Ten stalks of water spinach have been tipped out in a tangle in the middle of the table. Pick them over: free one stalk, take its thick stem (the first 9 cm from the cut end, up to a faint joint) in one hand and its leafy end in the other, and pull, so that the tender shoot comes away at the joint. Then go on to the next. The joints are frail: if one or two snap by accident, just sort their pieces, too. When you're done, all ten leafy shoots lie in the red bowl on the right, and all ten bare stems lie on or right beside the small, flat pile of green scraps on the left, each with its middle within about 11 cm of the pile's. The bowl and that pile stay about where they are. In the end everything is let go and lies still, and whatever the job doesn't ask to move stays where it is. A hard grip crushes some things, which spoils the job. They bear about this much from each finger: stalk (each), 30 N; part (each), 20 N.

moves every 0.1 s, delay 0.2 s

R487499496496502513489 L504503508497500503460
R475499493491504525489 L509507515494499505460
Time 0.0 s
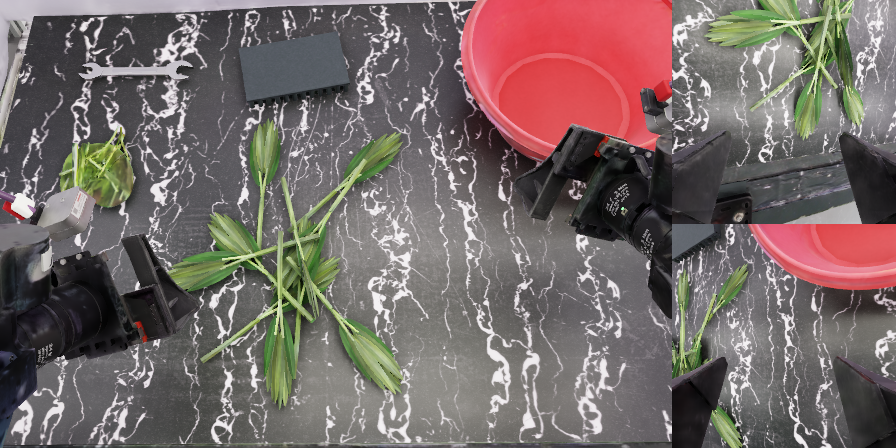C564 R555666339476554580590543498091 L444669307530574560590458508093

R461498489487506536491 L517511529491498507460
R452498486485507542500 L521511542491497508477
R453496488485507546500 L527511559494495508483
R460492491486508547500 L532512569497494508493
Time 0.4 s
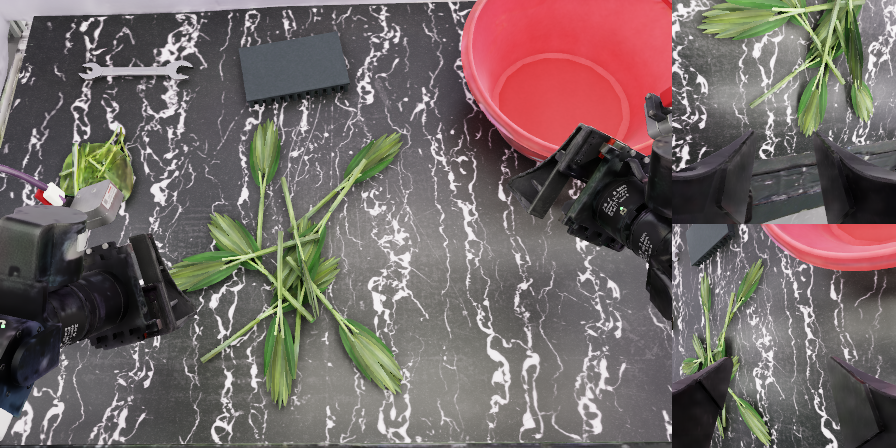C564 R548667337468556577577562487081 L448675310526584548593466510039

R474487498491507536500 L536514575498494507500
R484484502497504524500 L538513577499494507500
R490483504501501513500 L538513577498494507500
R494487504502500507500 L538515575497494507500
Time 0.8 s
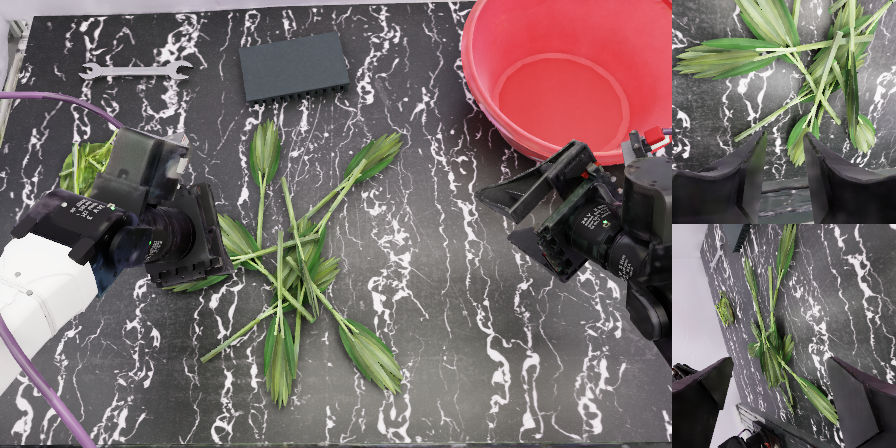C564 R539668334455552572550582472081 L459683329516591538596477515033

R496491503502500504500 L533515563495495508500
R497493502502500503500 L526515550492495509500
R498494502502499502500 L517512532490496510500
R498496501 L510509520489496511500
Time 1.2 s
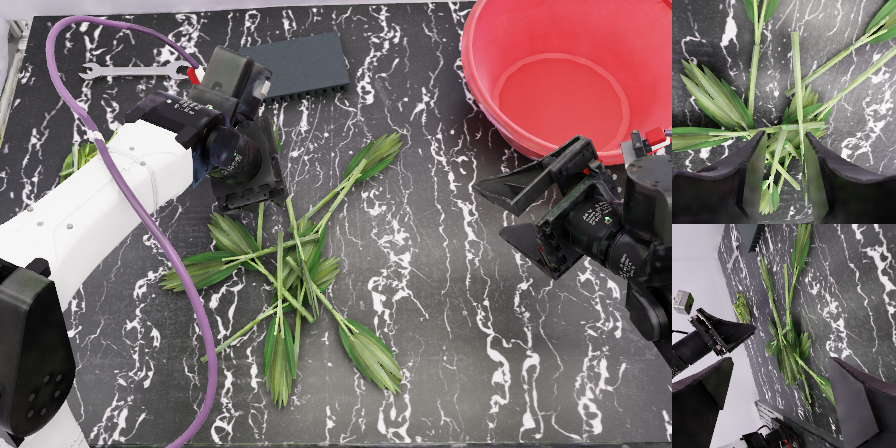C564 R538666334453549573546585472081 L472689353510593535597483518033

R499498501 L502506504490497509500
L497503495493497508500
L494501489495497506500
L495499492497498504500
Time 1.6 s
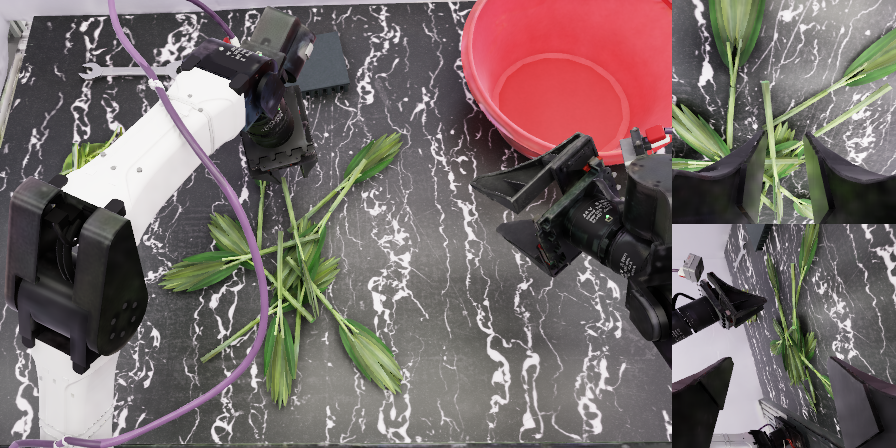C564 R537665335451548573545586474081 L476692360503596528597491520033

L497498496498498503500
L498498498
L499498499
hold
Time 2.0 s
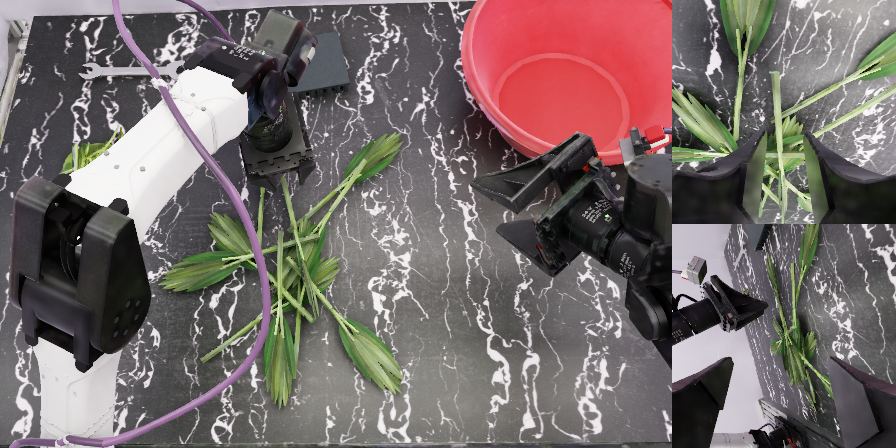C564 R537666335451548573545585474081 L475692358500597526597494522033

L500503499
L500503500
hold
hold
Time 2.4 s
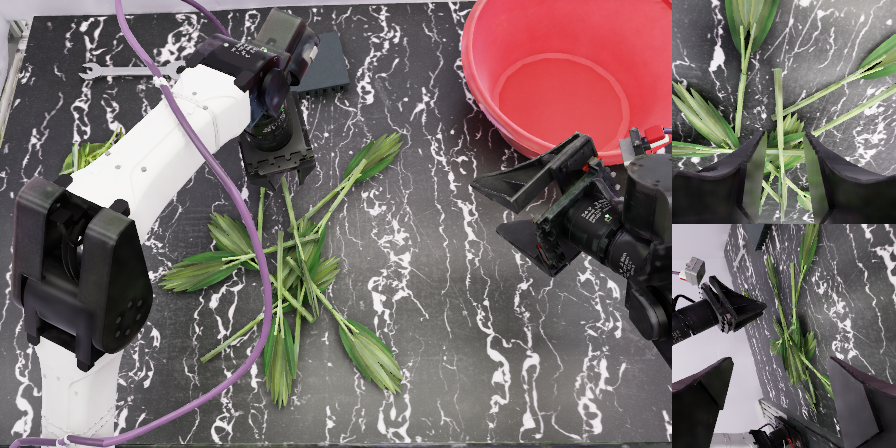C564 R537666335451548573545585474081 L474692357499597525597496523033

L500498501
hold
L500510499499501500500
L501521497497501502500
L500528496495501502500
L499533495493501503500
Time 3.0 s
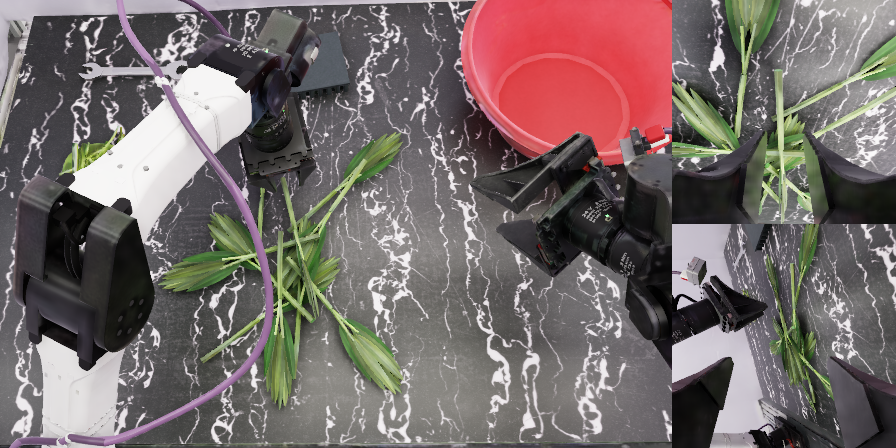C564 R537666335451548573545585474081 L474692358499597525597496523033

L498530494494501503500
L498523495495501502500
L499516496497501501500
L499514496
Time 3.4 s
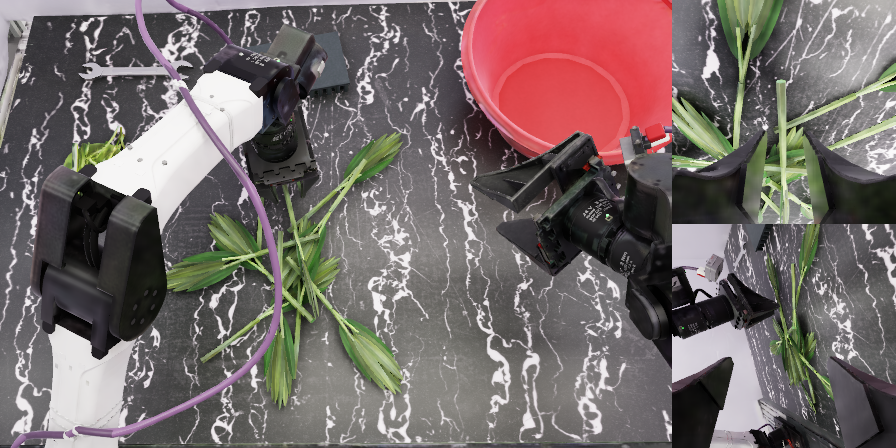C564 R537665335451548573545585474081 L474700356495598519597500523033

L499512497
L499511497
L500509497
L499509497
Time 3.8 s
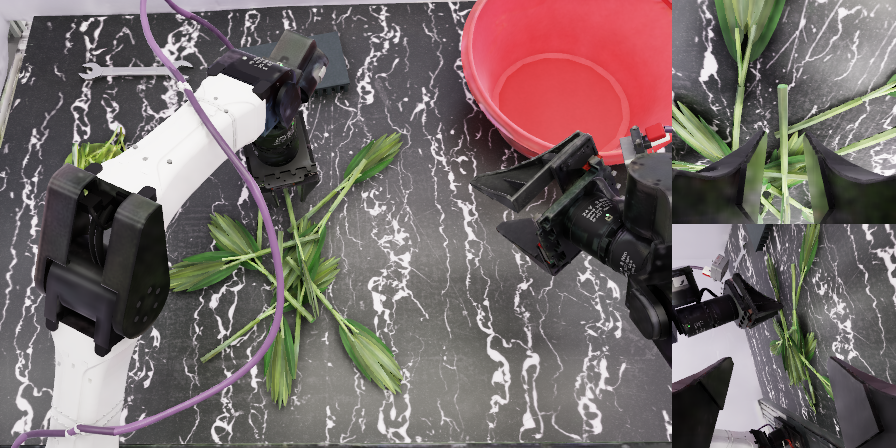C564 R537665335451548573545585474081 L474702356495598518597501523033

L499509496
L499509496
L499507497
L500503499
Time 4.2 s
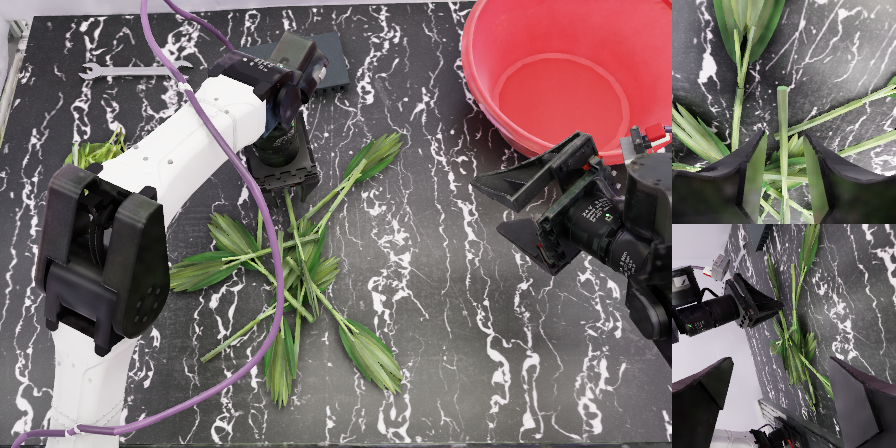C564 R537665335451548573545585474081 L474703356495598518597501523033

hold
hold
hold
L500500499499501500473
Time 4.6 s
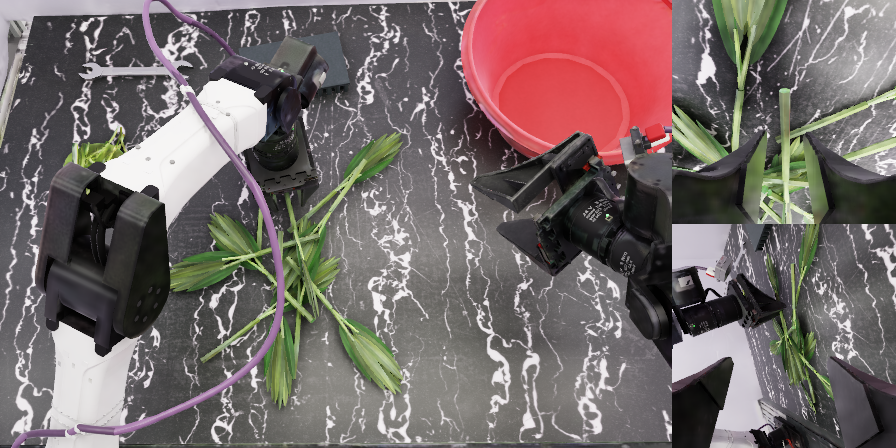C564 R537665335451548573545585474081 L474704356495598518597501523033

L501500499499501500473
L500500499499500500482
hold
hold
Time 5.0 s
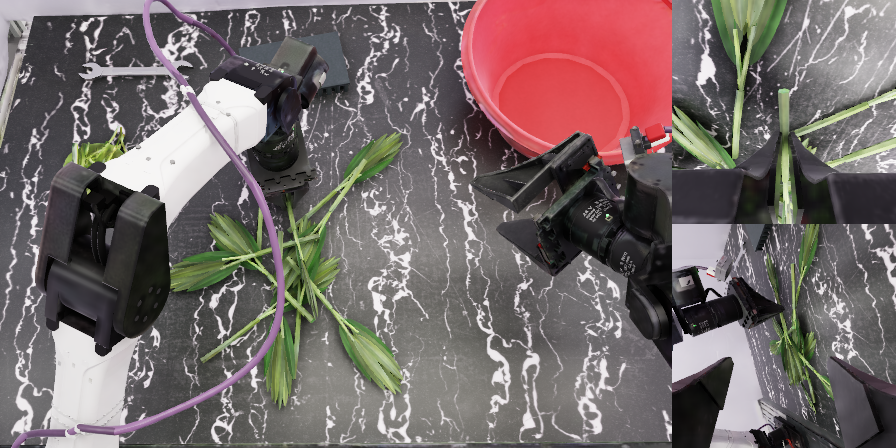C564 R537665335451548573545585474081 L474704356495598517598501522007

hold
L501492501501500499500
L502485502503500498500
L503472505506500497500
L503458507509500495500
L505454506511502481500
L506451506512503466500
R489504494502496506500 L507454504512505454500
R478507487504491511500 L507459511513505448500
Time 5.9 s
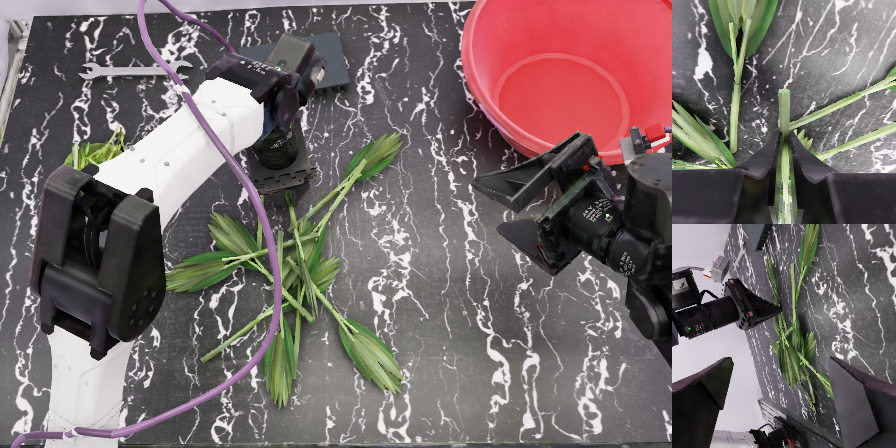C564 R537665335451548573545585474081 L475699353505598519598491520007

R458515476505487516500 L513463514514507445500
R443521466504484519500 L521464511515509443500
R431519462506483522500 L524459509516510442500
R431513465508484523500 L523452509518510441500
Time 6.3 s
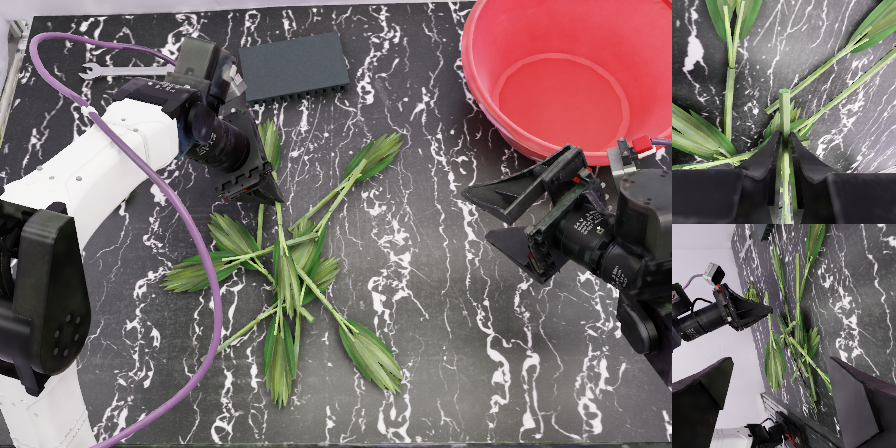C564 R529671330442542569540589479081 L472695353547585522583449521007

R433506472510486525500 L521448510519509440500
R433499477511488526500 L519446508519509440500
R433489493513491527500 L516450507518509449500
R433481505513492527500 L513458504516509458500
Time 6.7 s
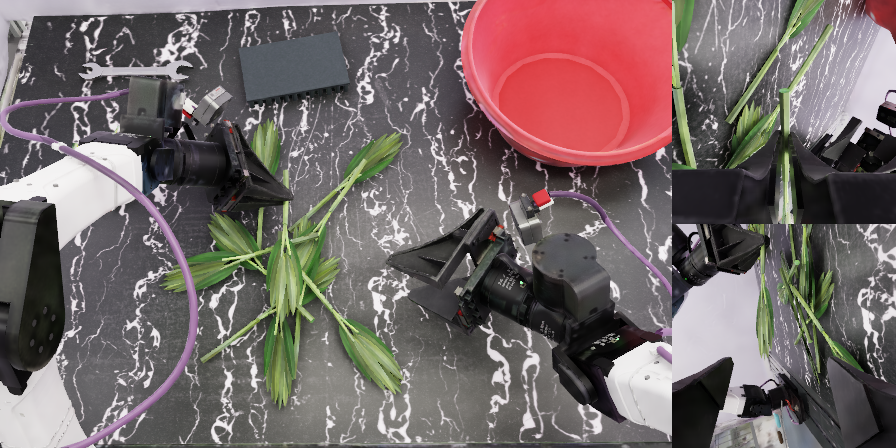C564 R507684318423533555530594485081 L477691354583550526547413515007

R439470521513497523500 L508466501513508470500
R443461530513500519500 L503470499511506481500
R455464527510502514500 L499471499509504488500
R463479521505502509500 L497475499508503493500
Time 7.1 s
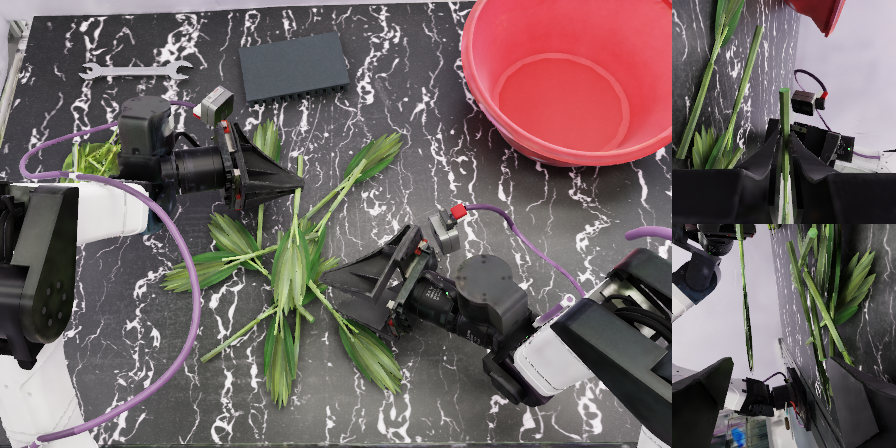C564 R487686322415516550515599494081 L481687355595520525519402508007

R474495514500502504485 L496482499506502495500
R480501509498501502485 L496487498504502497500
R489501503497501501489 L496490499504501498500
R494502500497501501500 L498493499
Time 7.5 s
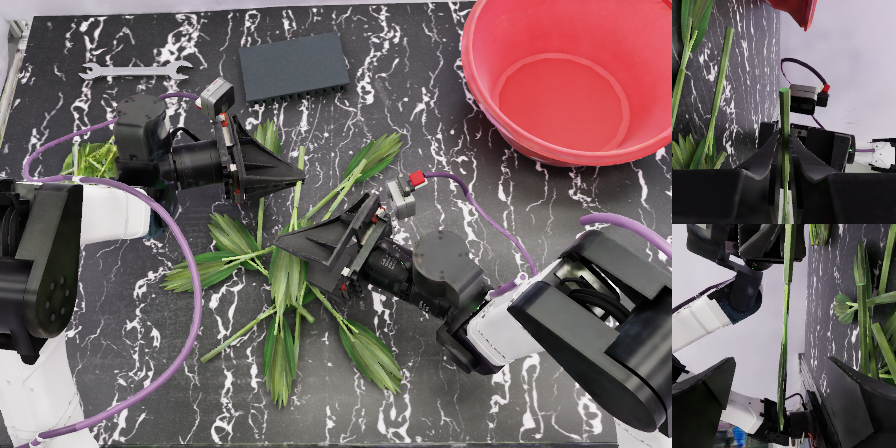C564 R476680329415507551509600500067 L481682355596514524513401503007

R498503497497501501500 L500495499
R498503496497500501500 L500496500
R498502496 L500496500
R498501496 L500497500
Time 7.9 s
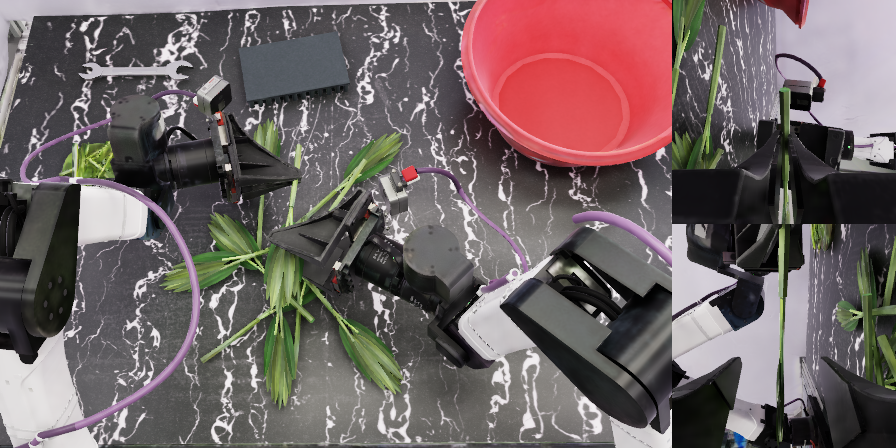C564 R475680330415507552509600500066 L480681355596512524512401501007

R498501496 L500497500
R499501497 L500498501
hold
hold
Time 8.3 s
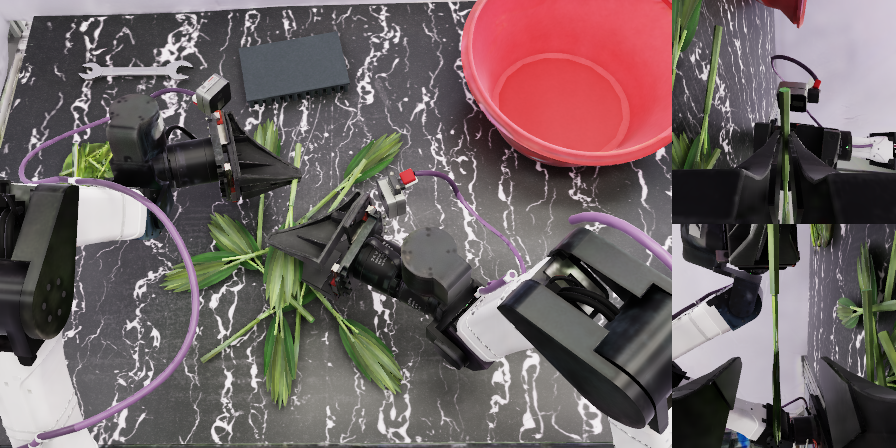C564 R475681329415508551508600498066 L480680355596512524512401500007

hold
hold
R501499500501501499494
R501496500502501499494
R501496499502501499488
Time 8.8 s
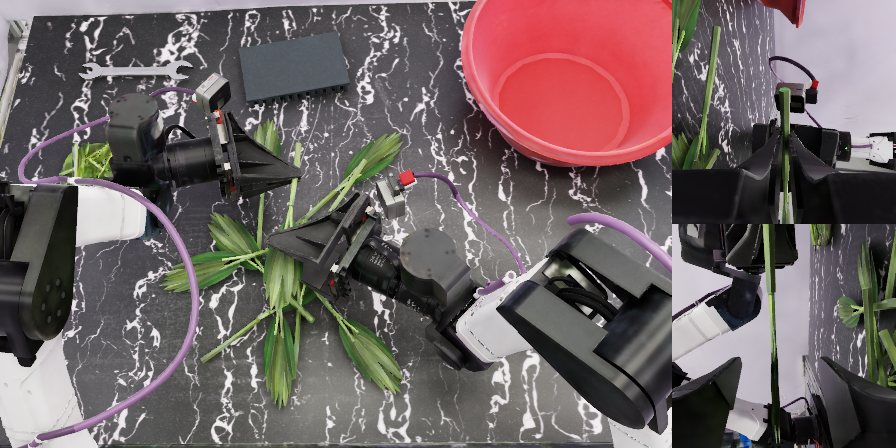C564 R475681329415508552507600498065 L480680355596512524512401500007

R501497499502500499488
R501497498502500499488
R501497498502500499488
R501497498502500499488
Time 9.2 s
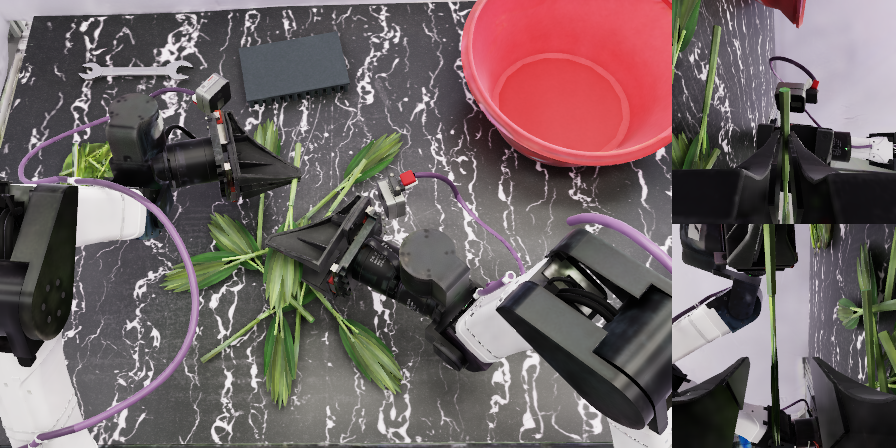C564 R475681330415508553507600498049 L480680355596512524512401500007

R501497498502500499488
R501496498502499499488
R500495499502499499488
R500494499501500500488
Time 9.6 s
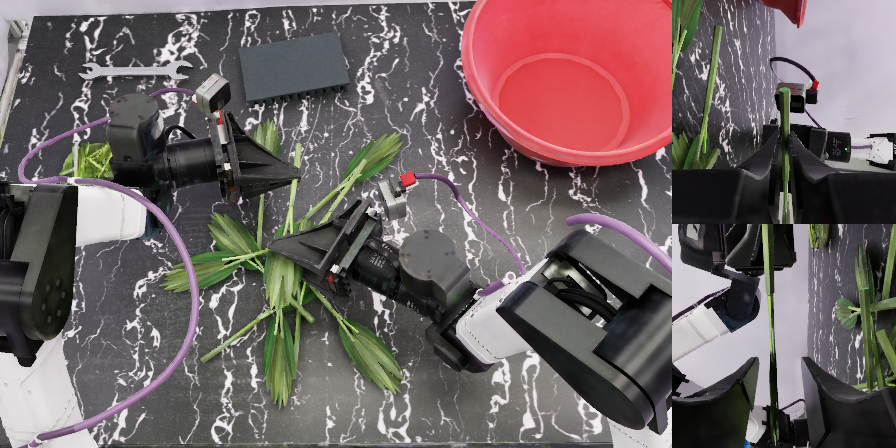C564 R475681329415508553508600498033 L480681355596512524512401500007

R500495499501500500488
R500498500500500500488
R500501500500500500489
R500502500499500500491
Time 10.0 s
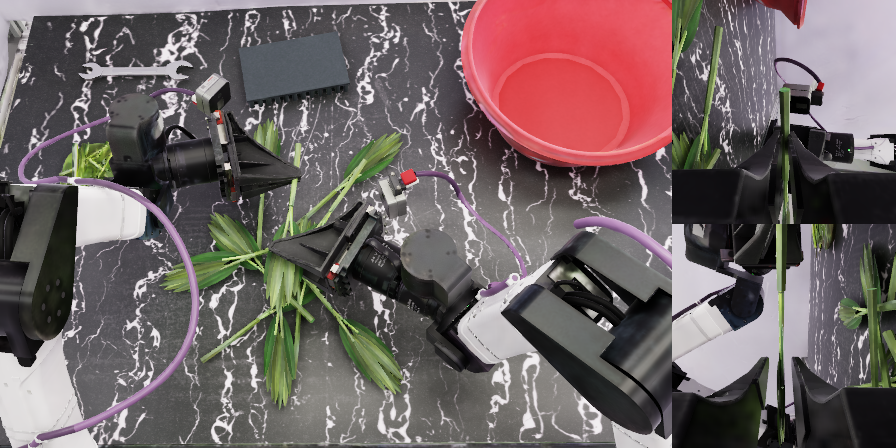C564 R475679329415507553508600500016 L480681355596512524513401500007

R500501500500500500494
hold
hold
hold
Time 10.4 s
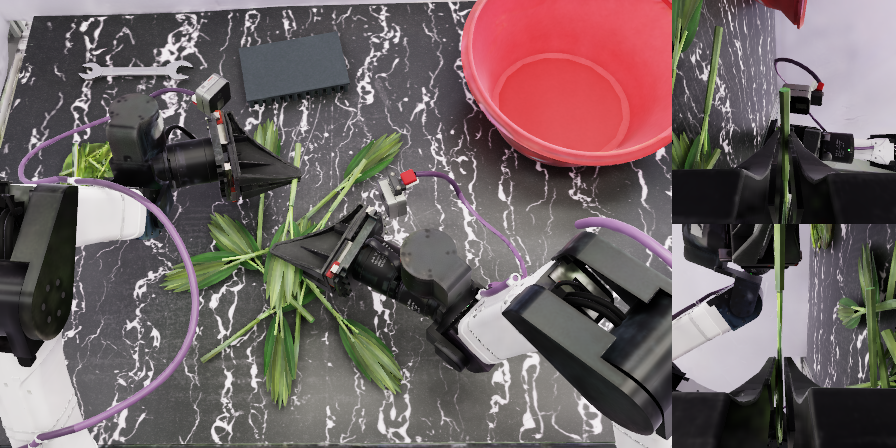C564 R475680329415508553509600499008 L480681355596512524513401500007

hold
R500500499 L500500501
R500500498 L500500503
R500500496 L501500507
R499500493 L501500511
R499501489 L502501516
R498503485 L502504519
R513499483497500497500 L491509516498499505500
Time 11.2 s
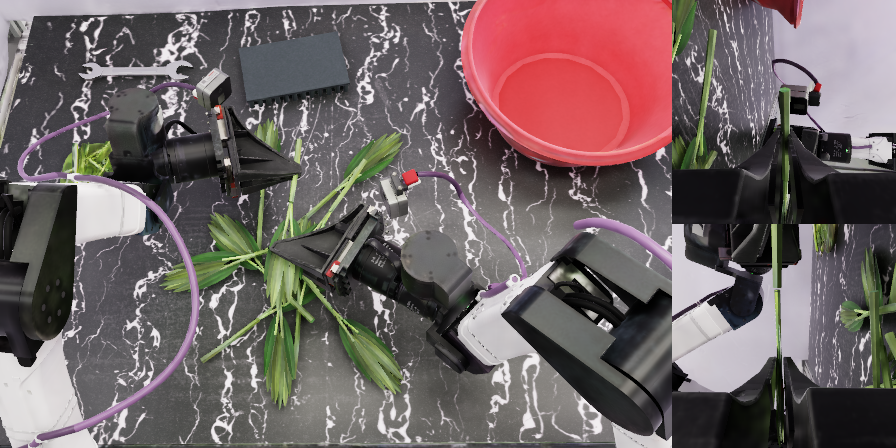C564 R475679329416506554507600500007 L481678357596511524512401498007

R528487487498502496500 L480514510497500510500
R550477512496507492500 L461519507497500519500
R562472536495511488500 L448519505499501526500
R570479555492513483500 L441517500500502531500
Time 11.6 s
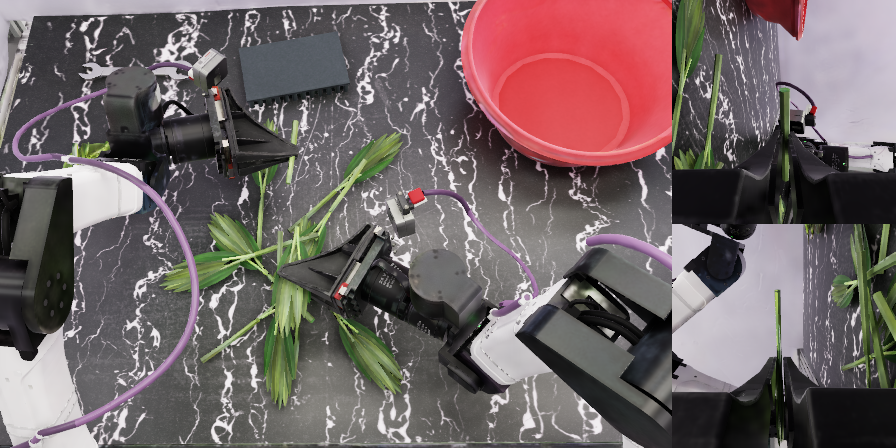C564 R481677322416511553511599498007 L477679363595518525519402497007

R571493555487512479500 L438517493500504535500
R566500551484509477500 L436519488498505537500
R565501548482508477500 L434522486497505538500
R567501546482508477500 L434529484495505538500
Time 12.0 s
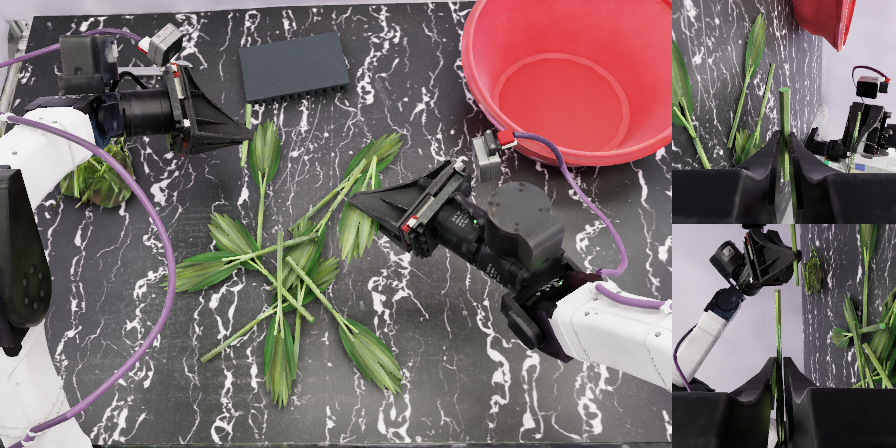C564 R504664343431521569522597493007 L459678371586541531546412490007

R568498544482508478500 L437537482492505536500
R568497543482508479500 L438539484491504535500
R568500544482508480500 L437534488493504535500
R568510546480508480500 L436532492495503535500
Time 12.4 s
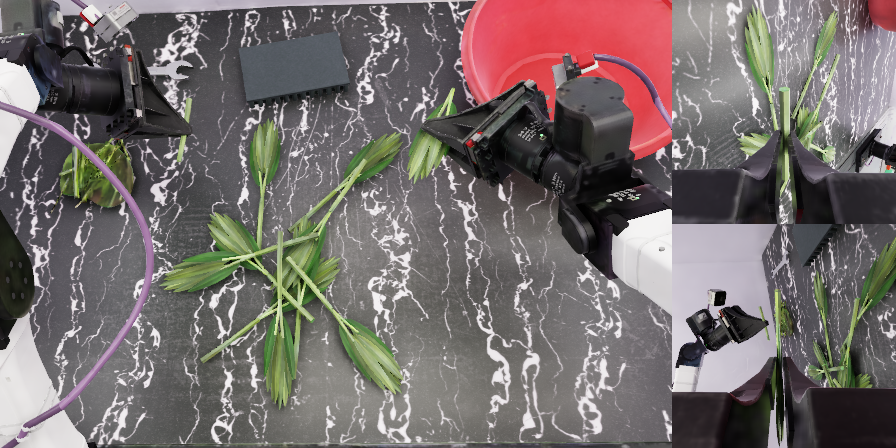C564 R527656362447539576538590480007 L439681371566568532574435486007

R568516546479509480500 L436532495497503535500
R567522549479510481500 L438539497497502535500
R567526551481511481500 L439545499497502535500
R560549547481513481500 L447547500498502535500
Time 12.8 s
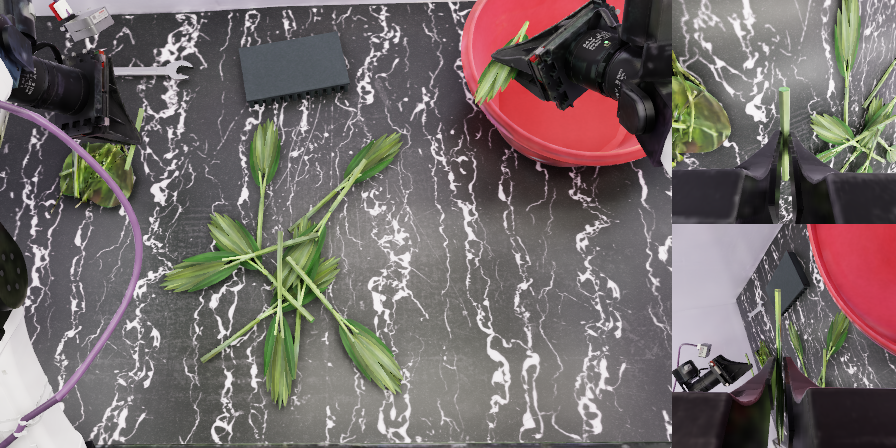C564 R547653381464555575550580466007 L421686372540586533592463484007

R553569542481514480500 L454549501499501535500
R540590532484510486500 L466546500499501525500
R531597528488506491500 L474536503500500516500
R525587524494503495500 L486522507502501509500
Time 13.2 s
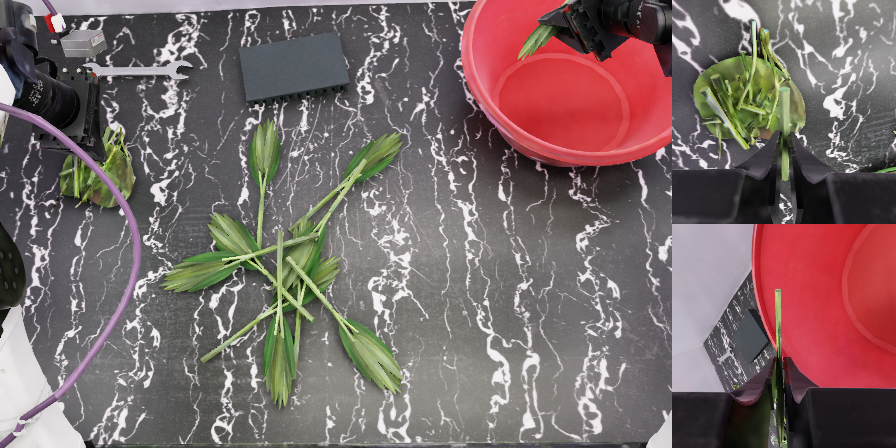C564 R562667397483569570557565450007 L407698371512594531598493483007

R523574524498503497500 L493517505501501504500
R518556521 L498517500
R514542518 L500517497497500501500
R510526512 L502518496496500500500
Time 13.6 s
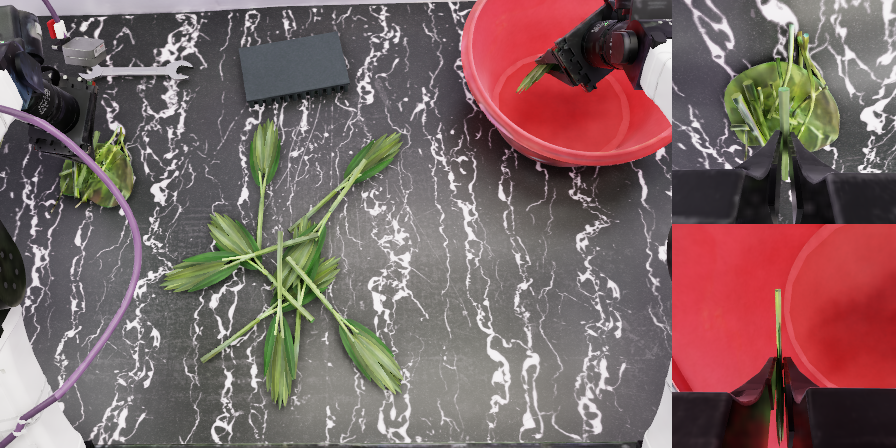C564 R567692402487574565558559445007 L403699373506594535598501482007

R508516508 L502517496496500500500
R508511504 L502516496496500500500
R508511502 L501512496
R508512500 L501505498
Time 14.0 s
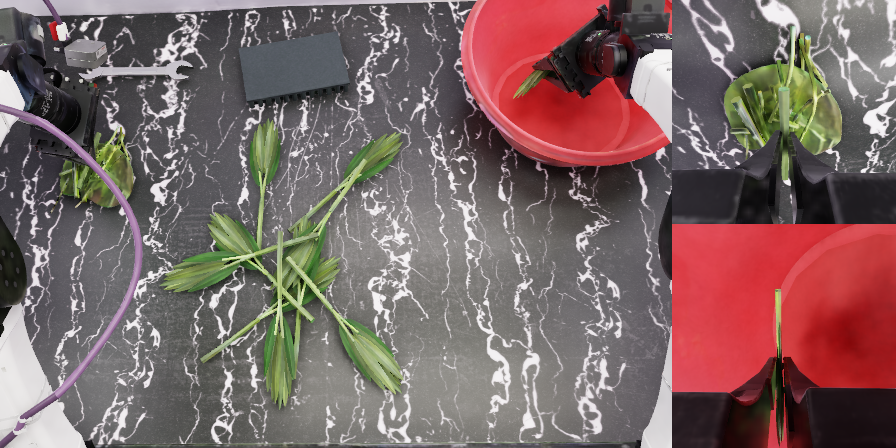C564 R568695405487573568559561446007 L403702373506594533598500482007

R508512500
R507512499 L501498501
R505510499 L501498501
R502504499 L501498501
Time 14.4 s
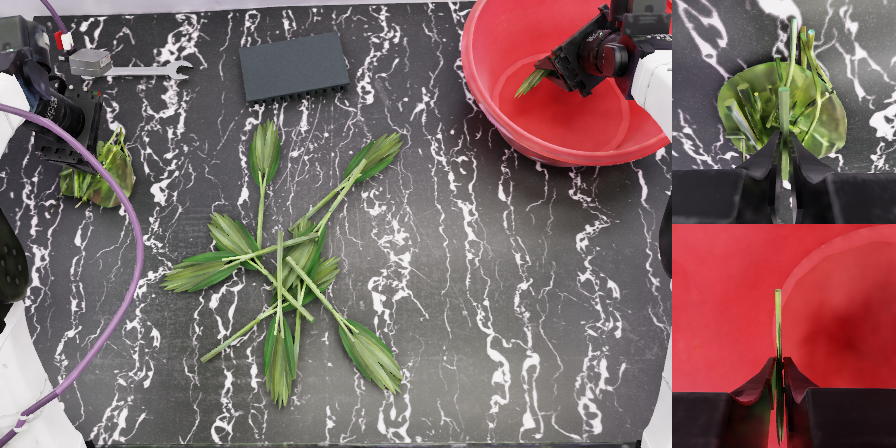C564 R569697405487573567558560445007 L403703372505595531598500482007

L501498501
R499498500 L501498501
R499498500 L501498501
R499498500
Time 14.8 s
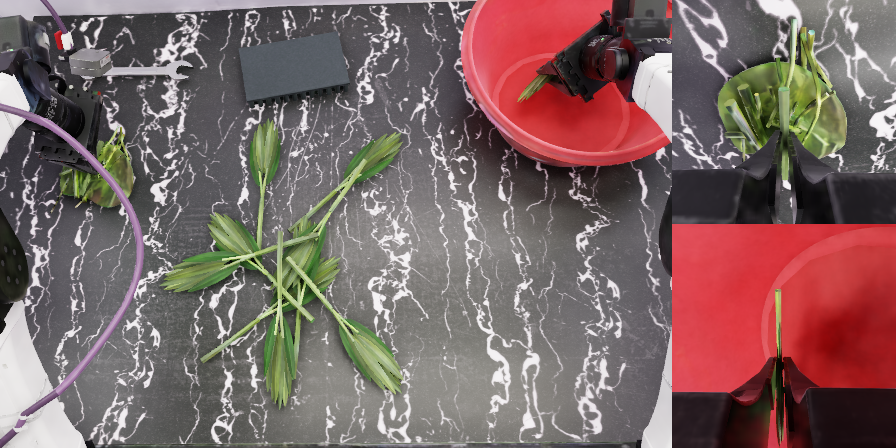C564 R570699405488574566558559444007 L403703372505595532598501481007

R499498500 L501498501
R499498500
R499498500
R499498500
R499498500
R499498500
R499498500
R499498500
R499498500
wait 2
R500498501
R500498501 L500500499500500499505
R500497501501499500539 L500500499500500499523
R500496501501499500539 L500501499500500500523
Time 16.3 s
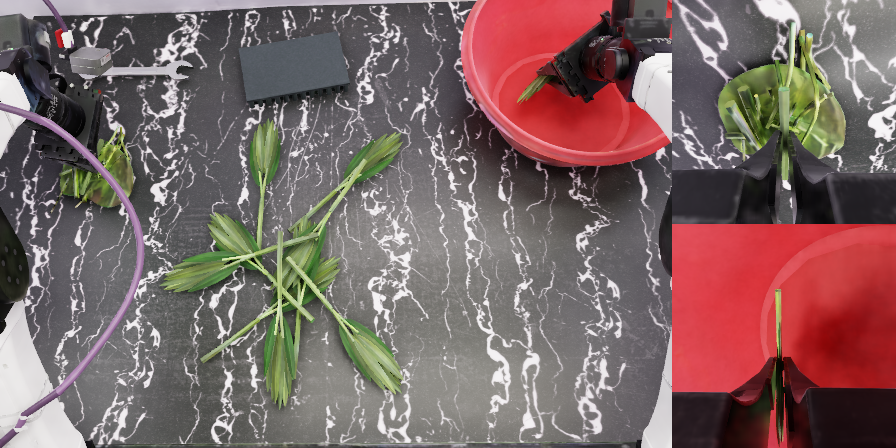C564 R570699405488574566558559444007 L403703373505595532598501481007

R500495501501499500530 L499501499500499500518
R499494501 L499500499
R500492499 L505491496
R500490496 L510483493
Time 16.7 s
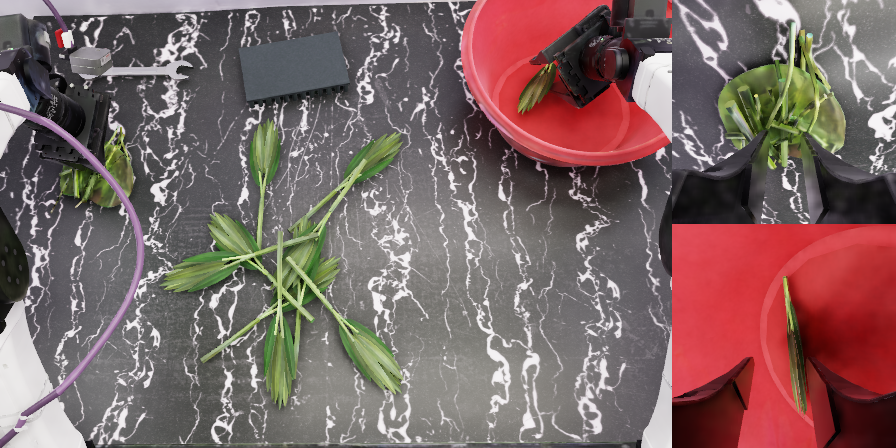C564 R570699405488574566558559444045 L403703373505595532598501481028

R498478489 L523472485501492499500
R496467482 L535460479503486498500
R492446469 L553456469504481498500
R489429461 L565458463505478498500
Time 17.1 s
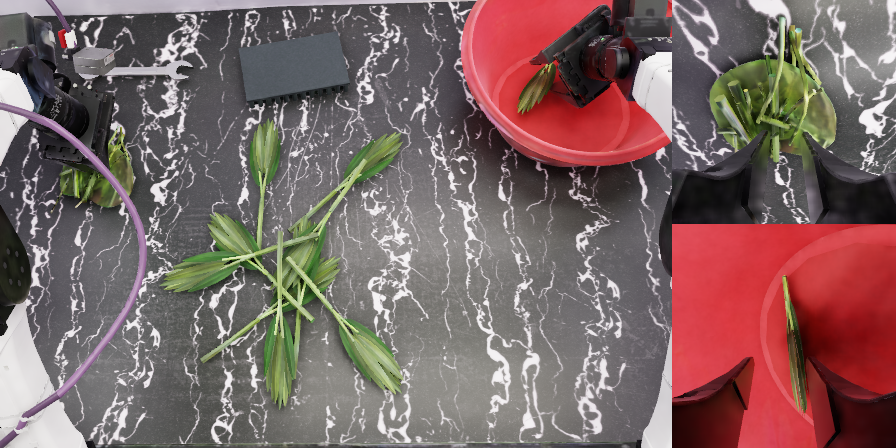C564 R570697404488575565559559444045 L408700370505595531599500485028

R487423455 L572474457504476498500
R485425451 L574487456504474497500
R480439444500499504500 L572495459505471498500
R478452438499497507500 L569497462506470498500
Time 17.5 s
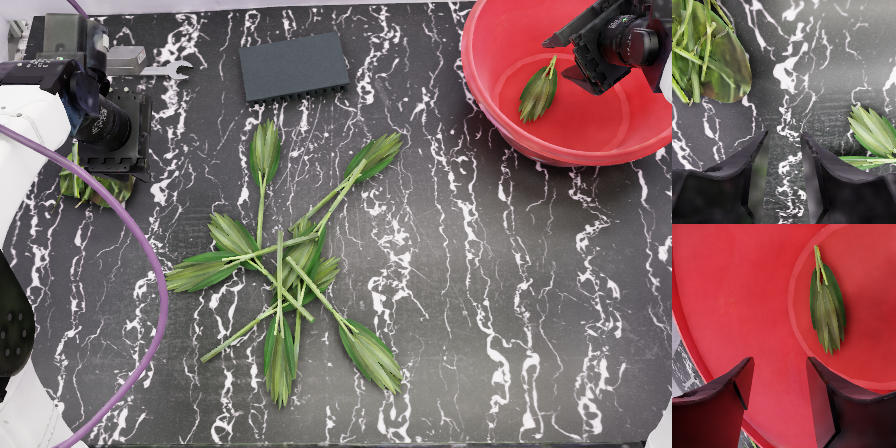C564 R567672394488571570560561448045 L432689356502594534600498500028

R472473430499496509500 L569497465508469498500
R466485427501494512500 L568497465508468498500
R457500426502492513500 L567502464508468498500
R453505430506491515500 L565506463507467498500
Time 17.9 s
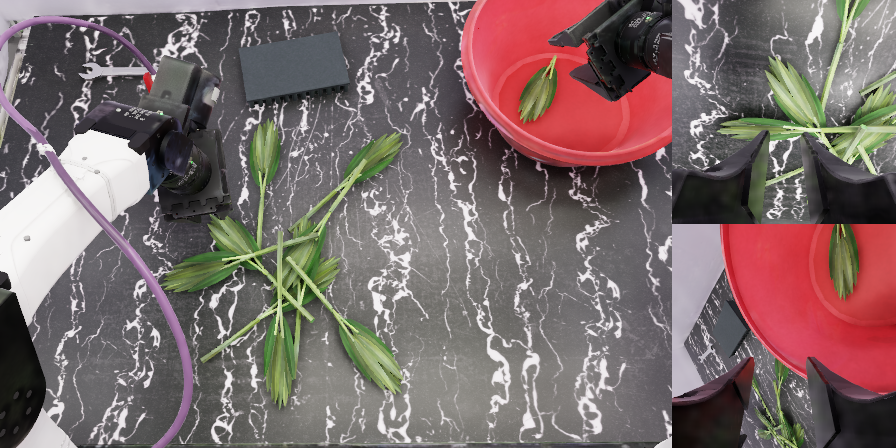C564 R561659374484569570559564451045 L457689342496593536598496519028

R453508436508491515535 L554512464506467499500
R453509439510492516535 L543516468505467500500
R458506449511492516525 L528518479504467501500
R462505456511493516500 L519515487505467501500
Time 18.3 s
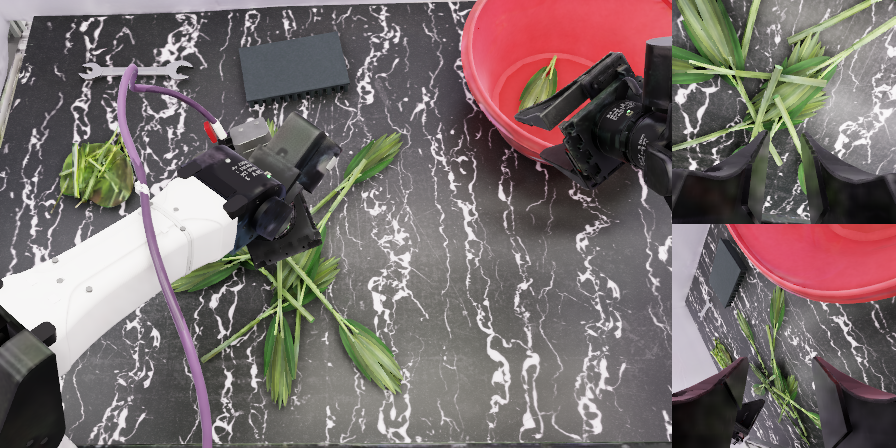C564 R548663350470565570557571458079 L480690329492591540591491540028

R470502469511493516500 L507507497505475501500
R476501477510493516500 L498502501505483502500
R484498489508495513500 L492501503503490503500
R488495496505496509500 L491501504503494504500
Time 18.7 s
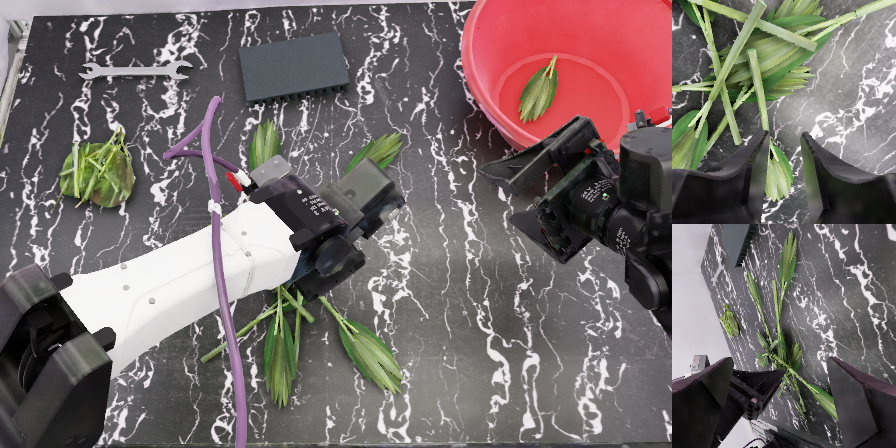C564 R539667337459555573551580469080 L488693325485591539580487559028

R491494499504497507500 L492501503502496504500
R493496499502498505500 L492501503502497504500
R494499498501498504500 L493501503501498504500
R494501497500498504500 L495501502501499503500
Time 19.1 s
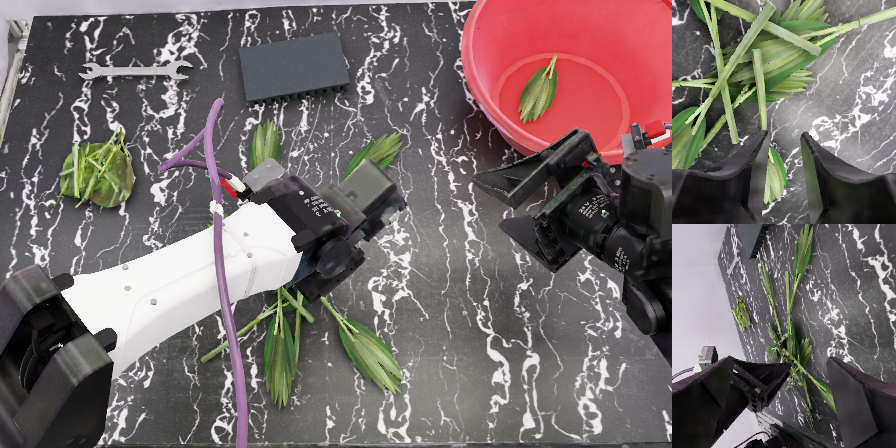C564 R538665336455549574548584473080 L486693325483590540577487563028

R495502497500498503500 L497502501
R497502497 L499501500
R499501498
hold
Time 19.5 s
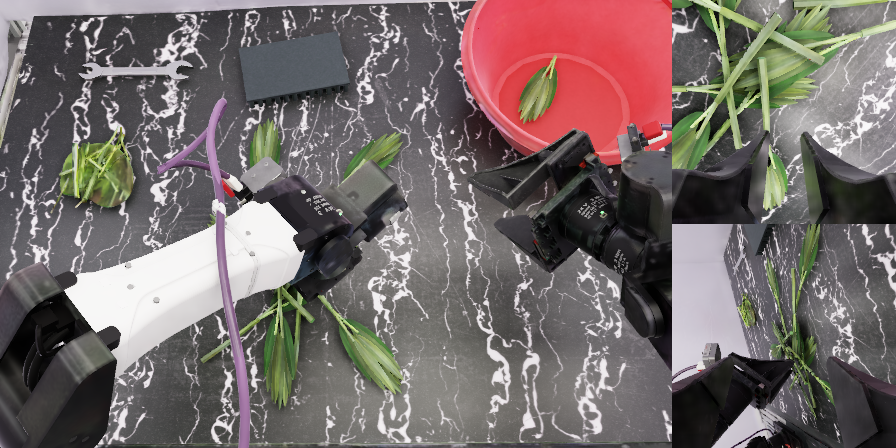C564 R536666336452548574545585474080 L485693326480589541576488563028

R500500500
hold
hold
L499512497497499502500
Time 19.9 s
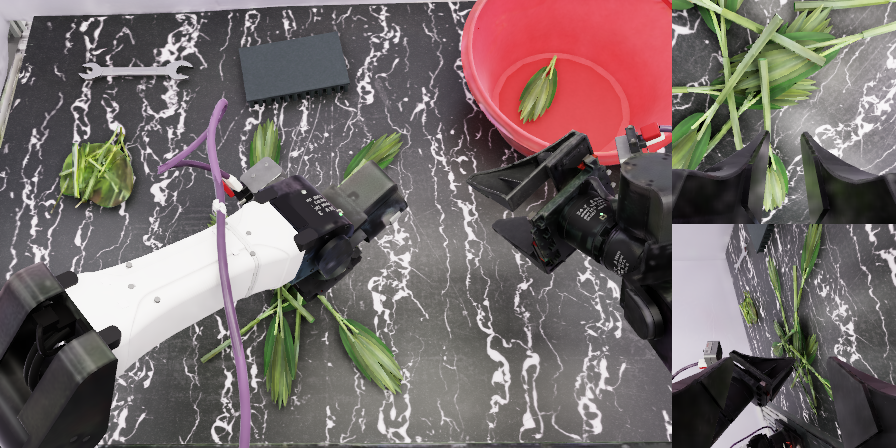C564 R536665336452547574545586474080 L485693326480589541576488563028

L497523495495499504500
L496529494494499505500
L496528494494499505500
L496521494495499504500
L497517495496499503500
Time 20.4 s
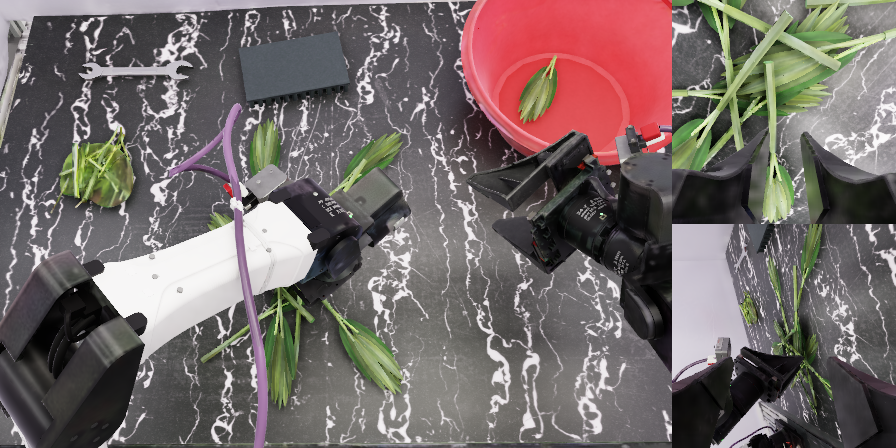C564 R536665336452547574545586474080 L484700325475590536576496564028

L497514495497500502500
L498511496497500502500
L498508496
L499506497
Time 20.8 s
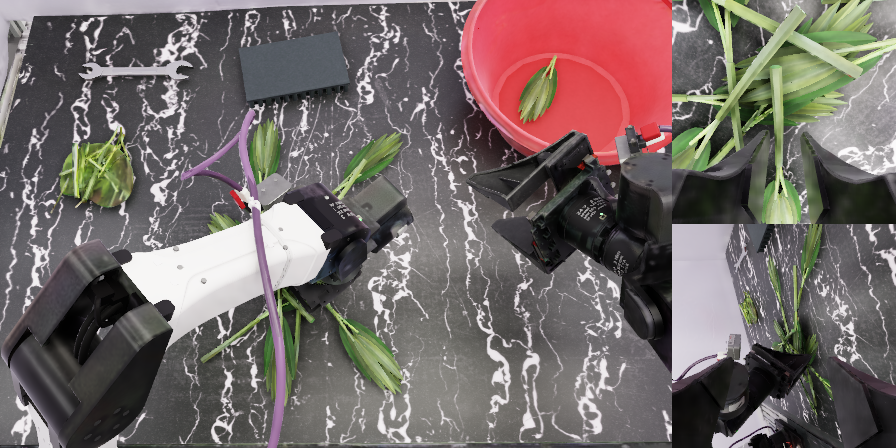C564 R536665336452547574545586474080 L483704324472590533576500565028

L499504497
L499502497
L500502497
L499502497
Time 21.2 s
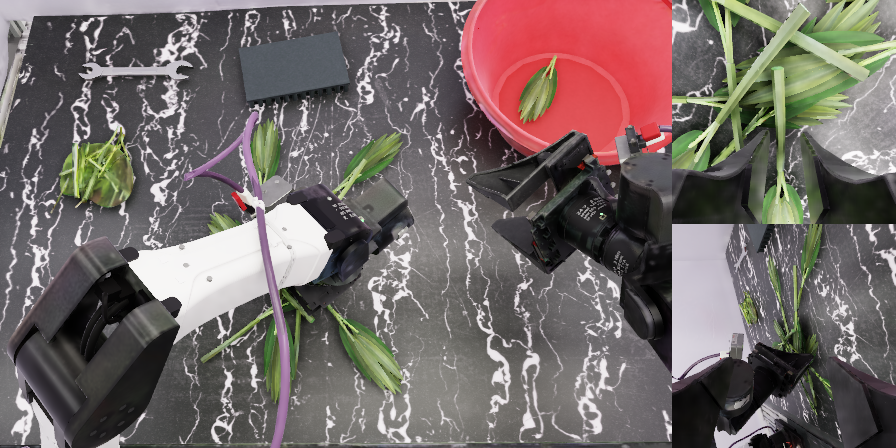C564 R536665336452547574545586474080 L483705324471590533576501565028

L499502497
L500502497
L499502497
L500502497
L500502498
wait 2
L501500499500500499477
L501500499500500499477
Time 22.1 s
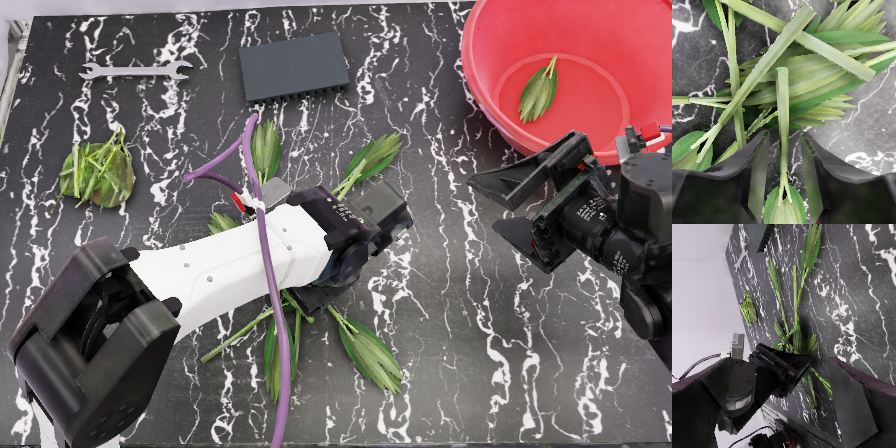C564 R536666336452547574545586474080 L483705324470590532576502565028

L501500500500500499485
L502499501
L502499501
L502499501
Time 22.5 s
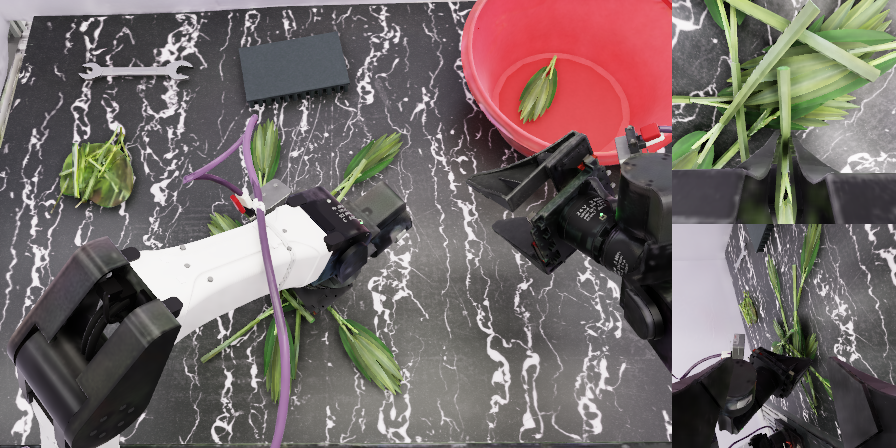C564 R536666335452548574545586474080 L483706323471590532576502565006

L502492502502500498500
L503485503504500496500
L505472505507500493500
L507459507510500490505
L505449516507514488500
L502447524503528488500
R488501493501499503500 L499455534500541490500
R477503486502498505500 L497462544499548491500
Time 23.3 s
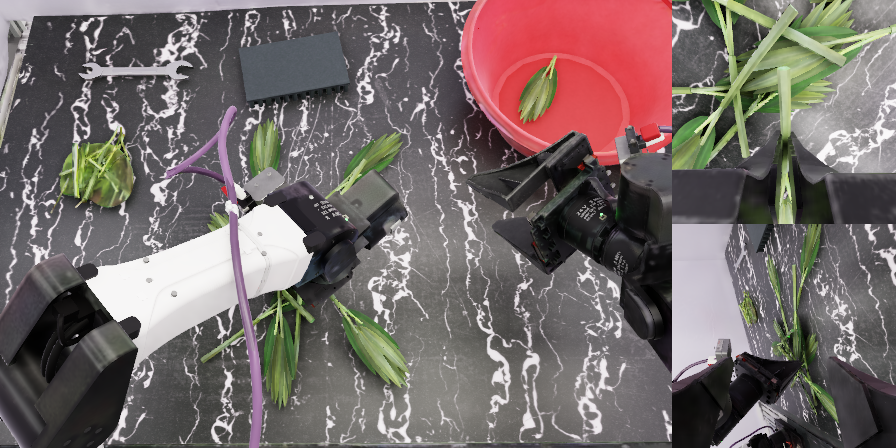C564 R536666335452548574545586474080 L485694325483591538581491558007

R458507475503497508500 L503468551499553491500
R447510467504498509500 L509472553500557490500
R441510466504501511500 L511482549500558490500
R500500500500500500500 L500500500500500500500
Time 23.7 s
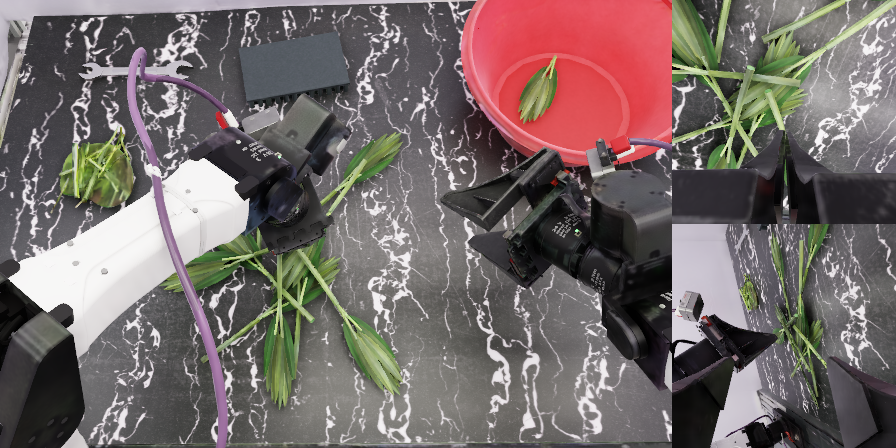C564 R523669327444546569545587479080 L482684339507593537596484524002

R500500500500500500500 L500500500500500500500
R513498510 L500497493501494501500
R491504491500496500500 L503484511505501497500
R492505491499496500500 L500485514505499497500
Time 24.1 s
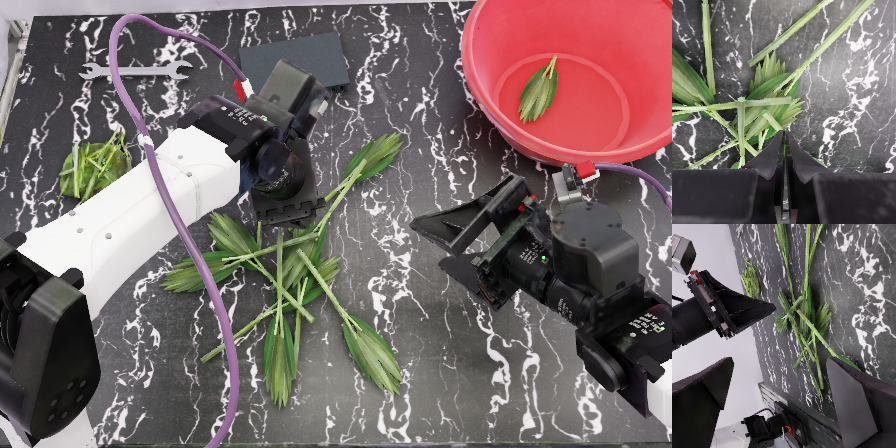C564 R519669325443544570544588480080 L482687340511594531598484512002

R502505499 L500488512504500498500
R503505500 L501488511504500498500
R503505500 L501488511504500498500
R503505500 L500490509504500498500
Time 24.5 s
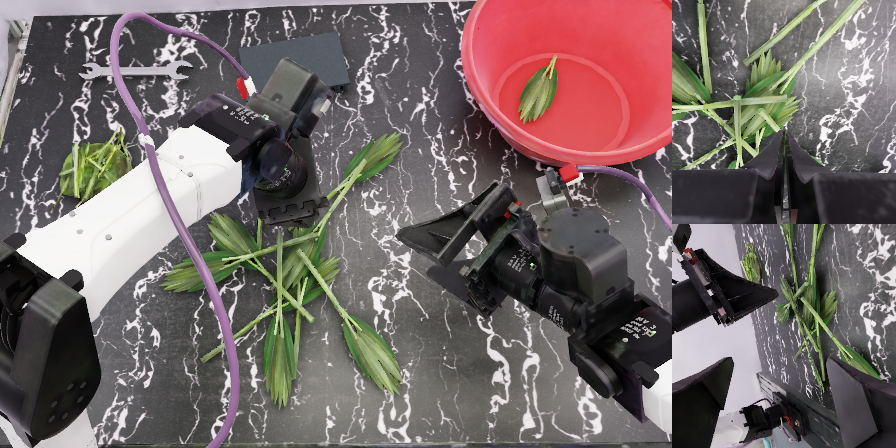C564 R516669322440544567545588482080 L482686341512594532598483513002

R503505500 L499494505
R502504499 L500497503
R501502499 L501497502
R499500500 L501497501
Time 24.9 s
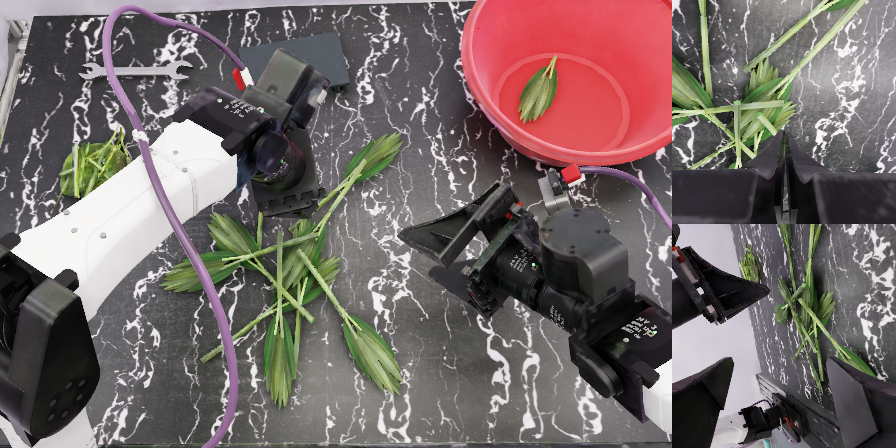C564 R517670323441545567545587481080 L482684343512593534598482513002

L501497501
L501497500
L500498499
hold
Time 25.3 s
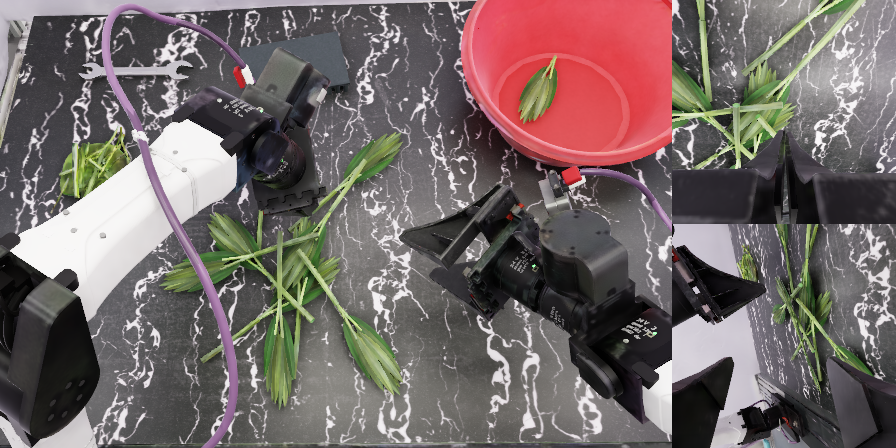C564 R517670322441545567545587481080 L482684344513593535598482512002

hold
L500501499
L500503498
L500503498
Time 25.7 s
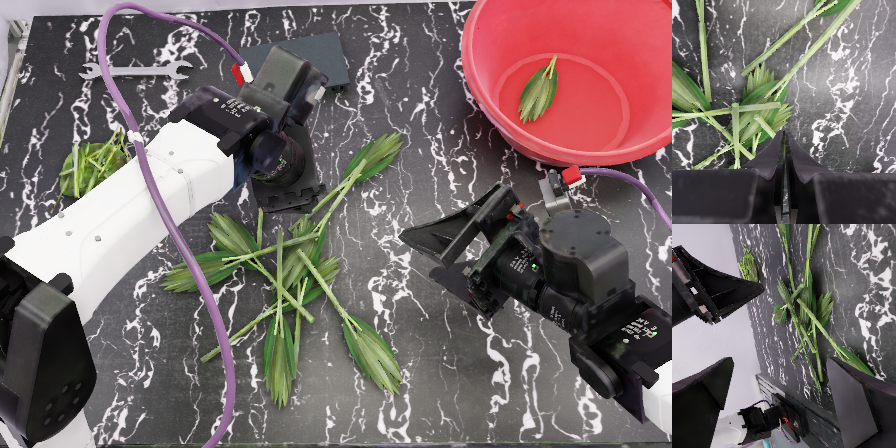C564 R517670323441545567545587481080 L483683344514592536597481512002

R520495514499503499500 L500488495500493502530
R540491528499506498500 L500473493502485503530
R550488535498508496500 L505488479505475505522
R544485532499507496500 L512506467508468506500
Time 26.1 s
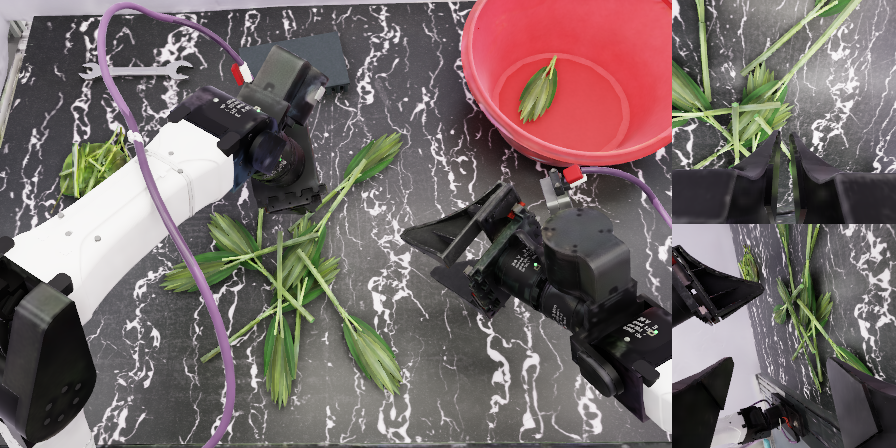C564 R522671326443545569544587479080 L482682344512593536597482516030

R521488514499501497500 L510528464508463507500
R507495502498498498500 L505541475508459508500
R499498496498497499500 L498531496509466506500
R499497498 L494519508508476504500
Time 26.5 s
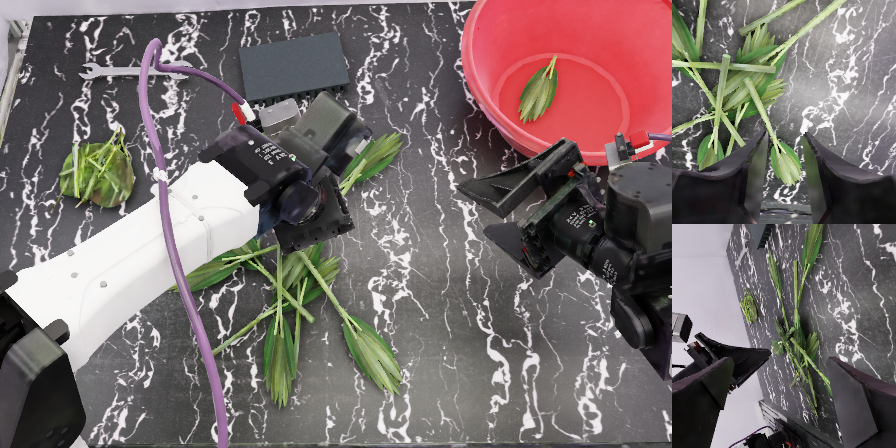C564 R534668334450547573545586475080 L488684331498591542592485537031

R499495500 L492513509505485504500
R500495500 L493510506503491504500
R500495501 L493511504501494505500
R500496501 L494511503501496505500
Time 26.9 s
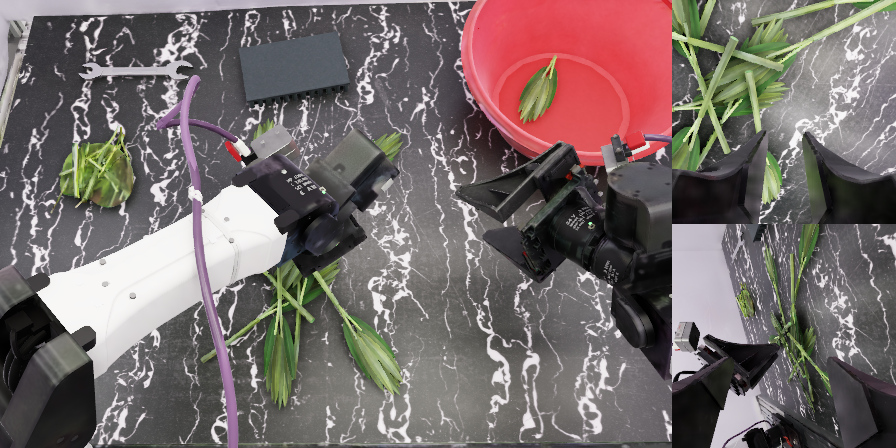C564 R533668333449548571545585475080 L488687332490588546584482552031

R500498501 L494510502500497505500
L496507500500499503500
L497503500
L498501499
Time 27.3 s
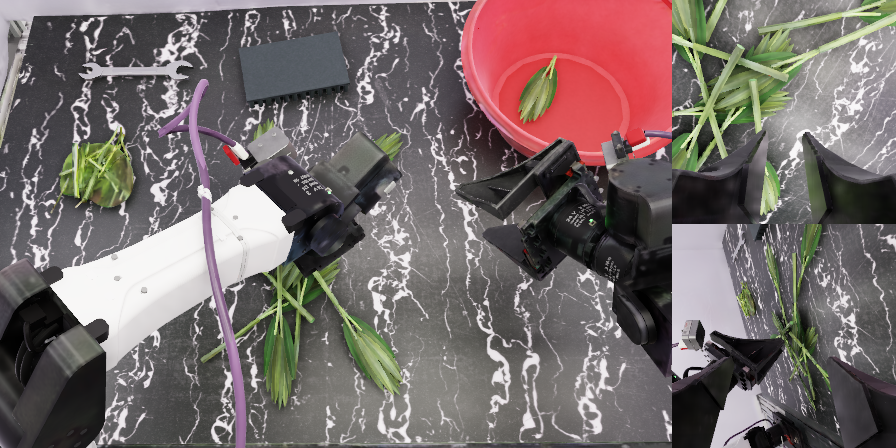C564 R533667334449548571546585475080 L487689333485587547582484555031

hold
hold
hold
hold
hold
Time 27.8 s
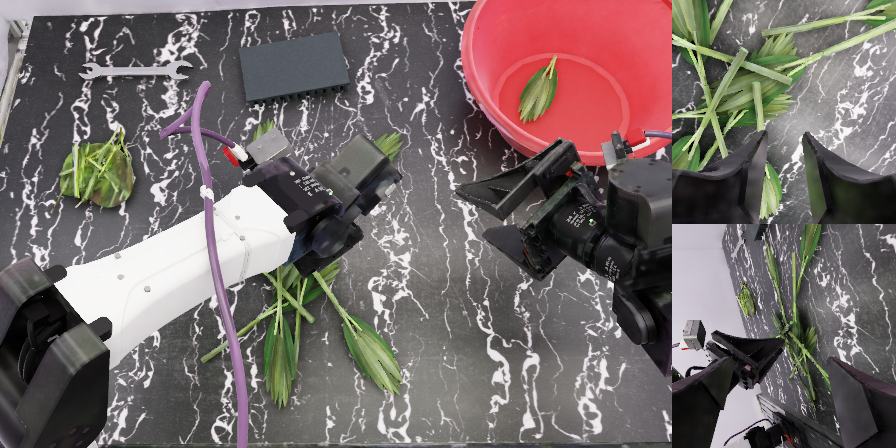C564 R533667334449548571546585475080 L486690333484587547582485555031

hold
L502505493498500501500
L503511486497499502500
L503516480496499503500
L503521476495499505500
L500524481494498506500
L497525487494498507500
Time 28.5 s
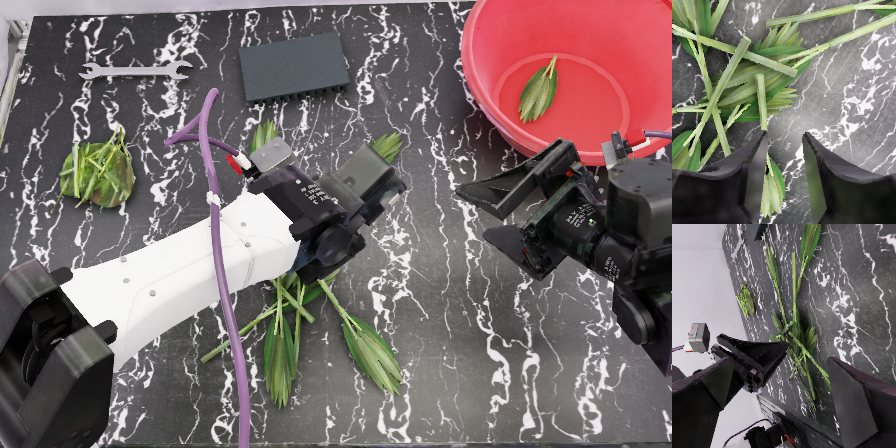C564 R533667334449548571546585475080 L487692329484588545583487555031

L494525492494498507500
L492525492494498507500
L493521493495499507500
L493518493496499506500
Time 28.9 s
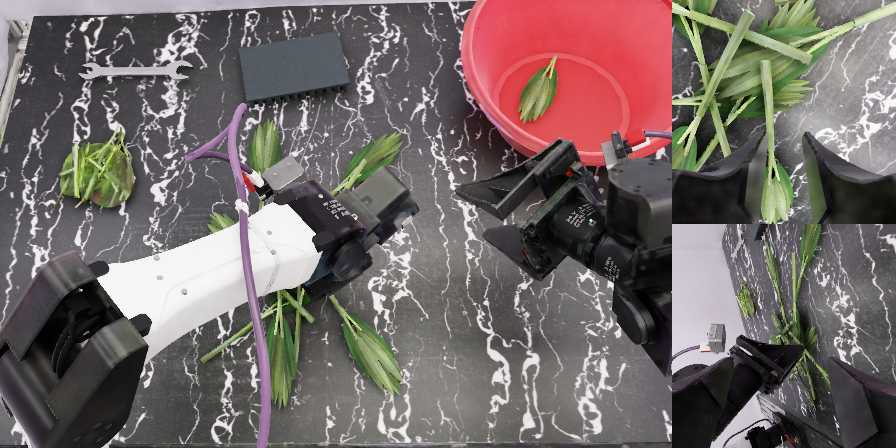C564 R533667334449548571546585475080 L488699327479589541583494556031

L494514494496499505500
L495511495497499505500
L496508496498499504500
L496505496498499503500
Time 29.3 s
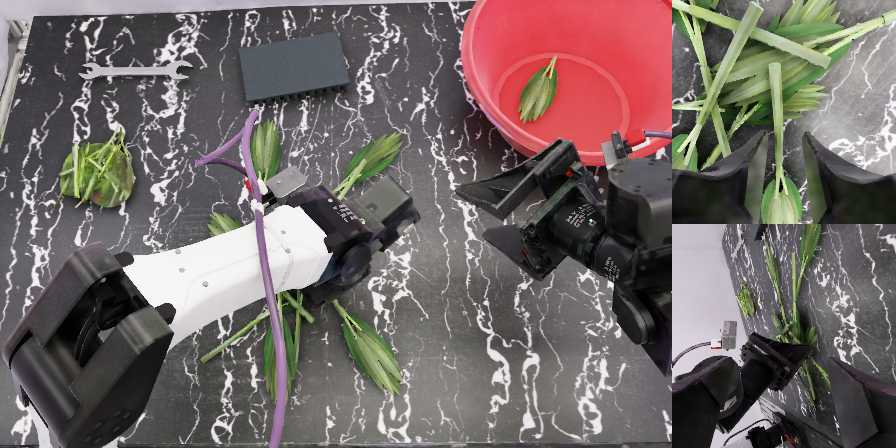C564 R533667334449548571546585475080 L486704326476589538583498556031

L497502496
L497501497
L497501497
L497501497
L497501497
L498501497
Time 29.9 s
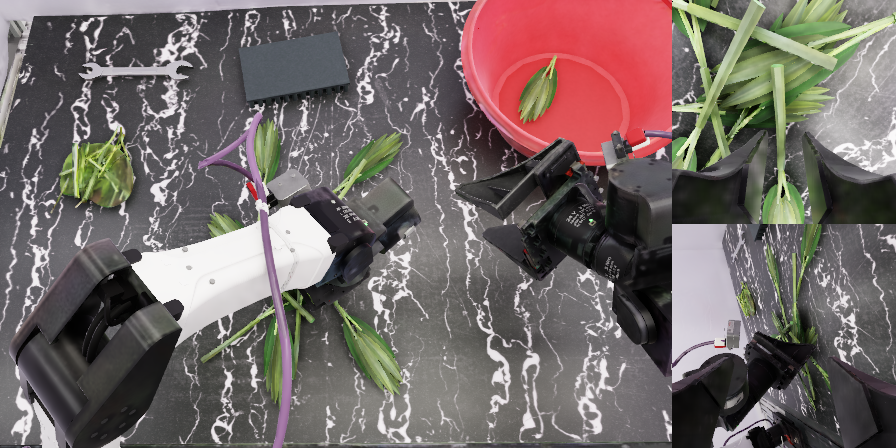C564 R533667334449548571546585475080 L486705326475589537583500556031

L499501498
hold
hold
L502499501
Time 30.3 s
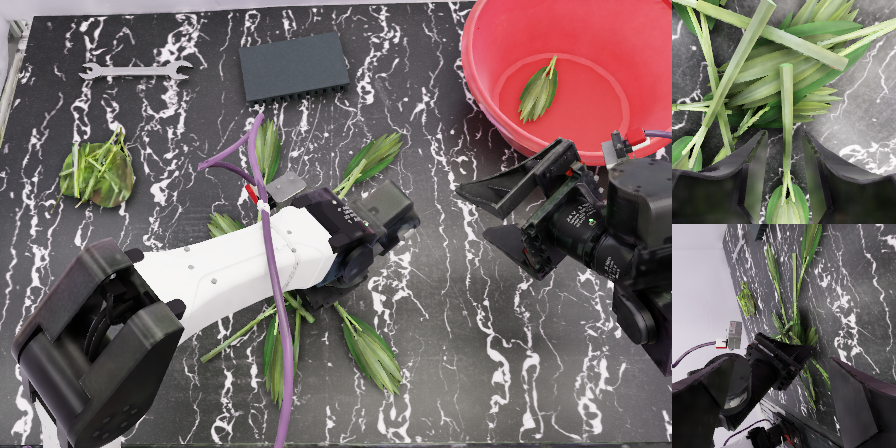C564 R533667334449548571546586475080 L485705325473589536582502557031

L502499501
L502499501
L502499502
L502498502
L502498502
L501499501
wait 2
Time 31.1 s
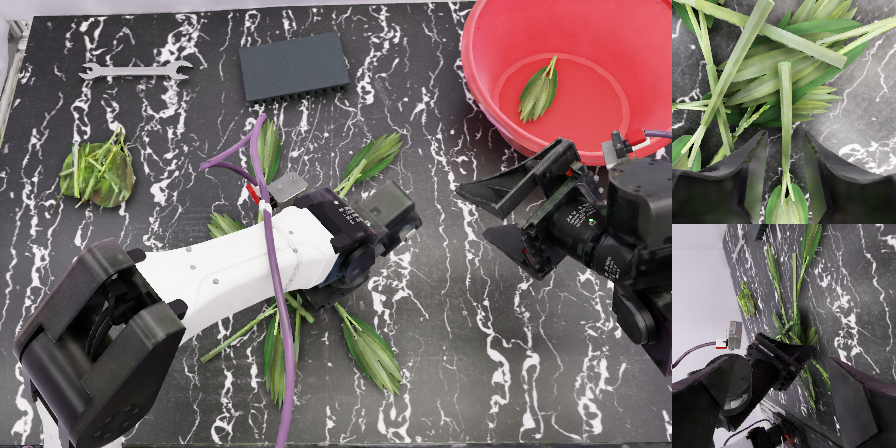C564 R533667334449548571546586475080 L486705325473589536582502557031

hold
L500500500500500500474
L500500500500500500474
L500500500500500500483
hold
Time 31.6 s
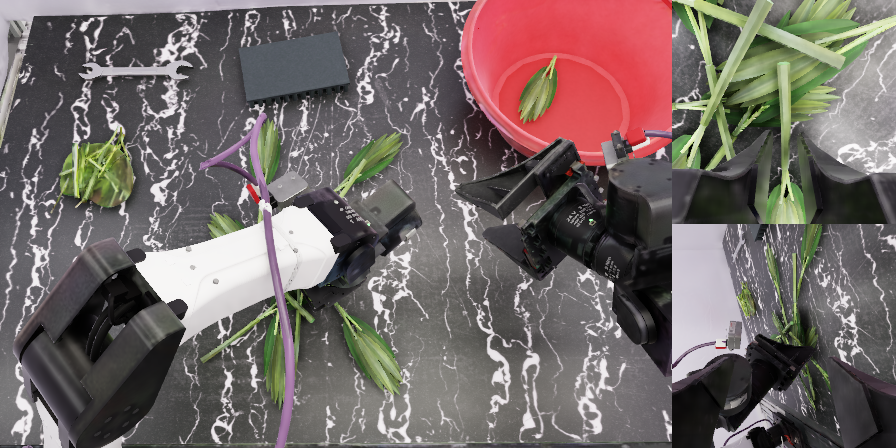C564 R533667334449548571546586475080 L486705325473589536582502557007

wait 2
L501493501502500498505
L502487502503500497500
L504474504506500494500
L506460506509500491500
L504449515506513488500
L501445522503526487500
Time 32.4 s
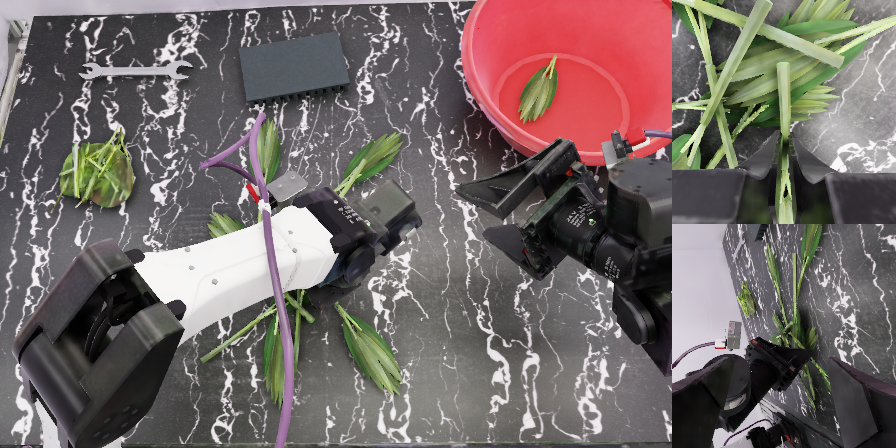C564 R533667334449548571546586475080 L486703326475589538582499557006

R489501493501499502500 L498453532498538488500
R478503487502498505500 L497461540496544488500
R459506475503498507500 L503470545495549488500
R446512464503498508500 L508474546496553487500
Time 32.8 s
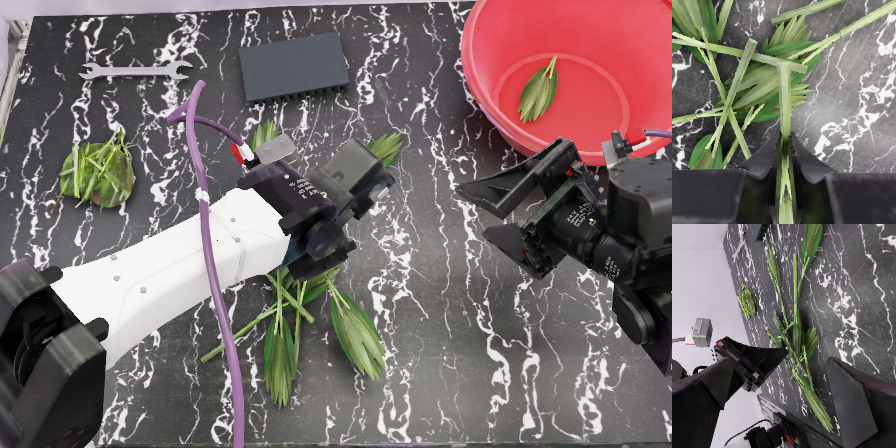C564 R531666334448546572544586476080 L483689333491591541592492538006

R440512461504500508500 L512484541496555486500
R442508466505503509500 L511493535495556487500
R444507475505506510500 L510498522495550488500
R444510481505507510500 L510496515496543489500
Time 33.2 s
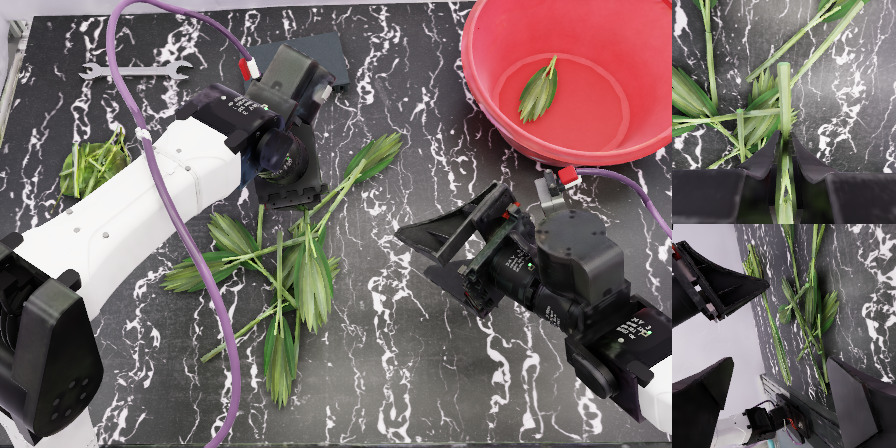C564 R510670319438541567541590483080 L482684348516593534599483498006

R446515500504508510500 L510495504497531491500
R447515516505507510500 L509493499498521492500
R455509535505508509500 L507494496499513494500
R458495545507507510500 L506494497499508494500
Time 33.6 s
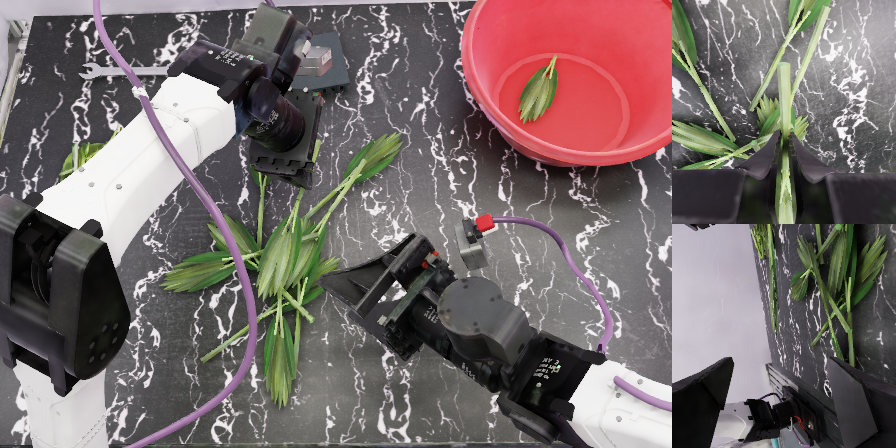C564 R491679313435539566538591484080 L483684353529593523593479469006

R464486542507504510500 L506494500500505494500
R471489536505503507500 L506494502501504494500
R482497527503502504472 L505494502501503494500
R486501518502501502472 L504495503501502496500
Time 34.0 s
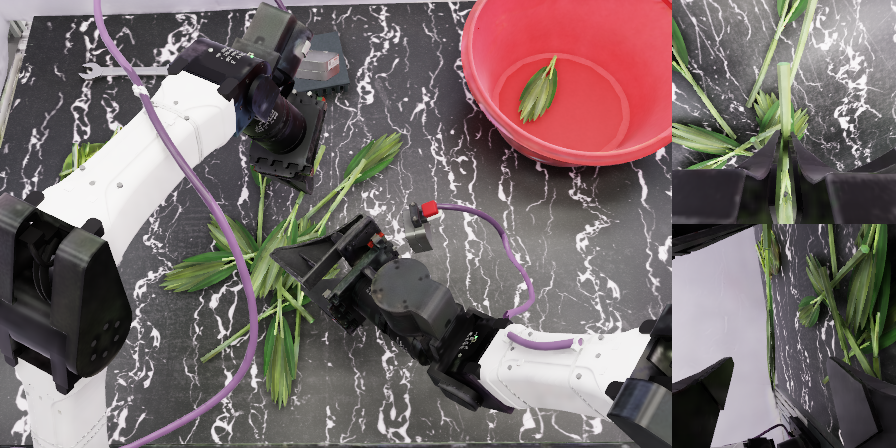C564 R478680326437532571531594486080 L484684351532593520591477465006

R492502509501500501479 L503495504501501497500
R496501503 L503496504
L502498502
hold
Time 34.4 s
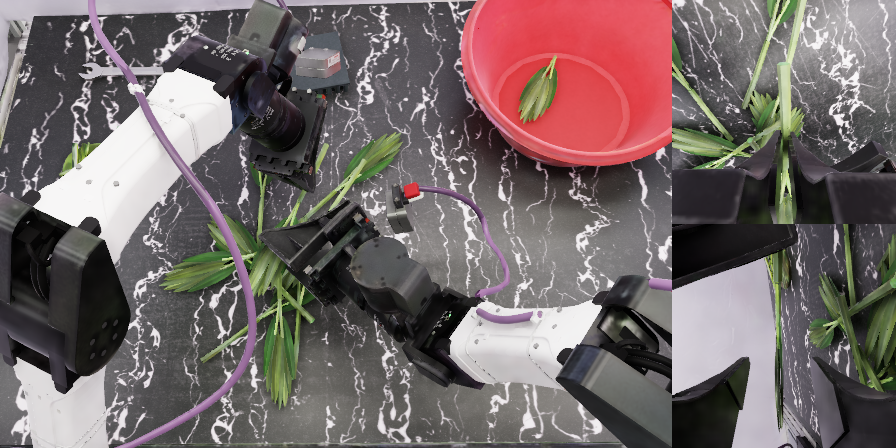C564 R474681331437530572530594487053 L484682352536591520589473463006

L500502500
L500502501
L499502500
L499502500
L499502500
L499502500
L499502499
L499502499
L499502499
L499503499
L499502499
L499502500
L499502499
L499502499
L499502499
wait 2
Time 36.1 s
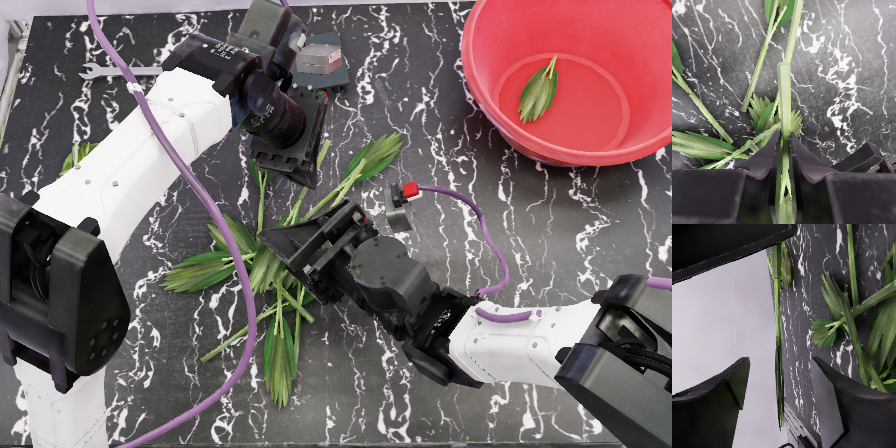C564 R474681331437529572529595487053 L485683352536591520589473463006

hold
R501501500500500500460
R501501500500500500460
R501501500500500500466
R500501499500500500493
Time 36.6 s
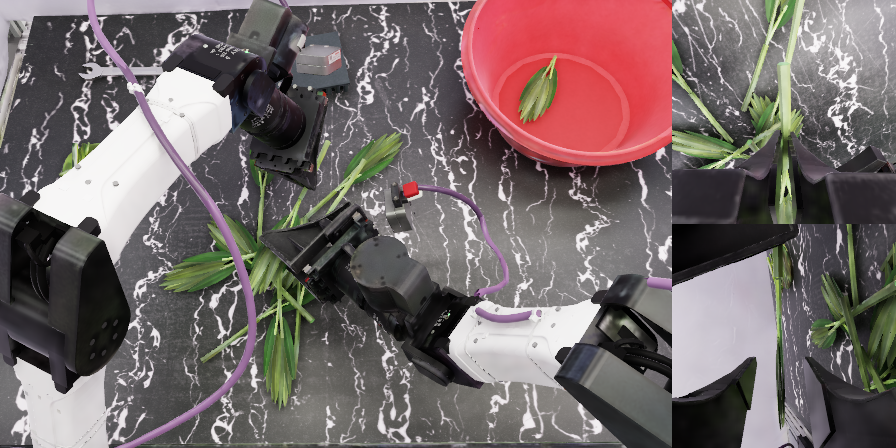C564 R474681331437529572529595487014 L485683352536591520589474463006

hold
hold
hold
hold
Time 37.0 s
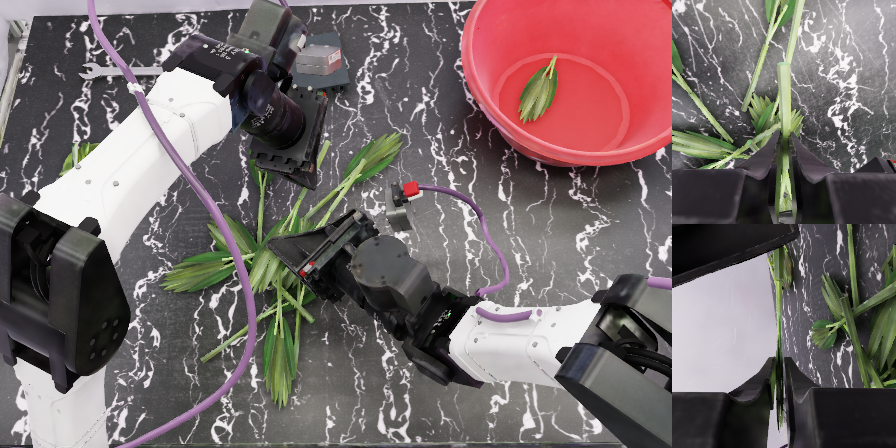C564 R474681331437529572529595487008 L485683352536591520589473463007

L501500501
R500501498 L501500502
R498501495 L503500506
R497500493 L504499511
R496499491 L506497516
R494497489 L507495521503500500500
R507492484499500499500 L493494521505499501500
R523486483498501498500 L479494517505499502500
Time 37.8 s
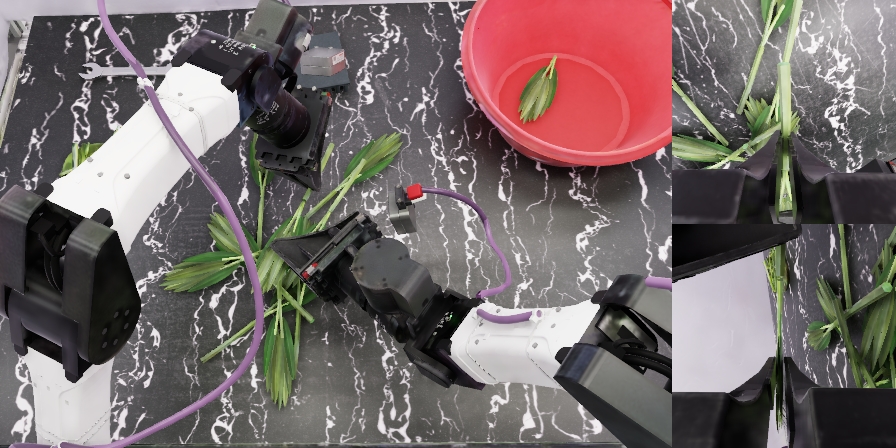C564 R475682330438530572530594487008 L486685354535592517589472465007

R549477508496505495500 L456493513504498503500
R563470532495507492500 L441494512505498505500
R571473551493509489500 L432493510505498505500
R571484552490507485500 L431485512508499505500
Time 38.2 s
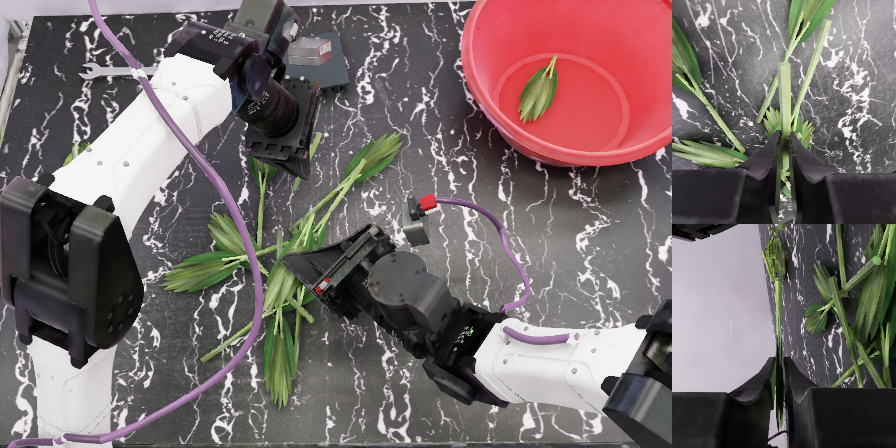C564 R485675330440531574531594486008 L477689358532593517592475469007

R564487546488503484500 L434480514510500505500
R562486542487501484500 L435480514511501505500
R564484540487501485500 L435484512509501506500
R564483539487501485500 L434486512508501507500
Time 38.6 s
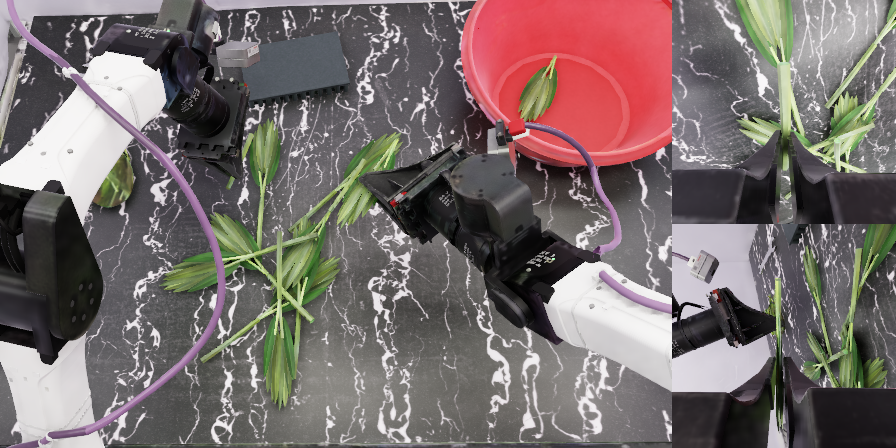C564 R508668350454542578538589475008 L454690362525595521595480475007

R564485540486501485500 L434487512508501507500
R563492541485501485500 L434488511508501507500
R564501542483501485500 L434492510507501507500
R564505541483502485500 L434496511507501508500
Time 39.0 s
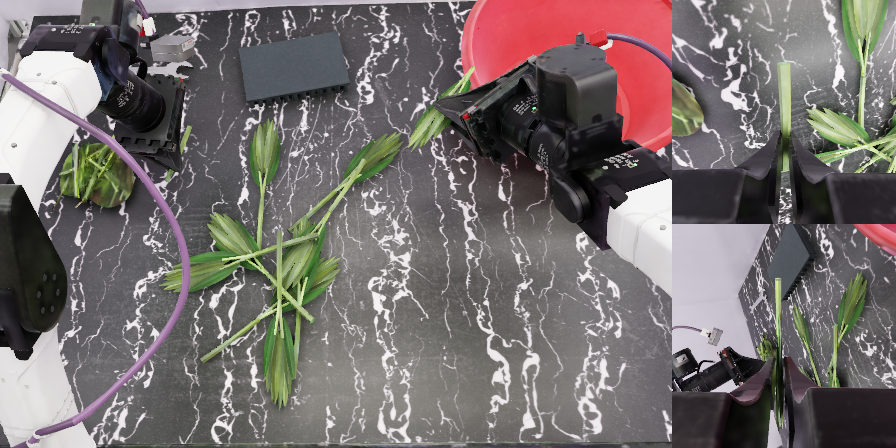C564 R531656368466550579546583467008 L433690365519595524597486479007

R562510544483502486500 L436505512506501508500
R560514546484502487500 L439514513506501508500
R552536543484503487500 L449523513505501508500
R546556538484504488500 L457528512504501508500
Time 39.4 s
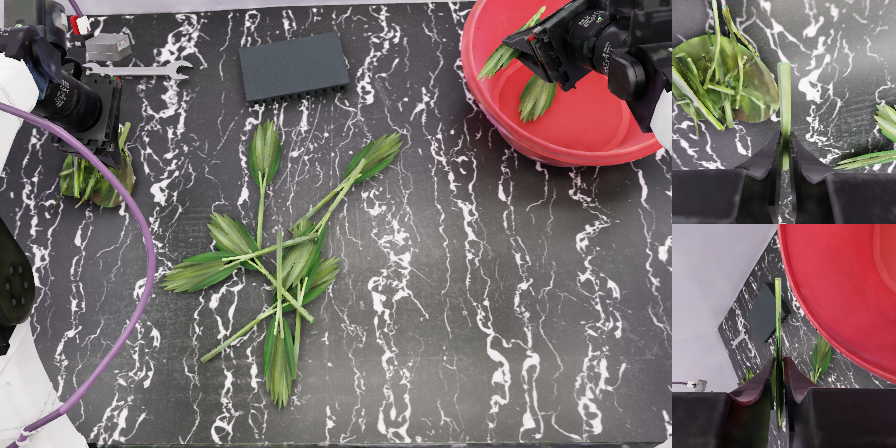C564 R552655388478561576554572457008 L412692367512595529598493482007

R533578528486502491500 L471524509503502506500
R525587525489501494500 L479520509503503504500
R520577521494501496500 L487511508504503503500
R516564523 L493506507504503502500
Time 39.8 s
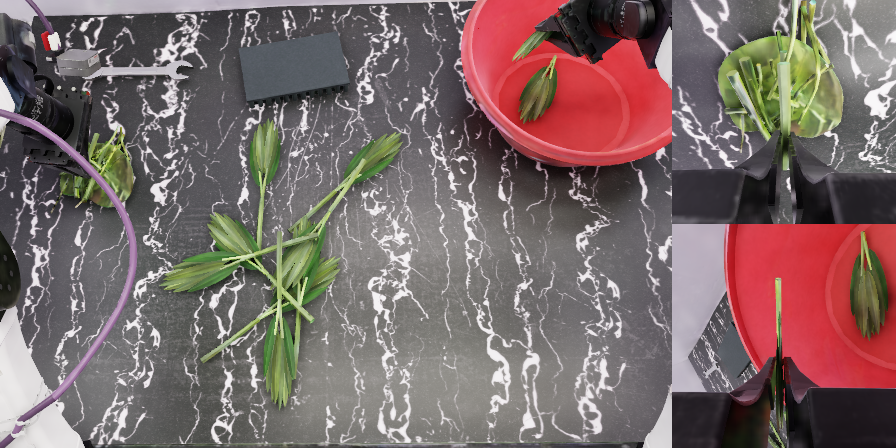C564 R563676399485573567558561446008 L401701369507595529599498484007

R512547519 L497501506503503502526
R510535517 L498499505503503502526
R508522510 L498497505502502501520
R507514505 L499497503
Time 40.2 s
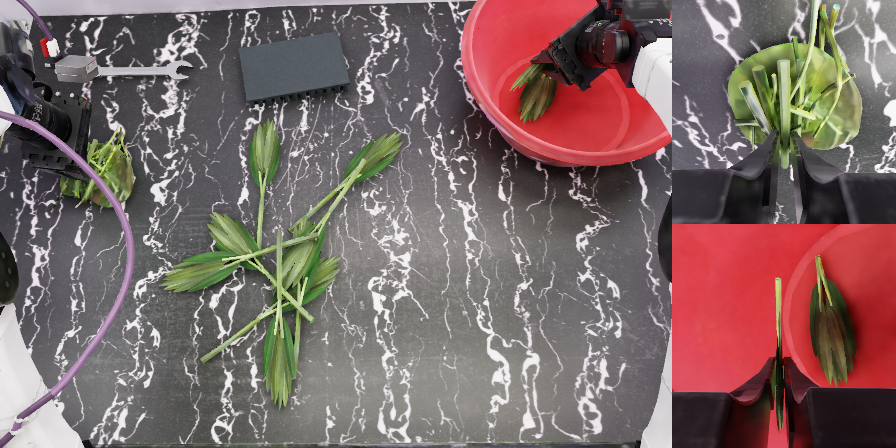C564 R566693405486574566559559445008 L399703370506595531599499483030

R505508502500501499539 L504488501
R505506500499501500539 L508480498
R504505499498501500529 L520469493503500500500
R504504498 L529458487505499500500
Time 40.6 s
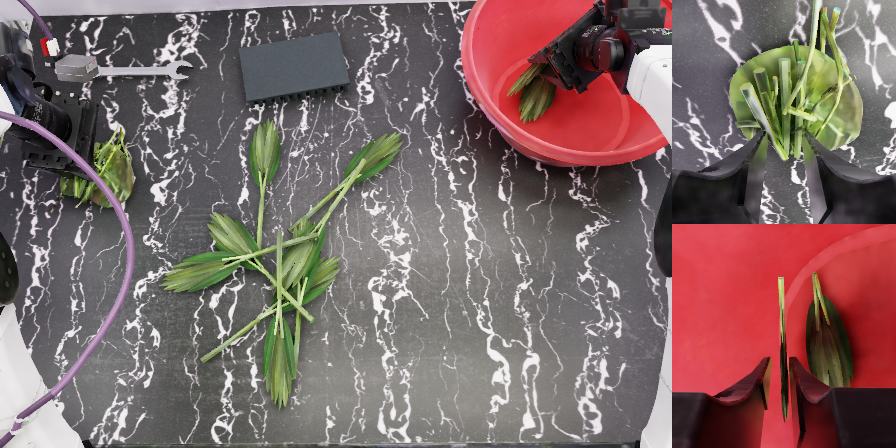C564 R567695407486572568559561447044 L399704370506595531599499483031

R505502495 L549450479507498499500
R505500493 L562444475509497499500
R503488485 L570453472509495498500
R501477478 L572464472510494498500
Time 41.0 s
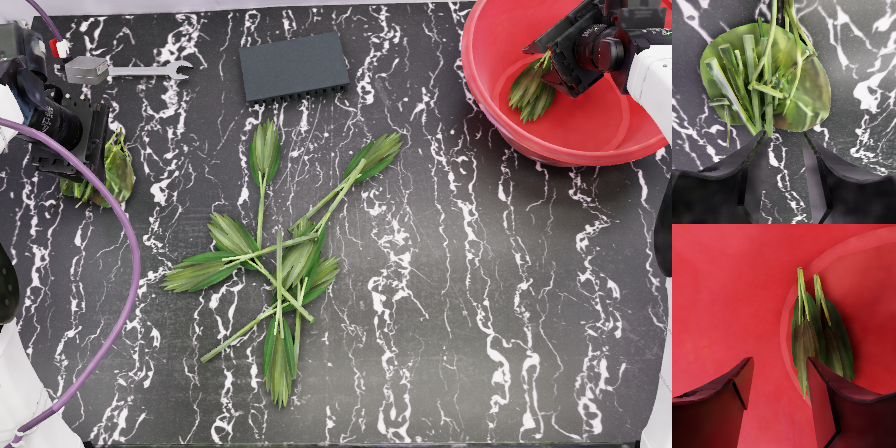C564 R567695407486572568559561447046 L410696363507595532599498484031

R497452467 L571475472509492498500
R494425461 L570481473509491498500
R491410456 L569482475511490498500
R489411451 L569482476512490497500
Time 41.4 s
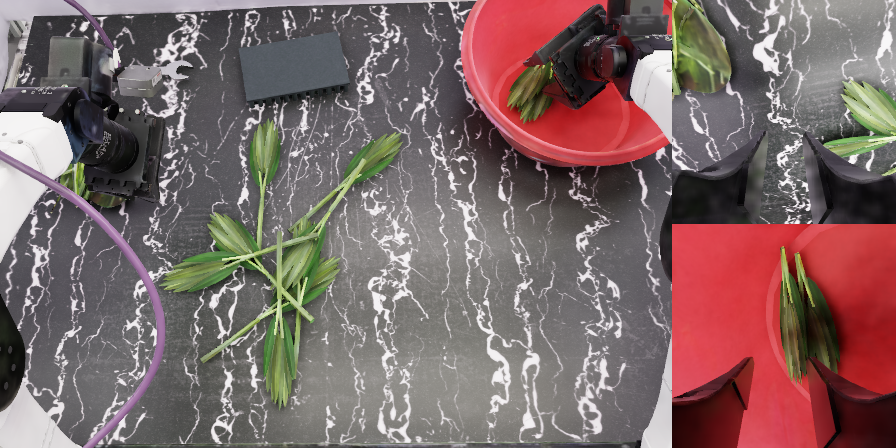C564 R567691400486575565559559445046 L434690351508593535599497485031

R485428443500499502500 L568486476512489497500
R480446435498498505500 L568489477512489496500
R474469426498496508500 L560495480511488496500
R468481422500495511500 L552498483511488496500
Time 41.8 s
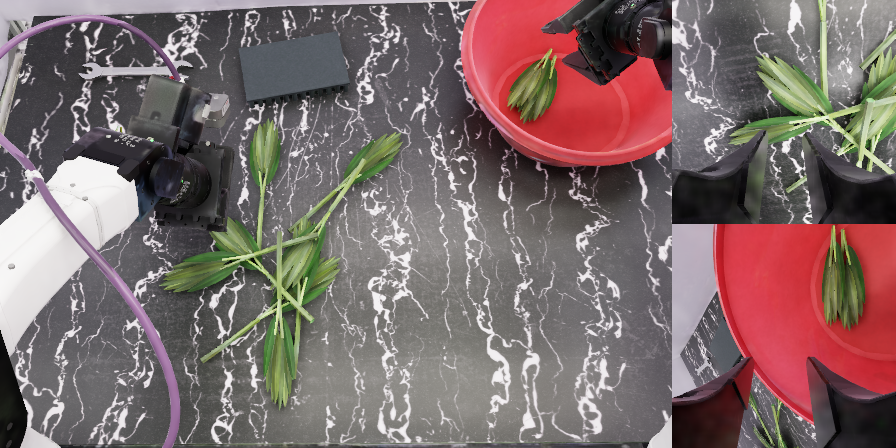C564 R564663387486569571560563451046 L457689340508591541599497488031

R461493422502493513500 L537496491512488496500
R456496428506493514500 L528494497512488496500
R455499435508493514534 L516491503511490496500
R455501438509493515534 L508488507509492497500
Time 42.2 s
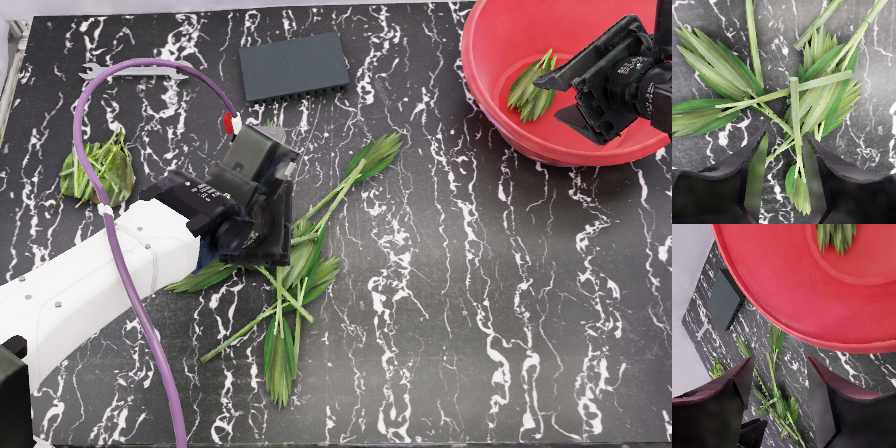C564 R554662362476568569558567454046 L471693332506589545600496493031

R459500447510493515525 L503487508508495497500
R464499455510494515500 L502486507507497498500
R472496469510494515500 L502487506506498498500
R477494477509494515500 L502486505506499499500
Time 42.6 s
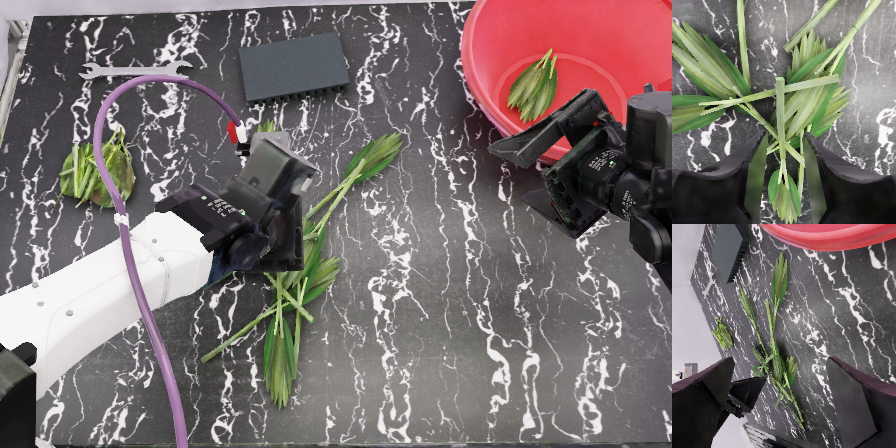C564 R542667341463560571554576465079 L473694332505587548600495499031

R485491489507496512500 L502488504505499499500
R489490495504497509500 L502491503504500499500
R492488499503498506500 L502496501
R493491499501499505500
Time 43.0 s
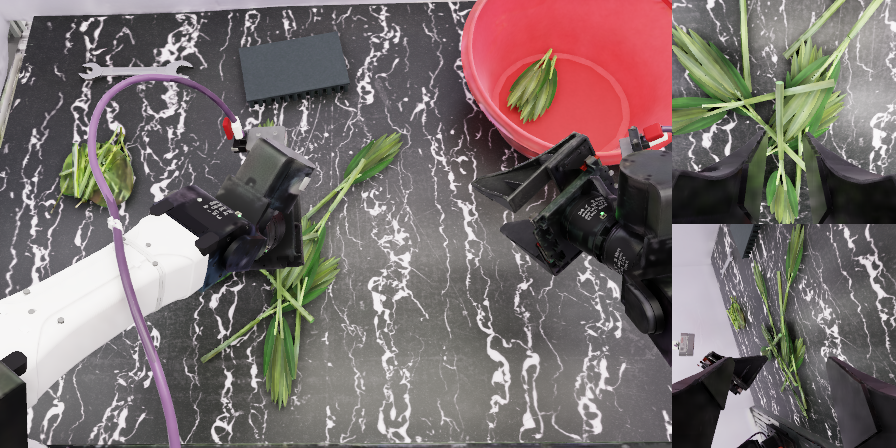C564 R538668336455551574548583472079 L473690334505585553600494500031

R495494498500499504500
R495496497499499503500
R496497497
R497498498
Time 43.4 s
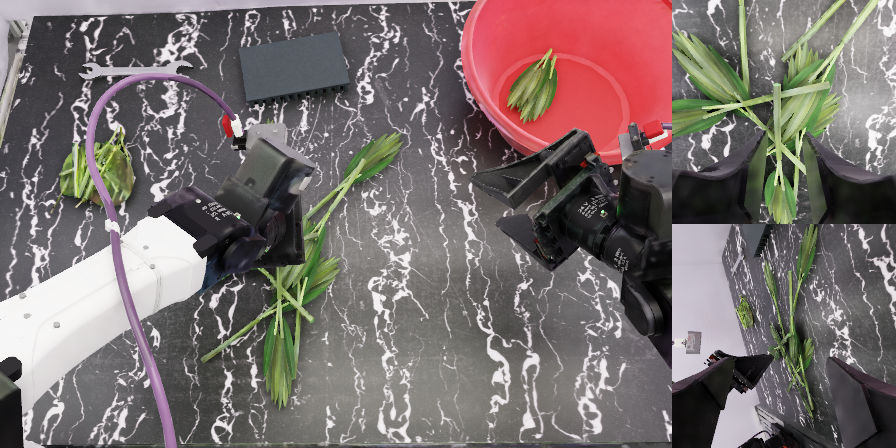C564 R537666336453548574546585474079 L473690334506584554600493500031

hold
hold
hold
hold
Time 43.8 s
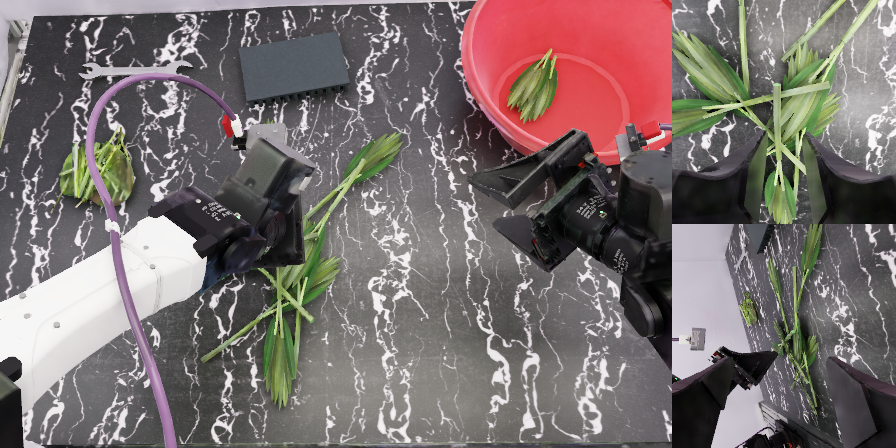C564 R536665336452547574545586474079 L473690334506584553600493500031

L499512502496501502500
L497523504492502504500
L497529503491502505500
L498529502491502505500
L499518503494502503500
L500510504496502502500
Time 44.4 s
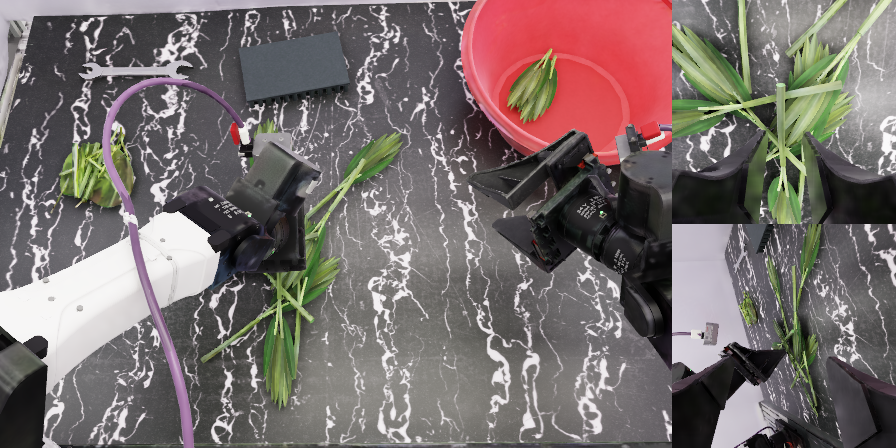C564 R536666336452548573545585474079 L472698333501588547600499499031

L501508504497501501500
L501508504497501501500
L501507504497501501500
L501506504497501500500
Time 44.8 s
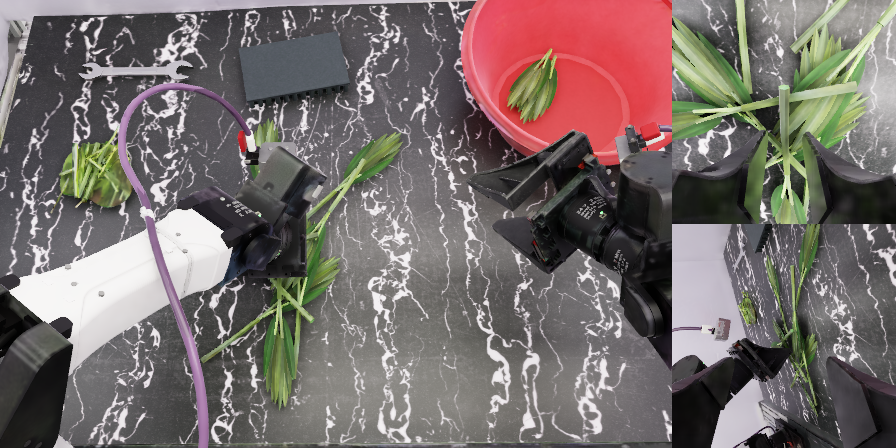C564 R536666336452548573545585473079 L472701332500589545600501499031

L501504505
L501502505
L501501505
L501501506
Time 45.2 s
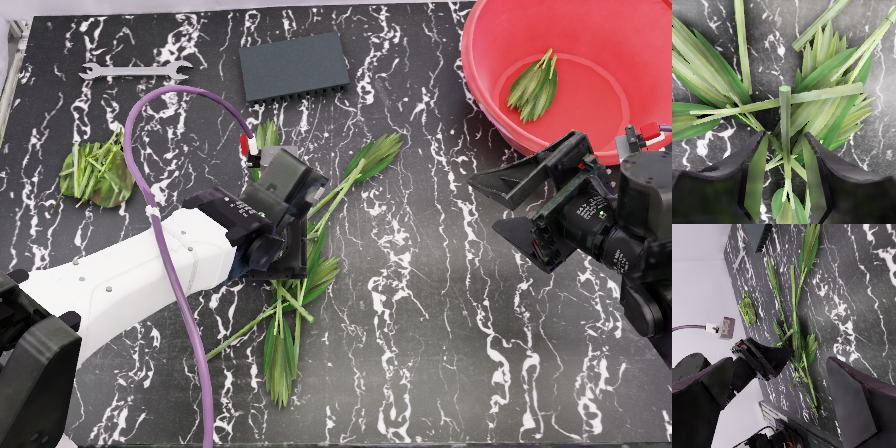C564 R536665336452548573545585473079 L472702332499590544600502499031

L501501505
L501501506
L501501504
L501501502
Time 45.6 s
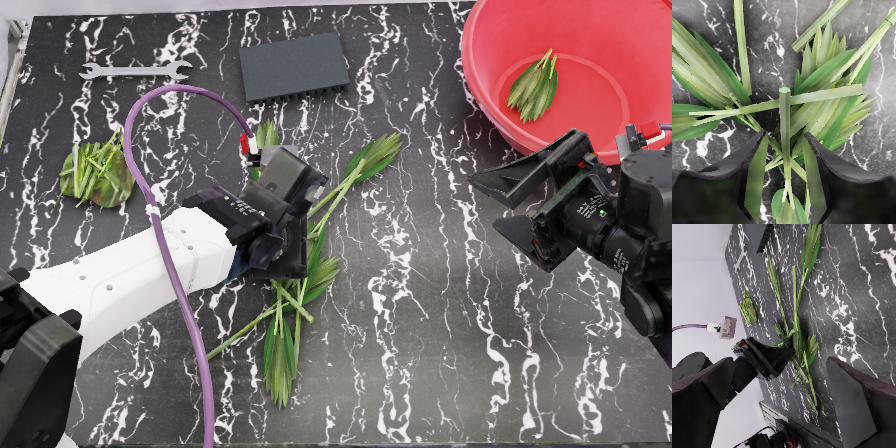C564 R536665336452548573545585474079 L472702333499590543600501498031

hold
hold
hold
L500500500500500501494
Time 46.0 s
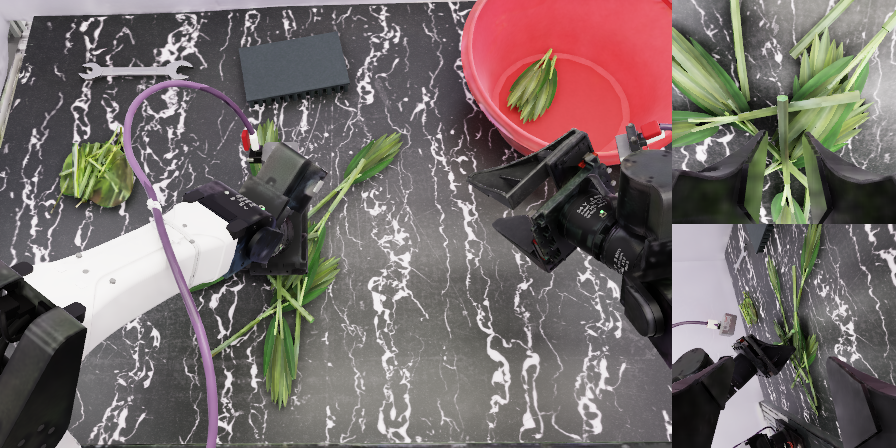C564 R536665336452548573545585474079 L472702333500590543600501498031

L499500500500500501494
L499500500500500501488
L499500499500500501488
L499500499500500501488
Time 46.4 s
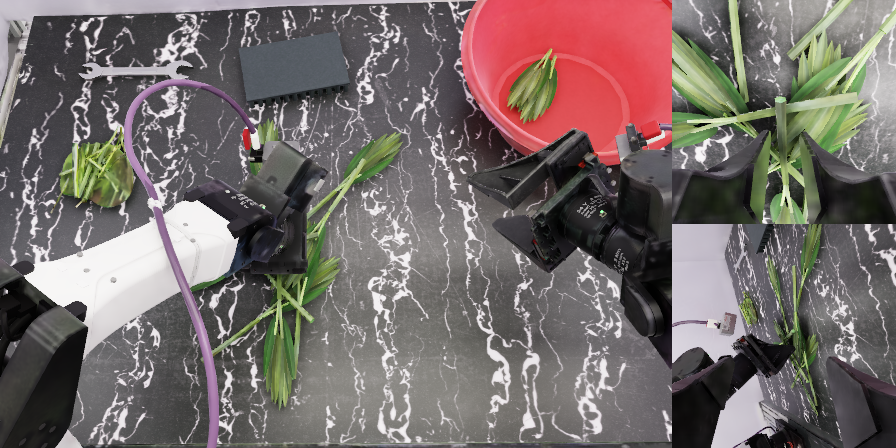C564 R536665336452548573545585474079 L472702334501590543600501498024

L499500499500500501490
L499500499500500501492
L499500499500500501495
hold
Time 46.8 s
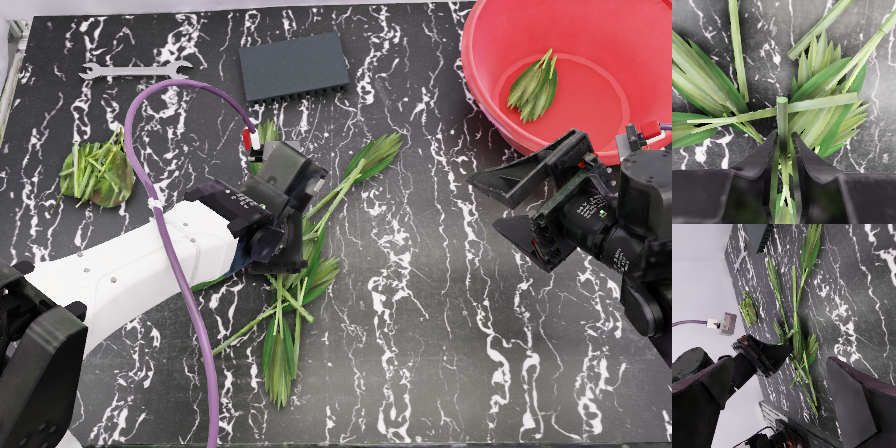C564 R536665336452548573545585474079 L472702334500590543600501497008

hold
hold
L499493501502499499500
L501487503504499498500
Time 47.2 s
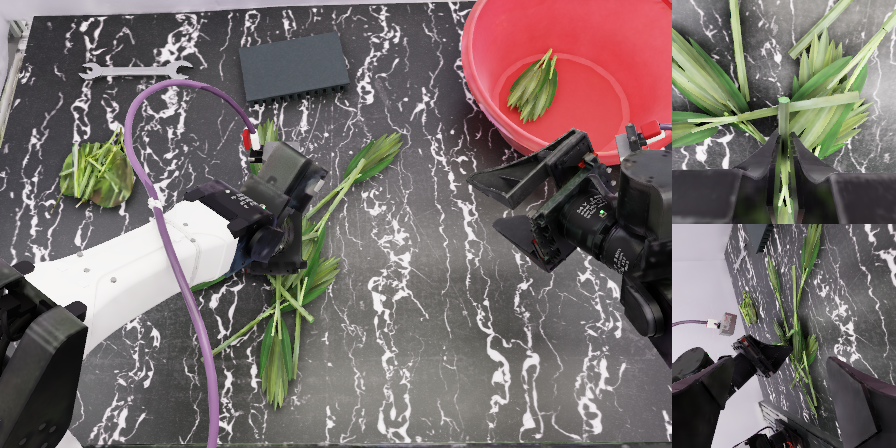C564 R536665336452548573545585474079 L472702333500591542600501498008

R489503492501499503500 L503473505507499495500
R477505484502498505500 L504459506510500492500
R457509471503497508500 L510449517506506489500
R447514463503499509500 L516445526500512488500
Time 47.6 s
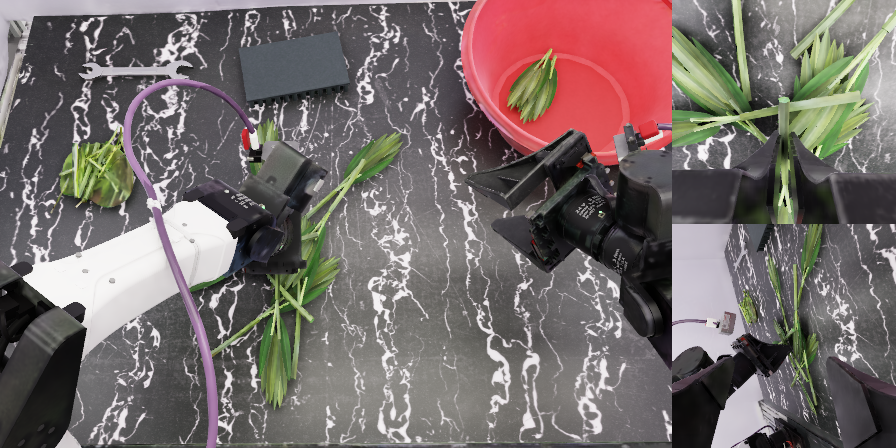C564 R533665334449547573545586476079 L472700334501590544600500498008

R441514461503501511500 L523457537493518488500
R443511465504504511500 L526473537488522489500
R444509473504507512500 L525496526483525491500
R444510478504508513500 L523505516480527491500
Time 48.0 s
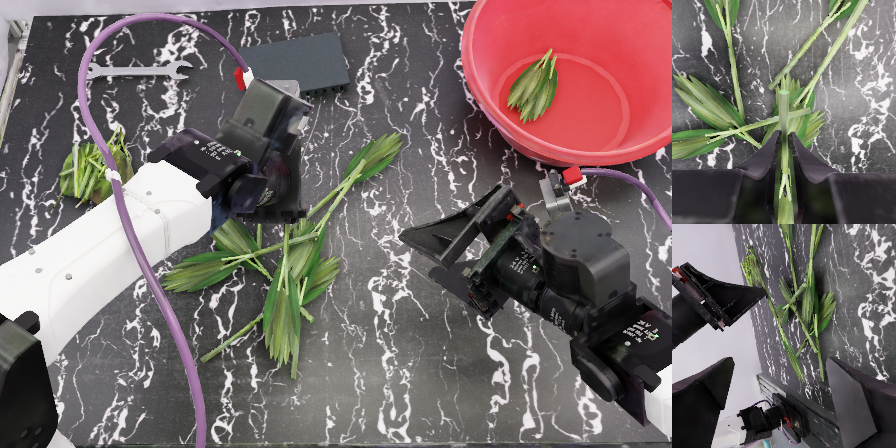C564 R511670318438542566543589484079 L478681348516586548599488488003

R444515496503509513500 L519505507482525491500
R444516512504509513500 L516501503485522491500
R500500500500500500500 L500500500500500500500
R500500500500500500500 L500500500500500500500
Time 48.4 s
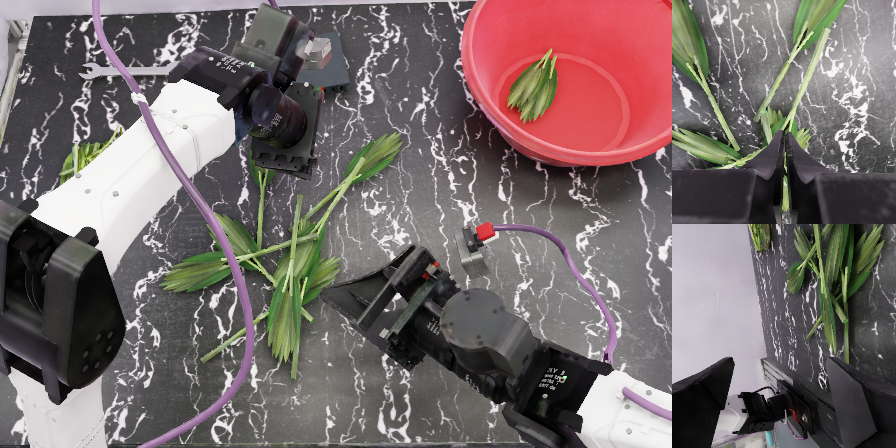C564 R490680309434539564541590486079 L484683357528591530594481470003

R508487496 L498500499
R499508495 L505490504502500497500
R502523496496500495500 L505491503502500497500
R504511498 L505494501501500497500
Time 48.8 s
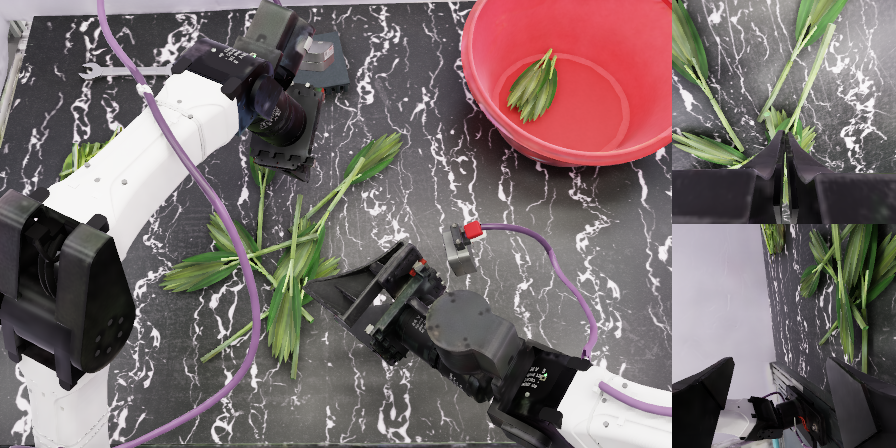C564 R490677310434537565539591487079 L483685357527592529594482471003

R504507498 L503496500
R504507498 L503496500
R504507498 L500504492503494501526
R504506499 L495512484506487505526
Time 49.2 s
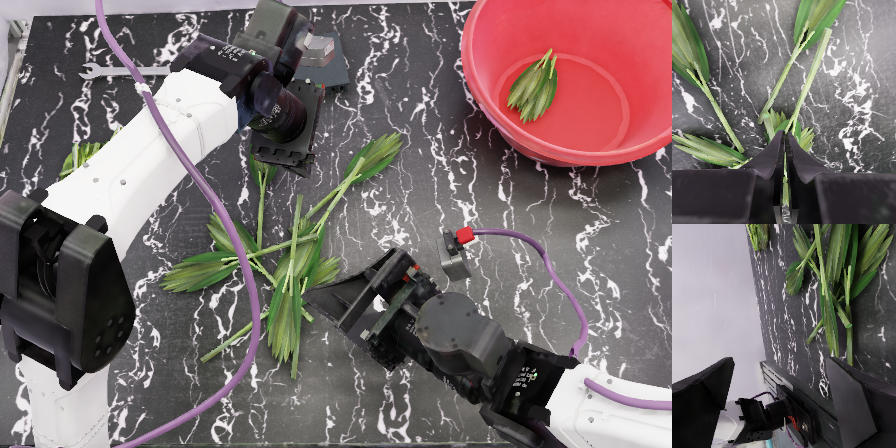C564 R490678310434538565539591487079 L483684358527592530594482471003

R504506499 L492516480509481508519
R503504500 L494509484513478509500
R502502500 L499497500514482505500
L499492508512487502500
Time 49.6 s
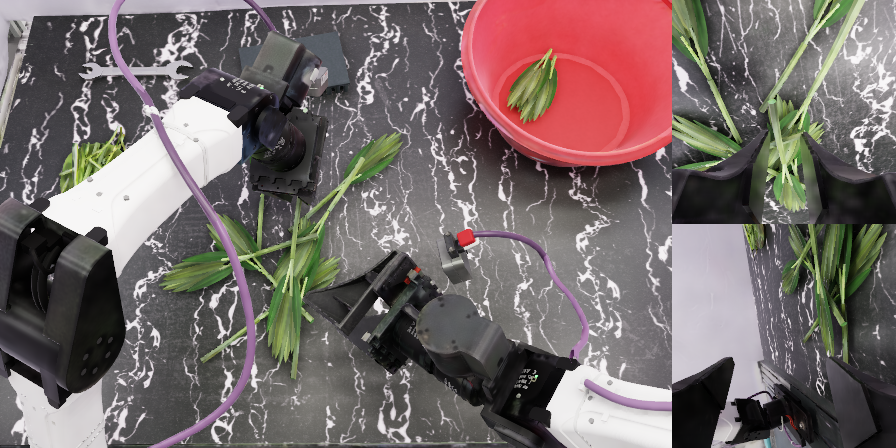C564 R490680309434539564541590486079 L480692349515594532598491481028

L498492511508491500500
L497494507506494500500
L497494504504496499500
L498494503504497499500
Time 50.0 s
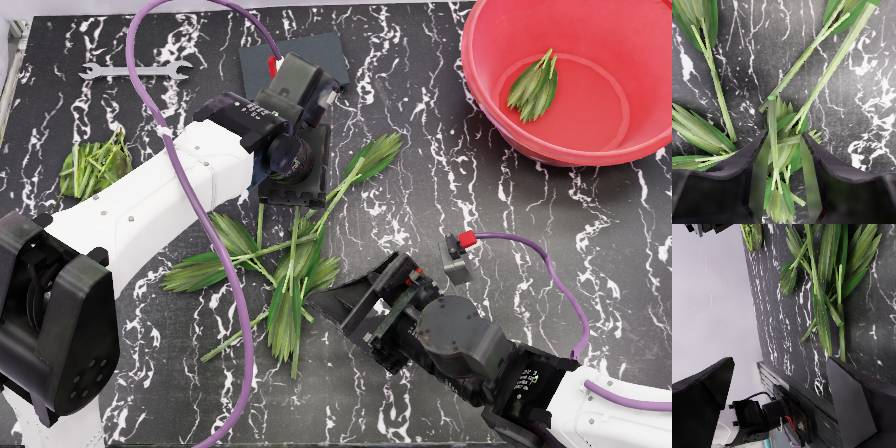C564 R491680309435539565540590486079 L481691350509591540599495489028

L498495502503498499500
L499496501
L500498501
hold
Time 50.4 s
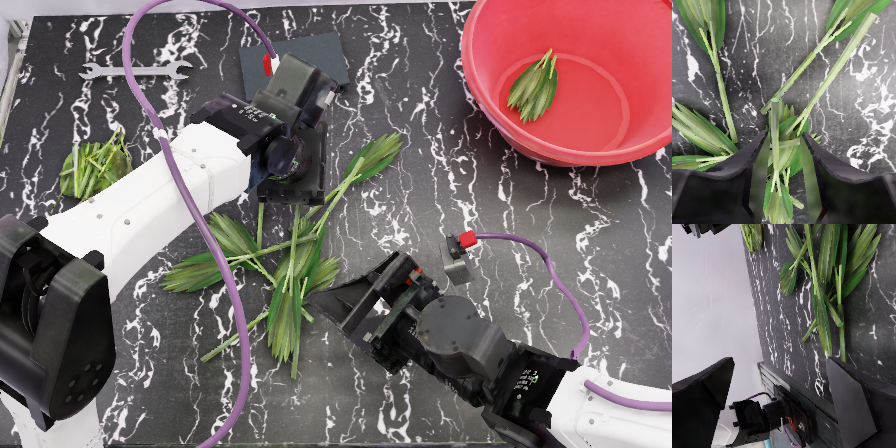C564 R491680309435540565540590485079 L480690351509590543599494491028

L500502499
L499502499
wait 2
L497503493503506502500
L494505487507511503500
L494510488505511504500
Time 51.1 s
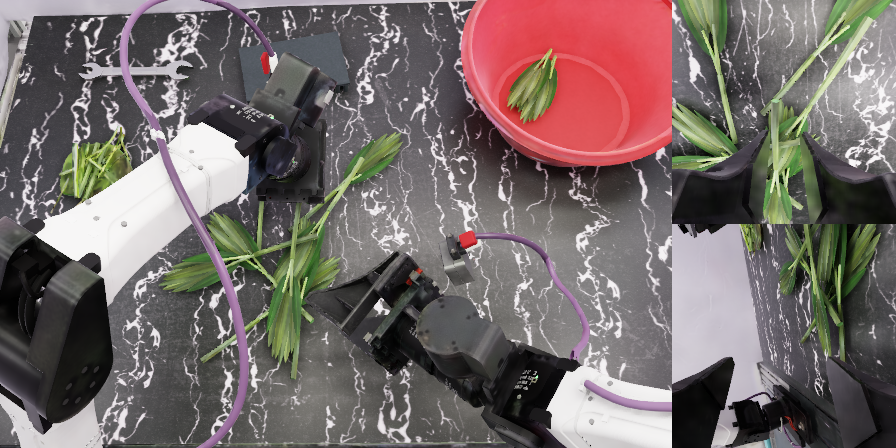C564 R491680309435540565540590485079 L480690351509590544599494491028

L499509497504509503500
L505512506502506503500
L504520503498504504500
L502525499496503505500
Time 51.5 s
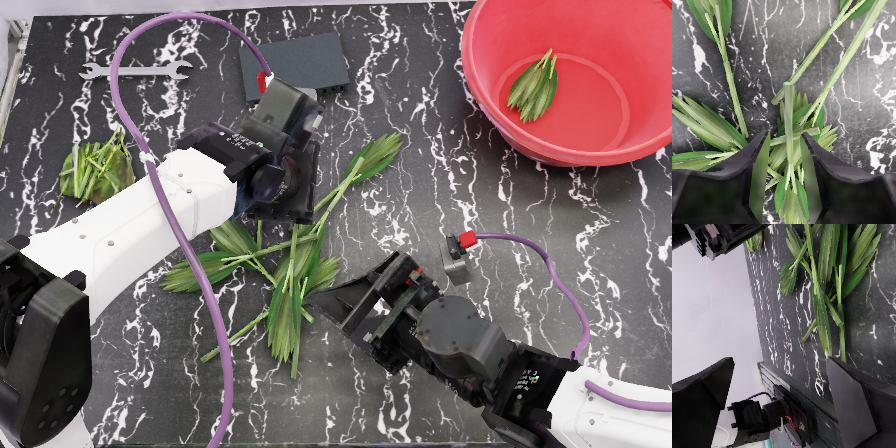C564 R491680309435539565540590485079 L477692348510588546599497485028

L501528497494503505500
L501524497495503504500
L501520498496503504500
L501516498497503503500
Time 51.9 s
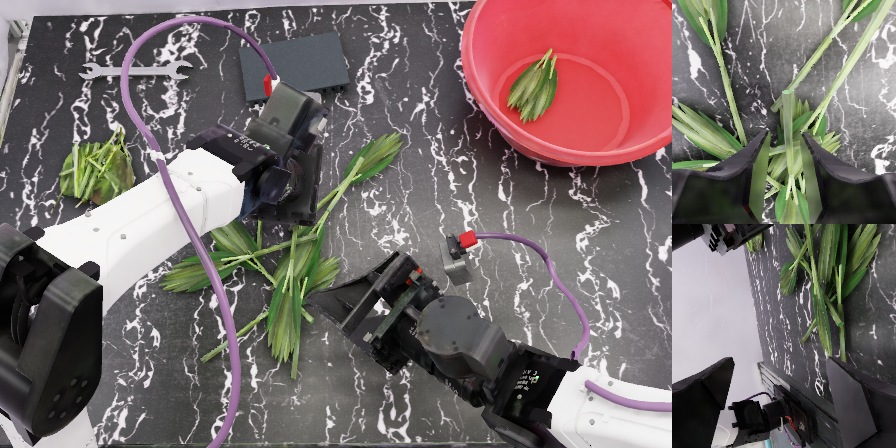C564 R491680309435539565540590485079 L477696347508590543599499484028

L501514498497503503500
L501513498497503503500
L501513498497503503500
L501513498497502503500
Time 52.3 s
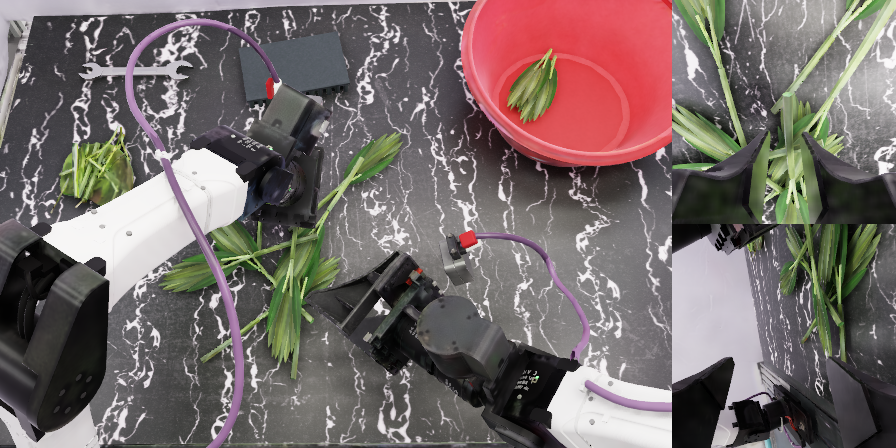C564 R491680309435539565540590485079 L477697347508590543599499484028

L501511498498502502500
L502505499
hold
L501498501
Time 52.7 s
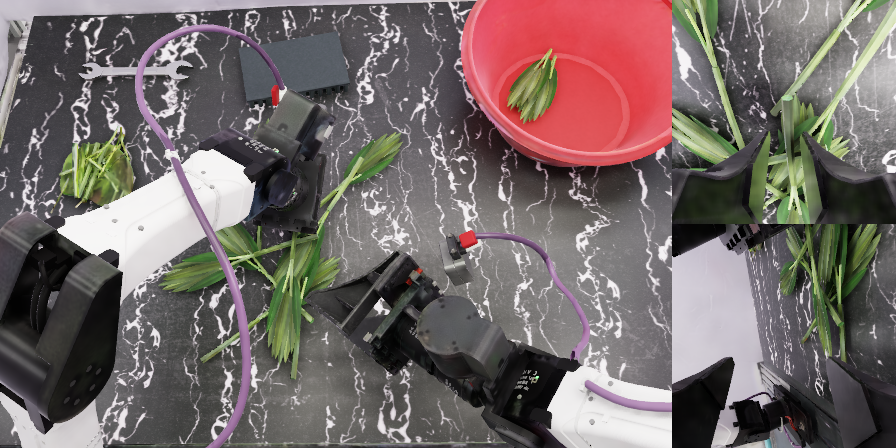C564 R491680309435539565540590485079 L477701347506591540598501482028

L501498501
L500498501
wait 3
L500499501500500500478
L500499501500500500478
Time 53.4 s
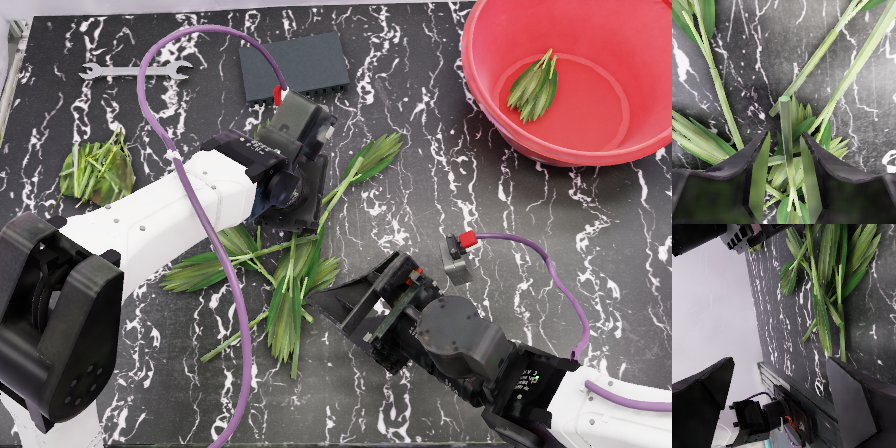C564 R491680309435539565540590485079 L477701347506591541598501482028

L500499501500500500485
hold
hold
hold
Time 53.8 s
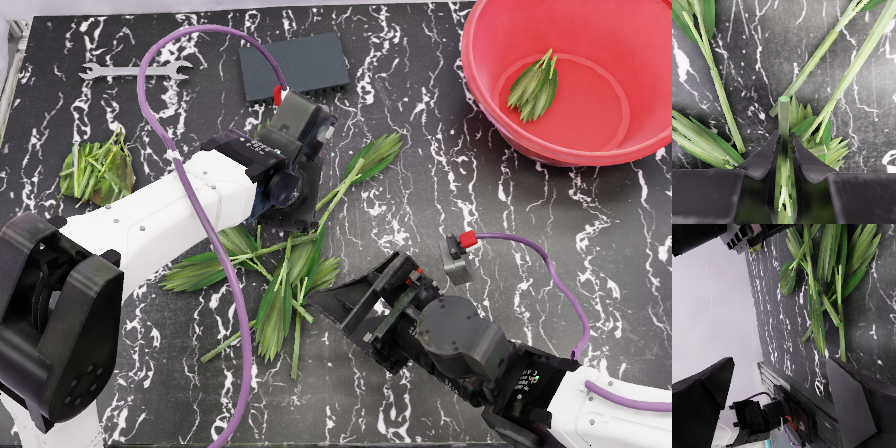C564 R491680309435539565540590485079 L477701347506591541598501482007

L501492502502500499500
L501486503503500498500
L502472504506500496500
L503459506510500494500
L511447513501507488500
L517441519491514483500
L522456521483519481500
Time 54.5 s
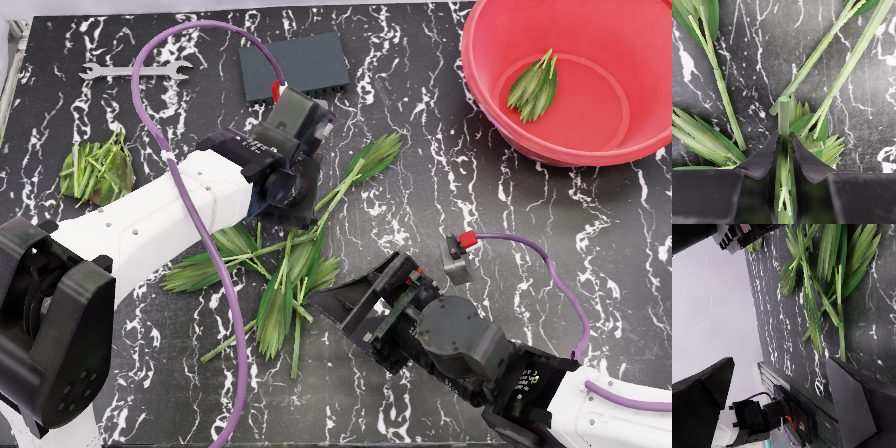C564 R491680309435540565540590485079 L478694348510589544598499481007

L517483513476522483500
R490496513501502503500 L509513490475519491500
R479492525502505507500 L506521476478514495500
R465497541503507509500 L502512473485509497500
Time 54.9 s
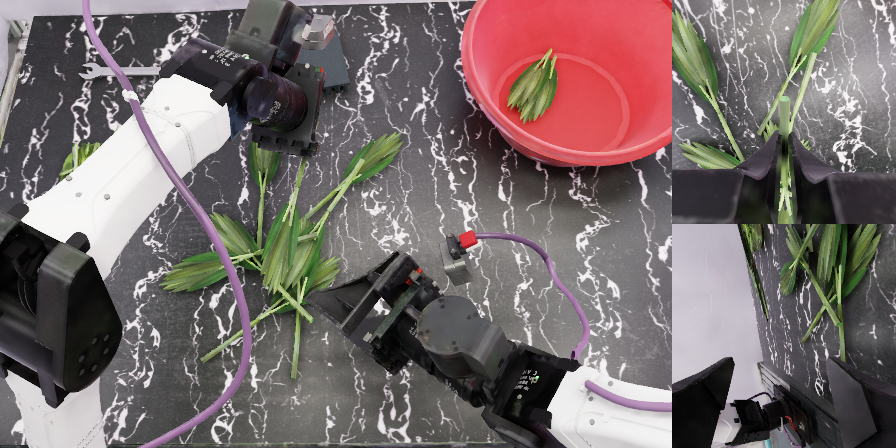C564 R491680309435539565540590485079 L485680362531588535592480467007

R453500552505508512500 L502500481491505497500
R457498551505507512473 L502498488494503497500
R465494546505506510473 L502498491496502497500
R480485532504504509480 L502498494497502497500
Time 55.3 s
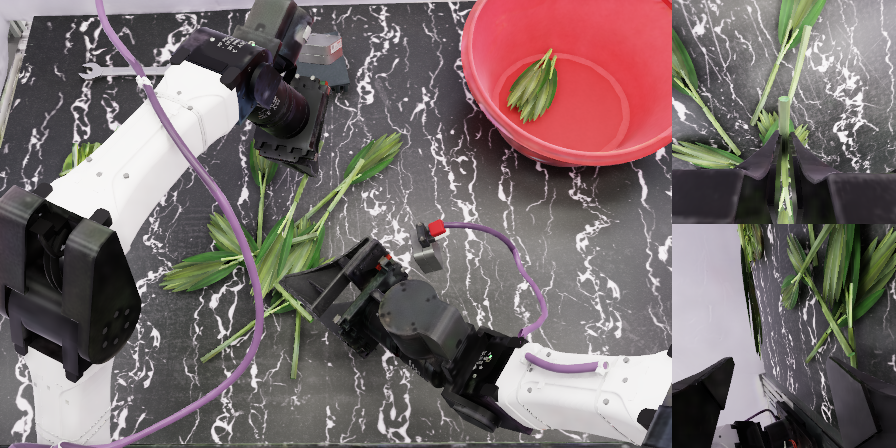C564 R479686319437538567538591484073 L485684357533591523590476464007

R488483522504503508500 L502498496
R496489513502503505500 L500498497
R497494510501502503500 L499499500
R498496509501502503500 L499499502
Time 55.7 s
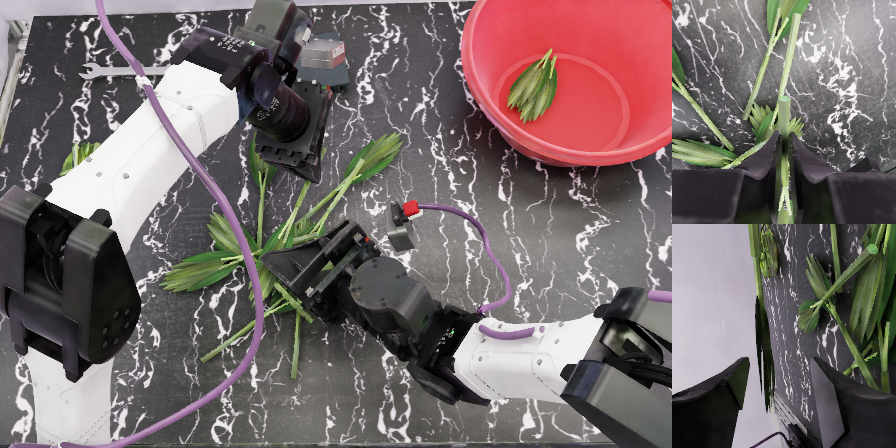C564 R475684325436533570532594486053 L486683355536591520589473463007

R498496509501502503500 L499499502
R498496508501502503500 L499499502
R498496506 L499499502
R499496504 L499499502
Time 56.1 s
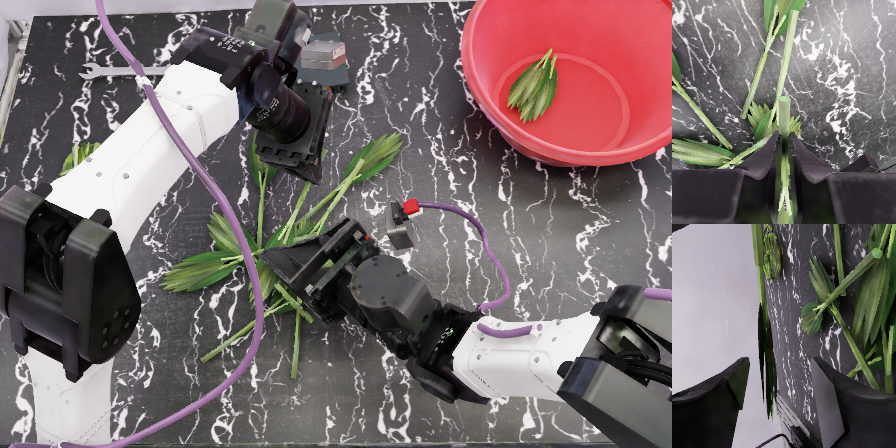C564 R475684326436532570531594486053 L486683354536591519589473463007

R499498502 L499499502
L499499502
L499499502
L500499502
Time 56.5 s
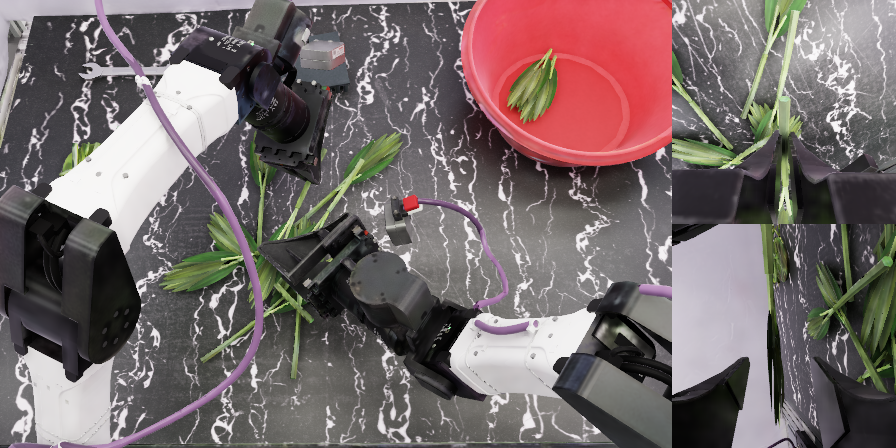C564 R474682327436530571529595486053 L486683355536591519589473463007

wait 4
R500498500500500499494
R499496500500500499494
R496498504500500499489
R493501507499500498492
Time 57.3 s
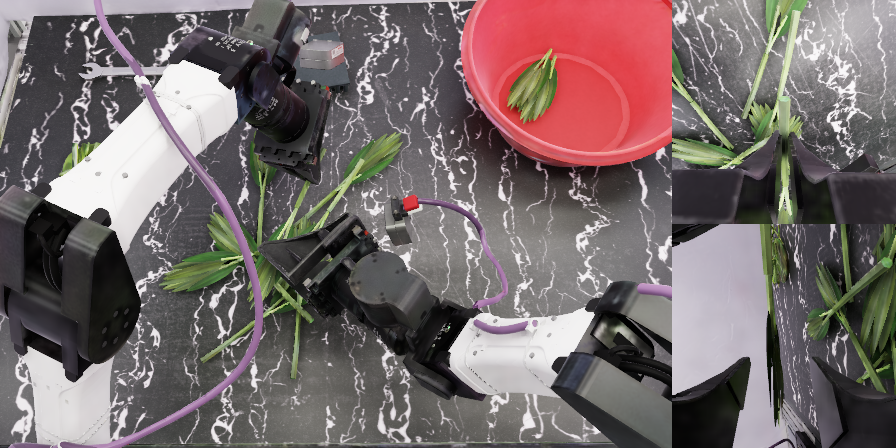C564 R474682328437530571529595486048 L486683355536591519589473463007

R494503506499500498488
R498507503499500497488
R502509499498500497488
R502508498498499497488
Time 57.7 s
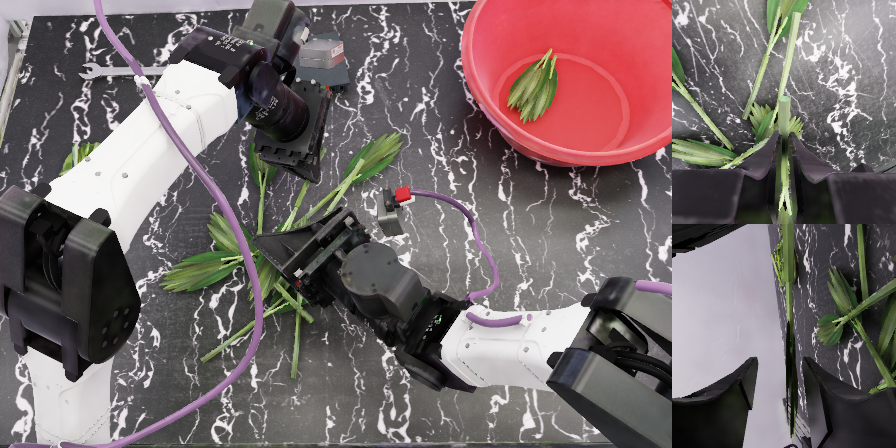C564 R471680330436528572528595487034 L486683355536591520589473463007

R502508498498500497488
R502507498499500497488
R502505499499499498488
R501503499500499499490
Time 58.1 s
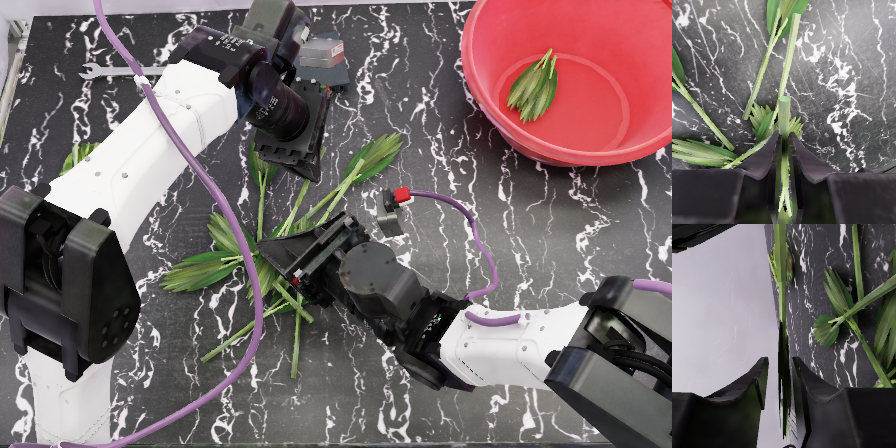C564 R472681330437530572529595486017 L486683355536591520589473463007

R501502499500499499494
hold
hold
hold
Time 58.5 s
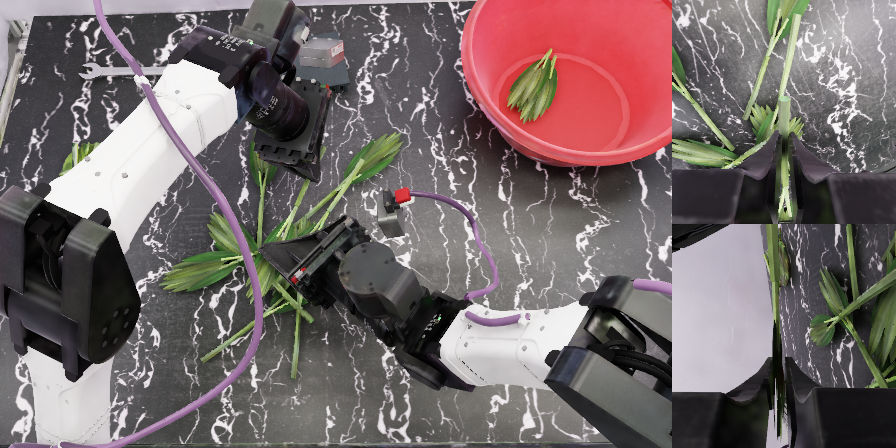C564 R472682330437531572530594486009 L485683355536591520589473463007

hold
R500501498 L500500500
R500501497 L501500501
R499501494 L503500505
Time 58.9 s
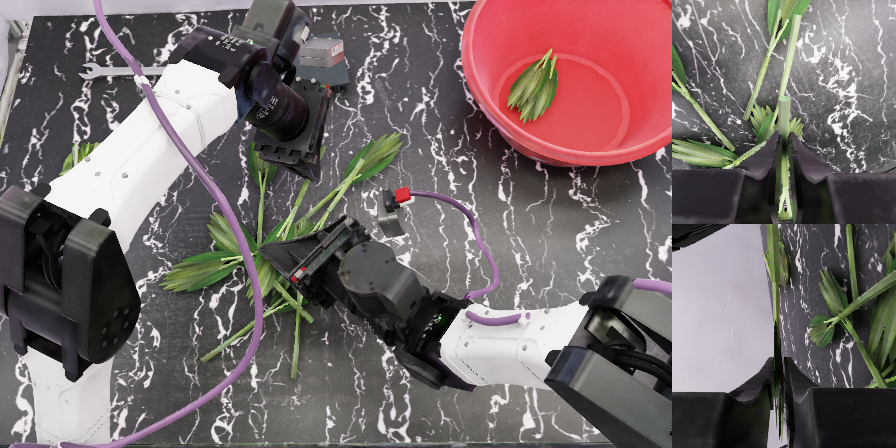C564 R472682330437531571530594486008 L486683355536591521589473463007

R497501492 L504500509
R496502488 L506503513
R495504484 L507507516
R509500480497499497500 L495509515499499501500
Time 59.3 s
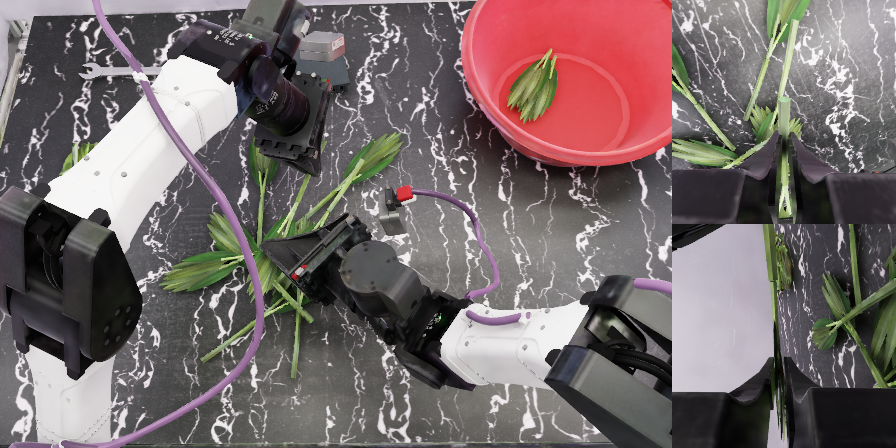C564 R473681331438529573529595487008 L486681357536591521589473463007

R525494478496500496500 L480511509498498503505
R549484502495504494500 L457516504497497506500
R561470526496506494500 L442517505497496508500
R569470547495508492500 L433517504497496509500
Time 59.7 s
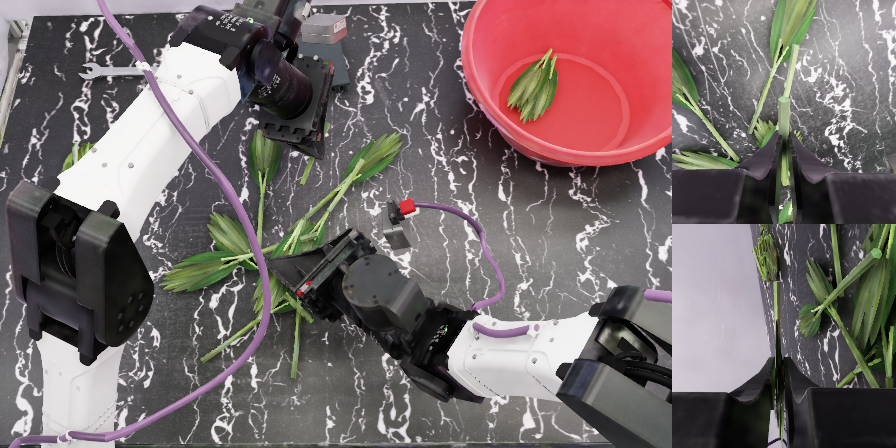C564 R477682325439535571535592484007 L484681363536590525589474464007

R571481549492506487500 L432507506500497508500
R564485543490503485500 L434501505502498507500
R560482541490500486500 L435500504502498507500
R560480539490500486500 L435503503502498508500
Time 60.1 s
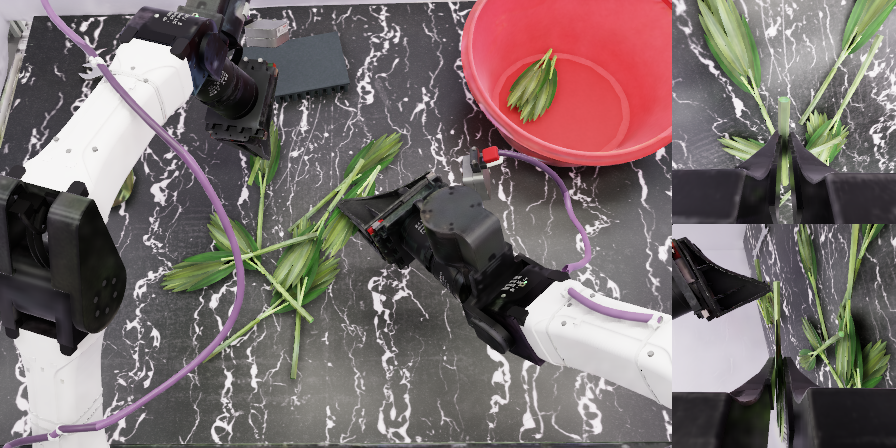C564 R502673345452543577538589474007 L464685366528593524593479471007

R562481539490500486500 L435506504502498508500
R562482538490500486500 L435508504501498508500
R561489539489500486500 L436507505501499508500
R562498539487500486500 L437510506502499508500
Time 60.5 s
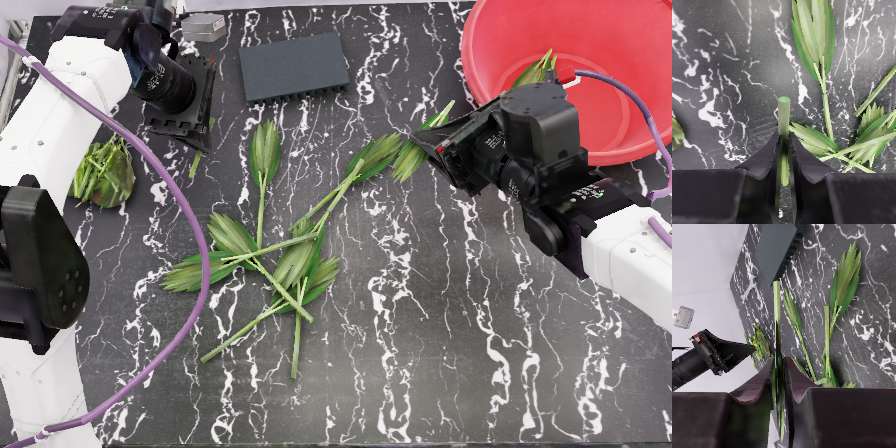C564 R524663362464551578545583466007 L444686369521594528596486475007

R562501539486500486500 L438514506501499508500
R563503539487500487500 L440523507501498508500
R564504539488501487500 L442532506500498508500
R559523536488502487500 L452542504499498508500
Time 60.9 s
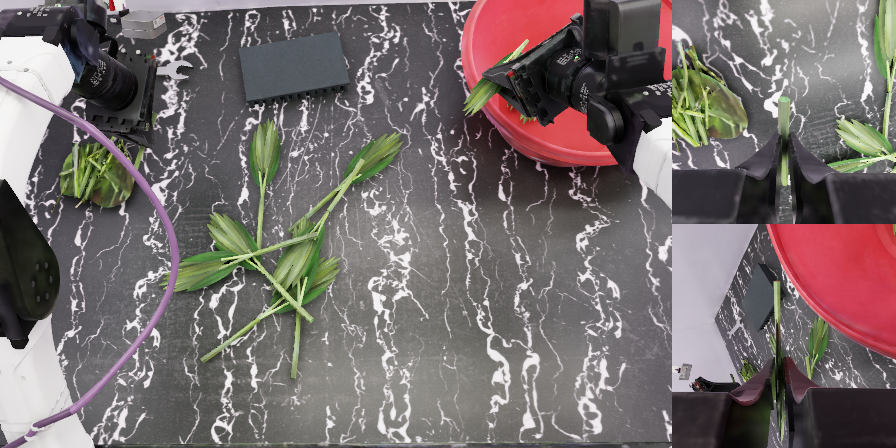C564 R547660380476562575552573456007 L424686373514594532597493479007

R553541535488502487500 L460550502497498507500
R539564530490500491500 L473548500496499505500
R530576528492499494500 L481542501497500503500
R521571523496499496500 L488532499497501502500
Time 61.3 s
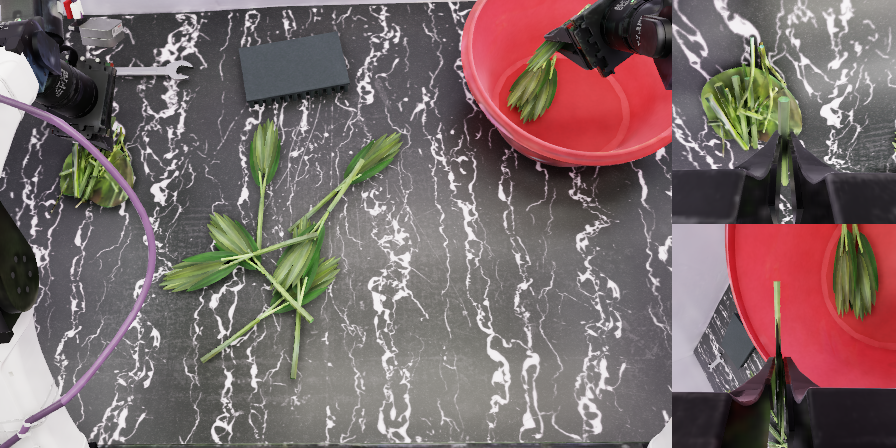C564 R566669393485571569557563447008 L411694375507594534598499482007

R514558525502498498500 L493526497497501501500
R508539522505498498500 L497523495496501501500
R504528519506498499500 L498522494496500501500
R501517513505498499500 L498521492495500500500
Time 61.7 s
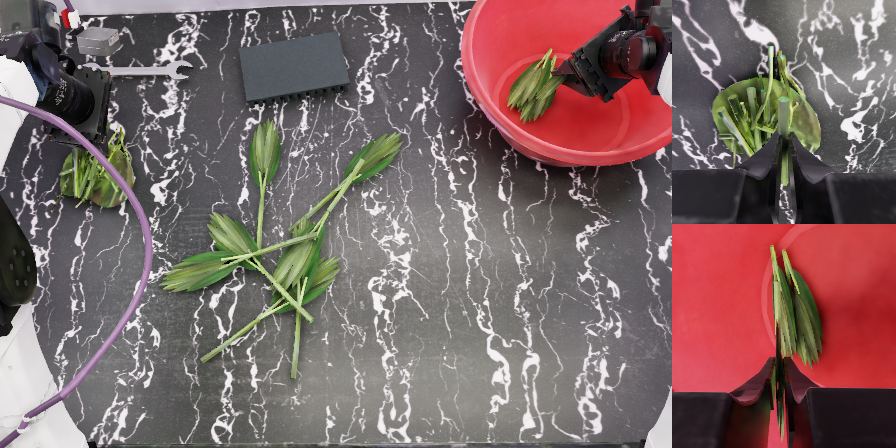C564 R573693399488576563558557442008 L408697376506593536598501482007

R499510508504498500500 L499521492495500500500
R498504504 L499520492495500500500
R497502502 L499520492495500500500
R497503501 L499518492495500500500
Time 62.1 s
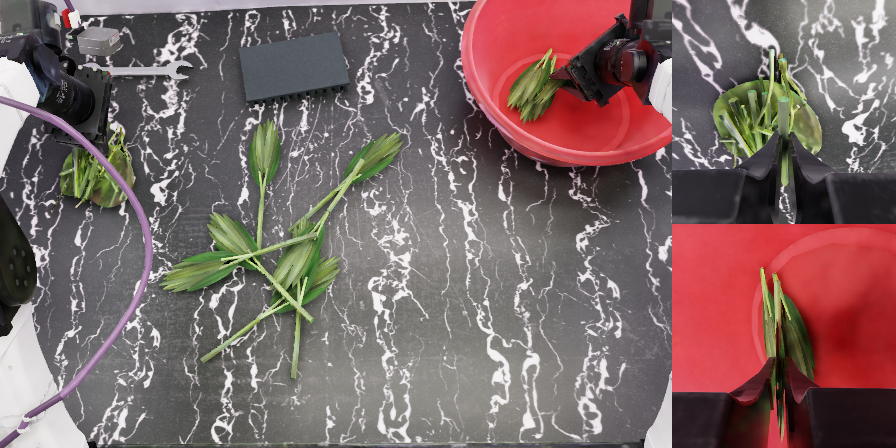C564 R574696401488574566559559445008 L408698377506593536598501482007

R497504500 L499513494496500500500
R497504499 L498505497
R497504499
R498504499 L499498500
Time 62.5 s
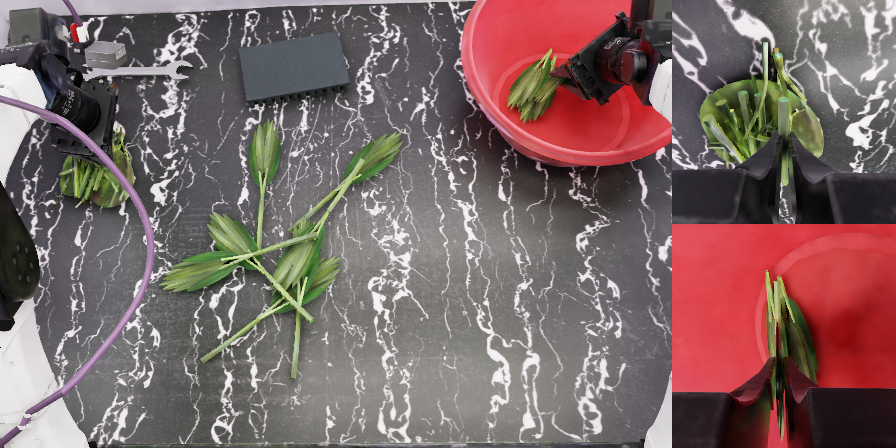C564 R573696402488573567559559446008 L408703375506595532598500482007

R498502500 L500498500
L500498500
L501498500
L501498500
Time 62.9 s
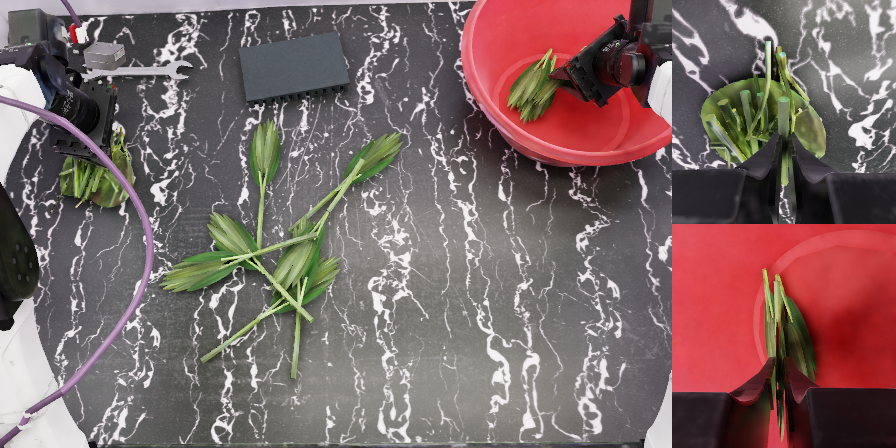C564 R573697402487573567559560446008 L408703374506595532598500482007

L501498500
L501498500
L501498500
L500498500
L500498500
L501498500
hold
L500498500
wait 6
R500499500500500500539 L500499501501500500526
R500499500500500500539 L500499501501500500526
R500497500500500500529 L500499501501500500520
R500496500 L500498501
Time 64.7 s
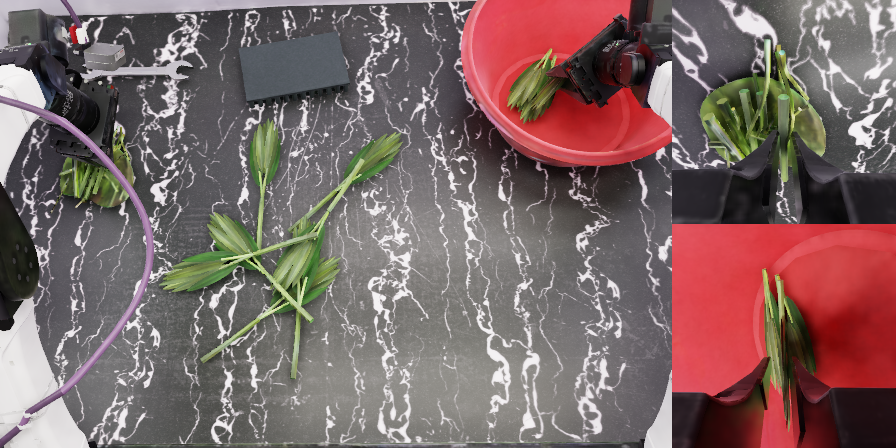C564 R573697402487573567559560446044 L408703374506595532598500482030

R501494498 L505490499501502500500
R501491495 L509481496501504500500
R498480489 L521469490503513499500
R495468482 L532459485505521499500
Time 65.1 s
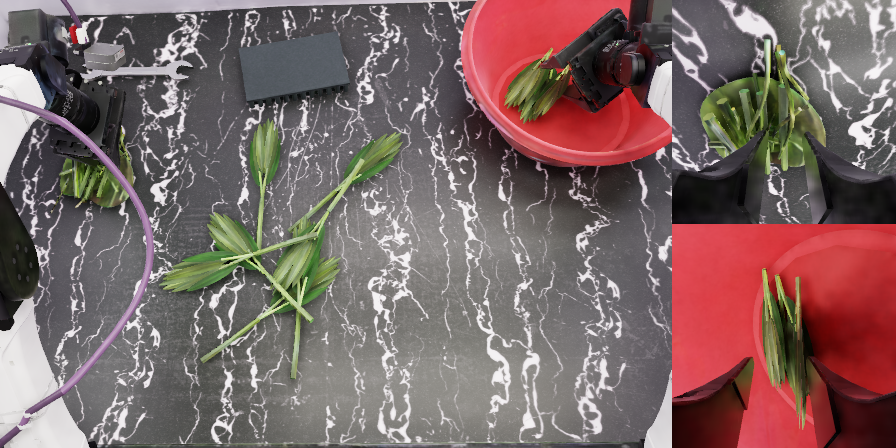C564 R573697402487573567559560446046 L408703374506595531598500482031

R491444472 L553456476507528498500
R488418467503500500500 L570462468507532496500
R484404463505501499500 L580476462505534495500
R481405459504501499500 L583487462505534495500
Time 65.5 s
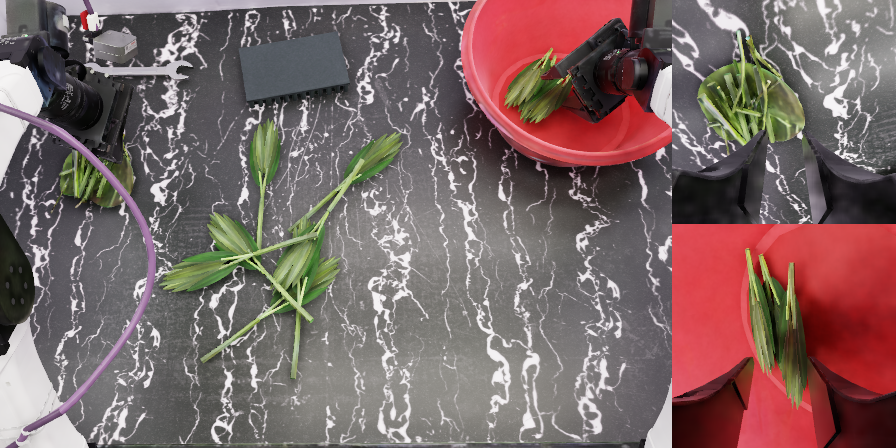C564 R572692395487576563559557444046 L419690368512593536593503462031

R477421450502500503500 L582495464506533495500
R476437444501499506500 L581498465507532495500
R471460436501498509500 L580500467508532495500
R463472432503496511500 L580501469509531494500
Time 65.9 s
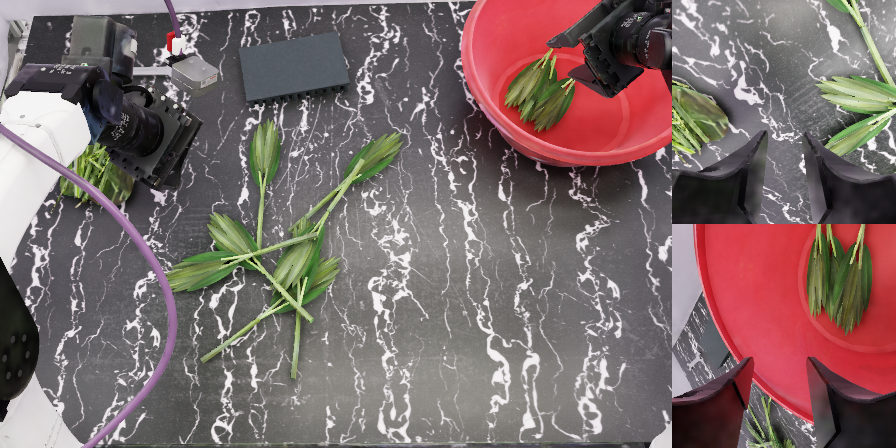C564 R565665384484571569561562451046 L443687354526591531575501434031

R455485430505494512500 L572506474509531494500
R452489435509494513500 L564510477509531494500
R454492440511494514534 L549511484509531494500
R457494444513495515534 L539510489509531493500
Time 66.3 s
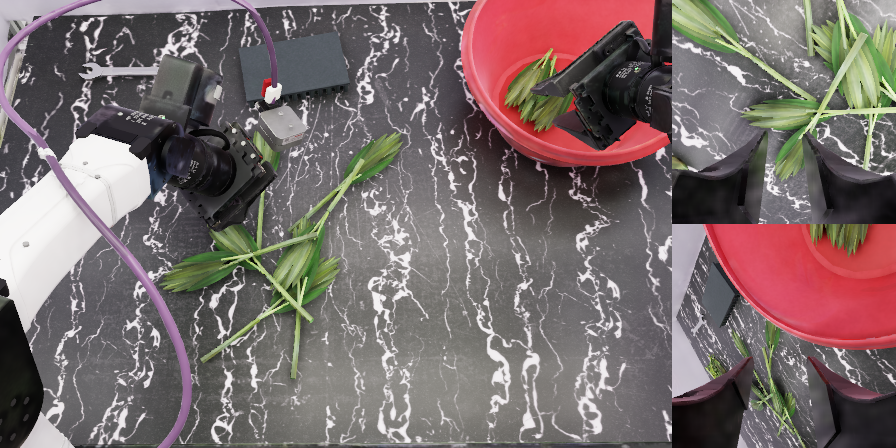C564 R553664360475570567559566453046 L465688343538589527551504414031

R462492453514495515525 L526504495507523494500
R467491460514495515500 L518501499505515495500
R474487473514495515500 L513500500503509496500
R479486481513495516500 L510501499502506496500
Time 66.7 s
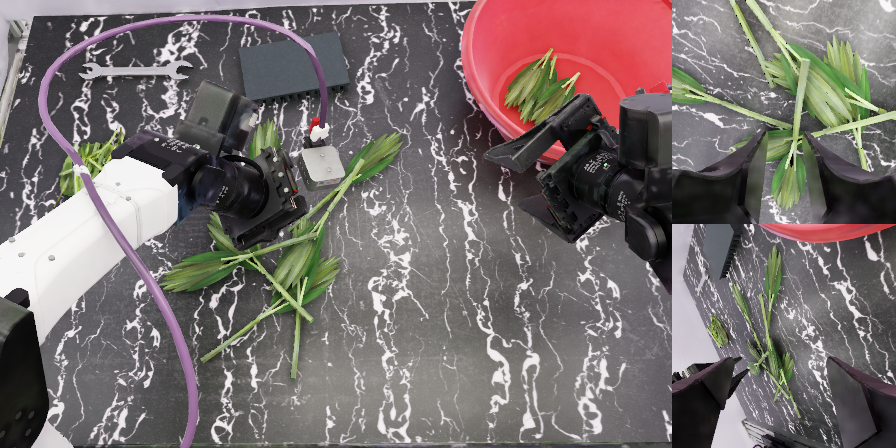C564 R541669341462562569555575462079 L472690341546586522531508405031

R486484492511497512500 L509501498501505496500
R490482499508498509500 L509501498500504496500
R493480503507499506500 L507501497500503497500
R495482503505500505500 L505501498
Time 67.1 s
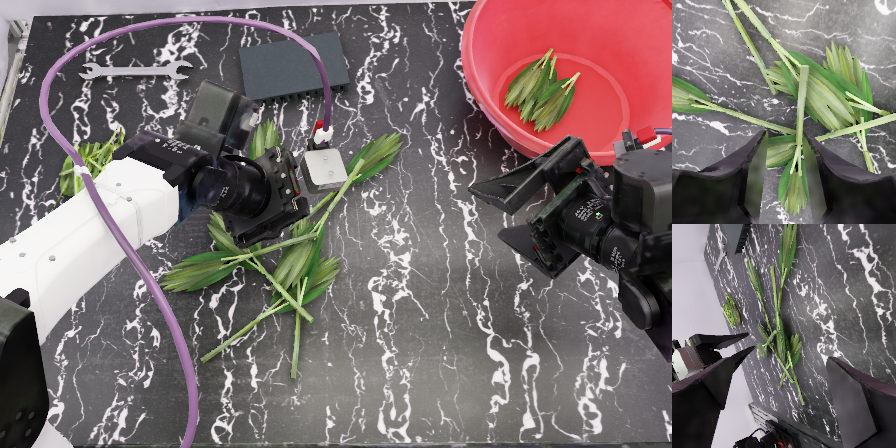C564 R537670335454554571549582470079 L473690341548585522527509404031

R496485502504500504500 L503502498
R496486501504500504500
R497488501503500503500
R498491501502500502500
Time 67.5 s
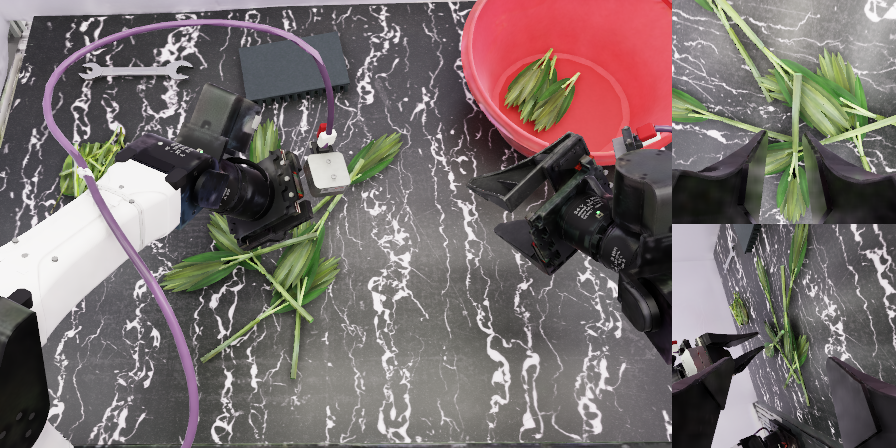C564 R537668336453551572547584472079 L475690340550584521526509404031

R499496501
hold
hold
L491508498499500501495
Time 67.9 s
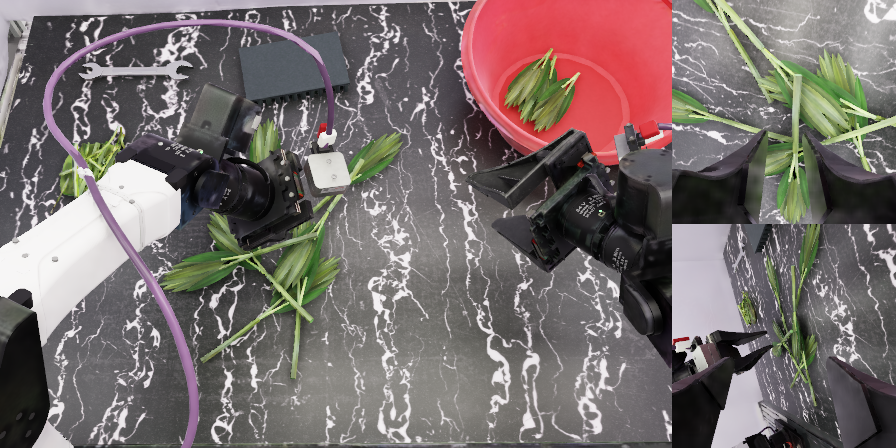C564 R536666336452548573545585473079 L475690341550584521526509404031

L483515496498501502495
L483521495497501503500
L487520498496501503500
L493520500496501502500
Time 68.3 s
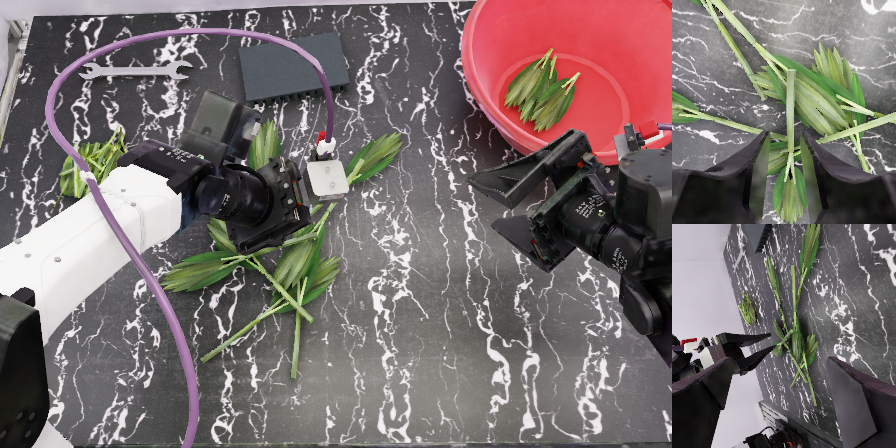C564 R536666336452548573545585473079 L472694338549585518524507403027

L495524500494500503500
L495526499493500503500
L494525498493500503500
L495519499494499502500
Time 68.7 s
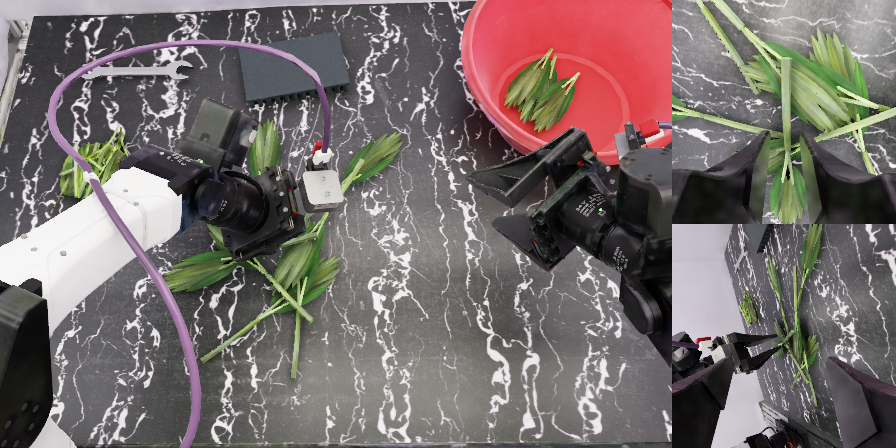C564 R536665336452548573545585474079 L472699338547587515523504403027

R500502500 L495516499495499502500
R500502499 L495513500496499501500
R501502499 L496510500497499501500
L496508501
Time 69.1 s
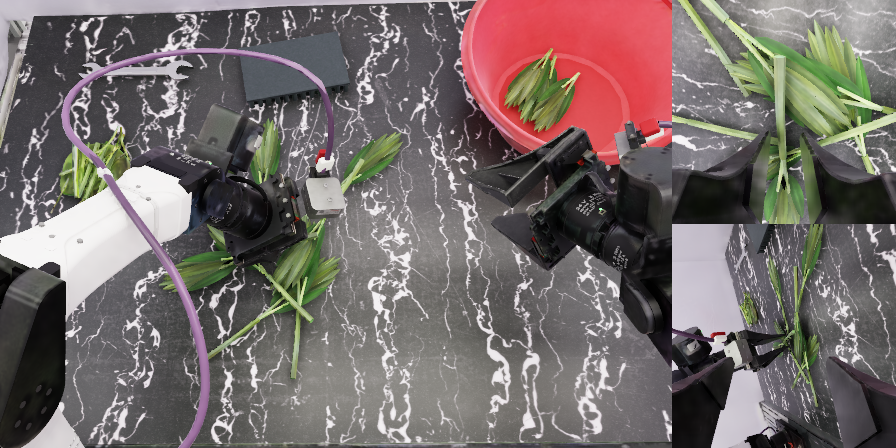C564 R536665336452548573545585474079 L471702337546588512523502403027

L495508501
L495508501
L495508500
L496507500
L498505500
L499502500
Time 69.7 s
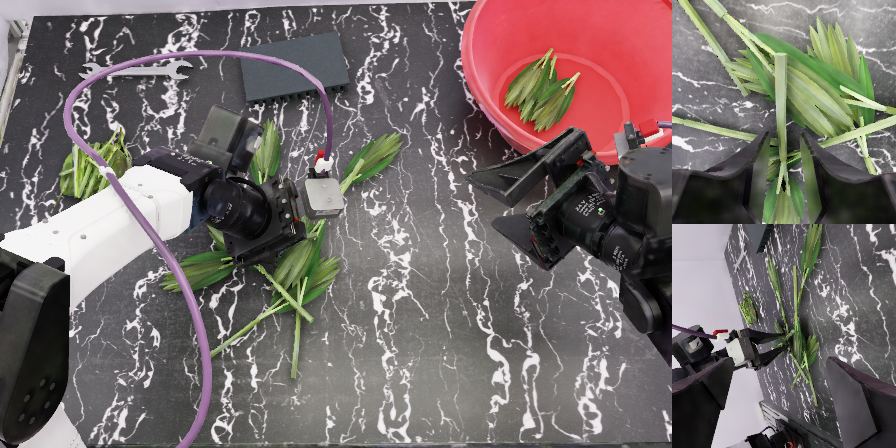C564 R536665336452548573545585473079 L470703337546588511524500403027

hold
hold
hold
L500499500500500500478
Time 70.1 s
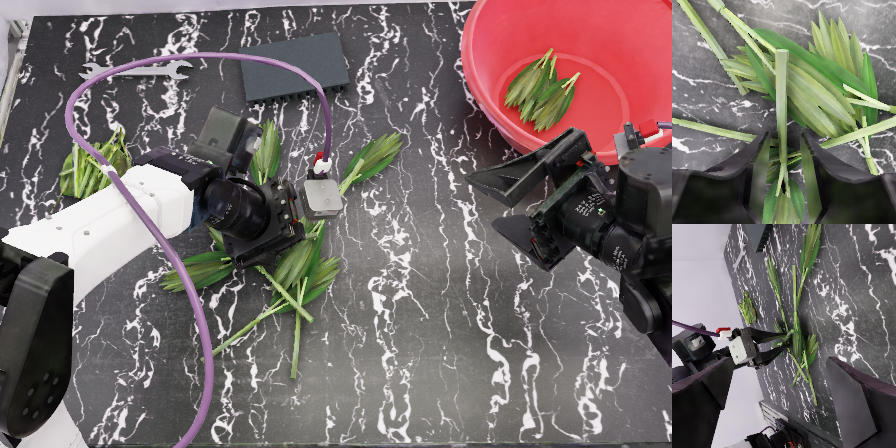C564 R536665336452548573545585473079 L470704337545588511524500403027

L500499500500500500478
L500499500500500500487
hold
hold
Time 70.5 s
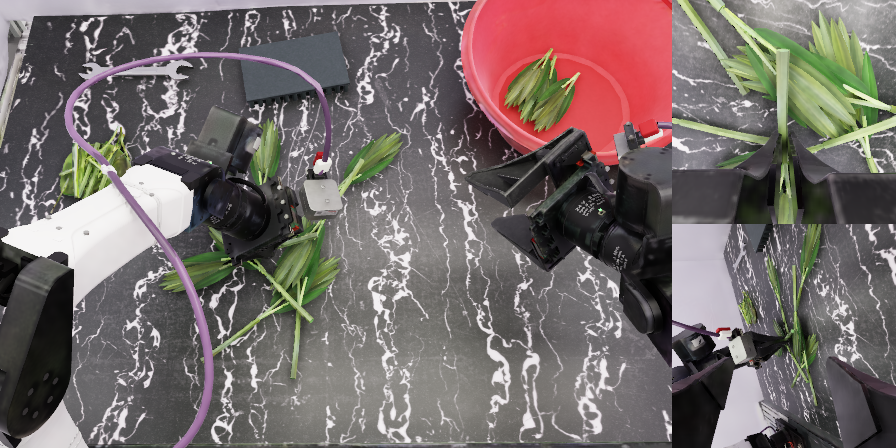C564 R536665336452548573545585473079 L470704337545588511524500403007

hold
L501493502502500499500
L502486503504500498500
L502472506508500497500
L503459508512500495500
R488502493502499503500 L507451511506488495500
R476504486503498505500 L510450512497477495500
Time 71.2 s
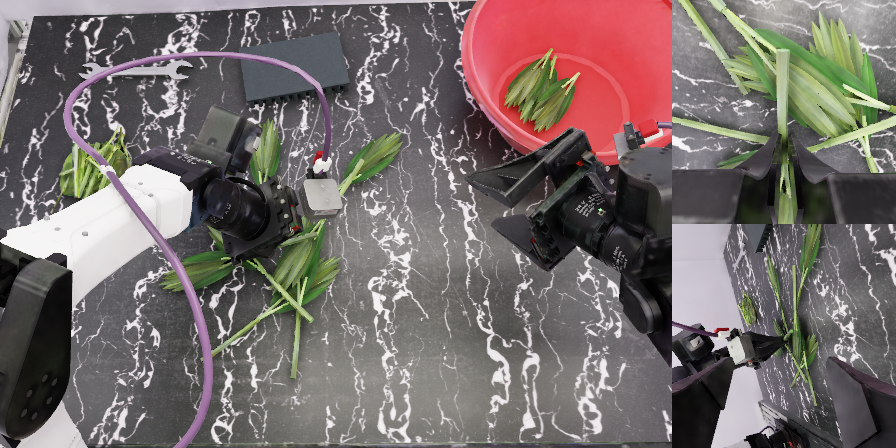C564 R536665336452548573545585473079 L471701338547588513524502403007

R457508474504497508500 L515458515488467496500
R445508469504498510500 L516466515483461497500
R440506469505501511500 L518481514478457499500
R440503473506504512500 L519491511475456499500
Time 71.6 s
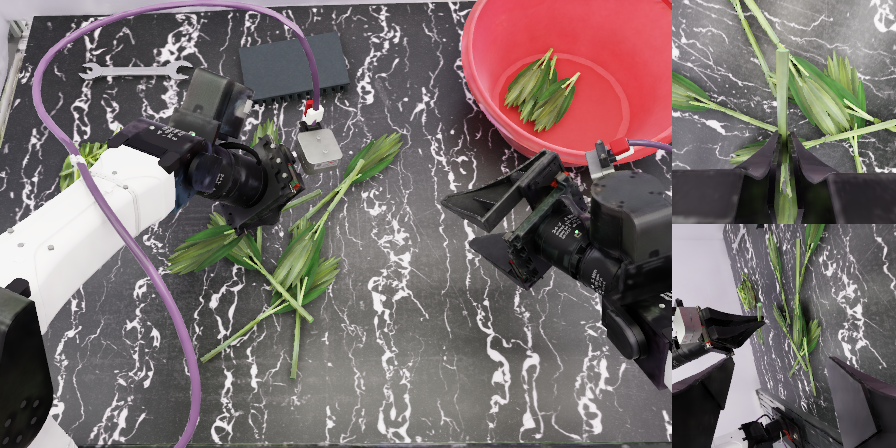C564 R524669327444546568545587479079 L475685345549584524544499410007

R441502479506506513500 L518496511475455500500
R441504485506508513500 L516498510476455499500
R441507503505509513500 L512499506479460500500
R441507519505509514500 L509499504483466500500
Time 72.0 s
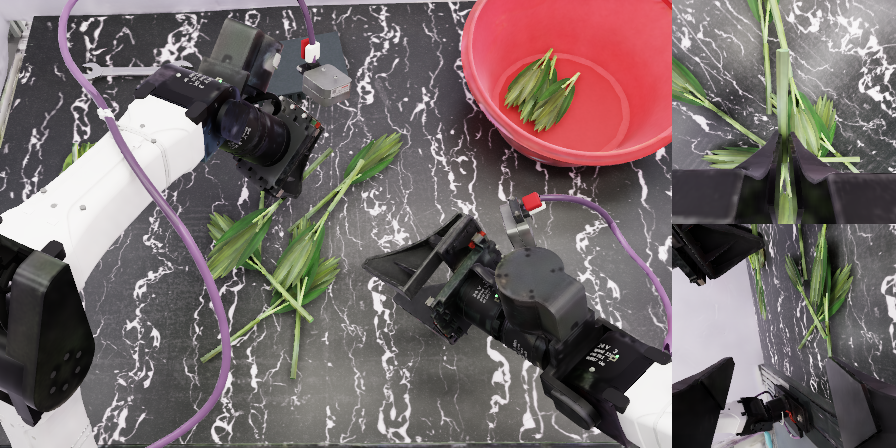C564 R501674313435540565541590485079 L481683351543588523574480436007

R449502540505510513500 L505499499488477502500
R453489553506509513500 L503499498493485502500
R460479551507507514500 L502499497497492503500
R467482545506506511500 L502499498499495503500
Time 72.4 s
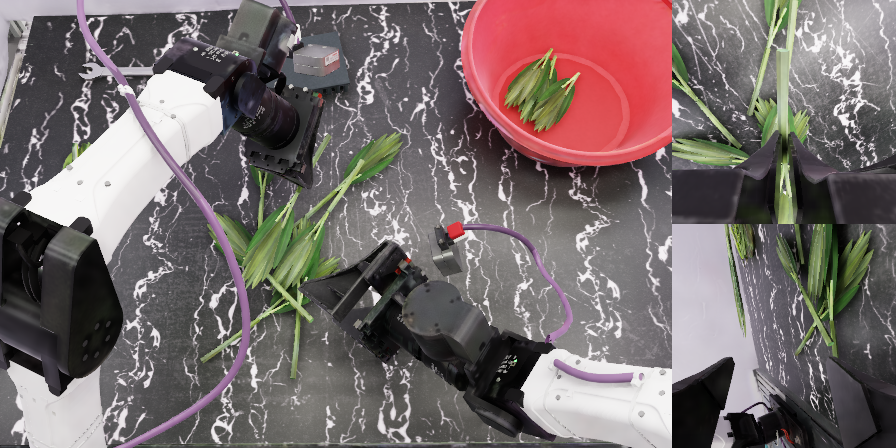C564 R485685317436540566540590484079 L483683353538590520587472460007

R478491535504505508473 L502499499500497503500
R483497526502504506473 L502499500501497502500
R491496518501503505480 L502499501
R495494513501503504500
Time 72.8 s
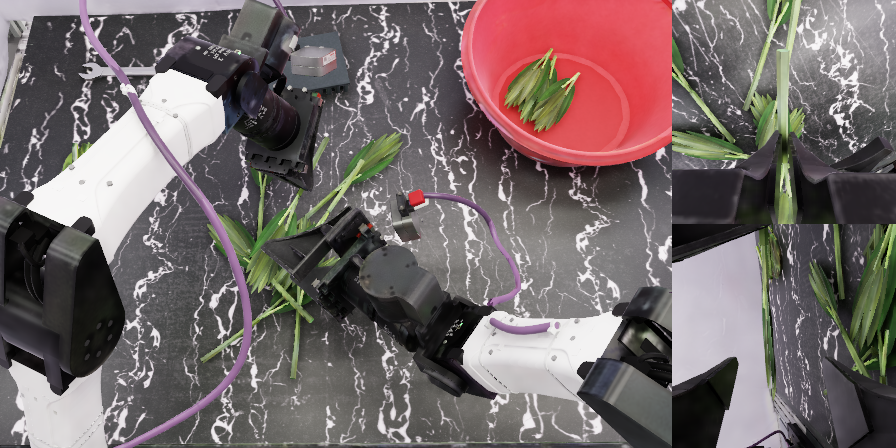C564 R476683328436533569534593487054 L484683352537591520589472463007

R498492510501503504500
R498492508501503504500
R499494508501503504500
R499494508500503504500
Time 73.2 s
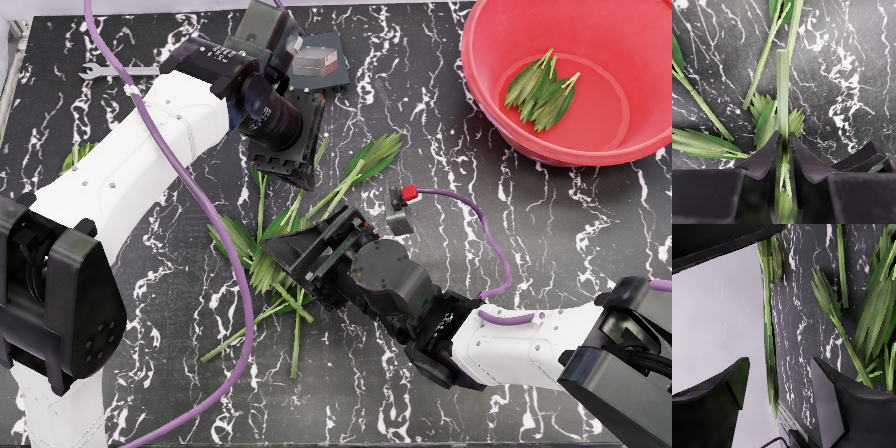C564 R475683329436532570533593487053 L484683352535591521590474464007

R499494507500503504500
R500497506500502502500
R501499504
R501501502
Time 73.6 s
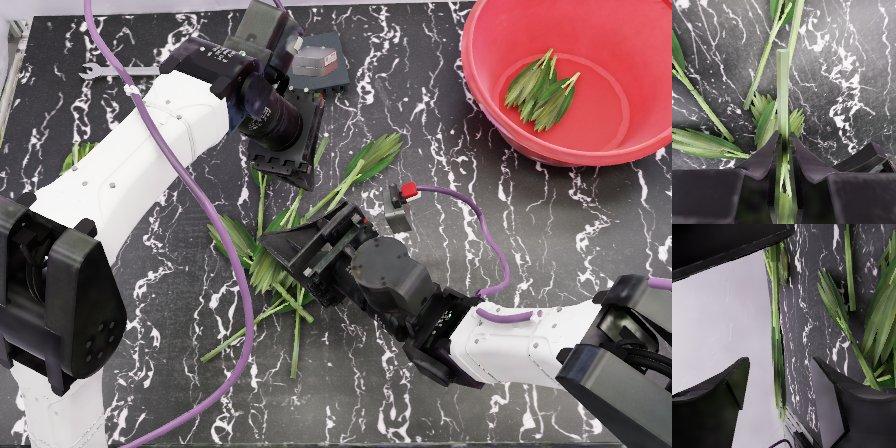C564 R474681330436530571530595488053 L484683352535591521590474464007

hold
hold
hold
hold
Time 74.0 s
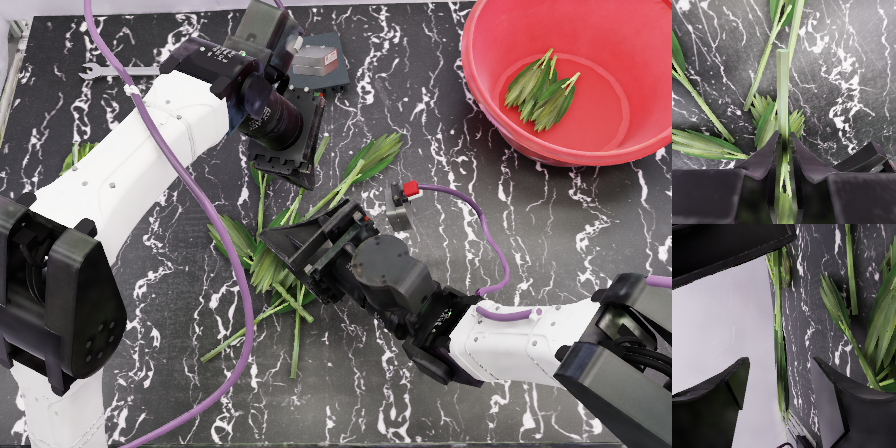C564 R474681331436530571530595487053 L484683352535591521590474464007

hold
R500500499500500500460
R500500500500500500460
R500500499500500500465
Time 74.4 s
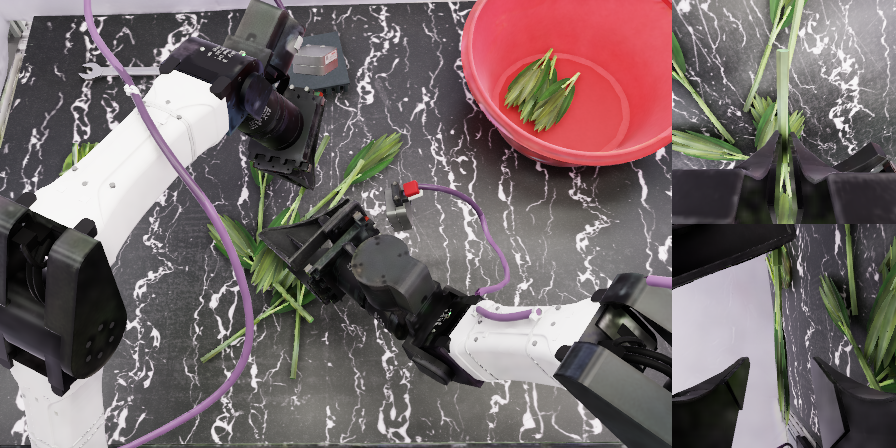C564 R474681331436530571530595487042 L484683352535591522590474464007

R500500499500500500492
R500501499500500500495
hold
hold
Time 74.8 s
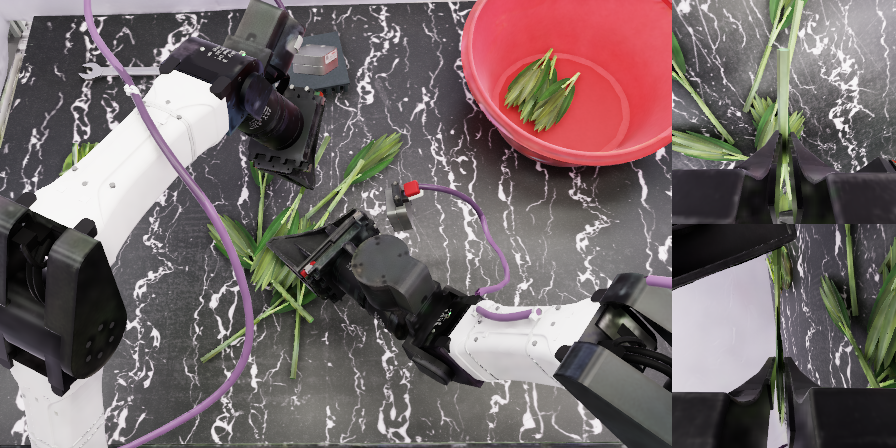C564 R475681331437529572530595487008 L484683353535591522590474464007

L499500498499500500505
R499501498 L500499500
R499501498 L500500501
R499501495 L502499505
R498501494 L504499509
R497501491 L505499514
R495503486 L506503517
R509500480497498497500 L492505517500499502500
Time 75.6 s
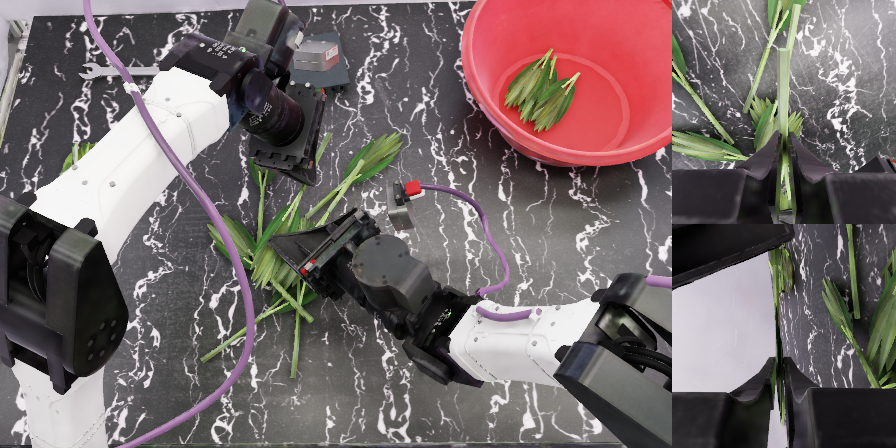C564 R475680332439528574529595488008 L485682354536591521589473464006

R523495476496498496500 L477505517502498503500
R546487496494500493500 L454507514502497505500
R561476520493503492500 L435508515502496507500
R570474542492505489500 L423506514503495508500
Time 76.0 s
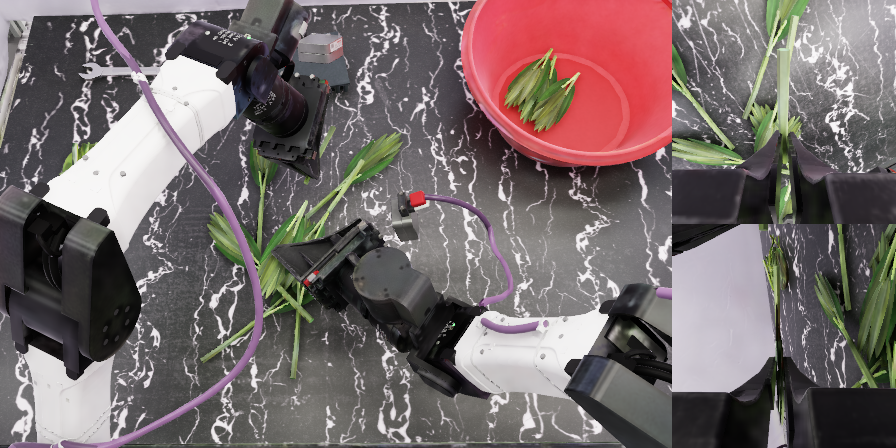C564 R479680328439531573532594486007 L483683357536591520589473464006

R572484546490504485500 L421498514505496508500
R565488541488500483500 L424494513507497507500
R562489536487498483500 L425494513507498507500
R563489534487498483500 L425498512505498508500
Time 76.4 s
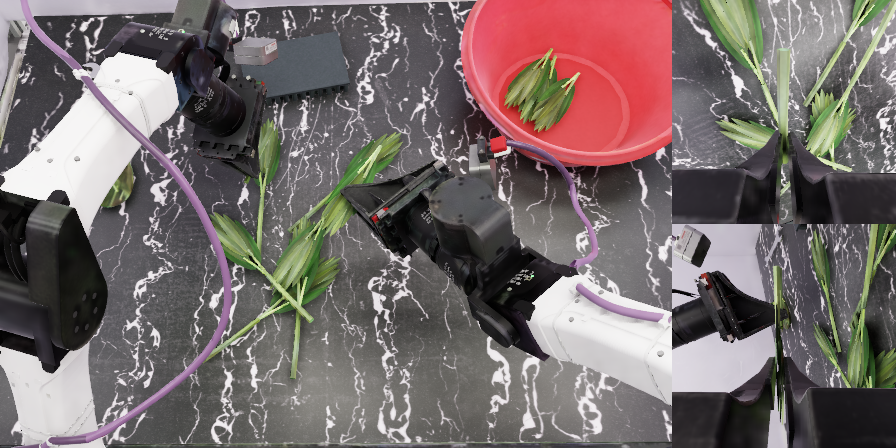C564 R503668347453538579535591477007 L460686360529593522593478471006

R564487533487498484500 L424500512505498509500
R563489534486498484500 L424501511504498509500
R562495535485498484500 L424502509503498509500
R561504536483499484500 L424506508503498509500
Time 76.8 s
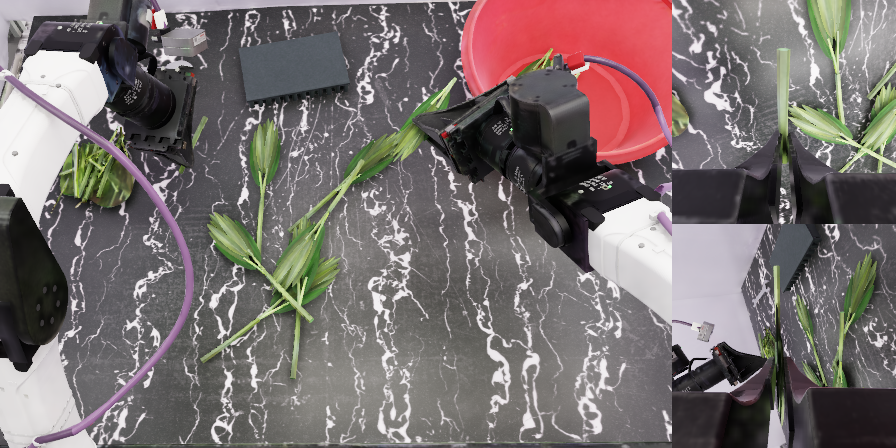C564 R525658365464548580543585469007 L438686364523594527595484475006

R561507535483499485500 L424510509502498509500
R560511538483500486500 L427519510502498509500
R559514540484500486500 L429528512502498509500
R552534539484500487500 L439535512501498509500
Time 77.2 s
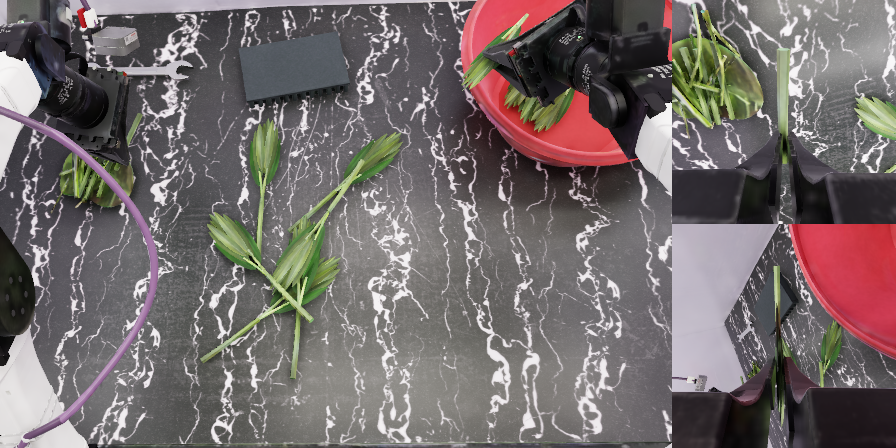C564 R546655383476559577551575458007 L416687366516594530597491479006

R545553535484501487500 L448537511502498509500
R533575526486499491500 L461534508501499507500
R525586522489498494500 L471531506500500506500
R518578518494498496500 L480524504500500504500
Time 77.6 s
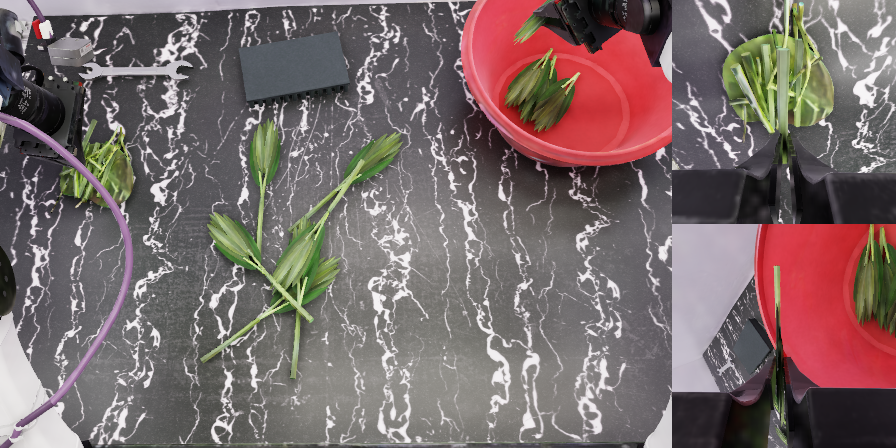C564 R561666400486569571556564448007 L401696369509594532598497482006

R514564519499498498500 L486520502499500503500
R510547515501498498500 L489516499499499502526
R507535513502497499500 L490514499498499502526
R505521507502497499500 L491513498498499502520
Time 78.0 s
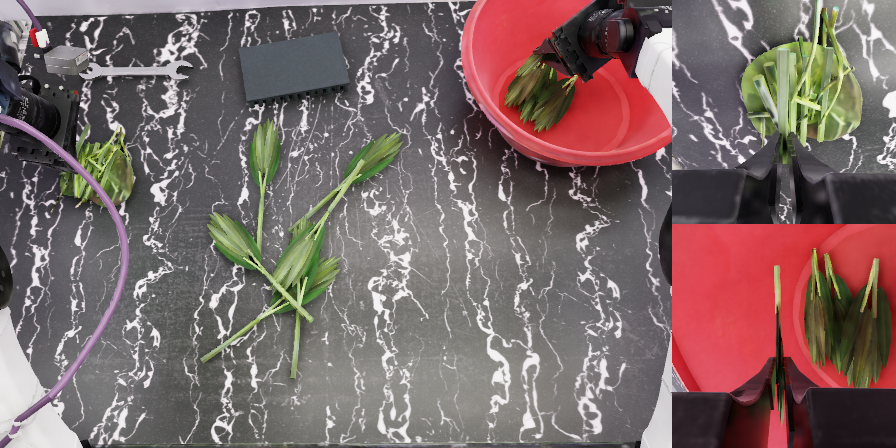C564 R566690405488575566558559444007 L398699370508594534598499481011

R503513502 L491512497497499502500
R502506499500498500539 L496503494497498501500
R501504497499498500539 L502494490497497501500
R501504495498498500530 L515483484497491500500
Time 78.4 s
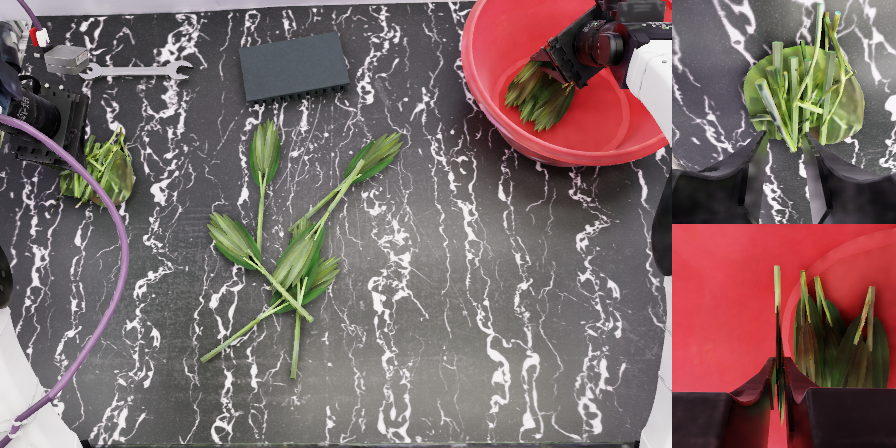C564 R567694408488573568558560446016 L397700371507594534598500481031

R501502495 L528472476496485498500
R502500492 L548463466497480497500
R502498490498498500500 L563457462499477497500
R500486484 L572466456499475497500
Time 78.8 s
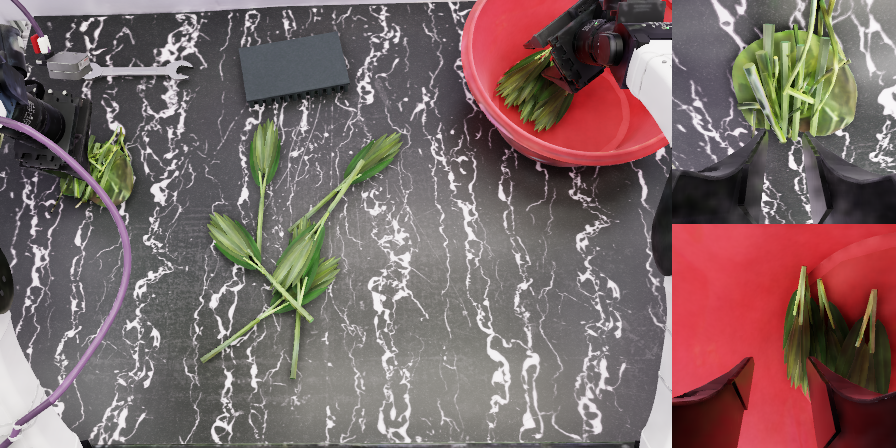C564 R567694408488573568558560446046 L403697366505595532599498489031

R498474479498498500500 L573478455498473496500
R495449471 L571490454497471496500
R491424465 L569496455498470496500
R486411458502497501500 L568497457499469497500
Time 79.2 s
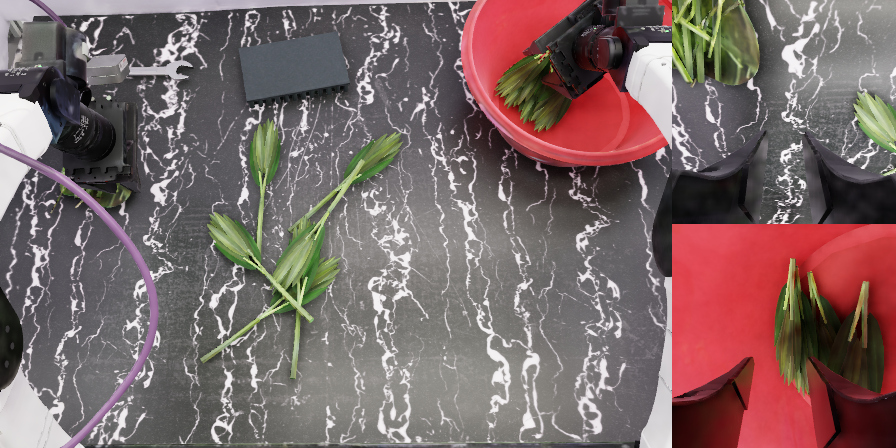C564 R567694405488575565558559444046 L428688352504595531600494505031

R482414451501497502500 L568495460500468497500
R474433440500495505500 L567498463501468497500
R466452432499493508500 L565503461500467498500
R459474424500491511500 L555509463499467498500
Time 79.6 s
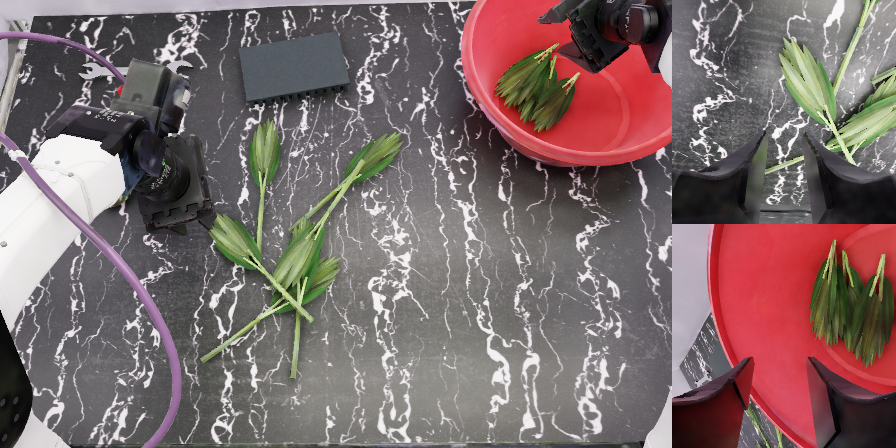C564 R565665397487569572559563450046 L453688338502595530596491525031

R454481424502490514500 L546510467499466499500
R450487427506489515534 L530509477500466499500
R448488434509489516534 L520510483499467499500
R452491444511489516525 L506510490499474501500
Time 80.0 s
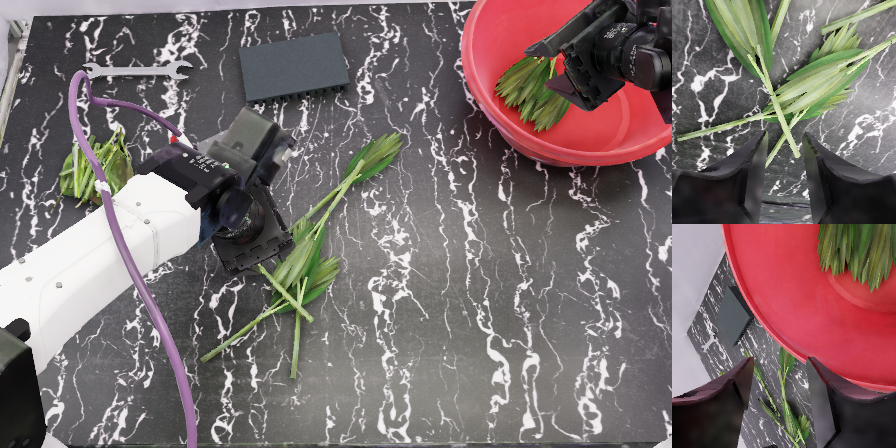C564 R553662374477568569557567453055 L473690327499596529587486547031

R457494453512490516500 L497509494498482503500
R466495467512490516500 L491508496498489505500
R472495475512490516500 L490507497498493506500
R480491486510492513500 L490507496498495506500
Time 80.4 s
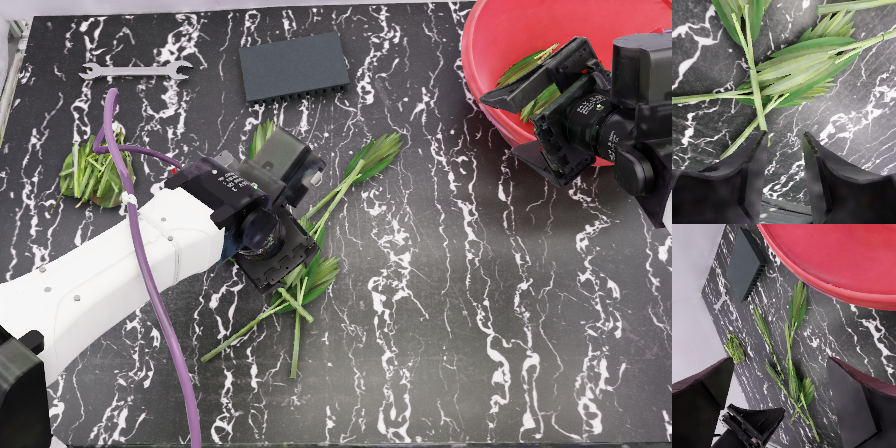C564 R541664357463559572552577463080 L476691325498596529577483562031

R486488492508494509500 L490507496498496506500
R489484495506495506500 L492505497499497505500
R491486494504496505500 L495503497499499504500
R493490492502496504500 L497502498
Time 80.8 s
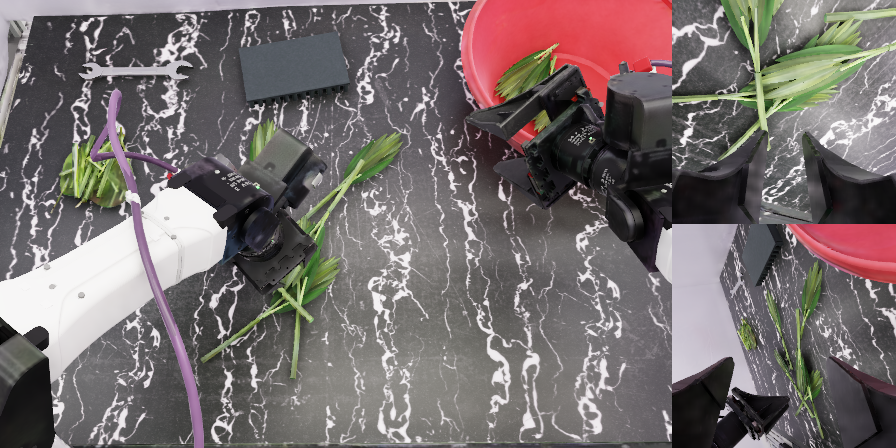C564 R538664356457551574547583470080 L475692325494596528575486565031

R493492491501496503500 L499501499
R494494491501496502500
R496499493
R498503496 L501499501
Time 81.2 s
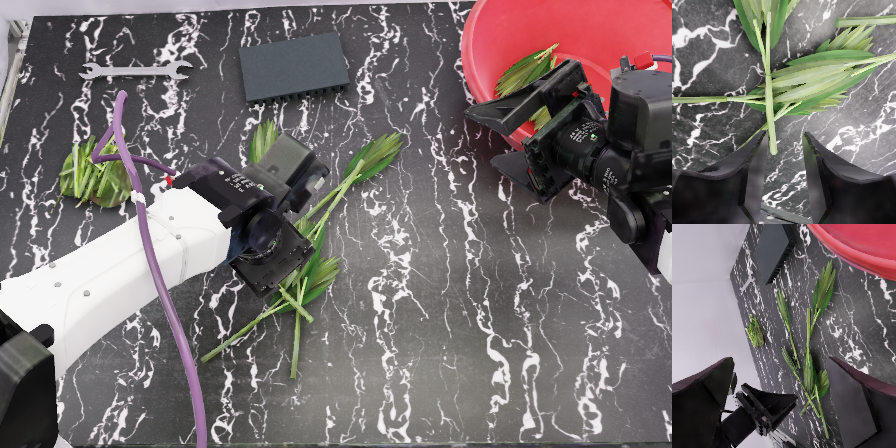C564 R537661355453548575545585474080 L474693325491596527575488566031

R500504499 L501499501
R501502500 L501499501
R501502501 L501499501
R501502501
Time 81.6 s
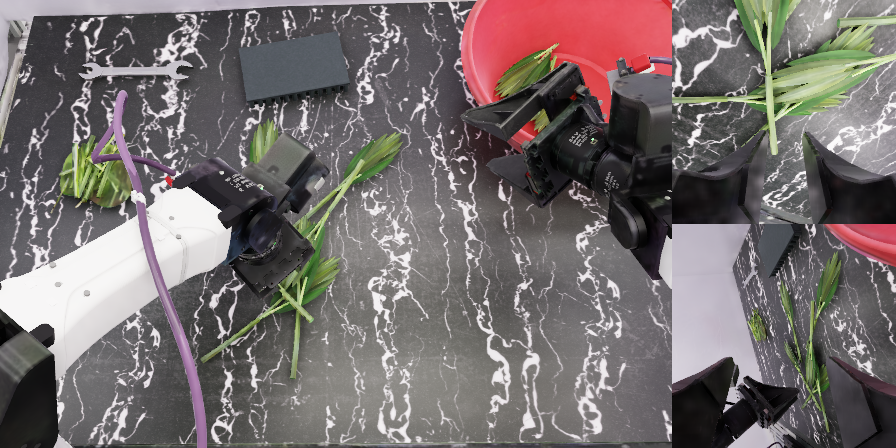C564 R536661354452547574545586475080 L474693325491596527575488566031

R501502501
R501502501
R501502501
R501502501
R501502501
R501502501
R501502501
R501502501
R501502501
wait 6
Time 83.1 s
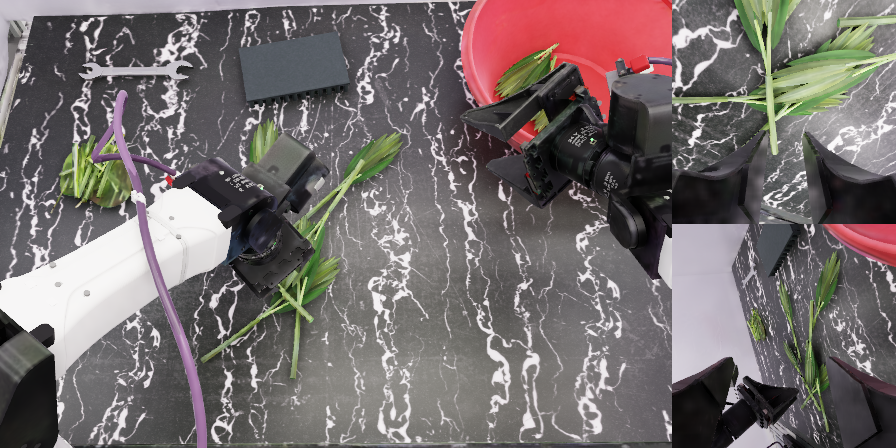C564 R536662354452548573545585474080 L474693325491596527575488565031

L504503495499499499500
L507506491498499500500
L506513490496499501500
L504519490494499503500
L499525491493498504500
L497527492493498505500
L498522493494498504500
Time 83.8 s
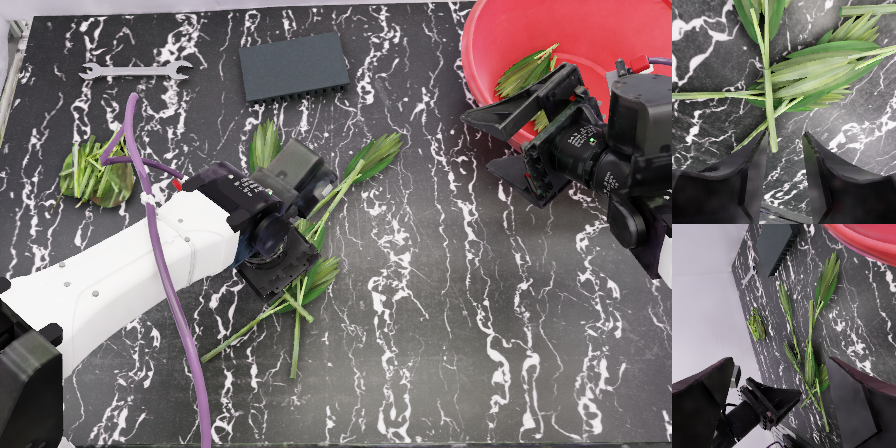C564 R536662354452548573545585474080 L475696323490596524576492565031

L498519494495498503500
L499516494496498503500
L499514495496498502500
L499513495497498502500
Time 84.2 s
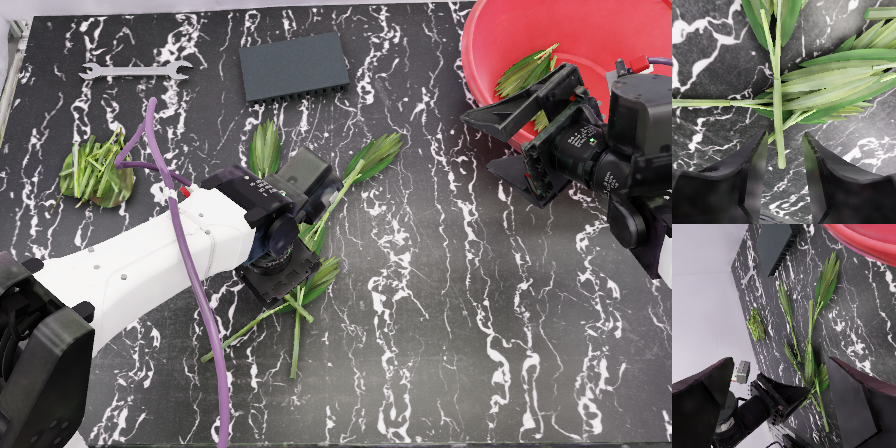C564 R536662354452548573545585474080 L474701322486597520576497565031

L500512495497498502500
L500510496498498502500
L500509496
L500507497
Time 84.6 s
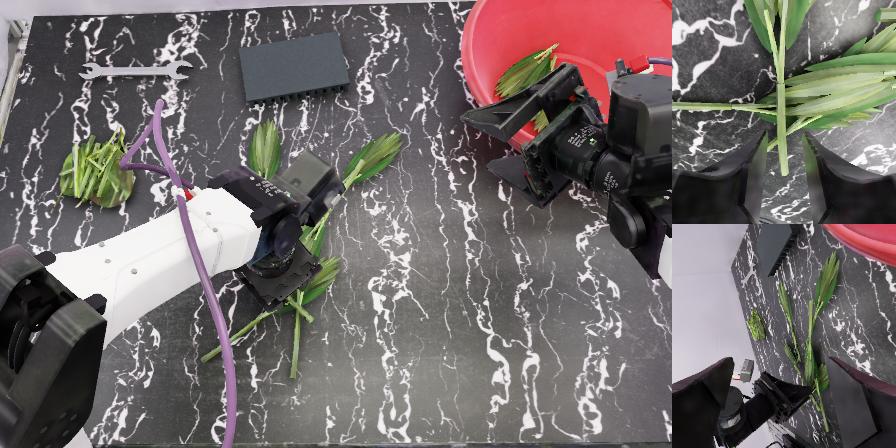C564 R536662354452548573545585474080 L474703322485597518576500565031

L500506497
L500506497
L500506497
L500506497
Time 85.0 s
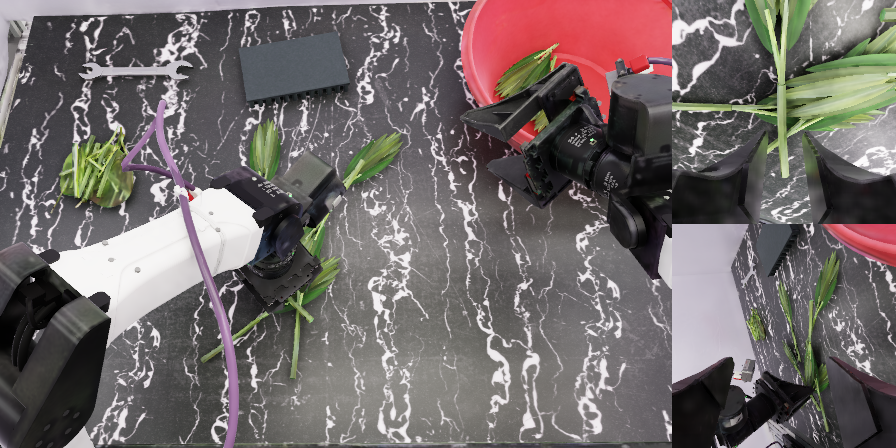C564 R536662354452548573545585474080 L474703321485597518576500566031

L499504498
L499503499
hold
hold
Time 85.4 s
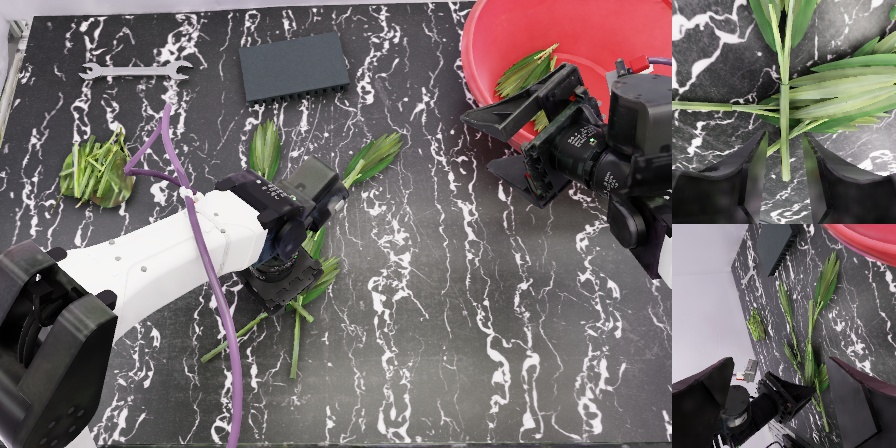C564 R536662354452548573545585474080 L474704320484597516575501567031

hold
L500500501500500500494
L500500500500500500494
L500500500500500500488
L500499501500500500488
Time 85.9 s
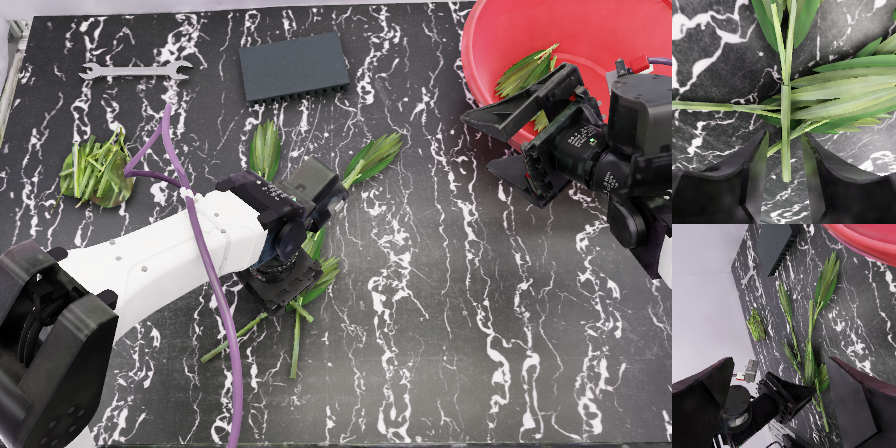C564 R536662354452548573545585474080 L474705320483597516574502567026

L500499501500500500488
L500499501500500500490
L500499501500500500492
L500499501500500500495
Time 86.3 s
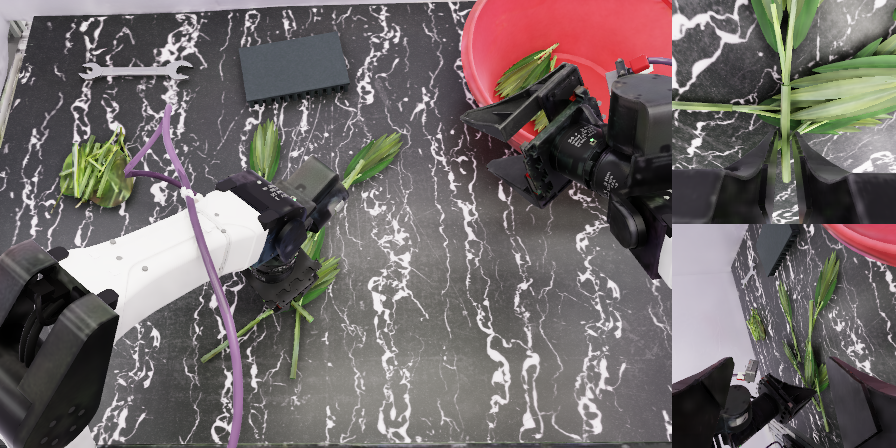C564 R536662354452548573545585474080 L474705320483597516574502567011

hold
hold
hold
L501492502502500498500
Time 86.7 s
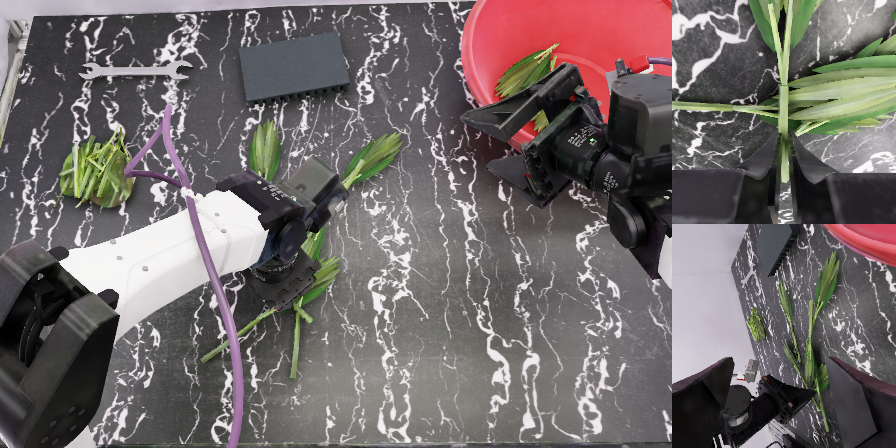C564 R536662354452548573545585474080 L474705320483597516574502567007

L503486504504500497500
L504472506508500494500
L506459508512500491500
L505453509512514488500
L503456507511528489500
R488503493501499503500 L500466504508541491500
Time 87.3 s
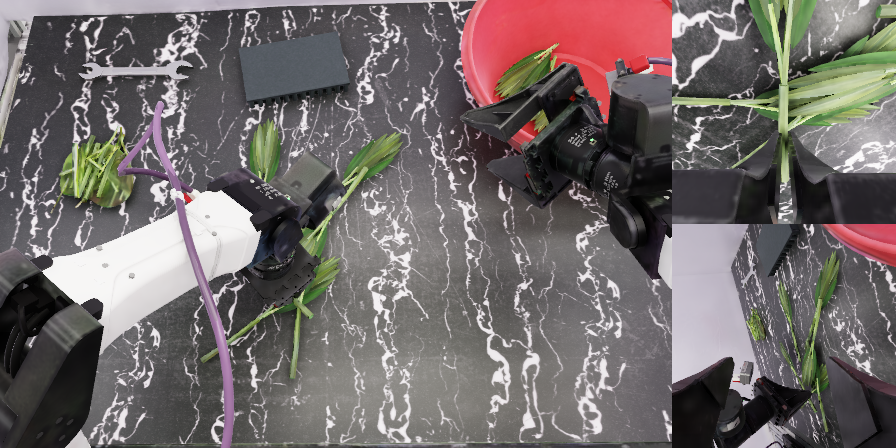C564 R536662354452548573545585474080 L475697322489597523575493566007

R477508486502498506500 L498474502506548493500
R457516474503497509500 L498476505505551493500
R444522465504497511500 L500474507506554491500
R436518465506498512500 L502476510507555490500
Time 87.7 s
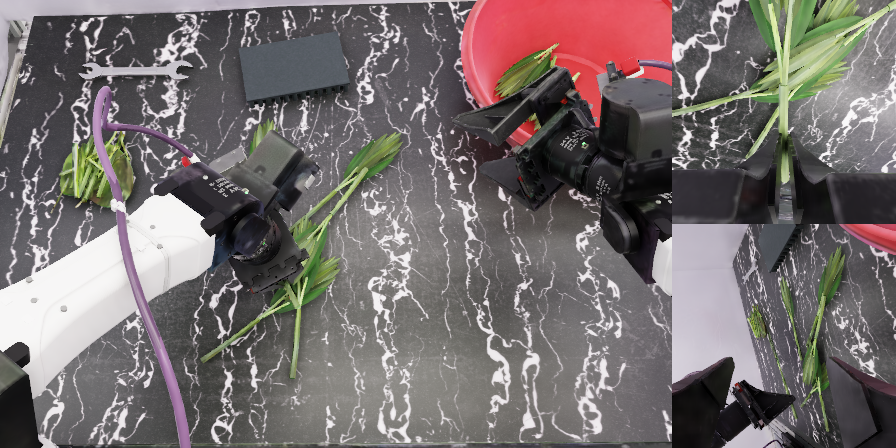C564 R530665350448547571545586476080 L474689323505596528593485534007

R435510471509500514500 L505475513509556489500
R437507493510502515500 L509476515510550488500
R439513510508503515500 L510480514510543489500
R449514531506505513500 L510487510507530491500
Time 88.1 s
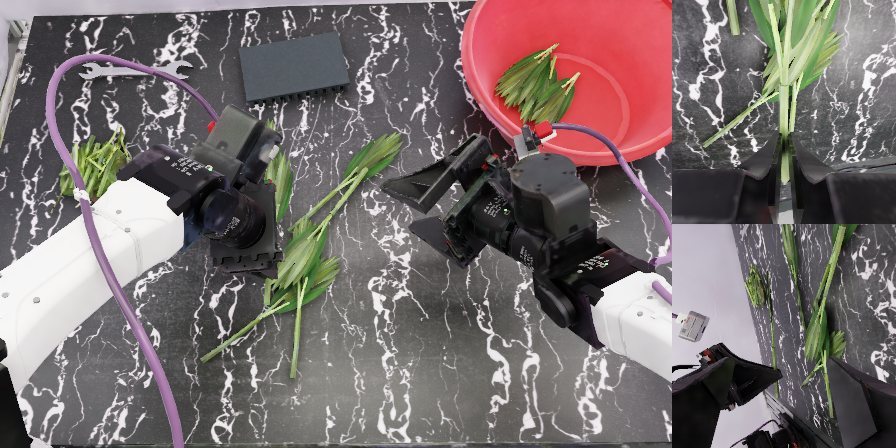C564 R507674337438541567540590483080 L472686325522595523597480489007

R457504544507506512500 L509492506505519493500
R464486549509506511500 L508493505504511494500
R469481544509505510500 L507492505504507494500
R478486532506504507494 L507491506503505495500
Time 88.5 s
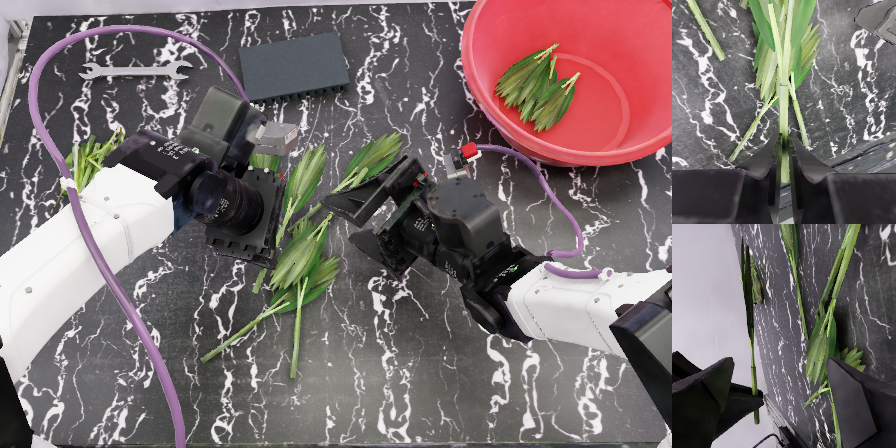C564 R491685346437537568535592483080 L472684326530593520592477468007

R483494521503503505494 L507491506503504495500
R491497511501502504488 L506492506503503495500
R495496505500502503488 L505494505503501496500
R498494502501502503488 L503496504502500498500
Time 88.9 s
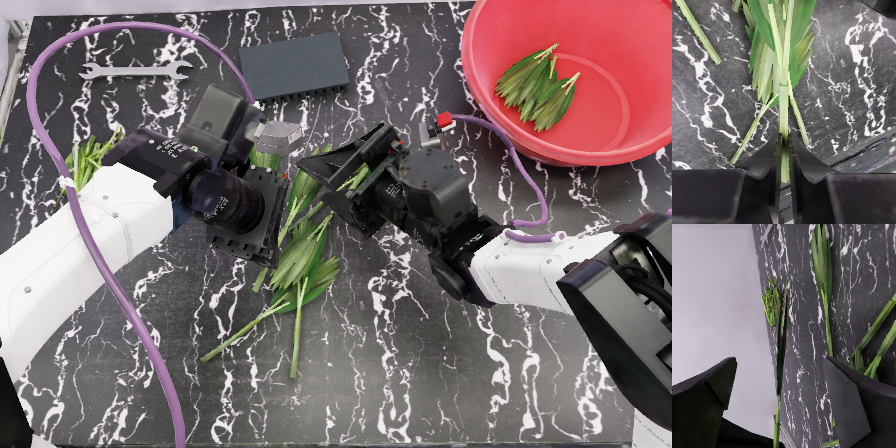C564 R485683355437532570532594486072 L473683327534592520590475464007

R499493502501502503488 L502497502
R499494502501502503489 L501498501
R499494501501501503493 L500498501
R499495501501501503500 L500498500
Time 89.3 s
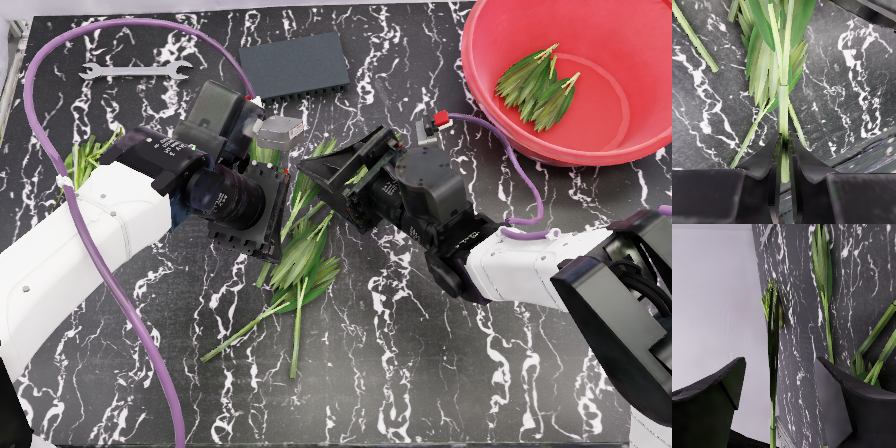C564 R485683355437532571532594486055 L474683328535591520589473463007

R499496501
R499498500
hold
hold
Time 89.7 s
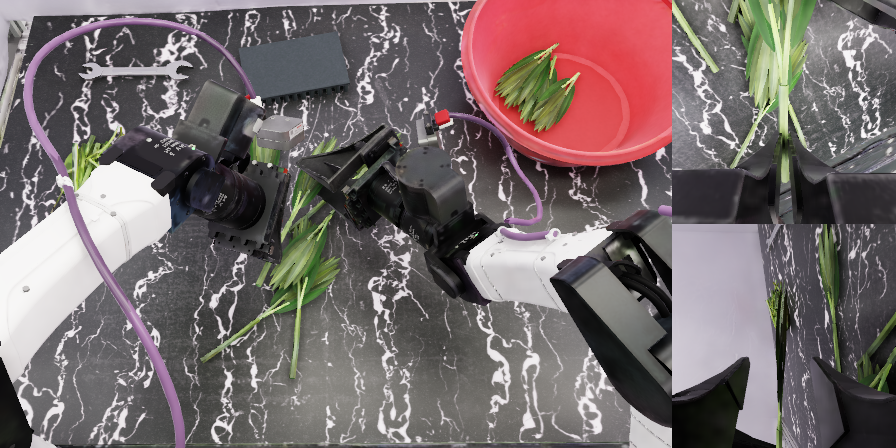C564 R485682356437529572529595487053 L474683328536591520589473463007

R501502500
R501503500
R501503500
R501503500
R501502500
hold
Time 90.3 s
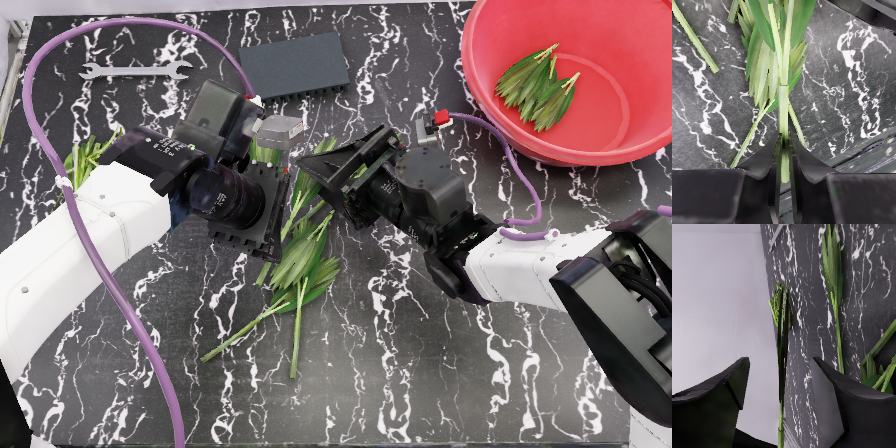C564 R485682356437529572529595487053 L474682328536591521589473463007

hold
hold
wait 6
R500501499499500500460
R500501499499500500460
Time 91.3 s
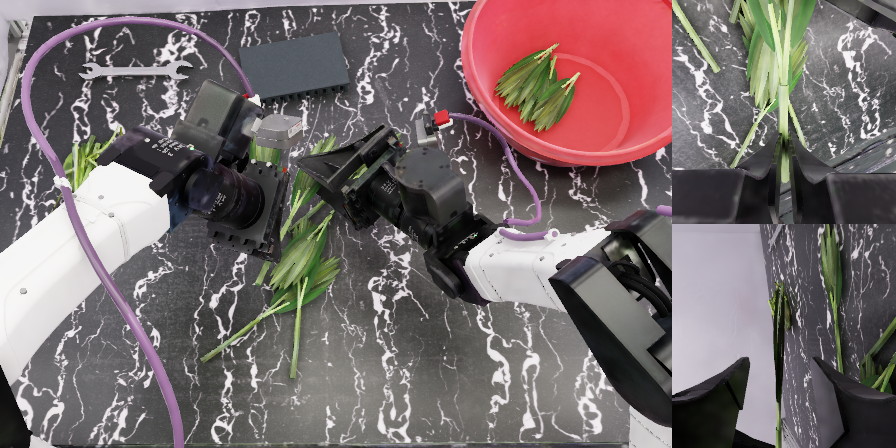C564 R485682356437529572529595487053 L474682328535591521589474464007

R500501499499500500465
R500501499499500500492
hold
hold
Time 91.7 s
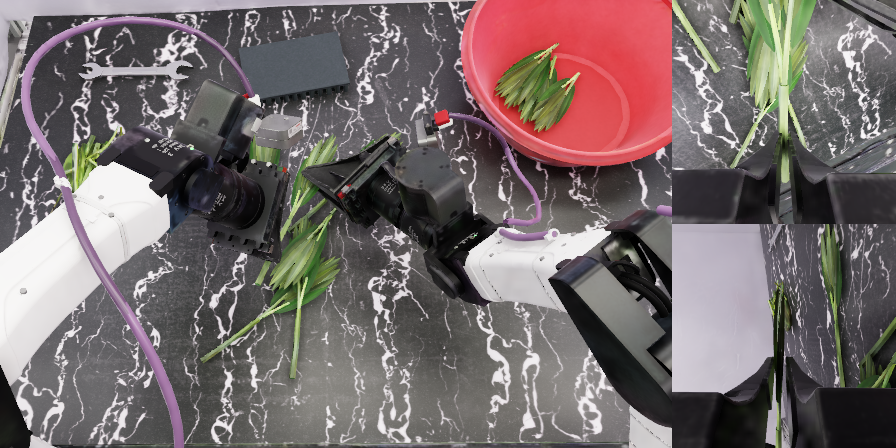C564 R485682356437529572529595487008 L474682328535591521589474464007

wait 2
R501501501
R502501503 L500500499
R503501507 L499500497
R503501510 L498500494
R506501516 L497500492
R508501521 L495501489
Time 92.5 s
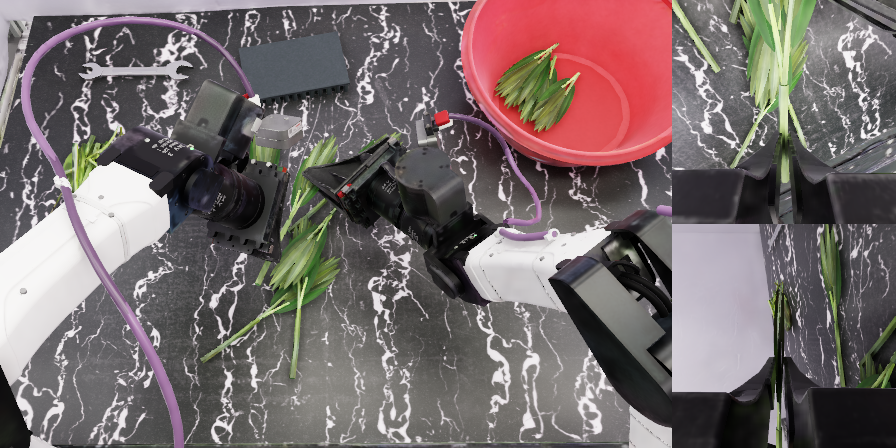C564 R485682356436529571528595486008 L474682328535591521589474464007

R523496525499503496500 L485503497499499501500
R536492528498505493500 L474507504498499503500
R556480532496507489500 L456510519498497505500
R564461532496506488500 L442513531498497507500
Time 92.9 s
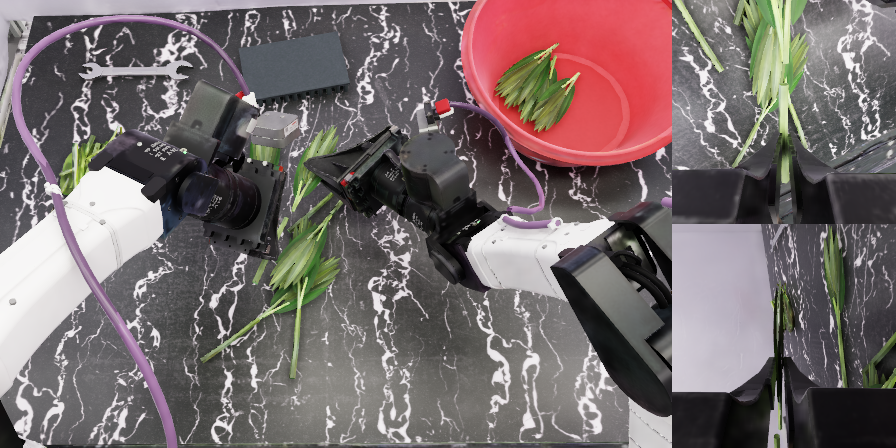C564 R489683362438533571530594482007 L472681329535590525590475465007

R570443533497505487500 L436514539499498508500
R572438532497505486500 L436516542499499509500
R573451527494504484500 L436518540498500509500
R574467521490503483500 L436518539498501510500
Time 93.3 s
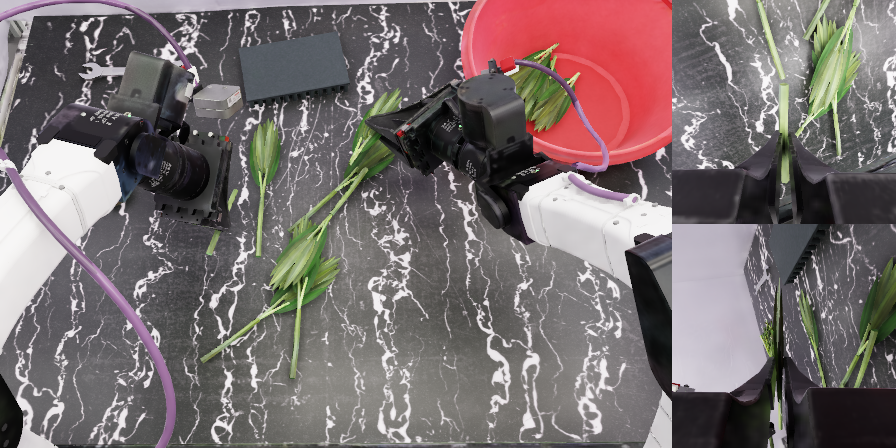C564 R511670375450542576536590475007 L453681342528591530594480473007

R576479518487503483500 L435519539498500510500
R579483518487503483500 L435520538498500510500
R580496519486503483500 L436528537497500510500
R581513519484503482500 L438535536497500509500
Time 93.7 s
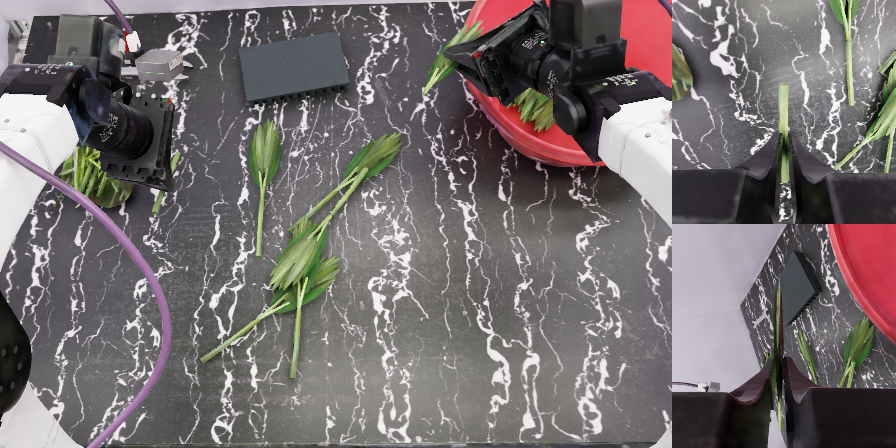C564 R536656386464552577545582466007 L433684357519593533597488478007

R573541517483504483500 L448543529497499509500
R566558516484504483500 L457547522497499509500
R550576514487503485500 L470542516499500507500
R539582517490502487500 L478535516501501506500
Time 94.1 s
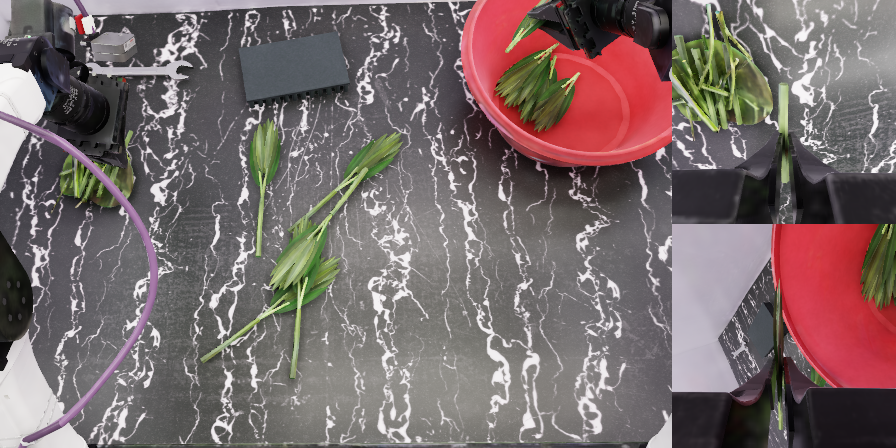C564 R561661394478566572553570452007 L416693367510594532598495482007

R529574518496501490500 L486524512502501504500
R523565519500500493500 L490519508501501503500
R519549517503499495500 L494517503500501502526
R516535517505499496500 L495517500498501501526
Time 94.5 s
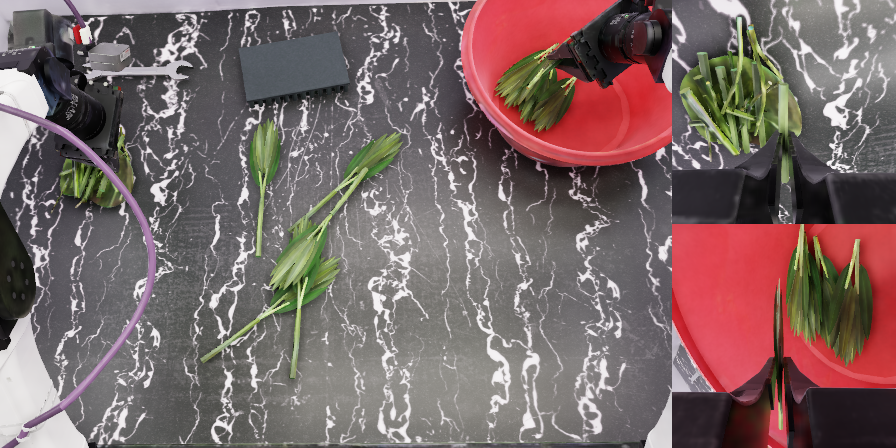C564 R569686397485576563557559443007 L412699371507594534598499483007

R513519513506499497500 L496517499497501501520
R509510510505499497500 L496517497497501501500
R506504506504499498539 L500508496497501501500
R505503505503499498539 L504498495
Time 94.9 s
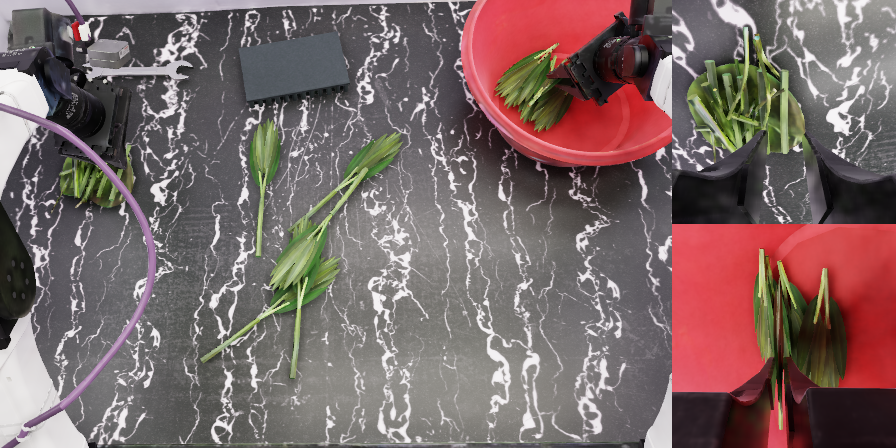C564 R572695400486575564558559444007 L412699372506594535598500483031

R505502503502499498530 L516487491499499500500
R505501502 L528476488500497499500
R505499499 L549471482501496498500
R506496497 L566468476502495498500
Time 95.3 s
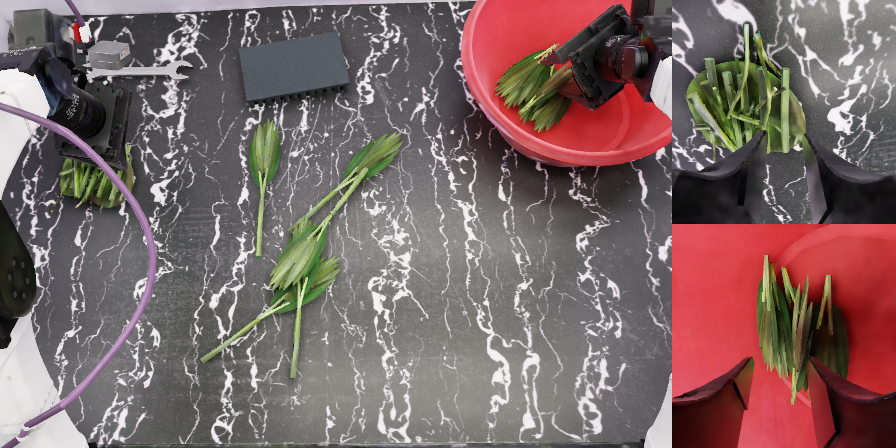C564 R572695401486574565558560444046 L413698371505594534599501484031

R502486491 L575480470501494498500
R499475485 L576494469501492498500
R493453476 L572508470500490498500
R487429470504499498500 L569514474502489498500
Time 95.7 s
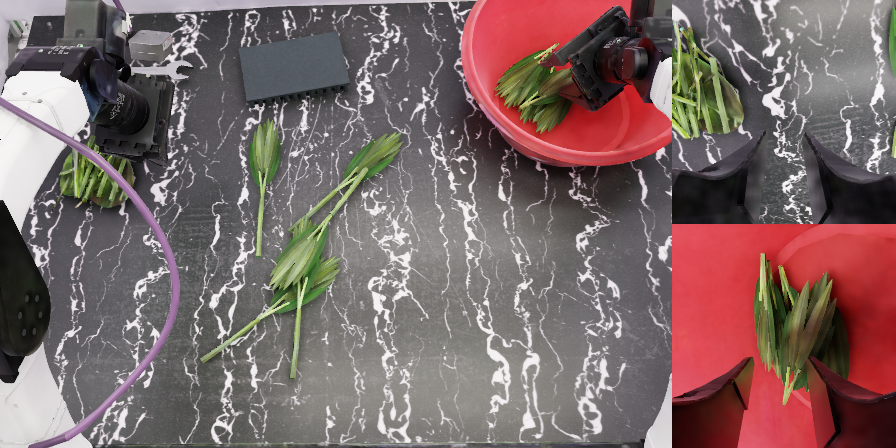C564 R572696399486576564558559443046 L436690365507593537599499483031

R482415465506499499500 L560514481504488498500
R478415462505499500500 L552513486506488498500
R471429455504497504500 L538509492507488498500
R469443451503495507500 L527507496507488498500
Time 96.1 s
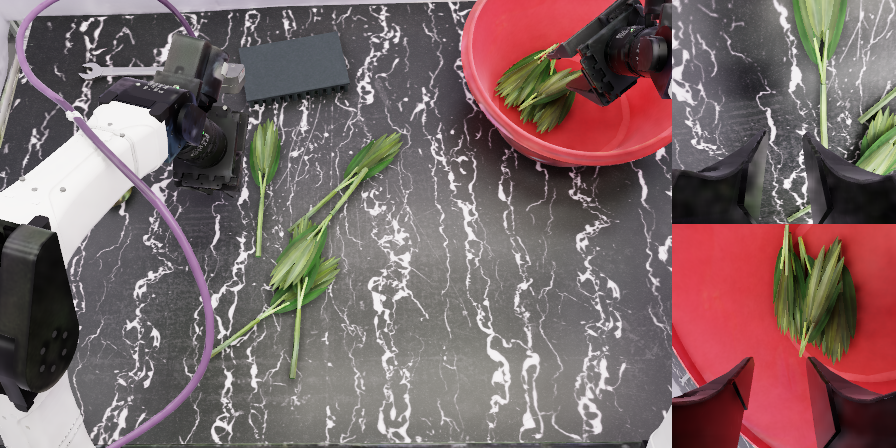C564 R568674391485572568559561447046 L458696356506593536599498488031

R461465445503494510500 L514503500506490498500
R453475443505492512500 L505500501505493499500
R445488443507491514534 L500498501503495500500
R442491447511491515534 L499498500503497500500
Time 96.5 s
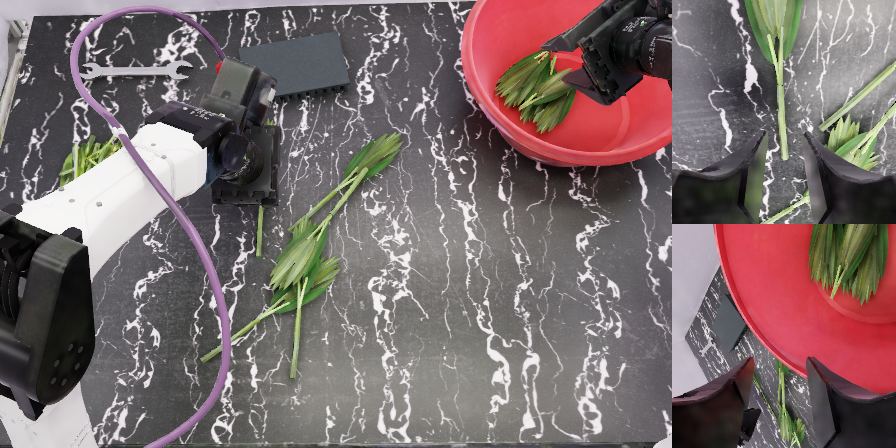C564 R559662376479570568558565451046 L465698355505591540600496495031

R449492457514491515525 L499498499
R457491465515492515500 L499498499
R467486478516492516500 L499498498
R474485485516492516500 L500497499
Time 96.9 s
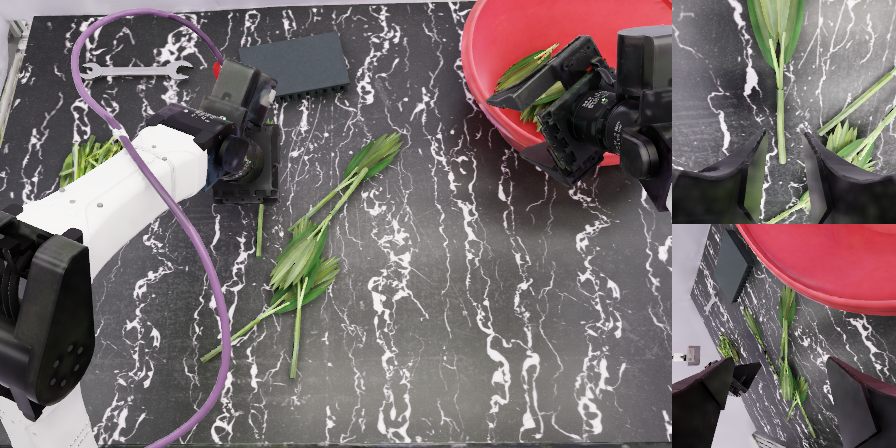C564 R543666357464564568554574459079 L464698355504591541600496497031

R482483494514494512500
R487481500511496509500
R491479503509497506500
R493482502508497504500
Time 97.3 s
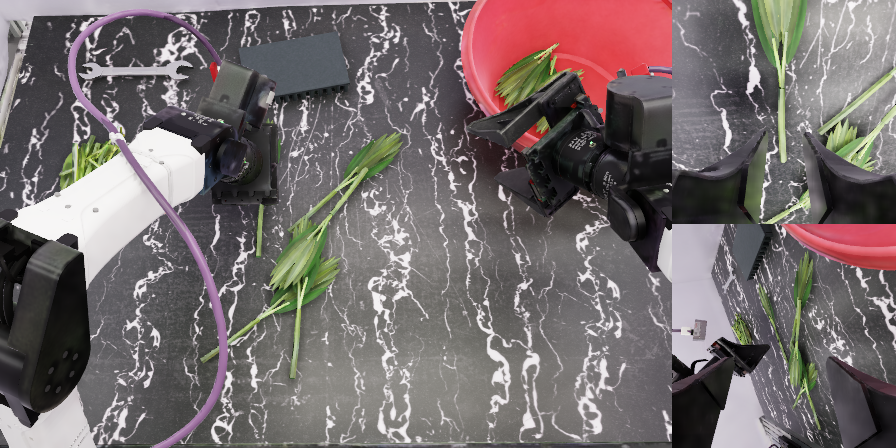C564 R538667353456555571547582467079 L464697355504590543600496498031

R494485500506498503500
R495487499505498502500
R496490498504498502500
R497494498503499501500
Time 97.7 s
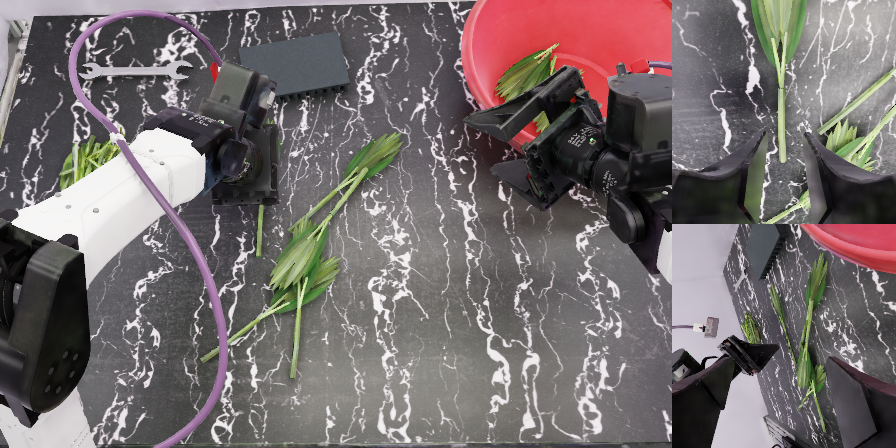C564 R537664354454550573546584471079 L464697355504590543600497498031

hold
R500502499
R501502500
hold
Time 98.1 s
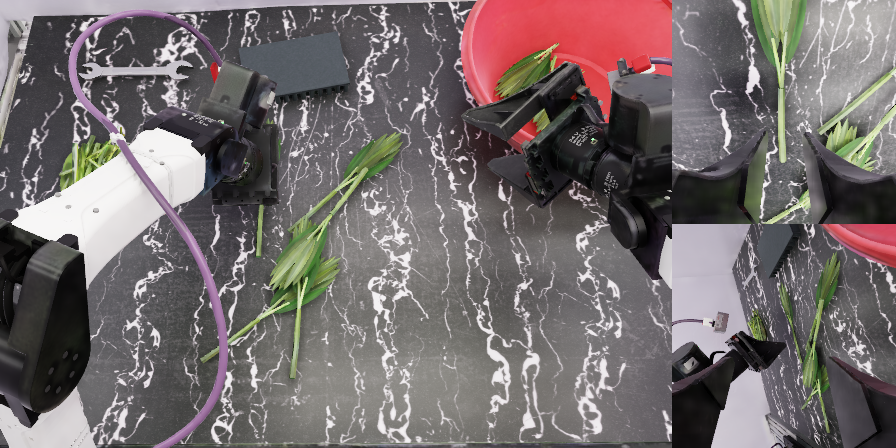C564 R536662354452548574545586474079 L464697355504590543600497498031

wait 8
L501512497497500501500
L501523494494500502500
L500529493493500503500
L499534492491500504500
L498531493492500503500
L498525495494499503500
L498519496495499502500
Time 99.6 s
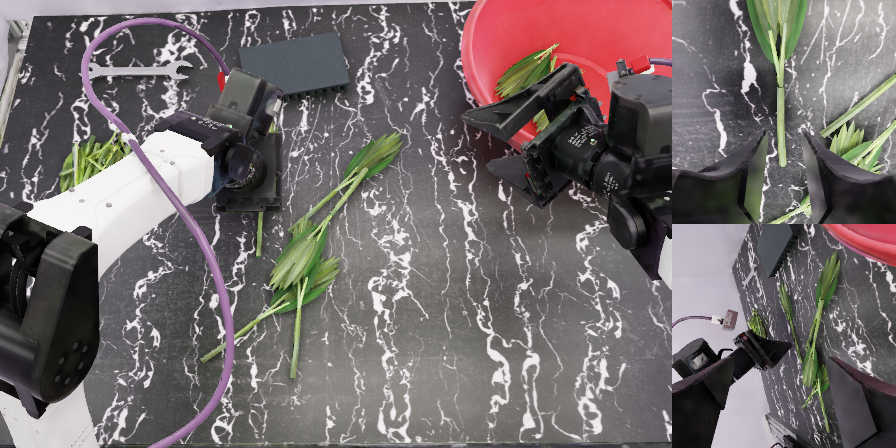C564 R536662354452548574545586474079 L464703353502593538600499497031

L498518496496499502500
L498518496496499502500
L498518496496499502500
L499516497496499502500
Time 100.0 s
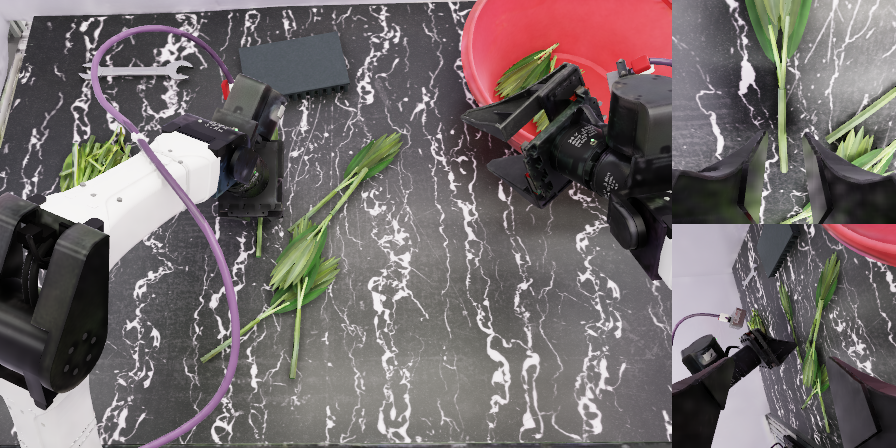C564 R536662354452548574545586474079 L464706352501593536600500497031

L499514498497499501500
L499512498497499501500
L499510499
L499510499
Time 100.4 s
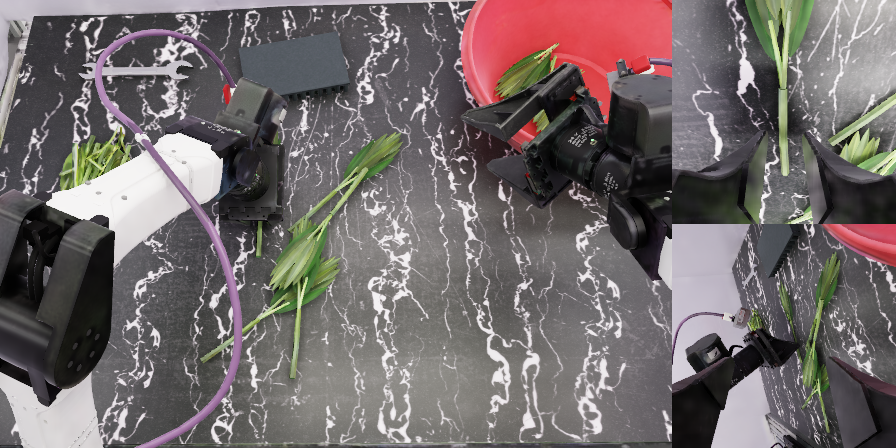C564 R536662354452548574545586474079 L464707352501594535600500497031

L499510499
L499509499
L500505500
L500502501
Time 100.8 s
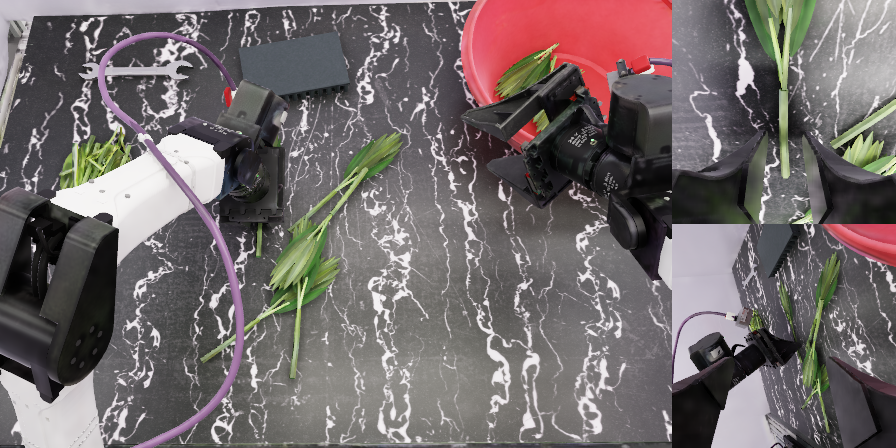C564 R536662354452548574545586474079 L464709351500594533600501497031

L500502501
L500502501500500500474
L500502501500500500474
L499502501500500500483
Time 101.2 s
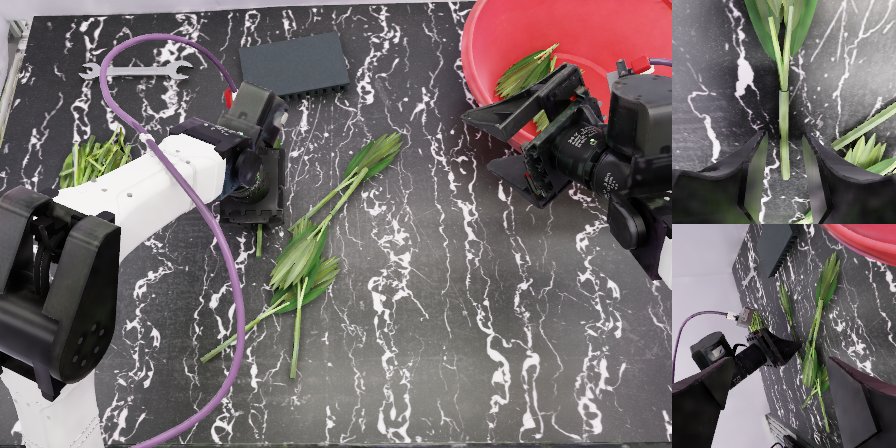C564 R536662354452548574545585474079 L464709351500594533600501498023

L499502500
L499502500
L499502500
L499495502501500500505
L500489503503500499500
L501475506506500498500
L502462509510500496500
R488505493501498503500 L506444496507506493500
R476509486502497506500 L509428484505512489500
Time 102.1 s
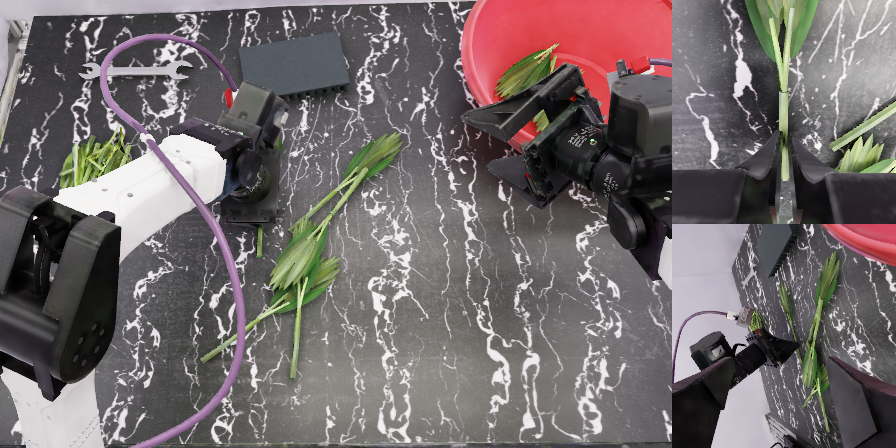C564 R536662354452548574545585474079 L464709352501594534600500498006

R457516475504496509500 L515427464500517487500
R442512469507496511500 L520435451496521486500
R435506471510498513500 L522454445493524486500
R433502477512500514500 L523471442491525487500
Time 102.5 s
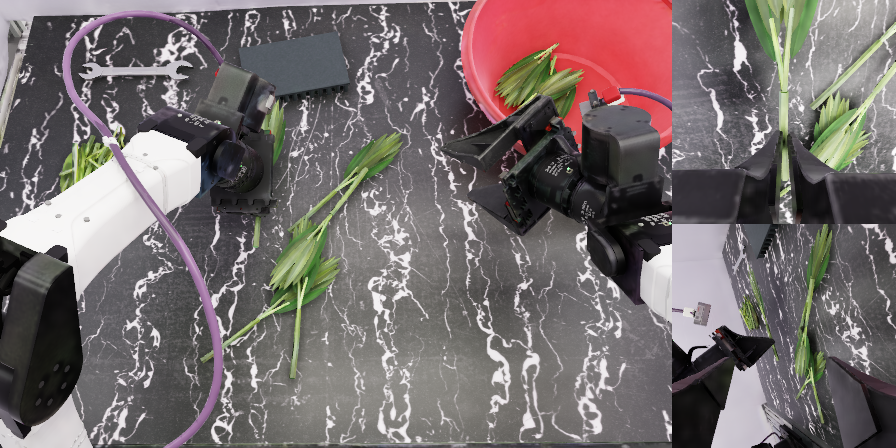C564 R525673344446549568544586473079 L467690347513592537599491489006

R434500498513502515500 L518484448491523488500
R434505516511503516500 L515490455492521490500
R444505537509505514500 L510491470495515492500
R451496551509505513500 L507489481498511494500
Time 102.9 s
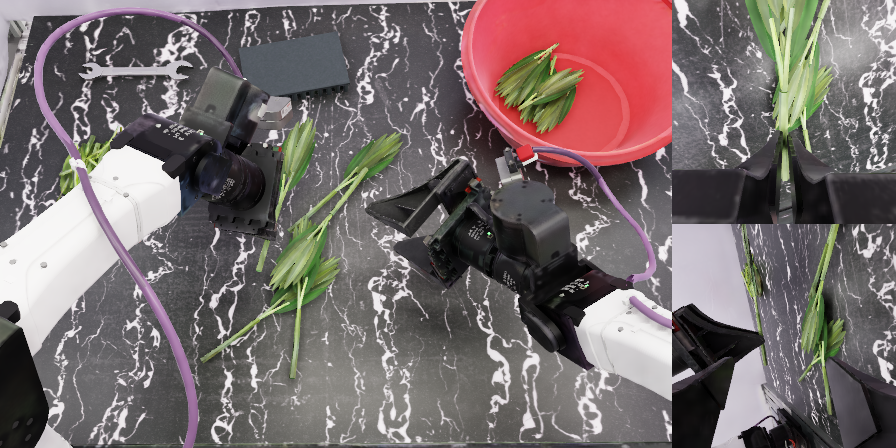C564 R503681334437542565540590481079 L472685334528592526594479472006

R459478557511506512500 L505489488500507495500
R463474553511505511500 L503489490501506496500
R472481539508504508473 L503489491501505496500
R478490529505503506473 L502489492501505497500
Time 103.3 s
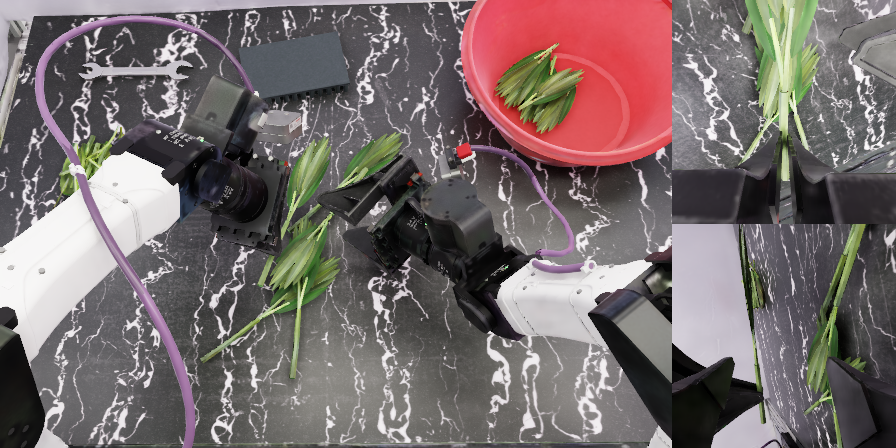C564 R490685347437536569534593483079 L474685331532592521592476468006

R486493518503502504480 L502489494501504497500
R490490512503502504500 L501493496501502498500
R493488509503502504500 L501498497
R494487509503502504500
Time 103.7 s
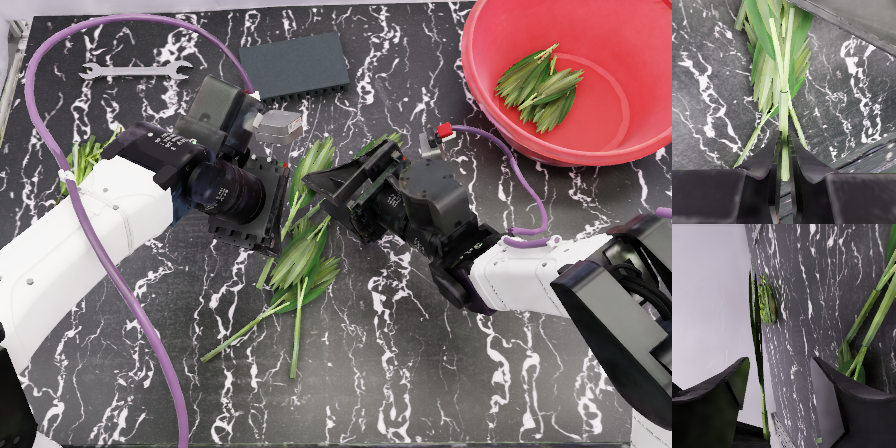C564 R487686352437534570533593484053 L474682329536591522589474464006

R493487508503501504500 L500502499
R493487508503501504500
R494489507502501504500
R497494504501501503500
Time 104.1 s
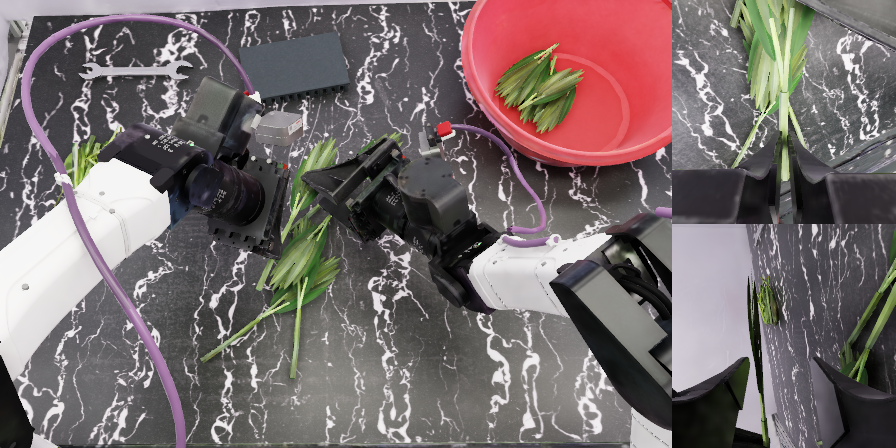C564 R486685353437532571531594485053 L474682329536591521589473464006

R499499502
hold
hold
hold
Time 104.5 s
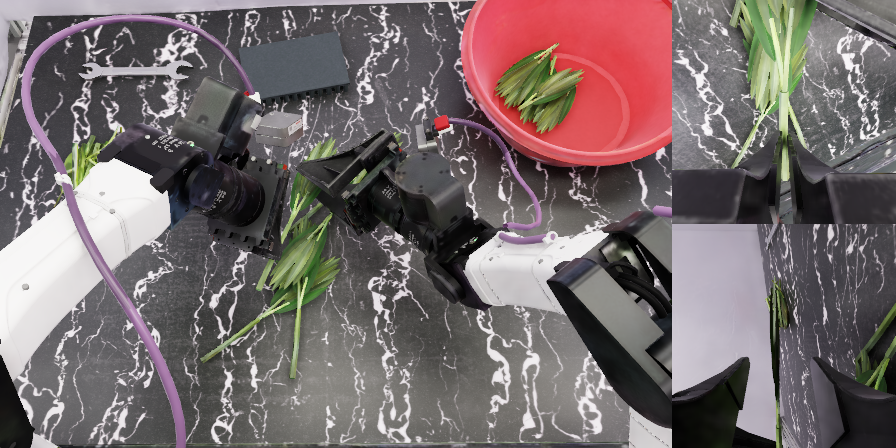C564 R485683355437530571529595486053 L474682329536591521589473464006

hold
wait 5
R500498500501500499477
R499497500501500499477
R499497500501500499460
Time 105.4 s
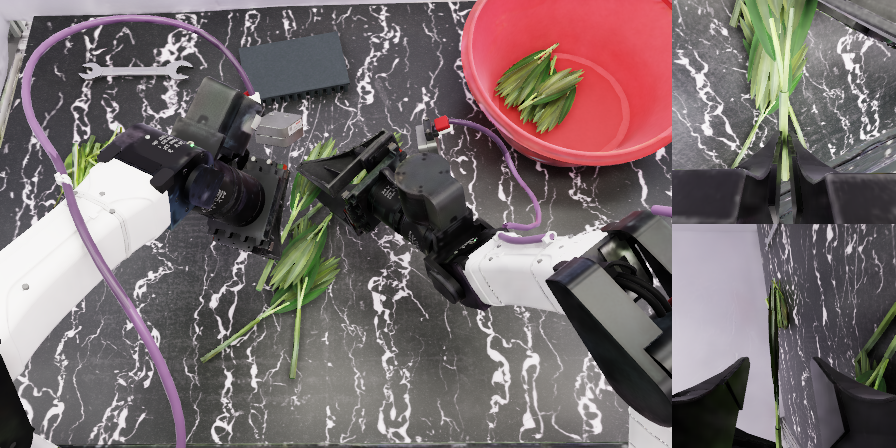C564 R485683355437530571529595486047 L474682329536591521589473464006

R500498500501500499476
R500499499501499499484
hold
hold
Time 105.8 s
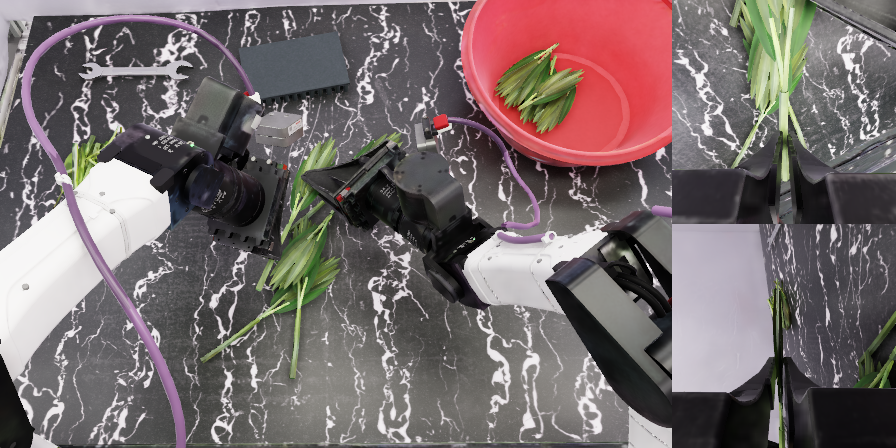C564 R484682355437529572528595486008 L474682329536591521589473464006

hold
R501500501
R502500502 L500501500
R504500507 L499500498
R505500510 L498500495
R506500515 L497500493
R508500520 L496499489
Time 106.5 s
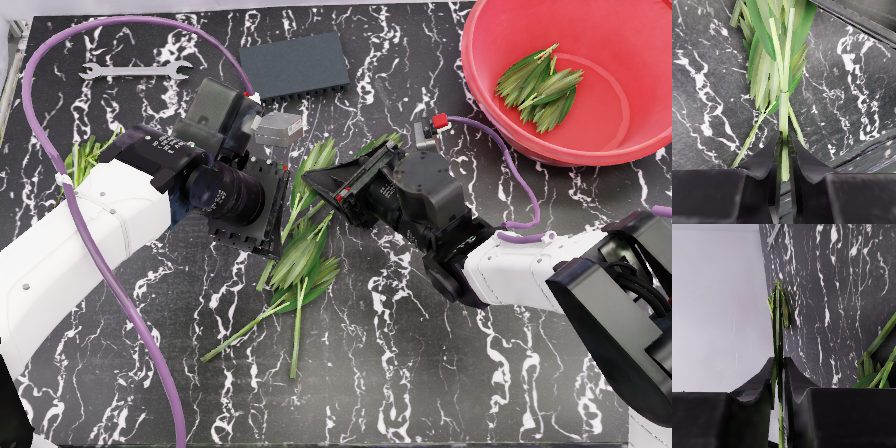C564 R484682355437529572530595488007 L474683329536591522589473464006

R521495524498502498500 L482501497498500502500
R534490527497505495500 L470503504497499504500
R556480532494508491500 L449504520497497506500
R566468529492507489500 L434504535499496507500
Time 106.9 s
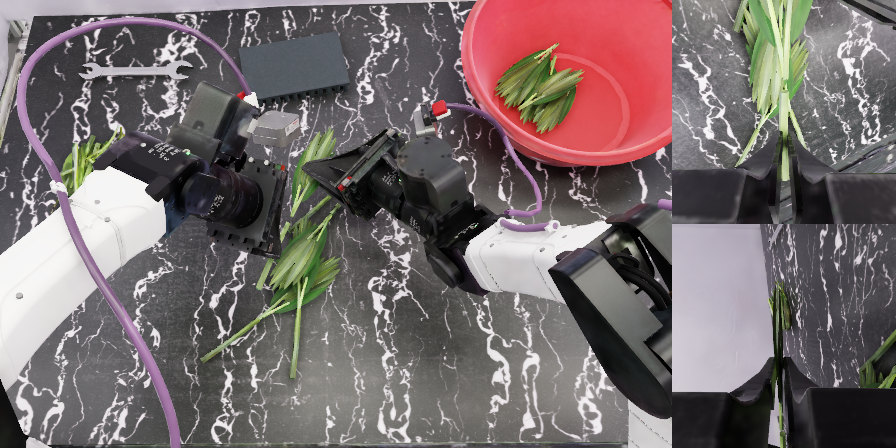C564 R488682361438531572531594487007 L472683329535590524590474464006

R571456528492506488500 L426505544500497508500
R573454528491506487500 L426504547500499509500
R573466524487505485500 L427504546501501509500
R572479519484505484500 L427504545500501509500
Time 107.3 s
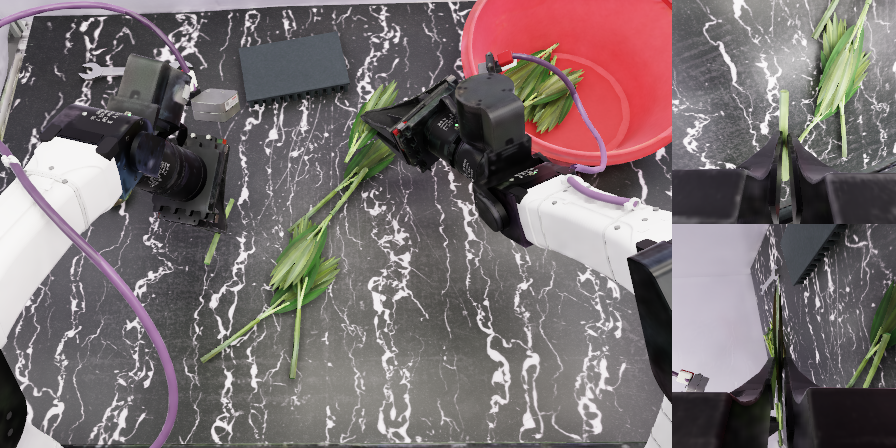C564 R510668375450538578538590480007 L451684342527592527594480473006

R574489518482504484500 L426505544500500509500
R575494518481505484500 L425507544500500509500
R575506523481505485500 L426515542500500509500
R575523525479505485500 L427522541499500509500
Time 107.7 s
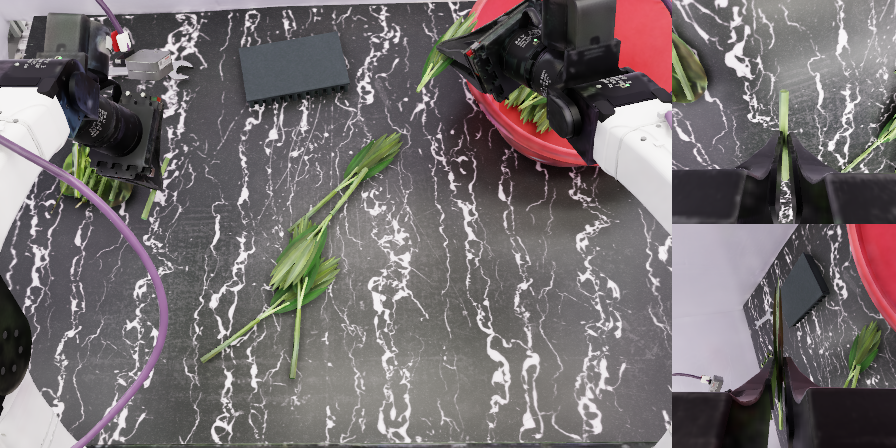C564 R534653386464549579547583470007 L428686359518593531597488478006

R567551524478505485500 L438530533499499509500
R560569524478506486500 L449534527499498509500
R545586520481505488500 L465531517499500507500
R535593519484504490500 L473525518501500505500
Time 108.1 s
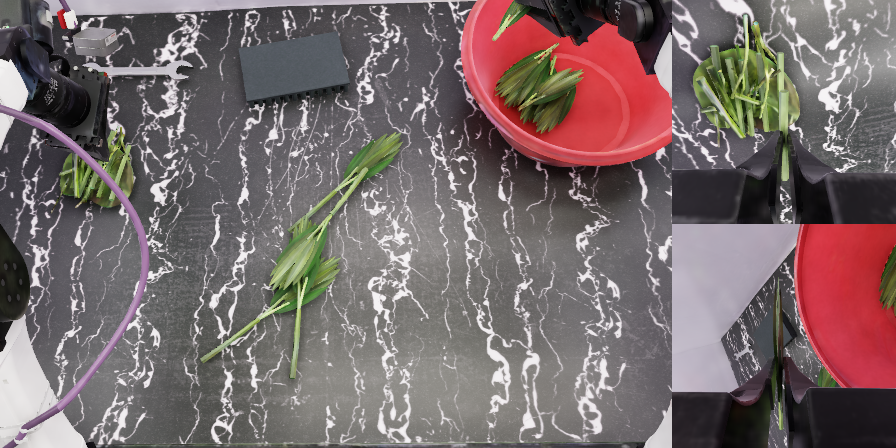C564 R556657399478562575555571457007 L408695370510595531598496482006

R526585515490503493500 L482514516503501503500
R521572516495502496500 L485507512503501502500
R518551516 L489502508503501501526
R515540514 L492501506502501501526
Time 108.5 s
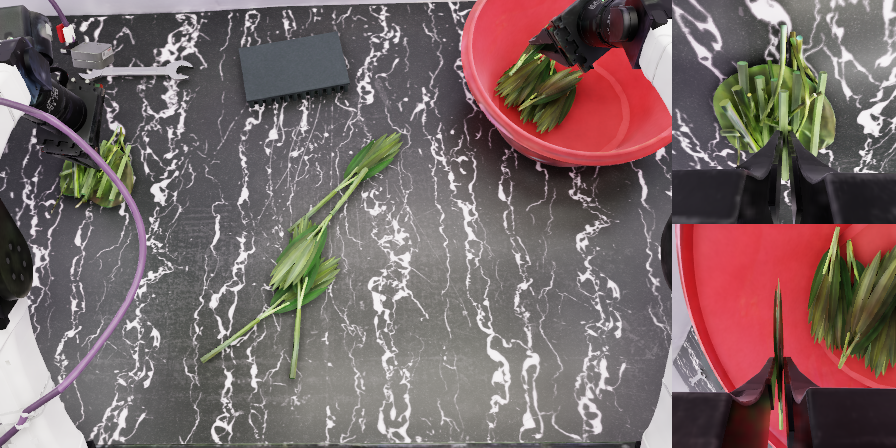C564 R564684403485574565559559446007 L404702373506595530598499482006

R512530508 L493501505502501501521
R508524503 L493501504
R506518499499501500539 L500492502
R506515498498501500539 L506484500
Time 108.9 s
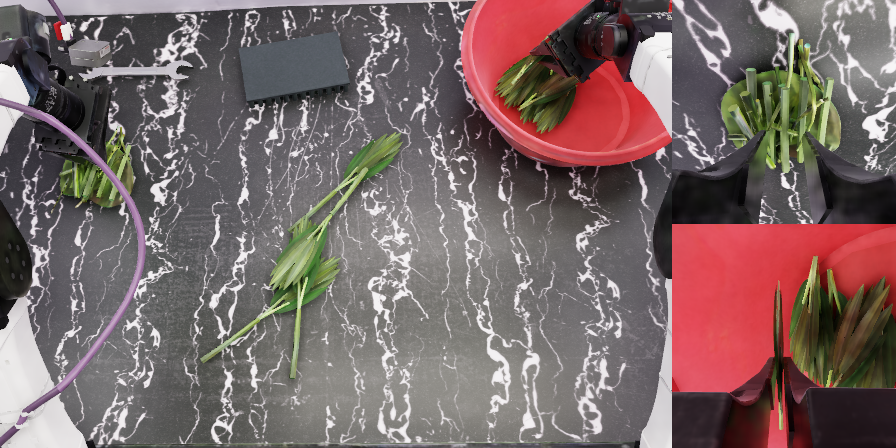C564 R566691407486573567560560447007 L404701375506595532598500482032

R506513497497502501530 L522472498501504500500
R506512497497502501500 L535461496503506499500
R506509494497502501500 L560455493504509498500
R506507492497502501500 L578451491506509498500
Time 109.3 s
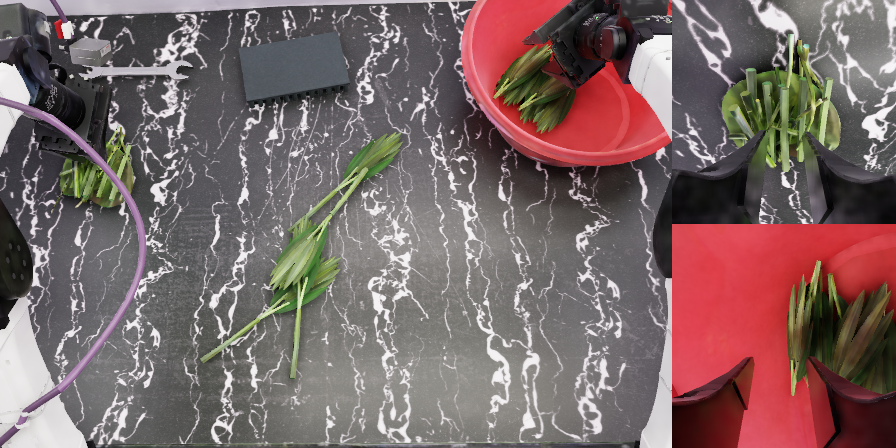C564 R566691408486572568560561448046 L406700374506595531598500480032

R505496484497502501500 L588461487506509497500
R503485477497502501500 L591476483503507497500
R499460466 L588488483502506497500
R496435459 L585492487503504497500
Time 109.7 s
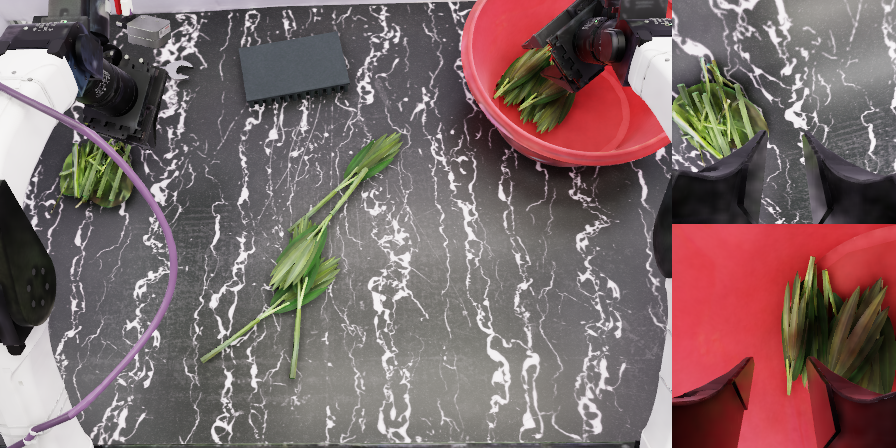C564 R566693405486574565560559446046 L433688372513592536594500466032

R492421453 L584492489505504497500
R490423448 L585489492507504497500
R485440440500500504500 L585493493507504497500
R481457433498498507500 L585498494507504497500
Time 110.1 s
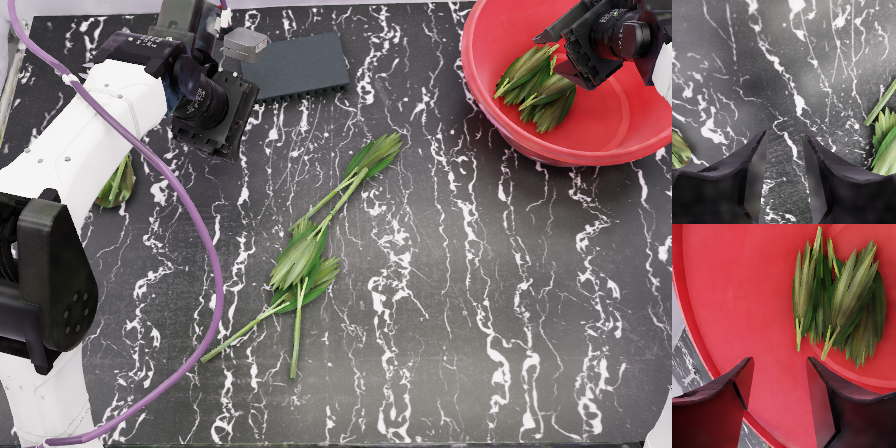C564 R565670395487570570561561450046 L462689367518592535590499456032

R475480426497496510500 L576503499507504497500
R469490425499495512500 L567509503507504497500
R461502425502493514500 L549511504506504497500
R457506430505493515500 L538508505506504497500
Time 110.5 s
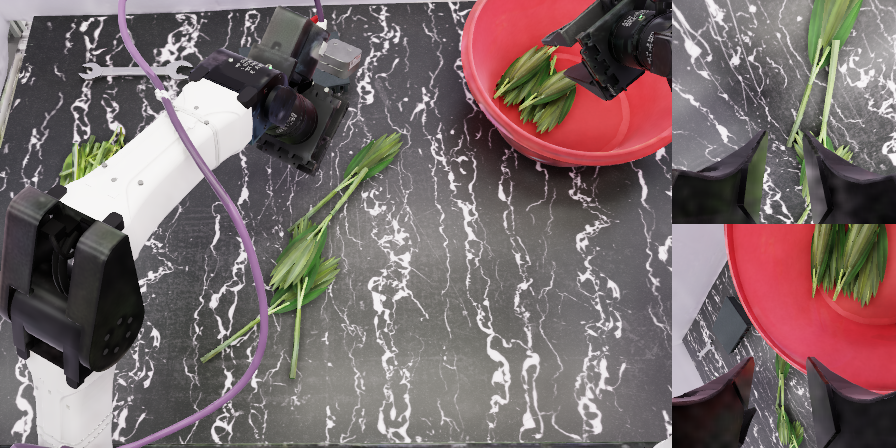C564 R560659374483569570560564452046 L488690362524589538585500447032

R456508435507493516534 L523501508505502497500
R456508440509493516534 L513498509504500498500
R460506448509493516525 L507497509503499499500
R465505456509494517500 L505497508503499499500
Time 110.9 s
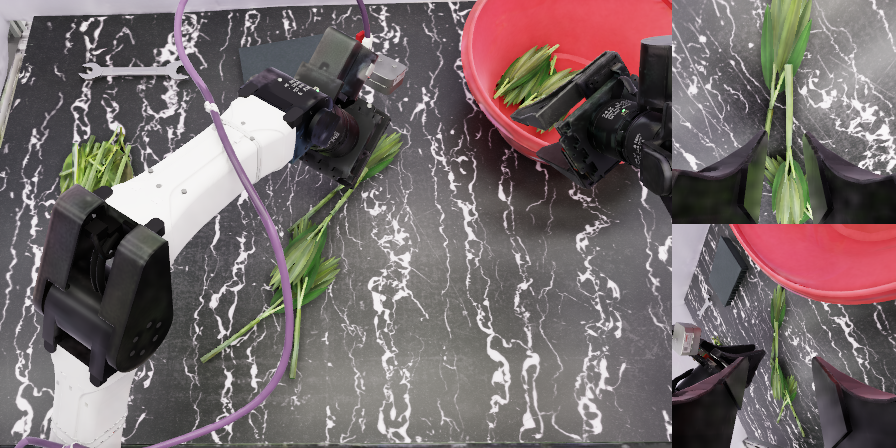C564 R547663351470565570558571459078 L495693362527588539583500444032

R473502468509494517500 L505497507503499499500
R478502476508494516500 L505498506
R484499487506495513500 L504498505
R488496494504497510500 L503499503
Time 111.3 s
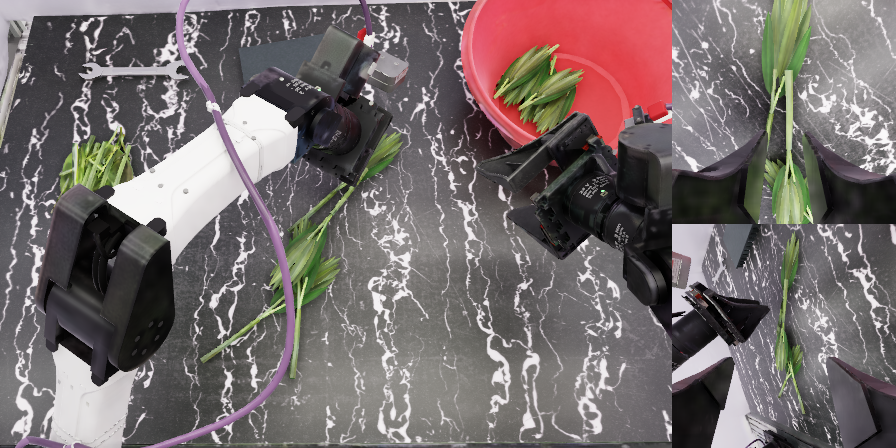C564 R539666338458554573551580470079 L496692363527587541583501444032

R492495498502498507500 L502499501
R494498497500499506500
R495501495499499505500
R496502495498499504500
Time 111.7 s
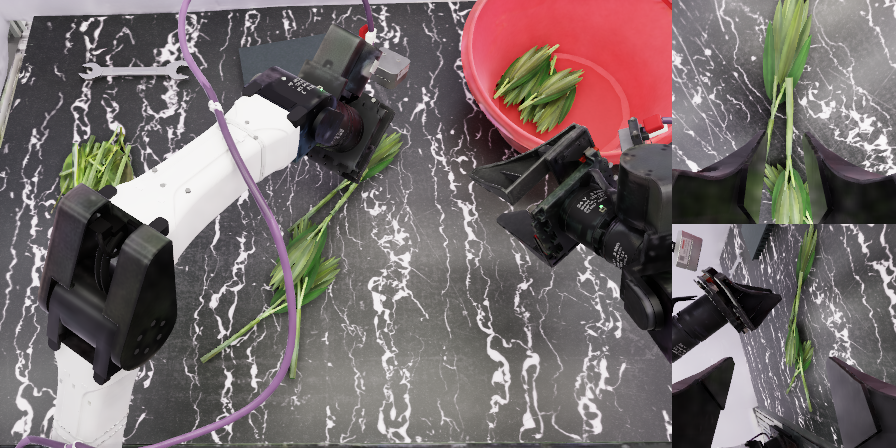C564 R537665338455549575548584474079 L497692364527587542583501445032

R496503495498499503500
R498502497
R499502498
hold
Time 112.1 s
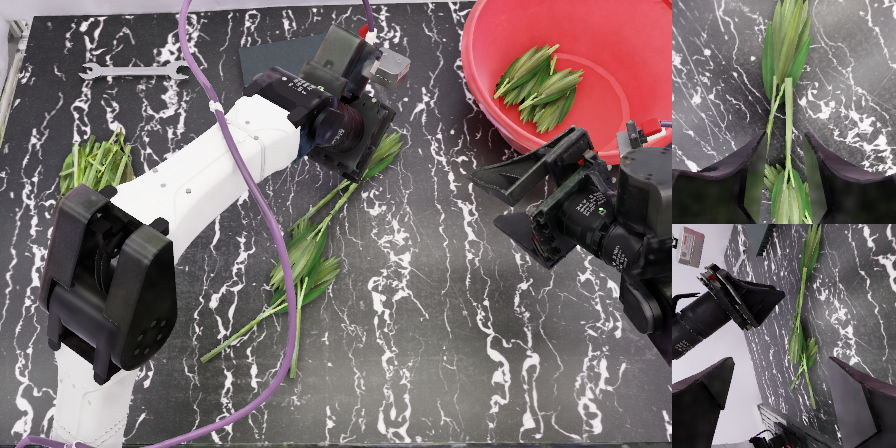C564 R536665337453548574545585474079 L497692364527587542583501445032

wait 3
L501510497498501501500
L501520495496502502500
L500526494495502503500
L499530493494502504500
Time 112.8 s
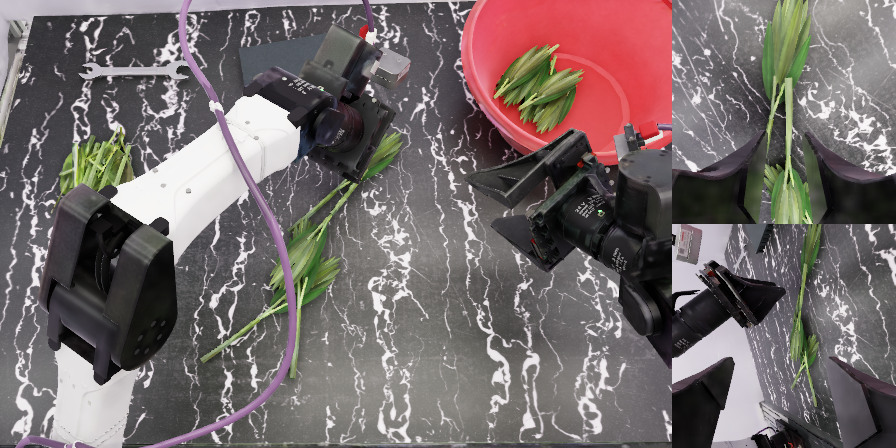C564 R536666336452548573545585473079 L497693363527587541583501445032

L498525494494502503500
L498520494495502503500
L498515495496502502500
L499511495497501501500
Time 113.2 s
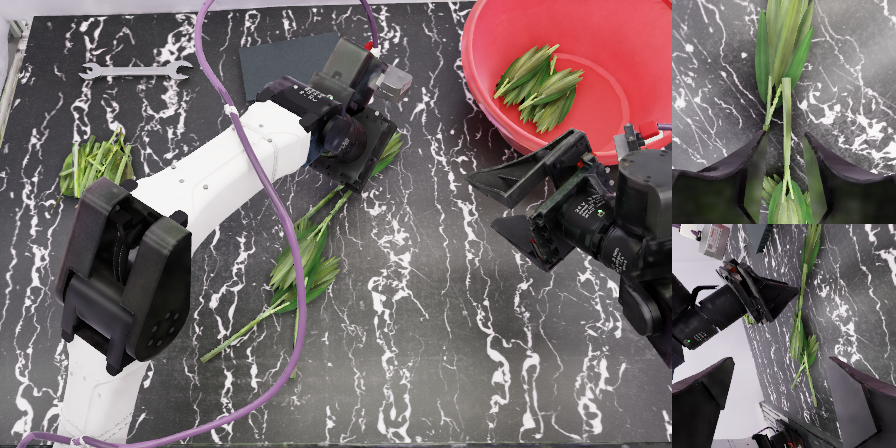C564 R536666336452548573545585473079 L497700362524590537583501444032

L499507496
L499505496
L499505496
L499505496
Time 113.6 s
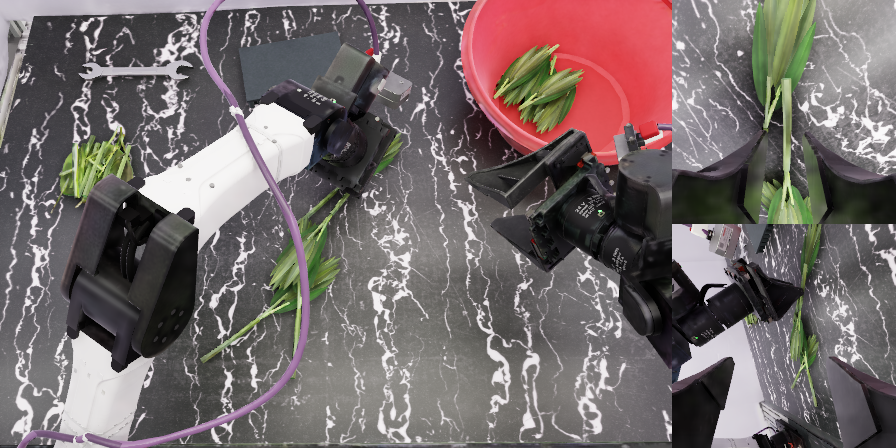C564 R536666336452548573545585473079 L496702362523590536583501444032

L499505496
L499505496
L499505496
L499505496
L498505497
L499505497
L499504497
L499503498
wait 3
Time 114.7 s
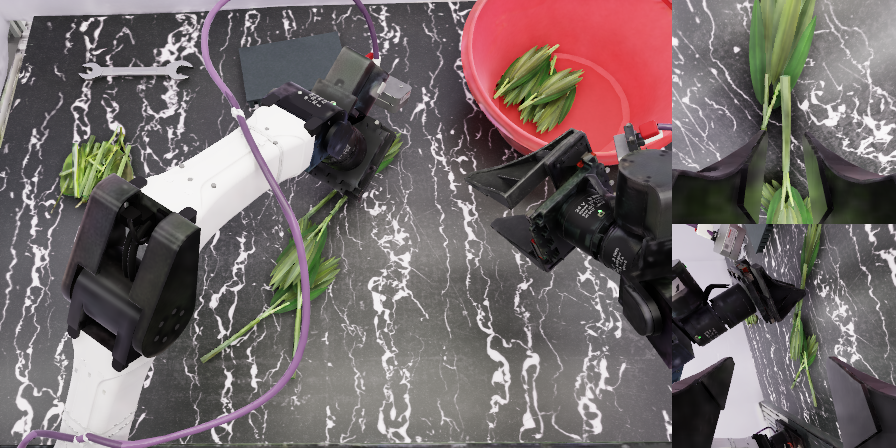C564 R536666336452548573545585474079 L496703361523591535583501444032

hold
L500499501500501500474
L500499501500501500474
L500499501500500500482
hold
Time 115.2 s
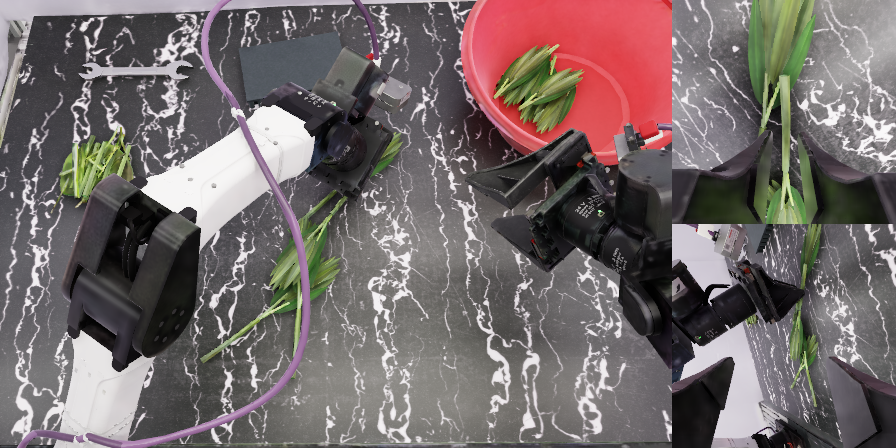C564 R536666336452548573545585474079 L496703361523591534583500444003

hold
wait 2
R488502492501499503500 L500492502502500499500
R476504485502497505500 L501485503503500499500
R456507473503496508500 L502472504505500497500
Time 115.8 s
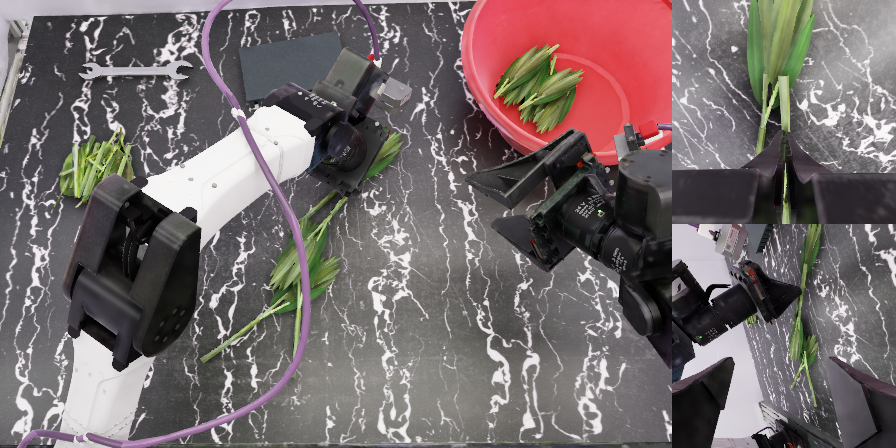C564 R536666336452548573545585474079 L496704361523591534582500443001

R444506467504498510500 L503458505508500495500
R438504466505500511500 L493444498502496492500
R439502469506503512500 L483430490496491489500
R440500477506506513500 L474433483489488486500
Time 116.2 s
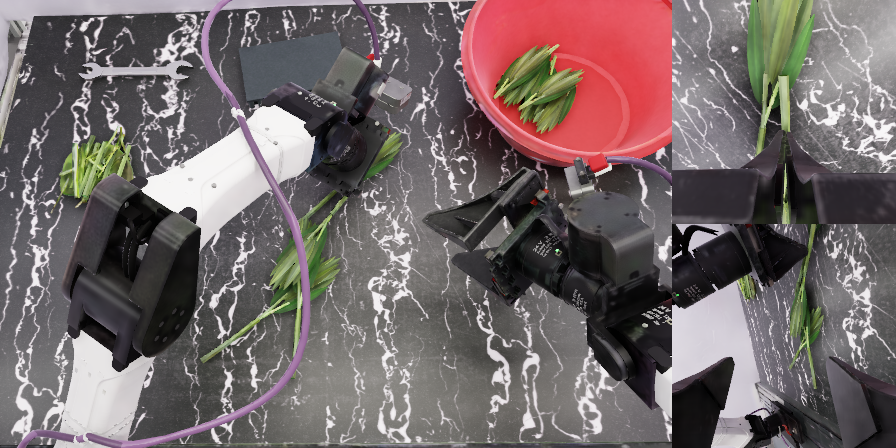C564 R518671322441545567545587480079 L496702361524591535582500443001

R440502483506508514500 L467444480485485485500
R439506501505508513500 L469463478482485487500
R439506516505509514500 L476478475481487489500
R447501537505509513500 L488486478486492492500
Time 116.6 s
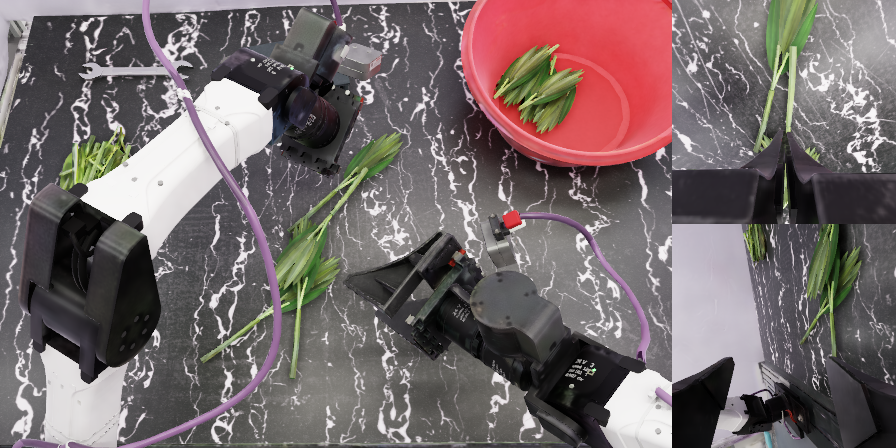C564 R496677310435539565541590486079 L488687359531590529588485454001

R450488551506509514500 L496486483492495494500
R457479551506507514500 L500485488496497495500
R464482545505505512500 L499485491498498497500
R475490535503504508473 L498485492499498497500
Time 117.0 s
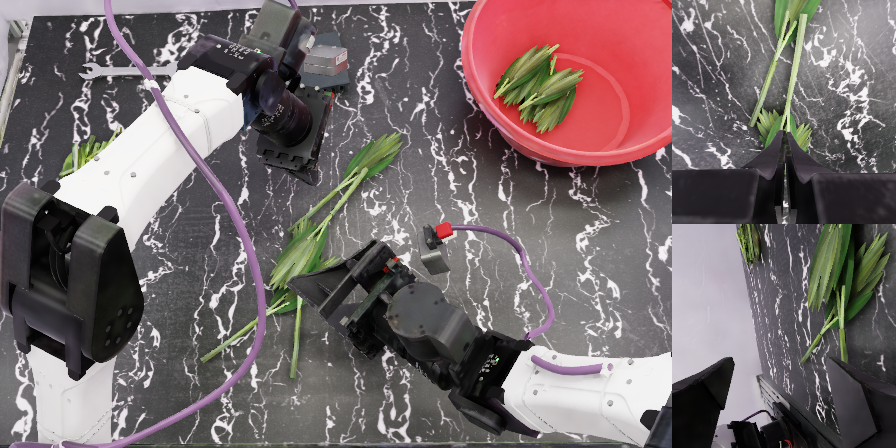C564 R481683319436536568537592486079 L485687356534592521589476462001

R481496527501503506473 L498485493
R487496517501502505480 L498486495
R492494512500501504500 L498490497
R496493508500501504500 L498497498
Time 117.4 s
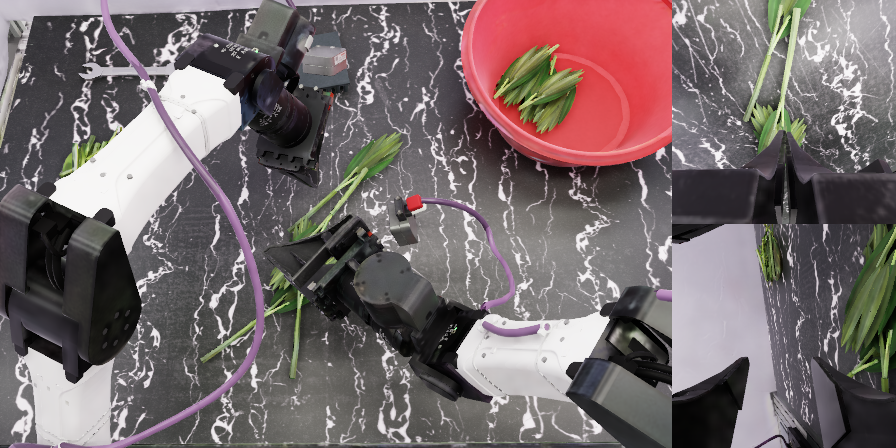C564 R475683327437532571533594487053 L486684354535591521589474463001

R496493507500501504500 L498504499
R496493506500501504500 L498506499
R496493506500501504500 L499504500
R496494506500501503500 L500503501
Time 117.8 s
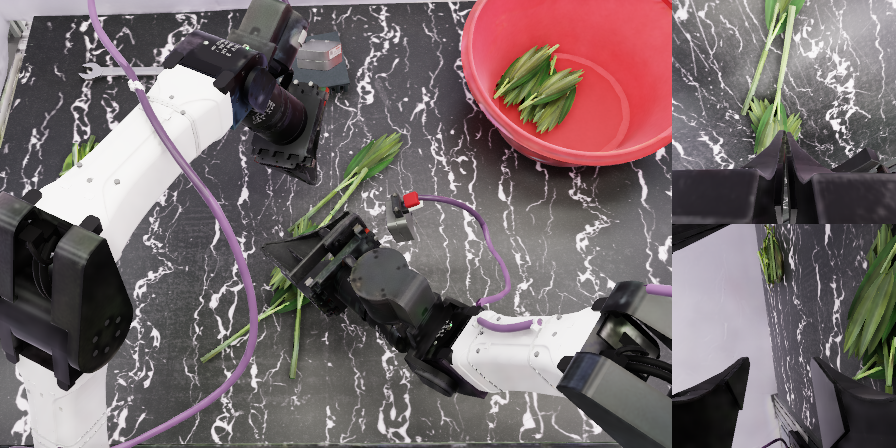C564 R475683328437531571533594487053 L485682353536591521589473464001

R498497504 L500502501
R499500502 L501502501
L500502501
L500502501
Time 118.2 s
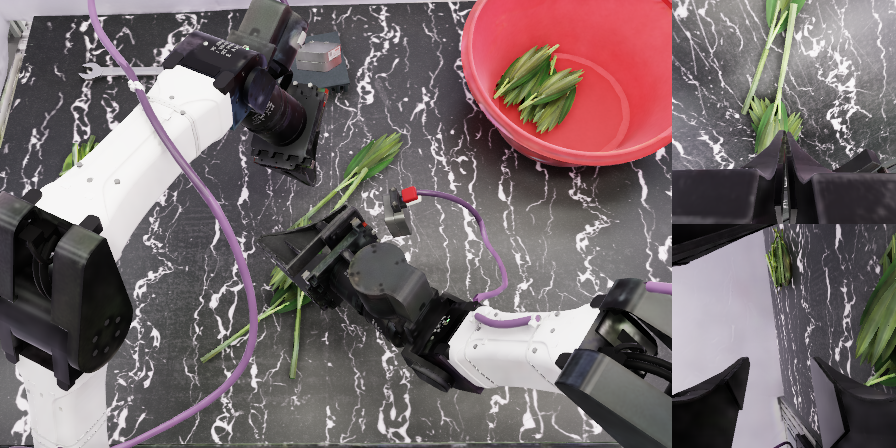C564 R474681329437529572530595487053 L485682353536591521589473464001

L500502501
L500502501
L501502501
L500502501
L500502501
L500502501
hold
L501502501
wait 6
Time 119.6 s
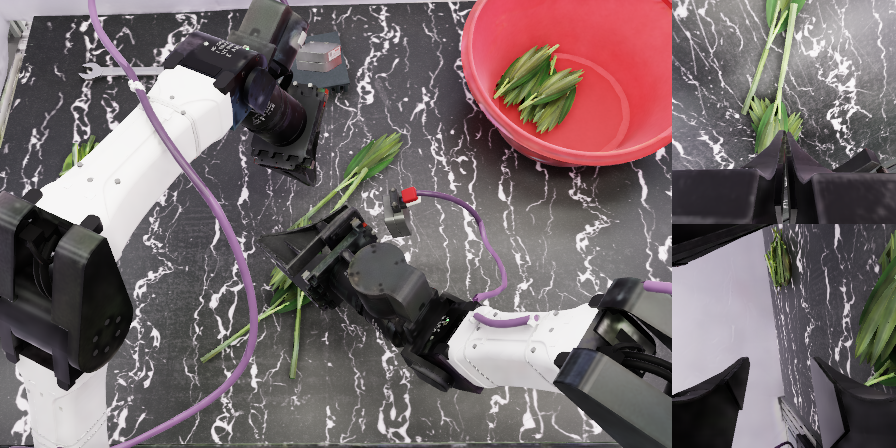C564 R474681329437530571530595487053 L485683353536591521589473464001

hold
hold
hold
R513495485500500500527 L507505506504504504531
R526489471500500500527 L514512511507508509531
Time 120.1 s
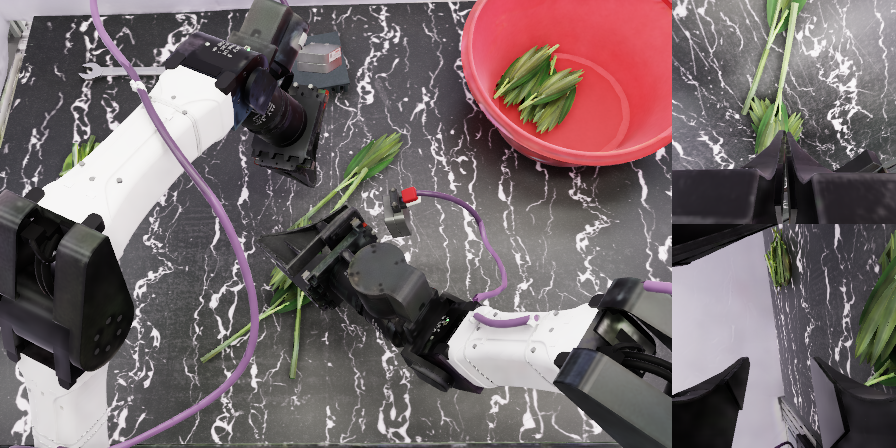C564 R474681329437530571530595487053 L485683353536591520589473464001

R542483454500500500520 L524523519510512513522
R550475445 L534529524513514515500
R543478450 L532526523514515515500
R537490460 L524520522514514516500
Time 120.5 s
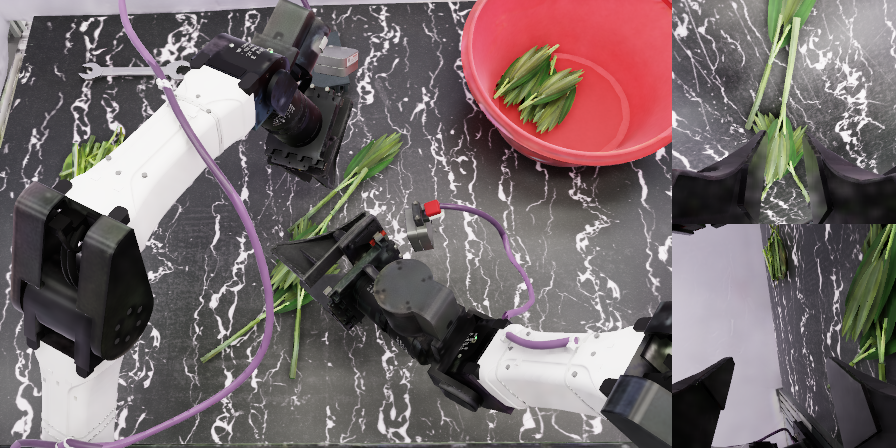C564 R483676320436528571529595488079 L491690357530593522588482455032

R525506478497503496500 L511507517512509512500
R517518488496503494500 L502497513509505508500
R511521495496503494500 L497493507506503504500
R509519495496502495500 L497492505504501503500
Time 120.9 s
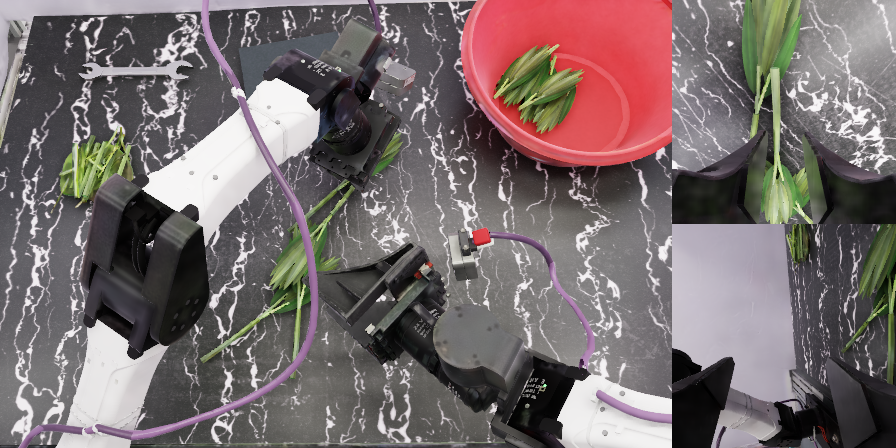C564 R490668311434524571526596491079 L498697361522594527583496445032

R508517495497502496500 L499492504504501502500
R507516495497502496500 L499491504503501501500
R506512496498501497500 L500492503503501501500
R504505498 L501492502
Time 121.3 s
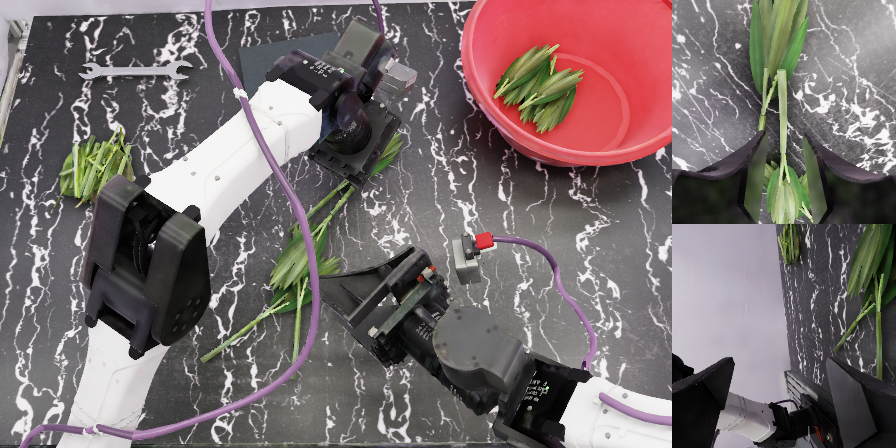C564 R492672310436528572529595489079 L497697362520594529583499444032

R502500500 L500495500
R501498500 L501496499
R500497501 L501496498
R500498500 L501496498
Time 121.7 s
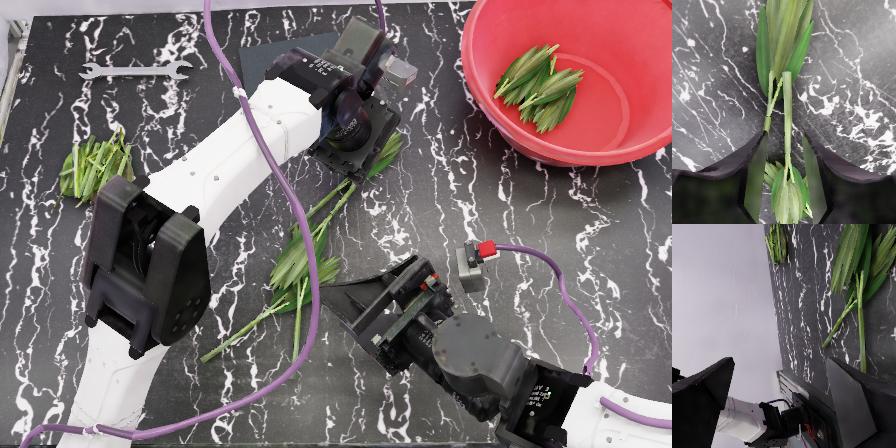C564 R492674309437530572530594487079 L496696363520593530583501444032

L501496499
L501496499
L500496499
L500496499
L500497499
L500497499
L500497499
L500497499
hold
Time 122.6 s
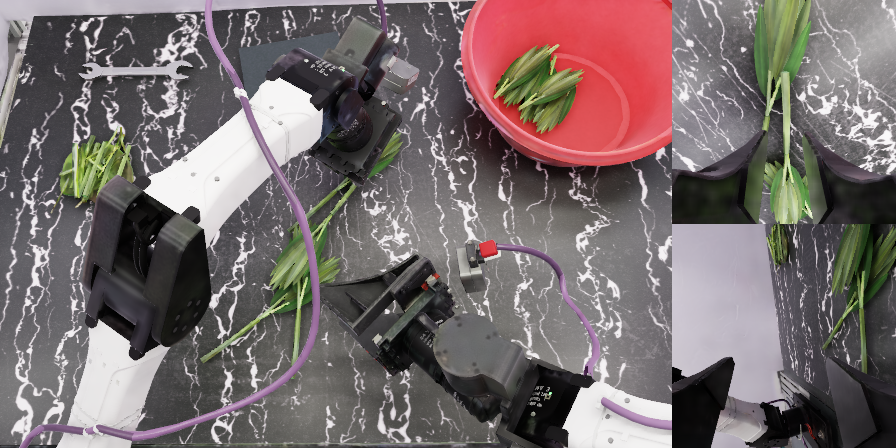C564 R493674309437530572530595487079 L497696363520593531582501443032

hold
L500502499
L500502499
hold
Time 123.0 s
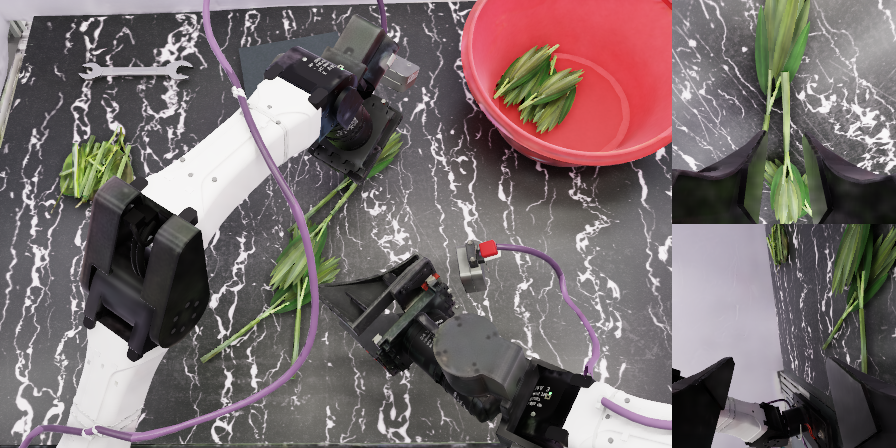C564 R493673309437529572530595487079 L497695363520593531582501443032

L498507494497500501493
L496513489495500502493
L495519488494500503495
L495525489493500504500
L496527491493500504500
L496532492493499504500
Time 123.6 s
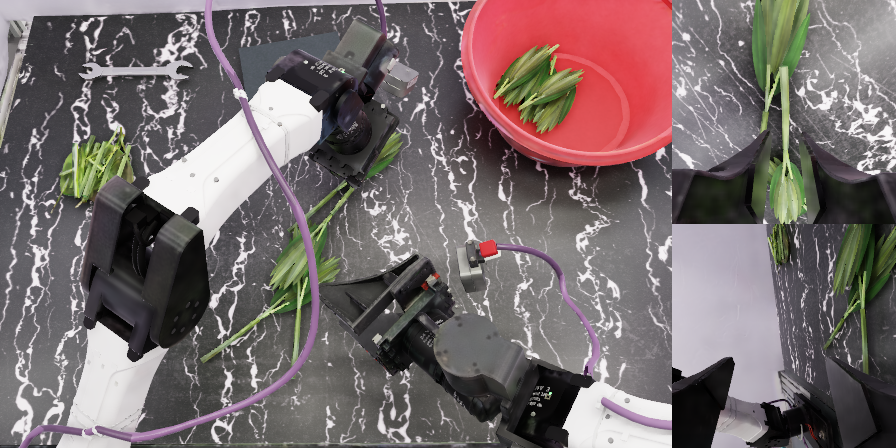C564 R492673309437529572530595488079 L496697361519594529582501443026

L496535492492499504500
L496538492492499505500
L495540492492499505500
L496537492492499505500
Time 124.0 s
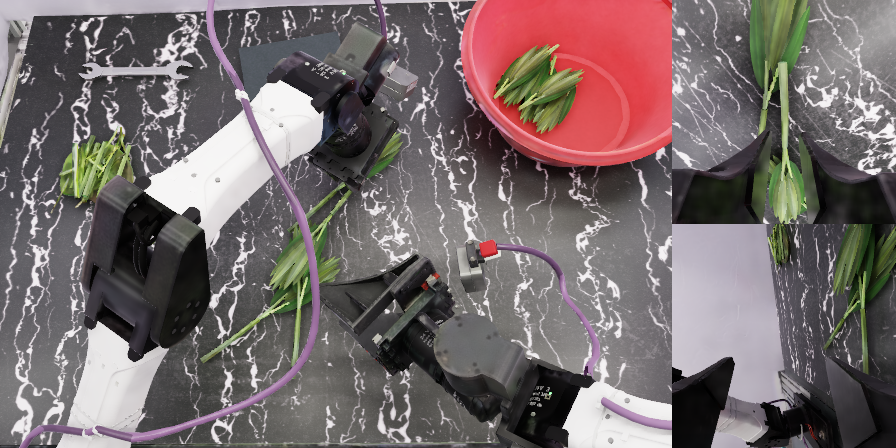C564 R492673309437529572530595488079 L496698360518595527582501443026

L496532492493499504500
L496529493494499503500
L496526494494499503500
L496526494494499503500
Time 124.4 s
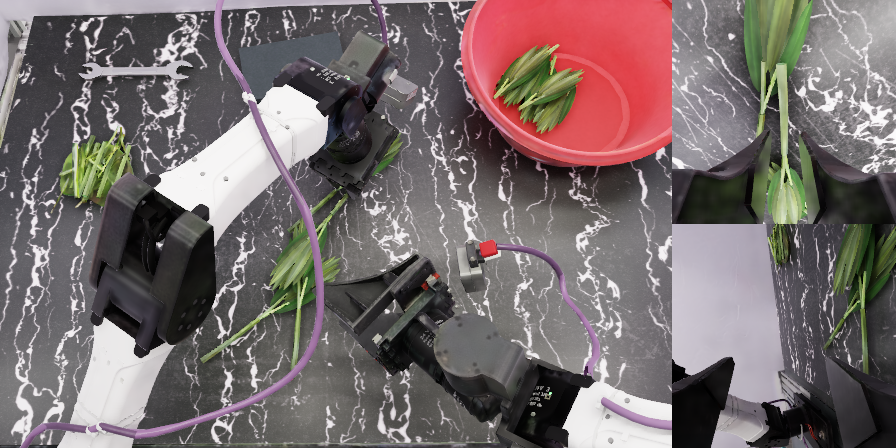C564 R492673309437529572530595488079 L496701360516595525582501443026

L497525494495499503500
L497525494495499503500
L497523494495499503500
L498517496496500502500
L499508498
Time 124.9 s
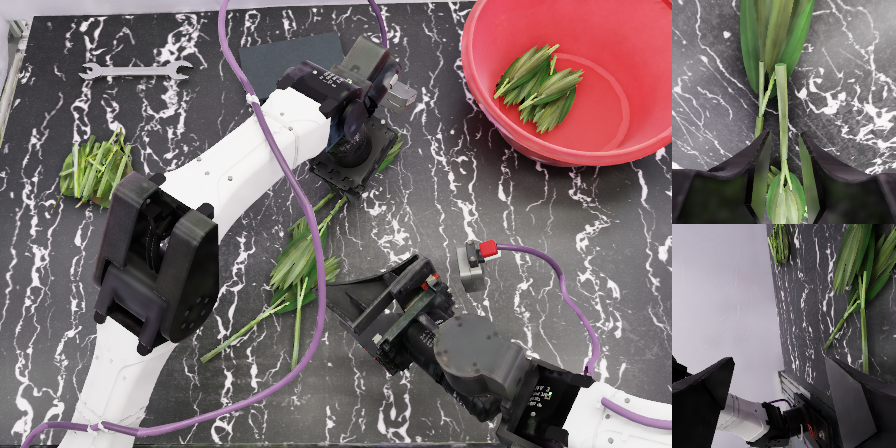C564 R492673309437529572530595488079 L495706359514596522582501443026

hold
L500496500
L500496501
L500496501
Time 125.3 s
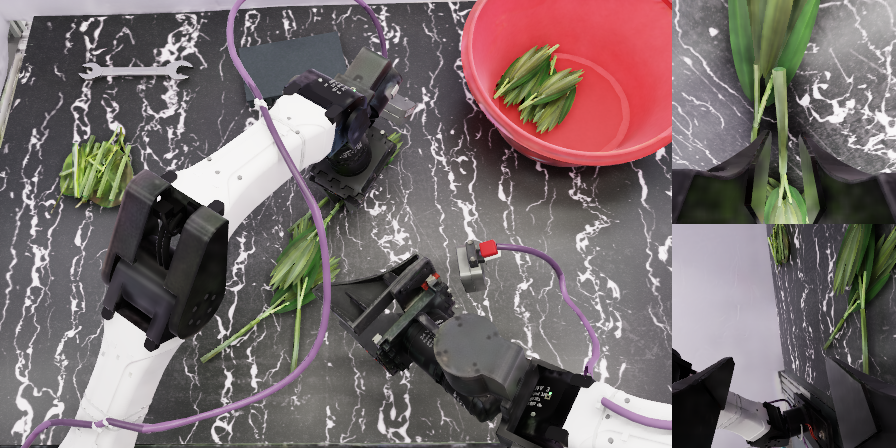C564 R492673309437529572530595488079 L495709358513597520582501443026

L500496501
L500496501
L500496501
L500497501
L500496501
L500497501
L500497501
L500497501
L500497501
L500497501
L500497501
L500497501
L500497501501499499480
L500497501501500499480
L499497501501500499487
L499497501
L499498501
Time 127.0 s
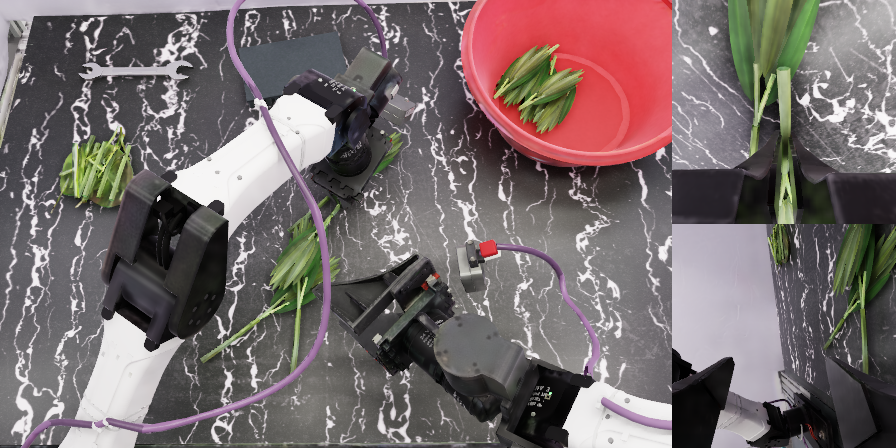C564 R492673309437529572530595488079 L494708358513597520582501443007

L500499502
L501501503
L501501503500500500505
L502495504502500499500
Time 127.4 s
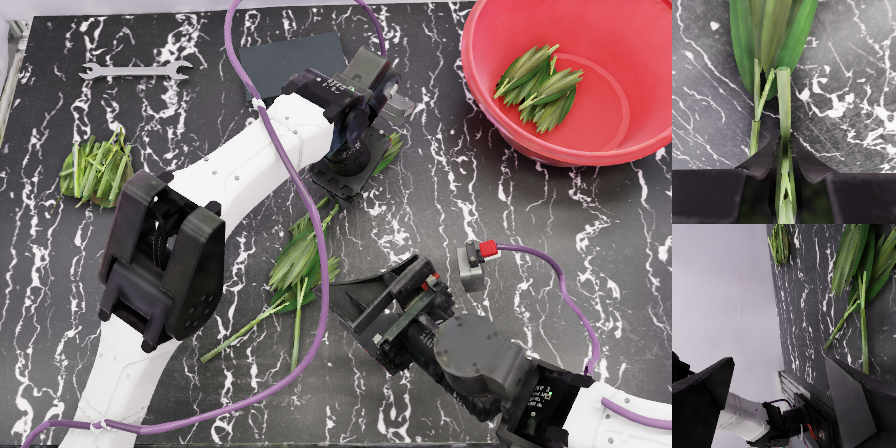C564 R492673309437529572530595488079 L494707358513597521582501443006

L502488505503500498500
L503475507506500496500
L505462509508500495500
L497448502504495490500
L488441494499491487500
L477449486494487484500
L470461481490484483500
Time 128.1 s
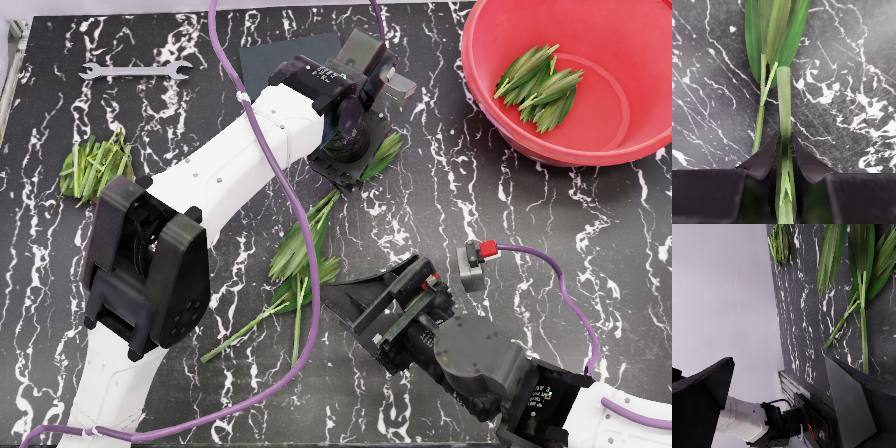C564 R492673309437529572530595488079 L495694359521594527583498444006

L472483479487485484500
L480497481487487485500
R486506520 L493506488490492489500
R472512539 L502507494494495492500
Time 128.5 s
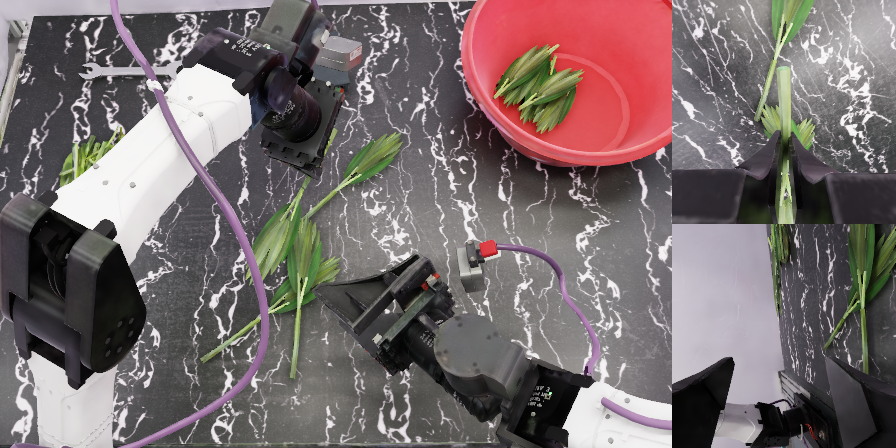C564 R492673309437529572530595488079 L484681354531592524589482458006

R457516552 L508503502498497495500
R450509557502499503500 L507502503499498496500
R454497545504498506473 L505502503500499497500
R461494536504498506473 L505502503
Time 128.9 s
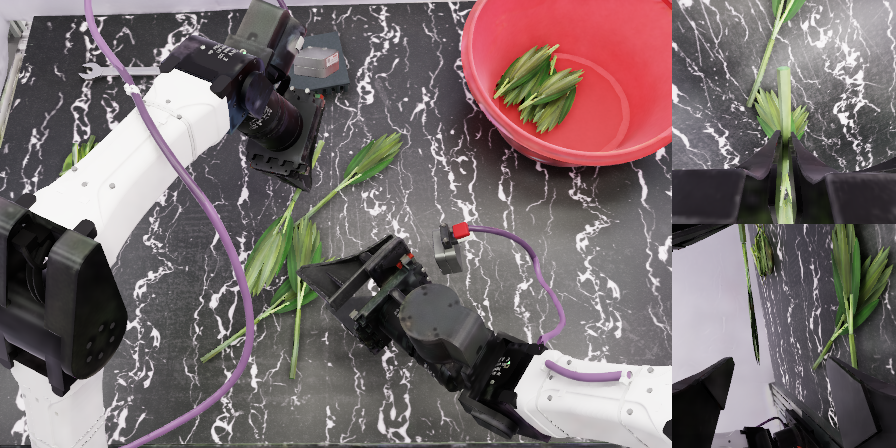C564 R484683321439535571534593483079 L483683352533592521590476463006

R477492522504498504480 L504502503
R487492513503499503500 L502503502
R494493507502499502500 L501503501
R495494506 L500503500
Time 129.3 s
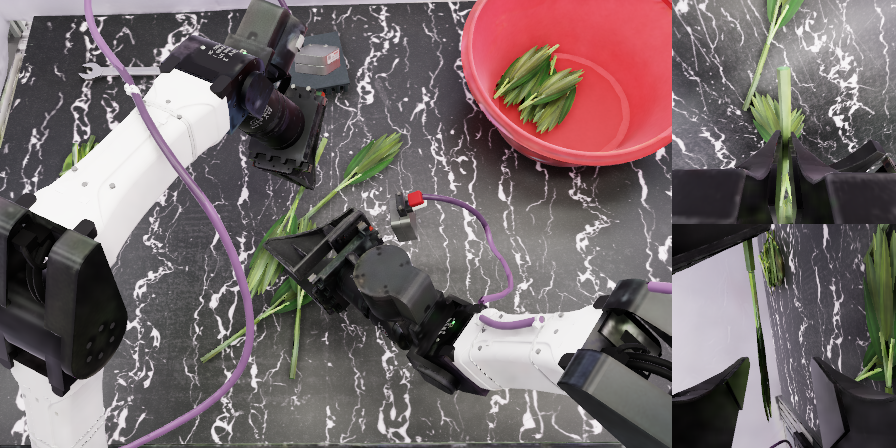C564 R475683329437531571531594485053 L484682352536591521589474463006

R496494506 L499504500
R496494507 L499504500
R496495506 L499504499
R497498504 L499504500
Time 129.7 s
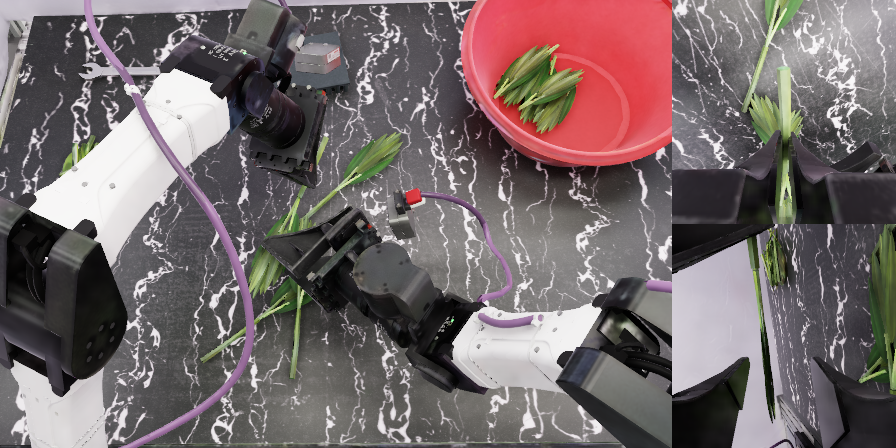C564 R475682330436530571530594486053 L485682352536591522589473463006

L499503500
L499502500
L499502500
L500502500
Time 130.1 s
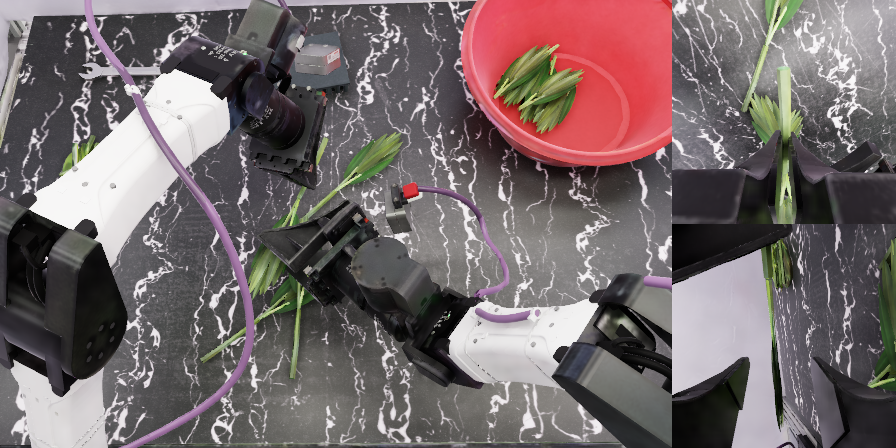C564 R474681331436530571529595487053 L484682352536591521589473463006

L500502500
L499502500
L499502500
L500502500
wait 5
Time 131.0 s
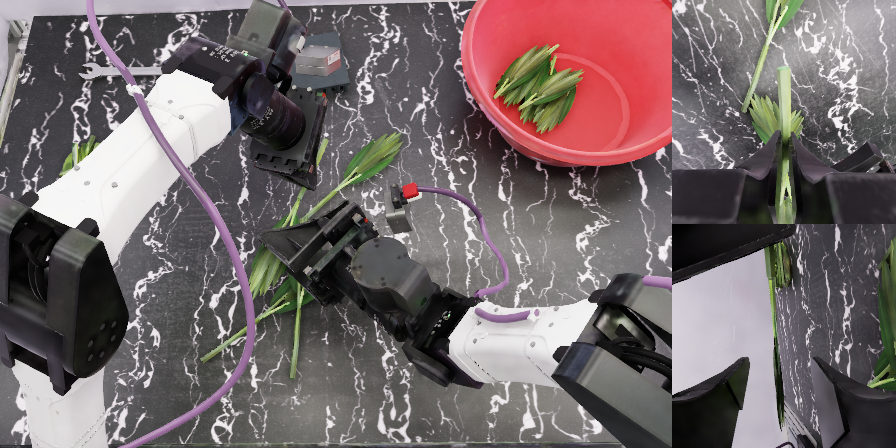C564 R474681331436530571529595487053 L484683352536591521589473463006

hold
R501500500500500500460
R501500500500500500460
R501500500500500500465
R501500500500500500492
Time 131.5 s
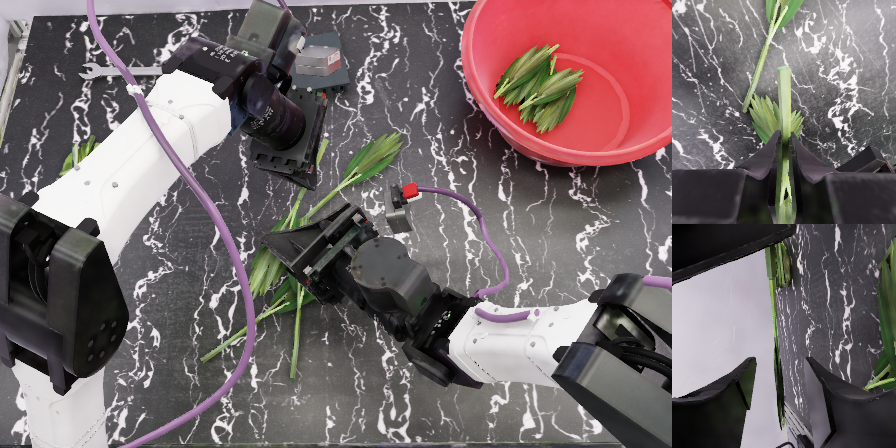C564 R474681331436530571529595487015 L484683352536591521589473463006

hold
R501502499
R501502499
R501502499
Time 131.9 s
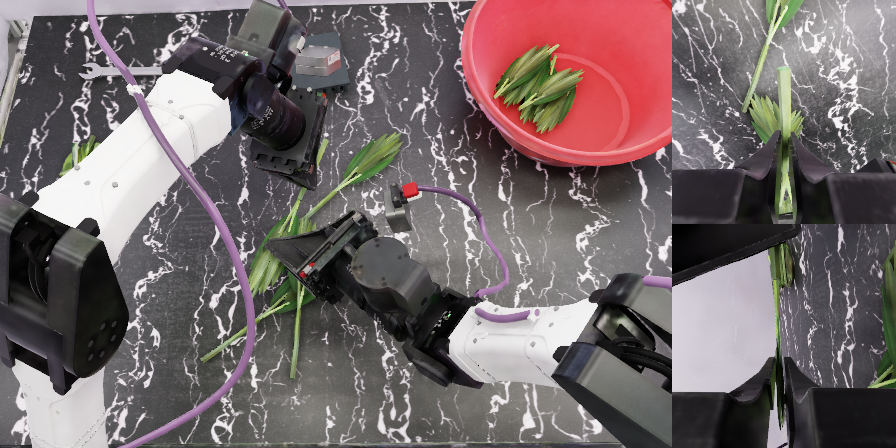C564 R474681331436529571529595487008 L484683352536591521589473463007

R501502499 L500499502
R500502498 L500499503
R499502495 L502499507
R498502493 L504499511
R497502489 L506499516
R496502487 L506498520
R509497482499500498500 L494498519503499501500
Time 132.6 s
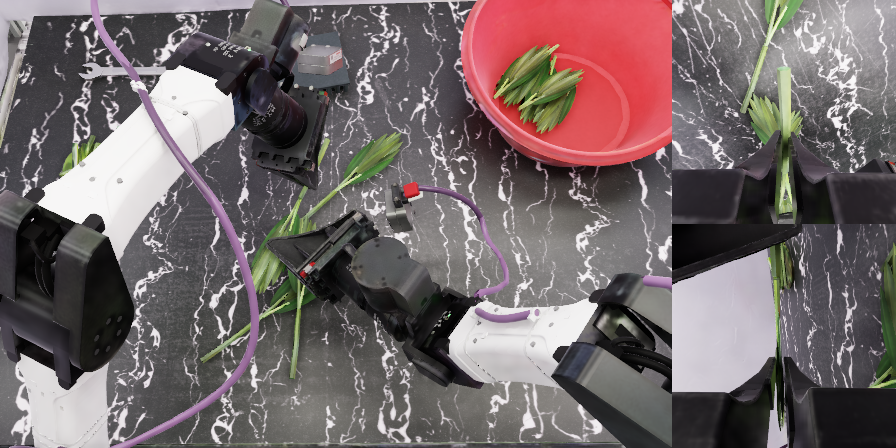C564 R475681332438529573529595487008 L486683353536592518589472463007

R522492477497500497500 L480498517504498502500
R546485498495503494500 L458500512503497504500
R560476522495505492500 L443501511503496505500
R569477544493507490500 L435500509504496506500
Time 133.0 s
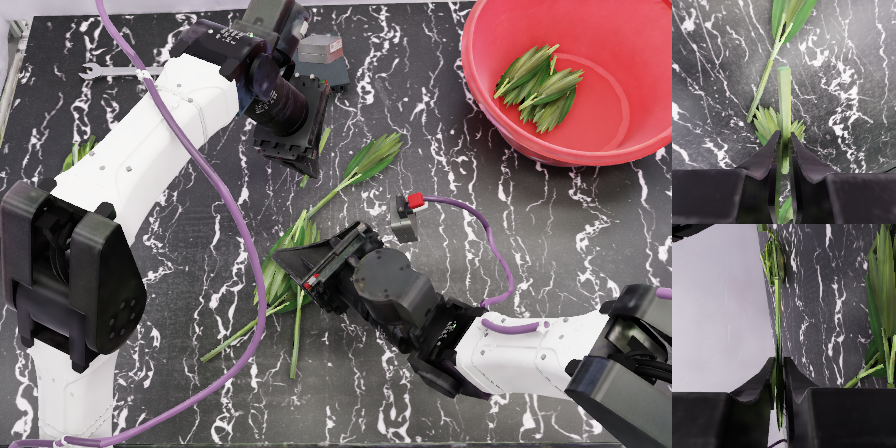C564 R479680327438532572532594485007 L482684358535592520590473465007

R571488547491506486500 L434492509506497506500
R564491542489503485500 L436486511509499506500
R560490538489500485500 L438485511509500506500
R560488537489500486500 L437489510508500507500
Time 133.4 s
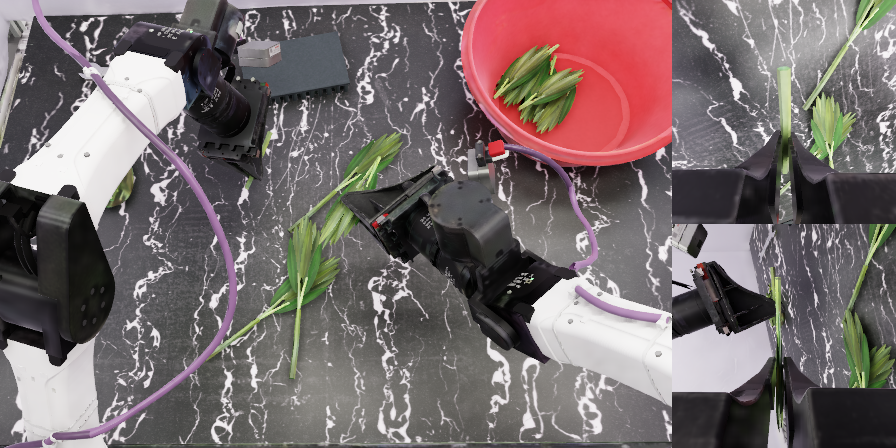C564 R503671346452540578537590476007 L461688361527594520594479473007

R561486537489500486500 L436492509507499507500
R561488538488500487500 L436494508506499507500
R560494538487500486500 L436494508506499508500
R561503537485501486500 L436496508507500508500
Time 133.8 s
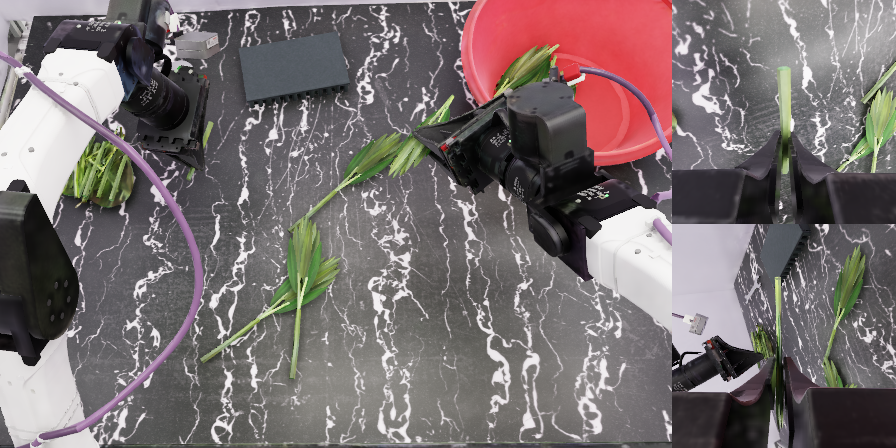C564 R525662363463549579544584468007 L441688364521595524596484476007

R562507535485501486500 L437500508506500508500
R564509535485501487500 L439509508506500508500
R565511535486502487500 L441516508505499508500
R561527534486502487500 L451525507504499508500
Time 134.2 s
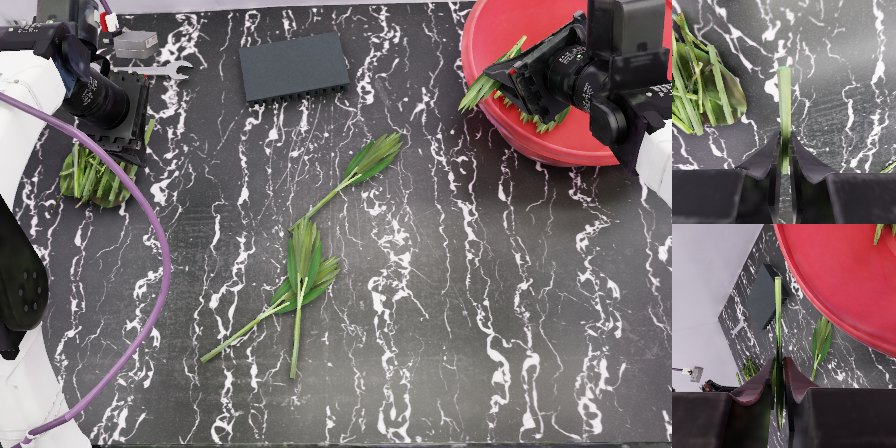C564 R547659379475561576552574457007 L421689366515595528598491480007

R556543532486503487500 L460531507504499508500
R543564528488501491500 L473531507503501507500
R534577526491499495500 L481528506502502505500
R524574522495499497500 L488518507502502503500
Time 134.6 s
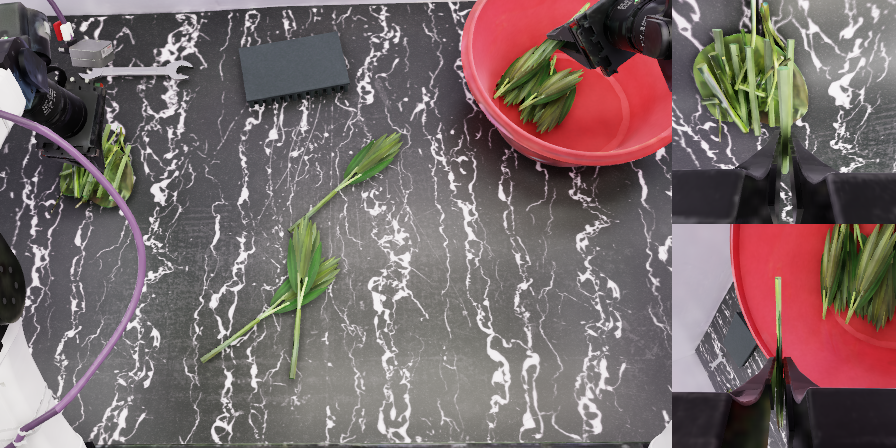C564 R566667393485570570557564448007 L408697367508595530599497483007

R516562524 L492512506502501502500
R508543521503498499500 L495508503502501502526
R503532517504498500500 L496507501501501502526
R501521511503498500500 L497506499500501502520
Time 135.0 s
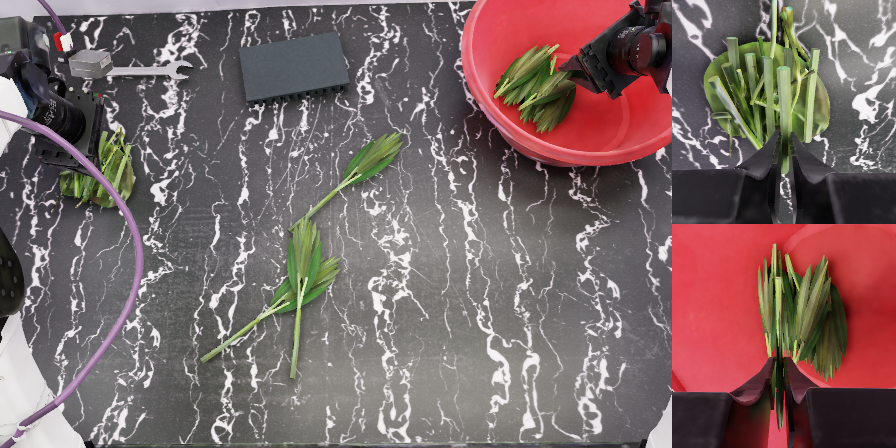C564 R574690398488576564558558443007 L406700369507594532598499483011

R500513506503498501500 L497503499
R499508503502499501539 L501494496501502501500
R498505501501499501539 L506485492501503501500
R498505499500499501530 L517475481503509500500
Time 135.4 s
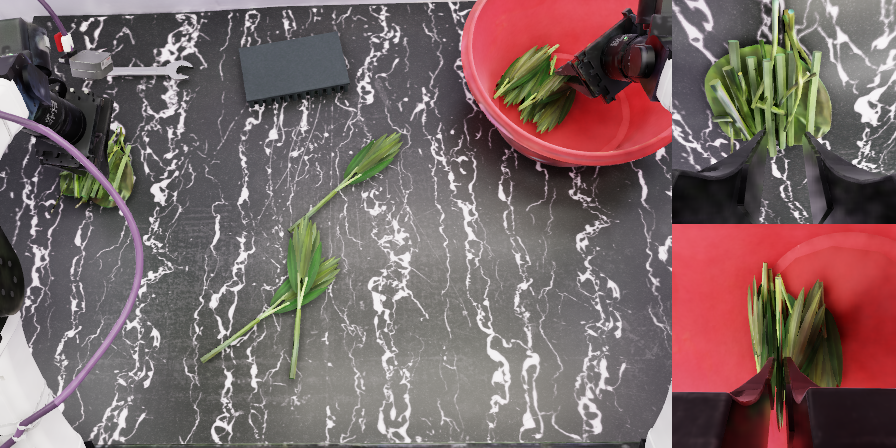C564 R575694401488574567559559445016 L406701369507594532598499482031

R498504498 L527463471506515500500
R498502495 L543458456509520499500
R498499493 L558459450511524498500
R495489487 L567474445512525498500
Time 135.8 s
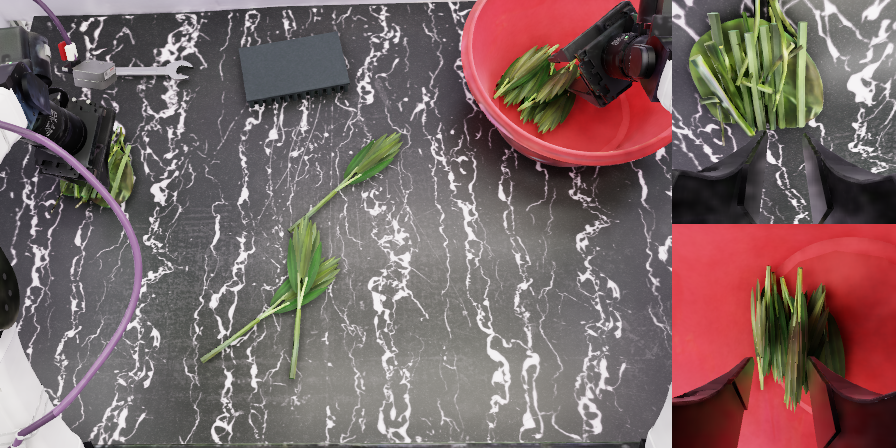C564 R575693401488573567559560446046 L410696360509594532597499475031

R491476482 L568488446511525497500
R485453473 L567498447511524497500
R480431467 L565501449512523497500
R475419462503499501500 L565504450513522496500
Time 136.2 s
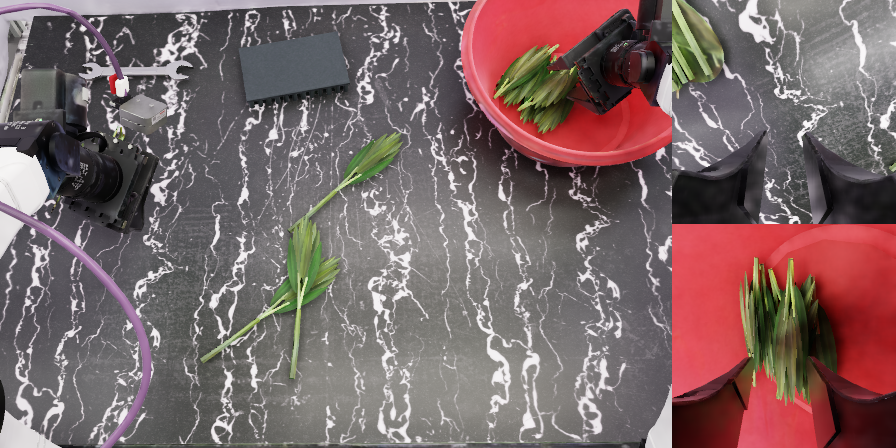C564 R575693398488575565559558444046 L430691340519592534588500452031

R470421459502499502500 L564505450513522496500
R464436452502497506500 L557508457512520495500
R462451447501495510500 L550509464512518495500
R455471442501494512500 L537509476511517495500
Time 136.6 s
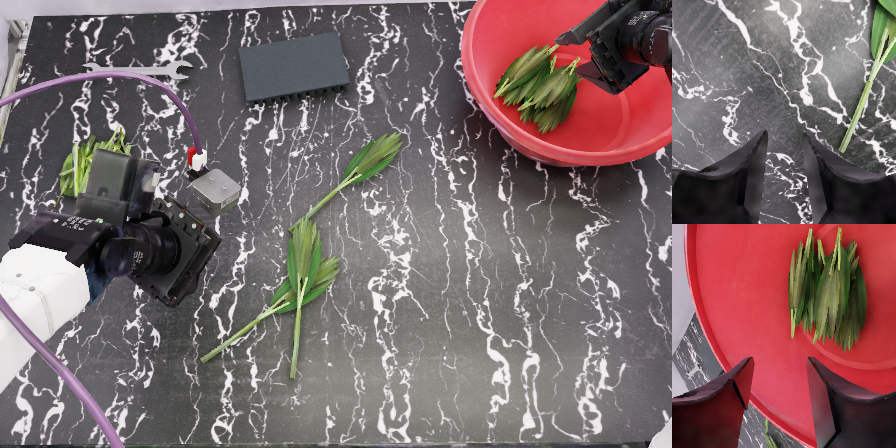C564 R568666389485569571561563451046 L449694320530589535572503430031

R447479442502493514500 L529507484511517496500
R440491442505492515534 L518502495509511496500
R437496445508491516534 L512499501508507497500
R446498454510492516525 L508497503506504497500
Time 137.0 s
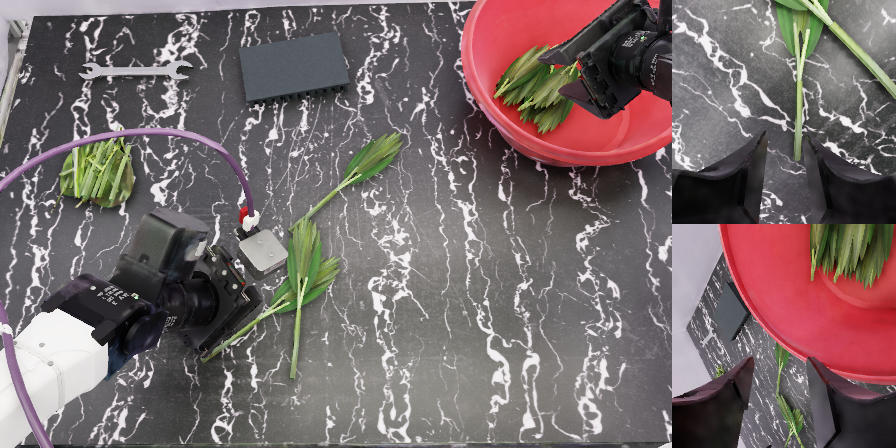C564 R555661371475568569558568455055 L458698312538586535560506420031

R454496463512493517500 L506497503505503497500
R465491476513493517500 L505498501504503498500
R471490481513493517500 L505498500503503498500
R479487491511494514500 L504498500502503498500
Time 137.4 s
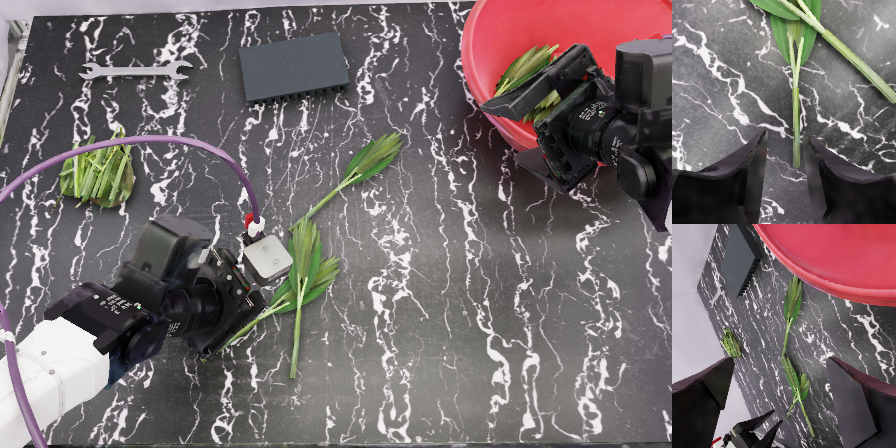C564 R541666356462560570553577463079 L459698313540584537559508419031

R484485496509496510500 L503498500
R488484499506497507500
R491487498504498505500
R492491496502498504500
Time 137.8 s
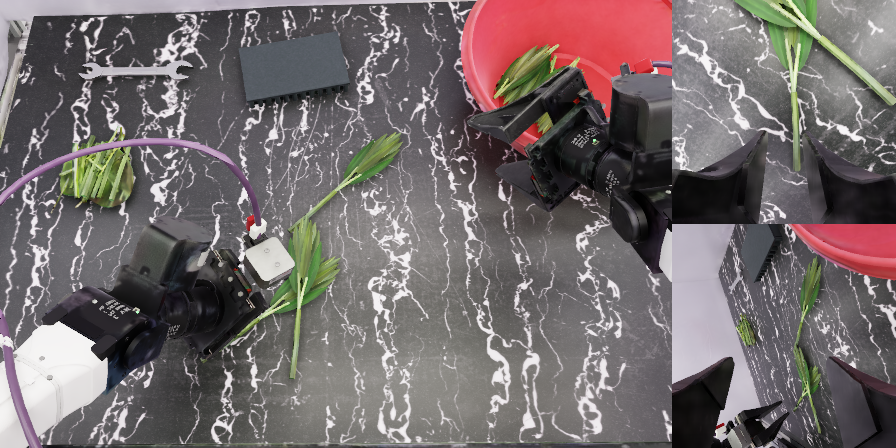C564 R538664355455551573547583471079 L460697313542583538557509418031

R492492496502498504500
R493493496502499503500
R496496497
R498500498
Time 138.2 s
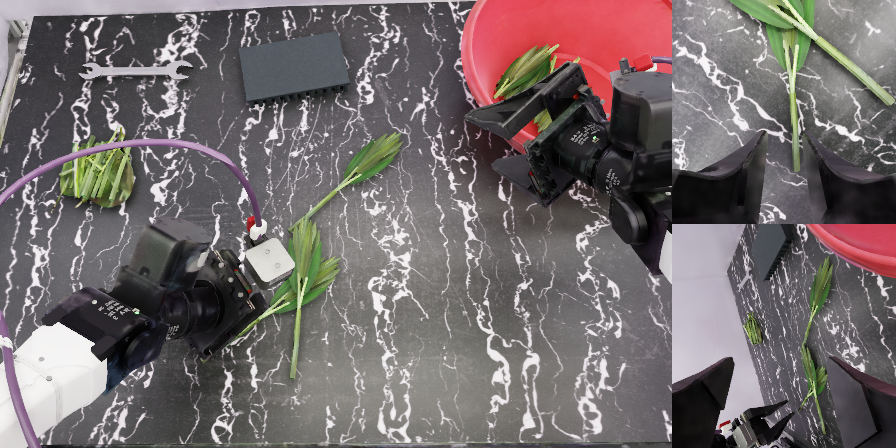C564 R537662354453548574545585474079 L460697313542582538556509418031

hold
R501503500
R501502500
hold
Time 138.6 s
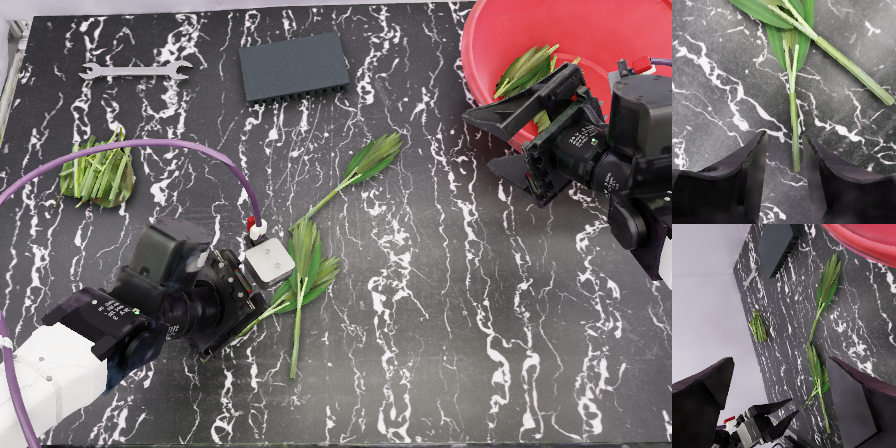C564 R536662354452547574544586474079 L460697313542582538556509418031

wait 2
L506501500498492500500
L511501499496485499500
L516502500494478499500
L517501503494474498500
L518497508495470498500
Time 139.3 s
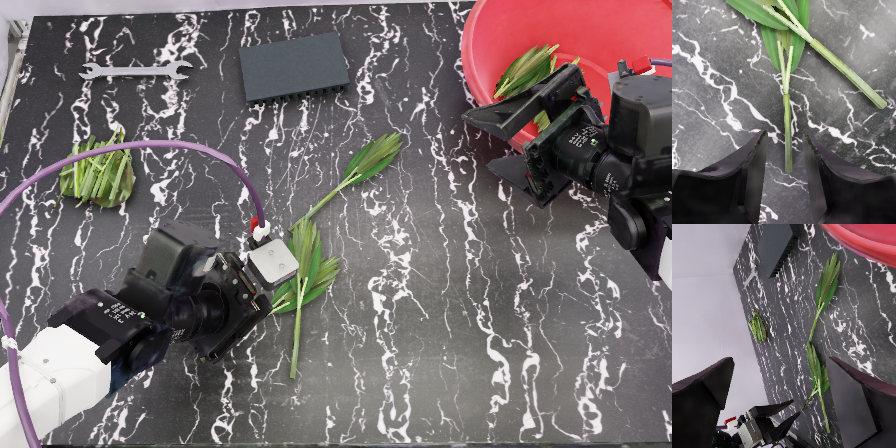C564 R536662354452547574544586474079 L463698310540584537561505421031

L519494511497469497500
L520493512497468497500
L518495510496468497500
L517496509496468498500
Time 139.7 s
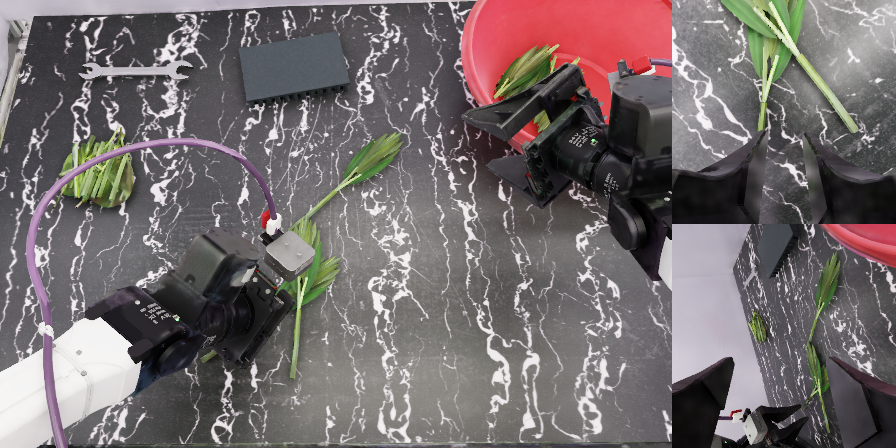C564 R536662354452547574544586474079 L468699309533586539577500436031

L516496507495468498500
L516497505495468499500
L515498505494468499500
L514499504494468500500
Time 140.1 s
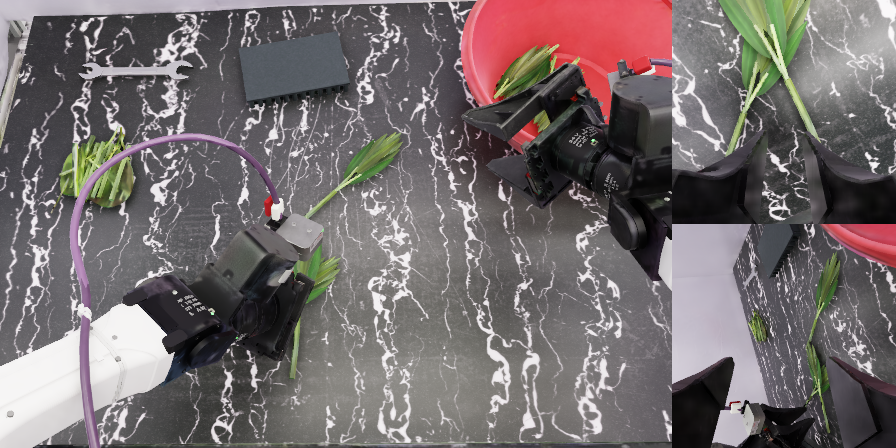C564 R536662354452547574544586474079 L475699310525588541590494458031

L513499504494468500500
L506506502495475503500
L499512501495483506500
L492519499495489509500
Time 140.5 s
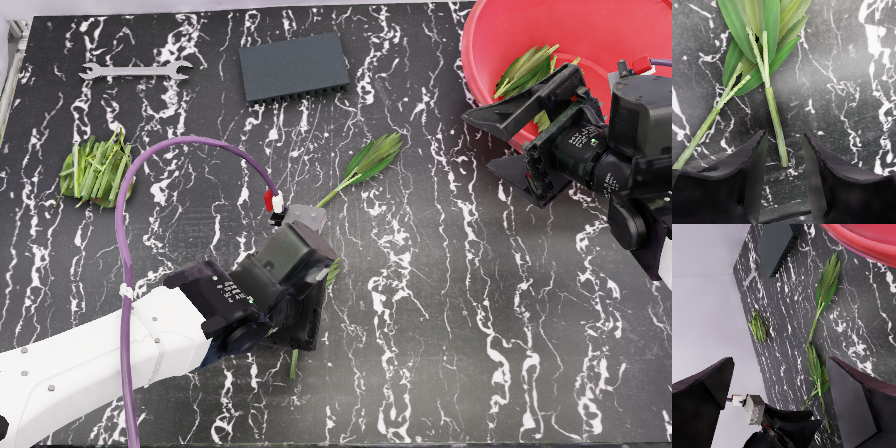C564 R536662354452547574544586474079 L481699310517590540598490482031

L490521499496493510500
L492517500497495509500
L493512501498496508500
L494509502499497507500
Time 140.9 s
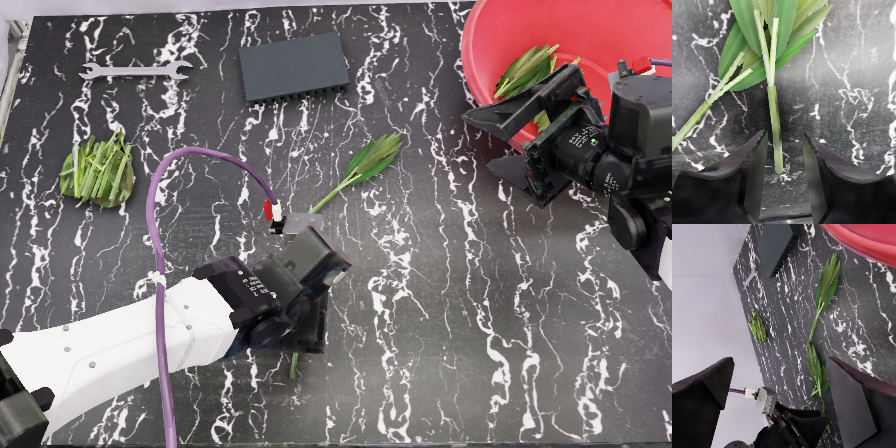C564 R536662354452547574544586474079 L479706308509594534599495489031

L495507503500497507500
L496504504501497506500
L497501504502497505500
L497499505502498504500
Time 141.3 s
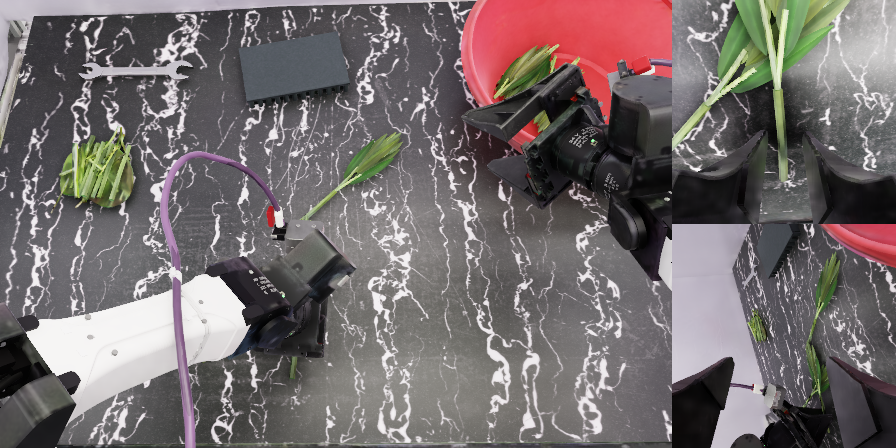C564 R536662354452547574545586474079 L478709308505595532599498490031

L497498505502498504500
L497498505502498504500
L497498505502498504500
L497499504502498503500
L497500502501498503500
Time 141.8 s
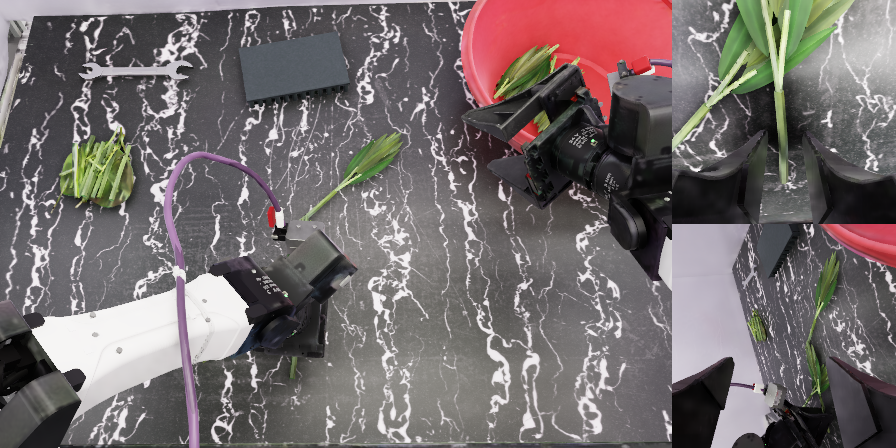C564 R536662354452548574545586474079 L478708308504594532600499490031

L497501500
hold
hold
hold
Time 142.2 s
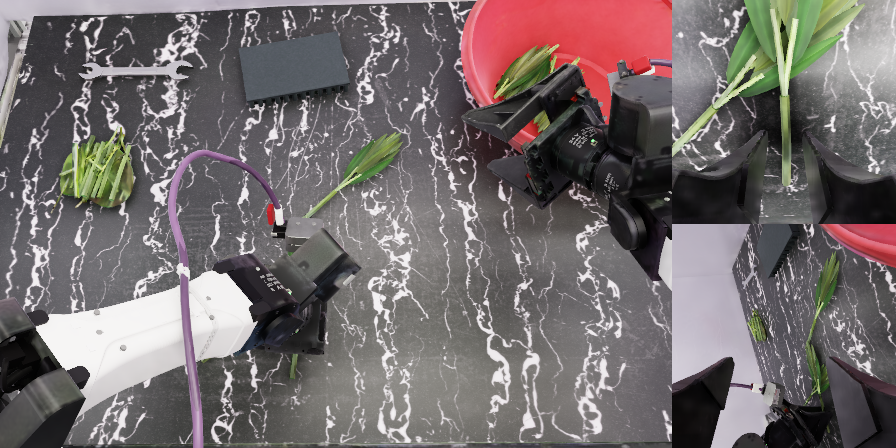C564 R536662354452548574545586474080 L477709309501594533600502492031

hold
hold
L501499500500501499474
L501499500500501499474
L501499500500501499483
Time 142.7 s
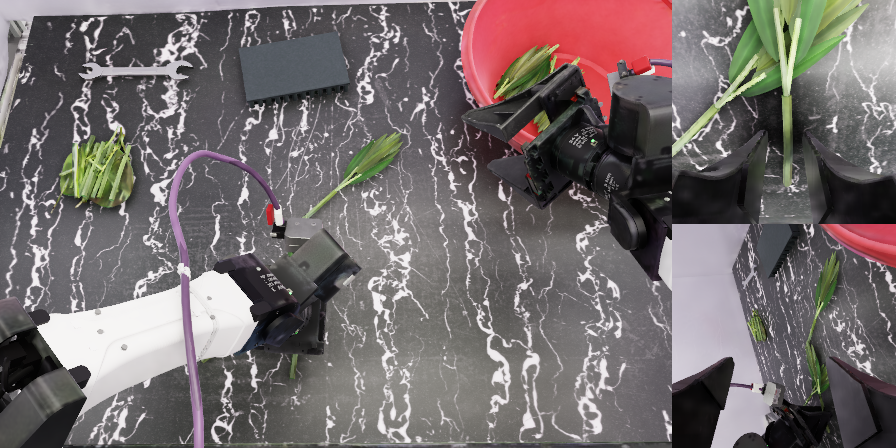C564 R536662354452548574545586474080 L477709309501594533600502492023

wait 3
L503493501502500497500
L505486503503500495500
L508473506507500492500
L510460508510500488500
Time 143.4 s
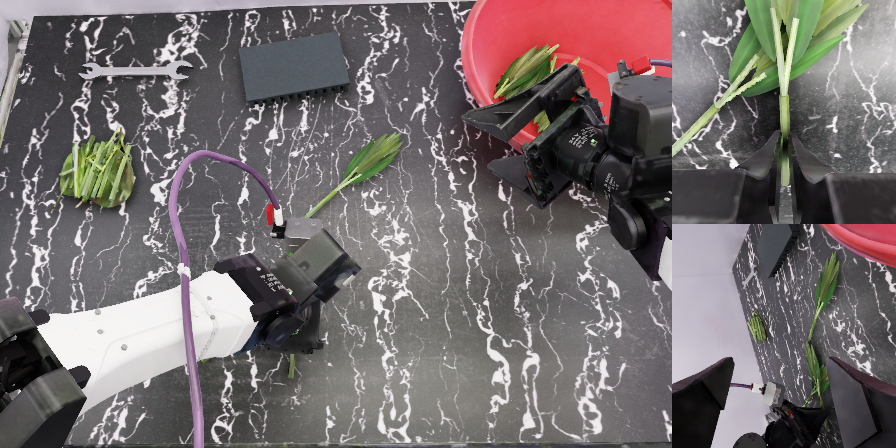C564 R536662354452548574545586474080 L477708309501594534600502492007

R488504493501498503500 L505450512506505487500
R476508486502497506500 L498446515501510488505
R456514474504496508500 L491451524495515490500
R442512468506496511500 L486457531492518492500
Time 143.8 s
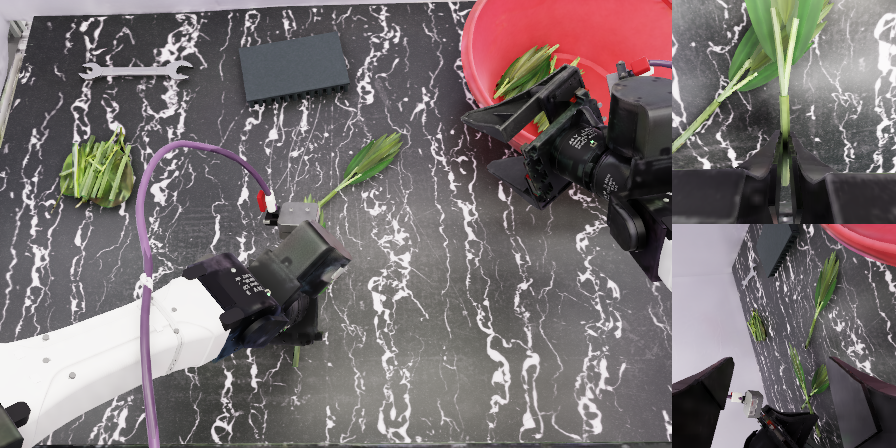C564 R534665352450548572545585474080 L480695312514590541599490489006

R434505470509498513500 L487472529490522493500
R433499476511500515500 L490485525489524493500
R434497496512502516500 L494499515489524494500
R434503513511503516500 L497503509489522494500
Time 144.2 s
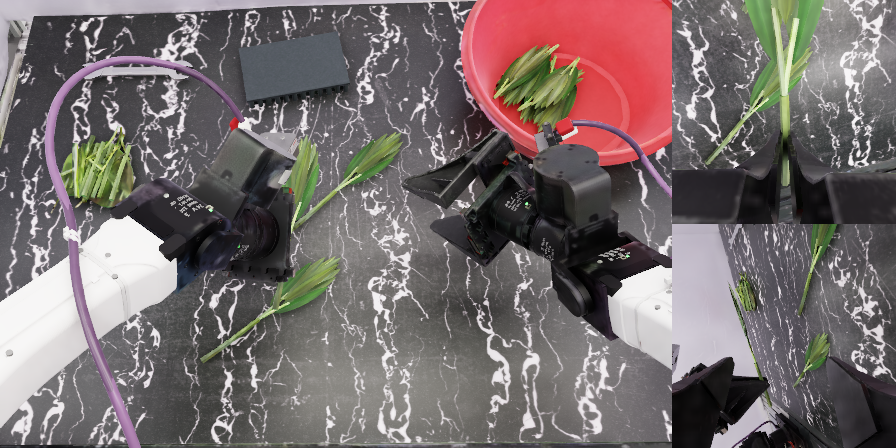C564 R513675337440545566543588478080 L475682326526590536596481479006

R445504535509505514500 L501502502493516495500
R452496549508506513500 L503499499496511496500
R460478556510506513500 L503499495497507497500
R465472552510505512500 L502499496498504497500
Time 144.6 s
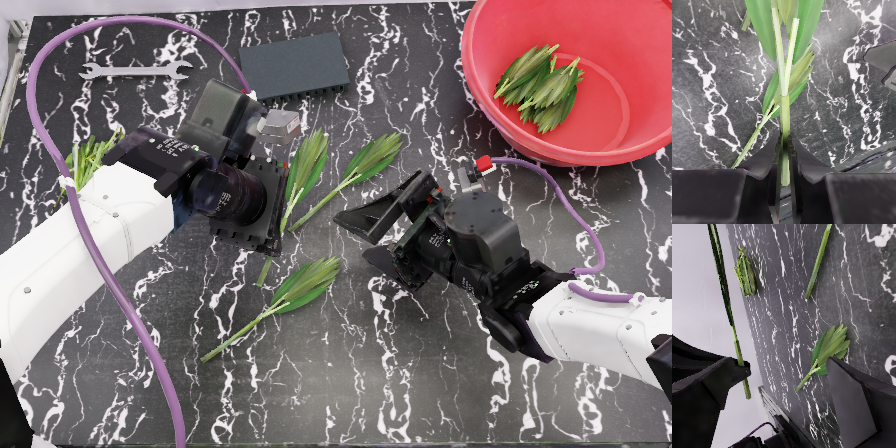C564 R495688339437542565539590480080 L474683330533591524591476466006

R474478538508504509472 L502499498498503497500
R480487528505504506472 L502499500499502498500
R488490518503503505480
R491488512502502505500
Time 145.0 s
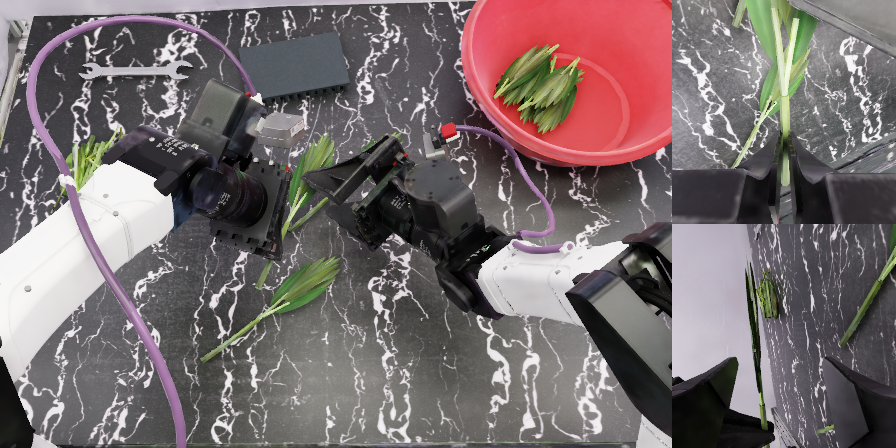C564 R487685352436534569533593485053 L474683328535591522590475464006

R494486508502502505500
R494485508503502505500
R495486507503502505500
R495486507503502505500
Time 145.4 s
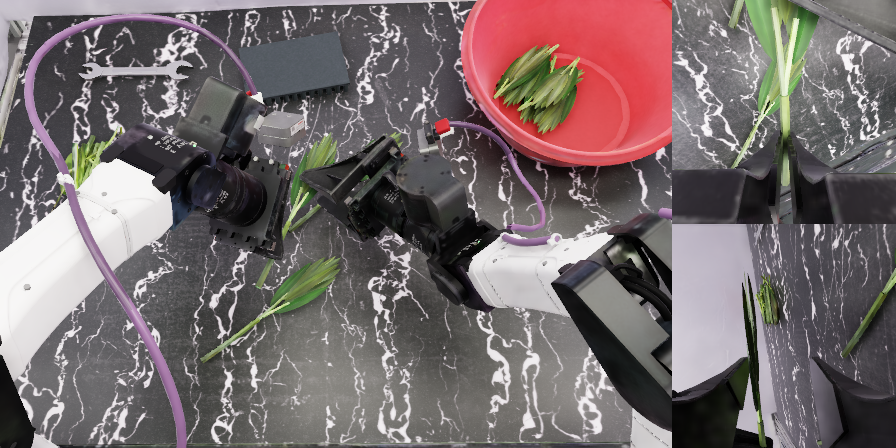C564 R486685353437534570533593485052 L475682329536591521589474463006

R495488506502502504500
R496491504501501503500
R498496502
hold
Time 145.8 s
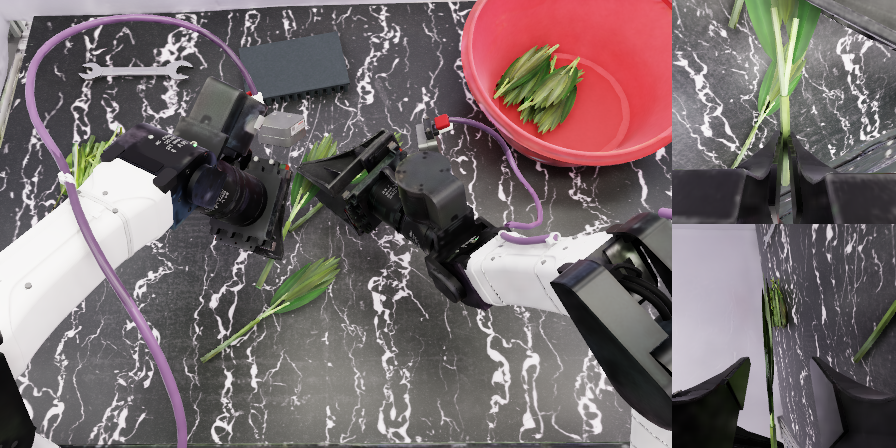C564 R485682355437530571529595487052 L475683329536591521589474463006

R501502500
R501502500
R501502500
hold
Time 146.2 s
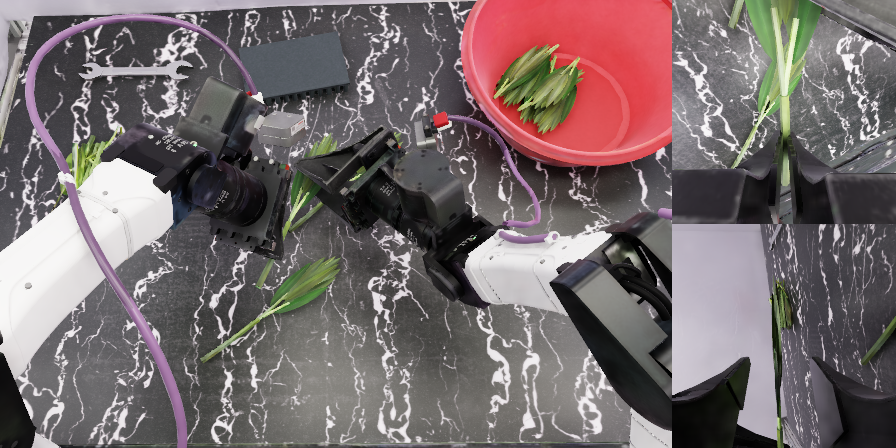C564 R484681355437529572528595486052 L475683329536591521589474463006

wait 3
R501501499500500499460
R500501499500500499460
R500501499500500499466
R501501500500500499493
hold
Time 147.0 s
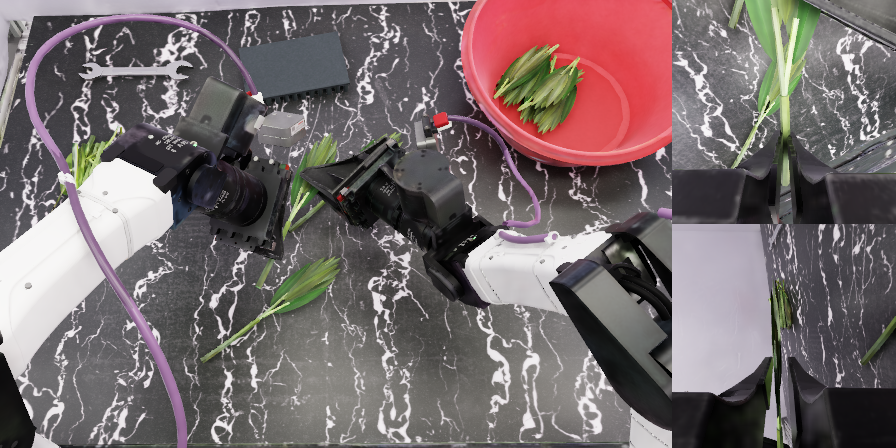C564 R484681355437529572528595486011 L475683329536591521589474463006

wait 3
R501502501 L500500499
R502501502 L499500498
R503501507 L499499497
R504501510 L498500494
R506501515 L497500491
R509502520 L496500488
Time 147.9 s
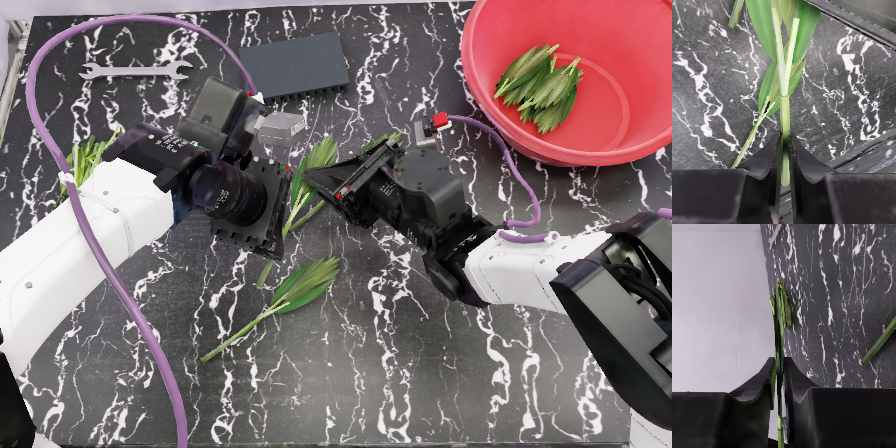C564 R484681355436529571528595486008 L474683329535591521589474463006

R522496524499502497500 L484501495
R534491527498504495500 L472502501498499502500
R553479530496506491500 L454503516499497504500
R561465528494505489500 L442504526500497505500
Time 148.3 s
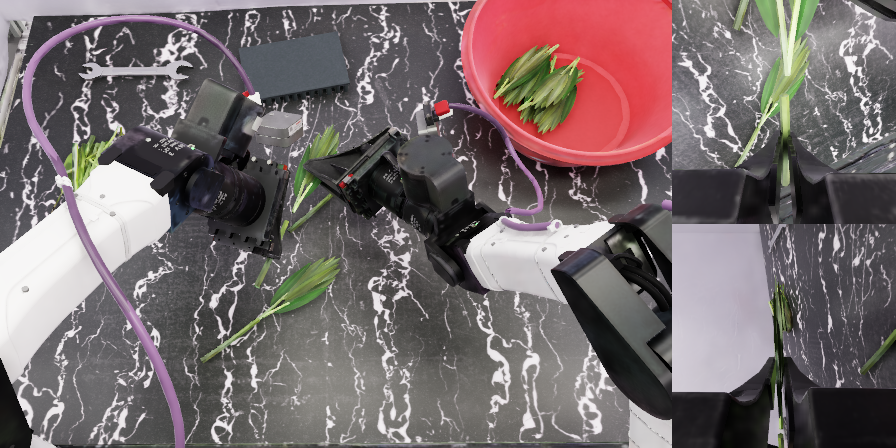C564 R489682361439532572531594484008 L472683330534591523590475465006

R566449528494505489500 L437504533501499506500
R569444527494504488500 L436505537501500506500
R570456523491504486500 L437507536501501507500
R570470519488503485500 L437507536501501507500
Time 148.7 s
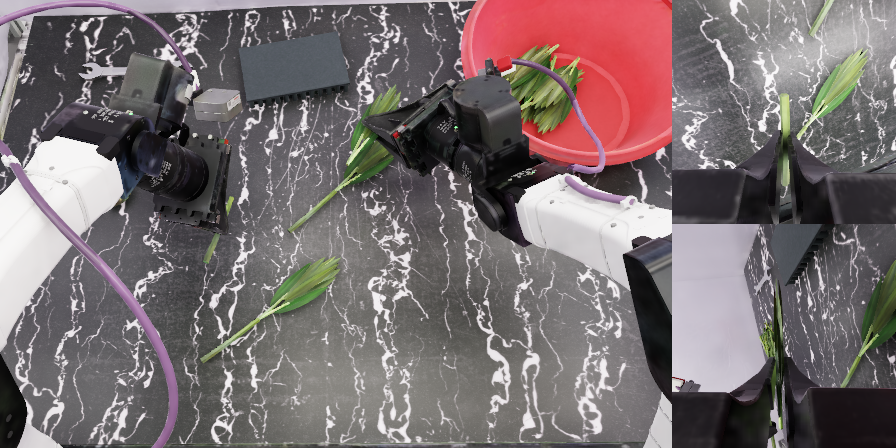C564 R510670375451541577538590476008 L452683341527592527594480473006

R571481517485503484500 L437507536500501507500
R571484518485503485500 L436506536500501507500
R571495523485504485500 L436508536500501508500
R571512525483504485500 L436511534500501508500
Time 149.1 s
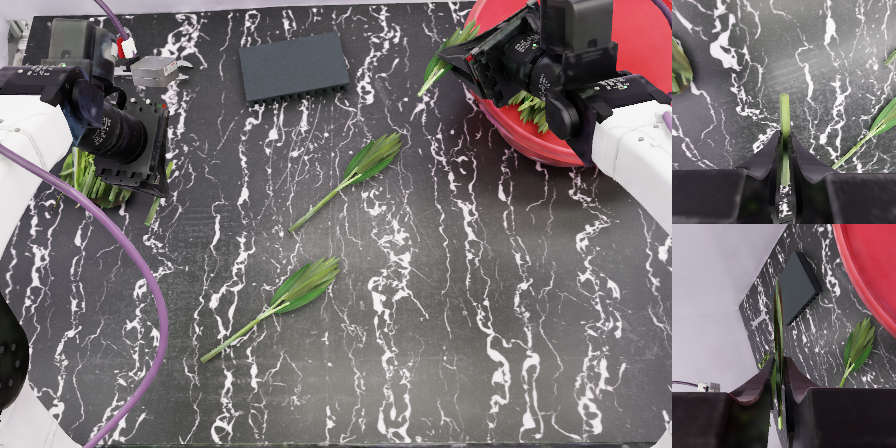C564 R534656386465551578547582467008 L431685356520593530596486477006

R566539525481504485500 L438519532500500508500
R560555525481504485500 L439526532499500507500
R546572522484503488500 L449533526499499507500
R536581521487503490500 L458535522500499507500
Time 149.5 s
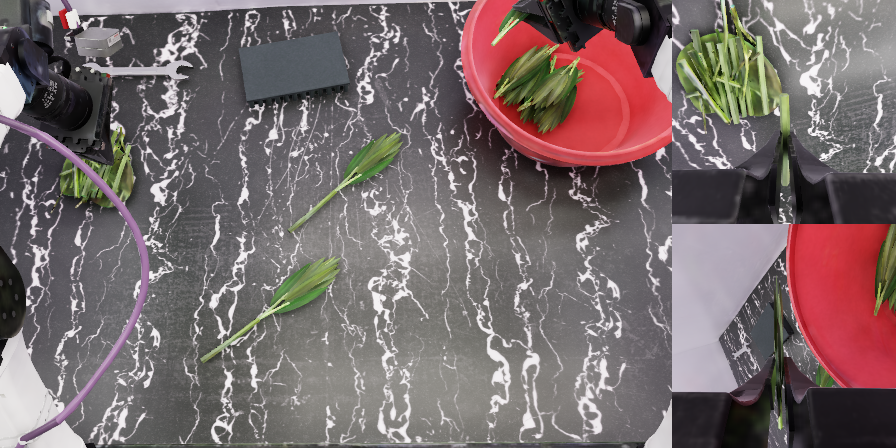C564 R556659398479564574555570454008 L411689368513594532598493481006

R525575517492502493500 L473531514500500506500
R519563518498501496500 L481524515502501505500
R514543518503500498500 L488514514503502503500
R512532517504500499500 L492508511504502502500
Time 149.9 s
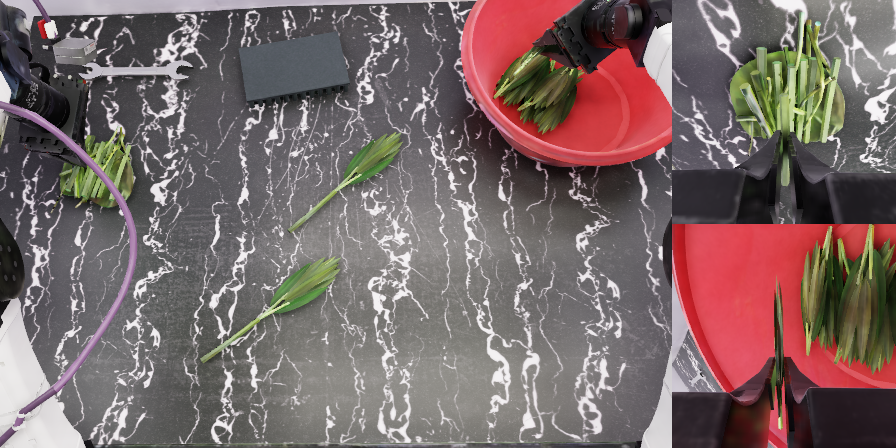C564 R565684402486576563559558444008 L400700372507595529599498483007

R509521513504500500500 L494504507503501501526
R506514508 L496503506503501501526
R504506505503500500539 L498503504502501501520
R503503503502500500539 L498502503
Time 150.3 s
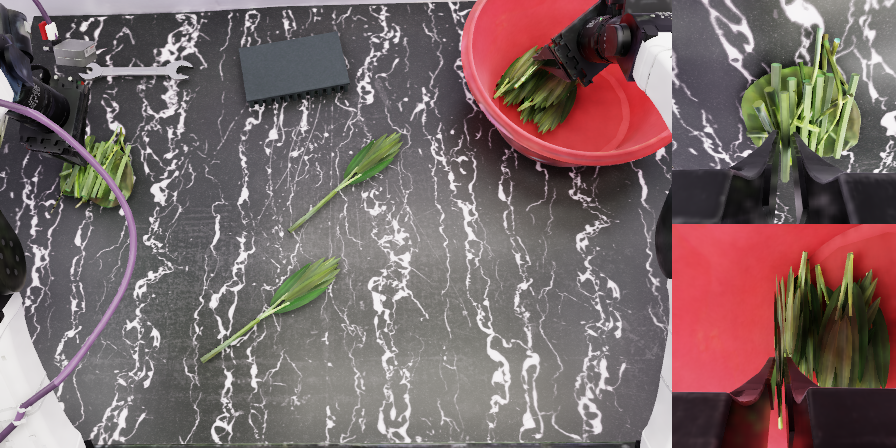C564 R567692406487575565559559445007 L399701375506595531598499483030

R503502501501500500529 L504494501
R503501500 L510486499
R503499498 L524475497502506500500
R504497495 L537465494502510500500
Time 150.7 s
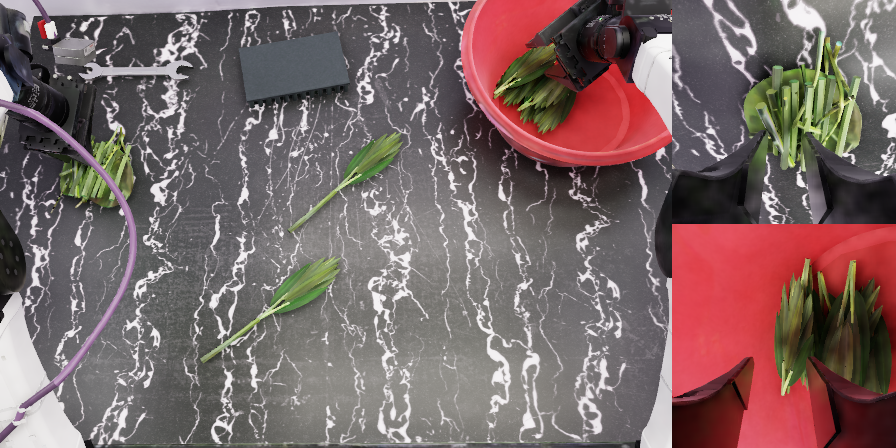C564 R567691406487574566560559446046 L398701375506595531599500483031

R502485490 L561459490503514500500
R499474484 L578457486505516500500
R496450475 L587468481504517499500
R492427469 L588482478503515499500
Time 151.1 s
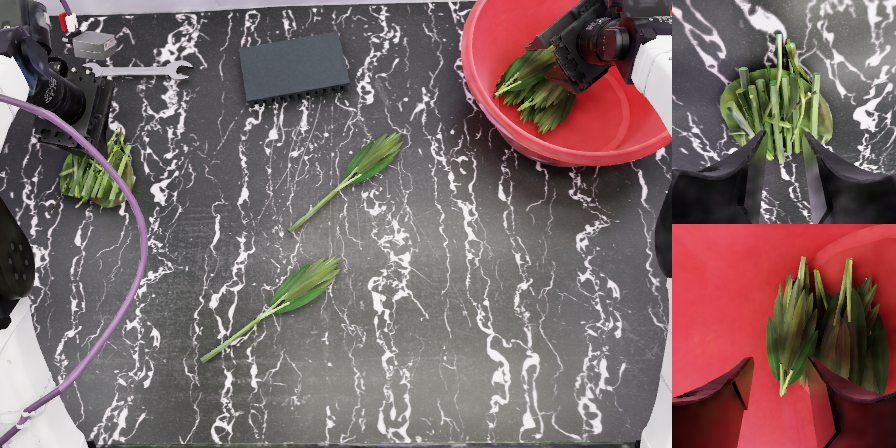C564 R567693405487575564560558444046 L412694374509594532596501472031

R486416462504500502500 L585495480502513499500
R482418456504500502500 L582500482503511499500
R473438445503497506500 L582500484504511498500
R466455438502495510500 L582497486506511498500
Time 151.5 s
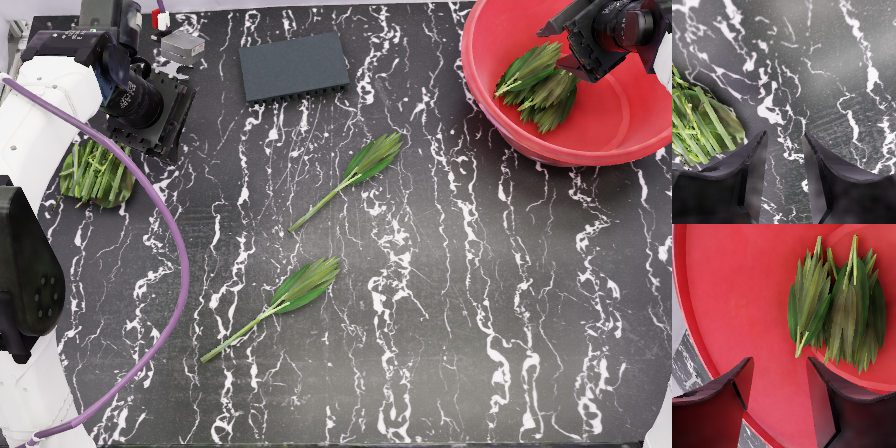C564 R566671397487572568560560448046 L440692367516594530589500454031

R460474433503493513500 L582497487507510497500
R456481435506493515500 L582500487507510497500
R451486439509492516534 L573505488506510497500
R448487443512491517534 L563510490505510498500
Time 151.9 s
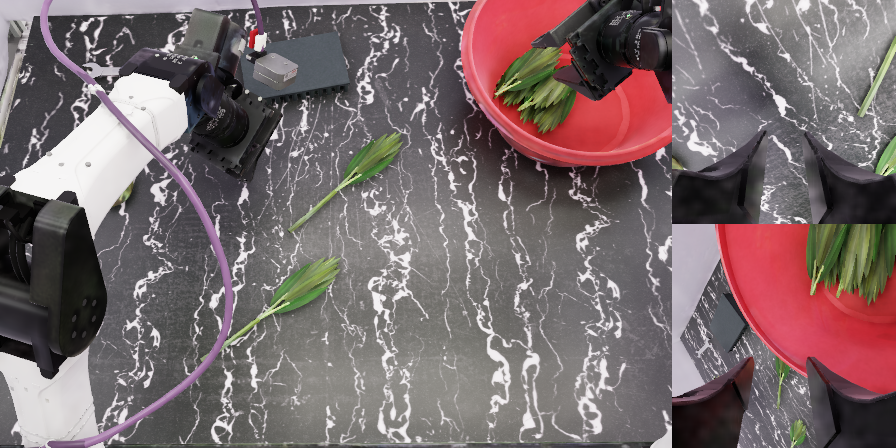C564 R557663377480571567559564451046 L466694362521593530581501441031

R452489454514491518525 L547513493503510499500
R458491461514491518500 L536516496503511499500
R467491474514492518500 L521510500503507499500
R472492482514491518500 L514502503503505499500
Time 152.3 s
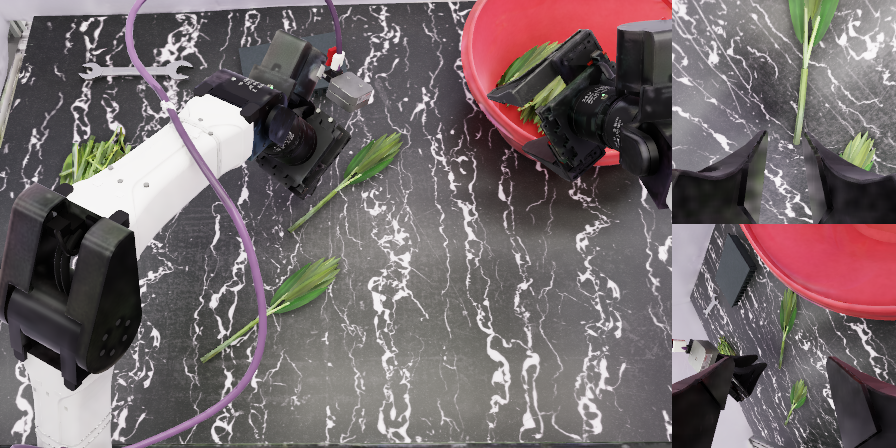C564 R543664358466563570555573460079 L483697358526592529573501431031

R480488492511493515500 L508499503503503499500
R485485497509495511500 L506499502502502499500
R489482500507497508500 L506500502
R491484499506497507500 L506500501
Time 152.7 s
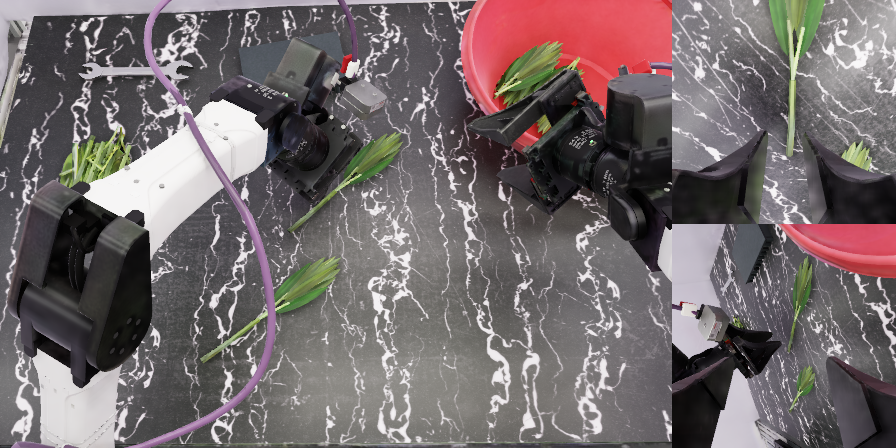C564 R538666354457554572549581468079 L485698358527592530571502430031

R492489497504498506500 L506500501
R493491495503498505500 L505500500
R494493495502498504500 L503501499
R496494497501498503500
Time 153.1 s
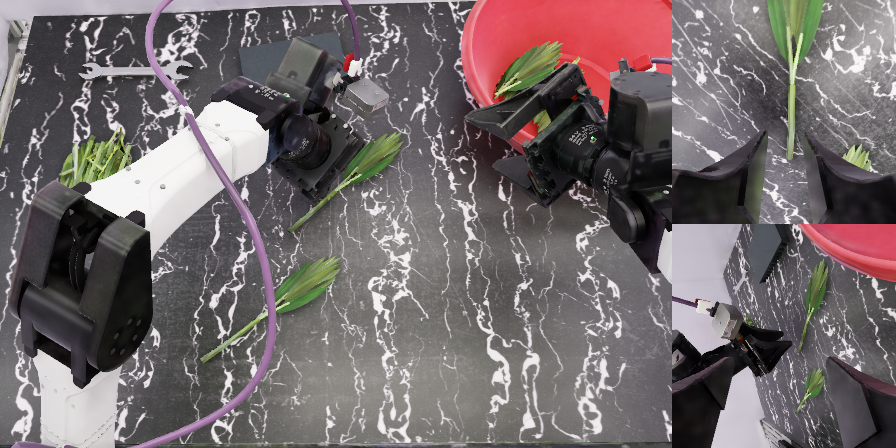C564 R537664354454550574546584472079 L486697359528591531570503429031

R498497499
hold
R501502500
R502503500 L499501499
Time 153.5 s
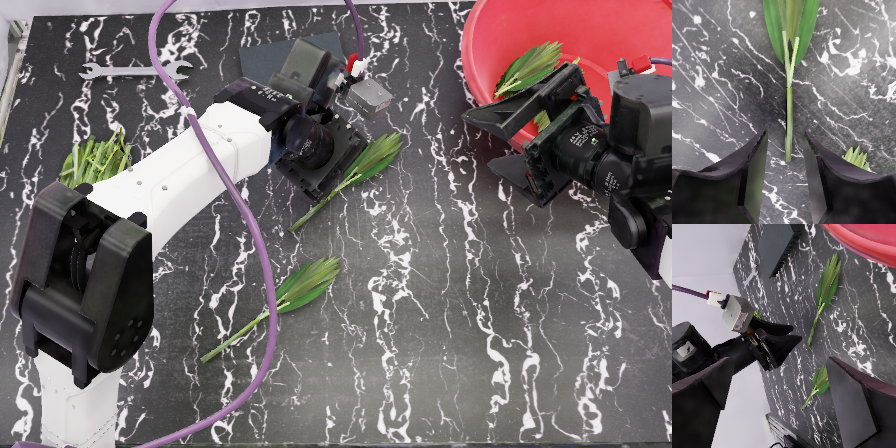C564 R536661354451547574544586474079 L486697359528591532570503429031

R502503500 L499501499
R501503500 L499501499
R501503500
R501502500
R501502500
R501502500
R500502500
R501502500
R500502500
R501502500
R500502500
R501502500
hold
R501502500 L497511497497501502500
L496522495495502503500
L495528494494502504500
L495529493494502504500
L496522494495501503500
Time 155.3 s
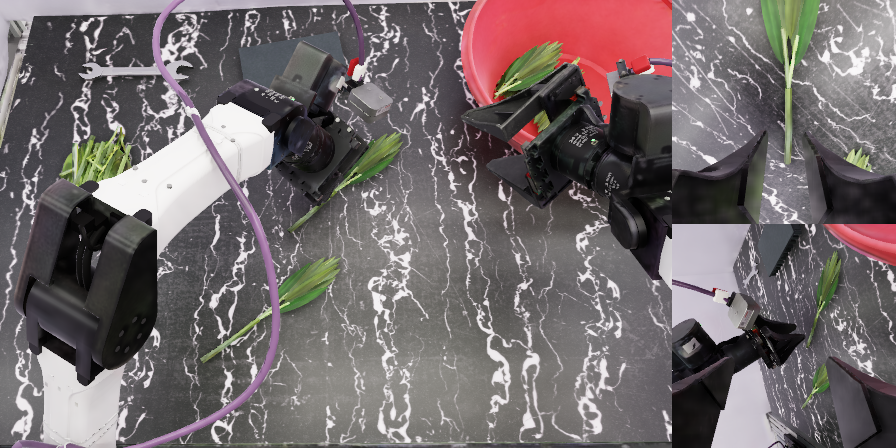C564 R536662353451547573544586474079 L486702358526592528569502428031

L496516495496501502500
L497512496
L497509497
L498506497
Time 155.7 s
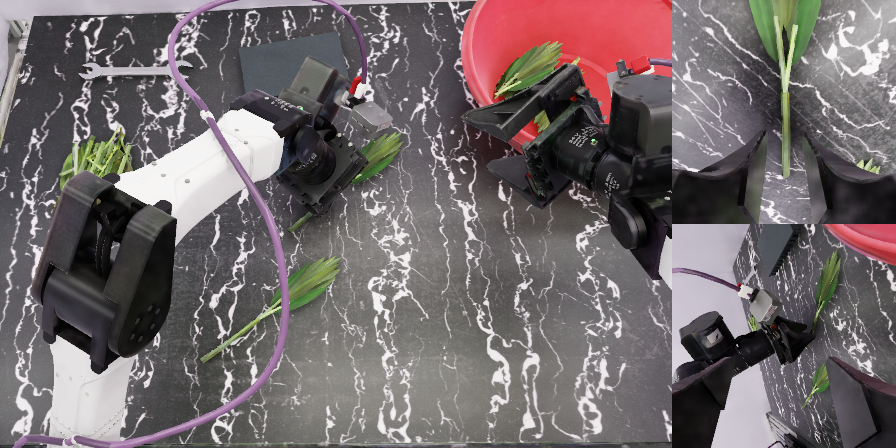C564 R536662353451547573544586474079 L485708357524594524569501428031

L499504499
L500503500
L500502501
L500502500
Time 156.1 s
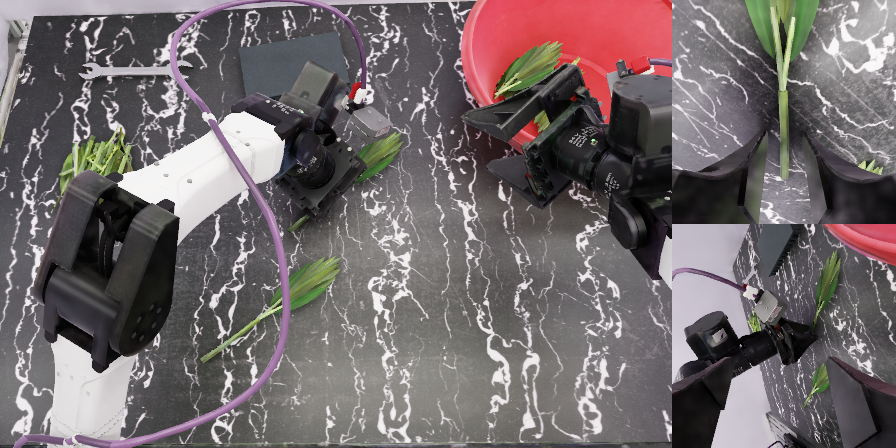C564 R536662353451547573544586474079 L485709356523594523569501428031

L500502500
L500502500
hold
L501502499
L501502499
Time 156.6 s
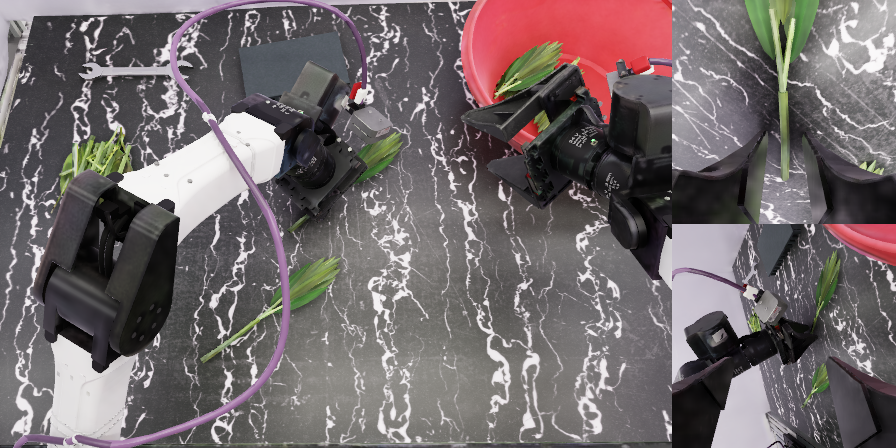C564 R536662353451547573545586474079 L485709356524594523568501427031

L501502499499500500474
L500502499499500500474
L499502500499500500483
L498502500
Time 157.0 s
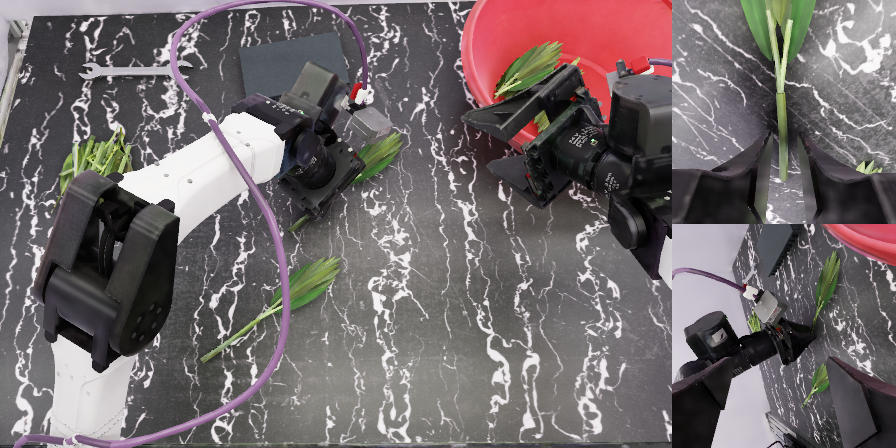C564 R536662353451548573545586474079 L485709356525594523568499427006

L498502500
L498502500
L499495502501499501505
L500488503503499500500
L501475505505499498500
L502461507508499496500
R488504493501499502500 L496443493504493493500
R476509486503498505500 L491425477500486490500
R457515475504496508500 L483419457496480488500
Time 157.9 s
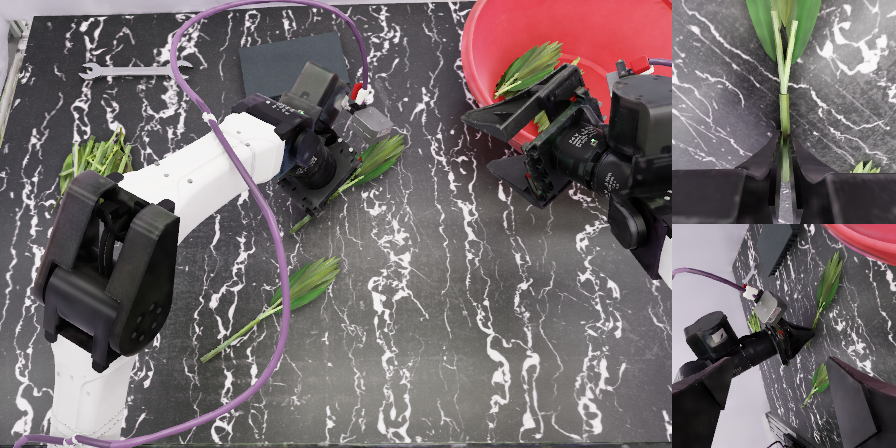C564 R536662353451548573545586474079 L485708356525594523568500427006

R443511469507497511500 L478424443492476486500
R435503471510498513500 L477446437488475486500
R433497477513500515500 L480465439486474485500
R434494497514502517500 L486479450486476487500
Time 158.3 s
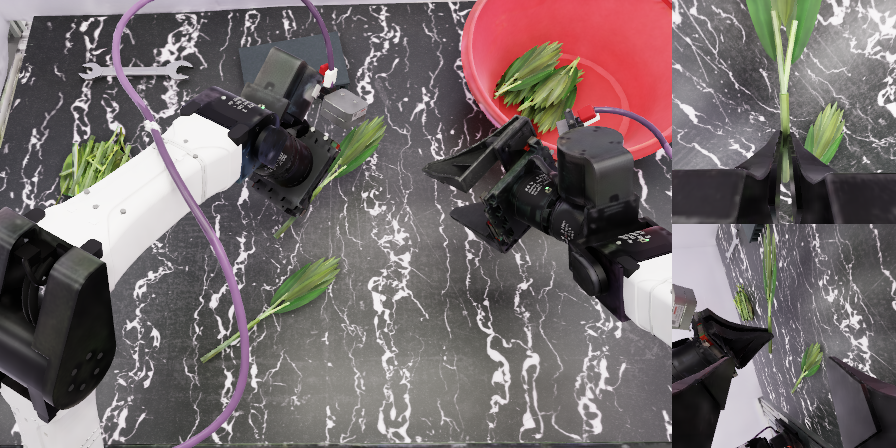C564 R519677340443550566545586474079 L479688343529592526580491440006

R434499515512504517500 L490484460488479488500
R444499536510506515500 L497483477493485490500
R452490550510506514500 L501483487496490492500
R459472557512506514500 L503483494499494494500
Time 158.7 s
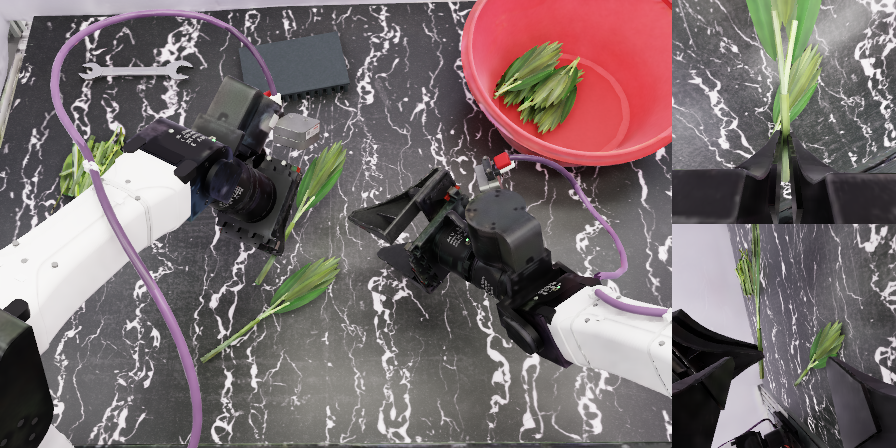C564 R499688335437544564541589479079 L474687330532593520588479458006

R464467554511505513500 L503484496500496495500
R472473540508504510473 L502484496500497495500
R479481530505503507473 L502484497501498495500
R487484520504503506480 L501485497501498496500
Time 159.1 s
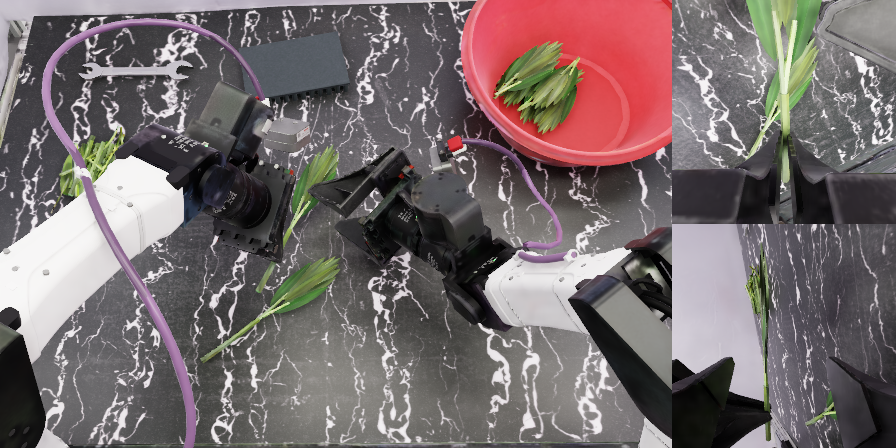C564 R488687350436535569534593484073 L474686329533592520589476462006

R492484514503503505500 L501489498
R494482510503502505500 L500496498
R494481509503502505500
R495482509503502505500
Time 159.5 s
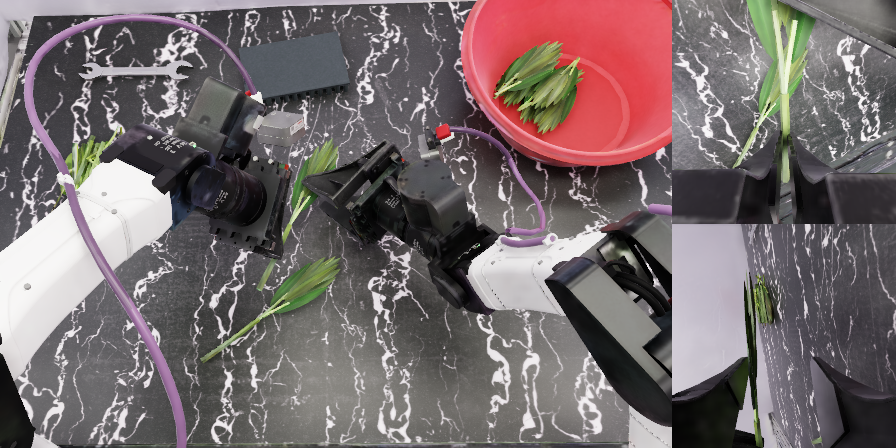C564 R486688352437535569533593484053 L475682329536591522589473464006

R495482508503502505500
R495484507503502504500
R497488505502501503500
R498493502
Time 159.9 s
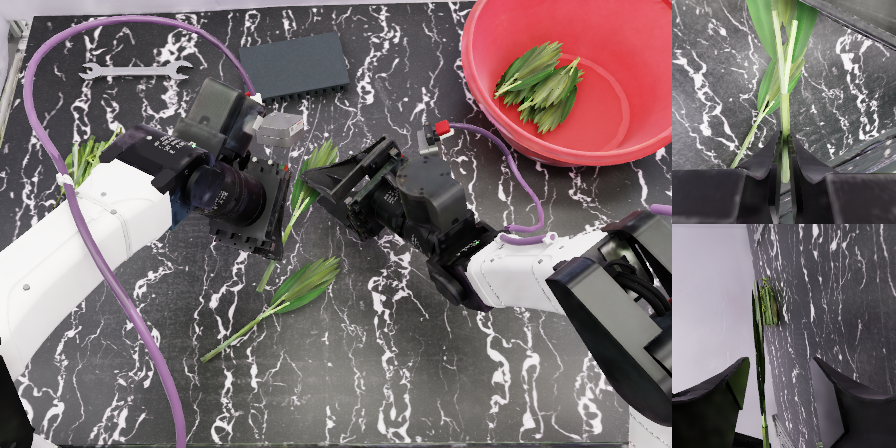C564 R486685354437532571531594485053 L475682328536591521589473464006

R499496500
hold
hold
hold
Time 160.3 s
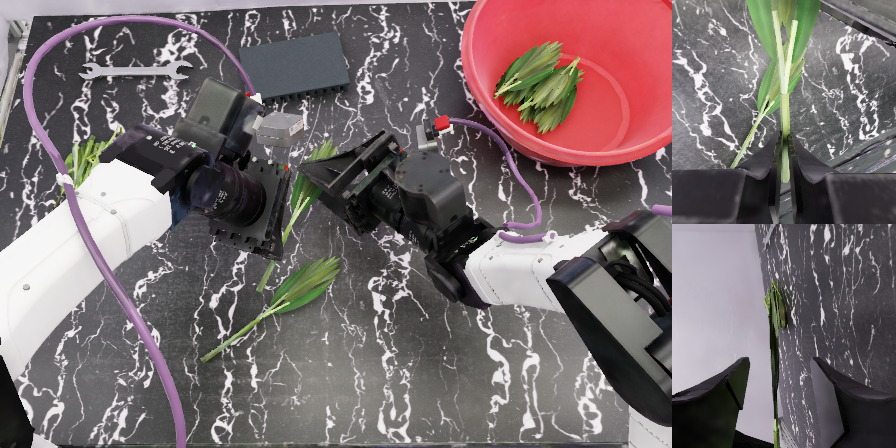C564 R485684355437531571529594486053 L474682328536591521589473464006

R499497500501500500477
R498495500501500500477
R499495500501500500460
R499495501501500500476
R500496501501500500484
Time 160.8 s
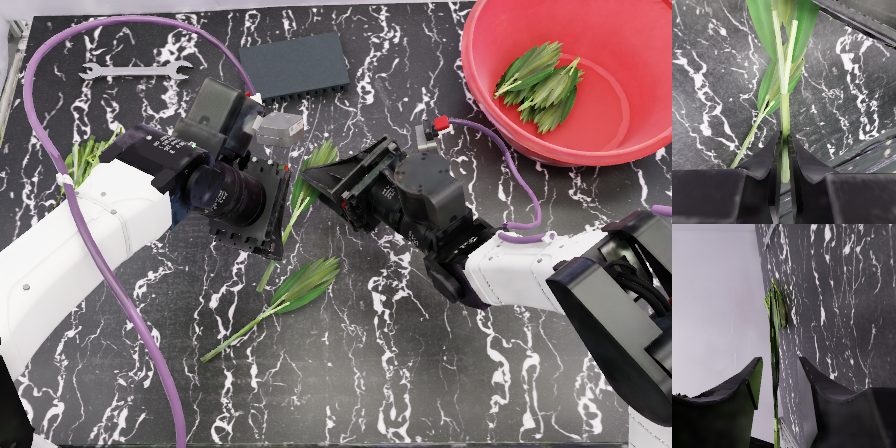C564 R485683355437530571529595486023 L474682328536591521589473464006

R501498500
R501498500
R501498500
R502498502 L500500500
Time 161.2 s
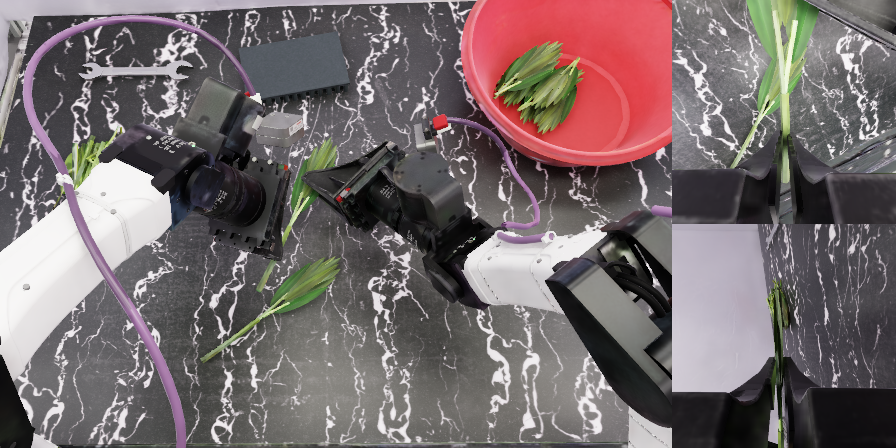C564 R484683355437530571529595486008 L474682328536591521589473464006

R502498503 L500500499
R504498508 L499500497
R505498511 L498500495
R506498516 L497500492
R509499521 L496500489
R521493524499501498500 L484502495499500502500
R533488526498503496500 L471504501498499504500
R555479532495506491500 L452506515498497507500
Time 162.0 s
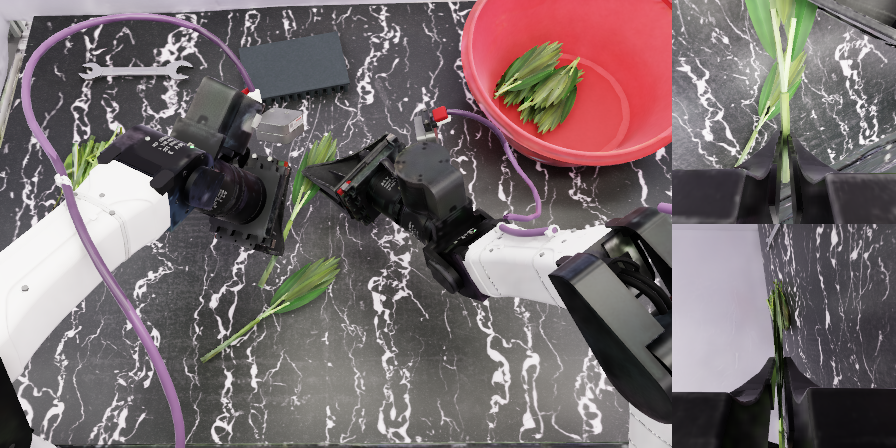C564 R485682358436530570529595486007 L475682330537589525589473463006

R567470530493506488500 L440506530500496508500
R572461528492505486500 L435506539500497508500
R574462526490504484500 L434504544502498509500
R574474521487503483500 L435502544502499509500
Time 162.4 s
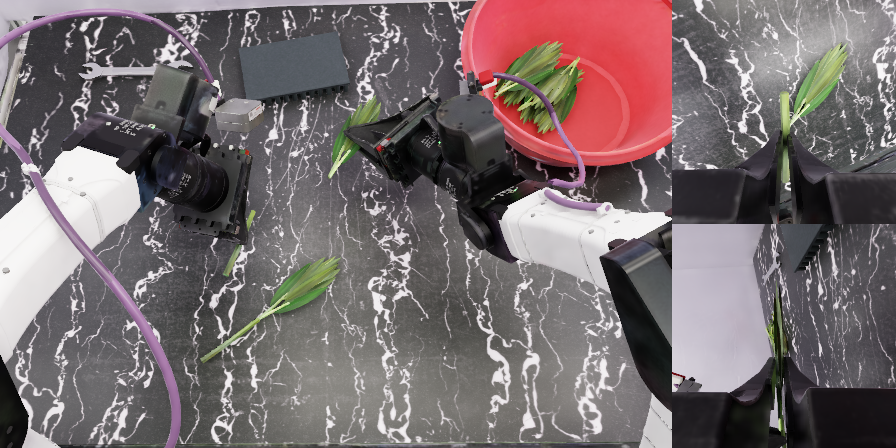C564 R504671371447536577534592480007 L458684338530592525593478471006

R575487517483503482500 L436502542502500509500
R577497513481503482500 L436503542502500509500
R579499512481503482500 L436506541501500510500
R580511513480503482500 L437513539501499510500
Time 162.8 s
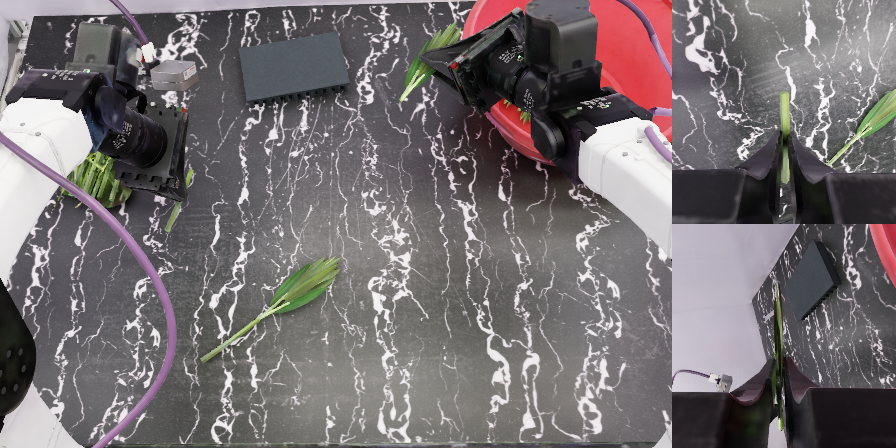C564 R529656384460546580543586472007 L437686355521593529596485477006

R581526514479504483500 L439520538501499510500
R575555513477504484500 L448527531500499509500
R569573513477504484500 L457531526501498509500
R554590512480503487500 L471527520502499508500
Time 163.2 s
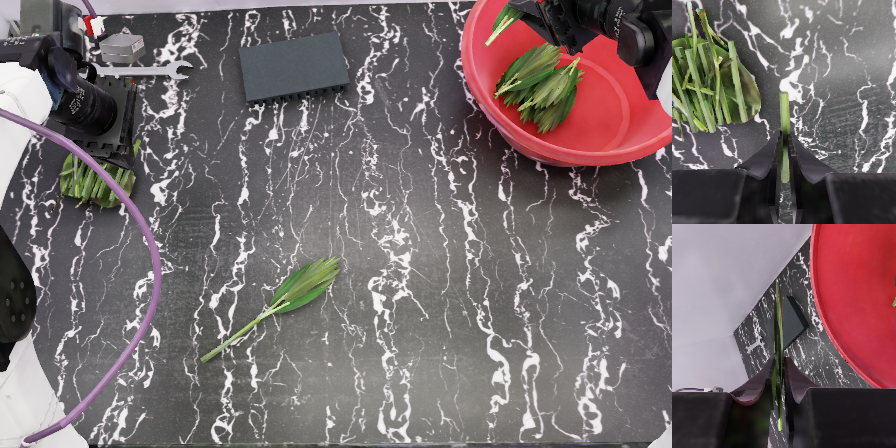C564 R555651393476557578552576460007 L418692367512594530598493481006

R542597513484502489500 L480521518504500506500
R531590511489500492500 L488510515504501504500
R524581511493499495500 L492505511504501503500
R518565509496499497500 L495501508503501502526
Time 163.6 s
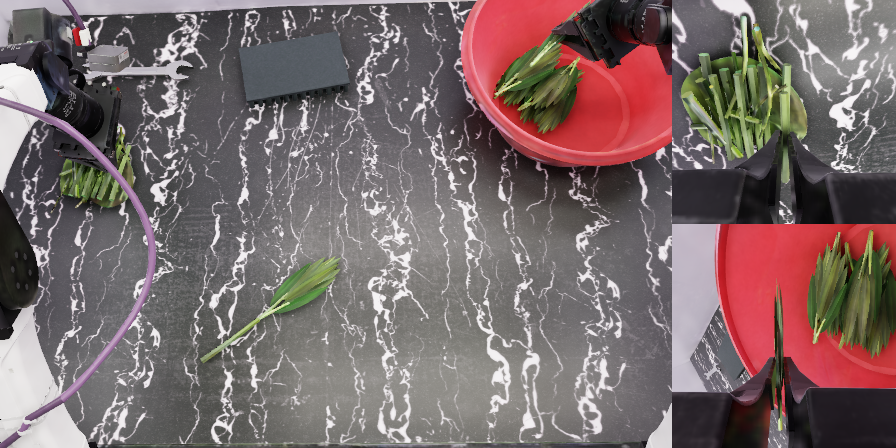C564 R569674398485571569557563447007 L411701371507595530598498483006

R515553508 L497499507503501502526
R511537504 L498498505502501501520
R507527501 L498498504
R506521497498499499539 L502489500502502501500
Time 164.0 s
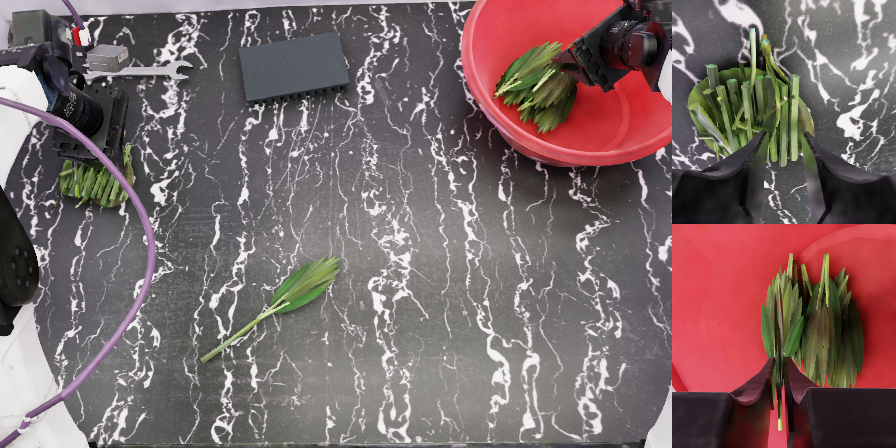C564 R572688402487572568558561446007 L410702372507595531598499482031

R505520495497499500539 L505481495502503501500
R505520493496499500530 L516470484504509501500
R505519493496499500500 L526459472505514501500
R506517490495499500500 L541456453507518500500
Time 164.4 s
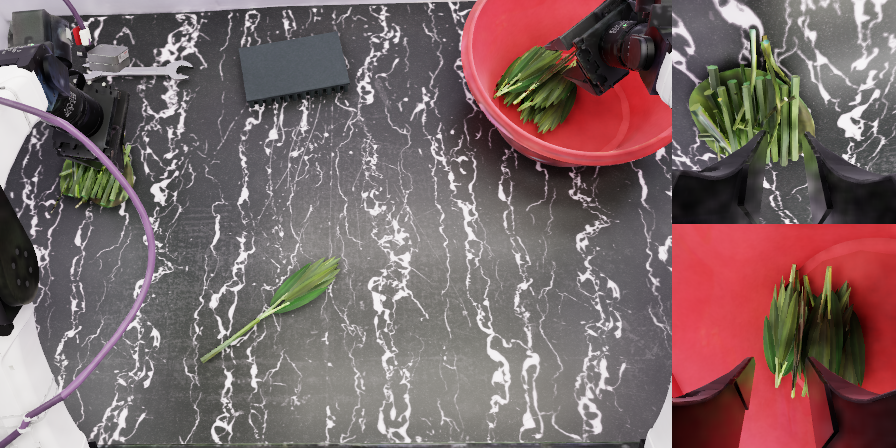C564 R573688403487571569559562448046 L410702372507595531598499481031

R506514487495499500500 L555457445509521499500
R503503482495499500500 L563473438509523498500
R500491477495499500500 L565487439509523498500
R495466470496499500500 L563498441509522497500
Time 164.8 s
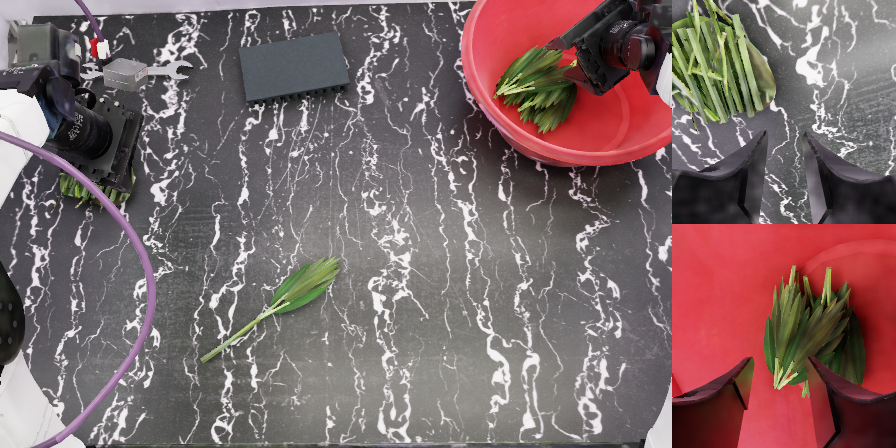C564 R573689402487571569559561447046 L423691354511594532593501464031

R491443465 L562502442509521497500
R484431458499499501500 L562503444509520497500
R480433453 L562505444510520496500
R468450445498496505500 L554508451509518496500
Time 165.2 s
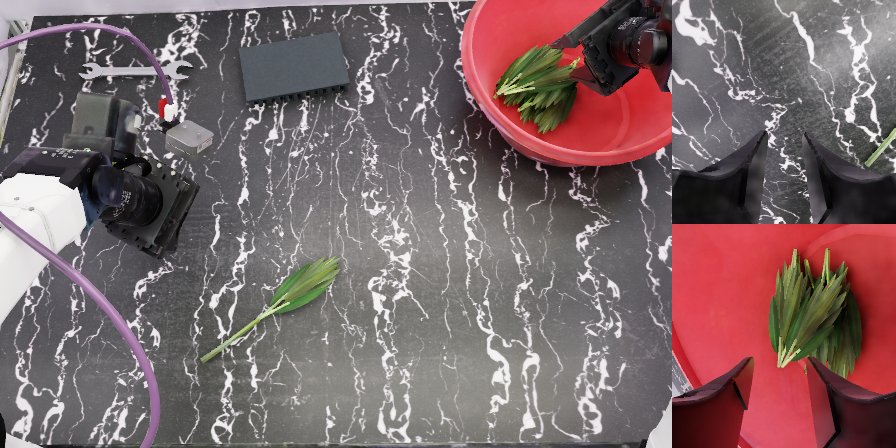C564 R572675397487571569559562448046 L441693333520592533582503443031

R461467439498494509500 L545511456508516496500
R455489434498493512500 L533509470508515497500
R450498436499492514500 L527508478508515497500
R445503440503491515534 L517503490507510497500
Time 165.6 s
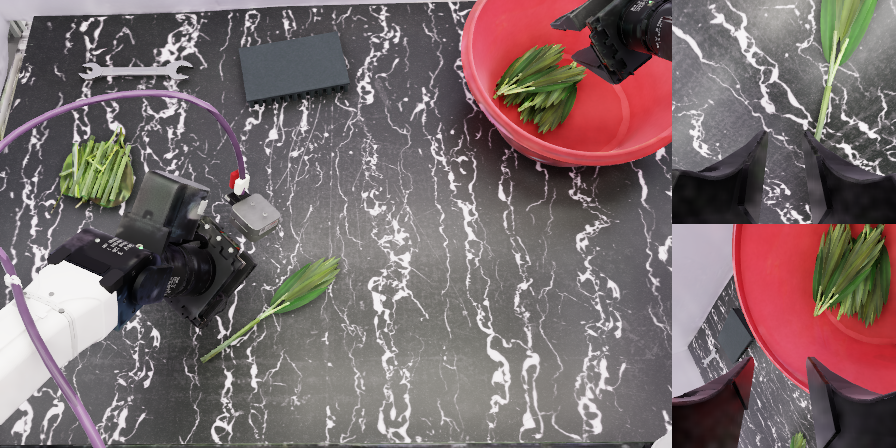C564 R562658381482567572559566453046 L456697316530590532567504426031

R443503444506490516534 L510500497506506498500
R449505452508491516525 L505498502505503498500
R456505460509491516500 L503498501504502499500
R467505473510491516500 L502499499503502499500
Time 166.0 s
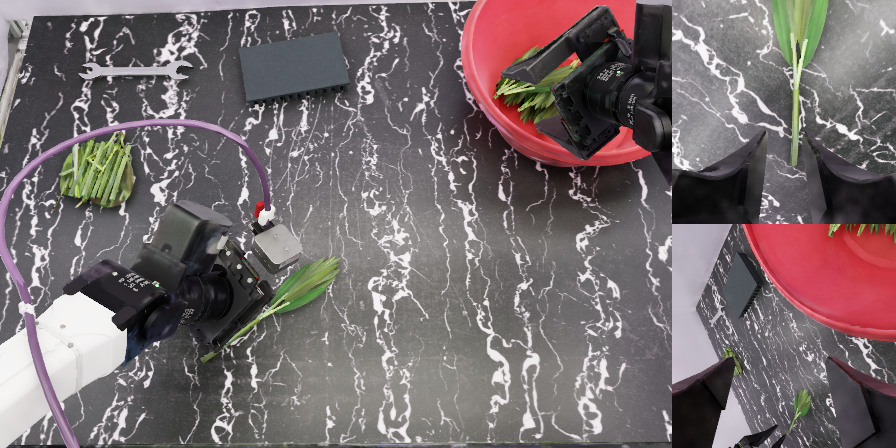C564 R546660362468563571555573460079 L460698314533588533562506422031

R475506480509491516500 L502499498
R483502489507493513500 L501499498
R488498494505495509500
R492494497503496506500
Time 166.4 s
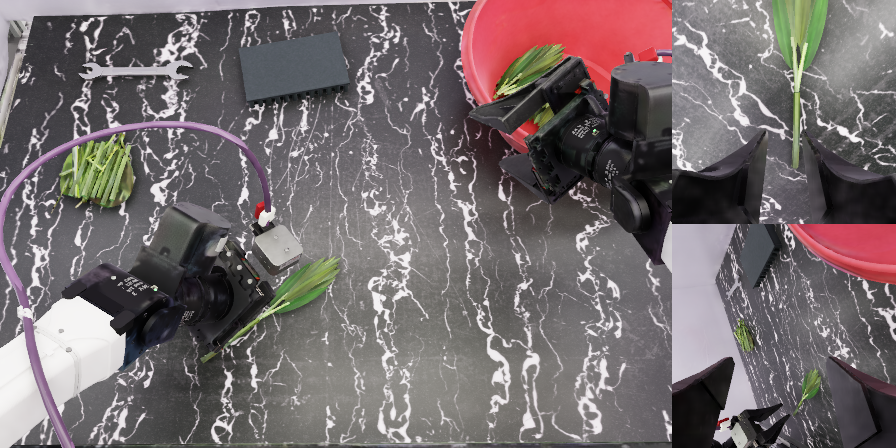C564 R538664354457553573548582470079 L460697314535587535561507421031

R495496496502497504500
R496501494500497503500
R496502494499498503500
R497504494498498502500
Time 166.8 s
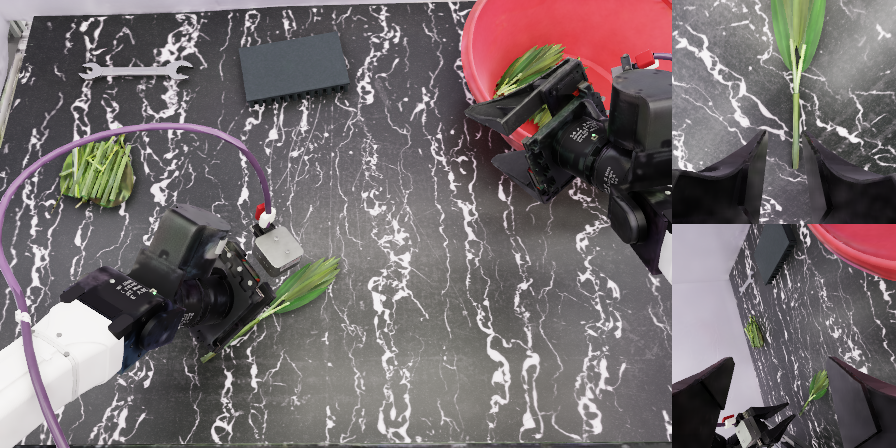C564 R537661355454548575546585474079 L460697314535587535561508421031

R498504495
R499503497
R500503498
R501502499
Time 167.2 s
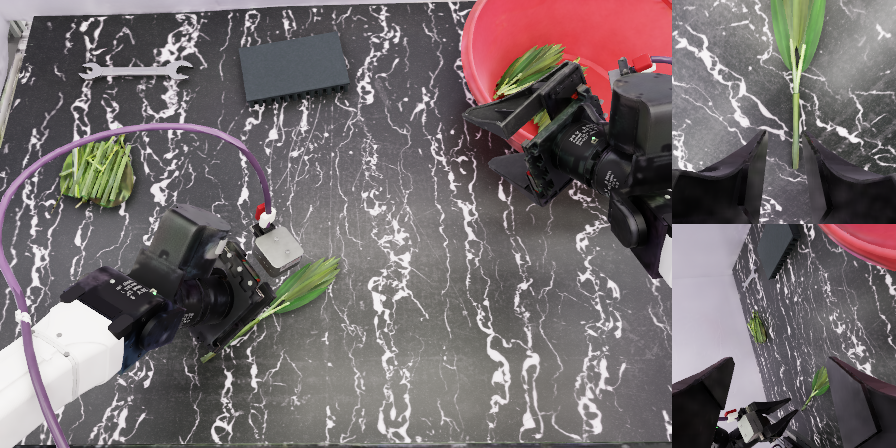C564 R536662354452548574545586474079 L460697314535587535561508421031

R501502499
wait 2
L498512496495500502500
L495523493492500505500
L494529491489500506500
L493531489488500507500
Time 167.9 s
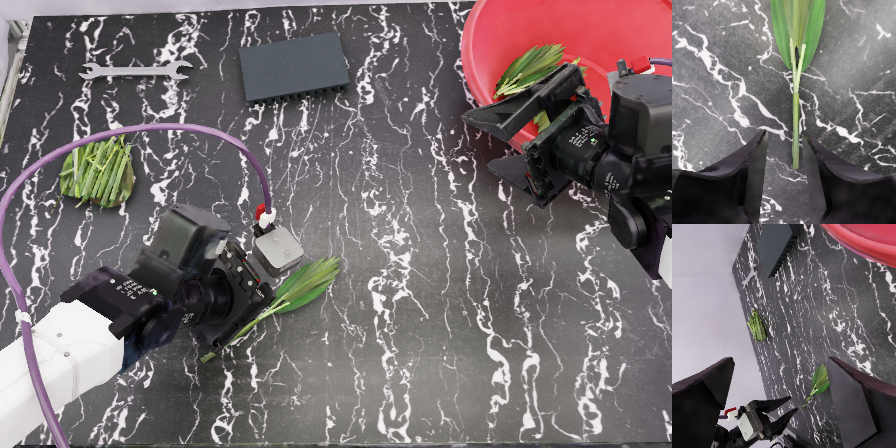C564 R536662354452548574545586474079 L460699313534588534561507421031

L495523492491500505500
L496517494493500504500
L497513496495500503500
L497511496495500503500
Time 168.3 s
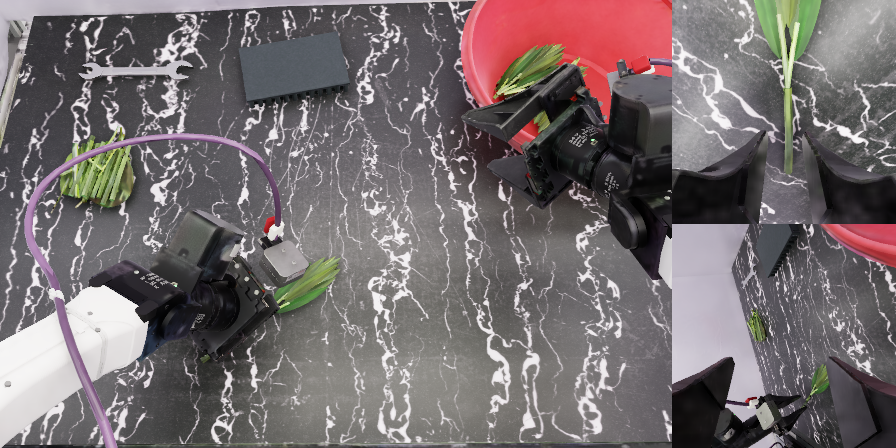C564 R536662354452548573545585474079 L458707310528593524560502420031

L497508497496500502500
L498506498
L499503499
L499503499
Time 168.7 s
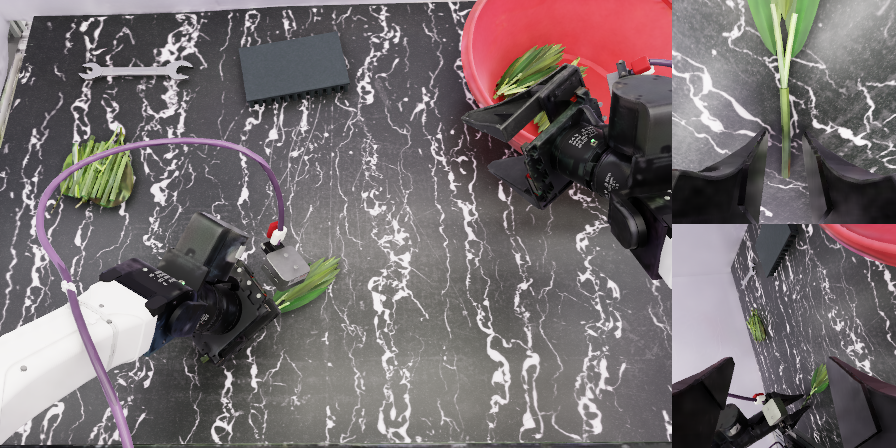C564 R536662353452548573545585473079 L458709309527594521560501420031

L499503499
L499503499
L499502500
L499502500
L499502500499499501474
L499502499499500501474
L499502500499499501483
L498502501
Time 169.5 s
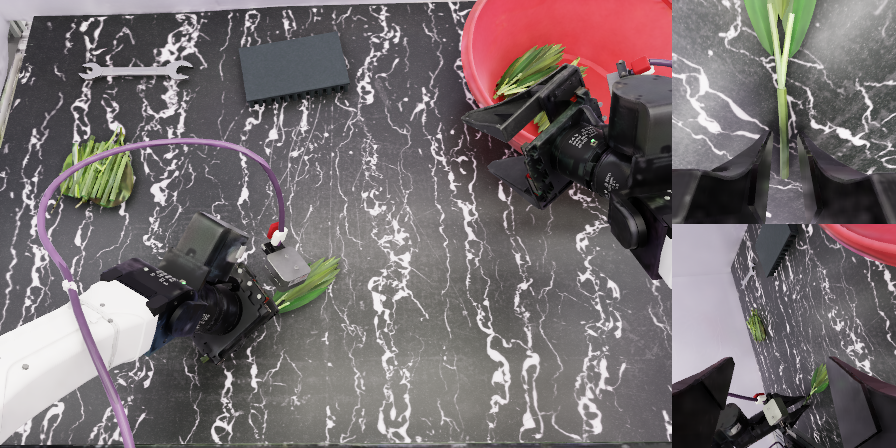C564 R536662353452548573545585473079 L458709309528594520560500420006

L498502501
L498502501
L499495503502499500505
L501488506505499498500
L503474510511499495500
L506460515516499492500
R488504493502499503500 L511445518509491490500
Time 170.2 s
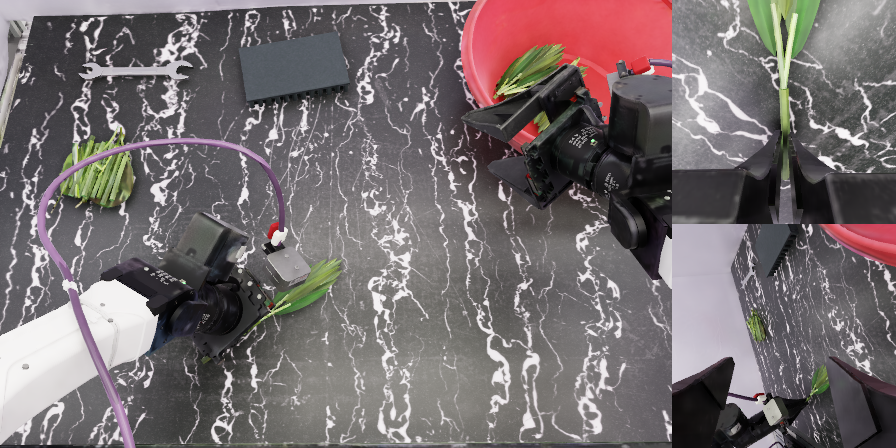C564 R536662353452548573545585473079 L458708310527594522560501420006

R477508486503497506500 L514440517498483489500
R456515475504496509500 L522444524488476489500
R442514471506496511500 L527451527482472489500
R434511473508498512500 L527470522477471489500
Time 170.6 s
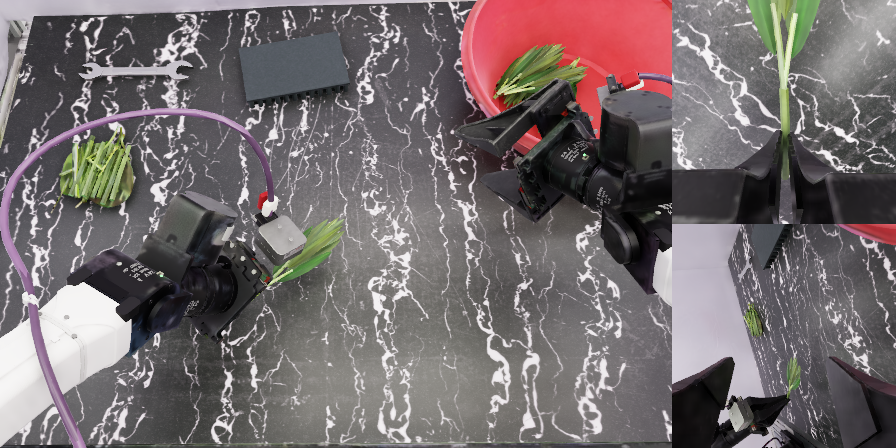C564 R531668348448548571544586474079 L463691318534588534568503426006

R433508477510500513500 L526483518475470488500
R434505498511502515500 L520490511477472489500
R434510515510503515500 L517492508480475490500
R444510538508505513500 L511491502487482492500
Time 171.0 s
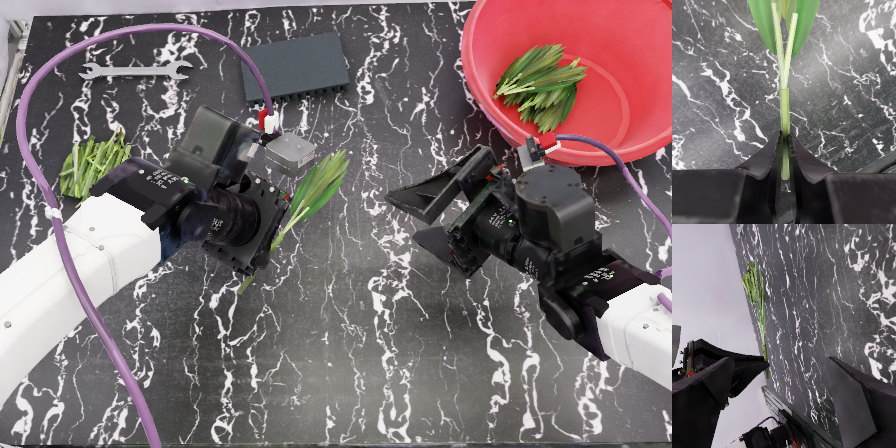C564 R508676334438541566540590482079 L472685328533591526584485447006

R452501551508506512500 L507491498492488494500
R459484557510506511500 L503491495495493495500
R464479553509505510500 L503490497497496496500
R473487539506504507473 L502490498498497496500
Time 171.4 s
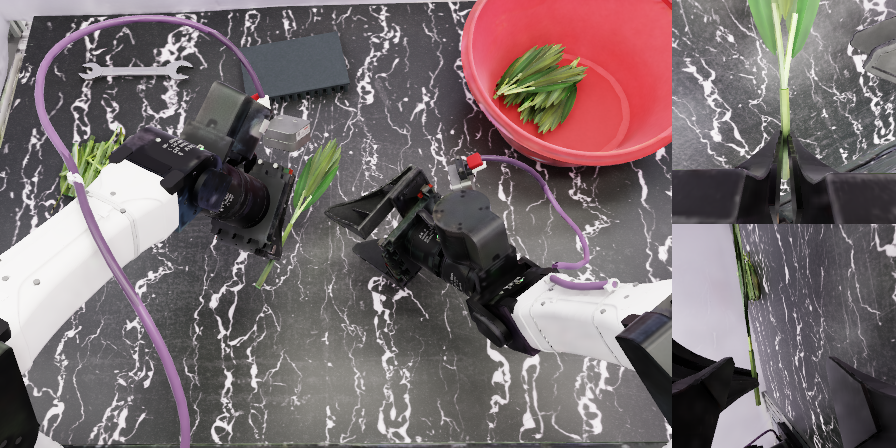C564 R492685343436537568535592482079 L474685329533592522589478460006

R479496529503503505473 L502490498498497496500
R486499518502502503480 L502491499499498497500
R490498512501502503500 L502492500
R493495509502501503500 L502493500
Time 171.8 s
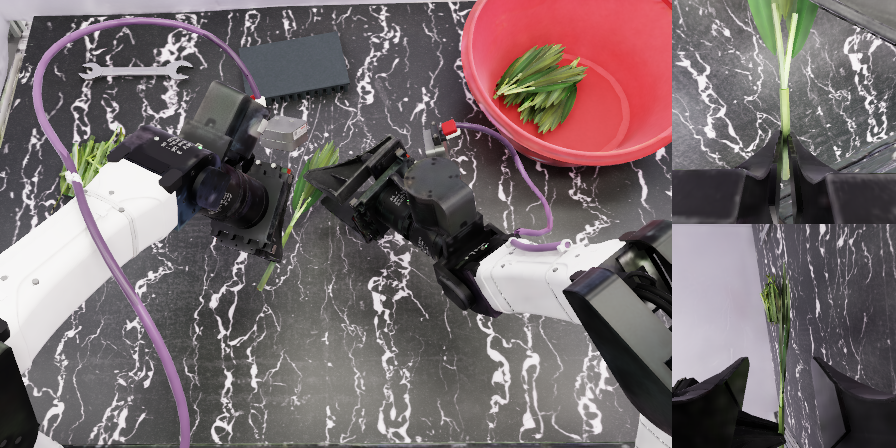C564 R487684352437532570532594486053 L474684329534592520590475463006

R494494508502502503500 L501495500
R494495508502501503500 L500497500
R494494508502501503500 L500497500
R495495507501501503500 L500497501
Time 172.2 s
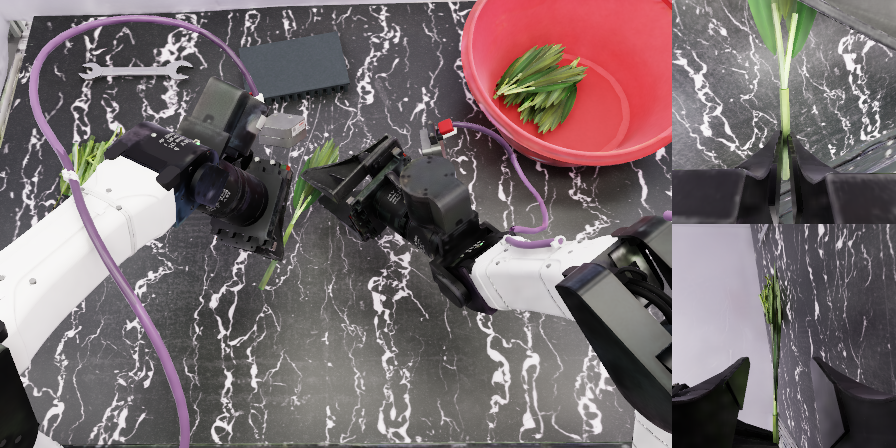C564 R486684353437532571531594486053 L475683329535592520589474464006

R497497504 L500499501
R498499502
hold
hold
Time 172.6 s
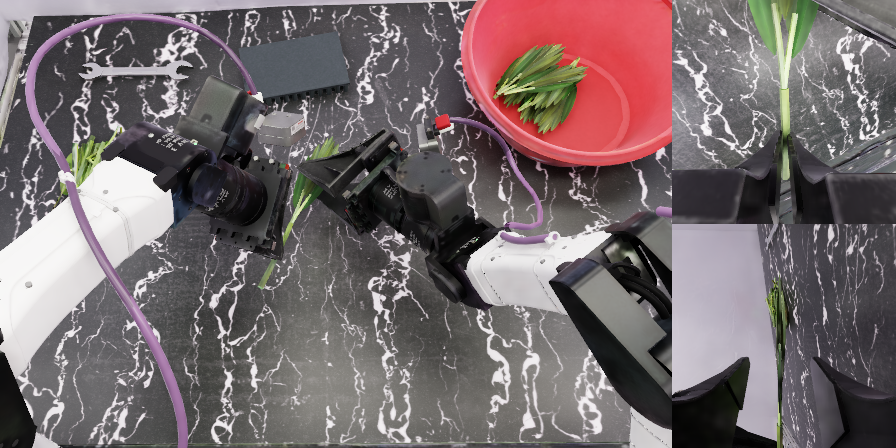C564 R485683355437529571529595487053 L475682329535591521589474464006

hold
hold
hold
R500500500500500500460
R500500500500500500460
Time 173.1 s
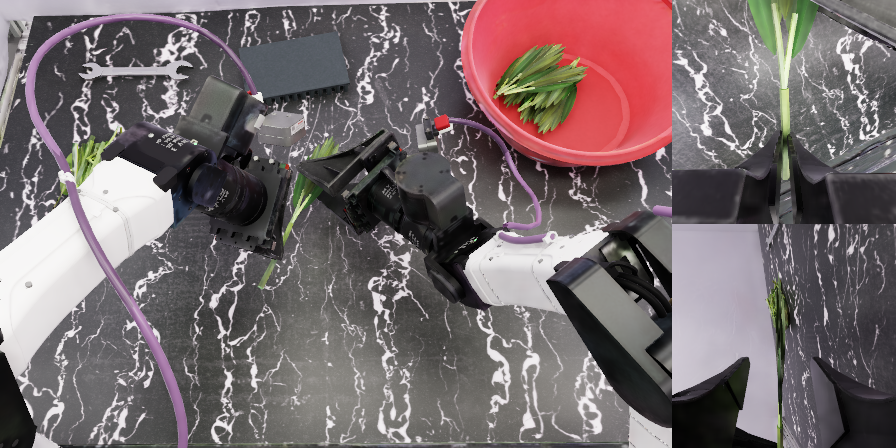C564 R485683355437529572529595486053 L475682329535591521589474464006

R500500499500500500465
R500500499500500500492
hold
hold
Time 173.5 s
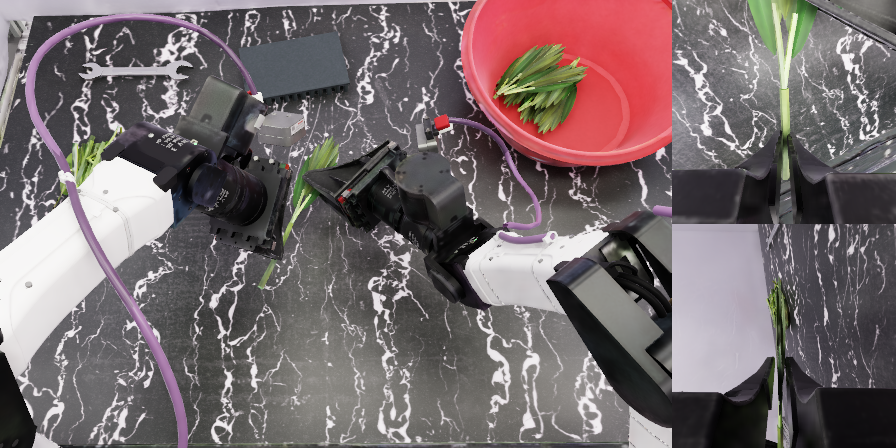C564 R485682355437529572528595486008 L475682329535591521589474464006

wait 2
R501501501 L499500500
R502501502 L499500499
R504501507 L498500497
R505501511 L497500495
R507501516 L496500492
R509501520 L496501489
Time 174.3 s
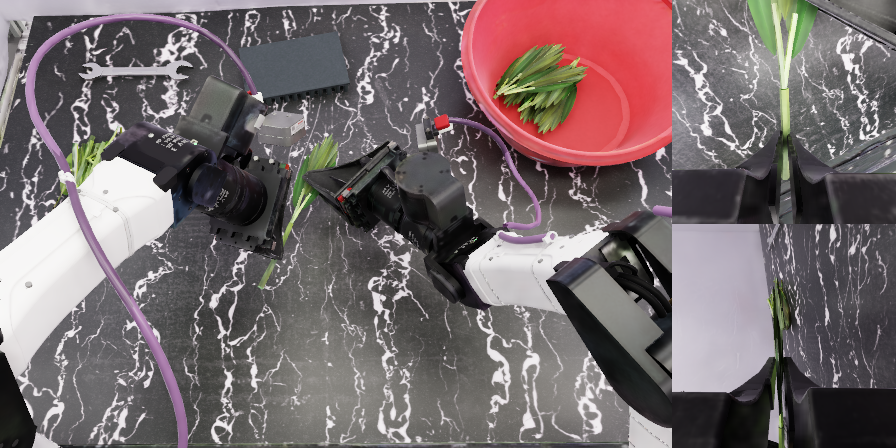C564 R485682355436529572528595487008 L474682329535591521590474464006

R523497523498501496500 L484503495499500501500
R536493526497504493500 L471505503497499503500
R557483531494507489500 L451508517497497506500
R567469529493506487500 L436509530497496507500
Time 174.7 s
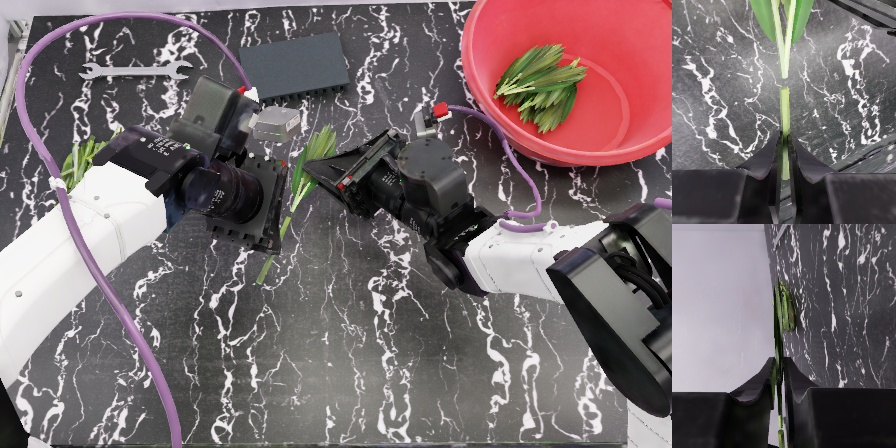C564 R488682361438530572528595485008 L472681331535590525590475464006

R571454528493505486500 L430509538498497508500
R573450526493504485500 L429511541498498508500
R574462521489503483500 L430512539498499509500
R574476516485503482500 L431512538497500509500
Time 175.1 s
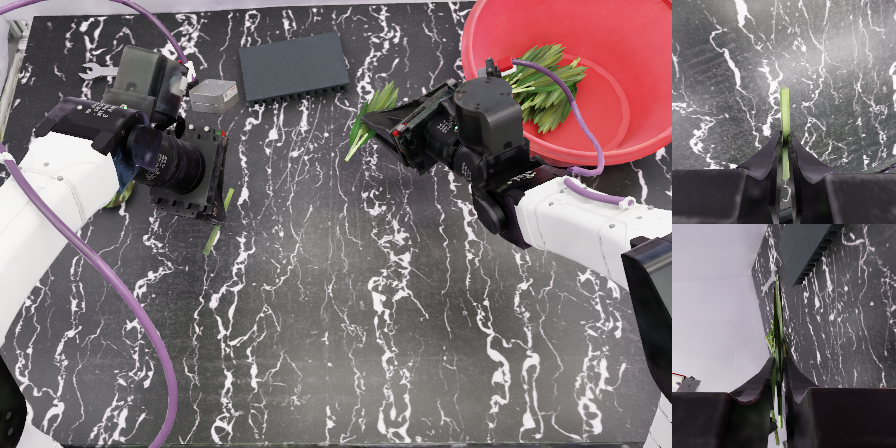C564 R510669375450538578535591478007 L451682344527591530594481472006

R577486514483503482500 L431512539497500509500
R578490513482503482500 L430514539497499509500
R580501513482503483500 L431522536497499509500
R580516514480503483500 L432530534496498509500
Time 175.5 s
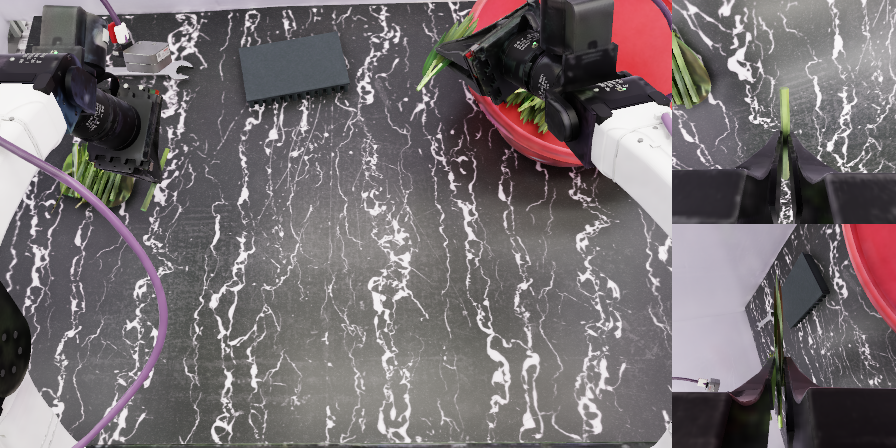C564 R534654386464549580545584469007 L429683360519592533597489477006

R576543513479503483500 L443538527496498509500
R570559513479504484500 L453542522496498509500
R555576511482502486500 L469539513497499507500
R544584512485502489500 L478533513499499505500
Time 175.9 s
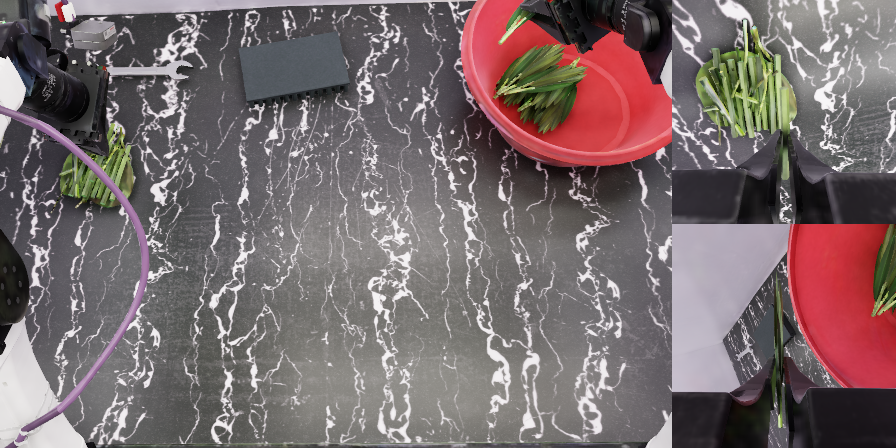C564 R558657396479562575553572455007 L409692371510594533598496482006

R532578511490500492500 L486522510501500503500
R525568512495499495500 L490516507
R520549511499499497500 L494511504500500502520
R517538509 L496511501499500501520
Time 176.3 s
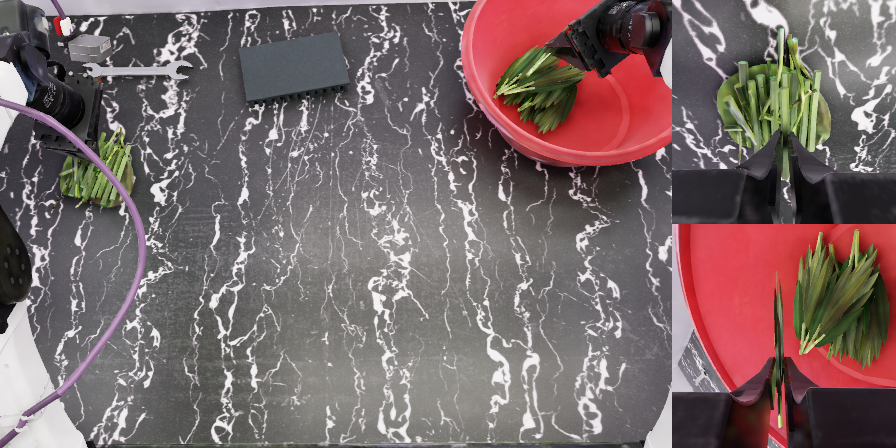C564 R569682400486574566557561445007 L405698374507594533598499482006

R512525505 L497511499498500501516
R508518501 L498511498
R506513497499499499539 L498503495
R506510495499499499539 L498495493
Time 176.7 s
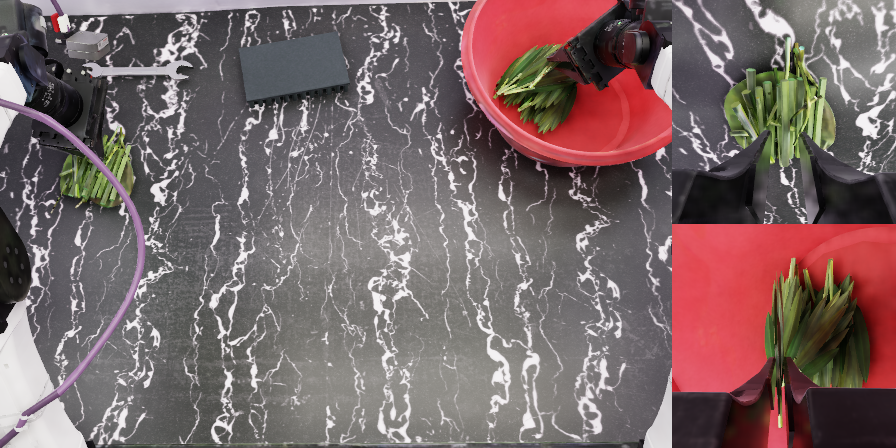C564 R571689403487573567558561446007 L404698375506594535598500481025

R506509494498499499530 L499480489497500500500
R505508493 L499466485
R506505491 L499453483
R506503489 L499444480
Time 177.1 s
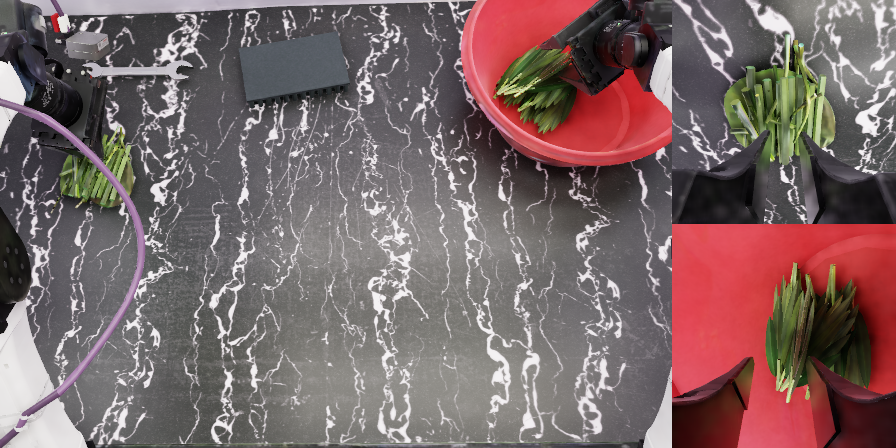C564 R571689404487572568558561447046 L404696374506594533598500481025

R507494485 L499446479
R508485481 L499453480
R509467476 L500470482
R511450471 L500483485497500500500
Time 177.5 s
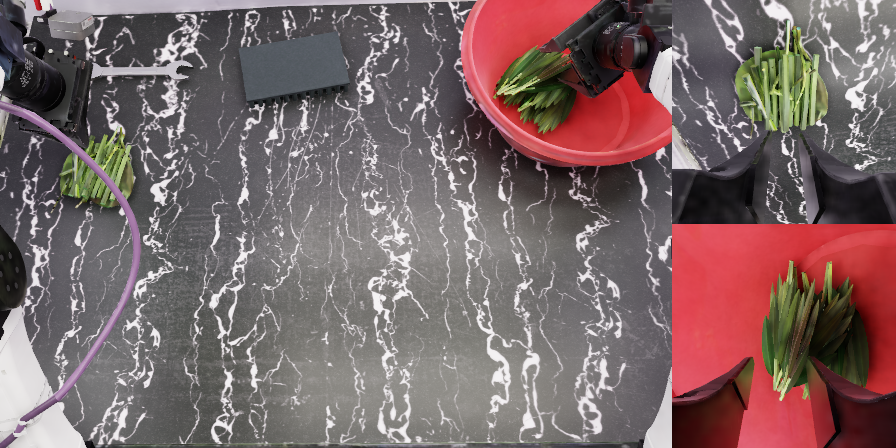C564 R571691403487573567558560446046 L404683372506594535598501481025

R511438467 L500491487497500500500
R510436465 L499491490
R508448467 L499491492
R506460471497498501500 L499491493
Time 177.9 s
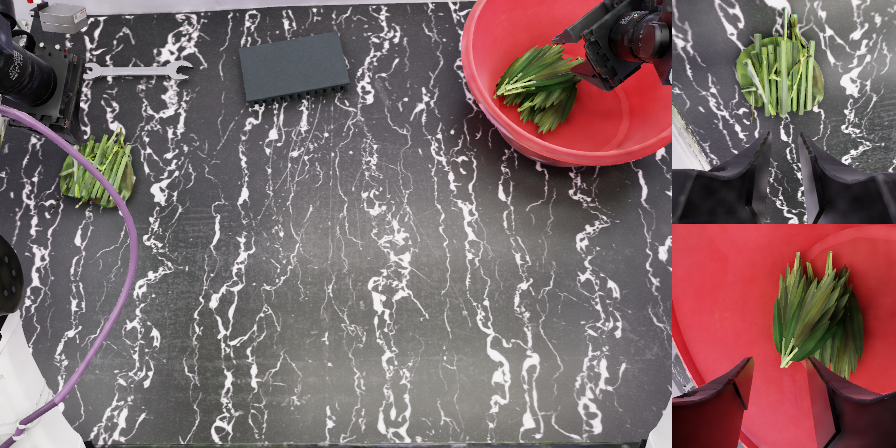C564 R574676397488572568558561446046 L404681370506594533598500481025

R505475478497498501500 L499491494
R504484483497498501500 L499491496
R502487486 L499493498
R502486489 L500497500
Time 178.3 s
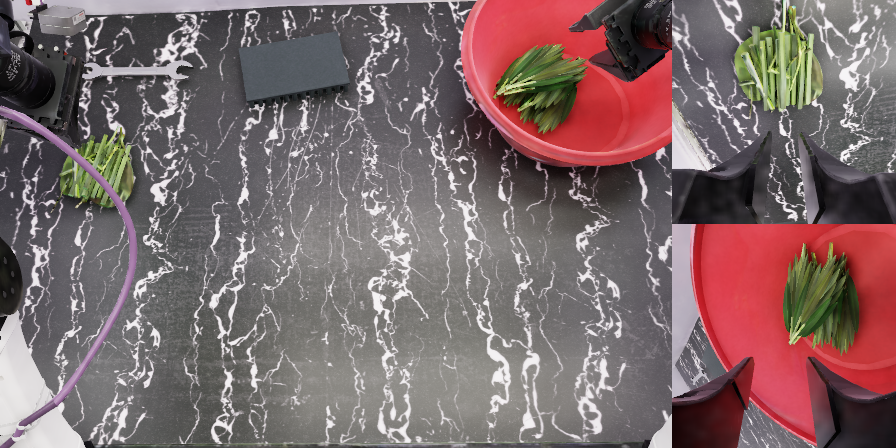C564 R575670393489574567558559444046 L404679369506595532598500481025

R502484491
R502484492 L500502501
R502485493 L500503501
R501487495 L500503501
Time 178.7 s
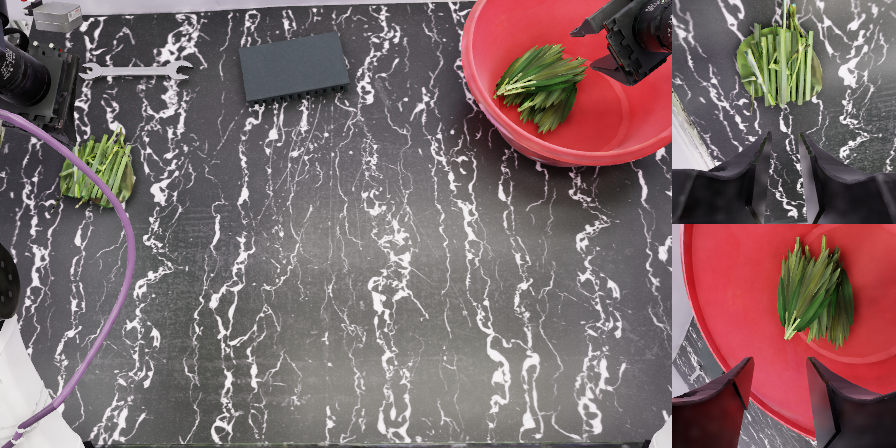C564 R575669392488575565558558444046 L404678368506594532598500481025

R500492498 L501503501
L500503501
R499504500 L500503501
R499505500 L500503501
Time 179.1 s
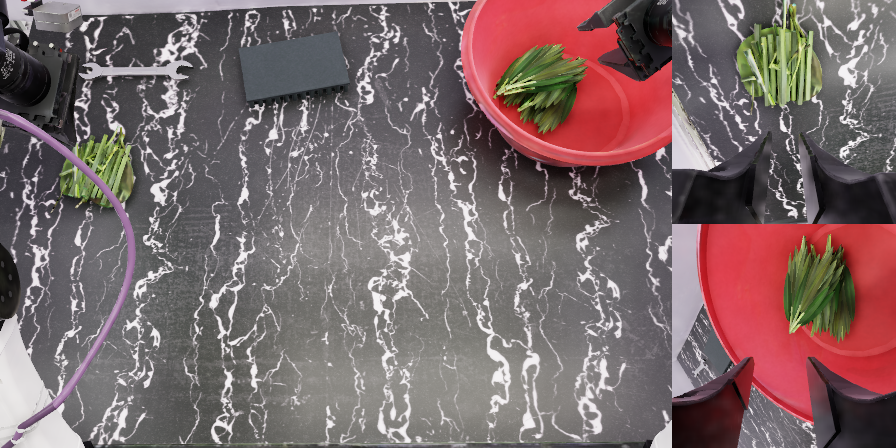C564 R575665390487573567559560446046 L404678368506594532598500481025

R500505500 L500502501
R500505501 L500502501
R500505501 L500502501
R500505501 L500502501
R500505500 L500502501
R500505500 L500502501
R500504500 L500502501
R500504500 L500502501
R500504500 L500502501
R500504500 L500502501
R500504500 L500502501
R500504500
R500504501
R500503501
R500502501
R500502501
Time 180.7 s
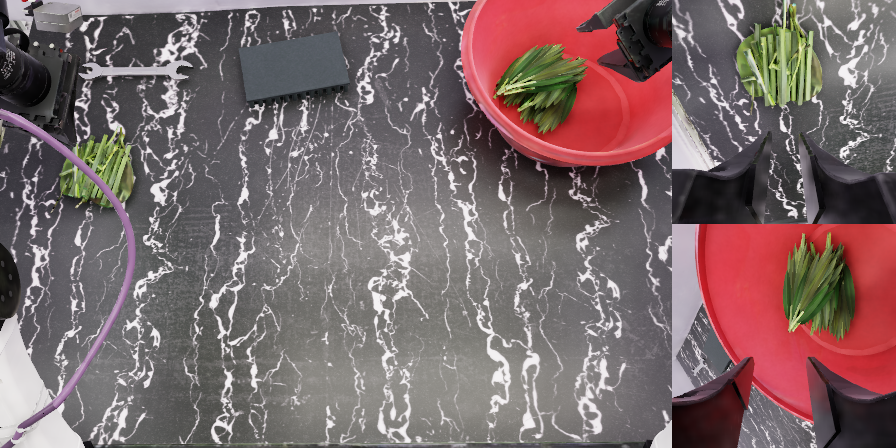C564 R575665390487574566559560446046 L404678368506595532598500481025

R500502501
R500502501
R500502500
R499502500
hold
R500502500
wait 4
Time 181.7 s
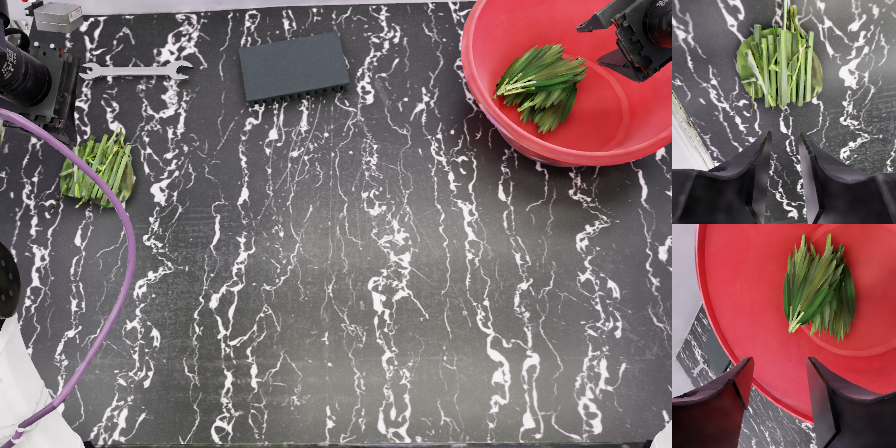C564 R575666390487574566559560446046 L404678369506594532598500481025

hold
hold
hold
hold
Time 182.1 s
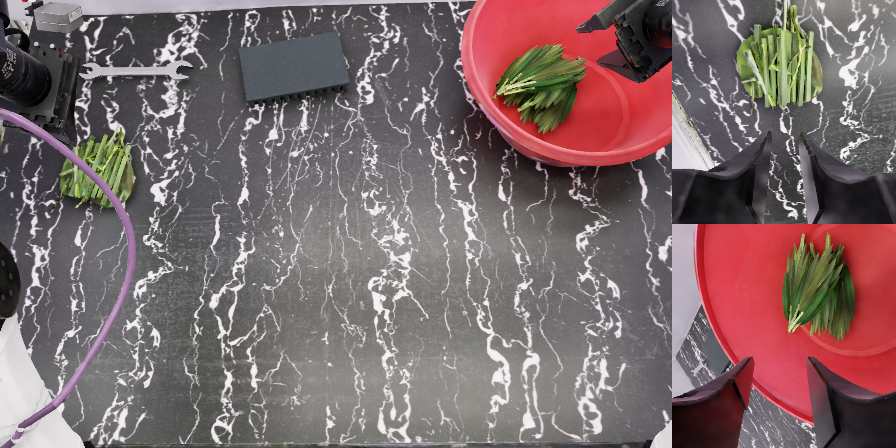C564 R575666390487574566559560446046 L404678369506594532598500481025

done
